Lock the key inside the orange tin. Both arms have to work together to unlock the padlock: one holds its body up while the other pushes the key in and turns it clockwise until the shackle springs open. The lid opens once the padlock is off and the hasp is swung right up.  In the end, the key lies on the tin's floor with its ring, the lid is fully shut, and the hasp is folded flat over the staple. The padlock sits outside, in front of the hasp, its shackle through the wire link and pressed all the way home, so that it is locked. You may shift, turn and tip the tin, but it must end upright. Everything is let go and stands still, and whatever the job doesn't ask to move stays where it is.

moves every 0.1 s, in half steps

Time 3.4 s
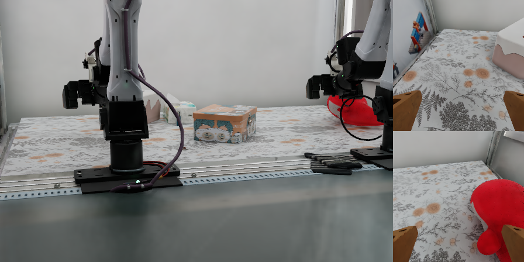C511 R597546627494538592600499507098 L429547580455539580588503548097

R495492496495490489494 L502498499501504497494
R491484494490478478494 L502496499500508493494
R483472492487468468491 L507494500501512490491
R478454495490462466494 L507488500502514489494
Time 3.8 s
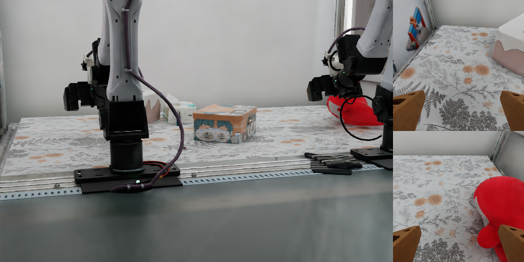C511 R595546626490545589598491516089 L429549580458542580589501546088

R467454490491458463492 L511478502504516488492
R462468477487456461494 L514472503506518487494
R453478468484454460491 L517468504506518487491
R446478464487454461494 L520464506509518487494
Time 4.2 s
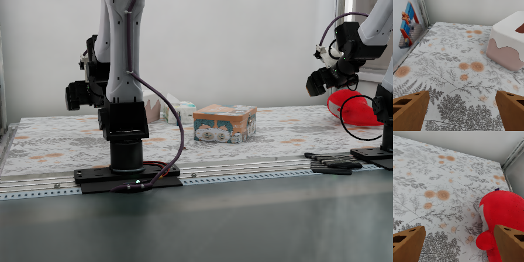C511 R591542623482553583590475535078 L430548578465545582591497541077

R436476460488452463492 L522462508509518487492
R434476457491452463494 L522458508507518486495
R433474455492452465491 L520454506507518486492
R433474451493452464494 L522448508509518487494
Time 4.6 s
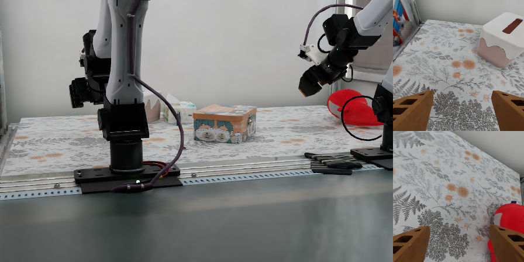C511 R580541616473562574574464557067 L433546577474546585594491534068

R431472449494454466492 L523448506509518487491
R430472447494456466494 L525450505507516486494
R433474448497458466491 L525448503507516486492
R436476449499458465494 L524448501507516486494
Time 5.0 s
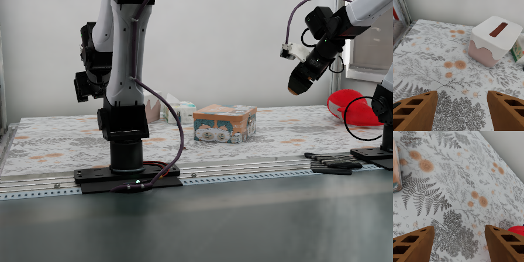C511 R567539607465570563550457575056 L436542576482547586595485528057

R461482466500472474500 L518454503507512488500
R461486466500474474494 L518454503507512488494
R455490463499472472494 L523454502507514488495
R458490468499474477500 L518454503509512492500
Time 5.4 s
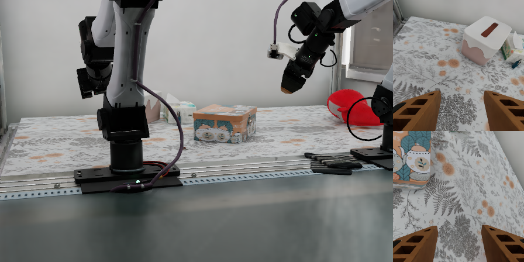C511 R558538600463574556531453583050 L439539575489548587595480523050

R452492467499472477495 L518448503509512492494
R451494465500470474495 L520446501508512490494
R457494470500474478500 L517448504509512492500
R451494465500472478494 L518446503509512492495
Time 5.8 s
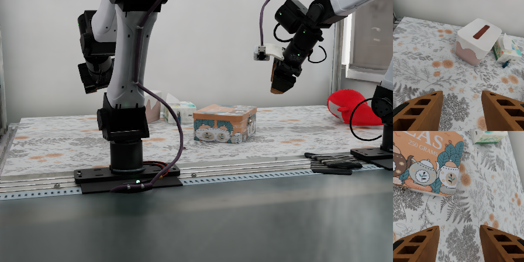C511 R550538593462579549513452587044 L441536575494548588595477519044

R450494463501470476494 L521448499508512490495
R453492468502474477500 L519450500508512490500
R448494464502470477494 L521446499508512490494
R450498463501470476494 L522446498508512490494
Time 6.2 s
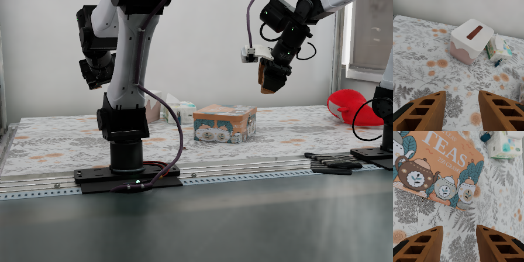C511 R541538587462582543495452588036 L443533574500548588595473515037

R456500469500474478500 L521450499509512492500
R453500464502470477494 L521448499509512492494
R451500460501468476494 L522448498508512490495
R457498466500472478500 L518448498508512490500
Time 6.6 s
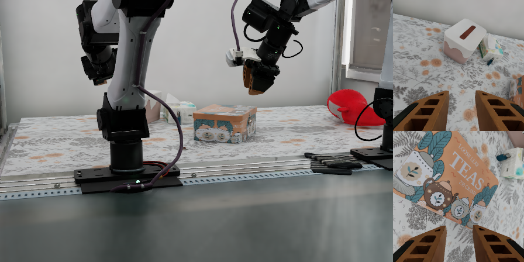C511 R531539581463586536476454586029 L446530573505548588594469511030

R453502464502468477495 L519446497508512490494
R453508461501464476495 L523446495508514490494
R462506467501470480500 L521450496509512492500
R457508463500466478494 L523448495508512490495
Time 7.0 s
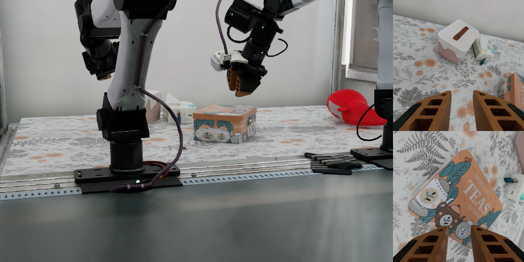C511 R523540575465589530459456580023 L448527572511547587593465507024

R454508458501462476494 L523446495508512490495
R458504465499468479500 L519450497509512492500
R459512458499464477500 L521448496511512491500
R462516456498460475500 L522448493510514489500
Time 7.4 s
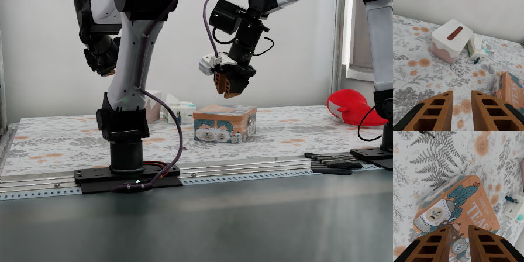C511 R515541570468591526443459572019 L450524571516547587592461504020

R448520448499452472500 L525442494509516487500
R443524441496448472500 L526438493509516487500
R452528443495446470500 L528442492509518487500
R461528447495446470500 L528450489507518486500
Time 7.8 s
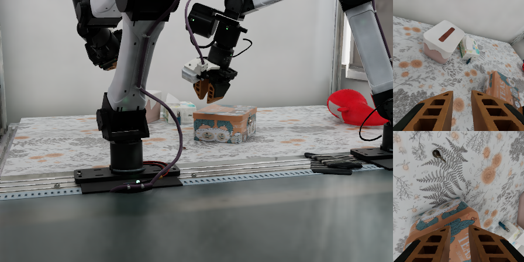C511 R503544564471594519424465555019 L453520570523545586590456498020

R468530447495444470500 L527452490507518486500
R471532447494444468500 L527450490507518486500
R476536451494442468500 L526450493509518487500
R484540453493442467500 L523454492507518486500
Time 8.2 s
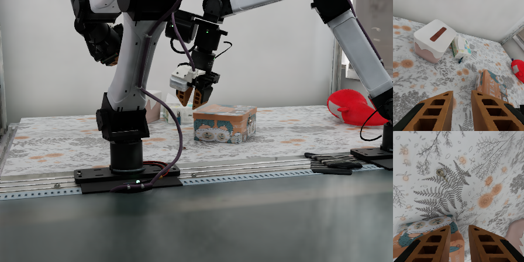C511 R494548559476596513410472533019 L455517569531542585587451493020

R493544457493442467500 L523460492506518487500
R497542459493446467500 L520464494506518487500
R508532464492458472500 L518468495505514490500
R515532469492458472500 L514470496505514490500
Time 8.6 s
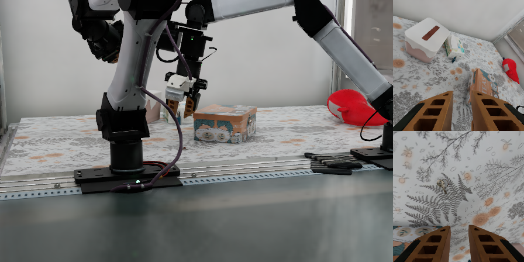C511 R489552555482598509403481512019 L457515569537540584584447488020

R523532473493460474500 L514470496506514491500
R520532475493462474500 L511470498506514491500
R523530476492470477500 L511474498506512494500
R523528476492472477500 L511474498507512496500
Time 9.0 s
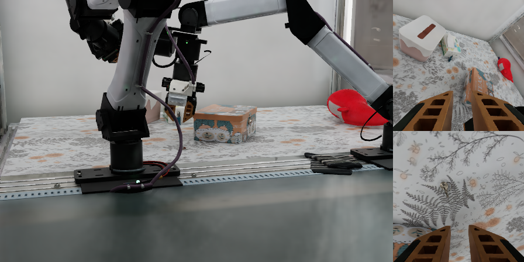C511 R488555555486599506401486498019 L457514568541539582581443486020

R524526475492472477500 L509472496507512496500
R521528477493470478500 L508472497507512496500
R523532476492470477500 L508476497507512496500
R527530475492474477500 L508488497504510495500
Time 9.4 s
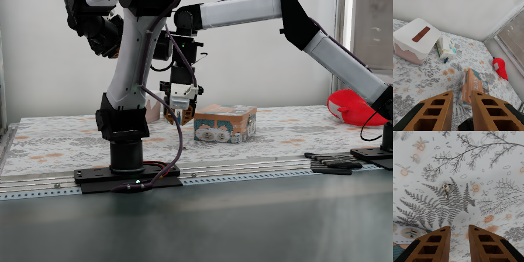C511 R487557554489599505401490486019 L458511568545536582580442481020

R526524478493482478500 L507496496501506497500
R531518478493488481500 L505496497
R529514479494492483500 L503494498
R528514480493494485500 L502492499
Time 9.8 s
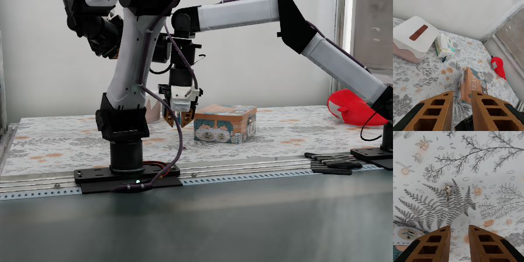C511 R488558554491599504402492482019 L458511568547536581579441480020

R528514480493494485500 L502494499
R525512484493496485500
R523512488494498487500
R516510495496498491500
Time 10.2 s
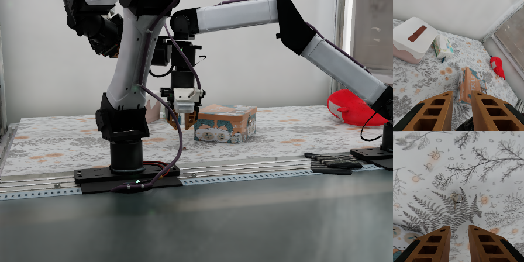C511 R490559552496600502402497480019 L459510568547535581579442479020

R508502497
hold
R497496502
R496496500
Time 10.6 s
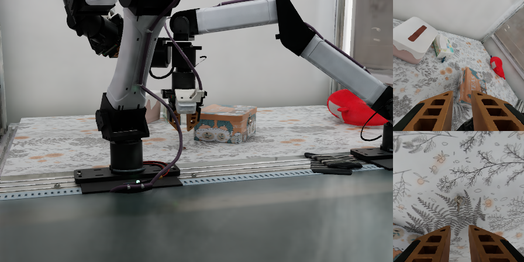C511 R491560552498600501402498480019 L458511568547535581579442479020

R497498502
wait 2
R498514501
R501526502
R501534502
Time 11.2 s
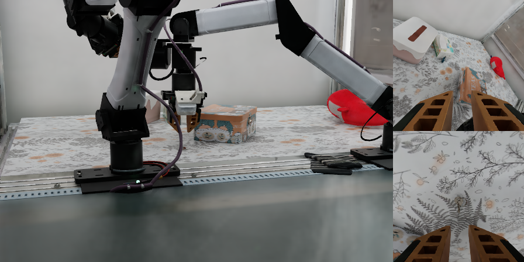C511 R492562551499600501402499480019 L458511568547535581579442479020

R499526503
R491516504502500506500
R489512505503498508500
R493516504502498506500
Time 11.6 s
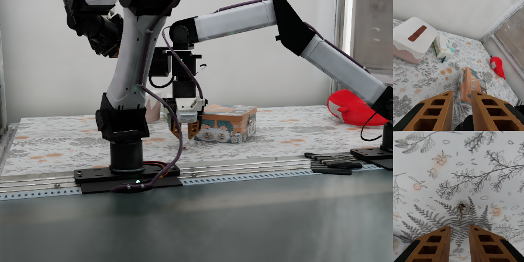C511 R492565551500600501402500479019 L458511568547535581579442479020

R495518503502498506500
R493514504502500506500
R493510504503500508500
R491502504503500508500
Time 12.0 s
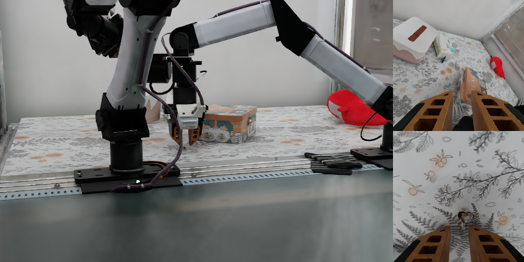C511 R493569551501600500402501479019 L458511568547535581579442479020

R493498504503500508500
R489490505503500508500
R492490505503500508500
R493490504503500508500
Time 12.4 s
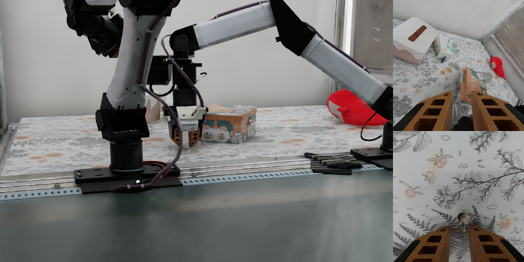C511 R493570551500600501402501479019 L458511568547535581579442479020

R493490504503500508500
R493488504502500506500
R493488504
R493488504
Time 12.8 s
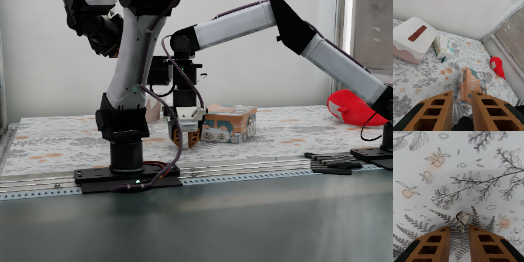C511 R492570551499600501402499478019 L458511568547535581579442479020

R495488503
R499488503
R499488503
R501488502
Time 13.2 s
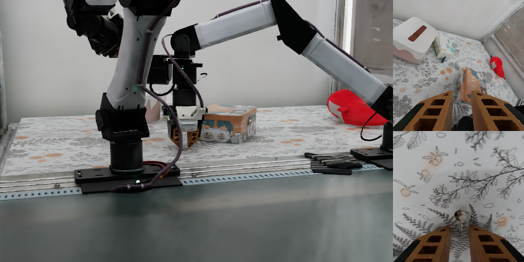C511 R492569551498600501402498478019 L458511568547535581579442479020

R501492502
R501494502
hold
hold
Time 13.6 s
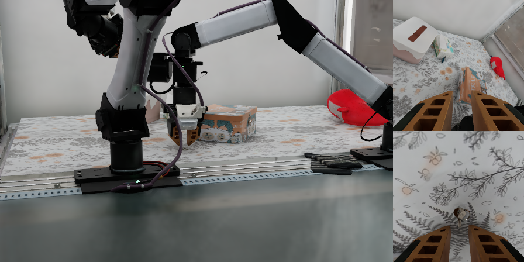C511 R492569552497600501402497478019 L458510568547535581579442479020

hold
R502506499
R502510499
R503516501
R503520501
R501518502
R498514501
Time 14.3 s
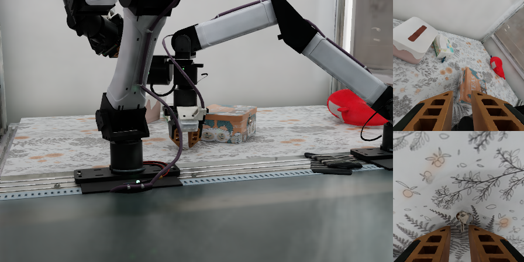C511 R492570551498600501402498478019 L458511568547535581579442479020

R497510502
R498510501
R498508501
R498508501
R498508501
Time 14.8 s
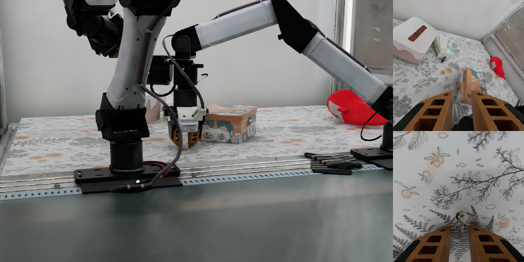C511 R492570551498600501402498478019 L458511568547535581579442479020

R498508501
R497508499
R497508499
R498508501
R498508501
R498508501
R500508500
R500508500
R502508499500500500482
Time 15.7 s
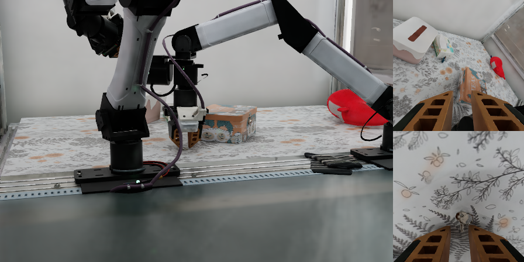C511 R492570551498600501402498478012 L458511568547535581579442479020

R500508500500500500482
R500508500
R500508500
R500508500
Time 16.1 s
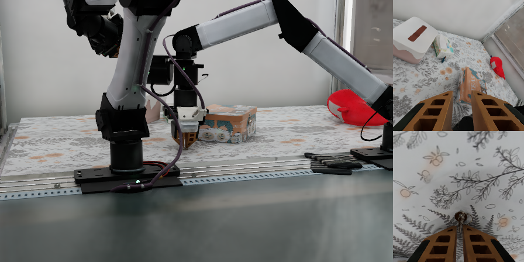C511 R492570552497600501402497478005 L458511568547535581579442479020

R502508499
R502508499
R502508499
R503508498
R504508500
R504508500
R504506500
R503508498
R503508498
R508478505498502501497 L509502503
R511450514499506506497 L518504505
R514426517499506510497 L523506506
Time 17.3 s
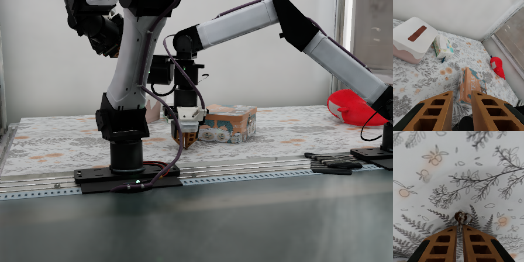C511 R492570552496600502402497478004 L459511568547535581579442480020

R524402530497514518497 L537508509
R525382539495522529497 L545510514
R518386536493522530497 L539508516
R514390541492526536497 L541508519
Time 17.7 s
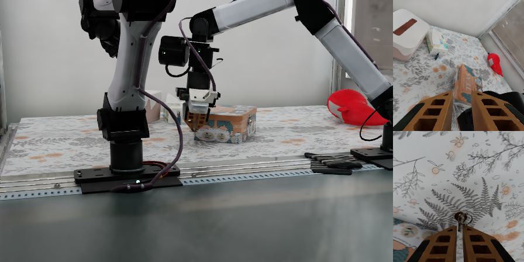C511 R498559558488599501402488486004 L467512568549536579578441478020

R516404540491528537497 L544510524503494501500
R523422533492526531497 L543510522504494500500
R519416540492526536497 L547508525504492500500
R519412545492528539497 L552504529507490500500
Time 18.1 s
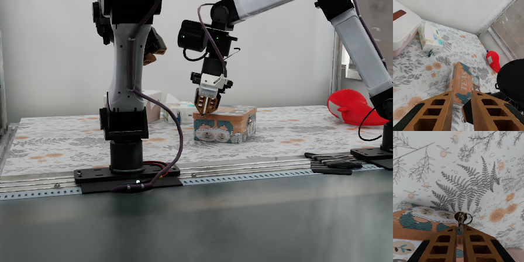C511 R505551564477597500403477497004 L477516570551537578577441477020

R518416543493526538497 L552502529507490500500
R521414548492526539497 L553502530507488500495
R523414550493526540497 L553502535507486500495
R521422544492524539497 L551502534506486498500
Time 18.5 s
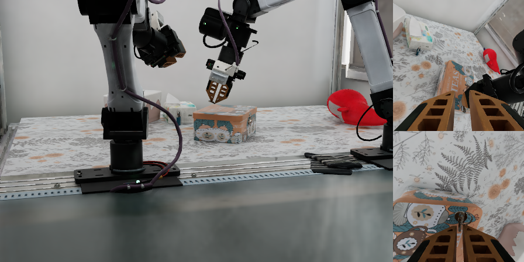C511 R511544572464593502407464510004 L489517571552537577577442475016

R523420547493526540497 L554510536506486498500
R521418548492526543497 L558512539505484497500
R517426541493522538497 L552510536506486498500
R518424543493524540497 L554506536508486497500
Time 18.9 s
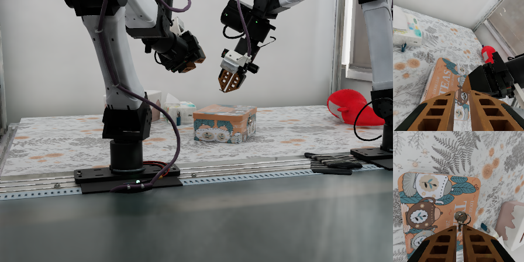C511 R518539580452588505415453523004 L501521574552538577578442476016

R518424543493526545497 L555504538508484497500
R514432534494522539497 L549500532508488497500
R510430534495522541497 L545496533508488495500
R501432528495520541497 L539484534511486495500
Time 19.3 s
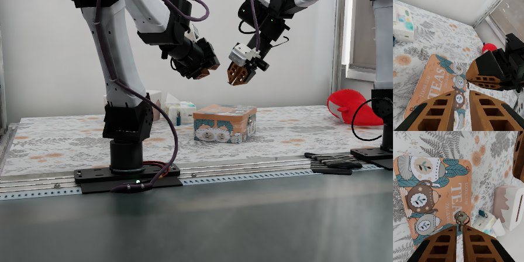C511 R523535586442581508425443534004 L509525576550540577579442478016

R505438526494520539497 L541480533513488494500
R497440521497516533497 L533474529513490494500
R492440517498514534497 L525466531515490493500
R491444513498514534497 L525462531515490493500
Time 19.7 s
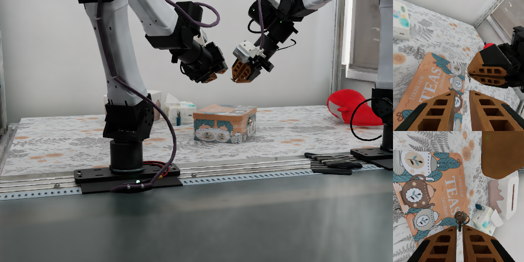C511 R525534588435575511434437541004 L514527577549540578579443479016

R494446513497516533497 L530466528512492492500
R493442514499516532497 L528470525510494494500
R491440515501514531497 L525472524510494494500
R489444509499518536497 L522474524510494494500
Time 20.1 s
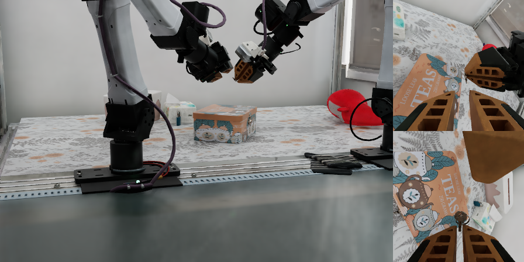C511 R526534589431571515442433546004 L517527578549539578579443479016

R486448504498522542497 L526474521510494494500
R484448501498522542497 L524474523511494495500
R478440507501516535497 L519470521511494495500
R475432513505510530497 L511470521510494494500
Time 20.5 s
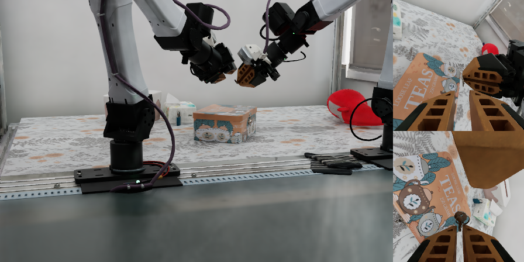C511 R527535588426564519453430553004 L519528579549539578579443479016

R478434514506506525497 L510470520510494494500
R484442508506504520497 L510470520510496494500
R486448504504504517497 L509472518510496494500
R488450503504502517497 L509476513508496495500
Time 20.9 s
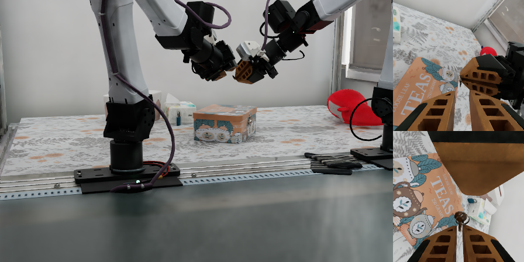C511 R526532590424561522457427554004 L520526580548536580579442479016

R489456502504502514497 L505484508505498497500
R491468501504500509497 L503492505
R493482500
R493490500
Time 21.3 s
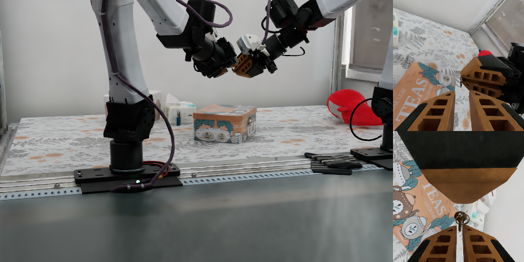C511 R525528590421557523461425553004 L521524581548534581578441478016

R496492500 L499504498
R496492500 L499504498
R497494502 L499504498
R497494502 L499504498
R497494502 L499504498
R497496502 L499504498
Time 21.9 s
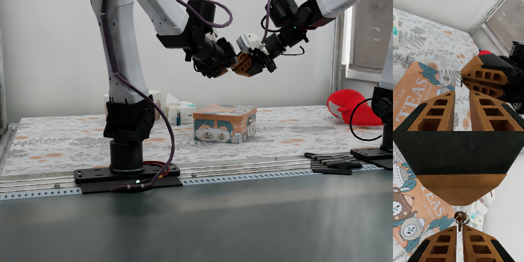C511 R525527590421556523462424553004 L521524581548534581578441478016

L499504498
L500504500
hold
L499504498
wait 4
L500504500
L504506509
L506508517
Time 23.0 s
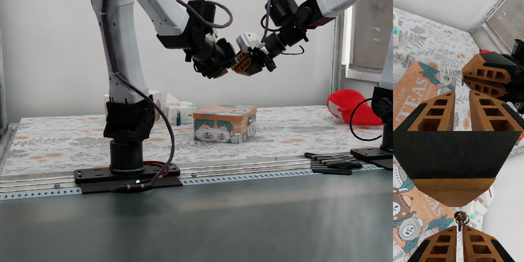C511 R525527590420556523462424552004 L521525581548535580579442479016

L508506516498500501500
L510494520
L510484520
L511486521503502498500
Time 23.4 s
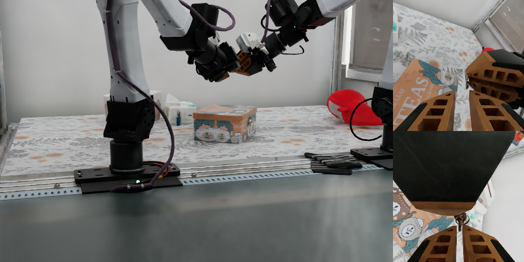C511 R525527590420556523462424552004 L522527583547538580579442480016

L510490520
L510488520
L510490520
L510484515505502497500
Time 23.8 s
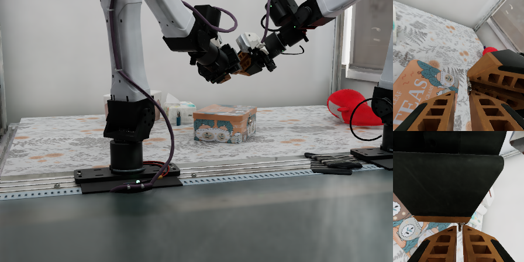C511 R525527590420556523462424552004 L523529585547539579580443481016

L508482512505502497500
L504480509507502496500
L504482509505502497500
L504482507505502497500
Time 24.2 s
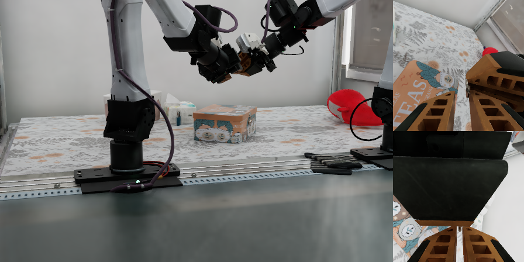C511 R525527590421556523461424552004 L523528586547539579580443481016

L504482507505502497500
L504486507505502497500
L503490505
L502494503
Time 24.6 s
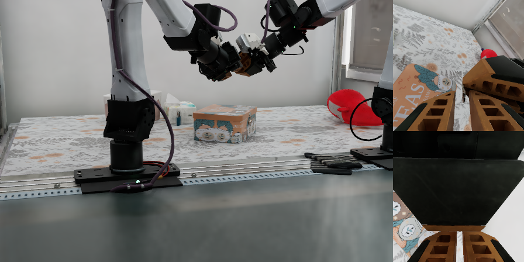C511 R525527590421556523461424552004 L524527587548537580579442480016

L501496502
L501496502
L501496502
L503496501
L503496501
L500496500
L500496500
L502496499
L502496499
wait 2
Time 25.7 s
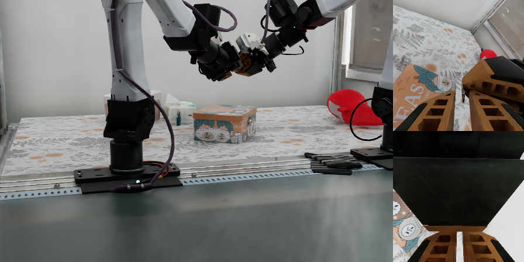C511 R525527590421556523461424552004 L524527587548536580579442479016

hold
hold
L500500500500500500484
L500500500500500500484
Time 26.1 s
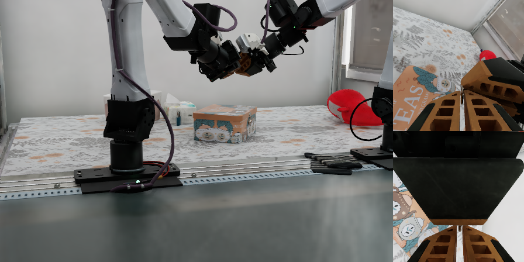C511 R525527590421556523461424552004 L524526587548536580579442479003

hold
hold
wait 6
R499500498498500501514
R500500500498500501509
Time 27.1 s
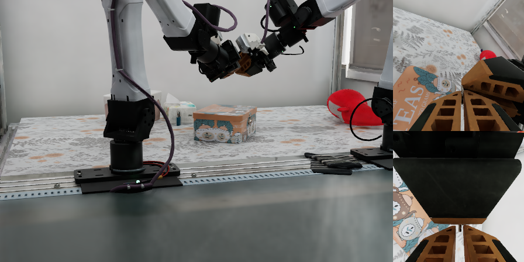C511 R525527590421556523461424552011 L524526587548536580579442478002

R502500499500500500505
hold
hold
hold
hold
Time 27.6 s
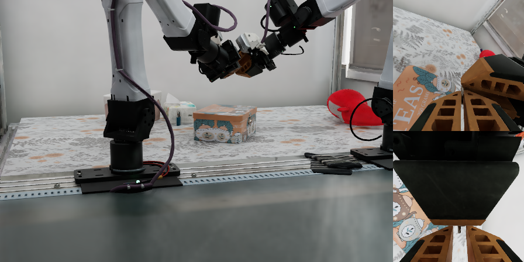C511 R524527590420556523461424552013 L524526587548536580578442478001

R507498500500500500513
R512494500500500500513
R518492498500502500520
R521488496500500500513
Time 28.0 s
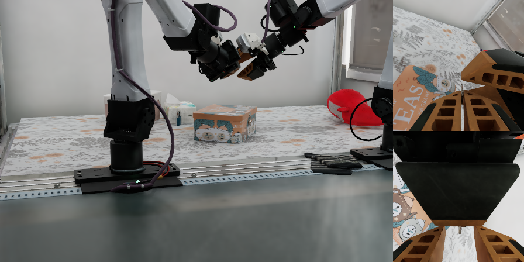C511 R524527589420556522461424553035 L524526587548536580578442478001

R519488497500500500507
R518486498
R516488499
R514488500
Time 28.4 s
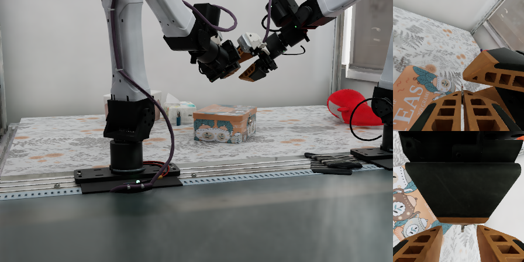C511 R525528589420557521460425553038 L524526587548536580578442478001

R513486501
R513486501
R510488501
R507494500
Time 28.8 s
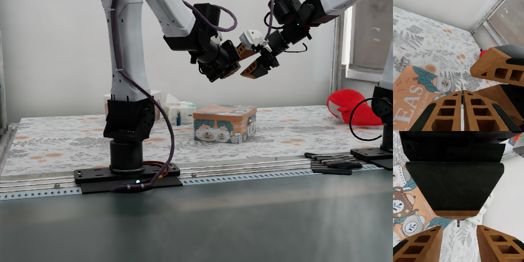C511 R526525589420556522462424552038 L524526587548536580578442478001

R504502500
R502506499
R502504499
R502504499
R502504499
hold
R500504500
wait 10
R499498510492514498500 L494498494
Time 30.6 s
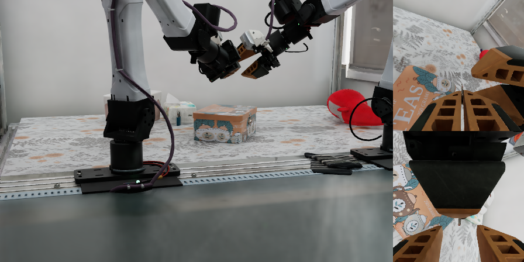C511 R527526589420556522461424553038 L524526587548536580578442478001

R499496520482528497500 L488496489
R496494531473540496500 L480492484
R491490541469548496500 L471488481
R482490550470552498500 L462490477
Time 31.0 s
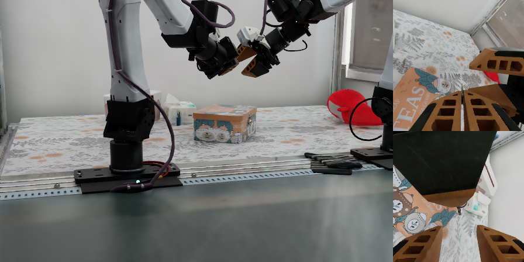C511 R527525593425560528470431566038 L522523586548534581578441479001

R478500550467554497500 L457500473
R475510550467556497500 L454508470495504503499
R470512553471556500500 L452510469496504505499
R465514553472558501500 L449510469496506505499
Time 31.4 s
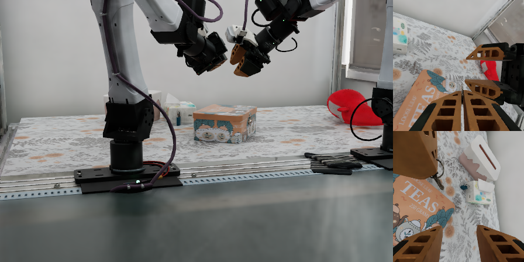C511 R523527599433565535486442580038 L514521585546533582578440481001

R462514555475560502500 L447508470497508507499
R459514558477562505500 L446508471497508507499
R457514559480562506500 L444510469497510507499
R454518558481562507500 L443512467496510505499
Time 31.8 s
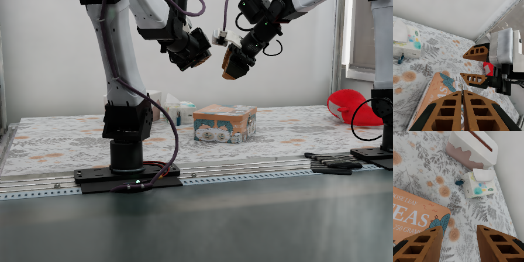C511 R516530605441569542508453588038 L503518583544533584578441482001

R451520557484562508500 L443512467496510505499
R450524556485564510500 L443512467494512506499
R449526554488564510500 L443512467494514506499
R448528552489564512500 L444512469494514506499
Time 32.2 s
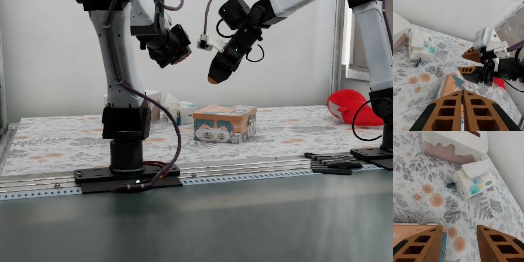C511 R508534613451571550532461586038 L490516582542533584579441483001

R448530552491564513500 L449512469496514505499
R449532550494566516500 L452506469498516504499
R449534547496566517500 L453500471498516504499
R453536542496566517500 L454496473499516503499
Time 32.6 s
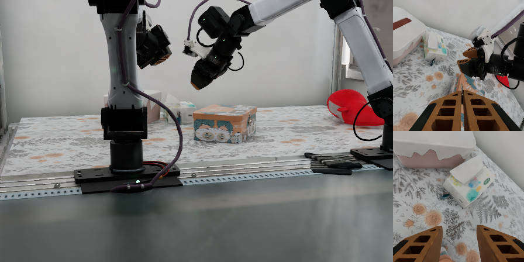C511 R499540619461571558557469576038 L478517580541536584580441486001

R455538541499564517500 L458488475501516502499
R459538536502564518500 L460482478504518502499
R463542531503564519500 L463480479504518502499
R467542526506564520500 L468484480502518503499
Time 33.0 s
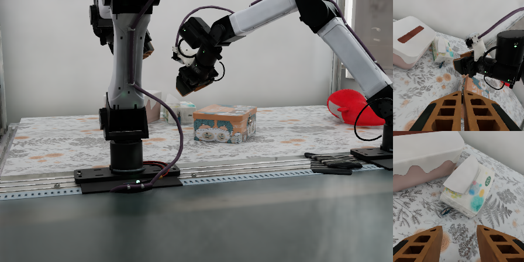C511 R491546624470569566577477559038 L467514578541535584580442485001

R471544521509564521500 L472494482500516500499
R476542515510562522500 L476500485498516501499
R483542511512560523500 L479502485499514498499
R494530509513548516500 L494500487499514498499
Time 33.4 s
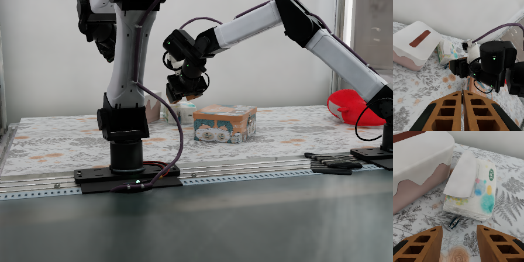C511 R486552626480565573591486538038 L460513577542535584580443484001

R498528504513544516500 L500500488499514498499
R499524503514542515500 L501500490500514500499
R498524501515542516500 L496498491502510499499
R500526496516538514500 L499500491501510497499
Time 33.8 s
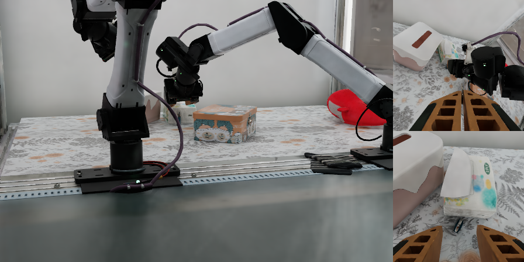C511 R484554626486561578597494523038 L458513577543535583580443483001

R505528492515534509500 L503500491501510497499
R505526492515530509500 L505500492499510498499
R505522492516530511500 L505500492499508498499
R504520495516528511500 L506500494501508497499
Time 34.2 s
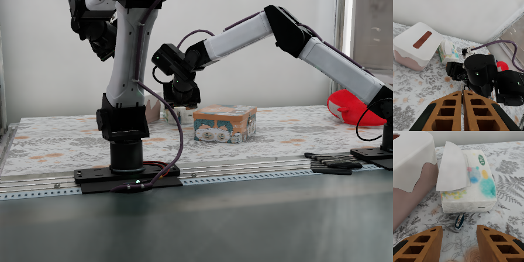C511 R485557624491558581599499512038 L457513576543535583580443482001

R503518498516522506500 L506502494501508497499
R502516499514516503500 L507502493501508497499
R501514502512514500500 L508502495501508497499
R501514502512512500500 L508502495501508497499
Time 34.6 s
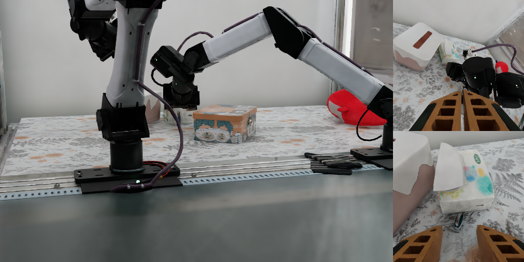C511 R485557624493557582600501508038 L457513576544535583580443482001

R500514500511510498500 L508502495501508497499
R500512500511510498500 L507502496499506498499
R498510501509508499500 L507502496
R498500501507506500500 L503502498
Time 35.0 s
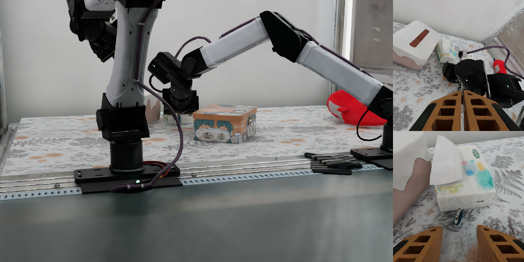C511 R485560624496555583600500505038 L458513576546535582579442480001

R499490503506504501500
R500486504
R500492504
hold
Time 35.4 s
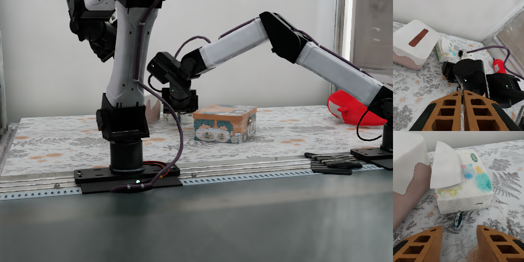C511 R485559624497553585600500503038 L458513576547535581579442480001

hold
hold
R500512507499498498493
R499522513497498499493
R499524513
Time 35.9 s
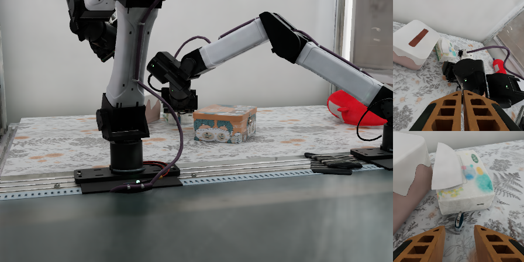C511 R484559624497552585600501503032 L458513576547535581579442480001

R497532514
R499534517
R499532520
R501530521497498495500
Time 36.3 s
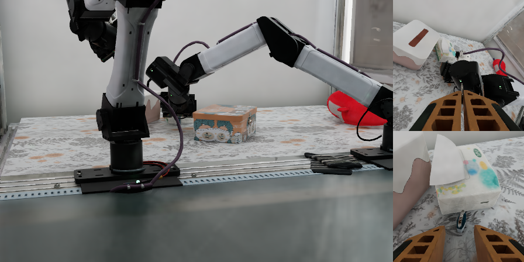C511 R484562626497552585600502503032 L458513576547535581579442480001

R501526521495496496500
R502524518495496496500
R502526518495496496500
R500526519495496496500
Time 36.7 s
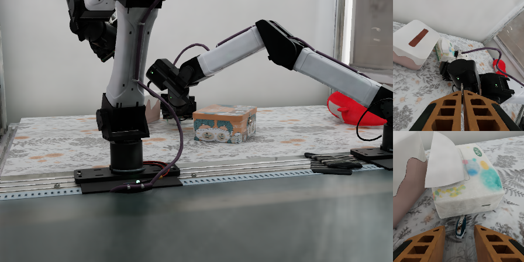C511 R484564628498552585600502502032 L458513576547535581579442480001

R500524514495494496500
R501522509495494496500
R500518507495494496500
R502518506494494494500
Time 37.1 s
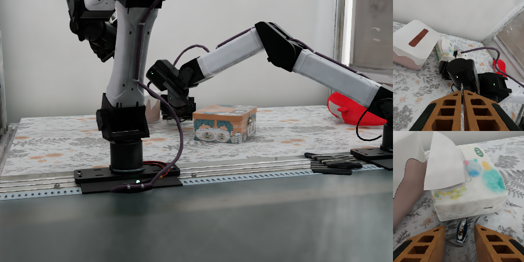C511 R484564629497551586600502502032 L458513576547535581579442480001

R502520503494494494500
R503520505494494494500
R503518505495496496500
R504516502495498496500
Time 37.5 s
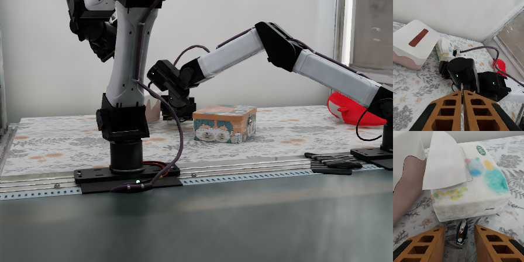C511 R484565629496553585600501504032 L458513576547535581579442480001

R502514499
R501506497
hold
R499492498
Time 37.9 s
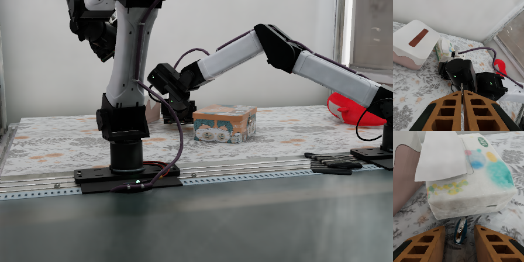C511 R484567629496554584600500504032 L458513576547535581579442480001

R499492498
R501494497
R503498498
R503500498
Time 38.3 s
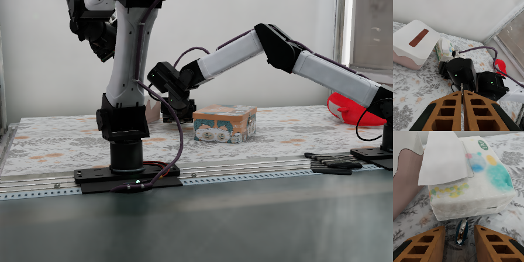C511 R484567630496554584600500504032 L458513576547535581579442480001

hold
hold
hold
R499498498501500502469
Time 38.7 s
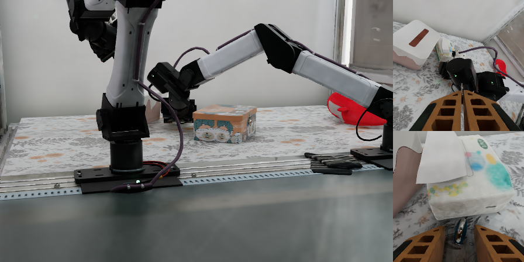C511 R484567629497554584600499504022 L458513576546535581579442480001

R499498498501500502469
R500498500501500502489
R500498500501500502489
R500498500501500502489
hold
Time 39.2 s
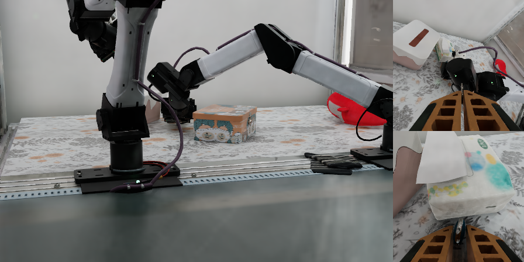C511 R484567629497554584600500504012 L458513576546535581579442480001

hold
hold
hold
hold
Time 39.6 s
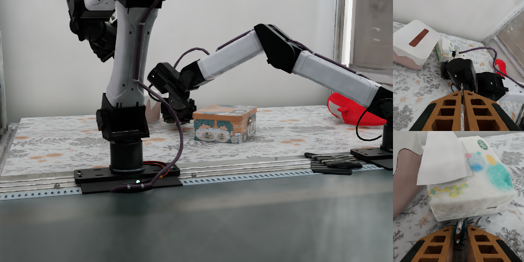C511 R484567630496553585600501504012 L458513576546535581579442480001

hold
R503498498
R503498498
R502498496
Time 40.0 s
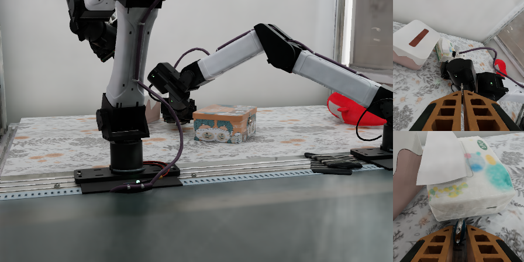C511 R484567630496553585600501504012 L458513576546535581579442480001

hold
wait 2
R511454498
R521412499500500500490
R543380511502496503490
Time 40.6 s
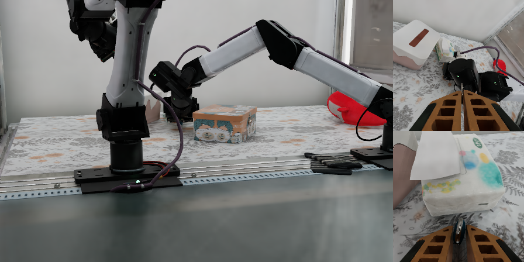C511 R487565628498556583600496505012 L458513576546535581579442480001

R556352531506494510490
R564364551510494512490
R559388569514494517490
R554424570513492516490
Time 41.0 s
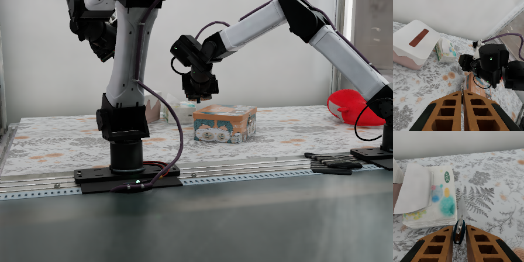C511 R501550633497558582600495507012 L458513576546535581579442480001

R547460565511488514490
R540472562511486514490
R536468567515486519490
R529466571519486521490
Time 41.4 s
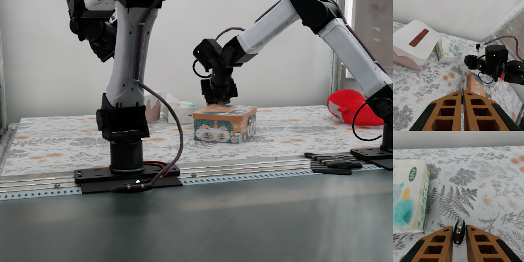C511 R515556639496561579599492512012 L458513576546535581579442480001

R524468575520486523490
R520472575521486522490
R506482568521486522490
R493484559521488522490
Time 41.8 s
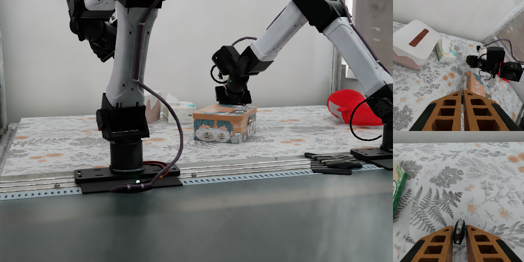C511 R524561646491562578599494516012 L458513576546535581579442480001

R481486552523488521490
R477494546519490519490
R481506541517492515490
R484512539515494512490
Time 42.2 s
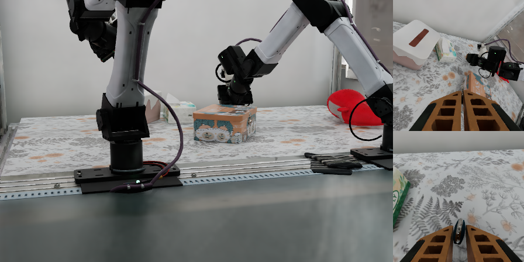C511 R523560650485558580598498520012 L458513576546535581579442480001

R487524532511496510490
R487528528510498508490
R486526526510498508490
R486518523511498510490
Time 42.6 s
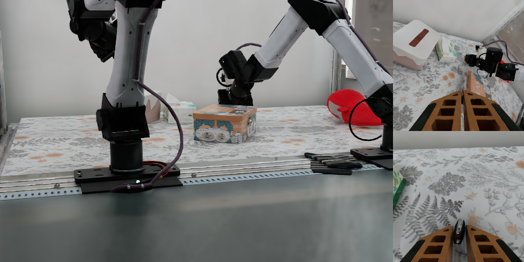C511 R523564651484558580598498521012 L458513576546535581579442480001

R487518525511500510490
R487518525511500510490
R487516525511500510490
R489512524511500510490
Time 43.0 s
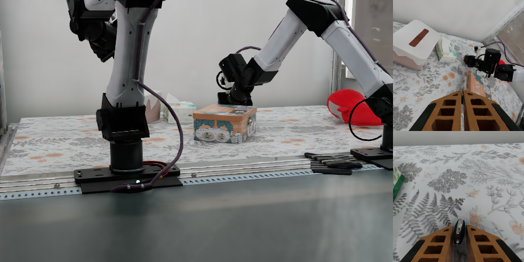C511 R523566650483558580598498521012 L458513576546535581579442480001

R489506524511500510490
R489504524513500509490
R489506524510500508490
R489506524510500508490
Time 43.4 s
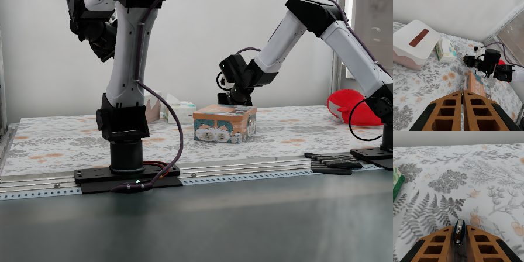C511 R523567651483556581598499522012 L458513576546535581579442480001

R490502521510502508490
R492498517508500505490
R493498512
R495498508
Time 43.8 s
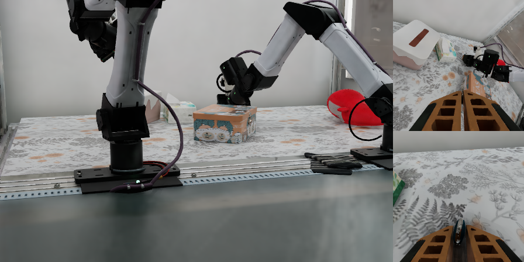C511 R522567653481553583598501521012 L458513576546535581579442480001

R498498504
hold
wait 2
R500500500498500501519
R500500500498500501519
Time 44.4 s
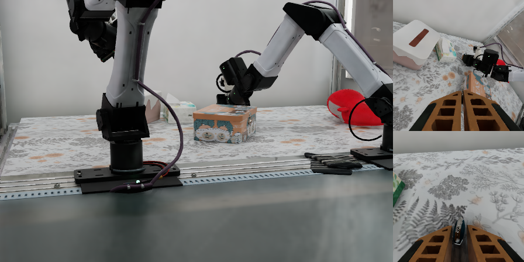C511 R522567654481553583598501521022 L458513576546535581579442480001

R500500500500500500515
R500496500
R497494499
R497494499
R499482484501500502508 L522504505
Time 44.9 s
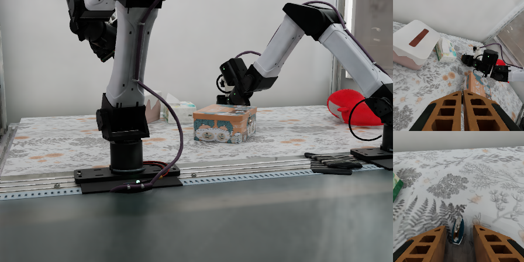C511 R522568654482553583598501521032 L458513576546535581579442480001

R501470468501500502508 L544508510
R508464457501488502507 L561512510
R518452450502478503500 L568518509
R518446455506464506500 L560516509
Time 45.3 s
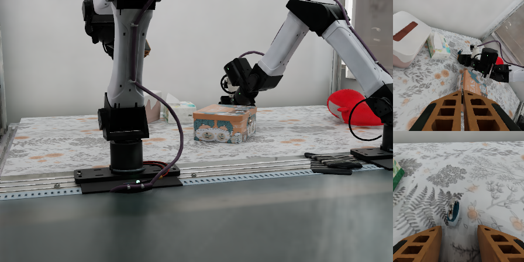C511 R525568648478556580596499527040 L468515577549536579578441479001

R512442466509452511500 L556512514504492500499
R510440486514448515500 L555512515506492501499
R507438496517444515500 L555510515506492501499
R498438497518440517500 L554508513507490500499
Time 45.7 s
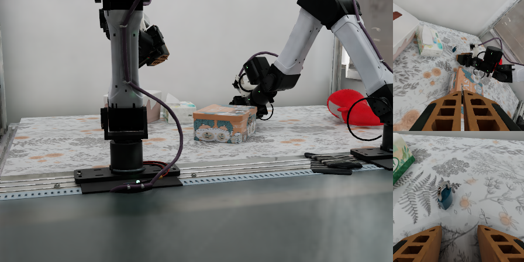C511 R531568646461556573589502546040 L480518579550537578578441478001

R491438494518436517500 L552508514507490500499
R487440494520434516500 L551512517507488500499
R487442494520434516500 L551512520506488501499
R482448495519434514500 L551518520504488500499
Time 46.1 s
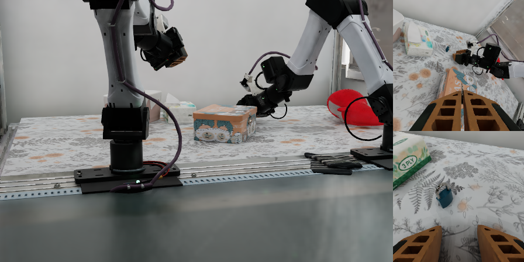C511 R533566647440552561573505568040 L491519581550536579578442477001

R479454497519432514500 L551522520503488501499
R475460502518432512500 L550520518504490500499
R478484495512432511500 L551518520504490500499
R483506485504432507500 L551516520506490498499
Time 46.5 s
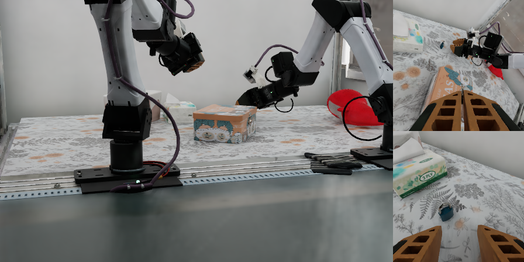C511 R533560652422543546551501586040 L502523583550537578578442478001

R486516478500432504500 L552514519506490498499
R485514476500436504500 L548506519506490498499
R485510474499442506500 L541500519508490497499
R488510470498450504500 L532490520509490496499
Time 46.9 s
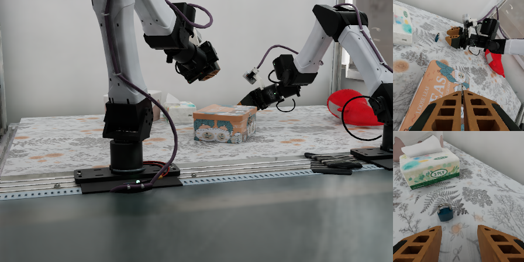C511 R532561655412541526527498596040 L511528583550540577579442479001

R492512465495464503500 L519478521512490497499
R494512466493468504500 L516474521512490497499
R496512472493472504500 L515474519512492497499
R496510479493474504500 L520480516509494496499
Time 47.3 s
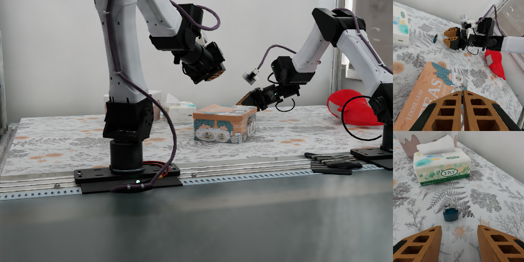C511 R531561654410540515514496599040 L514528585548539579579442480001

R500510478493476504500 L519482514509496496499
R499510477492478503500 L519482514509496496499
R499510477491478504500 L519482514509496496499
R499510477491478504500 L519482514509496496499
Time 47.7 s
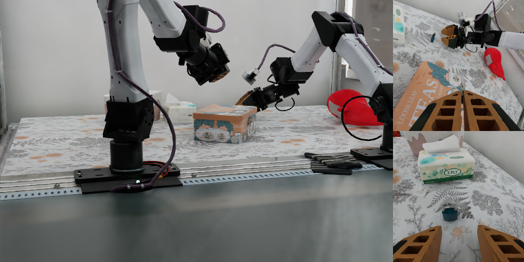C511 R531561655409540508507495600040 L517529585548539579579442480001

R499510477491484504500 L512480511509496496499
R502510473489488505500 L506478510509496496499
R502508473489490505500 L502478511511496498499
R499508477491492504500 L504478509511496498499
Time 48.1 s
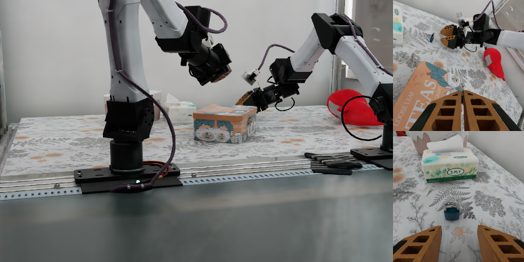C511 R531562654408540504503496600040 L518529586548538579579442480001

R500508478491494504500 L504480509508496497499
R499506484492494503500 L503482508508496497499
R500506488494496502500 L502488506
R501506490 L501496502
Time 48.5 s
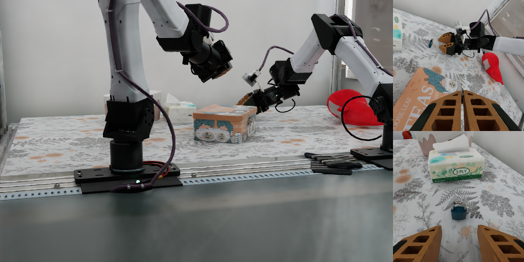C511 R531563652408539500500499600040 L518526587547534581579442479001

R501502497
hold
L499504498
L499504498
L499504498
L499504498
L499504498
L499504498
L499504498
L499504498
L499504498
L499504498
L499504498
L499504498
L499504498
L499504498
L499504498
R484504501500500500506 L499504498
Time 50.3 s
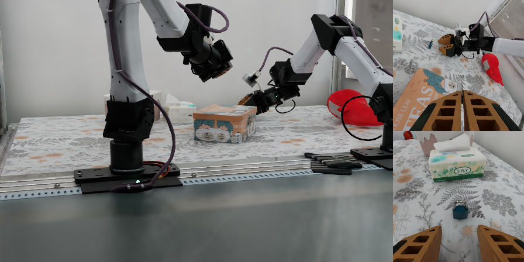C511 R531563652408539500500500600041 L518526587547534582579442479001

R471512500501498502506 L499504498
R469512501 L499504498
R466516503 L499504498
R460516500 L499504498
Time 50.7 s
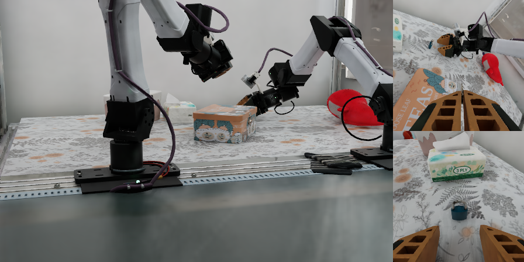C511 R530564652408538500500500600045 L518526587547534582579442479001

R460514500 L499504498
R461512502 L499504498
R470512505 L499504498
R471512507 L499504498
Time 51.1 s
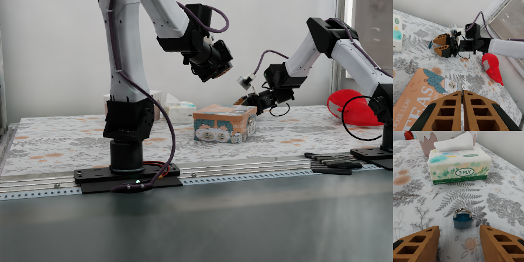C511 R526565651407538499498500600045 L518526587547534582579442479001

R471512507
R468514506
R469512503
R474510505
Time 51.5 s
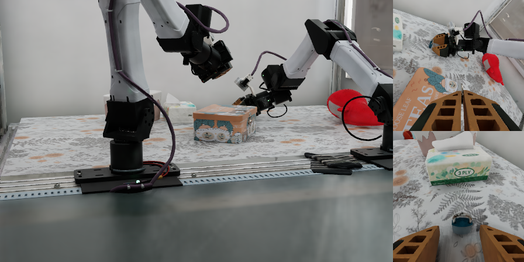C511 R524566651407538499499500600045 L518526587547534582579442480001

R480508506
R483508506
R484508505
R484510505
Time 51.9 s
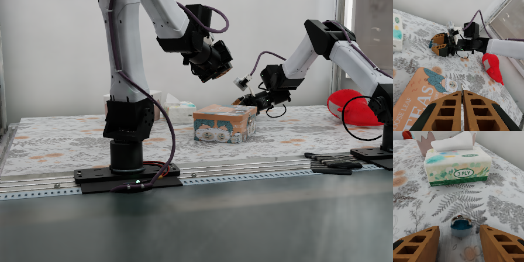C511 R523566651407538499499500600045 L518526587547534582579442480001

R485508503
R489504502
R494500502
R499498503
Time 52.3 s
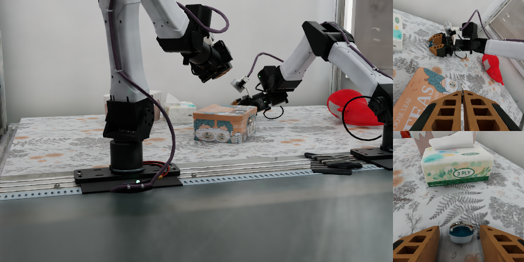C511 R521567652407538500499499600045 L518526587547534582579442480001

hold
hold
hold
R503500501500498500460
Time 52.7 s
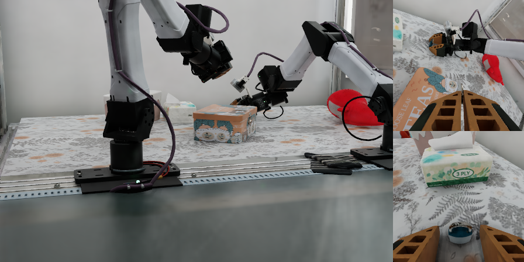C511 R521567652407538500499499600035 L518526587547534582579442480001

R503500501500498500460
R503500501500500500477
R504504495499500498478
R504504495499498498478
R504504495
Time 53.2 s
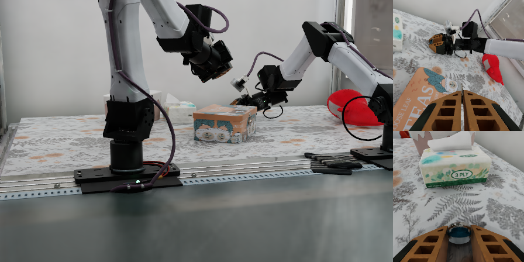C511 R521567652407538500499498600024 L518526587547534582579442480001

R503502493
R500500496
hold
hold
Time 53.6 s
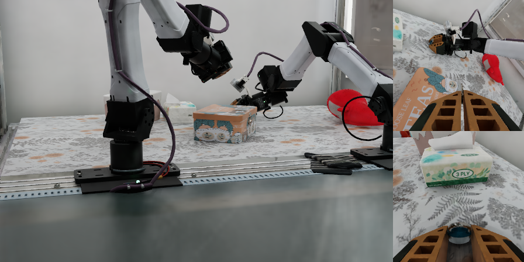C511 R521567652407538500499498600024 L518526587547534582579442480001

hold
hold
hold
R502478492487504499490 L501500502
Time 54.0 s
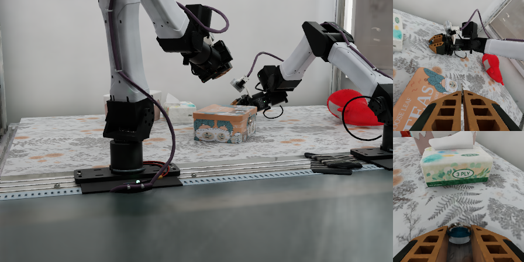C511 R521567652408538500499498600024 L518526587547534582579442480001

R503456486478510500490 L503500501
R504446481466514498490
R506438477456518498490
R506432477452520500490 L506500501
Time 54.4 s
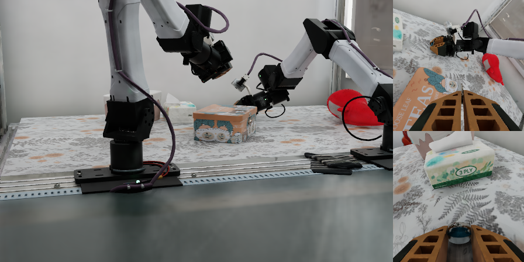C511 R523566649408540497504516599024 L518526587547534582579442480001

R504424476452522500490 L507500500
R503416475455522500490 L507500500
R503412475456522502490 L508500502
R502414470458522501490 L507502503
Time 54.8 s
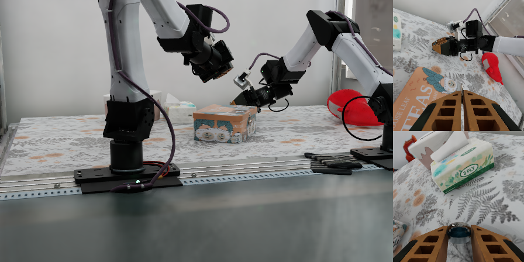C511 R524561644409541496514541590024 L519526587547534581579442479001

R502418466456520502490 L507502503
R501422461455520500490 L508500505
R500424460455520500490 L508498505
R501424457455520500490 L508498505
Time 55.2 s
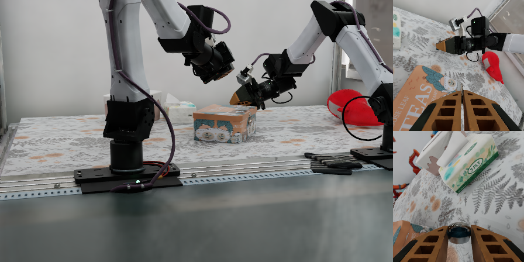C511 R526556638409542494523562575024 L520527586547535581579442480001

R501424454455522500490 L509496506
R501426454457522499490 L509496506
R501428454458522501490 L510494508
R500428455458522501490 L510492508
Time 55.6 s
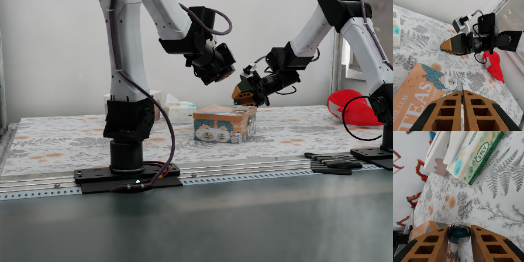C511 R527551631410542492532578554024 L520528586547536581579442480001

R501432454458522501490 L510490508
R502432456460522500490 L508486509
R500432455460522500490 L509484511
R500434455460522500490 L511484510
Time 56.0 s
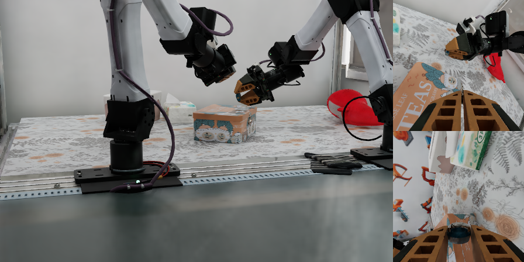C511 R528546624410542490538588530024 L521529586547537580579442481001

R500436452458522498490 L512484511
R500440452458522498490 L512482511
R500444452458524498490 L510480512505500497499
R500446452457524497490 L510478512505500497499
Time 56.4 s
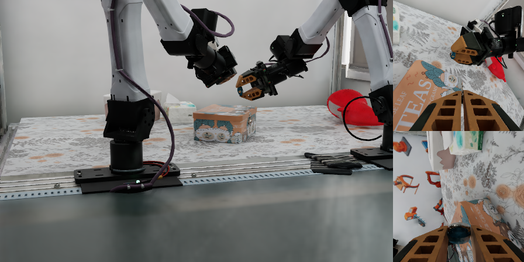C511 R529542616410543488543590504024 L521530586546538580580442481001

R499448453457524497490 L511476514507500496499
R496448457458524498490 L513476513507500496499
R498450456457524497490 L513476513507500496499
R496452460457524497490 L513472513507500496499
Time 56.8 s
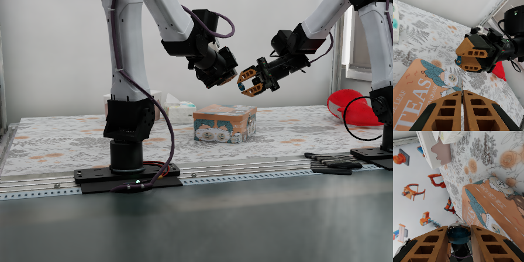C511 R529539609411543487545586478024 L522531586547538580580442481001

R493454464460524497490 L511472514508500497499
R494462473471518500490 L511472514508500497499
R494466475478516500490 L511474514508498497499
R494466480486512500490 L509480511505498497499
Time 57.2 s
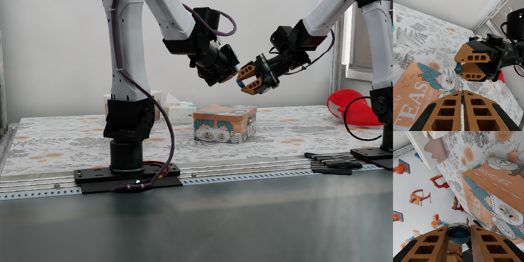C511 R528537605411543486545579459024 L523529587547537580579442480001

R494464480489512502490 L504486507
R493462481493510504490 L500490504
R493464481493510504490 L500494504
R490462485496508505490 L501494502
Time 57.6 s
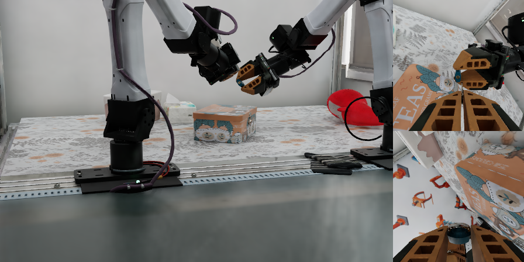C511 R528537601412544484545574450024 L523528587546536581579442480001

R490460488499508506490 L501496502
R493460493504508507490 L501496502
R496464498509506506490
R497466502512506507490
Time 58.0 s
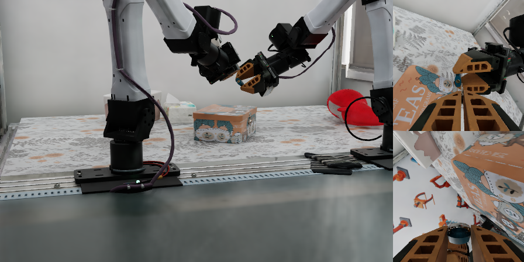C511 R527536600412544484545571446024 L523527588547535581579442480001

R495466503512504507490
R495466503513504509490
R495466503513504509490
R495470503513502509490
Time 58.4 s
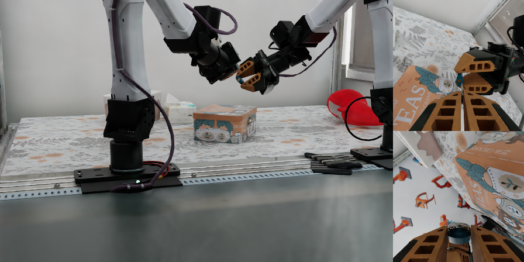C511 R527534599411543486543572446024 L523527588547535581579442480001

R494478506510502505490
R496492505507500503490
hold
hold
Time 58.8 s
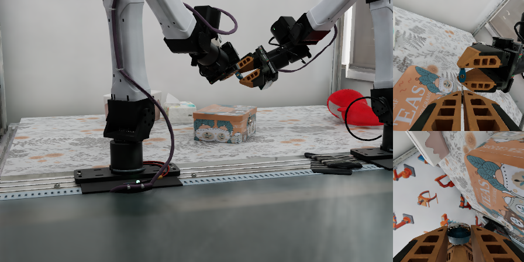C511 R527531600410542488542575449024 L523527588547535581579442480001

hold
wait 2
L503502505
L506504510
L505504511
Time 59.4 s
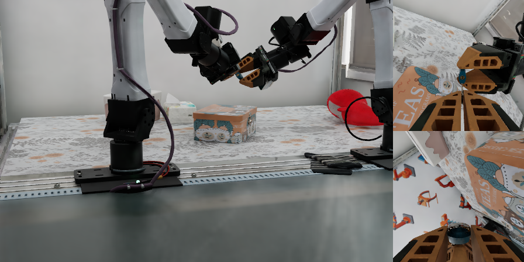C511 R527531600410542488542575449024 L524528589546536581579442480001

L505504511
L505502511
L505500511
L503500508
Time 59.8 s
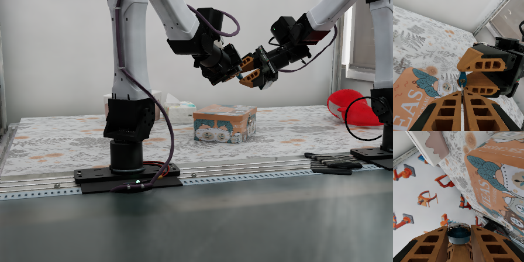C511 R527531600410542488542575449024 L525529590546536581579442480001

hold
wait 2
L499500503
L500500504
L500502504
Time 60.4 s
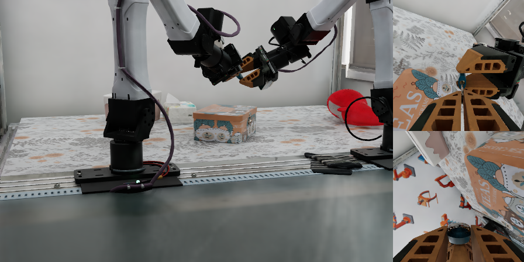C511 R527531600410542488542575449024 L525528591546535581579442480001

L499502506
L500500504
L502498503
hold
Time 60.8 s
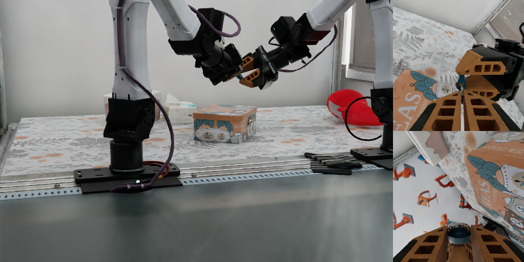C511 R527531600410542488542576449024 L525528591546535581579442480001

L498500501
L497504499
hold
hold
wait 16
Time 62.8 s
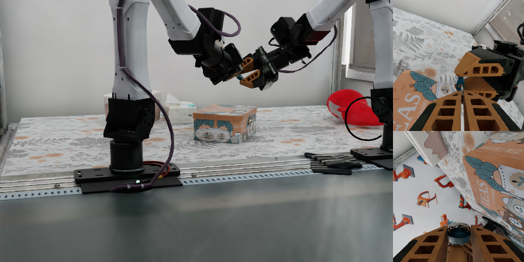C511 R527532600410542488542575448024 L526528591546535581579442480001

hold
R498494501
R498494501
R498494501
R498494501
R499496503
R498496501 L500506496
R498496501 L498508494
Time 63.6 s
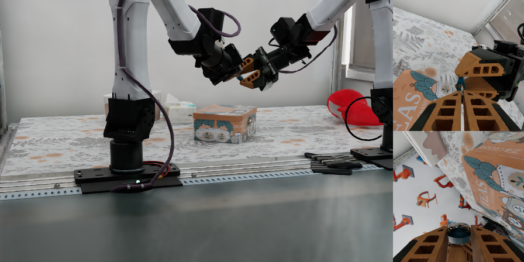C511 R527532600410542488542574448024 L525529591546536581579442480001

R498496501 L500506496
R498496501 L503498501
R498496501 L500496504
R498496501 L499498506
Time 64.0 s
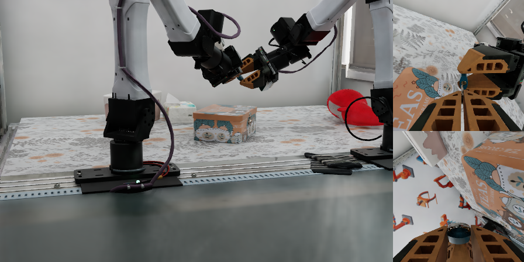C511 R527532600410542488542574448024 L525530591546536581579442481001

R498496501 L500498504
R498496501 L501496502
R498496501 L503496501
L501496502
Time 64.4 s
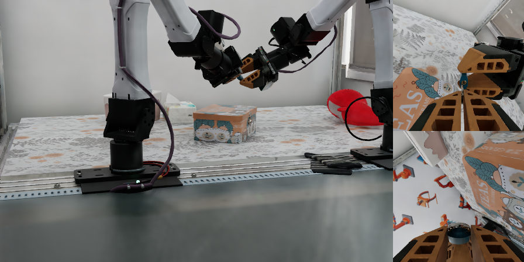C511 R527532600410542488542575449024 L525530591546536581579442481001

L501496502
L501496502
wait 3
L498496501
L497492499
L498494501
L498496501
L503494501
L506492498
L504492500
L501494502
L499494503
L499492503
L501492502
L501494502
L501494502
L499494503
L501494502
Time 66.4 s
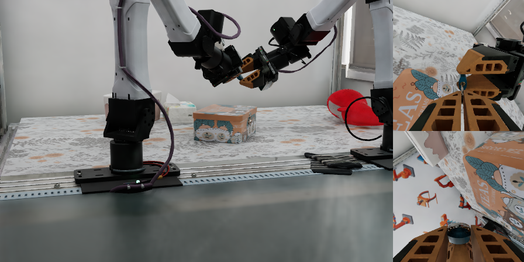C511 R527532600410542488542575449024 L525529591546535581579442480001

L501494502
hold
hold
hold
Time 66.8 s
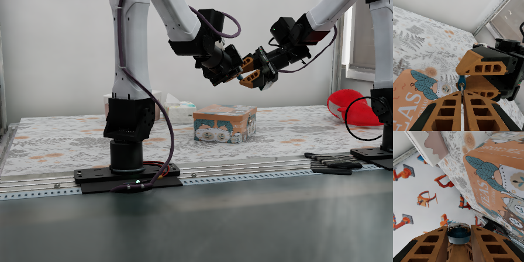C511 R527532600410542488542575449024 L526529591546536581579442480001

hold
L501498502
hold
L502500506
L504500509
L506502513
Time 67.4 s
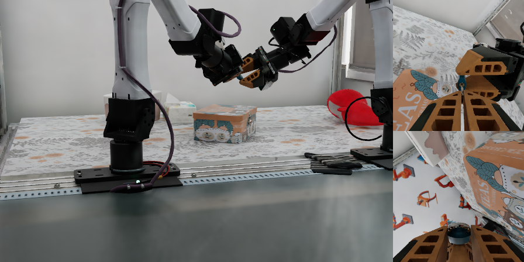C511 R527532600410542488542575449024 L526529592546536581579442481001

L510504515
L511504517
L510504515
L508502512
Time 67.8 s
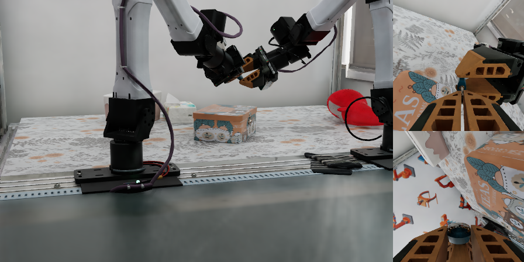C511 R526532600410542488542575449024 L527530593546537581579442481001

L505500508
L504500507
L503500505
L503500505
L503500505
L505500504
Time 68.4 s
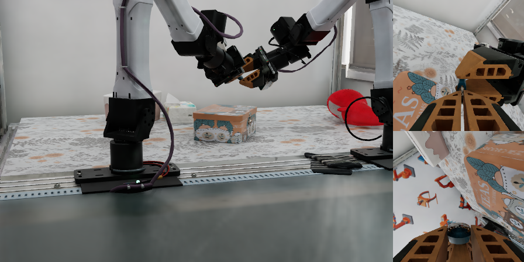C511 R527532600410542488542575449024 L527530594546537581579442481001

L505498504
L504498502
hold
R500498496
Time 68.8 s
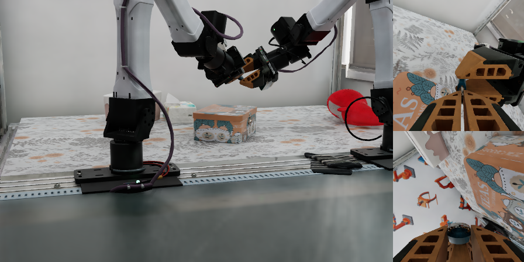C511 R527532601410542489542575449024 L527530594546536581579442481001

R500498496
R500498496
R500498496
R500498496
R500498496
R500498496
R500500496
R500500496
R500498496
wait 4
L504500507
L506502513
L509504518
R496498493 L506502513
R492498488 L504502507
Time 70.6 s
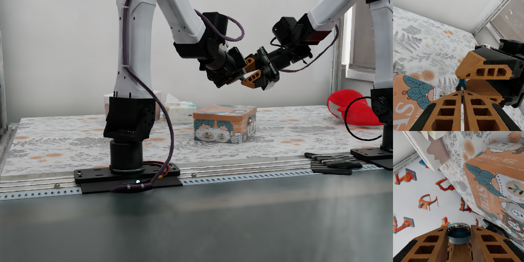C511 R528532602410543491541575448024 L528531596547535581579442480001

R490496485498494504490 L502500503518512531499
R490496485498494504490 L502500503535524561499
R490496485498494504490 L502500503549534587499
R490496485498494504490 L502500503556540602499
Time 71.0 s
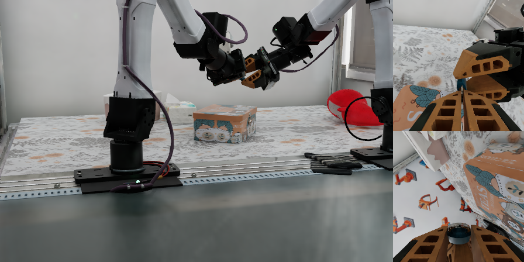C511 R528532602410543491541575448024 L528531596546536581587465466001

R489496483498494504490 L502500503560544609499
R489496483498494504490 L502500503564546614499
R491496482497494502490 L502500503549536587499
R491498482497494502490 L504502502533526562499
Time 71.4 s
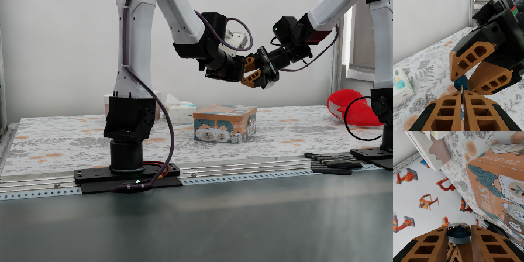C511 R528532603410543492541576449024 L527531596545535582585511449002

R493500481496494500490 L503502501504504509499
R493500481496494500490 L504502500481490467499
R491500479496494500490 L504502500463476436499
R491500479496494500490 L504502500452468414499
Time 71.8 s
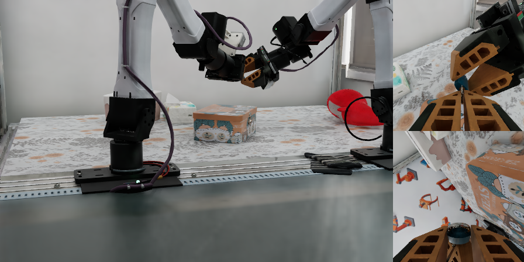C511 R528532603410543492541576449024 L527531596546535582588495453002

R493500481496494500490 L503502501445464404499
R493500481496494500490 L503502501441460398499
R491500479496494500490 L498500497456470424499
R491500479496494500490 L495498492471480452499
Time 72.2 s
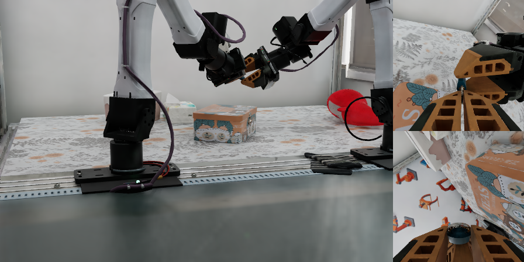C511 R528532603410543492541576449024 L528531596547535581582449474001

R493500481496494500490 L491496489485490476499
R491500482496494500490 L490496488492494488499
R491498482497494502490 L490496488497496495499
R491498482497494502490 L491496487
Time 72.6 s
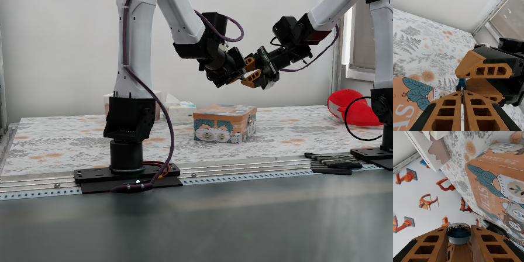C511 R528532603410543491541575449024 L528530596547535581579443478001

R491498482497494502490 L490498488
R491500482497494502490 L488496489
R491498482497494502490 L490496488
R491498482497494502490 L490496488
R491498482497494502490 L490498488
R491498482497494502490 L490496488
R490498480497494502490 L491498494
R489498479497494502490 L494500499
R489496479497494502490 L496502500
R488496474498494501490 L499502506503500508499
R487496473498494501490 L501504509506502513499
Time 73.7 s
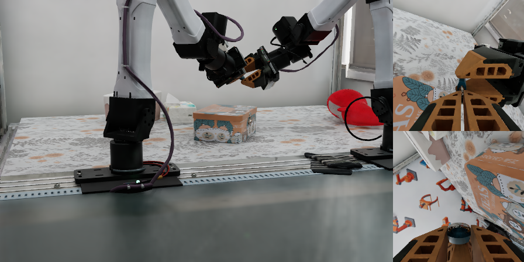C511 R528532603410543491541575448024 L528531596547535581579442479001

R487496473498494501490 L502504511497498499499
R487494473499492503490 L502504511490492485499
R486492471498492504490 L503502508495494492499
R485492469499490506490 L503500505501500502499
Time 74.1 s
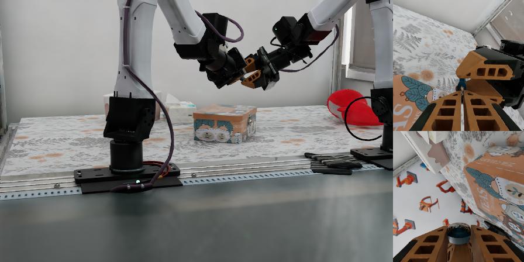C511 R528533603411544493541574447024 L528531597547535581578440481001

R484490468499490506490 L502500506503500505499
R484490468499490506490 L500500507
R485490469499490506490 L500500507
R484490468499488506490 L500500507
R486490466499488506490 L502500506
R486490466499488506490 L502500506
R486490466499488506490 L502500506
R484490468499488506490 L500500507
R486492471499488506490 L496498498
R488492474499488506490 L493496493
R490494478499488506490 L490494488
R490494478499488506490 L491494489
R490494478499488506490 L487492484
R489494476499488506490 L484490479
R489494476499488506490 L483490473
R491496479500490504490 L483490473
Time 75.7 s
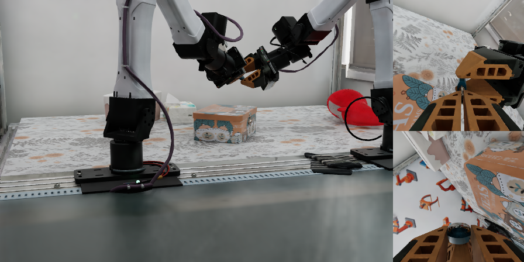C511 R528532602410543491541574447024 L528530595547534581577440481001

R492498484501492502490 L483492478
R495500489501494502490 L486494483
R496500491 L487496484502500506499
R496502491 L487496484502500506499
R497502492 L487496484502500506499
R497502492 L487496484502500506499
R497502492 L489496486
R497502492 L489496486
R497502492 L489496486
R497502492 L489496486
R497502492 L489496486502500506509
R497502492 L489496486
R497502492 L489496486
R497502492 L489496486
R497502492 L489496486
R497502492 L489496486508494505500
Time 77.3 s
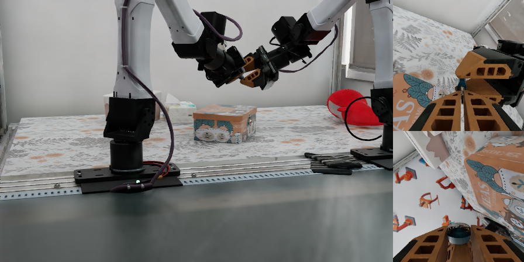C511 R527532601410542489541574447024 L528530595547534581577440480002

R497502492 L490496485516490502500
R497502492 L490494485521486499500
R497502495 L488492489525482498500
L488492493527480497500
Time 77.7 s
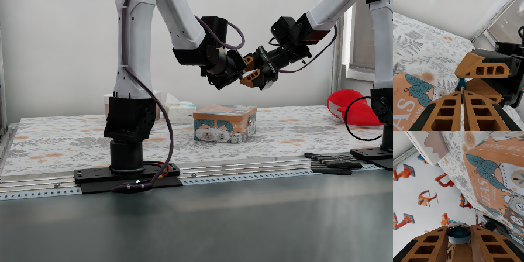C511 R527531600410541487542575448024 L527530593543527586578440480002

R500504504 L489492498527480497500
R500504504 L489492498528478496500
R500504504 L489492498528478496500
R500502504 L489492498528478496500
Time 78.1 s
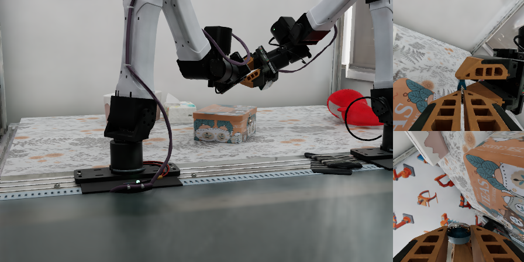C511 R527531600410542487542575448024 L527530594535514592578440480002

R500502504 L488492496527480497500
L488492496527480497500
L488490493527480497500
L488492493521484499500
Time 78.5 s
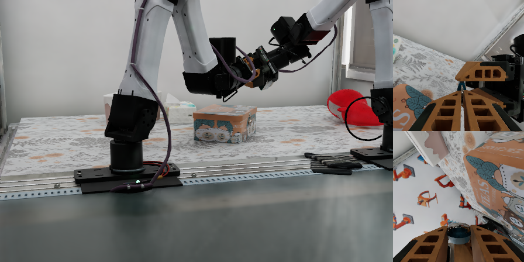C511 R527532600410542488542575449024 L527530594527502596577440479002

L488492493513490501500
L490494492507496503500
L491494494503496505500
R502504503 L491496494
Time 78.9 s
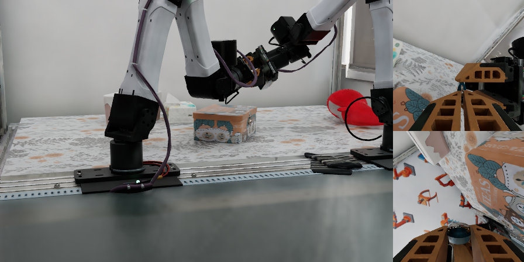C511 R526531600410541487541575449024 L527529594525498597578440479002

R502506503 L491498494
R502506503 L491498494
R503506505 L494498494
R503506505 L495500496
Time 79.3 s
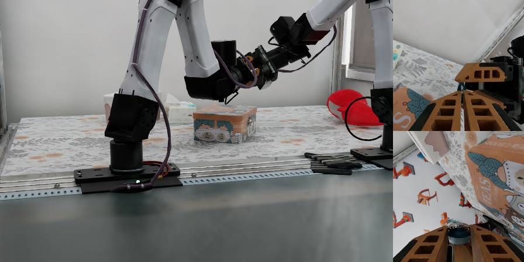C511 R526531599410541486542575449024 L527529594524498597579442479002

R504506507 L496500498
R504506507
R504506507
R504506507
R504506507
R504506507
R505506508
R504506507
R504506507
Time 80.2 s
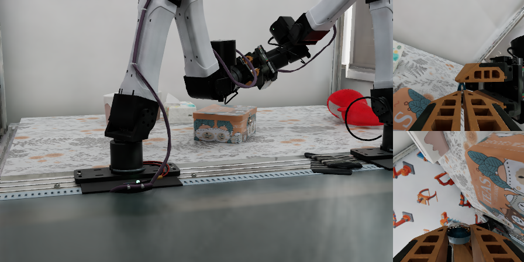C511 R526531599410541486542575449024 L526529594524498597579442479002

R504506507
R504506507
R503506505
R502506503
R502506503
R502504503
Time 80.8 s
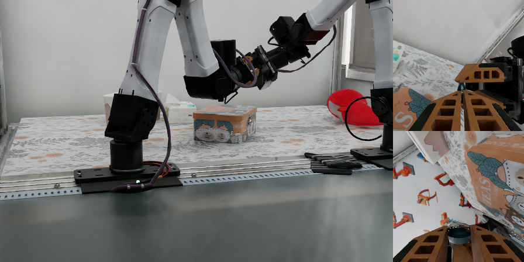C511 R526531599410541486542575449024 L526529594524498597579442479002

R501504502
hold
hold
hold
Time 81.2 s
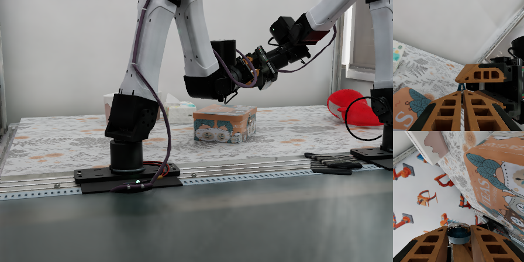C511 R526532599410542487542575449024 L526529594524498597579442480002

hold
hold
L502498499501502497490
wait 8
L502500506
L505500511503498501499
L506500513
L508500512
L506500510
L506500510510504515499
L505500511517510530499
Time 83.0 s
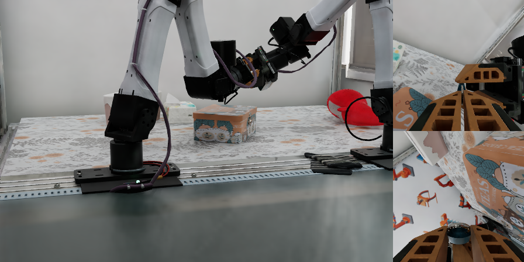C511 R526532600410542487542575449024 L526529594524498597580444479001

L506498510523514540499
L507498507528518546499
L506498506530520550499
L506500501531520552499
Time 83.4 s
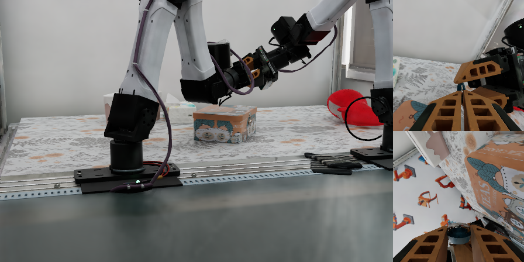C511 R527531601410542489541575449024 L527530595533494594587463467001

R500500496 L506500501532520553499
R501502494 L506500498531520556499
R501502494 L506500498532522558499
R500502493 L506502498533522559499
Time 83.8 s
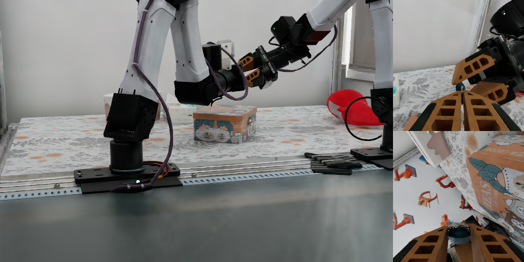C511 R526531601410541489541576449024 L526530595543492590589487456002

R500502493 L508502497533522559499
R500502493 L508502497535520561499
R500502493 L508504497535520561499
R500502493 L508504497536522563499
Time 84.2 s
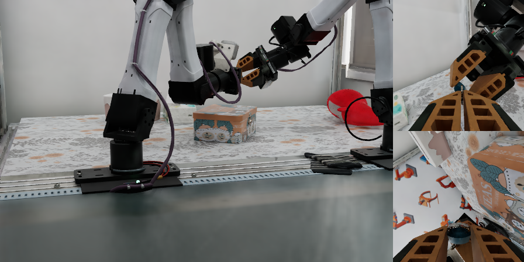C511 R526531601409541489541577450024 L526530595553491584585512448002

R500502493 L508504497528516551499
R500502493 L508504497519512537499
R501502494 L506504498506502513499
R500500496 L504502500495496492499
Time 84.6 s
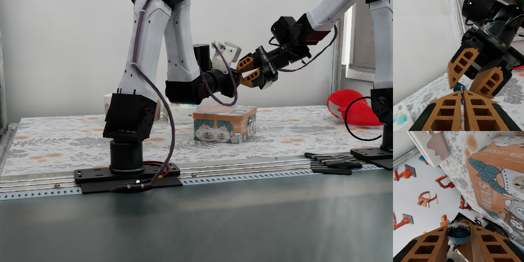C511 R527531601410542489541576450024 L526530595558492581580524445002

R500498496 L504500500488490477499
R500498496 L499500503482484464499
R496496498 L498498504479480456499
R494494499 L494496506479480452499
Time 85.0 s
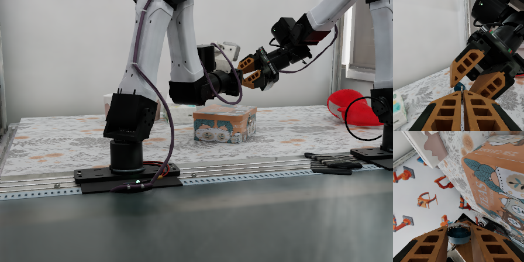C511 R527532600410543488542574448024 L527531595551493586586506449002

R494492499 L494494506479478449499
R494492499 L494496506479478449499
R494492502505498504490 L493494507479478449499
R494492502505498504490 L494494509478478448499
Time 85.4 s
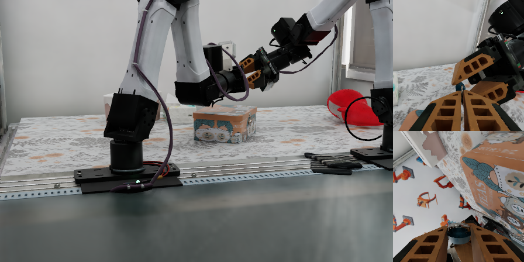C511 R527532600410543488542573447024 L527531594541493591589480458002

R494494502505498504490 L495494510478478448499
R495494503505500504490 L495494510478478448499
R496494505505500504490 L496494512476478449499
R497494507507500503490 L497494514474478448499
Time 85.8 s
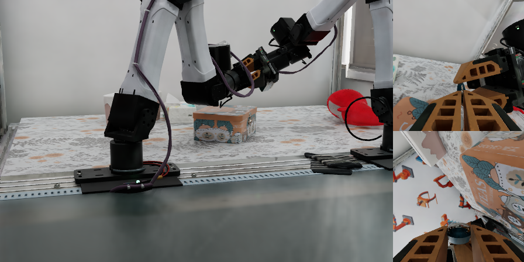C511 R527532599410542487542573447024 L527530594530494595584455470002

R499494506507500503490 L498496511481484463499
R499496506 L498496511488488477499
R499496506 L497496509492494488499
R500498504 L499496510494496494499
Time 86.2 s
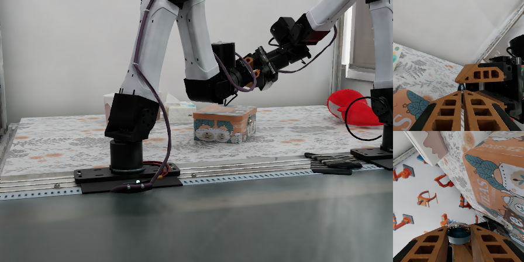C511 R526532600410542487542575448024 L527530594525496597579443477001

R502498503 L500498507496496498499
L503498508
L502498506
L500500504
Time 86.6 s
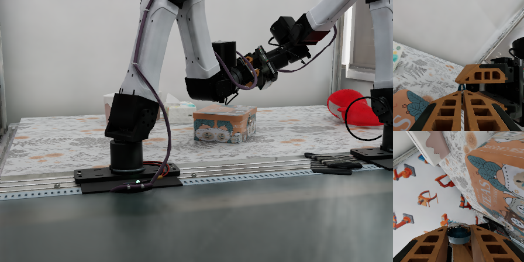C511 R526531600410541488541576449024 L527529595524497597579442479001

hold
R503502498
hold
hold
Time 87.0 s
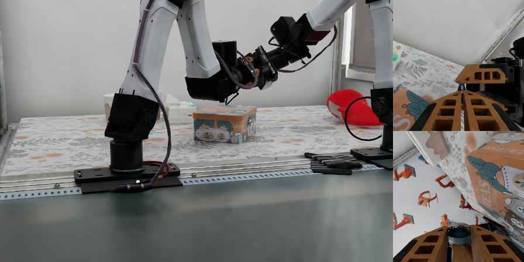C511 R526532600410541488541575449024 L527530595524497597579442479001

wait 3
L503500505
L505502508
L505500508
L504500507
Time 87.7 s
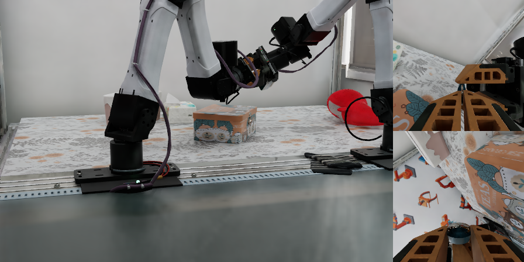C511 R527532601410542489541575449024 L527530595524498597579442480001

R500500496 L503500505509506513499
R500500496 L502500503517510527499
R500500496 L502500503523514540499
R498500494 L502500503528520546499
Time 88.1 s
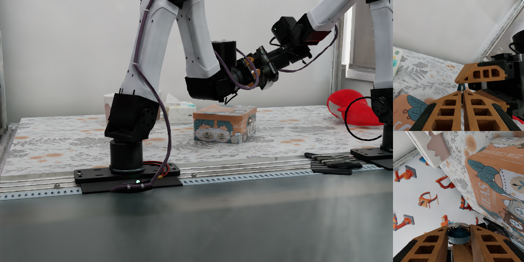C511 R527532601410542490541576449024 L528530596527497596584452475001

R497500492 L501500502531522549499
R495500489 L501500497532522550499
R494500487496496500490 L501502494534522552499
R495500484496496500490 L500502493534524552499
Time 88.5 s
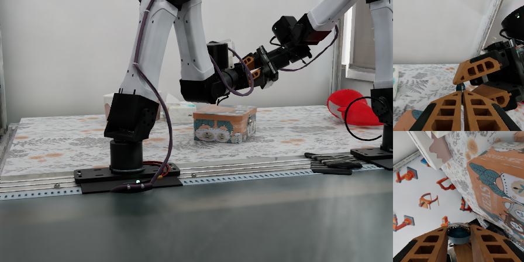C511 R527531602410542491540577450024 L527530597537494593589475463001

R495500484496494500490 L502502492535524551499
R495500484493494500490 L502500492536524553499
R496502483493494500490 L502502492536522553499
R494500483494494502490 L501502490536522553499
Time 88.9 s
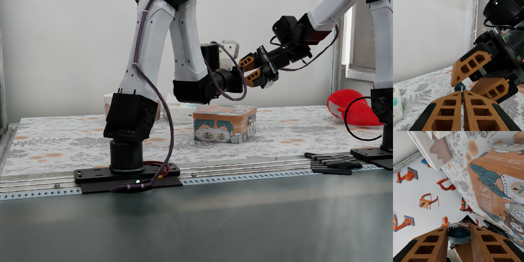C511 R527531603410542492540577450024 L527530597549493587587502451001

R494500483494494502490 L501502490535522551499
R494500483494494502490 L501502490535522551499
R494502483493494500490 L501502490527516538499
R494502483493494500490 L501504490519510526499
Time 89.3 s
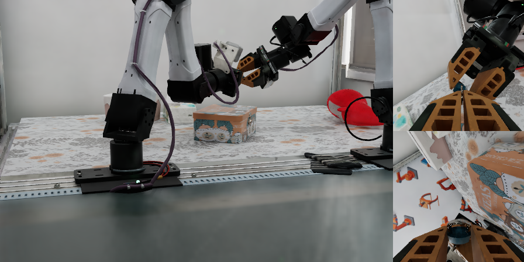C511 R527531602410542492540577450024 L527530597558493581580525445001

R495502484494494502490 L500504493511506514499
R495500484496494500490 L500502493508504509499
R493500485496494500490 L500502493506504506499
R494500487496494500490 L498502494506504506499
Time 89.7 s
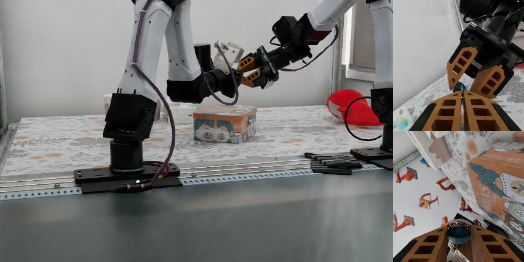C511 R527532602410542491541576450024 L527530597559493581578529445001

R494500487496496500490 L498502494505504504499
R494498487496496500490 L498502494505502504499
R494498487496496500490 L498500494498498489499
R494498487496496500490 L498500494491492475499
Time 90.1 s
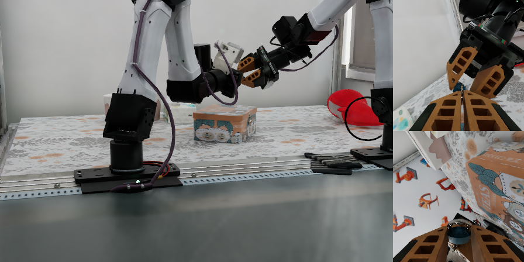C511 R527532602410542491541576450024 L527530597559493581579528445001

R494498487496496500490 L498500494483488463499
R494498487496494500490 L493500497480482454499
R493498485497494502490 L491500497479480449499
R493498485497494502490 L491500497480480446499
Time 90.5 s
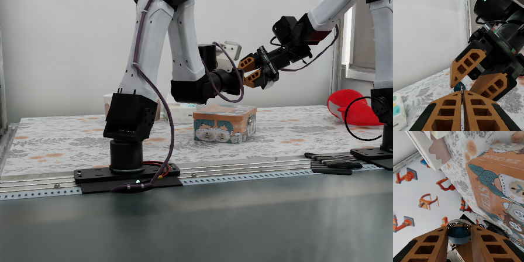C511 R528532602410543492541576449024 L527530597551493586586507450001

R493498485497494502490 L491500497480480446499
R493498485497494502490 L491500497480480446499
R493498485497494502490 L491500497480480446499
R492498488497494502490 L492500498479480445499
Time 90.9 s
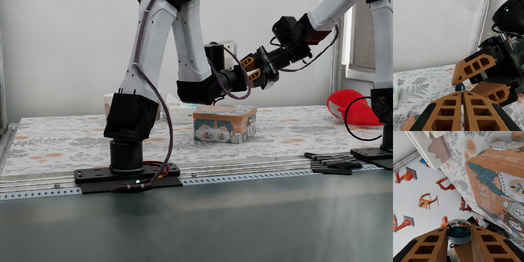C511 R527532602410543491541576449024 L528530596540493591589481460001

R494498490 L491500501479480445499
R494498490 L492500503477480446499
R496498493 L493500504478480448499
R494498494 L495500503476480449499
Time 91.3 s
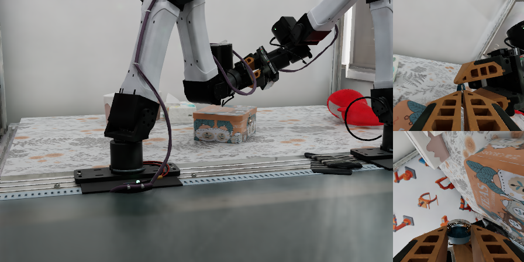C511 R527532601410543490541575449024 L528530596529495596585455472001

R494498494 L493500504481486463499
R496498493 L495500503488492477499
R497498495 L495500503494496487499
R497498495 L501500502498500494499
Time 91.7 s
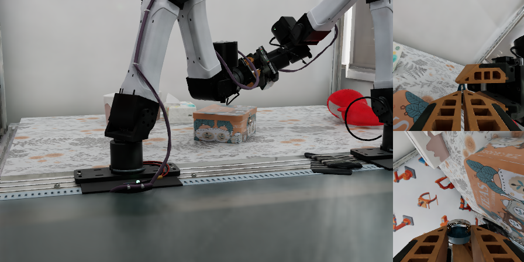C511 R527532601410543490541575449024 L528530596524497597580443479001

R497498495
R497498495
R495498496
R497498495
R497498495498498501509
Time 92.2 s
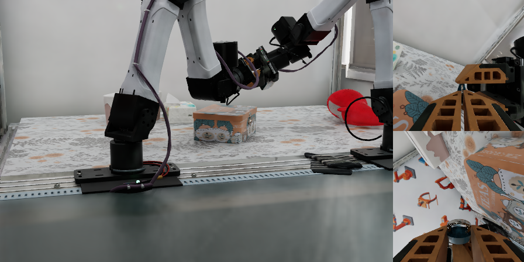C511 R527532601410543490542575449024 L528530596524497597579443479001

R497498495
R497498495
R497498495
R496498498
R496498498502506496500
R496498498508514490500
R499498498512522485500
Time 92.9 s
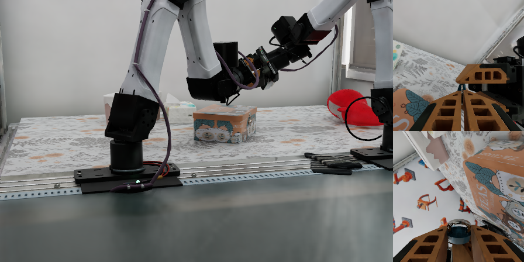C511 R527532601411545493542575450024 L528530596524498597579443480001

R499496498512528482500 L501496502
R497496499512530482500 L499496503
R497496502512530482500 L498494504
R497496502512532482500 L498494504
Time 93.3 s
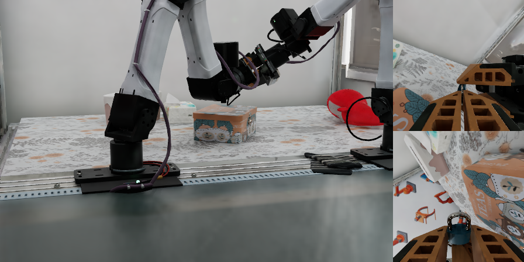C511 R528532600416554509543575450024 L528530595524498597579442480001

R498496504514532484500 L498494504
R499496506514532484500 L499494503
R500498507514532484500 L499494503
R500496507508524490500 L499494503
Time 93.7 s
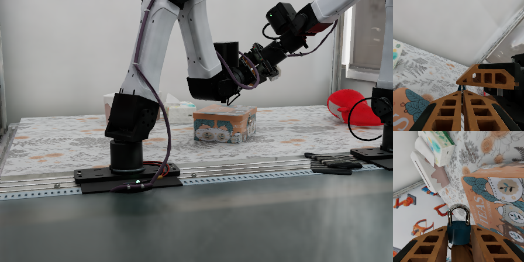C511 R527532600424560524544575450024 L528530596523498597579442480001

R502496506504516495500 L499494503
R502496506500512500500 L499494503
R500496504498510501500 L499494503
R500496504498510501500 L499494503
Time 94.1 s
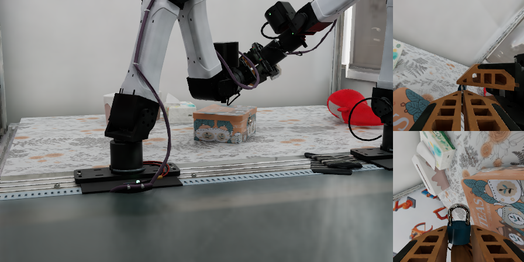C511 R527532600425561526544575451024 L528530596523498597579442480001

R500496504498510501500 L499494503
R500496504498510501500 L499494503
R500496504498510501500 L499494503
R500496504498510501490 L499494503
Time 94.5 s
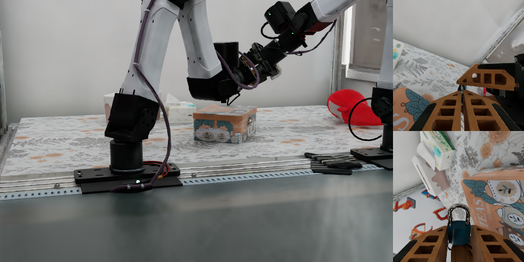C511 R528532600426561527544575451024 L528531596523498597579442480001

R500496504497508502490 L499494503
R500496504497508502490 L499494503
R500496504497508502490 L499494503
R500496504497508502490 L499494503
R500496504497508502490 L499494503
R500496504497508502490 L499494503
R500496504497508502490 L499494503
R500496504497508502490 L499494503
R500496504497508502490 L499494503
R500496504497508502490 L499494503
R500496504497508502490 L499494503
R500496504497508502490 L499494503
R500496504497508502490 L498494501
R500496504497508502490 L497492499
R500496504497508502490 L496492498
R500496504497508502490 L496492498
R500496504497508502490 L496492498
R500496504497508502490 L496492498
R500496504497508502490 L496492498
R500496504497508502490 L496494498
R500496504497508502490 L496492498
R500496504497508502490 L496492498
R500496504497508502490 L496492498
R500496504497508502490 L496492498
R500496504497508502490 L496492498
R500496504497508502490 L496492498
R500496504497508502490 L494492494503502501509
R500496504497508502490 L492492491
R500496504497508502490 L492492491494506502500
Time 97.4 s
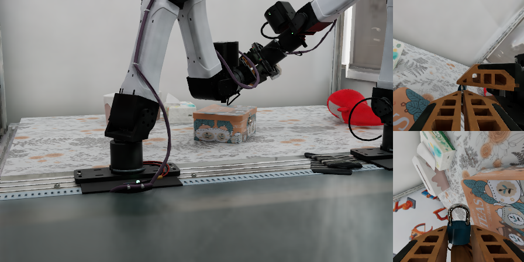C511 R527532600426561527544575451024 L528530595523499597579442481002

R500496504497508502490 L491492494488512503500
R502496506498508501490 L492494495482518505500
R503498508500506500490 L495498496480522506500
R503502508 L496502498477522505500
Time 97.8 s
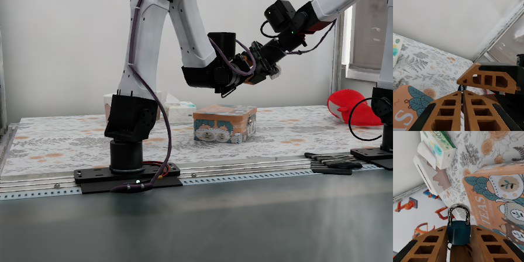C511 R527531600425561527542575449024 L527529595529509595580443481002

R504504509 L498504497477522505500
R506504510502506499490 L500504500475522506500
R509504513502506499490 L501504502475522506500
R509504513502506499490 L501504502474522505500
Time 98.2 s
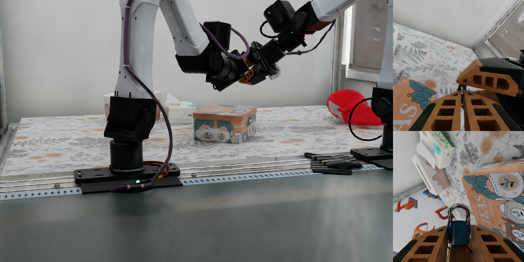C511 R527531599425561527542575449024 L527530594538522590580443481002

R508502512 L501504502474522505500
R505502511 L501502502474520505500
R505500511 L500502500475520506500
R504498509 L499500498483516504500
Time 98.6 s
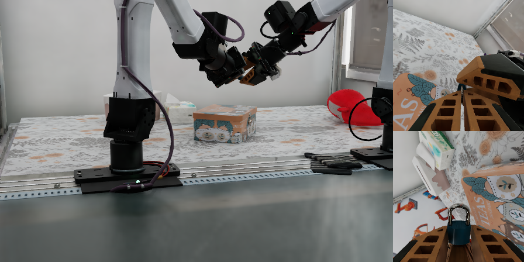C511 R527532600426561527542574448024 L527530594545535582580443481002

R503498508 L499500498491510501500
R503498508 L497498499497506499500
R501496509 L496496500
R500494507 L497494502
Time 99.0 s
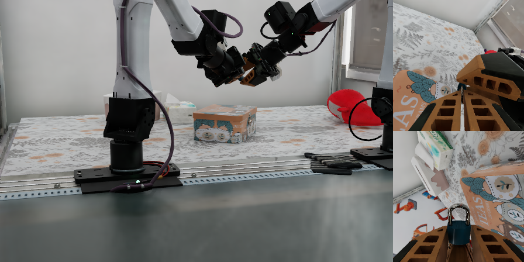C511 R527532599426561527542574448024 L527531593547538580579442481002

R498494508 L495494503
R497494507 L495494503
R497494507 L497494502
R497494507 L497494502
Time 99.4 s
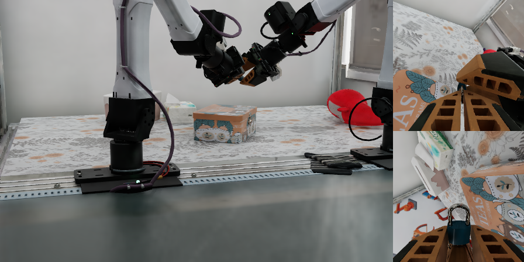C511 R527532599426561527542574448024 L527531593549538579579442480002

R500494507 L497494502
R499494506 L497494502
R498494504 L498494501
R498496504 L498496501
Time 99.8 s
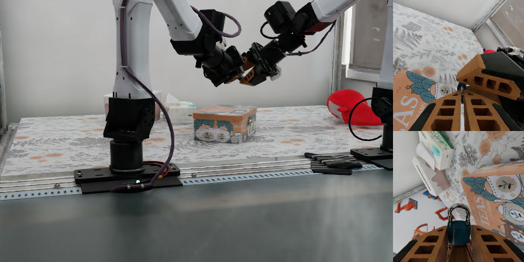C511 R527532599425561527542575448024 L527530594548538579579442480002

R499498503
R499498503
hold
hold
hold
hold
hold
hold
L500498500500498500490
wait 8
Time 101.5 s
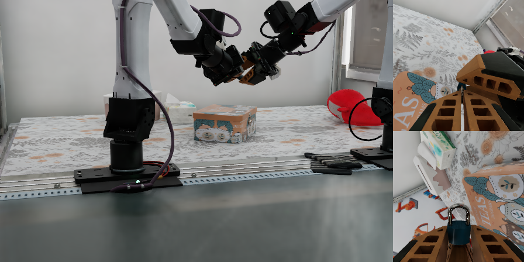C511 R527531600425560527542575449024 L527530594548537579579442480001

L495498492
L492494484
L487492475
R506506501 L486492466
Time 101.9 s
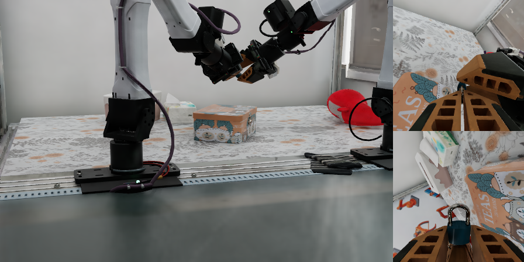C511 R525530599423559526541576450024 L525528593546537580580443481001

R509512503500504496490 L482492454
R515514509498508494490 L480490446499506498499
R519516514500510493490 L475490440501508497499
R507510500 L478510436496510498499
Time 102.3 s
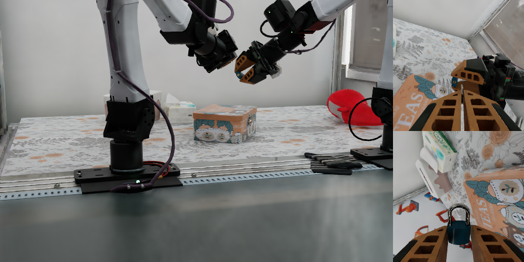C511 R527531601427561530542575449024 L521518586547529583577441477001

R496504491 L478542436489510502499
R494504487497494502490 L479552438488510503499
R494502490514480496490 L482548438488512503499
R494500490533466488490 L484546439488514503499
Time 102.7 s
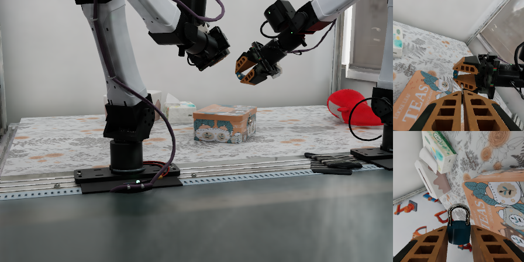C511 R528531601427562530544576453024 L515515578547524585576440475001

R495500492561444477490 L489548443486514504499
R495500492582428469490 L493558445484516505499
R493498493598414460490 L502568456481516507499
R493496493611404457490 L507574467479516509499
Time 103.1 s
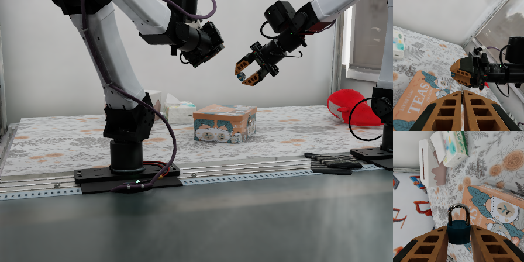C511 R528532600428562530565576500024 L512512573549520585574439472001

R493496493616400454490 L516576480478516510499
R491494494620398454490 L518576488478514510499
R491494494620396454490 L522576493478514510499
R491494494622396453490 L522578498478514510499
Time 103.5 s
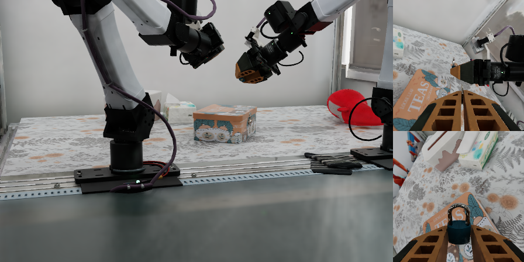C511 R527532599428562531563540567024 L513514573549521584574439472001

R491494494622396453490 L525576503479514509499
R491494494622394453490 L528566506483514506499
R491494494622396453490 L535560518484512505499
R491494494617400456490 L541552526489512505499
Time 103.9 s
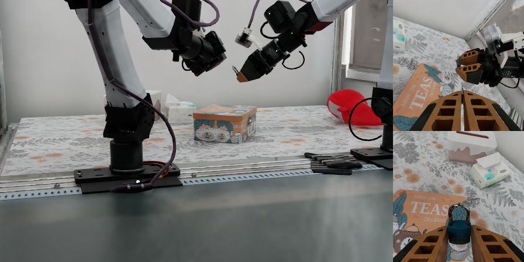C511 R528533599428562532524479595024 L514520575549527583576440475001

R491494494588422467490 L538542523491512504499
R491494494579430471490 L537532521494512502499
R490494492571436473490 L534528519496512500499
R490494492566440477490 L535532521494512502499
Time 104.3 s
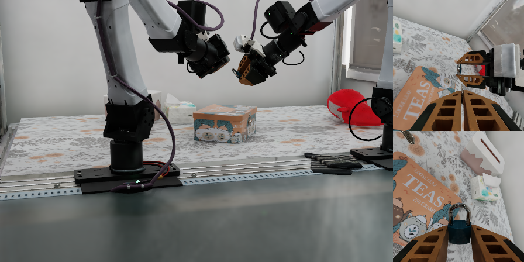C511 R528533599428562532486442580024 L517521580549526583576440475001

R490494492547456484490 L531534511491512501499
R491494494536466489490 L530534507491512501499
R490494492528472492490 L529534508491512501499
R491494494526474493490 L530538509489512502499
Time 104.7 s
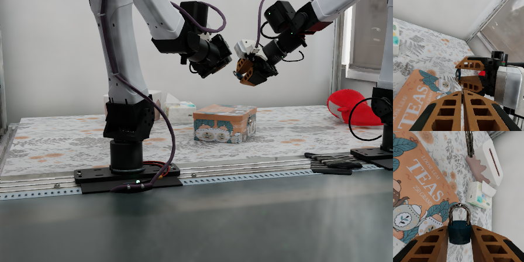C511 R528533599428562532469430564024 L518521582549526584575439475001

R491494494525474494490 L530542509489512502499
R491494494525476494490 L531542508489512502499
R491494494517482496490 L529540505489512502499
R490494492509488499490 L526538500489512502499
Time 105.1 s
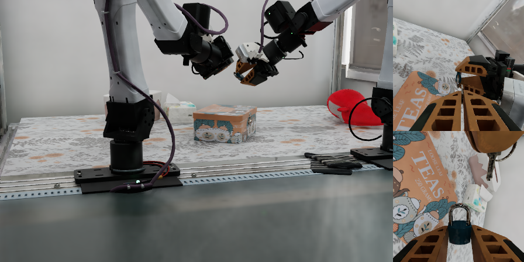C511 R528533599428561532460425553024 L519522584549526584576440475001

R491494494504492502490 L524536496489512502499
R493494493502494503490 L523538495489512502499
R492494495 L523538495489512502499
R491494494 L523538495489512502499
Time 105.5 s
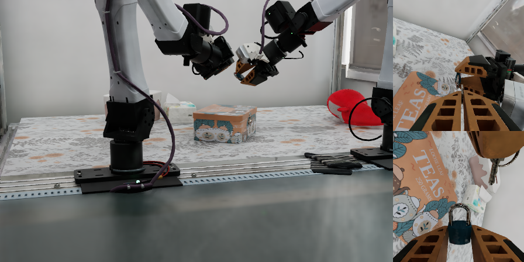C511 R528533599428561532458425551024 L520523585549526583575439475001

R491494494 L522534493489512502499
R492494495 L516520492494510502499
R494494494 L510510494496506500499
R495494496 L507506496
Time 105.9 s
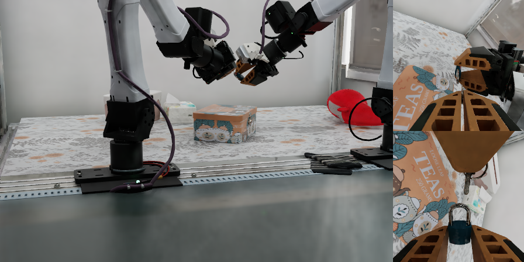C511 R528533598427561531458425551024 L522525584553529580574439473001

R496494498 L503506498
R494494499 L499508498
R497494499 L497508499
L497508499
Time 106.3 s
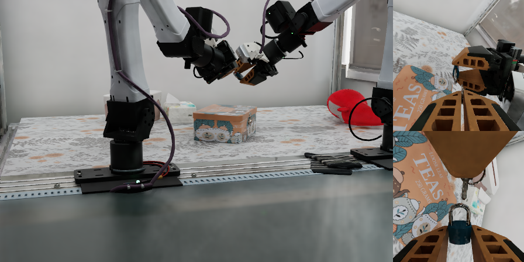C511 R528533598426560531459424550024 L522525584553529580574439472001

L497508499
L497506499
L497506499
hold
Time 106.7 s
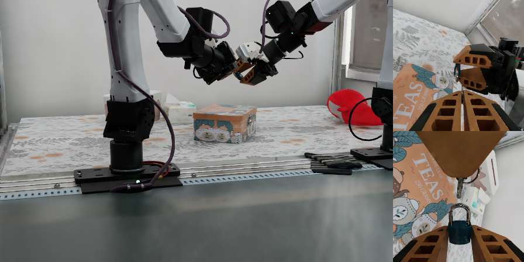C511 R528533598426560531459424550024 L522526584553530579575439473001

hold
hold
L502502506504498500499
L506504513506496498499
L509504518509494496499
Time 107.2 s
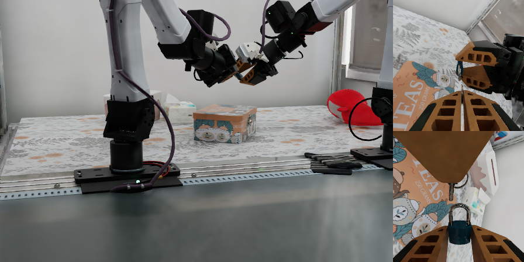C511 R528533598426560530459424550024 L523529584553532579575439474001

L511492521515492493499
L510482522518490491499
L506478525521490491499
L498476523519490493499
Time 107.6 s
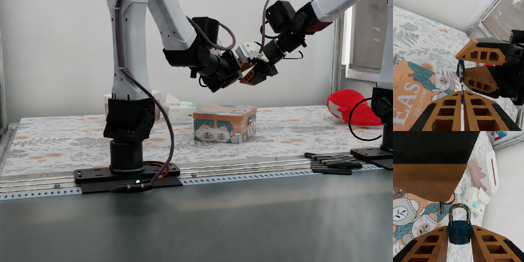C511 R528533598426560530459424551024 L525531586552529581575439474001

L491474520516492492499
L486474516513494494499
L484476515513494494499
L484480513511494495499
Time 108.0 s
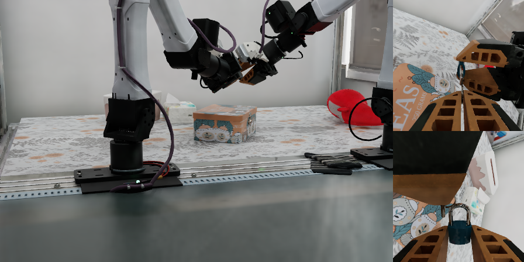C511 R527533598426560531459424550024 L525531587551527581575439473001

L483482514511494495499
L480486513511494495499
L477488512511494495499
L477490512511494495499
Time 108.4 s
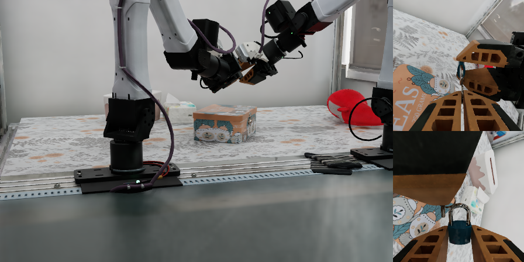C511 R527532599426560532460423550024 L525531587552527581574439473001

R501502497 L478490510509494496499
R500502496 L478490510509494496499
R500502496 L478490510509494496499
R501502497 L478490510509494496499
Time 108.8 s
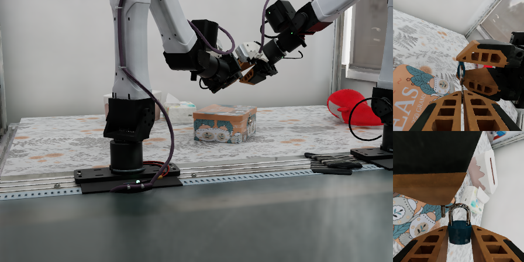C511 R527532599426560532460423550024 L525531588552526581574439472001

R501502497 L478488510509494496499
R500502496 L484488508508494497499
L494492502504498500499
L501502494
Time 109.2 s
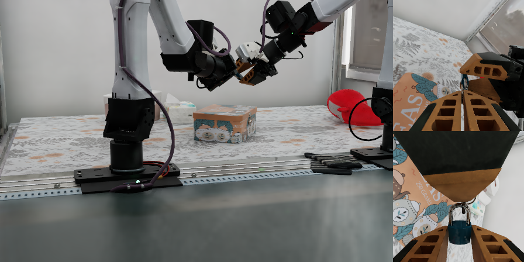C511 R527533598426560530459424551024 L522529589550521584573438472001

R502500503 L501506494
R500498504 L502506496
R500498504 L502502496
R500498504
R502500503
R502500503
R500498504
R500498504
R502498503
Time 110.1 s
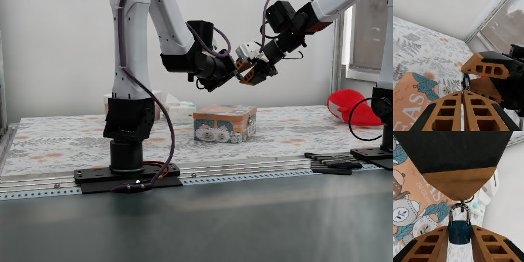C511 R527533598426560530459424551024 L522530589550522584574439472001

hold
hold
hold
hold
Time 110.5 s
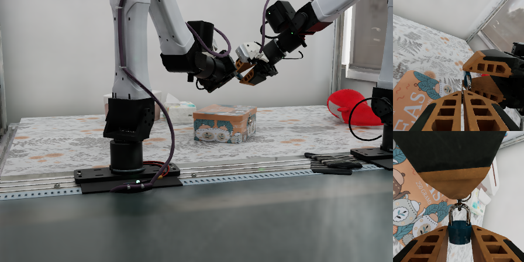C511 R527533598426560530459424551024 L522530589550523584574439473001

hold
L500496500
L500496500
L495494492
L489492483
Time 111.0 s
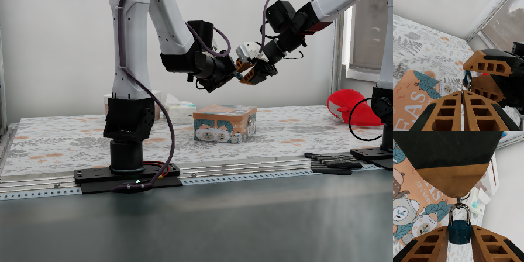C511 R528533598426560530459424551024 L522530588550523584574439473001

L487488475
L490488473498500501499
L500490478
L511492484
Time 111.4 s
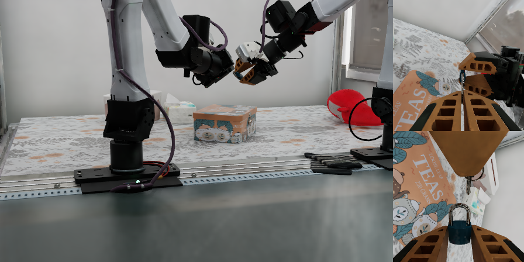C511 R528533598426560530459424551024 L520526585550521584574439472001

L521500491
L523502499
L518498505
L516494514
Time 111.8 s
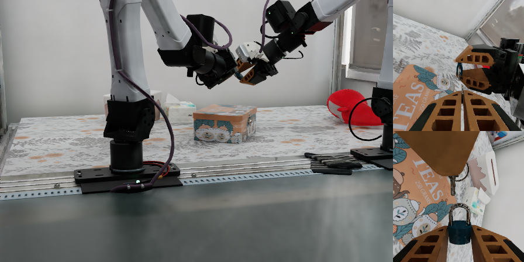C511 R528533598426560530459424551024 L522527583550524583575440473001

L516492521
L518494524
L521500525
L521502525
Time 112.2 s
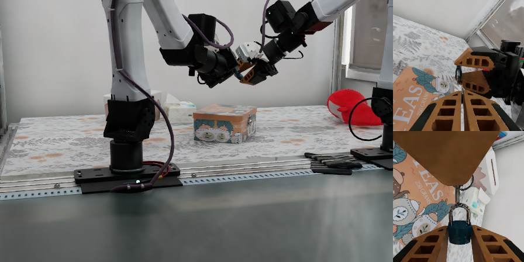C511 R528533598426560530459424551024 L523527585549524584575440473001

L521500525
L519496521
L515494516
L514492515
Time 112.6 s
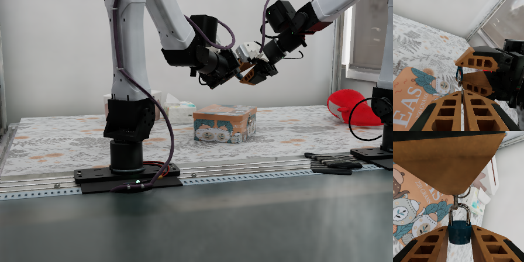C511 R528533598426560530459424551024 L524528586549525583575440474001

L514492515
L513492513
L513492513
L511494510
L509494506
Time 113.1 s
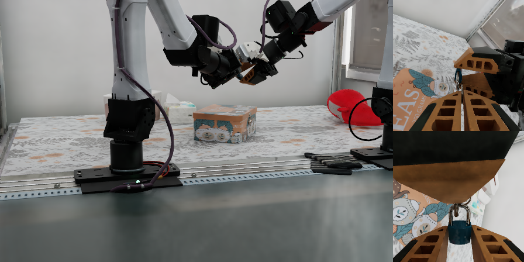C511 R528533598426560530459424551024 L525528587549525583575440473001

L505492504
L502492503
L501494502
hold
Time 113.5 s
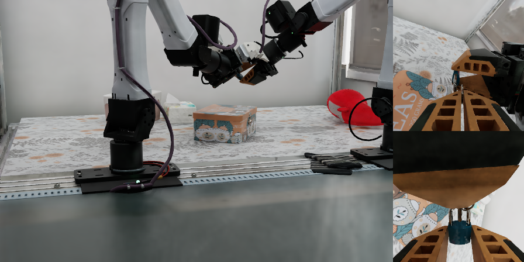C511 R528533598426560530459424551024 L525527588550523584575439473001

hold
hold
hold
L497502502
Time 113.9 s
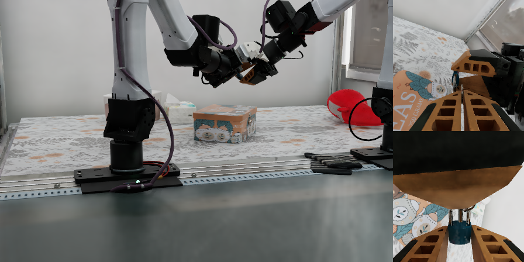C511 R528533598426560530459424551024 L525527588550523584574439473001

L495502503
L491504504502500499499
L487504506
L487506506
L486512504
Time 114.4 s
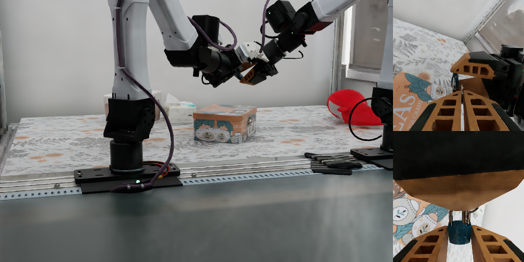C511 R528533598426560530459424551024 L525526588549522584574439472001

L485516503
L486518500
L486522497
L487526494
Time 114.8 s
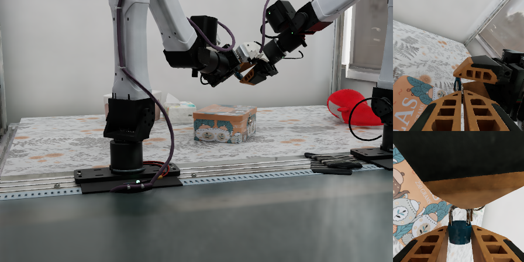C511 R528533598426560530459424551024 L524526590549520585574438472001

L488528493498504504499
L490528492496504505499
L492528491496504505499
L491528489494504506499
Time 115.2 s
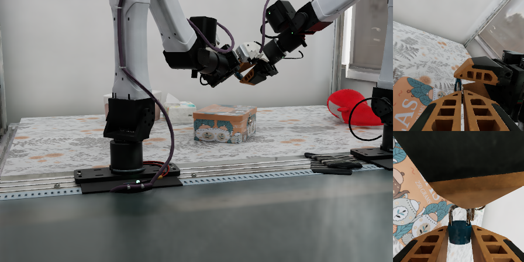C511 R528533598426560531459424551024 L524526590549519585573438472001

L489528490494504506499
L493524493496504505499
L492518495496502505499
L493514497
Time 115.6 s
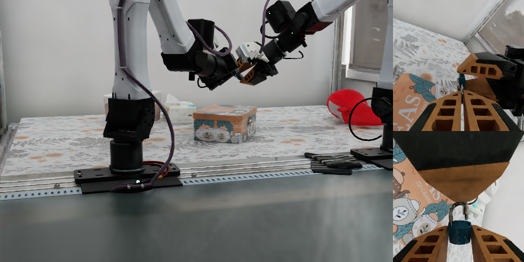C511 R528533598426560531459424551024 L523528589550520584573438471001

L496512498
L499508498
L501506497
L502504499
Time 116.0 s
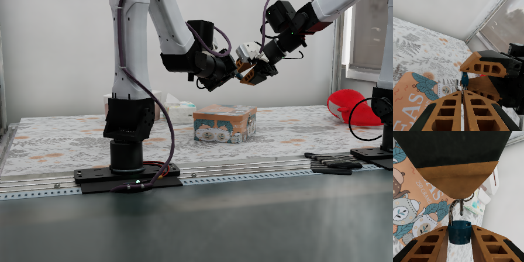C511 R528533598426560531459424551024 L522529589550522584574439471001

hold
hold
hold
hold
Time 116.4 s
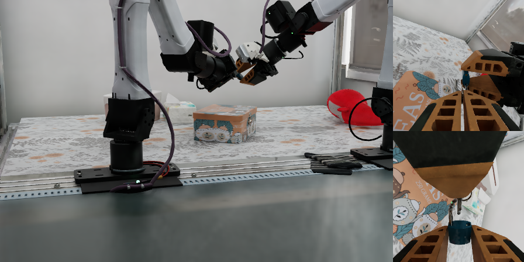C511 R528533598426560531459424551024 L522530589550523584574439472001

hold
hold
L500496500
L501494502
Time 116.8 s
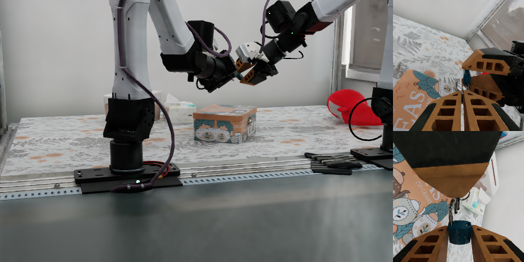C511 R528533598426560531459424551024 L522530588550523583575439472001

L501494502
L501494502
L501494502
L501494502
R504500500 L500494471
R509500499 L503496441
R512500497 L500496419503496501499
R519498497506498501490 L508504409502488506499
R526498495508496502490 L508512416501476513499
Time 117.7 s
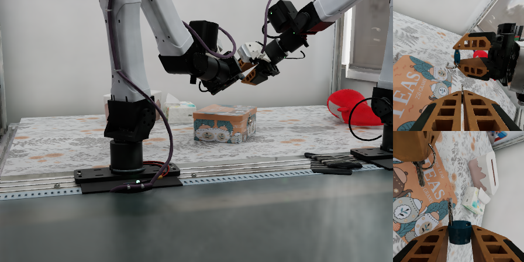C511 R529533597426560531459423550024 L526531576551523583575442470001

R524504496506496501490 L494512449500474512499
R523506495507494503490 L486522459499464517499
R523506492509492503490 L483530463500456522499
R533508488512492504490 L494540454500452526499
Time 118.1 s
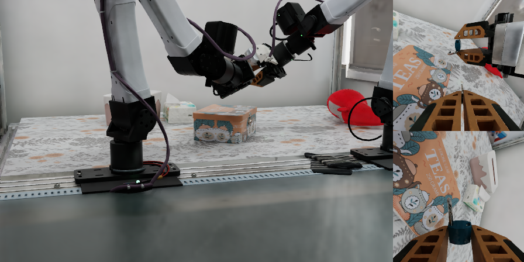C511 R534534596425558532459422546024 L530533566540526588583449477001

R535504487515490505490 L499548453500448529499
R536500489515490505490 L493556471499442532499
R536500489515488505490 L494544480502440529499
R536502486515488505490 L496538486506442527499
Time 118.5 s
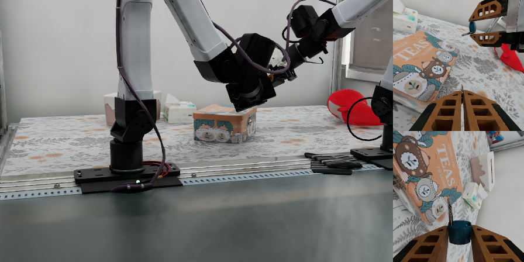C511 R540534595424555534459418539024 L535542560518532593593464495001

R537506483515488505490 L493542485507442529499
R536508482515488505490 L492548491507444533499
R535506484515486505490 L490550492507446536499
R534504486515486505490 L484550498506448539499
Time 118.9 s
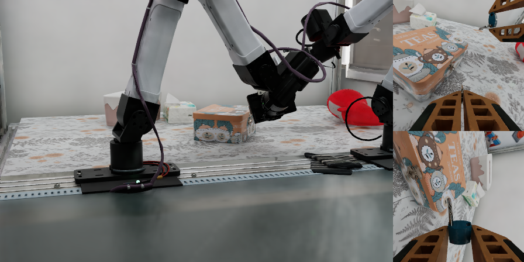C511 R547535593421551535459414532024 L542550560492532594595475516001

R531504485513486506490 L478548500505450542499
R527506483512486504490 L467544507506452546499
R524508482512486504490 L456540509506454551499
R516506485512486504490 L449528521506466546499
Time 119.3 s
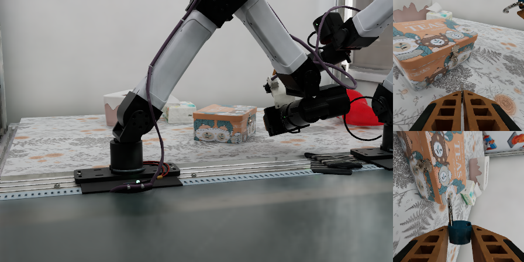C511 R552536591419546536460412524024 L545558562470531590592484536001

R511506488511488502490 L445518529507476541499
R505504490509488503490 L444506531506484534499
R505504492507490503490 L449494528507492529499
R505506492504492502490 L469492522508496523499
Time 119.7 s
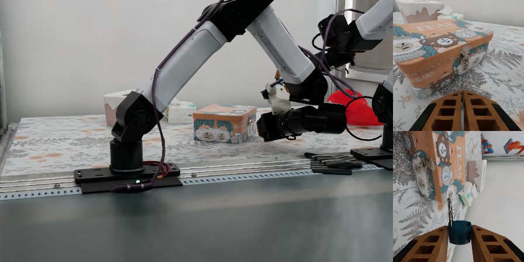C511 R554536591417544535460410517024 L540562567459529587589491545001

R505506492504494502490 L479496519507500522499
R505506492503494501490 L482500516506500520499
R505508492 L481504519504500521499
R504508495501494502490 L479506519504500521499
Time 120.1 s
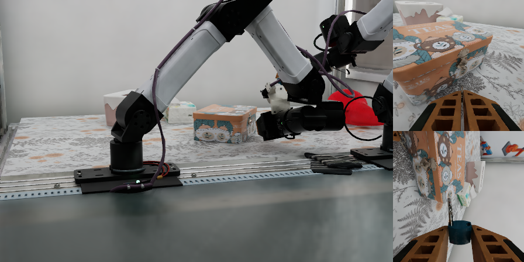C511 R554535590416542535460409514024 L540562570459528587589491545001

R504508495 L476506515504500521499
R504510495 L478506510504500521499
R503510493 L482500505506500520499
R501510494 L481498500506500520499
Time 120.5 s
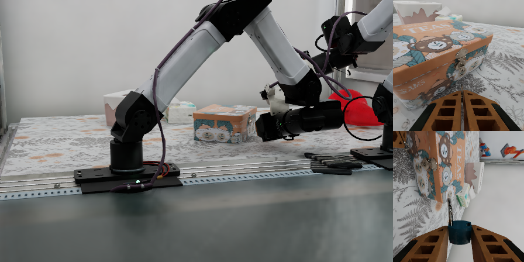C511 R555536590415541534461409513024 L540563572459528587589492545001

R501508497 L478498500504500521499
R502506499 L478500500503500519499
R502506499 L478500500503500519499
R500506500 L481500500504498517499
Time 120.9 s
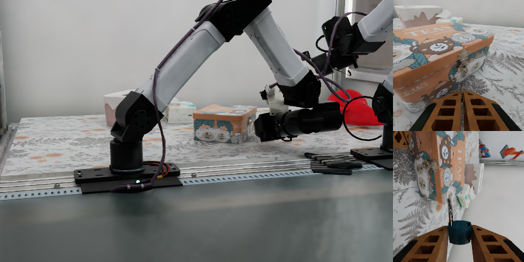C511 R555536590415541533461409513024 L539562572458525587589495544001

R500506500 L487500501503498512499
R500504500 L490500499501500509499
L497496499
L499496498
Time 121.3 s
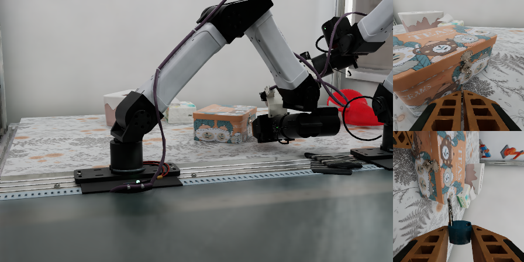C511 R555536590415541533461409513024 L537563572457522587589499545001

L499496498
hold
hold
hold
L503496501
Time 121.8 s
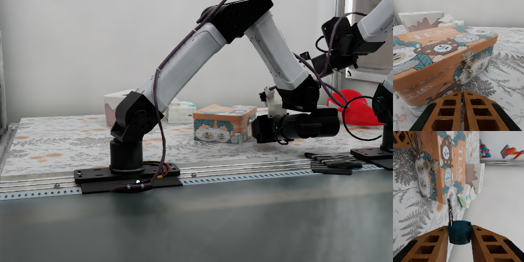C511 R555536590415541533461409513024 L537563572457522587589500545001

L503494501
L503494501
L503496501
L503496501
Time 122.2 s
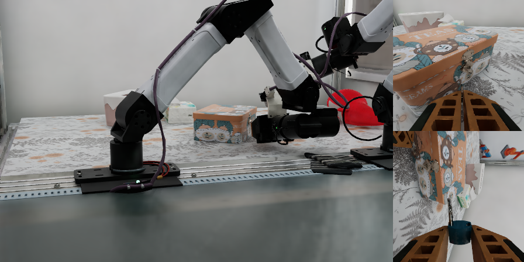C511 R555536590415541533461409513024 L537563572457522587590500545001

L503494501
L503496501
L503496501
L503496501
L503496501
L503496501
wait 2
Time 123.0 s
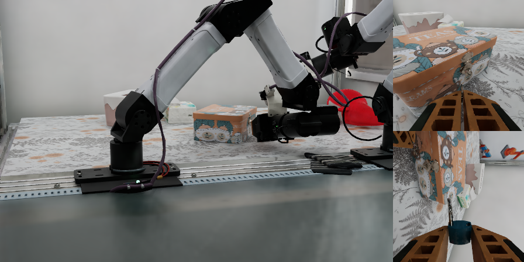C511 R555536590415541533461409513024 L537563572457522587590499545001

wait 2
L498500501
L497500502
L493498504
L493496507
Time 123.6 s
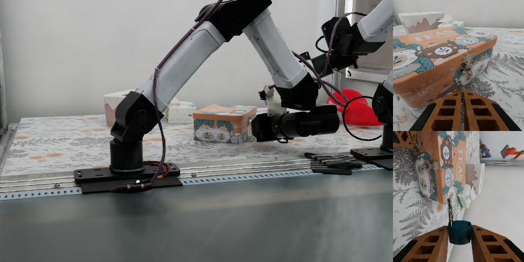C511 R555536590415541533461409513024 L537562572457522588590499544001

L491496508
L492496510
L495500508
L498500508
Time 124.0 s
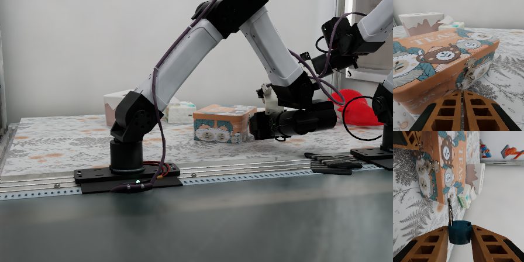C511 R555536590415542533461409513024 L536561573457522588590499544001

L498502508
L497502509
L497502507
L499500506
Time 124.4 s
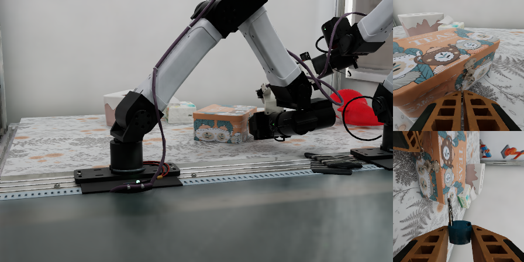C511 R555536590415542533461409513024 L536562573457522588590499544001

hold
hold
hold
hold
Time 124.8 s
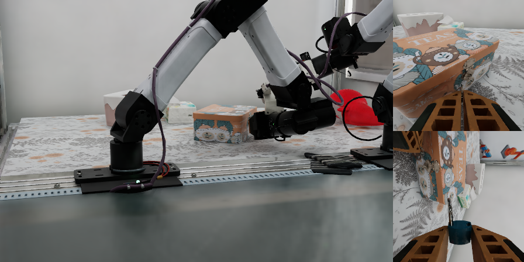C511 R555536590415542533461409513024 L536562574457522588590499544001

hold
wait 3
L498500501
L498500504502498499499
L499500506
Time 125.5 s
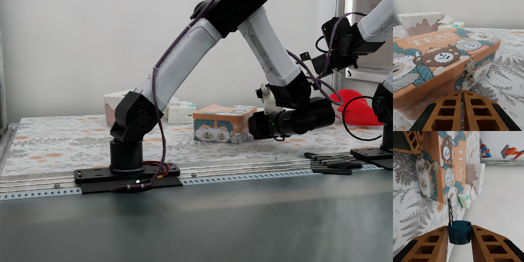C511 R555536590415542533461409514024 L535562574457522587590499545001

L501500509
L504500509
L506500510
L506500510
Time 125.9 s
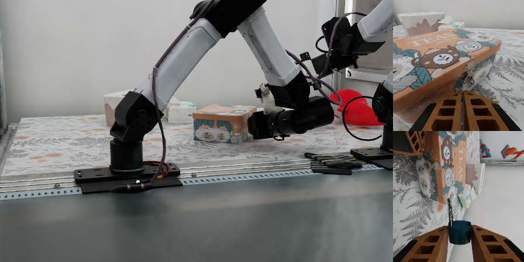C511 R555536590415542533461409514024 L535562575456522587589499545001

L506500510
L506500510
L508502512
L508502512
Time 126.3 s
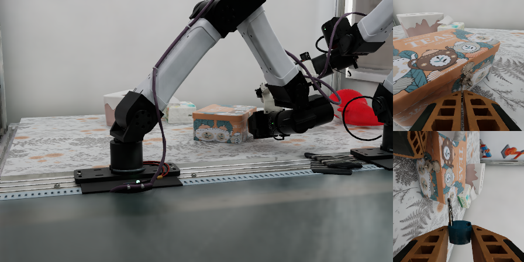C511 R555536590415542533461409514024 L535561576456522587589499545001

L508502512
L506502510
L507502507
L506502506
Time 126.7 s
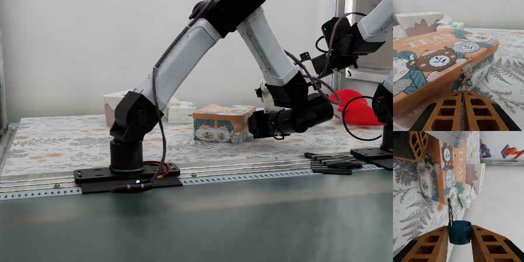C511 R555536590415542533461409514024 L535562577456522587589499545001

L505502504
L505502504
L505502504
L504502502
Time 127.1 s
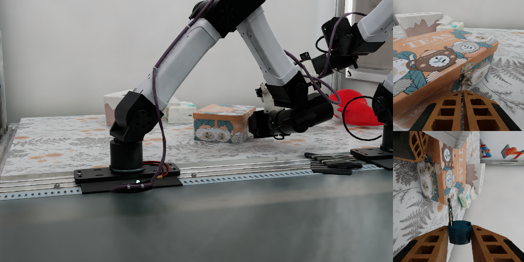C511 R555536590415542533461409514024 L536561577456523587589499545001

L504502502
L504502502
hold
L500506500
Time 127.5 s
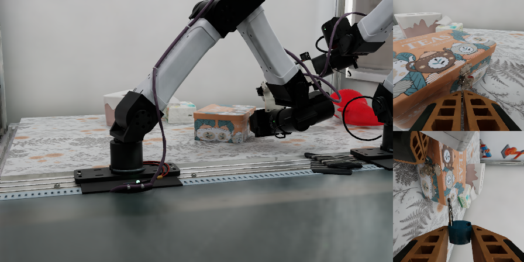C511 R555536590415542533461409514024 L536561577457522587589498545001

L497508499
L497508499
L497506499
L497506499
hold
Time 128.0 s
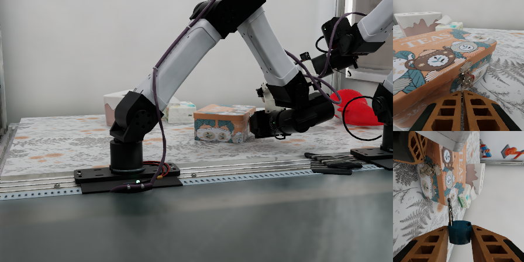C511 R555536590415542533461409514024 L536562577457522587589498545001

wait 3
L503500501
L505500504
L509498503
L511496502
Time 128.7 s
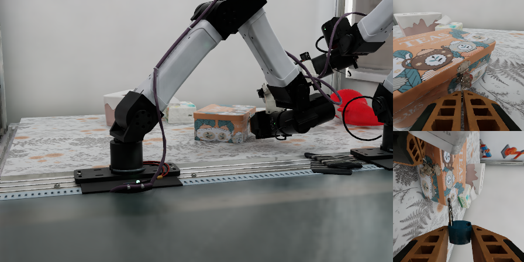C511 R555536590415542533461409514024 L537562578457522587589497545001

L510494501
L509494496
L507494493
L508494490
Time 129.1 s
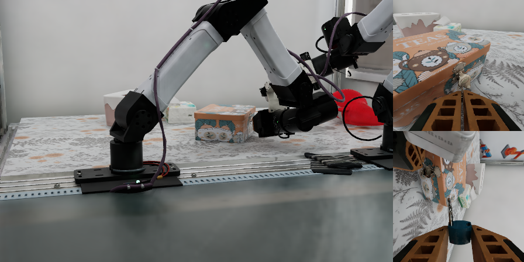C511 R555536590415542533461409514024 L539561579456522587589497545001

L507492488
L505492490498502504499
L507488488
L510486489
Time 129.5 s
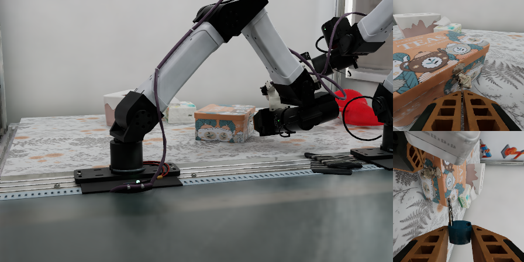C511 R555536590415542533461409514024 L539560579456522587589497546001

L508480490
L509476492
L505476492
L503472493
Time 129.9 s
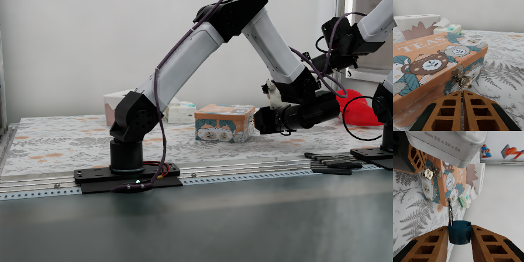C511 R555536590415542533461409514024 L539559579456522587589498546001

L501468494
L497464495
L493460497
L489456498
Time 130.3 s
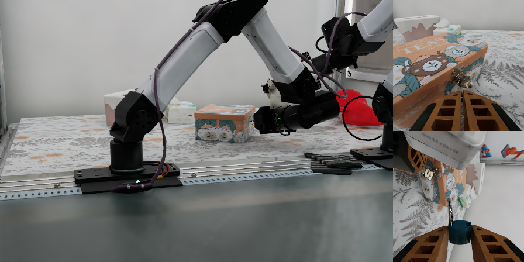C511 R555536590415542533461409514024 L539559579456522587589501545001

L493456497
L498460497501500494499
L499466498503500493499
L499468498501500494499
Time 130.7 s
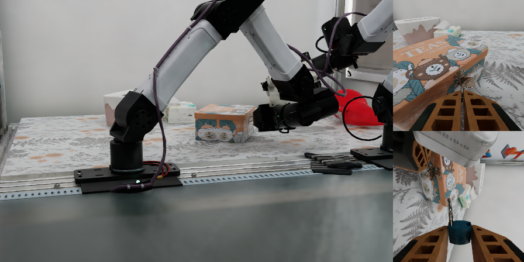C511 R555536590415542533461409514024 L539558579456522587589501545001

L499468498501500494499
L499468498503500493499
L499470498
L499476498
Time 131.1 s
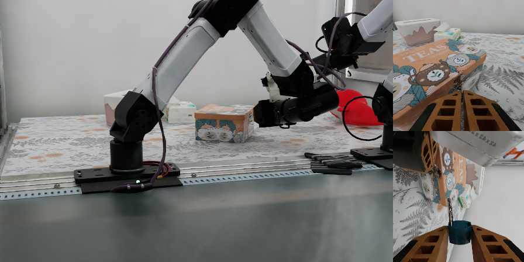C511 R555536590415542533461409514024 L539554579457522587589498545001

L498490497
L496504498
L498508497
L498508497
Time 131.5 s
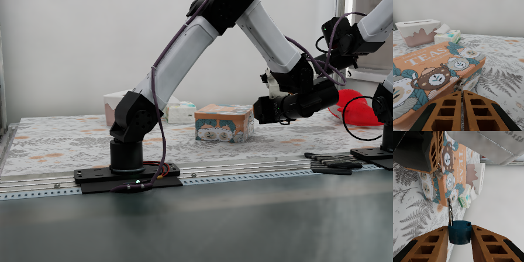C511 R555536590415542533461409514024 L539553579457522587589498545001

L498508497
L499508498
L499508498
L499506498
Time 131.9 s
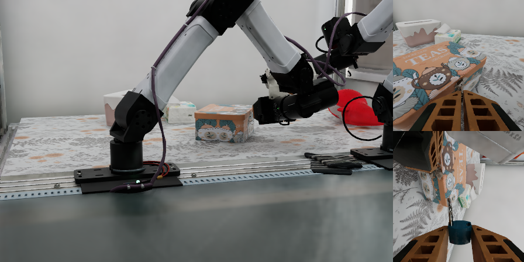C511 R555536590415542533461409514024 L538553579456522587589498545001

L499506498
L502504499
hold
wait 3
L508508497497494499499
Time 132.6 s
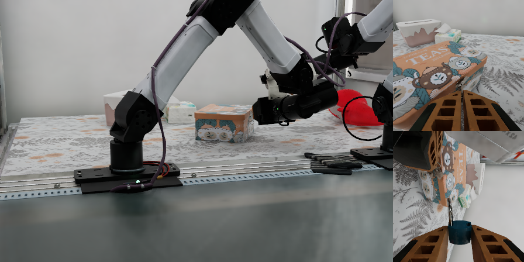C511 R555536590415542533461409514024 L538553579456522587589498545001

L514512496494488499499
L509520492496488500499
L490534480492490505499
L479536475489496509499
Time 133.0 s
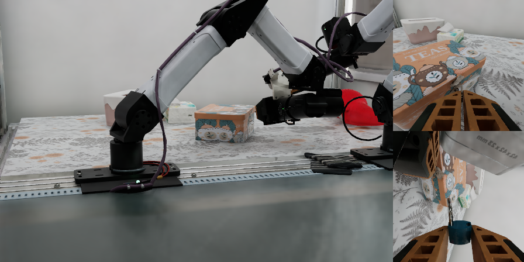C511 R555536590415542533461409514024 L540554579451522585586496551001

L489530479492498505499
L494528483495500503499
L494532483493500504499
L491534487494500506499
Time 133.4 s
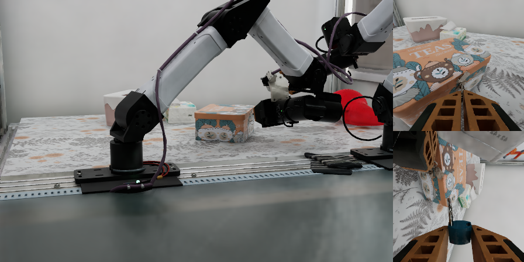C511 R555536590415542533461409514024 L539555578451523584586494551001

L490534488493500507499
L491532489493500507499
L494530490493502507499
L496526491493502507499
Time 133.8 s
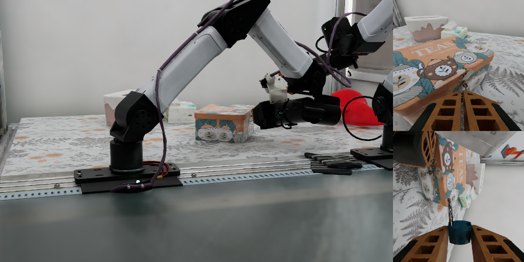C511 R555536590415542533461409514024 L537556577450523584586496552001

L497524492493502504499
L504518495
L504518495
L504514495
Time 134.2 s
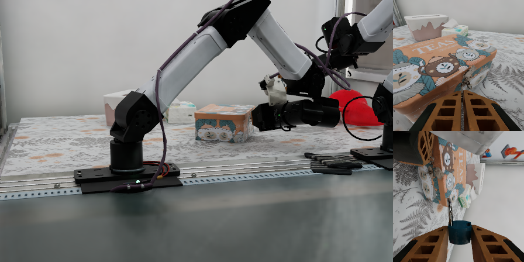C511 R555536590415542533461409514024 L537557577451523584586497551001

L502514496
L501512497
L501510497
L500506500
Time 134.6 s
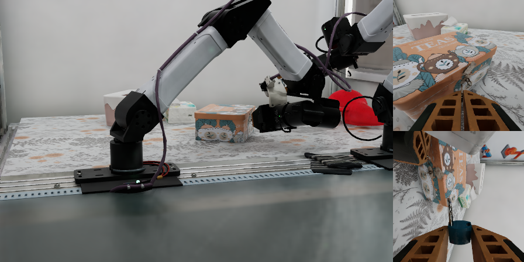C511 R555536590415542533461409514024 L537558577451524584586498551001

L500504500
hold
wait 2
L498498501
L495498503
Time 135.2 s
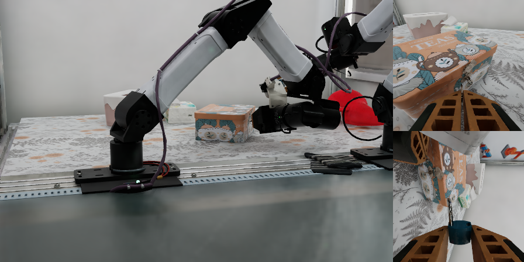C511 R555536590415542533461409514024 L537559576451524584586499551001

L492496503
L491494504
L490488506
L491482508
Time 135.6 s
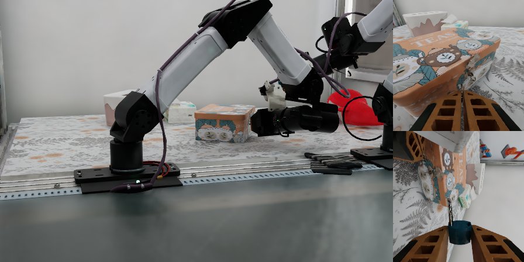C511 R555536590415542533461409514024 L536561576451524584586502550001

L491474508504498495499
L494466509506498494499
L494462509506498494499
L494460509506498494499
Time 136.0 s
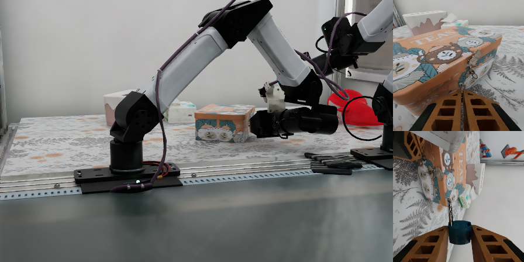C511 R555536590415542533461409514024 L536562576451524584587503550001

L492456510505498492499
L490452511506498491499
L490448511506498491499
L490444514508496490499
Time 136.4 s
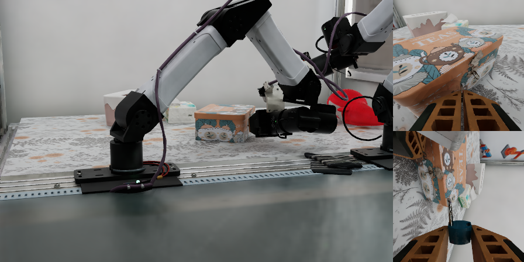C511 R555536590415542533461409514024 L535561575451524584587504549001

L490442514508496490499
L488442515508496490499
L485440514506496491499
L484438515506496491499
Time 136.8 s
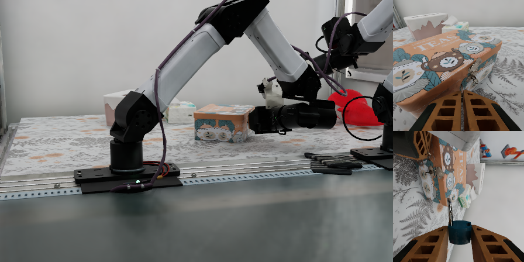C511 R555536590415542533461409514024 L535559576451524584587504550001

L487444513506496491499
L489452512506496491499
L490458511507498493499
L490458511507498493499
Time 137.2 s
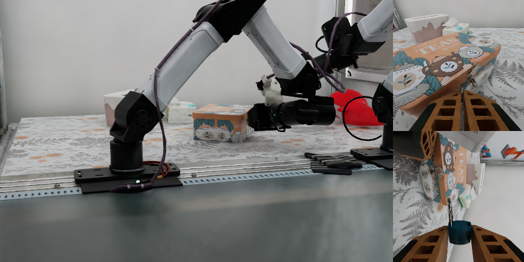C511 R555536590415542533461409514024 L534558576451525584587504550001

L490458511506498491499
L495460510508496490499
L497472507506498494499
L501488502
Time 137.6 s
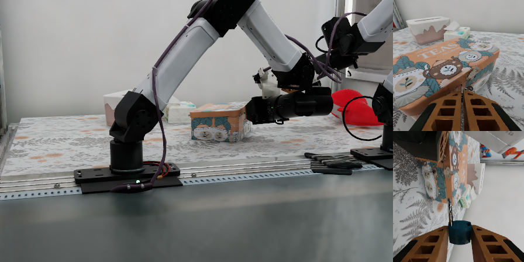C511 R555536590415542533461409514024 L533554577451525583586500551001

L503492501
L503492501
L503492501
L503492501
L503492501
L503492501
L503492501
L500494500
hold
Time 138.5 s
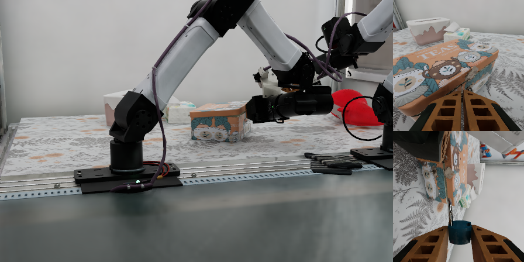C511 R555536590415542533461409514024 L533553578451524584586499551001

hold
hold
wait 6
R505490516497502502490 L497498502
R511480531492504503490 L493490504
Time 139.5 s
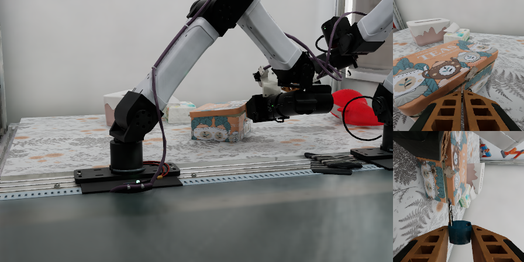C511 R555535591416541534461409514024 L533552578451524584586499551001

R517470544487506506490 L490484506
R517472541483504506490 L488480508
R515478531478502507490 L488486508
R513486520477500505490 L490494506
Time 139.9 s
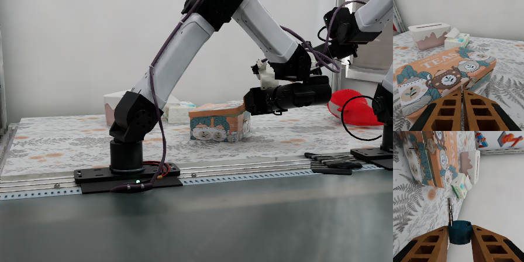C511 R558529601416540537464409518024 L532547578451523584586498551001

R509492511478500507490 L492500505
R506502498482498505490 L492500505
R502510492483496504490 L490496506
R500510488488496503490 L488492508
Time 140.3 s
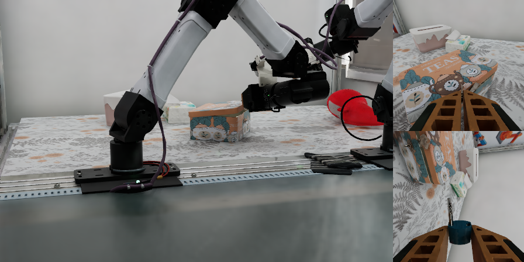C511 R559527603416541536465409523024 L531545578451523584586499551001

R501508490489496502490 L490492506
R501506490492498503490 L493496507
R501506490492498503490 L494500506
R500506493494498502490 L492500505
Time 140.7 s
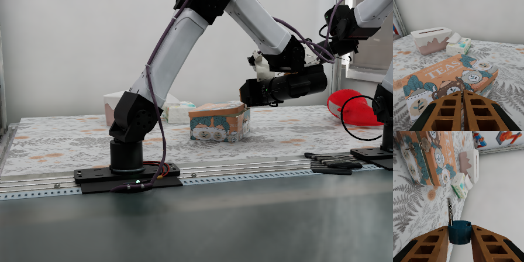C511 R559527602416541534466409525024 L529542579451523584586499551001

R501506494 L492500505
R501506497 L494504506
R501504497 L499508506
L499512506
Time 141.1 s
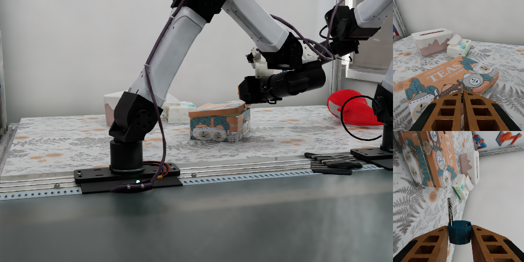C511 R559528601415541533466410526024 L529541579451523584586499551001

L499514506
L498514504
L499512503
L501510502
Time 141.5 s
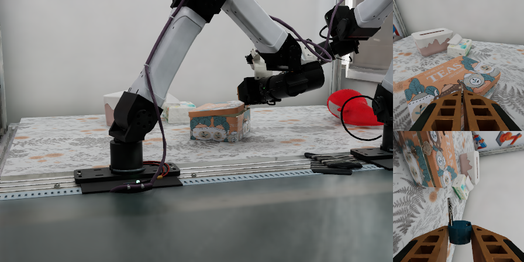C511 R559528601415542533466410526024 L528541580451523584586499551001

L503508501
L503508501
L502508499
L500508500
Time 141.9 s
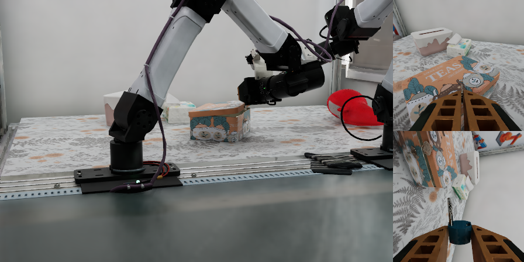C511 R559528601415542533466410526024 L528542580451523584586498551001

L500506500
L500506500
L500504500
hold
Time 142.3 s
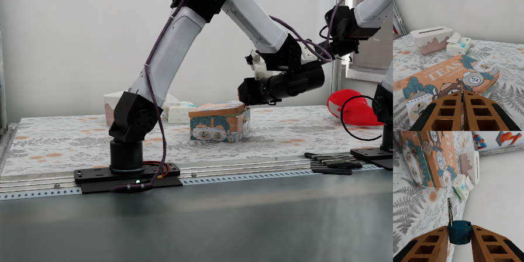C511 R559528601415542533466410526024 L529542580451524584586498551001

hold
L516512492504502502499
L534522486508506505499
L537540483514510507499
L535552484519512511499
L527548487519510511499
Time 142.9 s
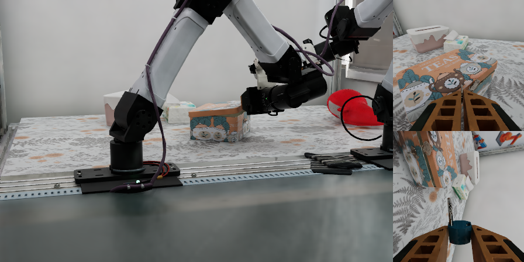C511 R559528601415542533466410526024 L530548577454520587588500547001

L522536498520508509499
L519524504519506504499
L515520505518504503499
L518518505514504500499
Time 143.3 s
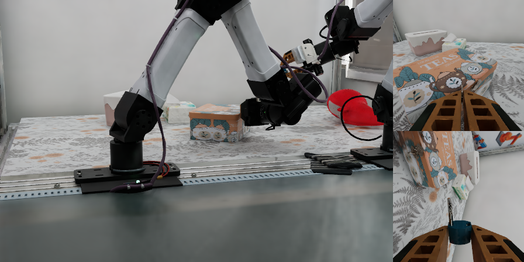C511 R559528601415542533466410526024 L530552578456511589590500544001

L518522505510504501499
L516522502506504501499
L510526505
L506530506501506502499
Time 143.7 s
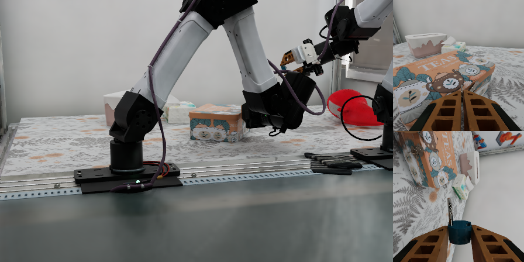C511 R559528601415542533466410526024 L531552578456507589590498545001

L503532505499506503499
L507530503498508501499
L507530503496508505499
L508530502496506505499
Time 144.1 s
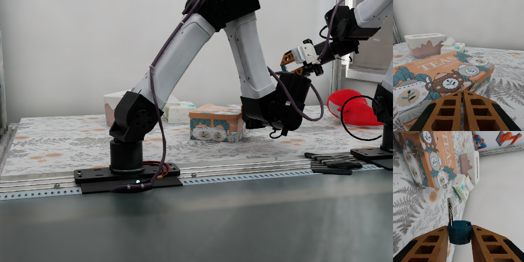C511 R559528601415542533466410526024 L531552578456506590590496544001

L507530503496506505499
L506530501495506503499
L506530501495506503499
L504530500494506506499
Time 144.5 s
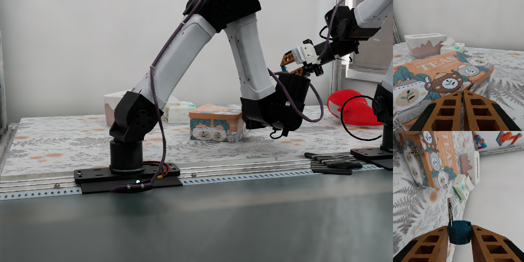C511 R559528601415542533466410526024 L531552578456506590590495544001

L504530500494506506499
L504528500494506506499
L504528500491506508499
L504528500492506510499
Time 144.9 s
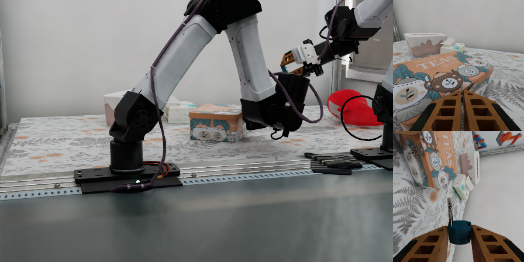C511 R559528601415542533466410526024 L531552579456505590589492544001

L504528500490506511499
L504518500490506511499
L504510500490506511499
L504502500489506512499
L503494498489504512499
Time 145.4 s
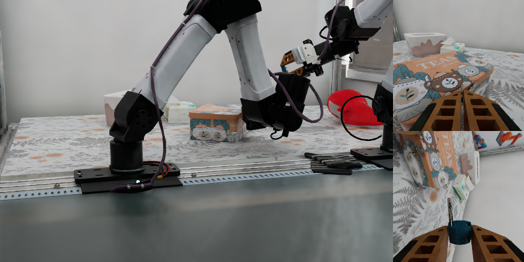C511 R559528601415542533466410526024 L531552579456506590589493544001

L503486498490504511499
L503478498493504507499
L505472497493504504499
L508468497
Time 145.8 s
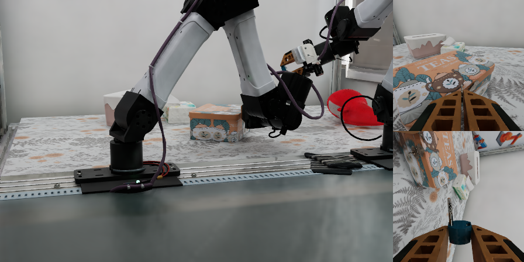C511 R559528601415542533466410526024 L531552578457507590590500543001

L516468492
L526470488
L529478486504502495499
L533486481504502495499
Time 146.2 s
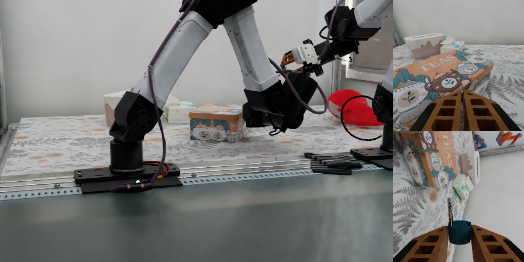C511 R559528601415542533466410526024 L532553578457508590590503543001

L529498482504502495499
L523506488506500494499
L512512492506498494499
L507512496506498494499
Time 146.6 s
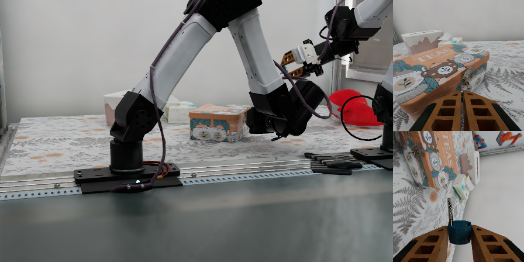C511 R559528601415542533466410526024 L534557576458509590591504542001

L509502496507498493499
L509494499506498491499
L508492502508498490499
L507492503508498490499
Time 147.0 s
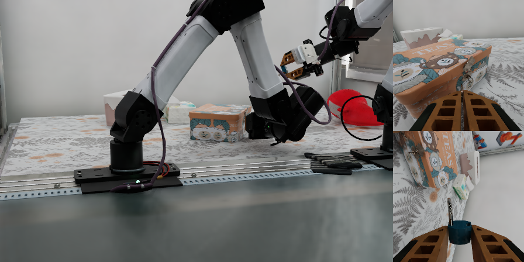C511 R559528601415542533466410526024 L533560576458510590591504542001

L507492503509498492499
L503488505509496492499
L499486503507496493499
L498484501507498493499
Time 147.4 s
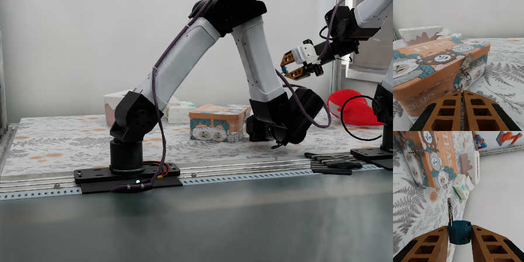C511 R559528601415542533466410526024 L534561576459510591591503541001

L498484501506498494499
L498484501507496496499
L501482502507496496499
L501482502507496496499
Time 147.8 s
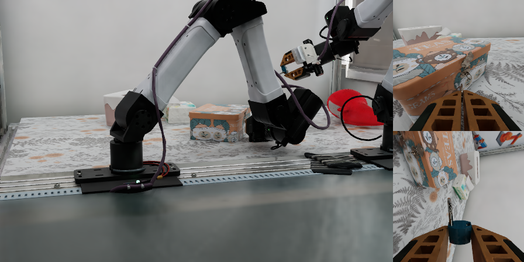C511 R559528601415542533466410526024 L534561576459510591591503541001

L499482503507496496499
L498484501507496496499
L497486499505496497499
L496490498
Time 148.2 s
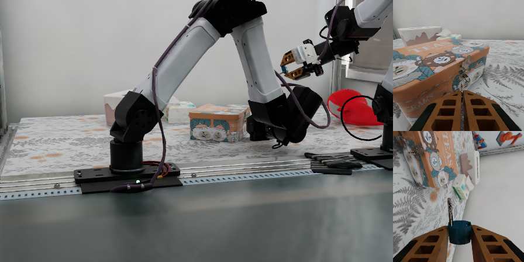C511 R559528601415542533466410526024 L534560577459509591591500541001

L496492498
L497492499
L499494498
L500494500
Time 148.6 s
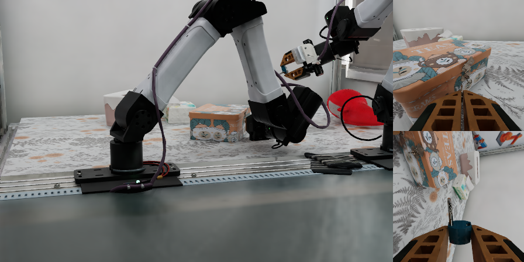C511 R559528601415542533466410526024 L534560576458508590591500542001

L500494500
L503494501
L501494502
L503494501
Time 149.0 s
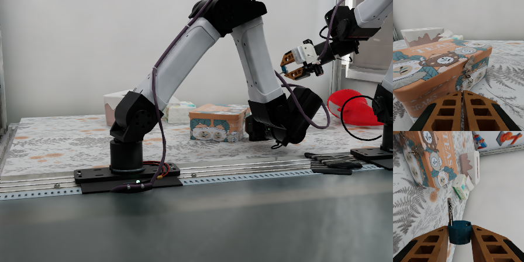C511 R559528601415542533466410526024 L533560576458508590591501543001

L504492502
L504492502
L504492502
L504492502
L504492502
L504494502
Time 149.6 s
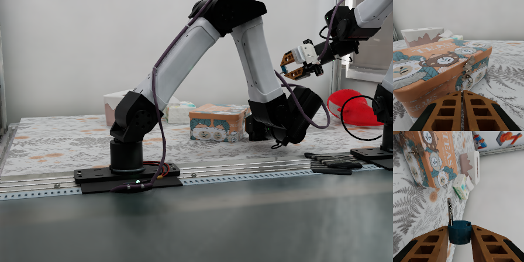C511 R559528601415542533466410526024 L534560576458508590590501543001

L503494501
hold
hold
hold
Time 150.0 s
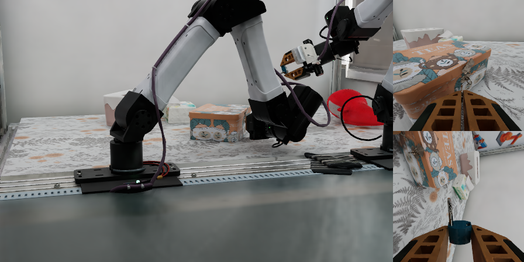C511 R559528601415542533466410526024 L534559576458508590590500543001

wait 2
L497500502
L495500503
L492498505
L489500505
L488500503
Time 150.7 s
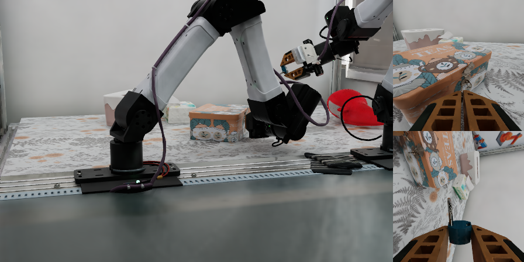C511 R559528601415542533466410526024 L533558577457508590590499543001

L487500501
L488498500
L491498501
L491498501
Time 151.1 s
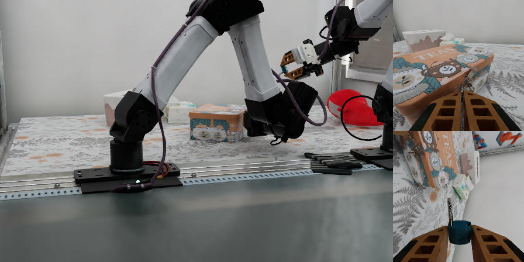C511 R559528601415542533466410526024 L532557578457507590590499544001

L491498501
L491496501
L491492501
L489492502
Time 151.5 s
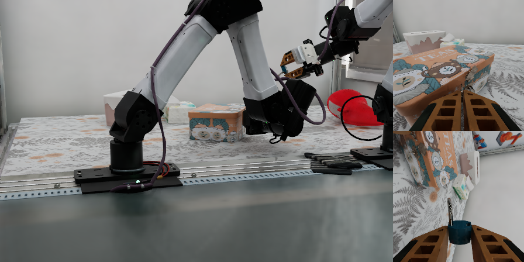C511 R559528601415542533466410526024 L532556578457507590590500543001

L489492502
L488494503
L488494503
L488494503
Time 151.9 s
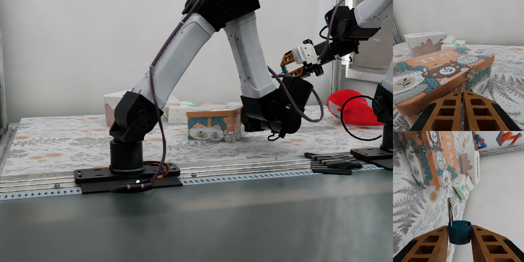C511 R559528601415542533466410526024 L530554578456507590590500544001

L489492505
L489492505
L489492505
L489490502
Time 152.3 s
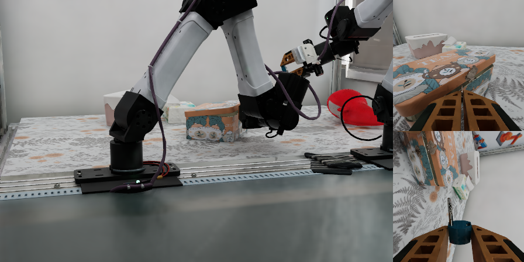C511 R559528601415542533466410526024 L529553579456507590590500544001

L489490502
L492494503
L494498502
L497504502
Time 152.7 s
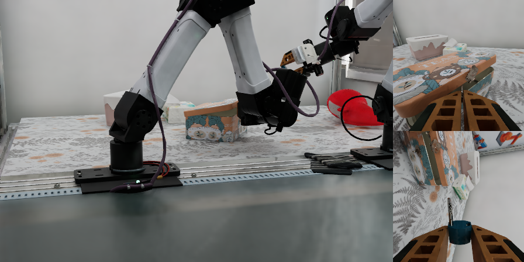C511 R559528601415542533466410526024 L528551579456507590590500544001

L496504500
L497504499
L497506499
L498504501
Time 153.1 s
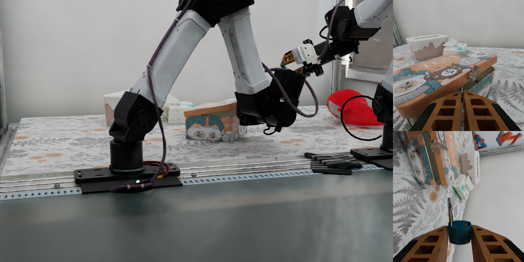C511 R559528601415542533466410526024 L528551579457507590590500544001

L501504502
L501504502
hold
hold
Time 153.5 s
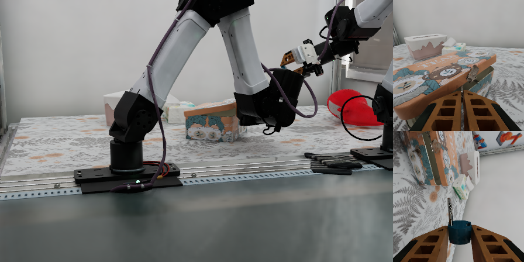C511 R559528601415542533466410526024 L528551579458508590591499542001

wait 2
L497496499
L494488502
L492480503
L493474504
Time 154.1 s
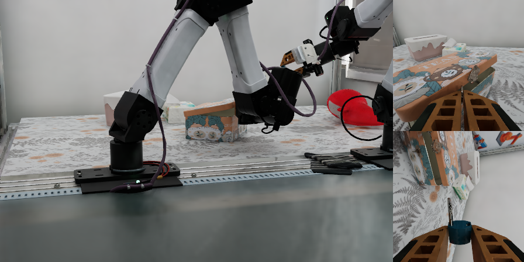C511 R559528601415542533466410526024 L527550579458508590591500542001

L492474505
L491474504
L489474505
L489472505
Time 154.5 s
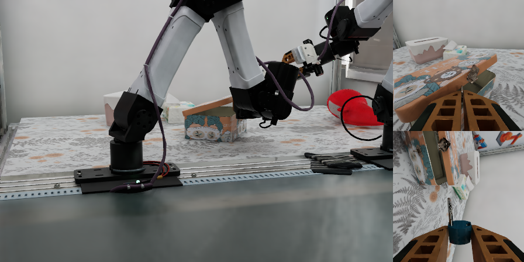C511 R559528601415542533466410526024 L525547580458508590591501542001

L489472505
L491472504
L495478503
L497486502
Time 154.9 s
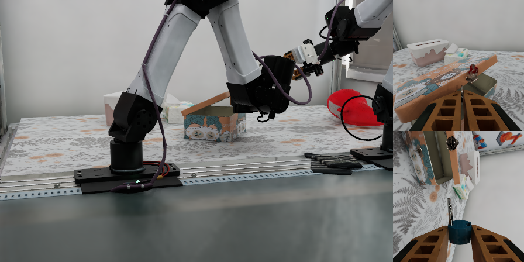C511 R559528601415542533466410526024 L524544580458508590591501542001

L501492502
L500494500
L500494500
L500494500
L500494500
L500494500
L500496500
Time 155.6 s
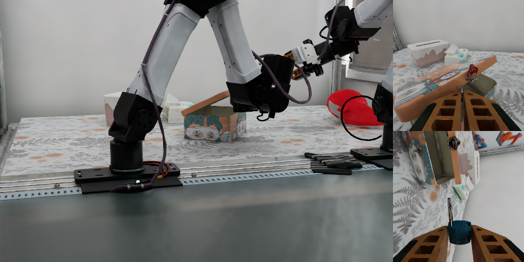C511 R559528601415542533466410526024 L524543580458508590591500542001

hold
hold
hold
L501506509
L501512516
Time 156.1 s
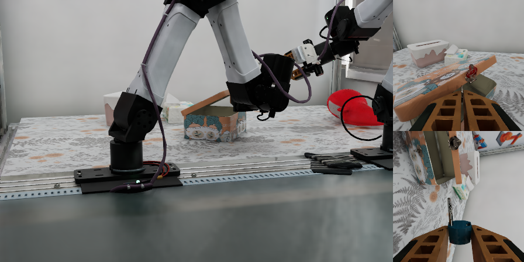C511 R559528601415542533466410526024 L524543581458508590591499542001

L501516528
L503524538
L508530545
L512534552
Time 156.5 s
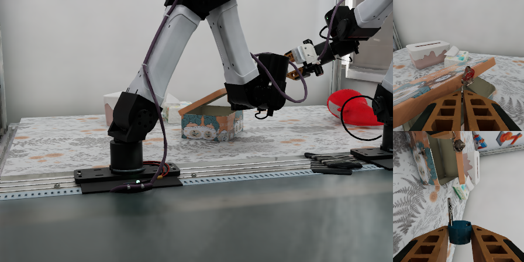C511 R559528601415542533466410526024 L522542585456507590590497544001

L513532549
L513530546498504504499
L510524546498504504499
L509520547499504506499
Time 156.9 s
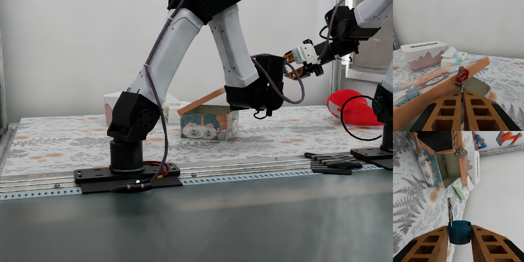C511 R559528601415542533466410526024 L522543592456507589589496545001

L503506538499504506499
L498494530500504507499
L494486523500504507499
L490476518503504505499
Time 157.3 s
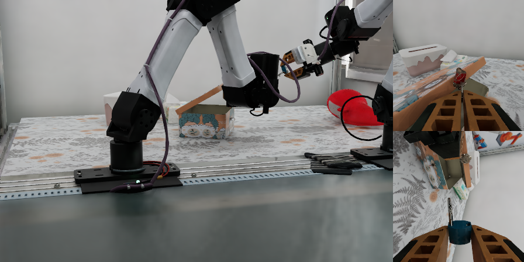C511 R559528601415542533466410526024 L520541596455506589589499545001

L484468515505504504499
L480460513504504502499
L478456510
L479458509
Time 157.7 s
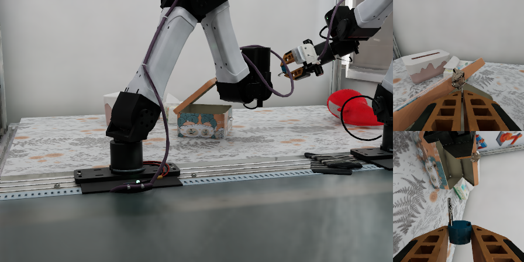C511 R559528601415542533466410526024 L515536597455504589589499545001

L482468509
L484476508501506502499
L485482510499506503499
L482482509498506504499
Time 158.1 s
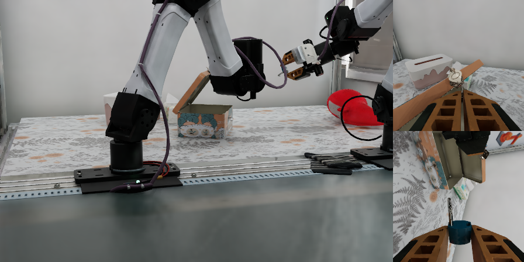C511 R559528601415542533466410526024 L511531598455503589589498545001

L492496505499506503499
L502512503498506504499
L511520502498508504499
L515520497497506502499
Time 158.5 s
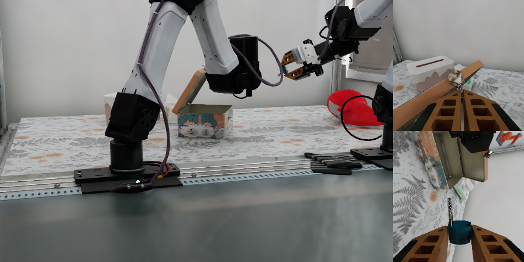C511 R559528601415542533466410526024 L509530598455502589589497545001

L516524492497506502499
L518524488497506502499
L517526486497504502499
L521524484
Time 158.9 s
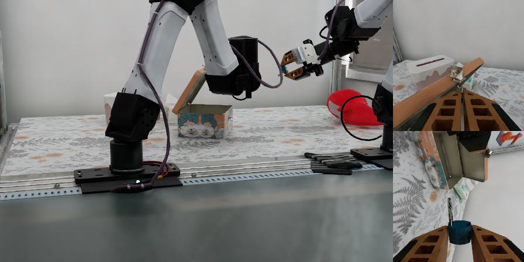C511 R559528601415542533466410526024 L509531597456502590590498544001

L520522487
L513522491
L510522494
L508522495
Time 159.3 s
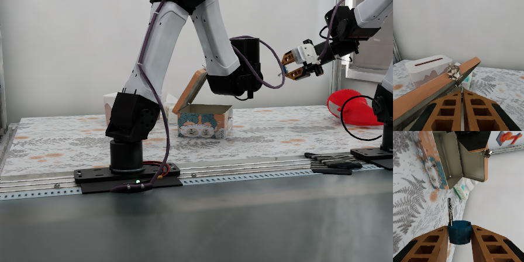C511 R559528601415542533466410526024 L511531597457502590590497543001

L508522495
L509522496
L509522496
L506520498
L504518500
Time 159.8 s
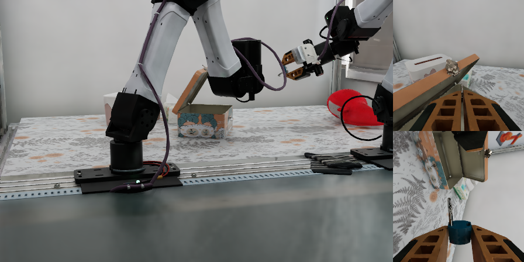C511 R559528601415542533466410526024 L512532596457503590590499543001

L500512500
L500506500
hold
hold
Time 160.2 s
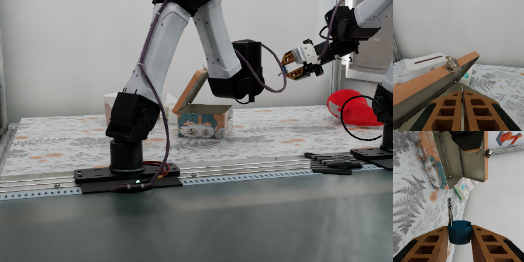C511 R559528601415542533466410526024 L512533596457503590590499543001

hold
L522506498494502502499
L545510492488502503499
L544512495480504506499
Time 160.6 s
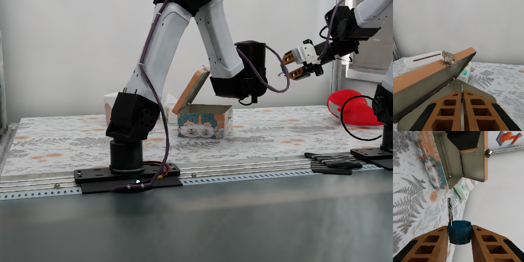C511 R559528601415542533466410526024 L515534595458505591591500542001

L533506500477504508499
L513506501472502508499
L506494501471502507499
L504480502470504505499
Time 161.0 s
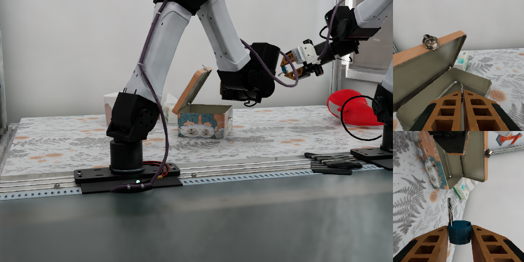C511 R559528601415542533466410526024 L518539594459516590591511540001

L506476501469506503499
L503482501461508506499
L497490499455508508499
L492492498450510508499
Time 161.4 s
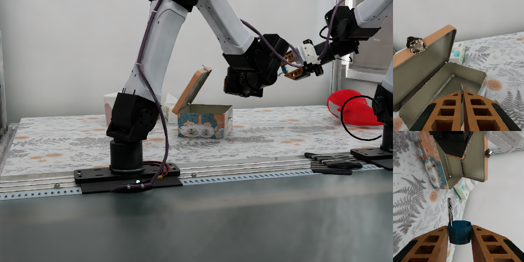C511 R559528601415542533466410526024 L521540594462530587592520533001

L487494494449510509499
L477492494447508510499
L474490493447508510499
L476492492447508510499
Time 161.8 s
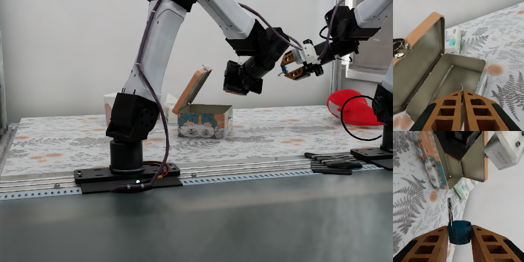C511 R559528601415542533466410526024 L521541595464549580592531523001

L475498490445510511499
L472506490444510512499
L469516489440510515499
L468526487438512518499
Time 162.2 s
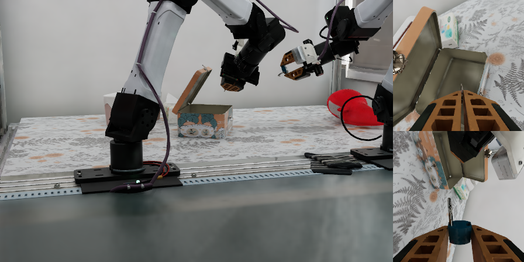C511 R559528601415542533466410526024 L519540595466565568592536512001

L469528485436512520499
L468524483436514520499
L469520482440514517499
L470512479453512516499
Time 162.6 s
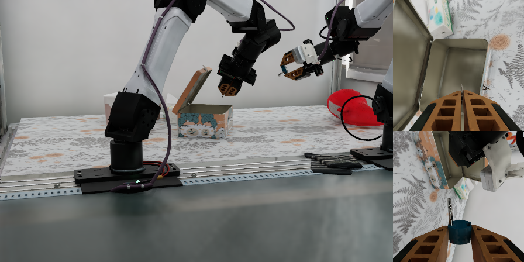C511 R559528601415542533466410526024 L518543597465578553591542498001

L470510479459510514499
L471510481461510513499
L474510488463508512499
L470510491464508511499
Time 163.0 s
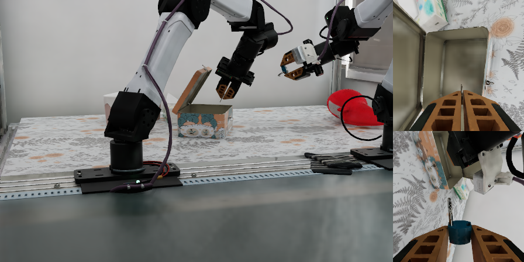C511 R559528601415542533466410526024 L516546596464583543589544489001

L472504487472506511499
L475498483479506509499
L480492484485504507499
L482490488487504506499
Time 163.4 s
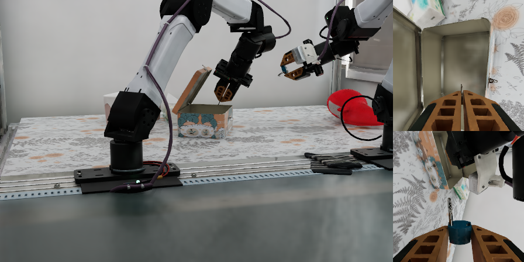C511 R559528601415542533466410526024 L515547596463585538588545485001

L481490489489502505499
L482488490489502505499
L484490494493502504499
L488494493495500503499
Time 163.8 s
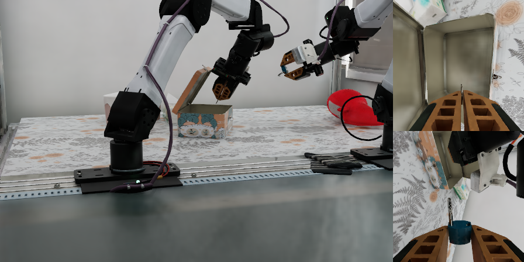C511 R559528601415542533466410526024 L514546595462586535587546483001

L494498494
L498498497
hold
hold
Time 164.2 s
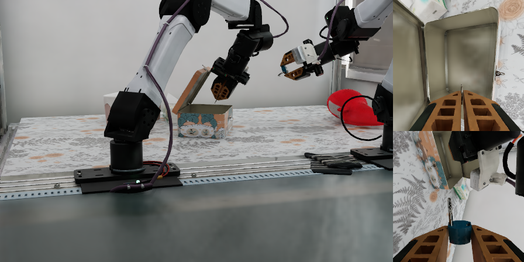C511 R559528601415542533466410526024 L513546594461586534587547482001

hold
L490520511
L480542520
L472560527
L473568529
L483560530
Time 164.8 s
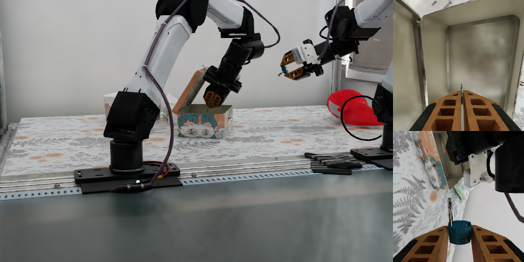C511 R559528601415542533466410526024 L507552596459586532586547482001

L496546524505504497499
L500542519505504497499
L499538517
L496538517
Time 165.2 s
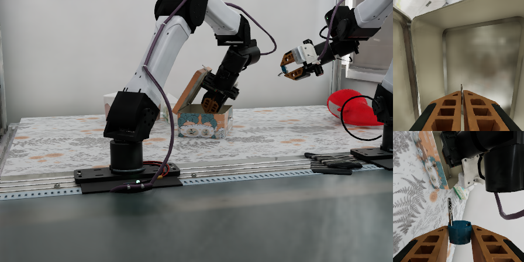C511 R559528601415542533466410526024 L506557599461586533586547481001

L495536515
L494536513
L497536509
L497536509
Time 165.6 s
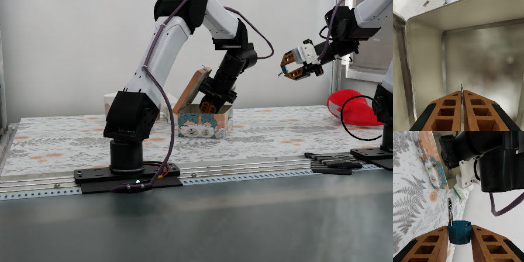C511 R559528601415542533466410526024 L505559600461586533587547482001

L497536509
L497530507
L499524506
L501520502
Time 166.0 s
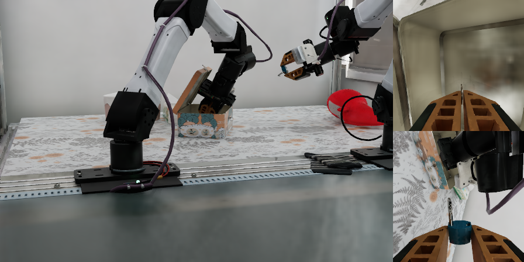C511 R559528601415542533466410526024 L504561601461586534587547482001

L501520502
L501520502
L501520502
L501516502
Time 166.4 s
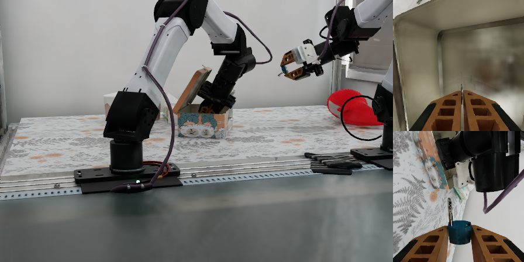C511 R559528601415542533466410526024 L504563601461586534587547482001

L501510502
hold
hold
hold
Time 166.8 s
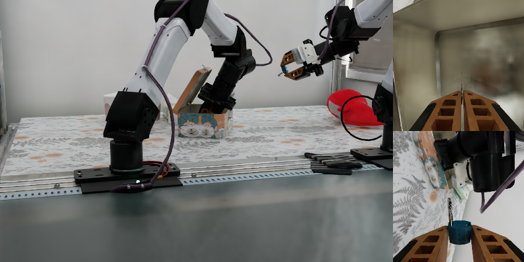C511 R559528601415542533466410526024 L505564601461586534587546482001

hold
hold
L499498498498500501514
L499498498498500501511
L499498498498500501507
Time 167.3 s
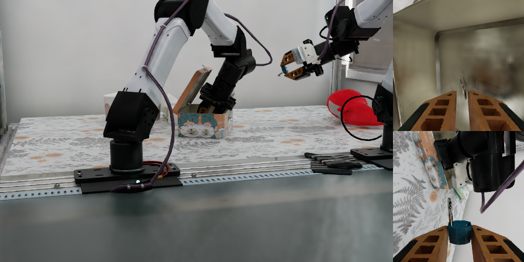C511 R559528601415542533466410526024 L505564601462586534587546482012

hold
hold
hold
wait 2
L508480495
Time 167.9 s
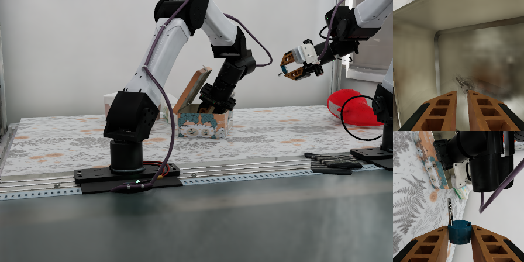C511 R559528601415542533466410526024 L505564601461586534587546482012

L517464486
L530436476
L537416465
L549396454
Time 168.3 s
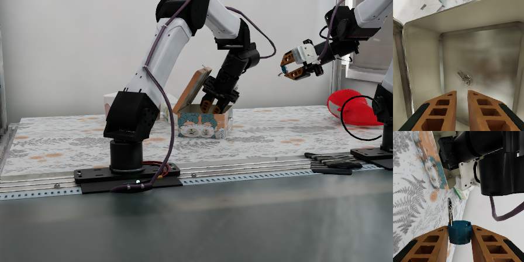C511 R559528601415542533466410526024 L508557600461586533586546481012

L550382444
L530406454
L506436465
L491462475
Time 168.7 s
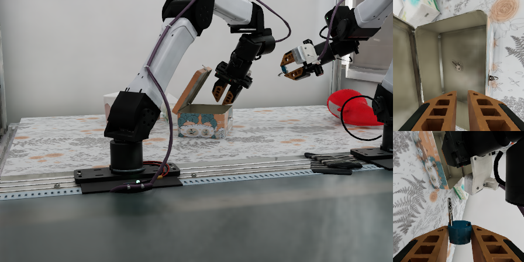C511 R559528601415542533466410526024 L515549595462586533586546479012

L492464484
L494464490508496497500
L496464493508496497500
L497464495508498497500
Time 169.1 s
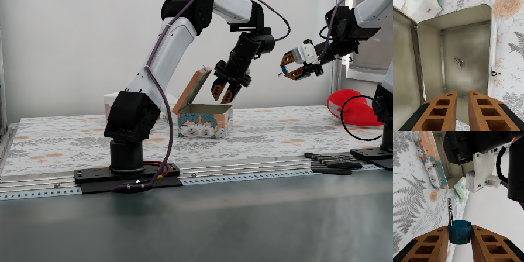C511 R559528601415542533466410526024 L514547594461586532587546480012

L495472496506498498500
L494486499
L497498499
L497506499
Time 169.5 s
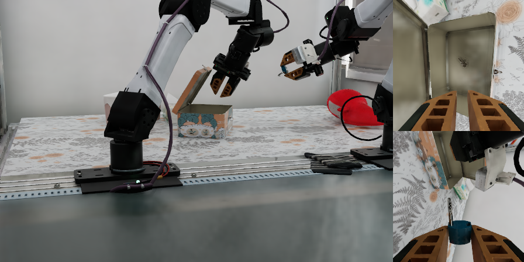C511 R559528601415542533466410526024 L514543594462586535587546482012

L499508498
L499508498
L499508498
L500506500
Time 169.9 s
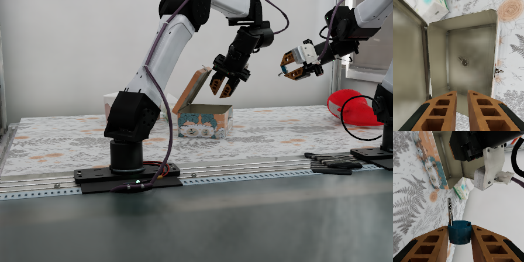C511 R559528601415542533466410526024 L513544593461586534587546482012

hold
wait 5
L502490499506488491500
L501480497511476484500
L500470496515464476500
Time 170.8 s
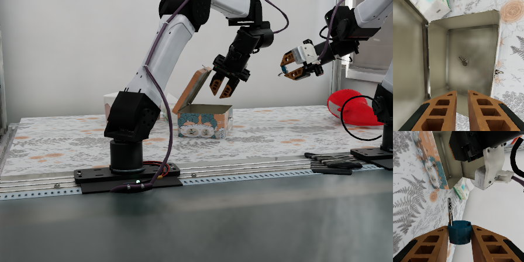C511 R559528601415542533466410526024 L513544593461586534589545488012

L501460494517460470500
L502450492519456466500
L503442491519454464500
L503438493521454463495
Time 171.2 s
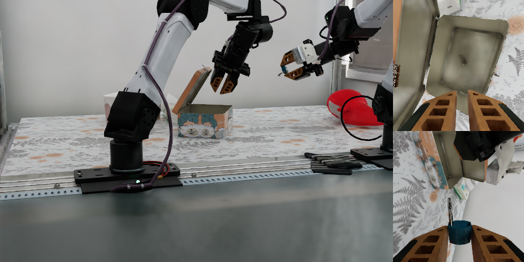C511 R559528601415542533466410526024 L514540592464587534593535509010

L501438494521452463495
L500442493518452462500
L500444493518452462500
L501444490518454462500
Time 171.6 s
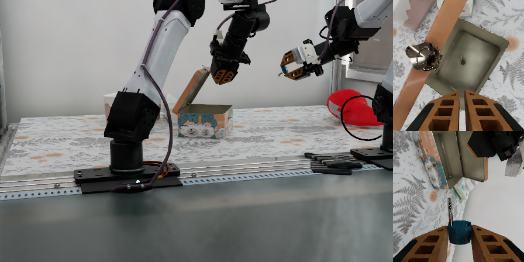C511 R559528601415542533466410526024 L514535592469588535593520533005

L501442490518454462500
L477422498518460465495
L454402503515464471495
L431414511510476479500
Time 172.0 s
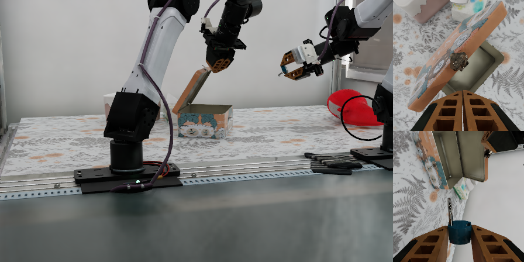C511 R559528601415542533466410526024 L510525593473589537586505551000

L424438511506486484500
L431466504501496490500
L449484502497502495500
L479494504497506495500
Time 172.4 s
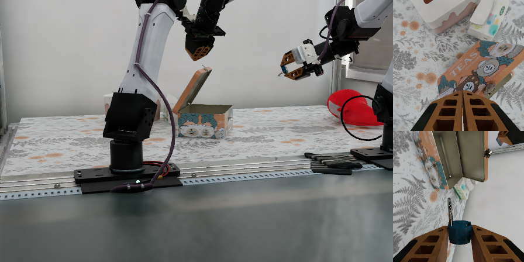C511 R559528601415542533466410526024 L497519595473589537582501557000

L492506505498508494500
L496514505498508494500
L495514508500506493500
L498506516506506491500
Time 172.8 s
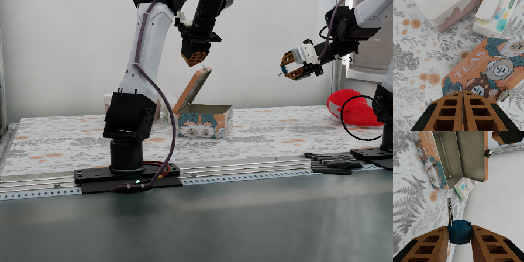C511 R559528601415542533466410526024 L495524594472590533582505556000

L501500516508504490500
L503498515508504490500
L502496518508504490500
L500500514506504491500
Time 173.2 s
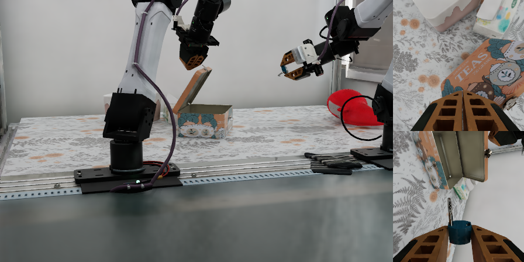C511 R559528601415542533466410526024 L493526595472590534582505556000

L501496513506504491500
L505490511506504491500
L509484511508506490500
L509484511508506490500
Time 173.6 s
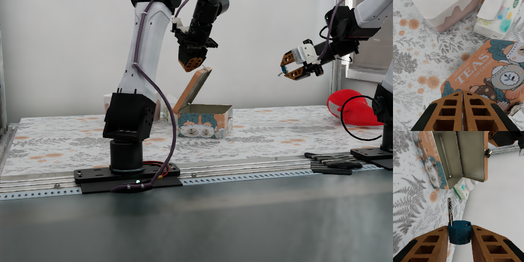C511 R559528601415542533466410526024 L493527596472590534583504556000

L508484509506504491500
L508486509506504491500
L507488507506502494500
L504490507504502495500
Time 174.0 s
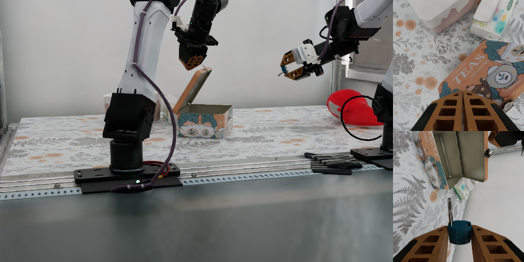C511 R559528601415542533466410526024 L494525596475590536583501555000

L502494503
hold
hold
hold
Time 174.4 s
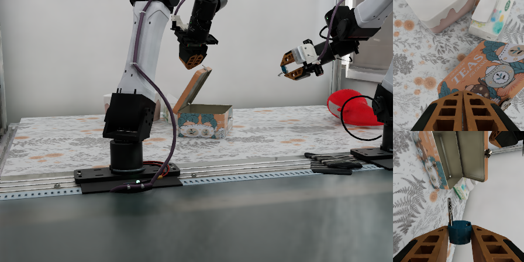C511 R559528601415542533466410526024 L494525597476590537584500555000

L524506496504500502500
L547512491510500505500
L563524488515500509500
L576536482521498515500
L571544485527494516500
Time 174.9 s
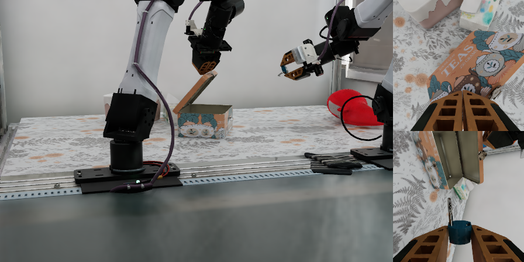C511 R559528601415542533466410526024 L504530594475587542586500551000

L561546492530492517500
L548548497532490517500
L543550503534488516500
L534554504531488515500
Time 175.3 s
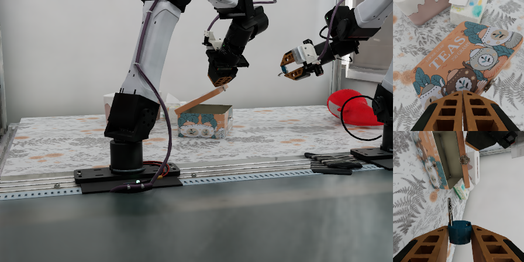C511 R559528601415542533466410526024 L513537591469580552586500551000

L528558506529490515500
L520564506524490515500
L516570506521492518500
L510564505515492516500
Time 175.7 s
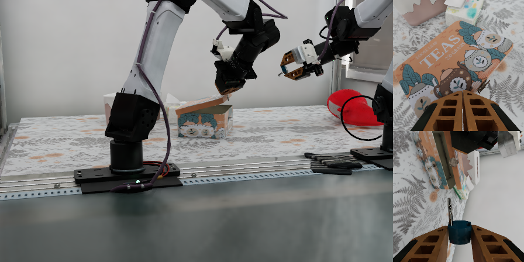C511 R559528601415542533466410526024 L517543591466572560585497552000

L507558503513494516500
L503550501511494514500
L502550499509494513500
L501548497506494513500
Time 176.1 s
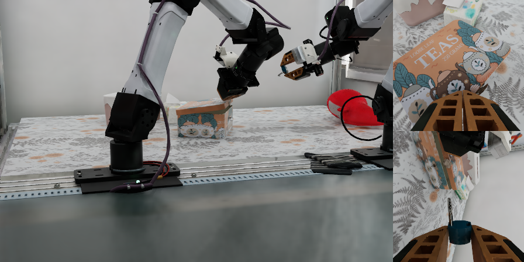C511 R559528601415542533466410526024 L518546592464568564585495553000

L500544496503496512500
L497532492503496512500
L495522492501496513500
L496512491500496512500
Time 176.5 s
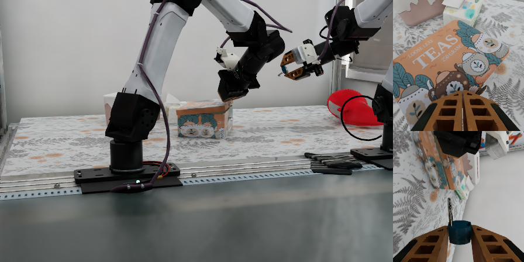C511 R559528601415542533466410526024 L518547593463567564584495553000

L496504491500496512500
L496504491499498513500
L497504492500498512500
L498504494500498512500
L498504494499498510500
L498504494499498510500
L498504494499498510500
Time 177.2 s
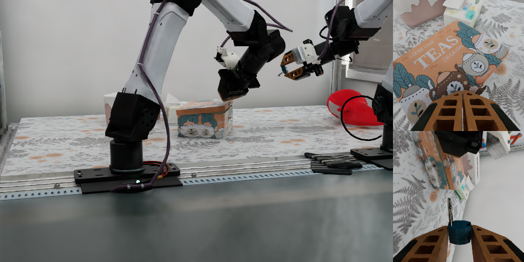C511 R559528601415542533466410526024 L518546592463567565584495553000

L498508494499498510500
L497512495498498508500
L496514498499498506500
L496512498
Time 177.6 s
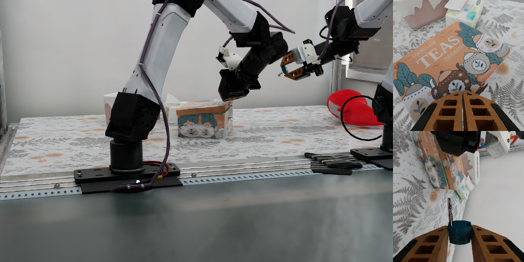C511 R559528601415542533466410526024 L518547592460565564584498554000

L497506499
hold
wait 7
L499504498
hold
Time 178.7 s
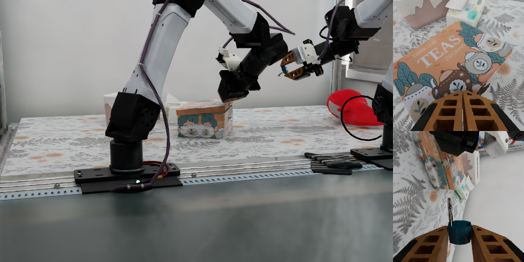C511 R559528601415542533466410526024 L518547592459565564584499554000

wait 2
L500508500
L500516500
L501514502
L503516505
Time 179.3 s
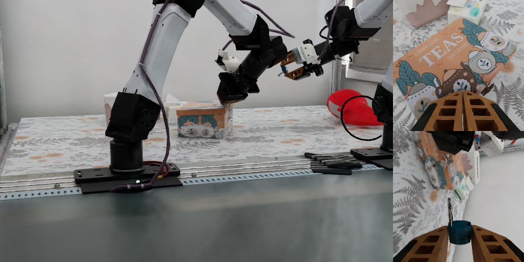C511 R559528601415542533466410526024 L517549591459565564584500554000

L506516506
L506518506
L504520507
L505520508
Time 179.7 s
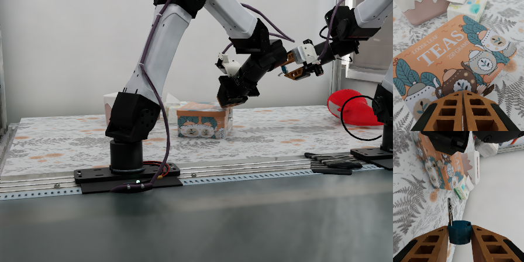C511 R559528601415542533466410526024 L517551591459565564584500554000

L505518508
L506516506
L505516504
L504516502
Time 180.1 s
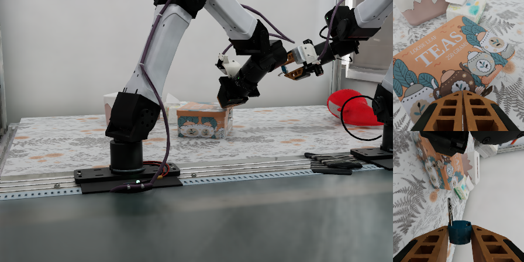C511 R559528601415542533466410526024 L517551592459564565584499555000

L504516502
L504516502
L503516501
L502516499
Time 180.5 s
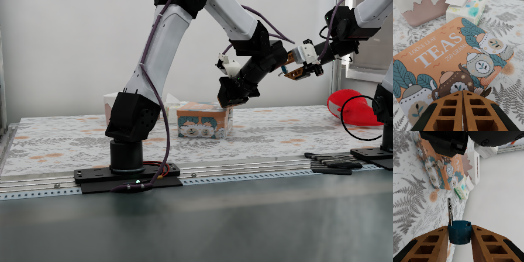C511 R559528601415542533466410526024 L518551592459563565584498555000

L503516498
L503516498
L502516496494500499500
L502506499492500498500
L500498500489500498500
L500488504488500496500
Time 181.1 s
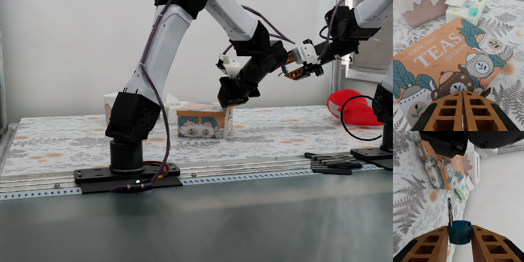C511 R559528601415542533466410526024 L518551592458563565584499555000

L506480506488502493500
L507478515487500491500
L507474522491500494500
L504474524494500494500
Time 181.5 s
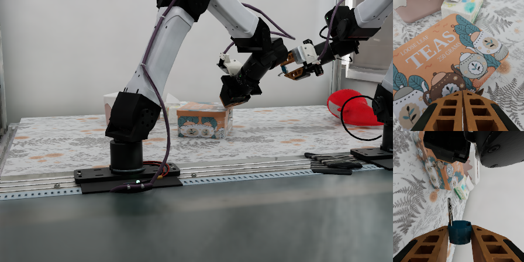C511 R559528601415542533466410526024 L520551595461568562584498555000

L502476518
L503480515
L506482517
L503482515
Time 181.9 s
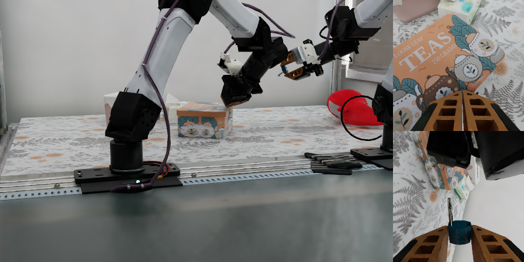C511 R559528601415542533466410526024 L521551596461569562584498555000

L502488511
L503494508
L503492508
L502492506
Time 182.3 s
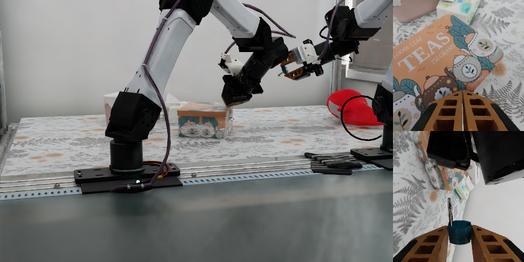C511 R559528601415542533466410526024 L521551597461568562584498555000

L500492504
L500492504
L500492504
L500492504
L500492504
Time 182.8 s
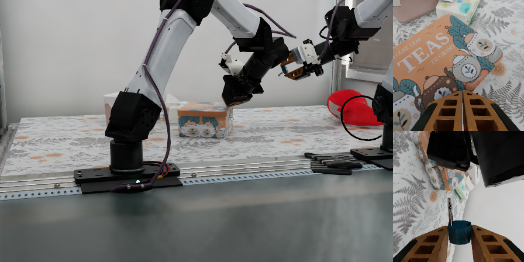C511 R559528601415542533466410526024 L521551597461569562584498555000

L499492503
L498494501
L498494501
L498494501
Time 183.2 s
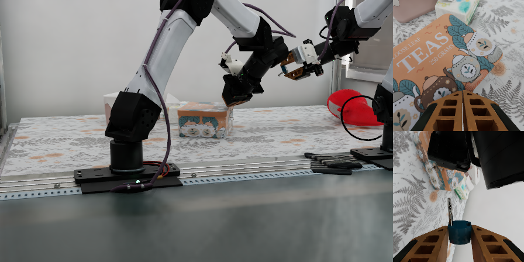C511 R559528601415542533466410526024 L521551597462569561584498554000

L498494501
L498494501
L498494501
L498494501
L498494501
L498494501
L498494501
L500494500
L500494500
L500494500
L500494500
L500494500
L500494500
L500494500
R503500515497502502490 L502496503
R506500532492504503490 L505498504
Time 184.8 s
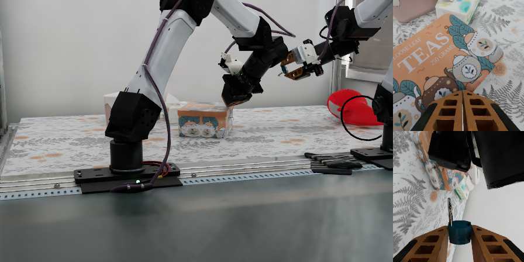C511 R559528602415542533466410527024 L521551598462570561584499555000

R509500544491504504490 L506500506
R510494553490506506490 L506504506
R508492550488504508490 L509508503
R507490548487504509490 L513512501
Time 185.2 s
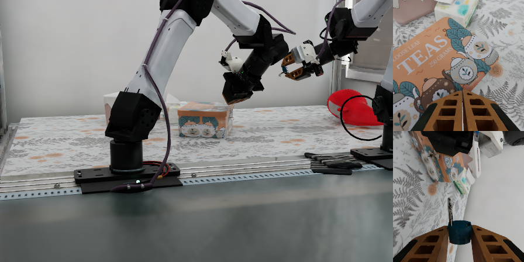C511 R561529609416542535467411531024 L522549598462569562584497554000

R507492548487504509490 L516516499
R509494547484504508490 L517522496
R505498530485502507490 L516526495
R503500515487500506490 L519526493
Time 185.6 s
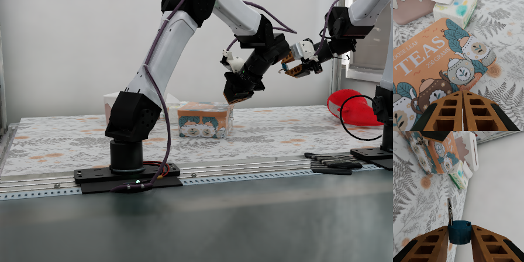C511 R562528616416542536470411534024 L523549599462569561584498555000

R500502500489498505490 L523528492
R500502500489498505490 L526530493
R501502502491498504490 L523530492503496505500
R501502502491500504490 L521530491505492508500
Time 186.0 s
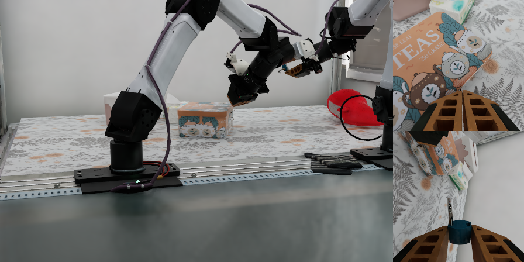C511 R562528616416542535471411536024 L525551599462569561584498555000

R501504502492500503490 L515526493512488511500
R499502498494500502490 L510524494514484515500
L505522492518480517500
L503518493521478518500
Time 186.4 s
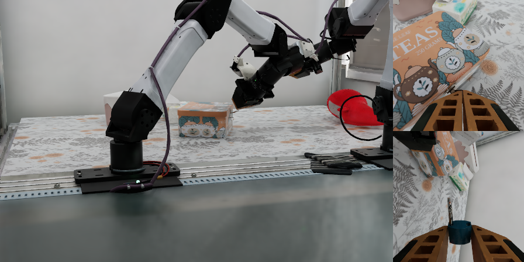C511 R562528616415542533472412538024 L528553599454563562580498560000

L498518489520478520500
L497518488520478520500
L493520485515482516500
L492524484510488515500
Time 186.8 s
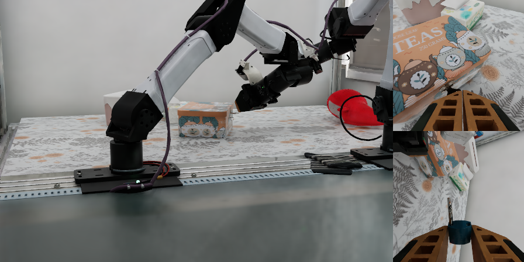C511 R562528616415542533472412539024 L528555599445555563574497568000

L491526482505492511500
L495528484504496509500
L495530484503498508500
L494532483501500509500
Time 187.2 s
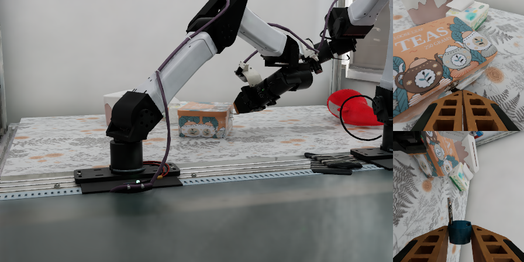C511 R562528616415542533472412539024 L527556598442553562572497570000

L489536483501500509500
L491534487502500506500
L493526493
L492518495
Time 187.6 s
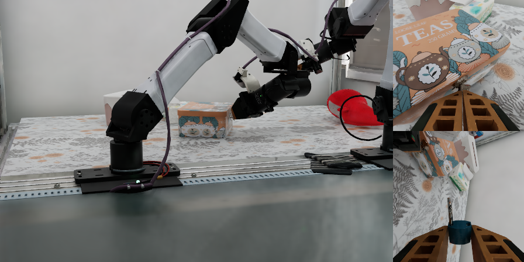C511 R562528616415542533472412539024 L525560597441553561572500570000

L489512498
L488506500
L489498502506500501500
L489492502507500500500
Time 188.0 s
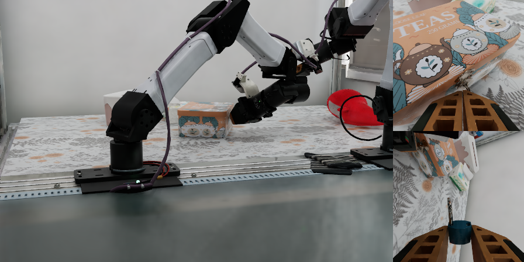C511 R562528616415542533472412539024 L524563596441553561572501570000

L491488504507500500500
L491486504506500501500
L493480504507500500500
L495480503507500500500
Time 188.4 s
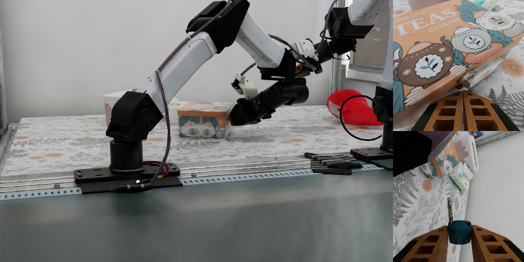C511 R562528616415542533472412539024 L524563596440553561572501570000

L497480502507500500500
L497480502507500500500
L497482502507500500500
L497486502
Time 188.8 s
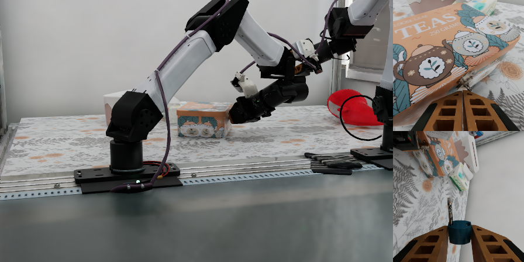C511 R562528616415542533472412539024 L523561597441551562572499570000

L498492501
hold
L499506498
L499506498
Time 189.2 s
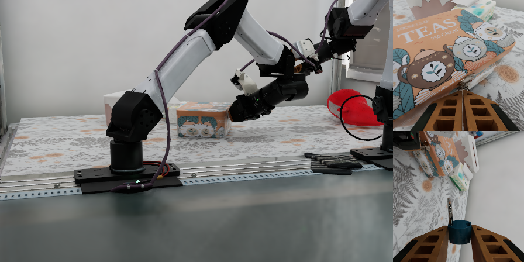C511 R562528616415542533472412539024 L523560597440550563572498570000

L499506498
L499504498
hold
L499504498
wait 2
L510498494
L518492491
L521490489
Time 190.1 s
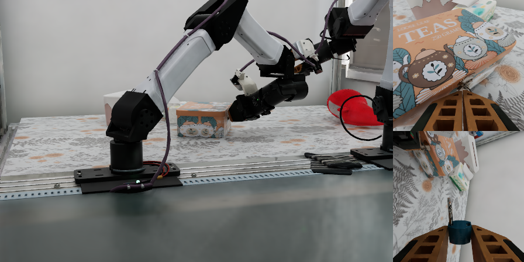C511 R562528616415542533472412539024 L523560597440550563572498570000

L518492491
L519500485496502500500
L520504483
L524504482
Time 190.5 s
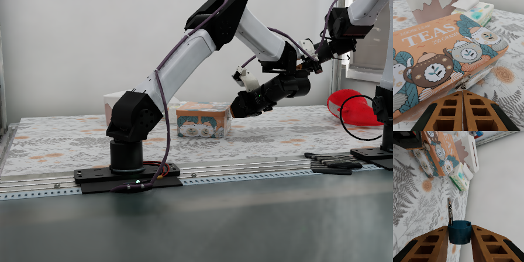C511 R562528616415542533472412539024 L525557596441550563572498570000

L527502483
L524506482
L517516482495500503500
L511522484493500504500
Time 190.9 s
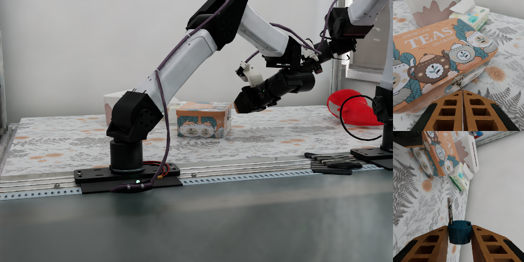C511 R562528616415542533472412539024 L527554596442550564572496569000

L509526487493500504500
L508526490493500504500
L510526489495500503500
L510526489495500503500
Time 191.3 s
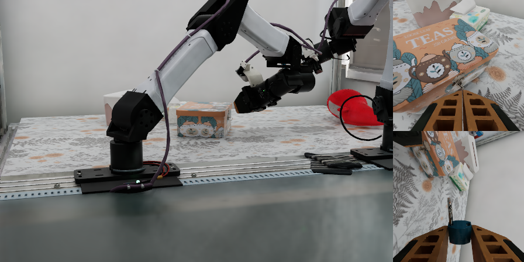C511 R562528616415542533472412539024 L527555595441550564572496569000

L508526490495500503500
L505522492495500503500
L502512496
hold
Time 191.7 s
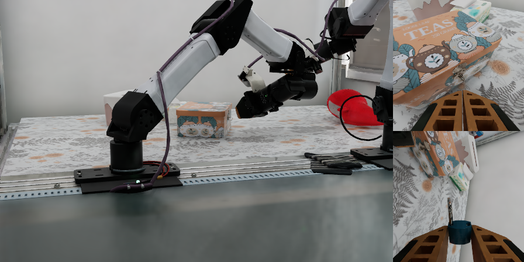C511 R562528616415542533472412539024 L528558594440550563572499569000

hold
hold
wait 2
L500486488494492487500
L502472477491484475500
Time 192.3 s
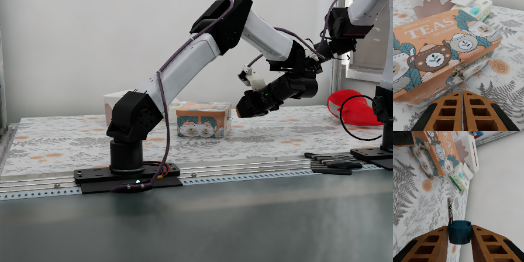C511 R562528616415542533472412539024 L529557594441553561571497571000

L499464469487478465500
L491462463485476462500
L482462461481474460500
L482450464483472456500
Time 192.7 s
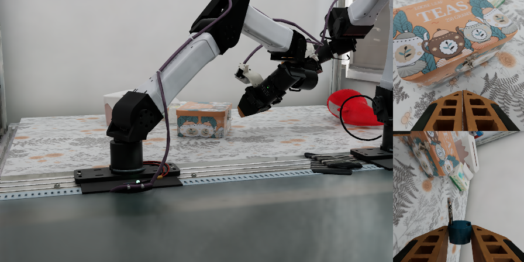C511 R562528616415542533472412539024 L529556588444567549562494578000

L480436472487470451500
L477432479489470450500
L474438481488470448500
L474446481486472449500
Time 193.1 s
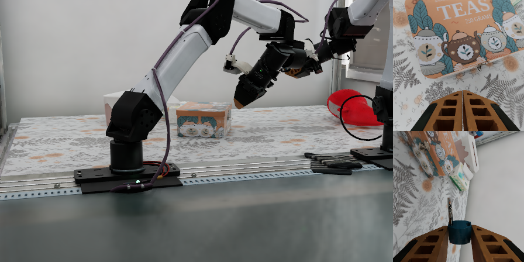C511 R562528616415542533472412539024 L527550586455581537548487587000

L471458481483474451500
L470468479482474454500
L470474483484474453500
L472474487485474450500
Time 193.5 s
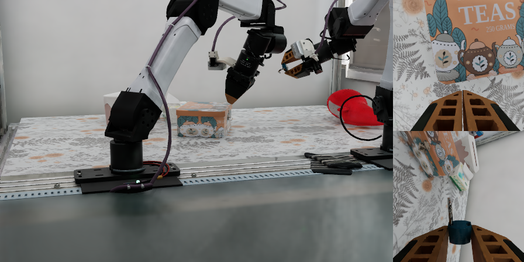C511 R562528616415542533472412539024 L521547585467592523532488594000

L475474495486474449500
L480474506490474447500
L483478511491476446500
L486480511491476446500
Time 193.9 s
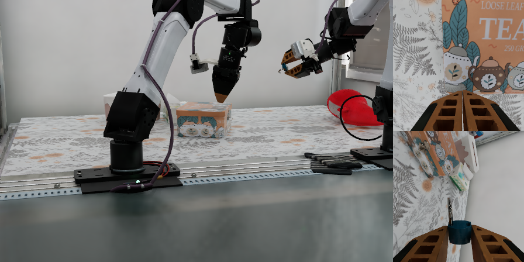C511 R562528616415542533472412539024 L515546585484598510516493599000

L488480515493476445500
L491480520495476444500
L488482526495476444500
L487484532496476446500
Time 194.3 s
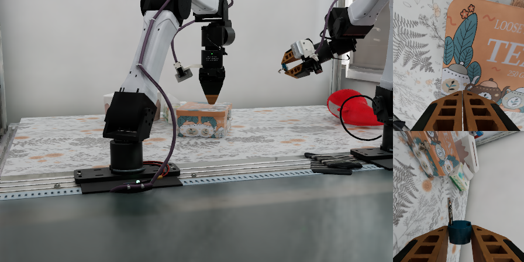C511 R562528616415542533472412539024 L509547588504600501500499600000

L491488537501484457500
L496494538504492469500
L503498534505498478500
L506502534505502482500
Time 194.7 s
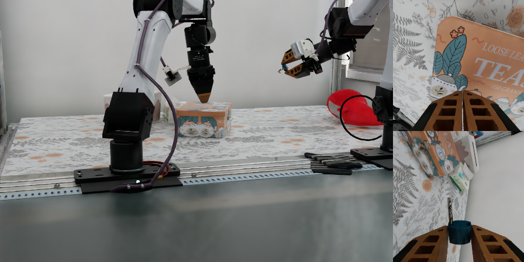C511 R562528616415542533472412539024 L505547592515599500491502600000

L506504534507504486500
L502506532507504488500
L498504534507502488500
L499502536510502489500
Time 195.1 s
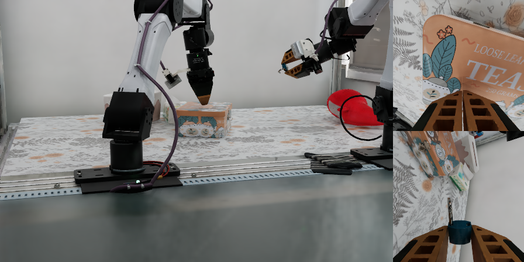C511 R562528616415542533472412539024 L505549595517599499491502600000

L498502534508504490500
L500500529508504490500
L502498525508504490500
L502498518506504491500
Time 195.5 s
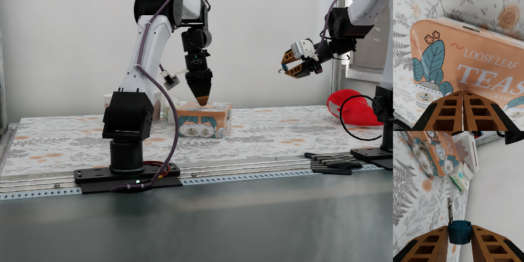C511 R562528616415542533472412539024 L504550597518598500491502600000

L504496517506504491500
L504496517506502491500
L505496516506502491500
L504498517506502491500
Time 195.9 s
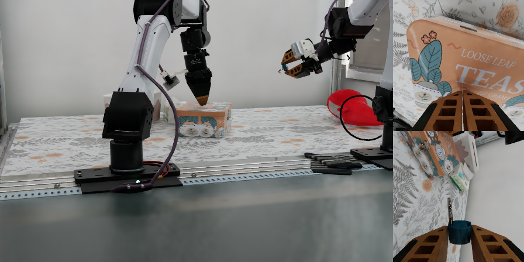C511 R562528616415542533472412539024 L504549597520598500492501600000

L504498514506502494500
L504498507
L504500502
hold
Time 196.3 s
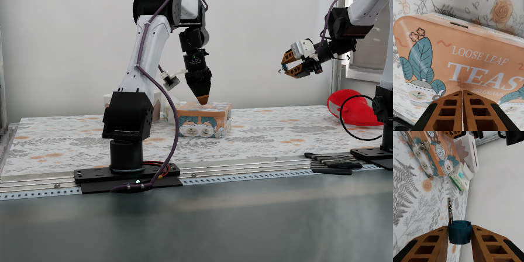C511 R562528616415542533472412539024 L505549599522598502493499600000

hold
hold
hold
hold
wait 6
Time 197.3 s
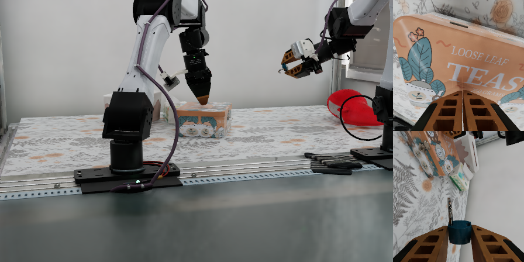C511 R562528616415542533472412539024 L505549599522598502493499600000

hold
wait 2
R483520485508492502490 L497502499
R466540470516486502490 L498504501
R466550465514484500490 L498504501
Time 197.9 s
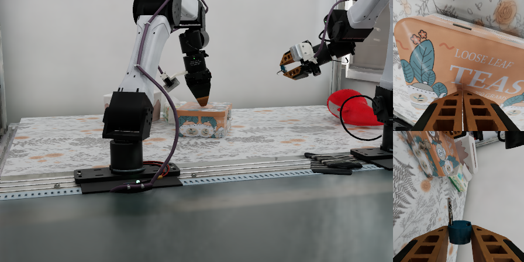C511 R560530615414540533471410534024 L504550598522598501493500600000

R455558460513484501490 L499504503
R451556468514488503490 L499508503
R446564464513490501490 L499508503
R442566466510492501490 L497518499498500504500
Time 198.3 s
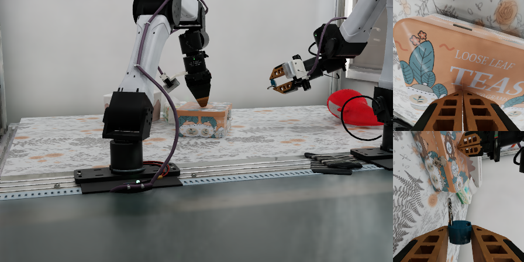C511 R551540608412538527468409525024 L504550598522598502493500600000

R442560473511496502490 L495528496494500506500
R444554476509498503490 L493536493493500507500
R444554476509498503490 L489544490491500508500
R441550479512498504490 L487554487488500510500
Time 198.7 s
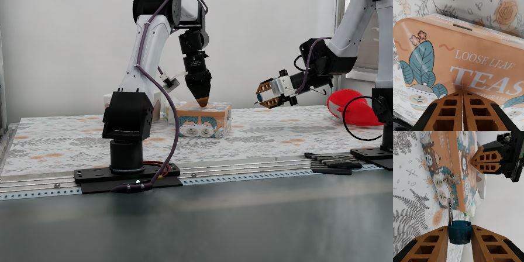C511 R541549603410537524467407518024 L504550598522598502493500600000

R441548479512500504490 L485562484485500510500
R443542482512498504490 L484568482482500512500
R449530490510500505490 L481574479480500513500
R457520497510500505490 L481578479480500513500
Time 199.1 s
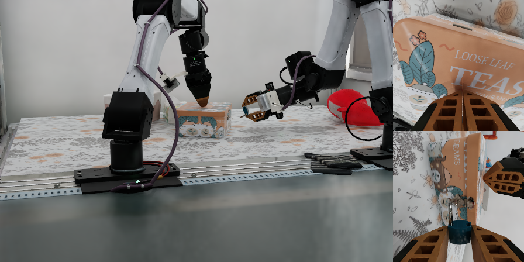C511 R532557599409536521466407511024 L504550598522598502493500600000

R462512501510500505490 L480582477478500514500
R467504504509500506490 L481584474478500514500
R469498508509502506490 L481588474476500515500
R479496509506502506490 L481588474478500517500
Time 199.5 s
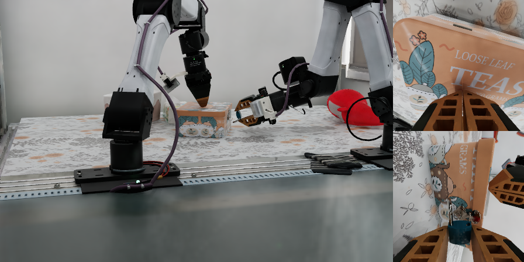C511 R527559599408534521467406506024 L504550598522598502493500600000

R487496506502504503490 L478592474476500518500
R494496506 L476598470474500519500
R496498505 L473604470474500519500
R495498503 L472608468472500520500
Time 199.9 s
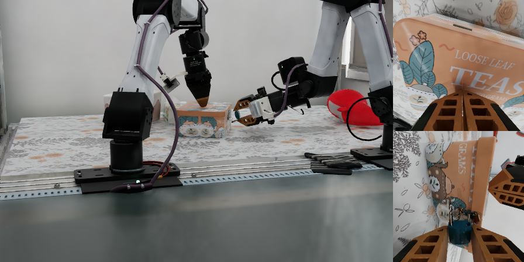C511 R526559599408533521467406506024 L504551598522598502493500600000

R495498503 L469612467471500521500
R495498503 L471610469471500521500
L472610468471500521500
L472610468471500521500
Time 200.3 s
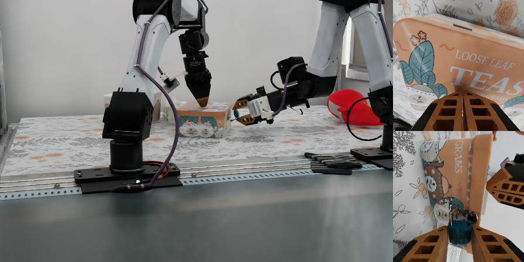C511 R526559600408532522468405506024 L504551598522598502493500600000

L471612466471500521500
L471612466471500521500
L471612466471500521500
L472610468471500521500
L472610468471500521500
R501500502 L472610468471500521500
R500500504 L471612466471500521500
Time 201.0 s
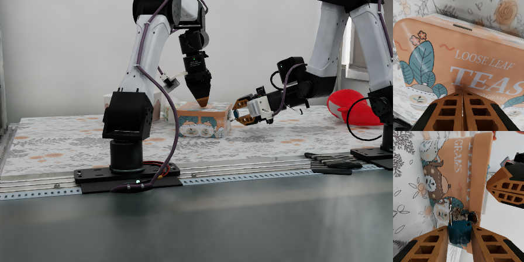C511 R526559600408532523469405507024 L504551598522598502493500600000

R500500507 L471612466471500521500
R502500506 L471612466471500521500
R502502503 L472610468471500521500
R504504502 L472610468472500520500
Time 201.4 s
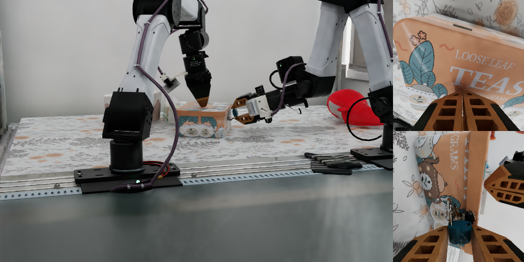C511 R525558601408531523469405506024 L504551598522598502493500600000

R506506501 L472610468471500521500
R506506501 L472610468471500521500
R504506500 L472610468472500520500
R503506498 L471612466471500521500
R502506496 L472610468471500521500
R502504496 L472610468471500521500
R502506496 L472610468471500521500
R502504496 L471612466471500521500
R502502496 L471612466471500521500
R502502499 L471612466471500521500
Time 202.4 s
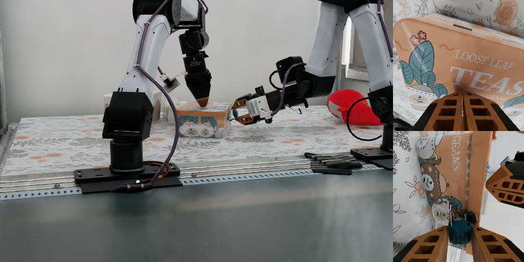C511 R525558601408532522468405507024 L504551598522598502493500600000

L472610468471500521500
L472610468471500521500
L472610468471500521500
L471612466471500521500
R503500505 L471612466471500521500
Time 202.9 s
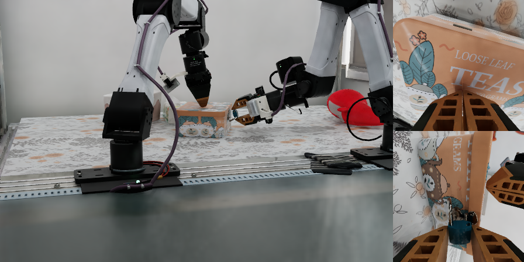C511 R525559600408532522468405507024 L504551598522598502493500600000

R504500507 L471612466471500521500
R503500508 L472610468471500521500
R500500507 L472610468471500521500
R498500508 L472610468471500521500
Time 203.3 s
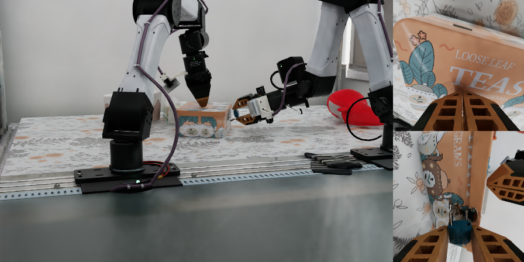C511 R526559601408532522468405506024 L504551598522598502493500600000

R500500507 L471612466471500521500
R501500509 L471612466471500521500
R499500506 L471612466471500521500
R499500503 L472610468471500521500
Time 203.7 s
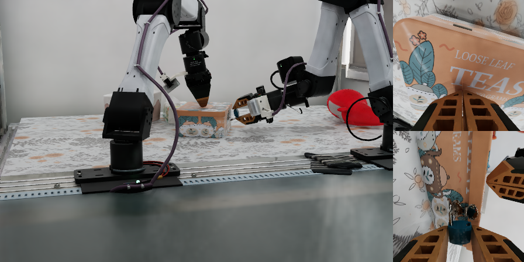C511 R526558602408532522468405506024 L504551598522598502493500600000

L472610468472500520500
L472610468471500521500
L472610468471500521500
L472610468472500520500
L471612466471500521500
L472610468471500521500
L472610468472500520500
R500500507 L472610468471500521500
R501500513 L472610468471500521500
R502500511 L472610468472500520500
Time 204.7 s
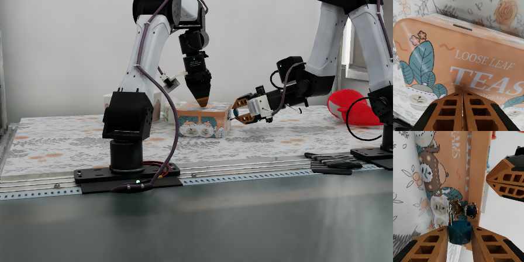C511 R526558604408532522469405506024 L504551598522598502493500600000

R502502506 L471612466471500521500
R503504501 L472610468471500521500
R503504501 L472610468471500521500
L472610468471500521500
L471612466471500521500
L471612466471500521500
L471612466471500521500
L472610468471500521500
R501502502 L472610468471500521500
R499502503 L472610468471500521500
R500502504 L471612466471500521500
R500500507 L471612466471500521500
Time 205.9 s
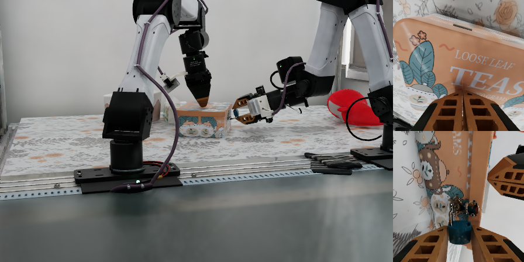C511 R526559604408532521468405507024 L504551598522598502493500600000

R501500509 L471612466471500521500
R500498512 L472610468471500521500
R500496512 L472610468471500521500
R500494512 L472610468471500521500
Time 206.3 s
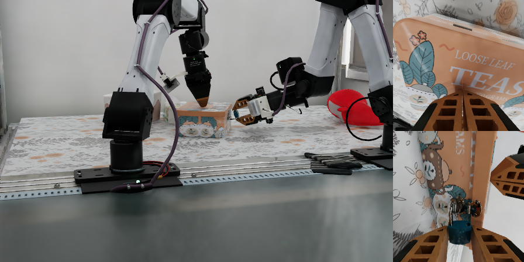C511 R526559604408533520468406507024 L504551598522598502493500600000

R500494512 L471612466471500521500
R499492510 L471612466471500521500
R500492512 L471612466471500521500
R500492512 L472610468471500521500
R499494510 L472610468471500521500
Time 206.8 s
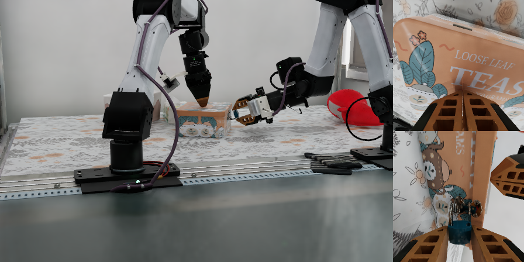C511 R526559604408533520468406508024 L504551598522598502493500600000

R499494510 L472610468471500521500
R499492510 L471612466471500521500
R499492510 L471612466471500521500
R499494510 L471612466471500521500
R501494509 L472610468471500521500
R500494507 L472610468471500521500
R502496506 L472610468471500521500
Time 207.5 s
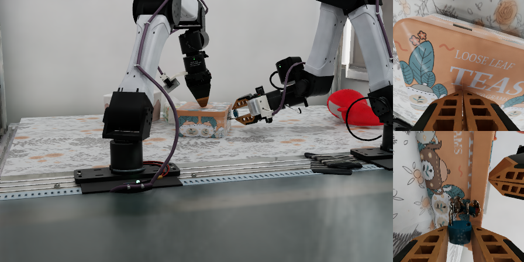C511 R526559604408533520468405507024 L504550598522598502493500600000

R502496506 L471612466471500521500
R502496506 L471612466471500521500
R502496506 L471612466471500521500
R502496506 L472610468471500521500
R502496506 L472610468471500521500
R502496506 L472610468471500521500
R502496506 L471612466471500521500
R502496506 L471612466471500521500
R502496506 L471612466471500521500
R500496504 L472610468471500521500
R500498504 L472610468471500521500
L471610466471500521500
L469612463469500522500
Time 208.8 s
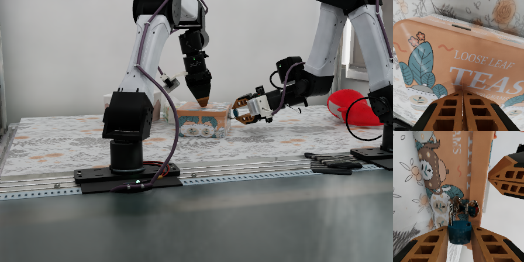C511 R526559605408532521468405507024 L505550599522597503493499600000

L469612463469500522500
L470610465469500522500
L470610465469500522500
L471612462469500522500
R500500493 L470614460468500521500
R500500488 L469612463468500521500
R499500484 L469610463469500522500
R499500479 L472610463469500522500
R498500475 L472612461469500522500
R498502468 L470612460468500521500
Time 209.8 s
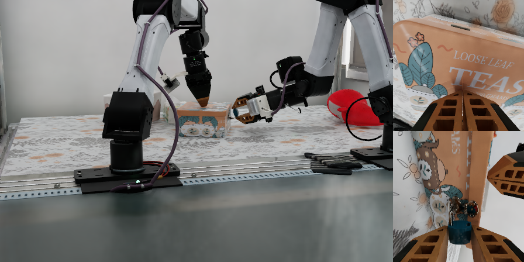C511 R526558605408532523469405505024 L505550599522597503493499600000

R497502462 L470612460468500521500
R496502457 L469610463469500522500
R497502459493496500490 L471610462469500522500
R496502460493494500490 L471610462469500522500
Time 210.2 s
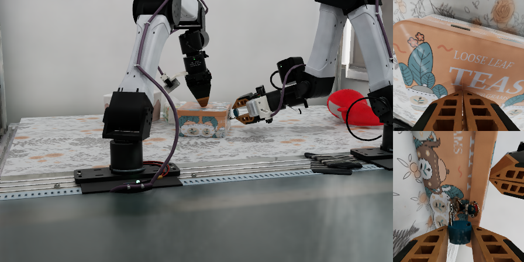C511 R526559605408531526469405504024 L505550599522597503493499600000

R495502458491494501490 L471610462469500522500
R495502458491492501490 L471610462469500522500
R496502460490492499490 L469610463469500522500
R495502458490492499490 L469610463469500522500
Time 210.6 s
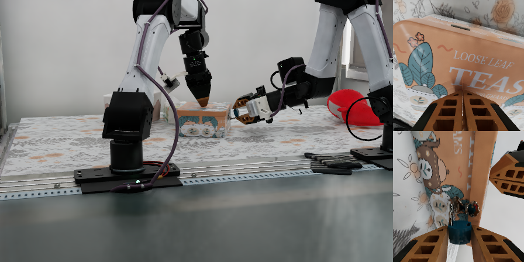C511 R526558605409531527469405505024 L505550599522597503493499600000

R495502463492492498490 L469610463469500522500
R494502468493492500490 L471610462469500522500
R494506475493492500490 L469610463469500522500
R498508482494492499490 L469610463469500522500
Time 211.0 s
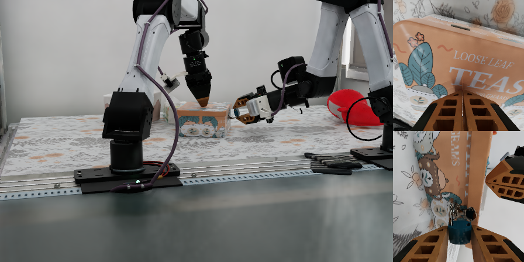C511 R526558603409531526469405506024 L505550599522597503493499600000

R499506487494494499490 L469610463469500522500
R499506487494494499490 L470610460468500521500
R498504489497496499490 L471610462469500522500
R498502494 L471610462469500522500
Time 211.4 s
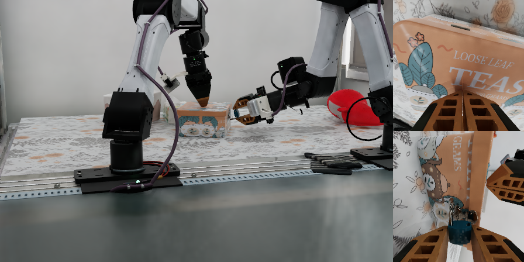C511 R526559601408532524469405507024 L505550599522597503493499600000

R500502496 L471610462469500522500
L469610463469500522500
L469610463469500522500
L469610463469500522500
L469610463469500522500
R502492503 L470610460469500522500
R505486504 L471610462469500522500
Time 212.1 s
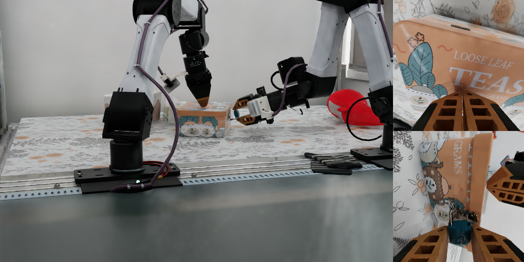C511 R526558601408532523469405507024 L505550599522597503493499600000

R506482510 L471610462469500522500
R507482519 L469610463469500522500
R508492523 L469610463469500522500
R507496533 L469610463469500522500
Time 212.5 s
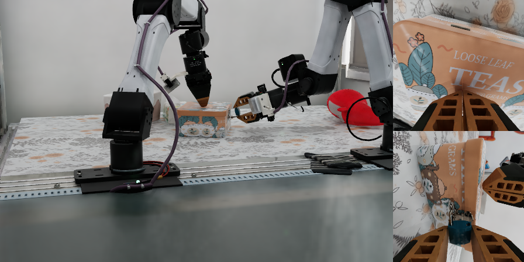C511 R527557600408533522468406509024 L505550599522597503493499600000

R505496537 L469610463469500522500
R500496533507502503490 L468610461469500522500
R497504525506502501490 L468610461469500522500
R497510521 L469610463469500522500
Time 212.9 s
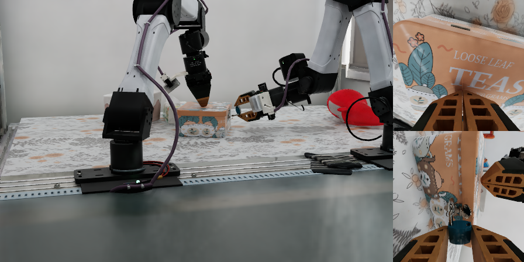C511 R527556602408532522469405509024 L505550599522597503493499600000

R496510517 L471610462469500522500
R496510512 L471610462469500522500
R494510509 L469610463469500522500
R494510506 L469610463469500522500
R496512505 L469610463469500522500
R496512500 L471610462469500522500
R496516498 L470610460469500522500
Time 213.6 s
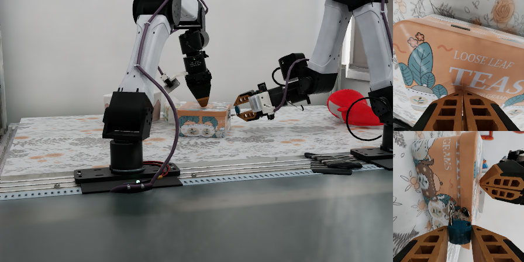C511 R526556601408532521469405508024 L505550599522597503493499600000

R496518500503502498490 L469610463469500522500
R497518507 L469610463469500522500
R498520511504506500490 L469610463469500522500
R498520511504506500490 L469610463469500522500
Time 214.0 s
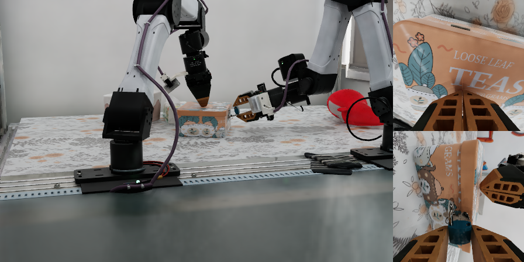C511 R526556600407531521470405507024 L505550599522597503493499600000

R498522511503506498490 L469610463469500522500
R500524512501506497490 L470610460469500522500
R501524513501506497490 L470610460468500521500
R501524513501506497490 L469610463469500522500
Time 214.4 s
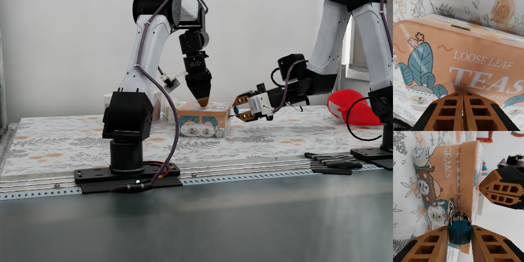C511 R525556600407531521470405506024 L505550599522597503493499600000

R503522512501506497490 L469610463469500522500
R502516511 L471610462469500522500
R501504509 L471610462469500522500
R500500507 L471610462469500522500
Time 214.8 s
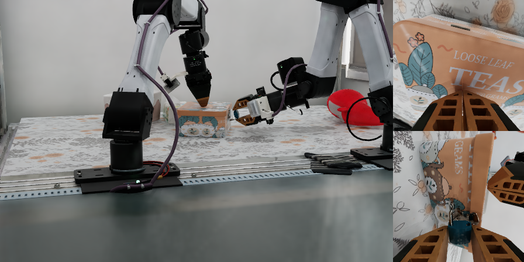C511 R526559601408532523469405507024 L505550599522597503493499600000

R499500506 L469610463469500522500
L469610463469500522500
L469610463469500522500
L471610462469500522500
L470610460469500522500
L469610463469500522500
L469610463469500522500
L469610463469500522500
R501488502 L469610463469500522500
R502478503 L468610461469500522500
R505476511 L471610462469500522500
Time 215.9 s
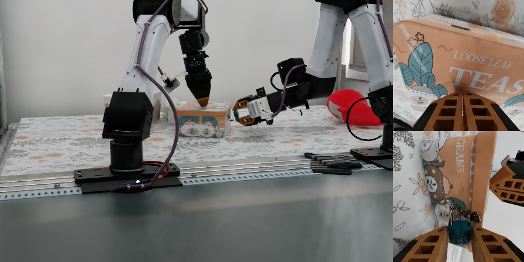C511 R526559601408532523468405507024 L505550599522597503493499600000

R505472518500500500490 L471610462469500522500
R505470518 L469610463469500522500
R506472517 L469610463469500522500
R504474514 L469610463469500522500
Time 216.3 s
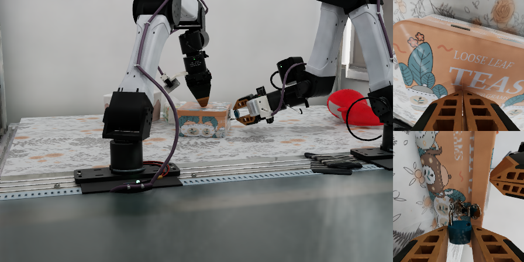C511 R526559604409533524468406509024 L505550599522597503493499600000

R503474512 L468610461469500522500
R502478511504496502490 L468610461469500522500
R502484506 L469610463469500522500
R501486502504496502490 L471610462469500522500
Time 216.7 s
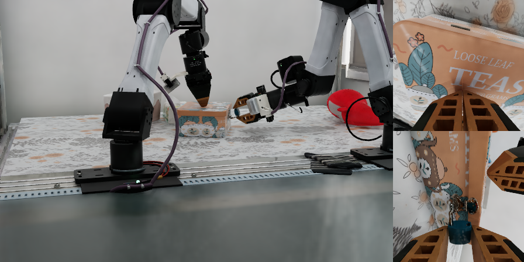C511 R527558606409533525468406509024 L505550599522597503493499600000

R499488498504494502490 L471610462469500522500
R500490496503494501490 L471610462469500522500
R498492494503494501490 L469610463469500522500
R497492492503494501490 L469610463469500522500
R497494492503494501490 L469610463469500522500
R497494492503494501490 L469610463469500522500
R497494492503494501490 L469610463469500522500
R497494492503494501490 L469610463469500522500
R497494492503494501490 L470610460468500521500
R497494492 L470610460469500522500
R498494494 L471610462469500522500
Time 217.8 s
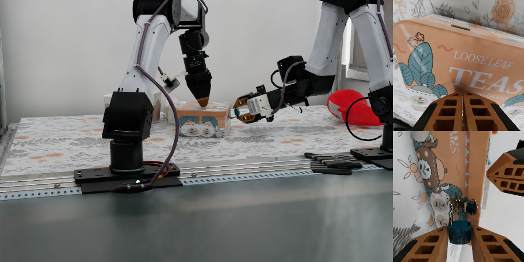C511 R527558605408532524468405508024 L505550599522597503493499600000

R500494496 L471610462468500521500
R501496497 L469610463469500522500
R499496498 L471610462469500522500
L471610459468500521500
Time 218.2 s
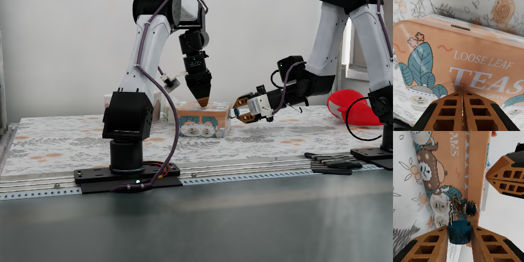C511 R526558605408532523468405507024 L505550599522597503493499600000

L471610462469500522500
L469610463469500522500
R501496502 L471610462469500522500
R501496502 L469610463469500522500
R501494502 L471610462469500522500
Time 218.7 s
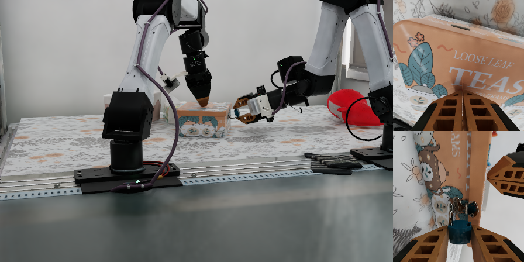C511 R526558605408533523468406507024 L505550599522597503493499600000

R500494500 L469610463469500522500
R498494501 L469610463469500522500
L469610463469500522500
L471610462469500522500
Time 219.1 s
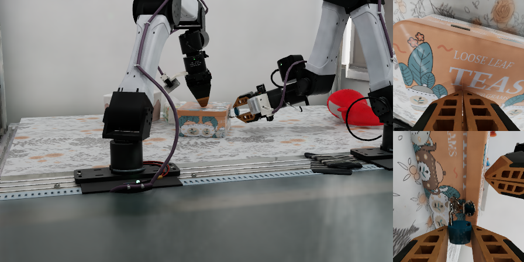C511 R526557605408532523469405507024 L505550599522597503493499600000

L471610462469500522500
L469610463469500522500
R499500498 L469610463469500522500
R500500496 L469610463469500522500
R498500494 L468610461469500522500
R500500493 L468610461469500522500
R500502488 L469610463469500522500
R499504484 L471610462469500522500
R499506479 L471610462469500522500
R502508477 L471610462469500522500
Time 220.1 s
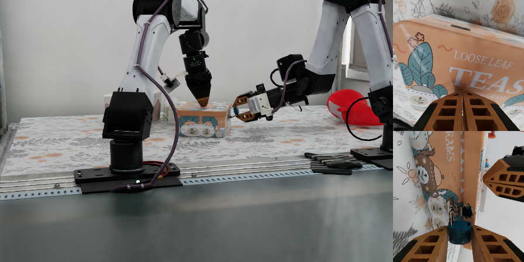C511 R526557603408532522468405506024 L505550599522597503493499600000

R503510479 L469610463469500522500
R503508482 L469610463469500522500
R502504489 L469610463469500522500
R503502493501506502490 L468610461469500522500
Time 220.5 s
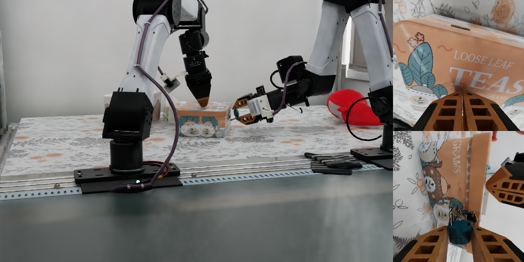C511 R526558601408533521468406507024 L505550599522597503493499600000

R503500498501506502490 L468610461469500522500
R503500498 L469610463469500522500
R502500496 L471610462469500522500
R502500496 L471610462469500522500
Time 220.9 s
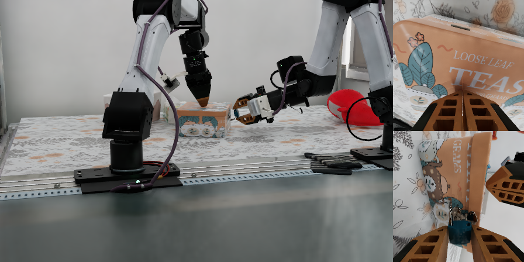C511 R526559601408533522468406507024 L505550599522597503493499600000

R502500496 L471610462469500522500
L469610463469500522500
L469610463469500522500
L469610463469500522500
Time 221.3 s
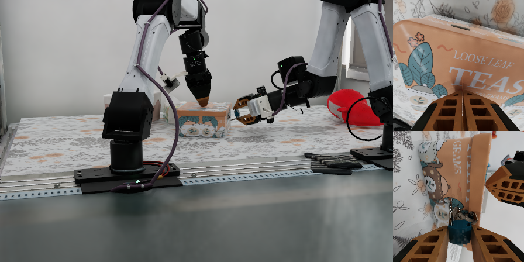C511 R526558601408532524468405507024 L505550599522597503493499600000

L468610461469500522500
L468610461469500522500
L469610463469500522500
L471610462469500522500
R509502503491508501490 L471610462469500522500
R517504508482516502490 L471610462469500522500
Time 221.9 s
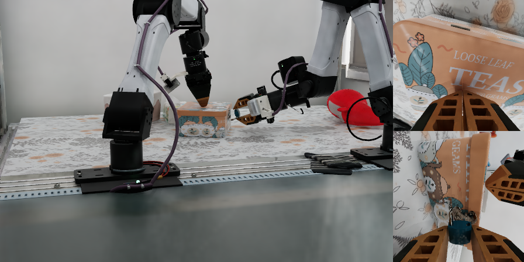C511 R527558601409533525469405509024 L505550599522597503493499600000

R519504514473522503490 L469610463469500522500
R519502521469526503490 L469610463469500522500
R517504527466530506490 L469610463469500522500
R517510527462530503490 L469610463469500522500
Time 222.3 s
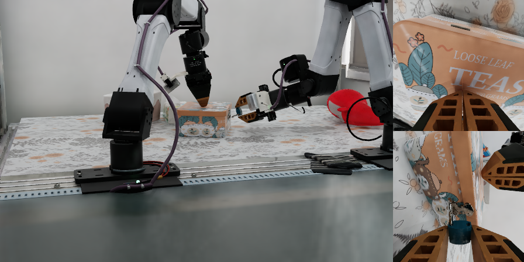C511 R528557602411533530474407524024 L505550599522597503493499600000

R519516526459532503490 L468610461469500522500
R518518524456534502490 L468610461469500522500
R516516525455536500490 L471610462469500522500
R515518524453536501490 L471610462469500522500
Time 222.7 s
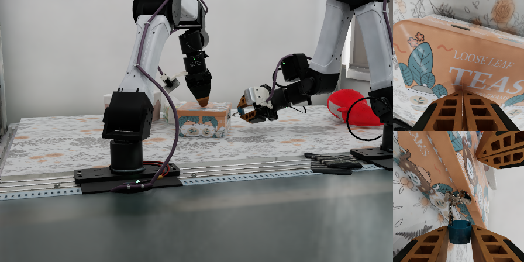C511 R530558605415537537481413545024 L505550599522597503493499600000

R512516523455534500490 L471610462469500522500
R505516523458532501490 L469610463469500522500
R497510521468524502490 L469610463469500522500
R491502523479518501490 L469610463469500522500
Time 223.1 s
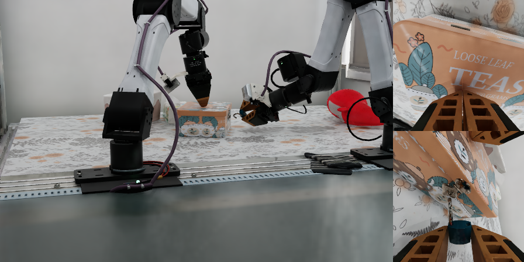C511 R531560606420544541490422562024 L505550599522597503493499600000

R491500520487512501490 L468610461469500522500
R494500516493506500490 L468610461469500522500
R494500513494504499490 L469610463469500522500
R494498513 L471610462469500522500
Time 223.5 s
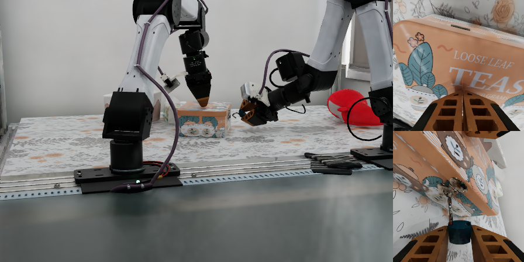C511 R531560607421545542492425565024 L505550599522597503493499600000

R494498513 L471610462469500522500
R494496513 L471610462469500522500
R495496510 L469610463469500522500
R499502506 L469610463469500522500
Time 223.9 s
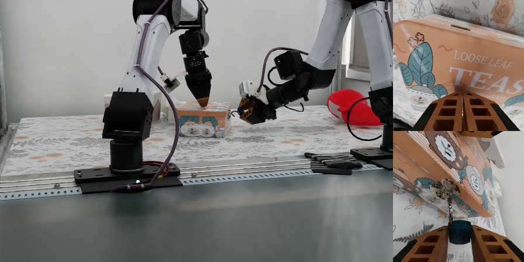C511 R530559608421545543493425565024 L505550599522597503493499600000

R501506502 L469610463469500522500
R501504502 L469610463469500522500
L468610461469500522500
L468610461469500522500
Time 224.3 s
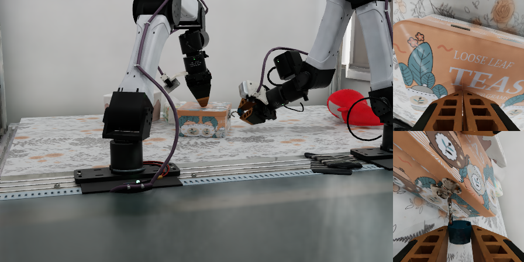C511 R530560608422546542492425566024 L505550599522597503493499600000

L471610462469500522500
L471610462469500522500
L471610462469500522500
R498502501 L469610463469500522500
R497502502 L469610463469500522500
R495504503 L469610463469500522500
R495506503 L468610461469500522500
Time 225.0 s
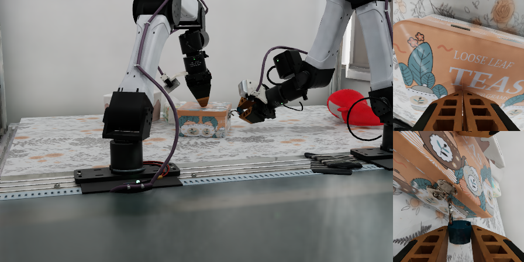C511 R529559609421545543493425565024 L505550599522597503493499600000

R496508500 L468610461469500522500
R497512499 L469610463469500522500
R498514497 L471610462469500522500
R498514497 L471610462469500522500
R498514497 L469610463469500522500
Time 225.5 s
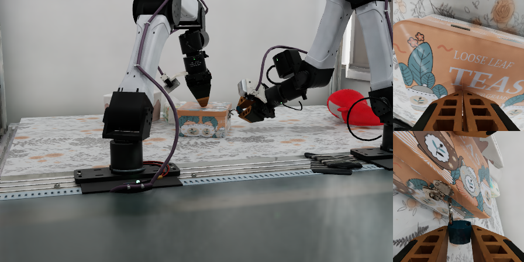C511 R529559610422545543493424565024 L505550599522597503493499600000

R498512497 L469610463469500522500
R498508497 L469610463469500522500
R498504497 L471610462469500522500
L468610461469500522500
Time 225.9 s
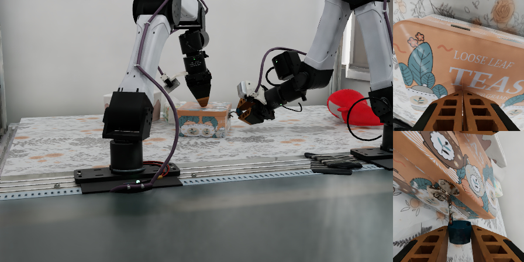C511 R529560609422546543492425566024 L505550599522597503493499600000

L469610463469500522500
L469610463469500522500
L471610462469500522500
L471610462469500522500
R501498497 L469610463469500522500
R500498496 L469610463469500522500
R501498494 L469610463469500522500
R503498493 L471610462468500521500
R505498492 L469610463469500522500
R506500491 L470610460469500522500
R508500490 L470612460468500521500
R508500490 L471610462469500522500
R509502487 L471610462469500522500
R509502487 L471610462469500522500
R509502487 L469610463469500522500
R510500489 L469610463469500522500
R510500489 L469610463469500522500
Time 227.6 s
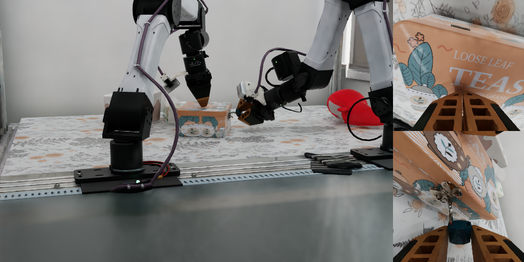C511 R529560608422546543492425566024 L505550599522597503493499600000

R508500490 L470610460469500522500
R505496492 L469610463469500522500
R501490497 L471610462469500522500
R497484502 L469610463469500522500
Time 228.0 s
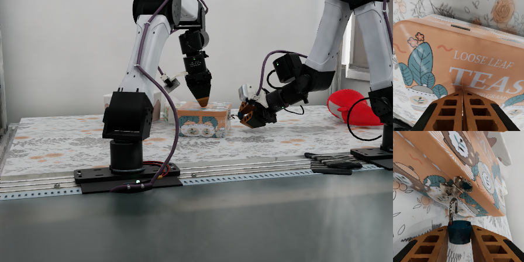C511 R530562607423547542492426567024 L505550599522597503493499600000

R497484502 L469610463469500522500
R497486502 L469610463469500522500
R498492501 L471610462469500522500
L471610462469500522500
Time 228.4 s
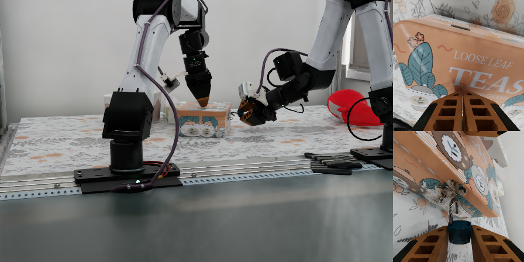C511 R530560607422546543492425566024 L505550599522597503493499600000

L469610463469500522500
L469610463469500522500
L469610463469500522500
L468610461469500522500
R508498497509496499490 L469610463469500522500
R516498495517492496490 L469610463469500522500
R512496490527484494490 L471610462469500522500
R506492487533480493490 L470610460469500522500
R501488490541476493490 L469610463469500522500
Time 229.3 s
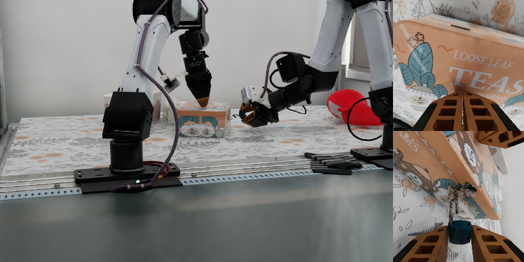C511 R531561604420544541485420558024 L505550599522597503493499600000

R498488489543476493490 L469610463469500522500
R495488489547474491490 L469610463469500522500
R492492488548472490490 L471610462469500522500
R490496485550470489490 L471610462469500522500
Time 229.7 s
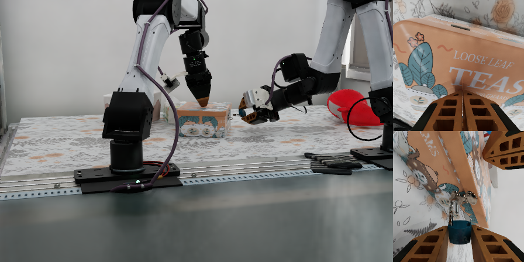C511 R530558603417538540477410537024 L505550599522597503493499600000

R491502482550470489490 L469610463469500522500
R492510484546472490490 L468610461469500522500
R492518484542472487490 L469610463469500522500
R489526486535476487490 L471610462469500522500
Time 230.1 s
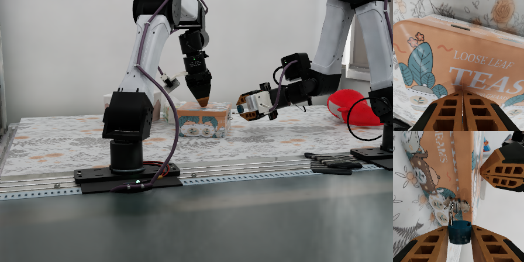C511 R529556602413531537471405511024 L505550599522597503493499600000

R487532487529480486490 L469610463469500522500
R487530491521484489490 L469610463469500522500
R486528497513488491490 L469610463469500522500
R486522504507492496490 L471610462469500522500
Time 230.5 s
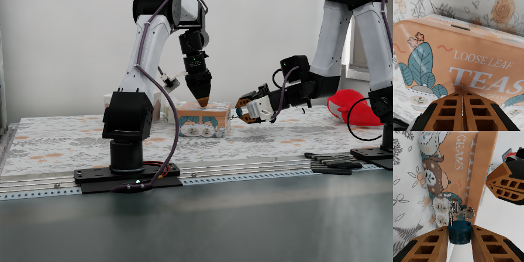C511 R528557601411532534466406500024 L505550599522597503493499600000

R488520508503496498490 L471610462469500522500
R488518508 L469610463469500522500
R490516506 L469610463469500522500
R492516505 L469610463469500522500
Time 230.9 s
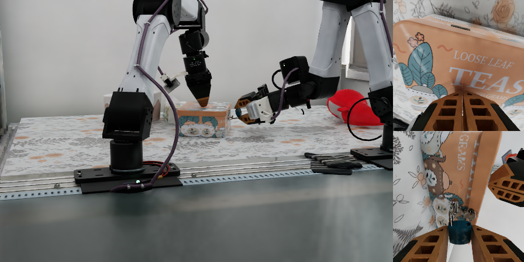C511 R527558601411531534467406499024 L505550599522597503493499600000

R492516505 L468610461469500522500
R492518505 L468610461469500522500
R493516504 L471610462469500522500
R496508500 L471610462469500522500
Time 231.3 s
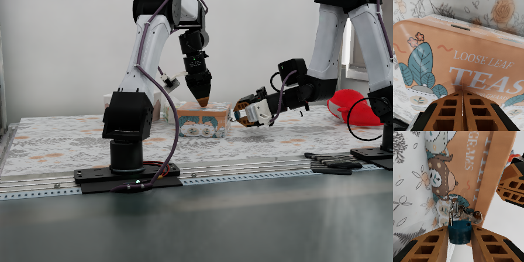C511 R527560602411532533466406499024 L505550599522597503493499600000

L471610462469500522500
L469610463469500522500
L469610463469500522500
L469610463469500522500
L468610461469500522500
L468610461469500522500
R501502502 L469610463469500522500
R500502504 L471610462469500522500
R502502506 L471610462469500522500
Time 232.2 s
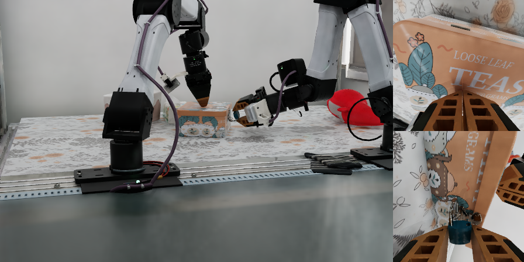C511 R526559602411531533466406498024 L505550599522597503493499600000

R503502508 L471610462469500522500
R504504507 L469610463469500522500
R504504507 L469610463469500522500
R504504507 L469610463469500522500
R503504508 L468610461469500522500
R503502508 L468610461469500522500
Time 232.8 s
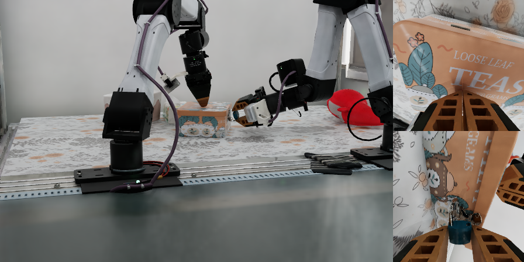C511 R526560602411531532466406497024 L505550599522597503493499600000

R504502507 L469610463469500522500
R504500507 L471610462469500522500
R504500507 L471610462469500522500
R504502507 L469610463469500522500
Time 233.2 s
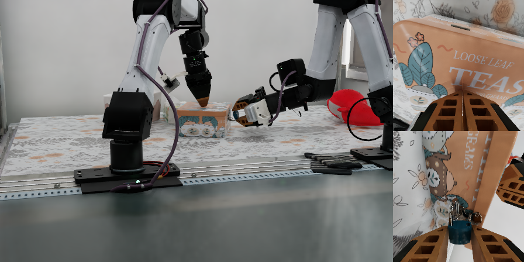C511 R526559602411531532466406497024 L505550599522597503493499600000

R503502505 L469610463469500522500
R502504503 L469610463469500522500
R502504503 L470610460469500522500
R502502503 L469610463469500522500
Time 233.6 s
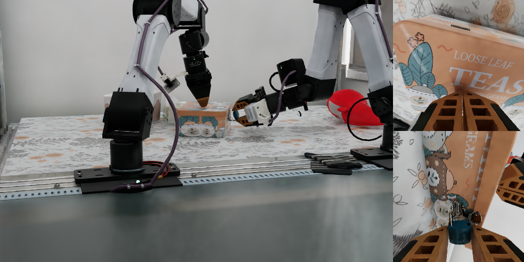C511 R526559602410531532466406497024 L505550599522597503493499600000

R502502503 L469610463469500522500
R502502503 L469610463469500522500
R502502503 L471610462469500522500
R502502503 L471610462468500521500
R502502503 L469610463469500522500
R502502503 L470610460469500522500
L470610460468500521500
L471610462469500522500
L471610462469500522500
L471610462469500522500
L469610463469500522500
R503500501 L469610463469500522500
R503500498 L469610463469500522500
R503500498 L468610461469500522500
R504500495 L470610460468500521500
R505502497 L471610462469500522500
R505502497 L471610462469500522500
R505502497 L471610462469500522500
R505502497 L469610463469500522500
R505502497 L469610463469500522500
R505502497 L469610463469500522500
R505502497 L470610460469500522500
R505502497 L470610460469500522500
R505502497 L469610463469500522500
R505502497 L469610463469500522500
R503500498 L469610463469500522500
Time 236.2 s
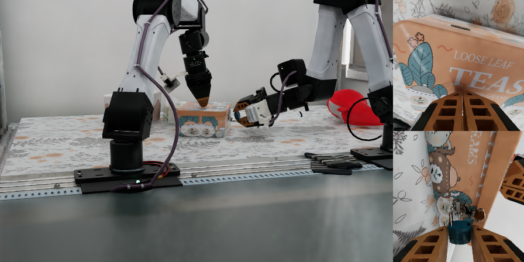C511 R527560603411532533466406498024 L505550599522597503493499600000

R498498494 L471610462469500522500
R496500491 L471610462469500522500
R496500491 L469610463469500522500
R495498492 L468610461469500522500
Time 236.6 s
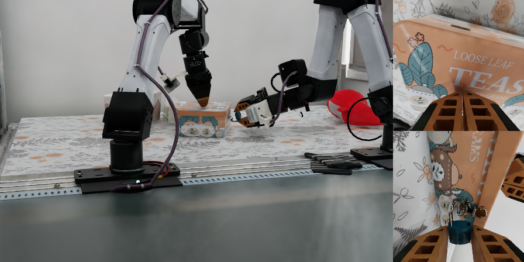C511 R527560603411532534465406498024 L505550599522597503493499600000

R495498492 L469610463469500522500
R496498493 L469610463469500522500
R498496497 L469610463469500522500
R498498497 L470610460469500522500
R498498497 L471610462469500522500
R498498497 L469610463469500522500
R498498497 L469610463469500522500
R498498497 L469610463469500522500
R498498497 L471610462469500522500
R498498497 L468610461469500522500
R498498497 L469610463469500522500
L469610463469500522500
R497496499 L471610462469500522500
R498496501 L470610460469500522500
R499496503 L469610463469500522500
R500496504 L469610463469500522500
R500496507 L469610463469500522500
R500496507 L468610461469500522500
R501496509 L468610461469500522500
R501496509 L471610462469500522500
R501496509 L471610462469500522500
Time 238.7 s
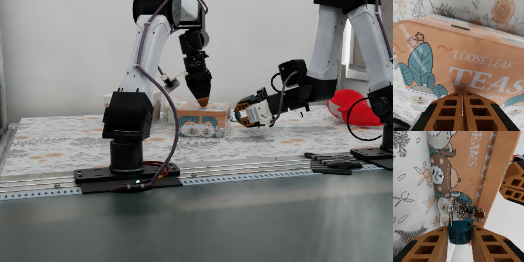C511 R527560603411532532466406498024 L505550599522597503493499600000

R501496509 L471610462469500522500
R501496509 L469610463469500522500
R500496507 L468610461469500522500
R499496506 L469610463469500522500
R499496506 L469610463469500522500
R499496506 L471610462469500522500
R499494506 L470610460469500522500
R499494506 L469610463469500522500
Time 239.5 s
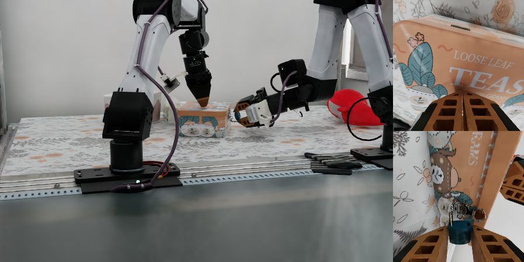C511 R527560603411532532465406498024 L505550599522597503493499600000

R499496503 L469610463469500522500
R501496502 L469610463469500522500
R501496502 L469610463469500522500
R501496502 L469610463469500522500
R501496502 L470610460469500522500
L470610460469500522500
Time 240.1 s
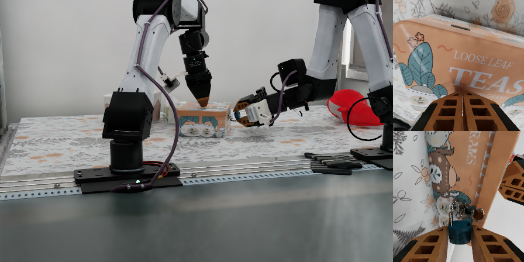C511 R527560603411532532466406498024 L505550599522597503493499600000

L471610462469500522500
L469610463469500522500
L469610463469500522500
R501500502 L469610463469500522500
R502500503 L468610461469500522500
R500500504 L468610461469500522500
R502498506 L469610463469500522500
R500498504 L471610462469500522500
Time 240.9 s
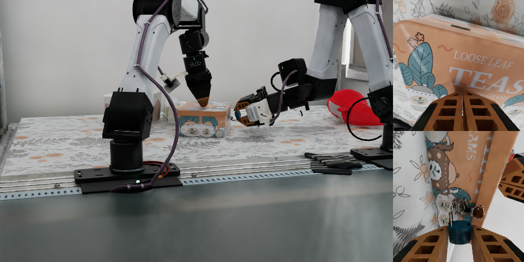C511 R527560604411532533466406498024 L505550599522597503493499600000

R500498504 L471610462469500522500
R500500504 L471610462469500522500
R500500504 L469610463469500522500
R500500504 L469610463469500522500
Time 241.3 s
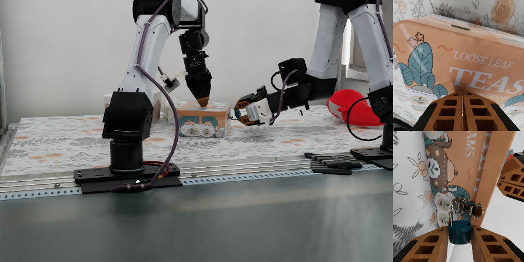C511 R527559604411531532466406498024 L505550599522597503493499600000

L469610463469500522500
L468610461469500522500
L468610461469500522500
L471610462469500522500
L471610462469500522500
L471610462469500522500
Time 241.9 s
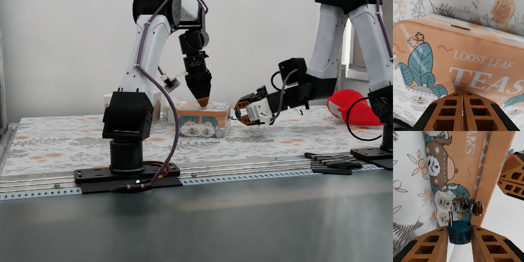C511 R527559605411532533466406498024 L505550599522597503493499600000

L468610461469500522500
L468610461469500522500
L469610463469500522500
L469610463469500522500
L469610463469500522500
L470610460469500522500
R501502502 L470610460469500522500
R502504503 L471610462469500522500
R500506504498502501490 L469610463469500522500
R500508504496504500490 L468610461469500522500
R500510504488506500490 L469610463469500522500
R502514503481510500490 L469610463469500522500
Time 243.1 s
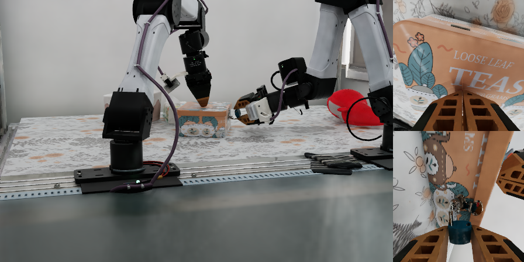C511 R527559605411532533466406499024 L505550599522597503493499600000

R502516503474514500490 L471610462469500522500
R501516502471518500490 L468610461469500522500
R502514503470520498490 L469610463469500522500
R504512502470520498490 L469610463469500522500
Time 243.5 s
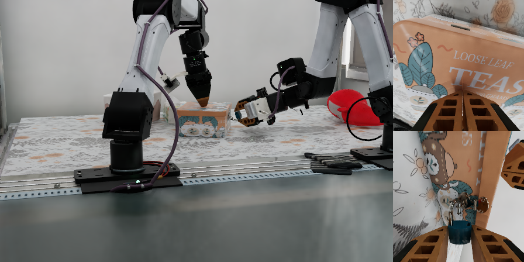C511 R528561606413536534466407511024 L505550599522597503493499600000

R503510501470520498490 L471610462469500522500
R502510499471520500490 L471610462469500522500
R502510499471520500490 L469610463469500522500
R502510499471520500490 L468610461469500522500
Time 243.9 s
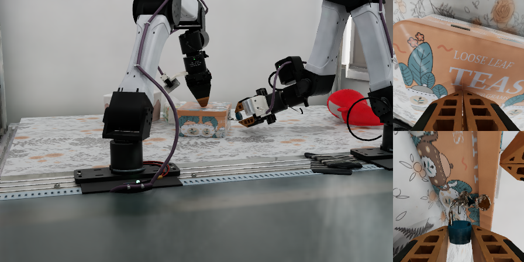C511 R528562606416541536467409524024 L505550599522597503493499600000

R502510499471520500490 L469610463469500522500
R501510497471520500490 L471610462469500522500
R502510496471520500490 L471610462469500522500
R502510496471520500490 L469610463469500522500
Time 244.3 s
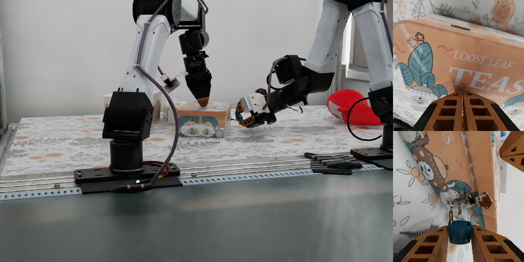C511 R528563605419545537469413537024 L505550599522597503493499600000

R502510496471520500490 L469610463469500522500
R502510496470520498490 L469610463469500522500
R501510494470520498490 L468610461469500522500
R501510494471520500490 L468610461469500522500
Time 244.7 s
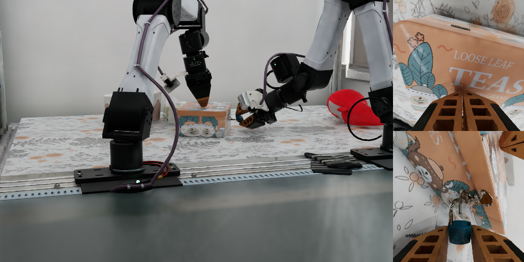C511 R529563605422550537471418550024 L505550599522597503493499600000

R501510494471520500490 L469610463469500522500
R501510494471520500490 L471610462469500522500
R503508493471520500490 L471610462469500522500
R503508493473520498490 L471610462469500522500
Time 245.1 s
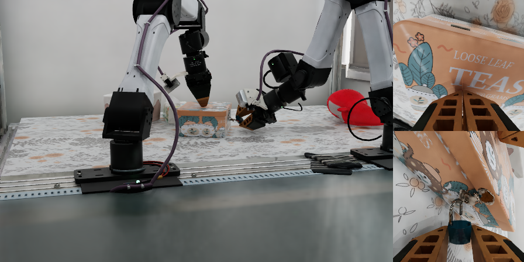C511 R529564604424555536475425561024 L505550599522597503493499600000

R501506494480516499490 L469610463469500522500
R500504496484512498490 L468610461469500522500
R500504496490508499490 L468610461469500522500
R501502497494506499490 L469610463469500522500
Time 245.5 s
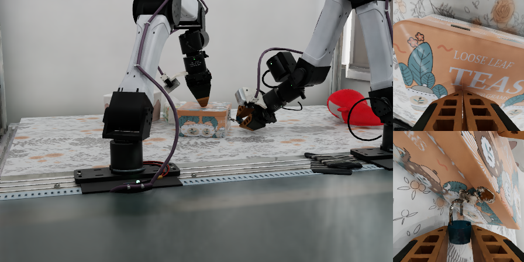C511 R529565604426557535477429567024 L505550599522597503493499600000

R499500498496506500490 L471610462469500522500
R499500498497506499490 L471610462469500522500
L470610460469500522500
L468610461469500522500
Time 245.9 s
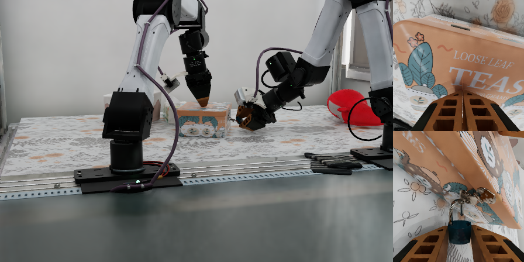C511 R529565604427558536478430568024 L505550599522597503493499600000

L468610461469500522500
L469610463469500522500
R501502497493504500490 L469610463469500522500
R501504497486506500490 L471610462469500522500
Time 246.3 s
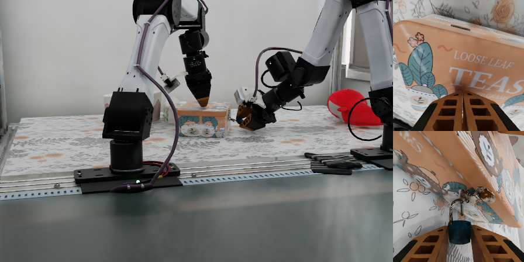C511 R529565604427558536479431570024 L505550599522597503493499600000

R500504496481510500490 L470610460469500522500
R500504496478512500490 L469610463469500522500
R500504493477512501490 L469610463469500522500
R501506494476512499490 L468610461469500522500
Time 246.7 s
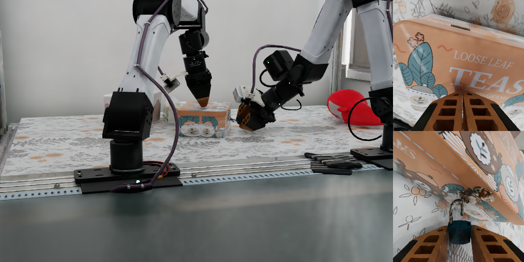C511 R529565603429562534484439577024 L505550599522597503493499600000

R501506494476514499490 L471610462469500522500
R500506493476514499490 L469610463469500522500
R502506492476514499490 L469610463469500522500
R502506492476514499490 L469610463469500522500
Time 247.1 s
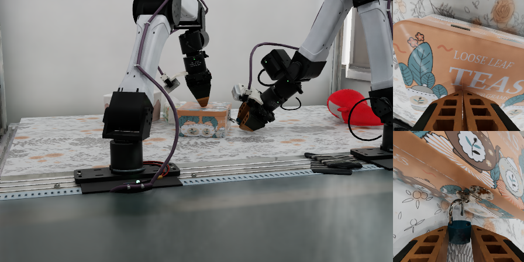C511 R529566602432566532490448585024 L505550599522597503493499600000

R500506493476514499490 L471610462469500522500
R500506493476514499490 L470610460469500522500
R500506493476512499490 L468610461469500522500
R500504493476512499490 L469610463469500522500
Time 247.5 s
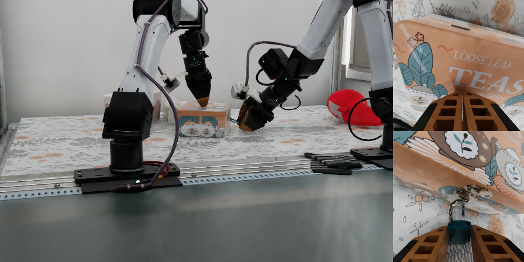C511 R529566601435570529496458591024 L505550599522597503493499600000

R500504493476512499490 L469610463469500522500
R501506490474514500490 L471610462469500522500
R500506488474512500490 L469610463469500522500
R499506487474512500490 L469610463469500522500
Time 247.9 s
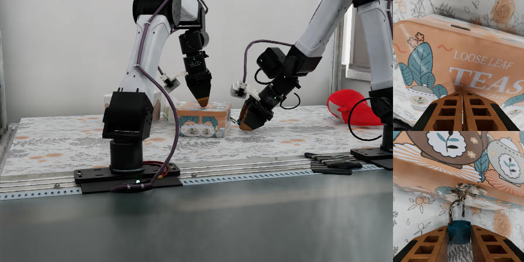C511 R529566601437573526503469595024 L505550599522597503493499600000

R497506488474512500490 L469610463469500522500
R496506486471512500490 L470610460469500522500
R496506486471510500490 L471610462469500522500
R496506486472510501490 L469610463469500522500
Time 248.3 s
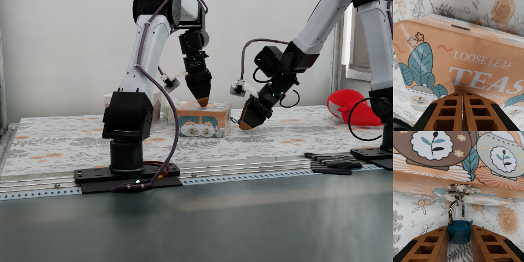C511 R530566600440577523510479597024 L505550599522597503493499600000

R495508484471510502490 L469610463469500522500
R493508485471510502490 L469610463469500522500
R493508485471510502490 L470610460469500522500
R493510485469510503490 L470610460469500522500
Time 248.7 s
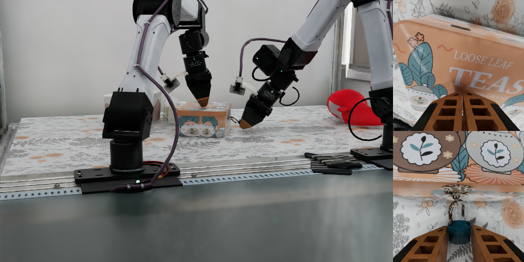C511 R530566600442579519518490598024 L505550599522597503493499600000

R491512487477504505490 L468610461469500522500
R491512489483500504490 L469610463469500522500
R490514492489498505490 L469610463469500522500
R491514494491496504490 L471610462469500522500
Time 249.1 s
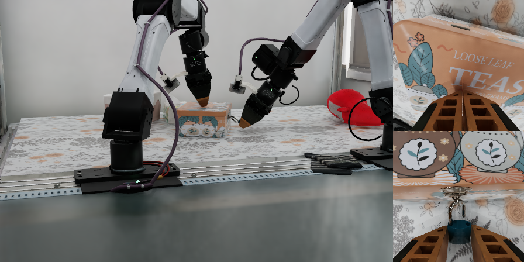C511 R530565599442580517522495597024 L505550599522597503493499600000

R493514493491496504490 L469610463469500522500
R493514493492494503490 L469610463469500522500
R493514493492494503490 L469610463469500522500
R494512494495496503490 L470610460469500522500
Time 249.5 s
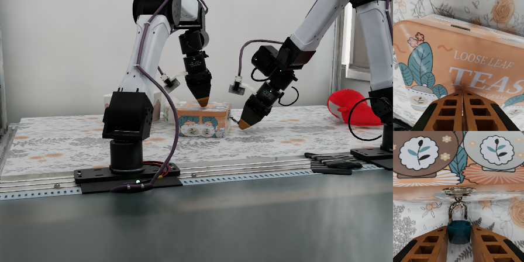C511 R529566598441580514521498598024 L505550599522597503493499600000

R496506498 L470610460469500522500
L469610463469500522500
R499502503 L468610461469500522500
R500502504 L469610463469500522500
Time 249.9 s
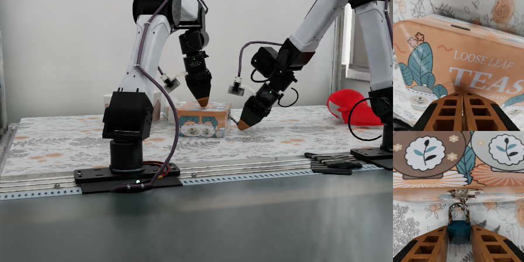C511 R528567597440579512519500598024 L505550599522597503493499600000

R500502504 L471610462469500522500
R500502504 L471610462469500522500
R500502504 L469610463469500522500
R502502503 L469610463469500522500
R502500503 L469610463469500522500
L469610463469500522500
L468610461469500522500
R502502503 L470610460469500522500
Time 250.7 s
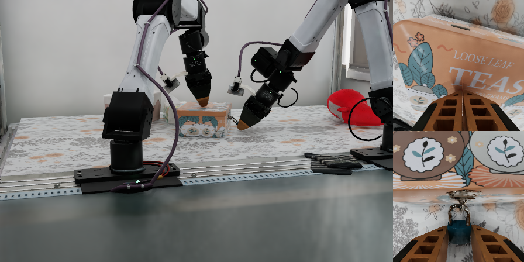C511 R528567598440579512519500598024 L505550599522597503493499600000

R504502502 L471610462469500522500
L471610462469500522500
R503502498 L469610463469500522500
R504504495 L468610461469500522500
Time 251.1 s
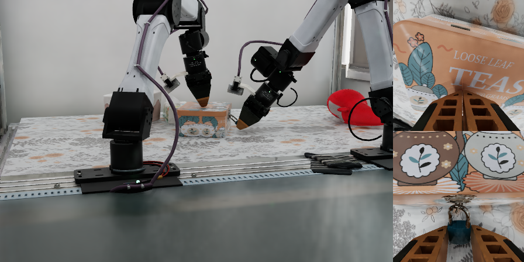C511 R528566599439578514520498598024 L505550599522597503493499600000

R506506494 L468610461469500522500
R507506493 L471610462469500522500
R507506493 L471610462469500522500
R506506491 L469610463469500522500
R507506493 L468610461469500522500
R507506493 L468610461469500522500
R506506494 L469610463469500522500
R505506492 L471610462469500522500
R505504492 L471610462469500522500
R508504495 L471610462469500522500
R509502496499498498490 L468610461469500522500
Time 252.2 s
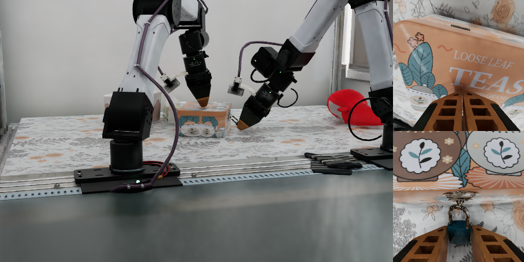C511 R528567598440579513520499598024 L505550599522597503493499600000

R508498497 L468610461469500522500
R507494500 L468610461469500522500
R506490501 L468610461469500522500
R504490502 L469610463469500522500
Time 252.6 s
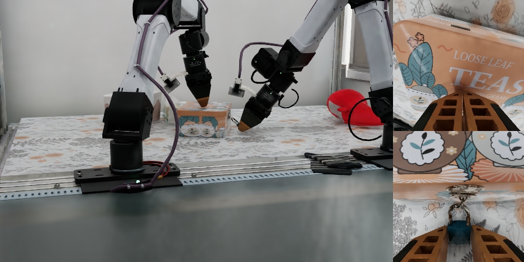C511 R529567598441579513519499598024 L505550599522597503493499600000

R502490503 L471610462469500522500
R501490502 L471610462469500522500
R499492503 L471610462469500522500
R498492501 L468610461469500522500
R496494500 L468610461469500522500
R496494500 L469610463469500522500
R496494500 L471610462469500522500
R496494500 L469610463469500522500
R496494500 L469610463469500522500
R496494500 L468610461469500522500
R496494500 L470610460469500522500
R496494500 L471610462469500522500
R496494500 L469610463469500522500
R496494500 L468610461469500522500
R496494500 L469610463469500522500
R497494502 L471610462469500522500
R497494502 L469610463469500522500
R497494502 L469610463469500522500
R497496502 L469610463469500522500
R497496502 L470610460469500522500
R497496502 L470610460469500522500
R497496502 L469610463469500522500
R498496504 L469610463469500522500
R498496504 L468610461469500522500
R497496502 L471610462469500522500
R497496502 L471610462469500522500
R497496502 L469610463469500522500
R497496502 L468610461469500522500
R498498501 L469610463469500522500
L471610462469500522500
L469610463469500522500
R499498503 L468610461469500522500
R500500504 L469610463469500522500
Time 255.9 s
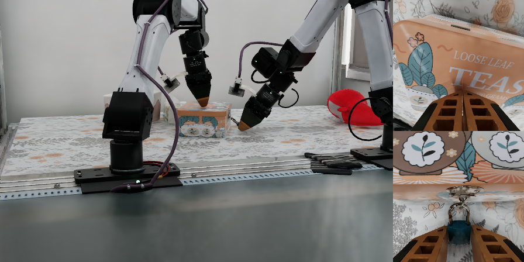C511 R529567598440579513519498598024 L505550599522597503493499600000

R500502504 L471610462469500522500
R502502506 L471610462469500522500
R502504506498500501490 L469610463469500522500
R503504508 L468610461469500522500
R500506507 L469610463469500522500
R497506507 L469610463469500522500
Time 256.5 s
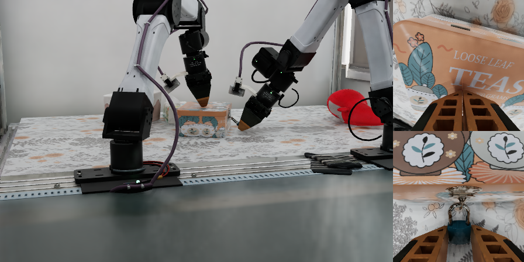C511 R529567598440579513519499598024 L505550599522597503493499600000

R497506507 L471610462469500522500
R497506507 L469610463469500522500
R499506506 L469610463469500522500
R499506506 L468610461469500522500
R499506506 L470610460469500522500
R499506506 L471610462469500522500
R499506506 L469610463469500522500
R498508504 L469610463469500522500
R498508501 L469610463469500522500
R500508500 L470610460469500522500
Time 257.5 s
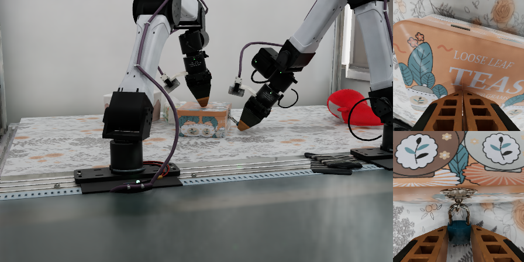C511 R529567599440579513519499598024 L505550599522597503493499600000

L470610460469500522500
L469610463469500522500
L468610461469500522500
R499500498 L469610463469500522500
L471610462469500522500
L471610462469500522500
R499498498 L469610463469500522500
L468610461469500522500
L469610463469500522500
R499496498 L471610462469500522500
R497496499 L471610462469500522500
R497496499 L468610461469500522500
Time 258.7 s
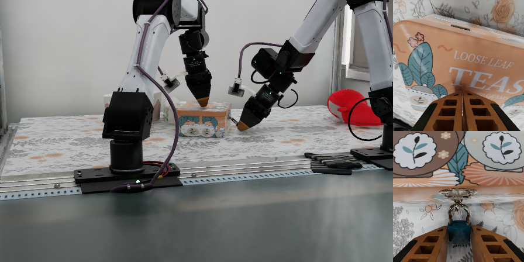C511 R528567599440579512519499598024 L505550599522597503493499600000

R500496500 L468610461469500522500
R499496503 L469610463469500522500
R499496503 L471610462469500522500
L471610462469500522500
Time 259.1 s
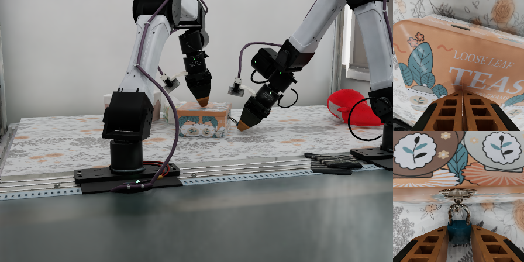C511 R529567599440579512519499598024 L505550599522597503493499600000

L468610461469500522500
L468610461469500522500
L469610463469500522500
L471610462469500522500
L469610463469500522500
L469610463469500522500
L469610463469500522500
L470610460469500522500
L470610460469500522500
L469610463469500522500
L469610463469500522500
L468610461469500522500
L470610460469500522500
L471610462469500522500
L471610462469500522500
L468610461469500522500
L468610461469500522500
R498496501 L468610461469500522500
R497496502 L469610463469500522500
R497496502 L471610462469500522500
R497496502 L471610462469500522500
R498496501 L469610463469500522500
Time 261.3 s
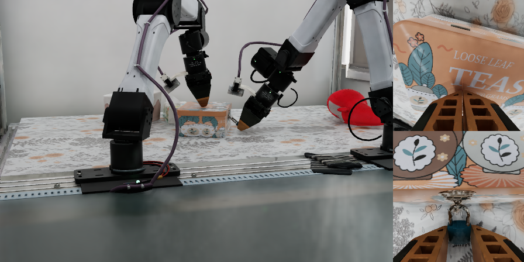C511 R528567599440579512519499598024 L505550599522597503493499600000

L468610461469500522500
L468610461469500522500
L471610462469500522500
L471610462469500522500
L469610463469500522500
L468610461469500522500
R498498501 L468610461469500522500
L471610462469500522500
R497496502 L471610462469500522500
R497496502 L469610463469500522500
R497496502 L468610461469500522500
R497496502 L468610461469500522500
R497496502 L471610462469500522500
R497496502 L469610463469500522500
R497496502 L469610463469500522500
R496496500 L468610461469500522500
R496496500 L471610462469500522500
R497496499 L471610462469500522500
R497496499 L469610463469500522500
R497496499 L469610463469500522500
R497496499 L468610461469500522500
R497496499 L470610460469500522500
R497498499 L469610463469500522500
R497496499 L471610462469500522500
R497498499 L469610463469500522500
R497498499 L468610461469500522500
R497498499 L469610463469500522500
R497498499 L471610462469500522500
L471610462469500522500
R497498499 L469610463469500522500
L468610461469500522500
L469610463469500522500
L471610462469500522500
L471610462469500522500
L469610463469500522500
L468610461469500522500
R499496498 L468610461469500522500
R499496498 L469610463469500522500
R499496498 L469610463469500522500
R502494499 L471610462469500522500
R502494499 L470610460469500522500
R502494499 L469610463469500522500
R502494499 L468610461469500522500
R501494497 L469610463469500522500
R501496497 L471610462469500522500
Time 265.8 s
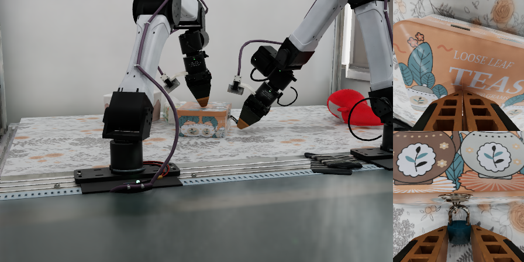C511 R528565599440579513519498598024 L505550599522597503493499600000

R503502498 L471610462469500522500
R508508497 L471610462468500521500
R508510497 L468610461468500521500
R508510497 L468610461468500521500
R508510497 L472610461468500521500
R508510497 L472610461468500521500
R508510497 L472610461468500521500
R507508496 L472610461468500521500
R507510496 L472610461468500521500
R507508496 L472610461468500521500
R506508494 L471610462468500521500
R506508494 L471610462468500521500
R504508495 L472610461468500521500
R504508495 L471612459468500521500
R504508495 L471612459468500521500
R504508495 L472610461468500521500
R504508495 L472610461468500521500
R504508495 L472610461468500521500
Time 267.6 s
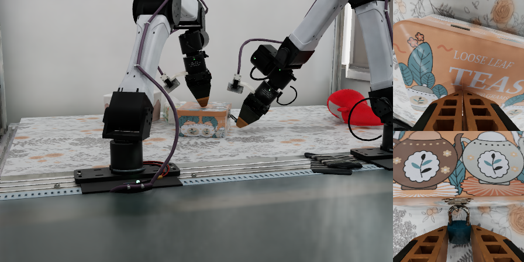C511 R528565599439578513519498598024 L505550599522597503493499600000

R505508497 L472610461468500521500
R505508497 L472610461468500521500
R503506498 L472610461468500521500
R503506498 L471610462468500521500
R503506498 L471610462468500521500
R506506498 L471610459468500521500
R507506500 L471612459468500521500
R511508498 L472610461468500521500
R513508499 L472610461468500521500
R515510497 L472610461468500521500
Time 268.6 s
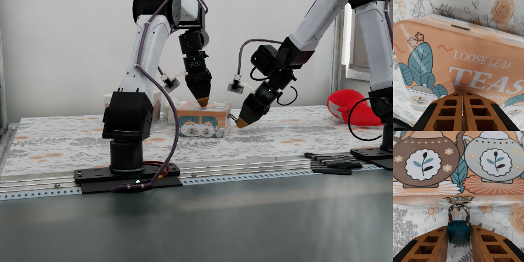C511 R528565599439578512519499598024 L505550599522597503493499600000

R517510501 L472610461468500521500
R516510502 L472610461469500522500
R514510503 L472610461468500521500
R511512502 L471610462468500521500
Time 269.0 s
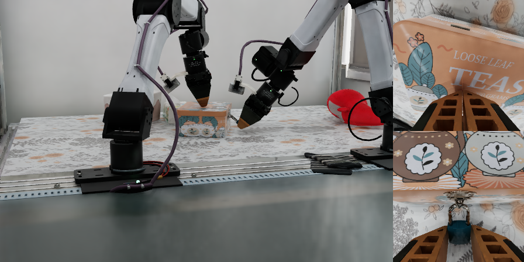C511 R528566598439578511519500598024 L505550599522597503493499600000

R509512503 L471610462469500522500
R509510503 L471610459468500521500
R509510503 L470610460468500521500
R509512503 L471610462468500521500
R509510503 L472610461468500521500
R509510503 L472610461468500521500
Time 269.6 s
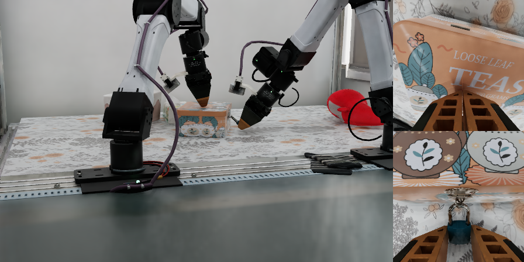C511 R529566598439578511518500598024 L505550599522597503493499600000

R508508505 L471612459468500521500
R505506504 L471610462469500522500
R504506502 L472610461468500521500
R504506502 L471610462468500521500
R504506502 L471610462468500521500
R503504501 L472610461468500521500
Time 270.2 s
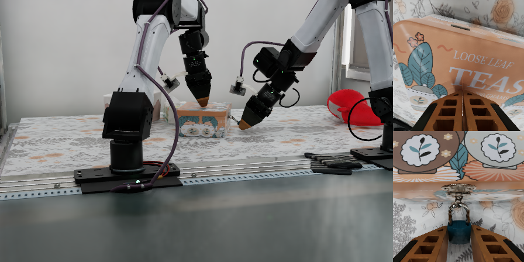C511 R529566599439578512518499598024 L505550599522597503493499600000

R503504501 L471612459468500521500
R503504501 L471612459468500521500
R502504499 L472610461468500521500
L472610461468500521500
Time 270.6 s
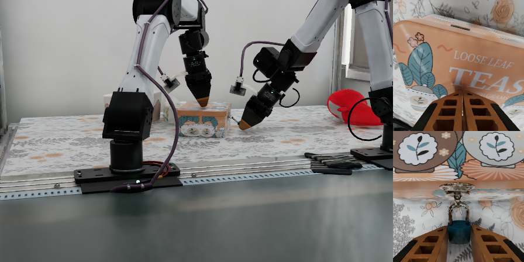C511 R529566599439578513519499598024 L505550599522597503493499600000

R502504499 L472610461468500521500
L471610462469500522500
L471610462469500522500
L471610462468500521500
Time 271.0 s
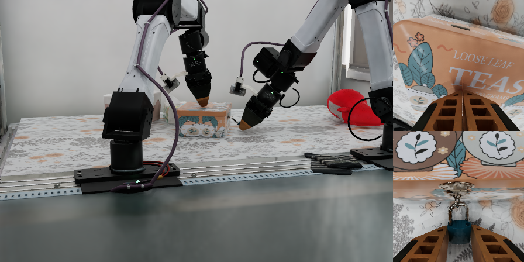C511 R530567599439579513519499598024 L505550599522597503493499600000

L471610462468500521500
L471610462468500521500
L471612459468500521500
L471612459468500521500
L472610461468500521500
L472610461468500521500
L472610461468500521500
L472610461468500521500
L472610461468500521500
L472610461468500521500
L471610462468500521500
L471610462469500522500
R499500498 L472610461468500521500
R496500498 L472610461468500521500
R493500497497500499490 L471610462468500521500
R491498497 L472610461468500521500
R491498497 L471612459468500521500
R491498497 L471610459468500521500
R489498498 L471610462468500521500
R489498498 L472610461468500521500
R490498499 L472610461469500522500
R490498499 L472610461468500521500
R492498498 L471610462468500521500
R490496499 L471610462469500522500
R492496498 L471610459468500521500
R492496498 L470610460468500521500
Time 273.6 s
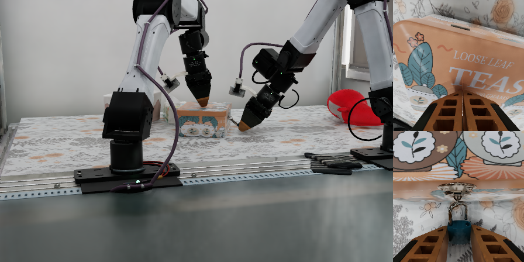C511 R529568599440579512519499598024 L505550599522597503493499600000

R493494500 L471610462468500521500
R496494500 L472610461468500521500
R497494502 L472610461469500522500
R495494503 L471610459468500521500
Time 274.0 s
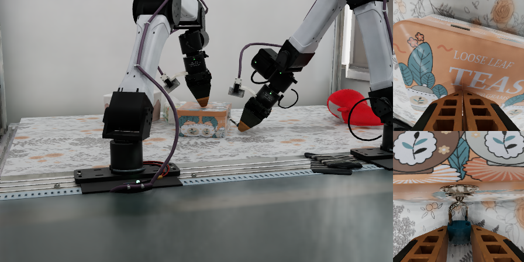C511 R529568598440580511519501598024 L505550599522597503493499600000

R495494503 L471610462468500521500
R495494503 L469610463469500522500
R497494502 L471610462468500521500
R498494504 L471610459468500521500
R498494504 L470610460468500521500
R498494504 L472610461468500521500
R498494504 L472610461468500521500
R498494504 L472610461468500521500
R497496502 L472610461468500521500
R497496502 L472610461468500521500
R497496502 L472610461468500521500
R497496502 L472610461468500521500
R497496502 L472610461469500522500
R497496502 L471610462468500521500
R498496501 L471610462468500521500
R497496502 L471610462469500522500
R497496502 L471612459468500521500
R497496502 L470610460468500521500
R498496501 L471610462468500521500
R498496501 L472610461468500521500
R498496501 L472610461468500521500
R498494501 L471610459468500521500
R497494499 L472610461468500521500
R498494501 L472610461468500521500
R498496501 L472610461468500521500
R497496499 L472610461468500521500
R497496499 L471610462469500522500
R497496499 L471610462468500521500
R497496499 L471610462468500521500
R498496501 L471610462469500522500
R498496501 L471612459468500521500
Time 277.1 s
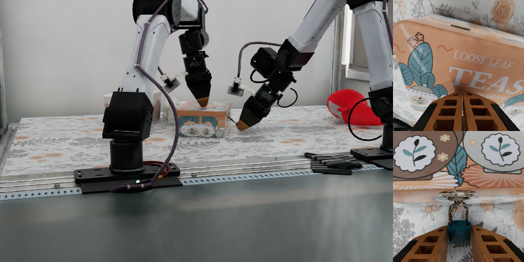C511 R528567599440579512519500598024 L505550599522597503493499600000

R498496501 L471610459468500521500
R498496501 L471610462469500522500
R497496499 L472610461469500522500
R497496499 L471610462468500521500
L468610461468500521500
L470610460469500522500
L472610461468500521500
L472610461468500521500
L471610462468500521500
L471610462469500522500
L471610462468500521500
R497496499 L471610459468500521500
R497496499 L471610462468500521500
R496496500 L472610461468500521500
R497496502 L472610461468500521500
R498496501 L471610459468500521500
R498496501 L472610461468500521500
R498496501 L472610461468500521500
R498496501 L472610461468500521500
R498496501 L472610461468500521500
R498496501 L472610461468500521500
R498496501 L471610462468500521500
R498496501 L471610462468500521500
R498496501 L471610459468500521500
R498496501 L471612459468500521500
R498496501 L472610461468500521500
R498496501 L472610461468500521500
R498496501 L472610461468500521500
R498496501 L472610461468500521500
L472610461468500521500
L472610461468500521500
L472610461468500521500
L471610462469500522500
L471610462468500521500
L471610462468500521500
L471610462468500521500
L471612459468500521500
L471612459468500521500
L472610461468500521500
R498498501 L472610461468500521500
R496500500 L472610461468500521500
R496500500 L472610461468500521500
R496500500 L472610461469500522500
R496502500 L472610461468500521500
R494502502 L471610462468500521500
R494502502 L469610463469500522500
R494502502 L471610462468500521500
R494502502 L471612459468500521500
R494502502 L470612460468500521500
R494502502 L472610461468500521500
R494502502 L472610461468500521500
R494502502 L472610461468500521500
R496502500 L472610461468500521500
R496502500 L472610461469500522500
R496504500 L472610461468500521500
R494504502 L471610462468500521500
R494504502 L471610462469500522500
R494504502 L472610461468500521500
R496506500 L470610460468500521500
R496504500 L471610462469500522500
R496504500 L472610461468500521500
R496506500 L472610461468500521500
R496504500 L471610462469500522500
R496506500 L471610462468500521500
R496504500 L471610462468500521500
R496504500 L470610460468500521500
R496504500 L471612459468500521500
R496506500 L472610461468500521500
R496506500 L472610461468500521500
R496506500 L472610461468500521500
R494506502 L472610461468500521500
R496506500 L472610461468500521500
R496508500 L471610462468500521500
R496508500 L471610462468500521500
R496508500 L471610459468500521500
R496508500 L471612459468500521500
R496508500 L472610461468500521500
R496508500 L472610461468500521500
R496508500 L472610461468500521500
R496508500 L472610461468500521500
R496508500 L472610461468500521500
R496508500 L472610461469500522500
R496508500 L472610461468500521500
R496508500 L471610462468500521500
R494508502 L469610463469500522500
R494510502 L471610459468500521500
R496510500 L471612459468500521500
R496510500 L471610462469500522500
R496510500 L471610462468500521500
R494510502 L471610462468500521500
R494510502 L471610462468500521500
R496510500 L471612459468500521500
R496510500 L471612459468500521500
R494510502 L472610461468500521500
R496510500 L472610461468500521500
R496510500 L472610461468500521500
R496508500 L472610461468500521500
R494506502 L472610461468500521500
R494504502 L472610461468500521500
R494502502 L472610461468500521500
R494498502 L472610461468500521500
R494496502 L471610462468500521500
R494496502 L471610462468500521500
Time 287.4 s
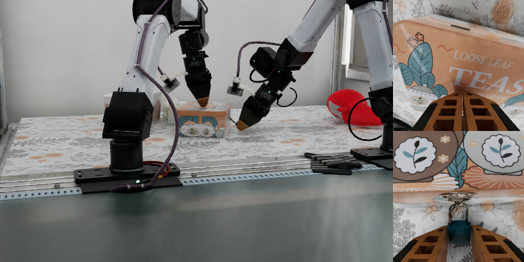C511 R528567599441580512520500598024 L505550599522597503493499600000

R494496502 L472610461468500521500
R494496502 L471612459468500521500
R494496502 L471612459468500521500
R494498502 L472610461468500521500
R494496502 L472610461468500521500
R494496502 L472610461468500521500
R494496502 L472610461468500521500
R496498500 L472610461468500521500
R496500500 L472610461468500521500
R497502499 L472610461468500521500
R499504498 L472610461468500521500
R499504498 L472610461468500521500
R502506499 L472610461468500521500
R500506500 L471610462468500521500
R500506500 L470610460468500521500
R502506499 L471612459468500521500
R500506500 L472610461468500521500
R500506500 L472610461468500521500
R500506500 L472610461468500521500
R502506499 L472610461468500521500
R499506498 L472610461468500521500
R501506497 L472610461468500521500
R501506497 L472610461468500521500
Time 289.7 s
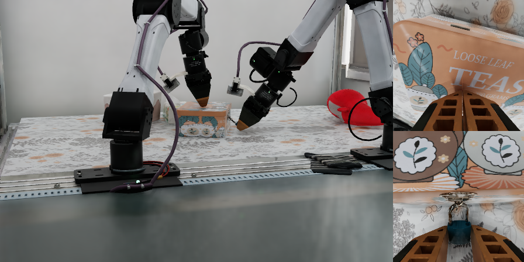C511 R528567599441580512520500598024 L505550599522597503492498600000

R502506499 L472610461468500521500
R503506498 L472610461468500521500
R503506498 L472610461468500521500
R503506498 L472610461468500521500
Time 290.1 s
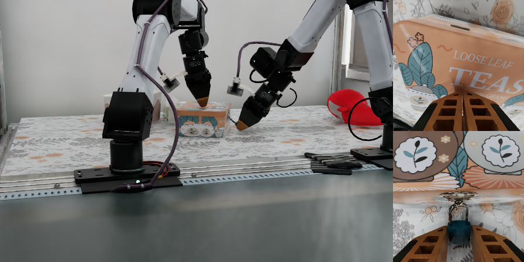C511 R528567599440579513520499598024 L504550599522597503492498600000

R503506498 L470610460468500521500
R505506497 L471610459468500521500
R505506497 L472610461468500521500
R504506495 L472610461468500521500
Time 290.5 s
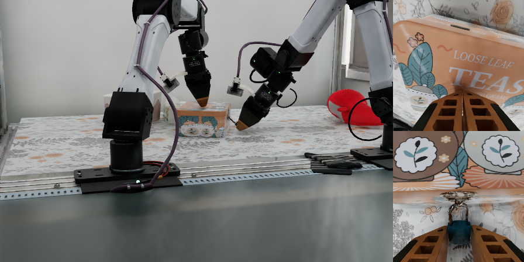C511 R528567599440579513520499598024 L504550599522597503492498600000

R505506497 L472610461468500521500
R505506497 L472610461468500521500
R505506497 L472610461468500521500
R504506495 L471610462468500521500
R504506495 L471610462468500521500
R505508497 L471610459468500521500
R505508497 L471612459468500521500
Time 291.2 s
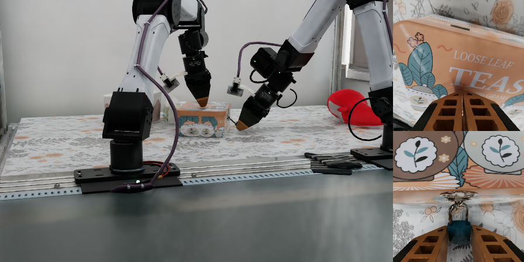C511 R528567599440579513520499598024 L504550599522597503492498600000

R505510497 L472610461468500521500
R505510497 L472610461468500521500
R507512496 L472610461468500521500
R507512496 L472610461468500521500
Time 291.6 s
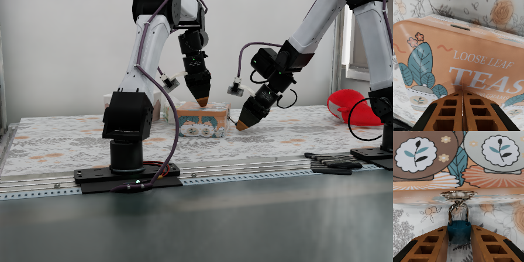C511 R528567599439578512519500598024 L504550599522597503492498600000

R507512496 L472610461468500521500
R507510496 L472610461468500521500
R507510496 L472610461468500521500
R507510496 L471610459468500521500
R507510496 L471610462468500521500
R507510496 L472610461468500521500
R507510496 L472610461468500521500
R505510497 L471610459468500521500
R505510497 L471610462468500521500
R505510497 L472610461468500521500
R507510496 L472610461468500521500
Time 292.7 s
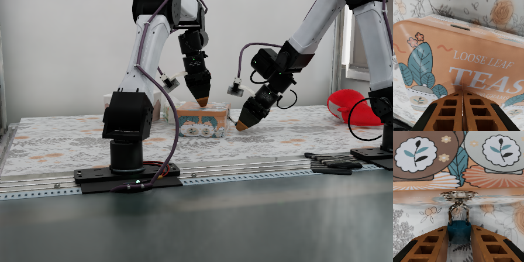C511 R527567599438578512519500598024 L504550599522597503492498600000

R508508497 L471612459468500521500
R508508497 L472610461468500521500
R508508497 L472610461468500521500
R508506497 L472610461468500521500
R508506497 L472610461468500521500
R508506497 L472610461468500521500
R508506497 L472610461468500521500
R497492502501500502490 L474610460468500521500
R485478510507498507490 L476610459467500519500
R475464516510498512490 L476610459467500519500
R465450523515496519490 L477610457466500517500
R466450522515496519490 L477610457466500517500
R457440525517496522490 L477612457466500517500
R453432530519494526490 L479612456465500516500
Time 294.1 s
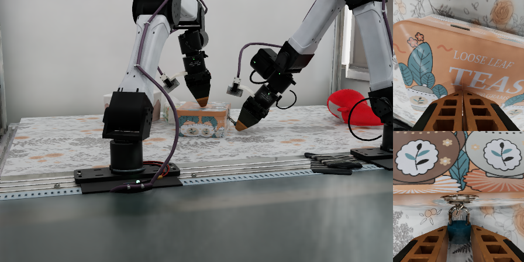C511 R527567599438577513519499598024 L504550599522597503492498600000

R450426532520494528490 L482612457465500516500
R451426531520494528490 L482612457466500514500
R446420535521494529490 L481614455465500516500
R443416537523494533490 L482612457465500516500
R441412538524494534490 L480612458466500514500
R438408540526494536490 L481612455465500516500
R434404542527492538490 L481612455465500516500
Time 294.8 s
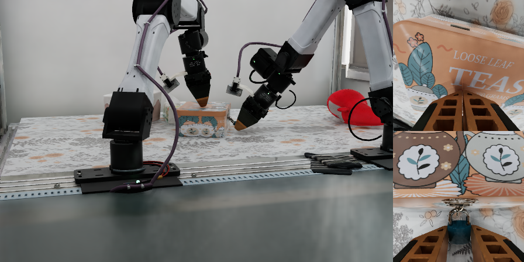C511 R526567599437577513518498598024 L504550599522597503492498600000

R433400543527492538490 L482612457466500514500
R436402541526494536490 L482612457466500514500
R436402541526494536490 L482612457465500516500
R436402541526494536490 L482612457465500516500
R436402541526494536490 L482612457466500514500
R436402541526494536490 L481614455465500516500
R436404541526492536490 L482612457465500516500
R438404540526494536490 L482612457465500516500
R438406540526494536490 L481612455465500516500
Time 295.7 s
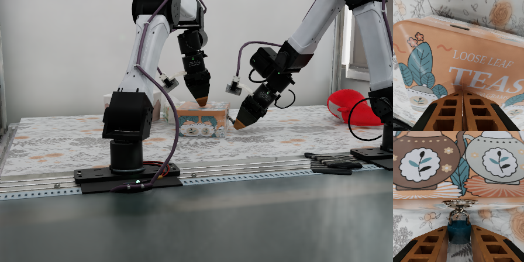C511 R526566600437576514518498598024 L504550600523597503492498600000

R439408539524494534490 L484614453465502516500
R443412537524494534490 L484614453465502516500
R445416533523494533490 L487614454465502516500
R447416532523494533490 L489616453465502516500
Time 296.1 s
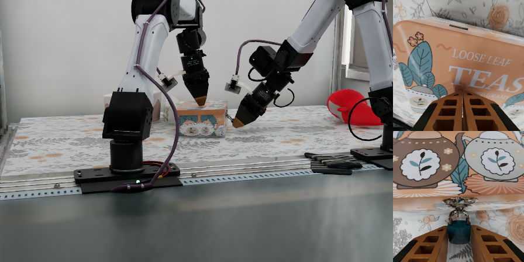C511 R525565600436575514518497598024 L503550600523597504491498600000

R447418532523494533490 L490616452465502516500
R448420531522492531490 L490616452465504516500
R448420531522492531490 L490616452465504516500
R455428529521494529490 L492618450465504516500
R461438525518494524490 L494618449465504516500
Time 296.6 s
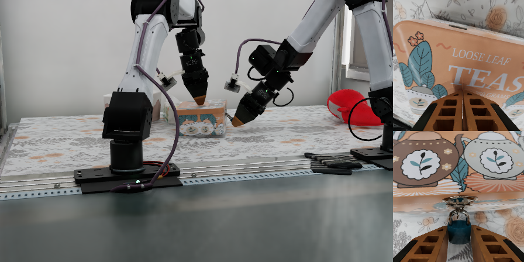C511 R524564601436575515518497598024 L503550600523597505491498600000

R468446521514496522490 L495618451462504515500
R471452518513496520490 L495618451462504515500
R478460517511496517490 L494618449464504514500
R483468514509498513490 L494622447462504515500
R486474511506498513490 L494620449462504515500
R492480510504500509490 L495618451462504515500
R497488507502500506490 L495618451464504514500
R500494504500500504490 L495620448462504515500
R507500503498502501490 L495620448462504515500
R510504501496502500490 L495618451464504514500
R512508500 L494620449462504515500
R515512497493502497490 L495618451464504514500
R519518497492504495490 L495618451464504514500
R521522496491504494490 L495618451464504514500
R521522496491504494490 L495618451465504516500
R521520496491504494490 L494618449463504517500
R519520497492504495490 L492618450463504517500
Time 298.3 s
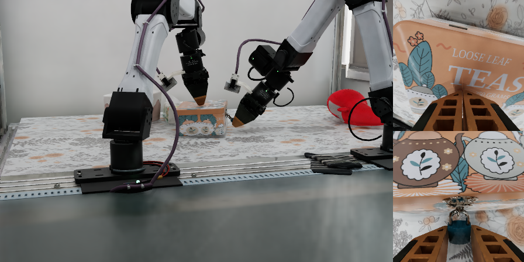C511 R525565601436576514518497598024 L503550600523597504491498600000

R519520497492504495490 L492618450465504516500
R518518498492504495490 L492618450465504516500
R518518498492504495490 L492618450465504516500
R518518498495502496490 L492618450463504517500
R515516497495502496490 L490616452463504517500
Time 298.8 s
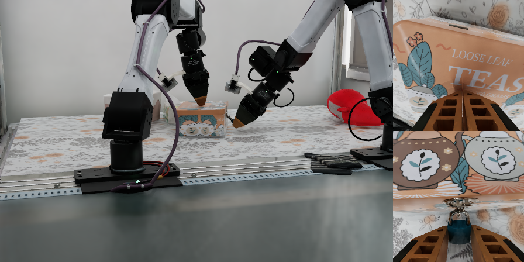C511 R525565600436576513519499598024 L503550600523597504491498600000

R512514497 L490616452463504517500
R512510497 L486618449463502517500
R511508498 L486616449464502518500
R509508499 L485614450464502518500
R509506499 L486614452464502518500
R509508499500502500490 L486614452464502518500
R509510499 L486614452464502518500
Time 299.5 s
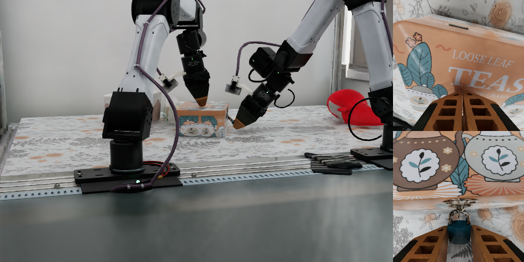C511 R526566600437576512519500598024 L504550600524597504491498600000

R509510499500502504490 L485614450464502518500
R503508501503500505490 L483614451464502518500
R502512499503500505490 L483612451464502518500
R503516493 L484612453464502518500
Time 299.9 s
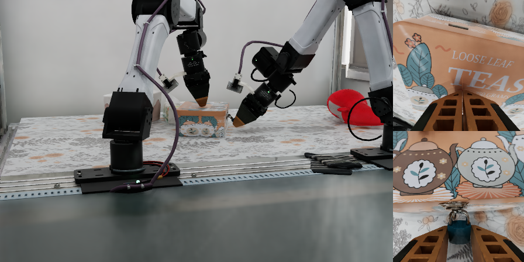C511 R525564601432572512518501598024 L504550600524597504491498600000

R508524490502502499490 L483612451464502518500
R511528488 L485614450464502518500
R513530487500504496490 L484614449464502518500
R513530487497504492490 L483612451464502518500
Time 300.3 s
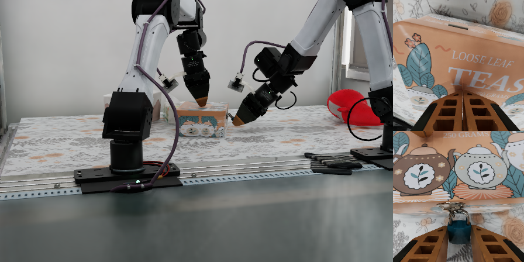C511 R525564602429569513518499598024 L504550600524597504491498600000

R513530487496504491490 L484612453464502518500
R514530484496504491490 L484612453464502518500
R515532486496504491490 L485614450464502518500
R515530486496504491490 L484614449464502518500
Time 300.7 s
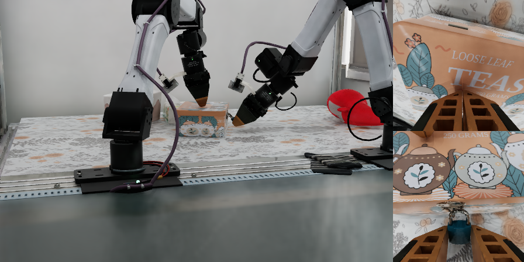C511 R525564602428568514518499598024 L504550600524597504491498600000

R515528486495504489490 L482614450464502518500
R515528486494504487490 L484612453464502518500
R514526489494504487490 L484612453464502518500
R513524491495504489490 L483612451464502518500
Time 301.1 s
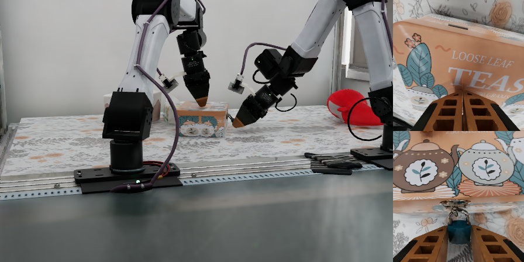C511 R525565601429569515519498598024 L504550600524597504491498600000

R515520493495502492490 L484614449464502518500
R515520493495502492490 L484614449464502518500
R513514491495502492490 L484612453464502518500
R513506491495502492490 L484612453464502518500
R512504490494502494490 L483612451464502518500
R511504491495502496490 L484614449464502518500
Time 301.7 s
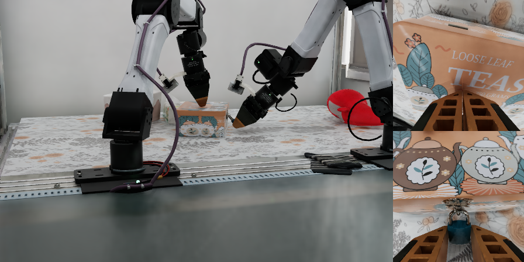C511 R525565601430570514519499598024 L504550600524597504491498600000

R510506494497502502490 L484614449464502518500
R508510495499502506490 L484612453464502518500
R505512497501502509490 L484612453464502518500
R503512498499500510490 L483612451464502518500
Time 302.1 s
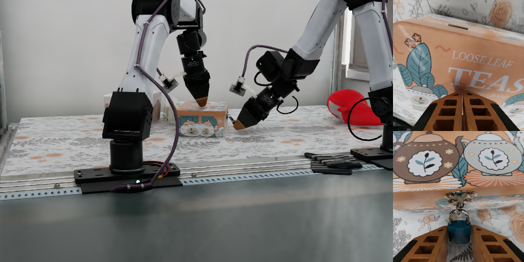C511 R526567600429568515520499598024 L504550600524597504491499600000

R499506503499500510490 L484614449464502518500
R496502505500500507490 L482614450464502518500
R495500503500498507490 L483612451465502520500
R496500505499498506490 L484612453465502520500
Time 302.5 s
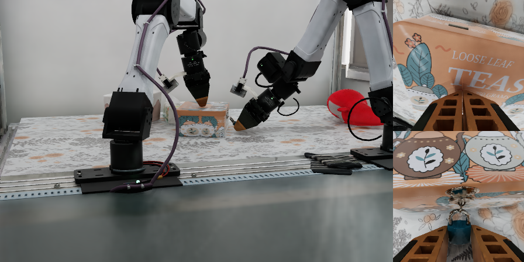C511 R526567600428568516520499598024 L504550600524597503491499600000

R499500506499498506490 L484612453465502520500
R496500505499498506490 L483612451465502520500
R496500500499496506490 L483614451464502518500
R497498502499498506490 L483612451464502518500
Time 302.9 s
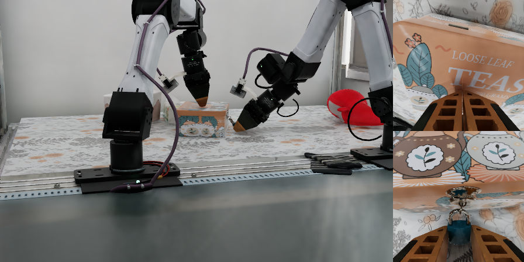C511 R525568599427567515520500598024 L504550600524597503491499600000

R497496502 L484612453465502520500
R499496503 L483612451464502518500
R499496503 L483614451464502518500
R499496503 L482614450464502518500
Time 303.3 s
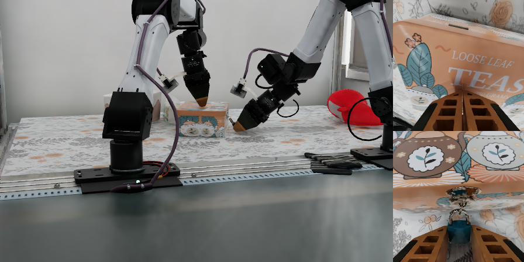C511 R525567599426566514519500598024 L504550600524597503491499600000

R499496503 L483614451464502518500
L483612451465502520500
L483612451465502520500
L484612453464502518500
R500500500500500500514 L483612451464502518500
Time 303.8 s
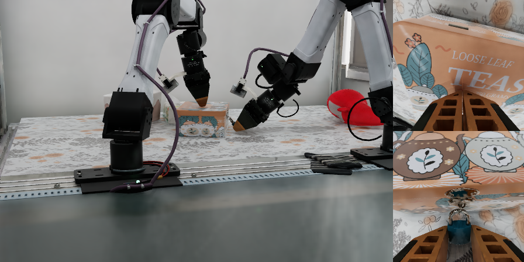C511 R525567600426566514519500598025 L504550600524597503491499600000

R500500500500500500512 L483612451464502518500
R500500500500500500508 L482614450464502518500
L483612451464502518500
L483612451465502520500
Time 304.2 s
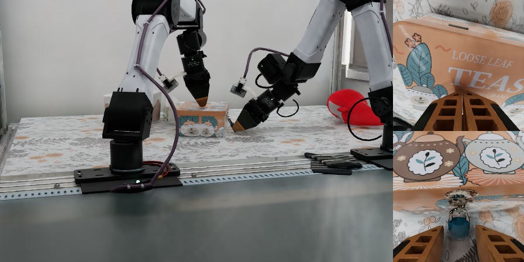C511 R525567600426566514519500598035 L504550600524597503491499600000

L483612451465502520500
R511494498500500500505 L483612451464502518500
R518486495500500500505 L484612453465502520500
R535460492500500500508 L483612451465502520500
R543432489502498499506 L483612451464502518500
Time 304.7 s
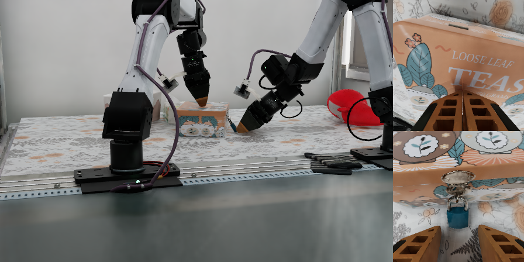C511 R529567600427566514521502598043 L504550600524597503491499600000

R536424489 L483612451464502518500
R536418486504496500500 L487590461472502516500
R540426477501494497500 L488572467477502512500
R548422474498494494500 L492552477483502511500
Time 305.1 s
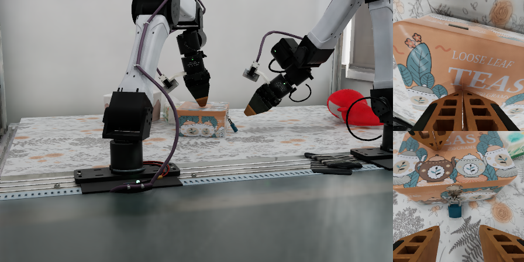C511 R534555600426565517522501597045 L504550600524597503491499600000

R549412476500494496500 L494534483488502508500
R532434479500492496500 L496514491493502507500
R515456486501492497500 L498496497498502504500
R502474489501492497500 L498486497
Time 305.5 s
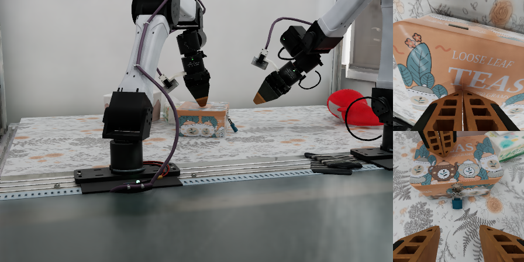C511 R539548598426566515522502598045 L504550600524597503491499600000

R502478492502494499500 L500478496
R498474497504494500500 L498456497
R497472499507494500500 L498446497
R497472502508496502500 L497450492496502505500
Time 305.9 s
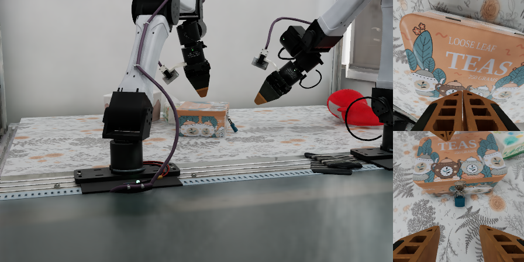C511 R540547597427567514521502598045 L504542601525597506491496600000

R498476501507498503500 L496464486493502507500
R497486499 L495478482490502506500
R497494499 L495482484490502506500
L496484486492502505500
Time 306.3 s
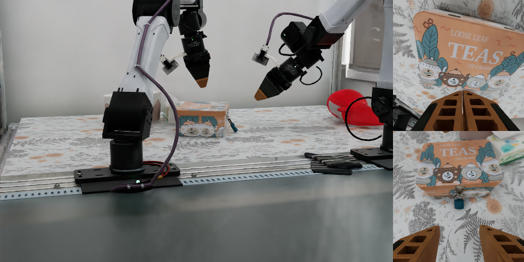C511 R540545597426566515520500598045 L504537601525597506492496600000

L497486488492502505500
L497488488492502505500
L498490489493500507500
L497490488494500506500
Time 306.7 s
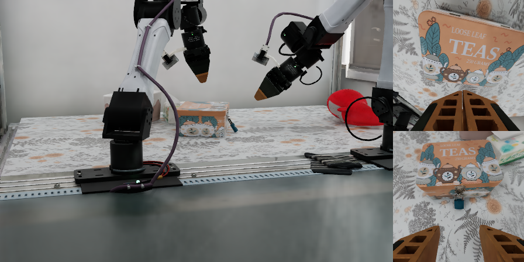C511 R539545597426566515520500598045 L504534601524597505492497600000

L497494488494500506500
L498498489493502504500
L498498494496502505500
L498502494496500505500
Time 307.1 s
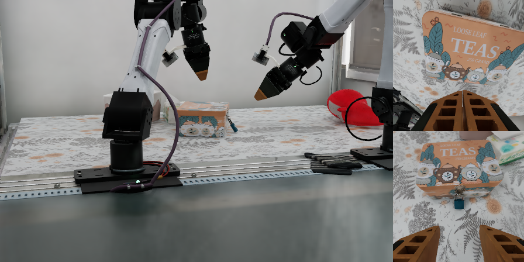C511 R539545597426566515520500598045 L504532600524597505492497600000

L498506494494500506500
L498506494496500505500
L500506496
L500504496
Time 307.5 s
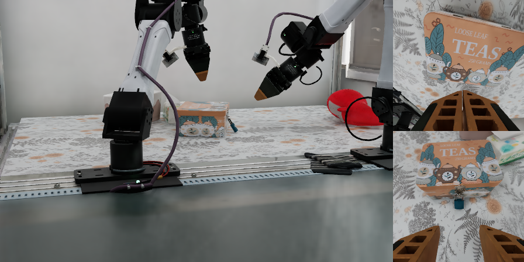C511 R539545597426566515520500598045 L504533600523597503492498600000

L500502496
hold
hold
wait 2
L500502500497500499540
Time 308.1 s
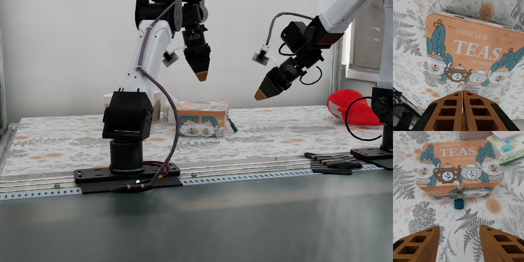C511 R539545597426566515520500598045 L504533599522597503492499600007

L500500500497500499540
L500500500500500500530
L501498502502500499506
L501496502
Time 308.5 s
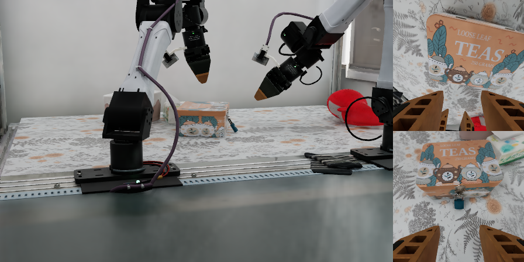C511 R539545597426566515520500598045 L504534599522598501492500600044

L501496502
L501496502
L499496503
L499496503
L499494503
L499494503
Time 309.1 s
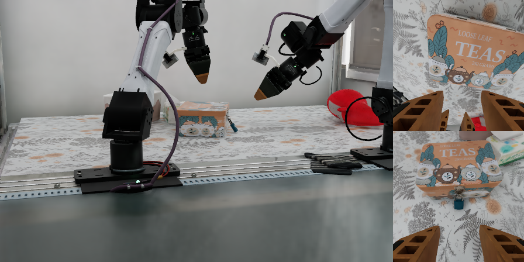C511 R539545597426566515520500598045 L504534599522598501492501600044

L499494503
L500492504
L500492504
L499490503
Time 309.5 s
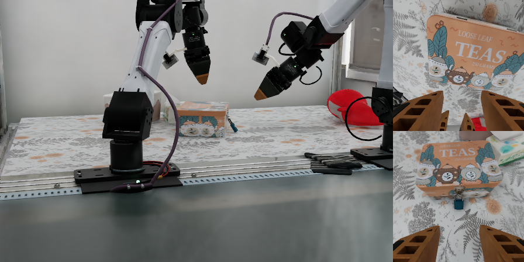C511 R539545597426566515520500598045 L504534599522598501492501600044

L499490503
L499490503
L499492503
L499492503
L498492501
L500492500
L501492502
L500496500
hold
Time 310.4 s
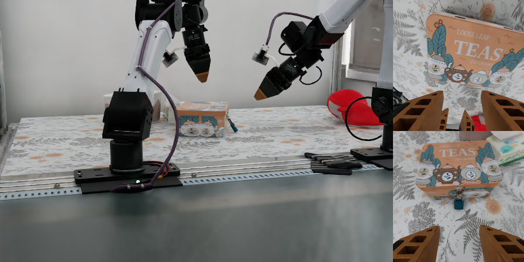C511 R539545597426566515520500598045 L504533599522598502492499600044

hold
hold
hold
hold
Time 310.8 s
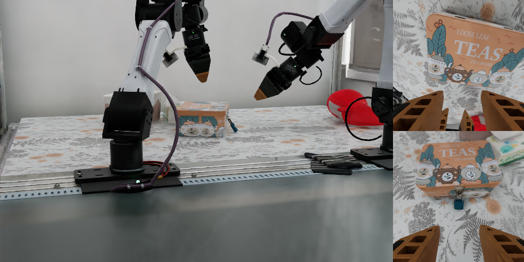C511 R539545597426566515520500598045 L504533599522598502492499600044

hold
hold
hold
hold
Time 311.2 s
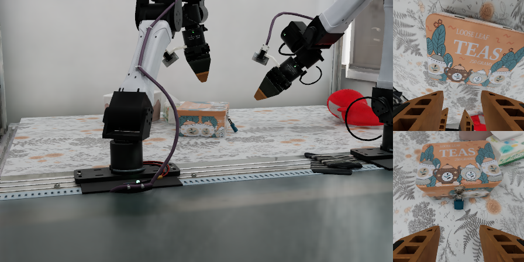C511 R539545597426566515520500598045 L504533599522597503492499600044

hold
hold
hold
hold
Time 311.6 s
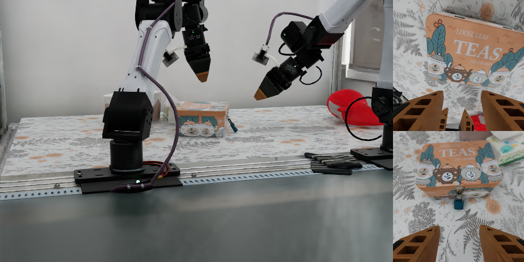C511 R539545597426566515520500598045 L504533599522597503492499600044

done
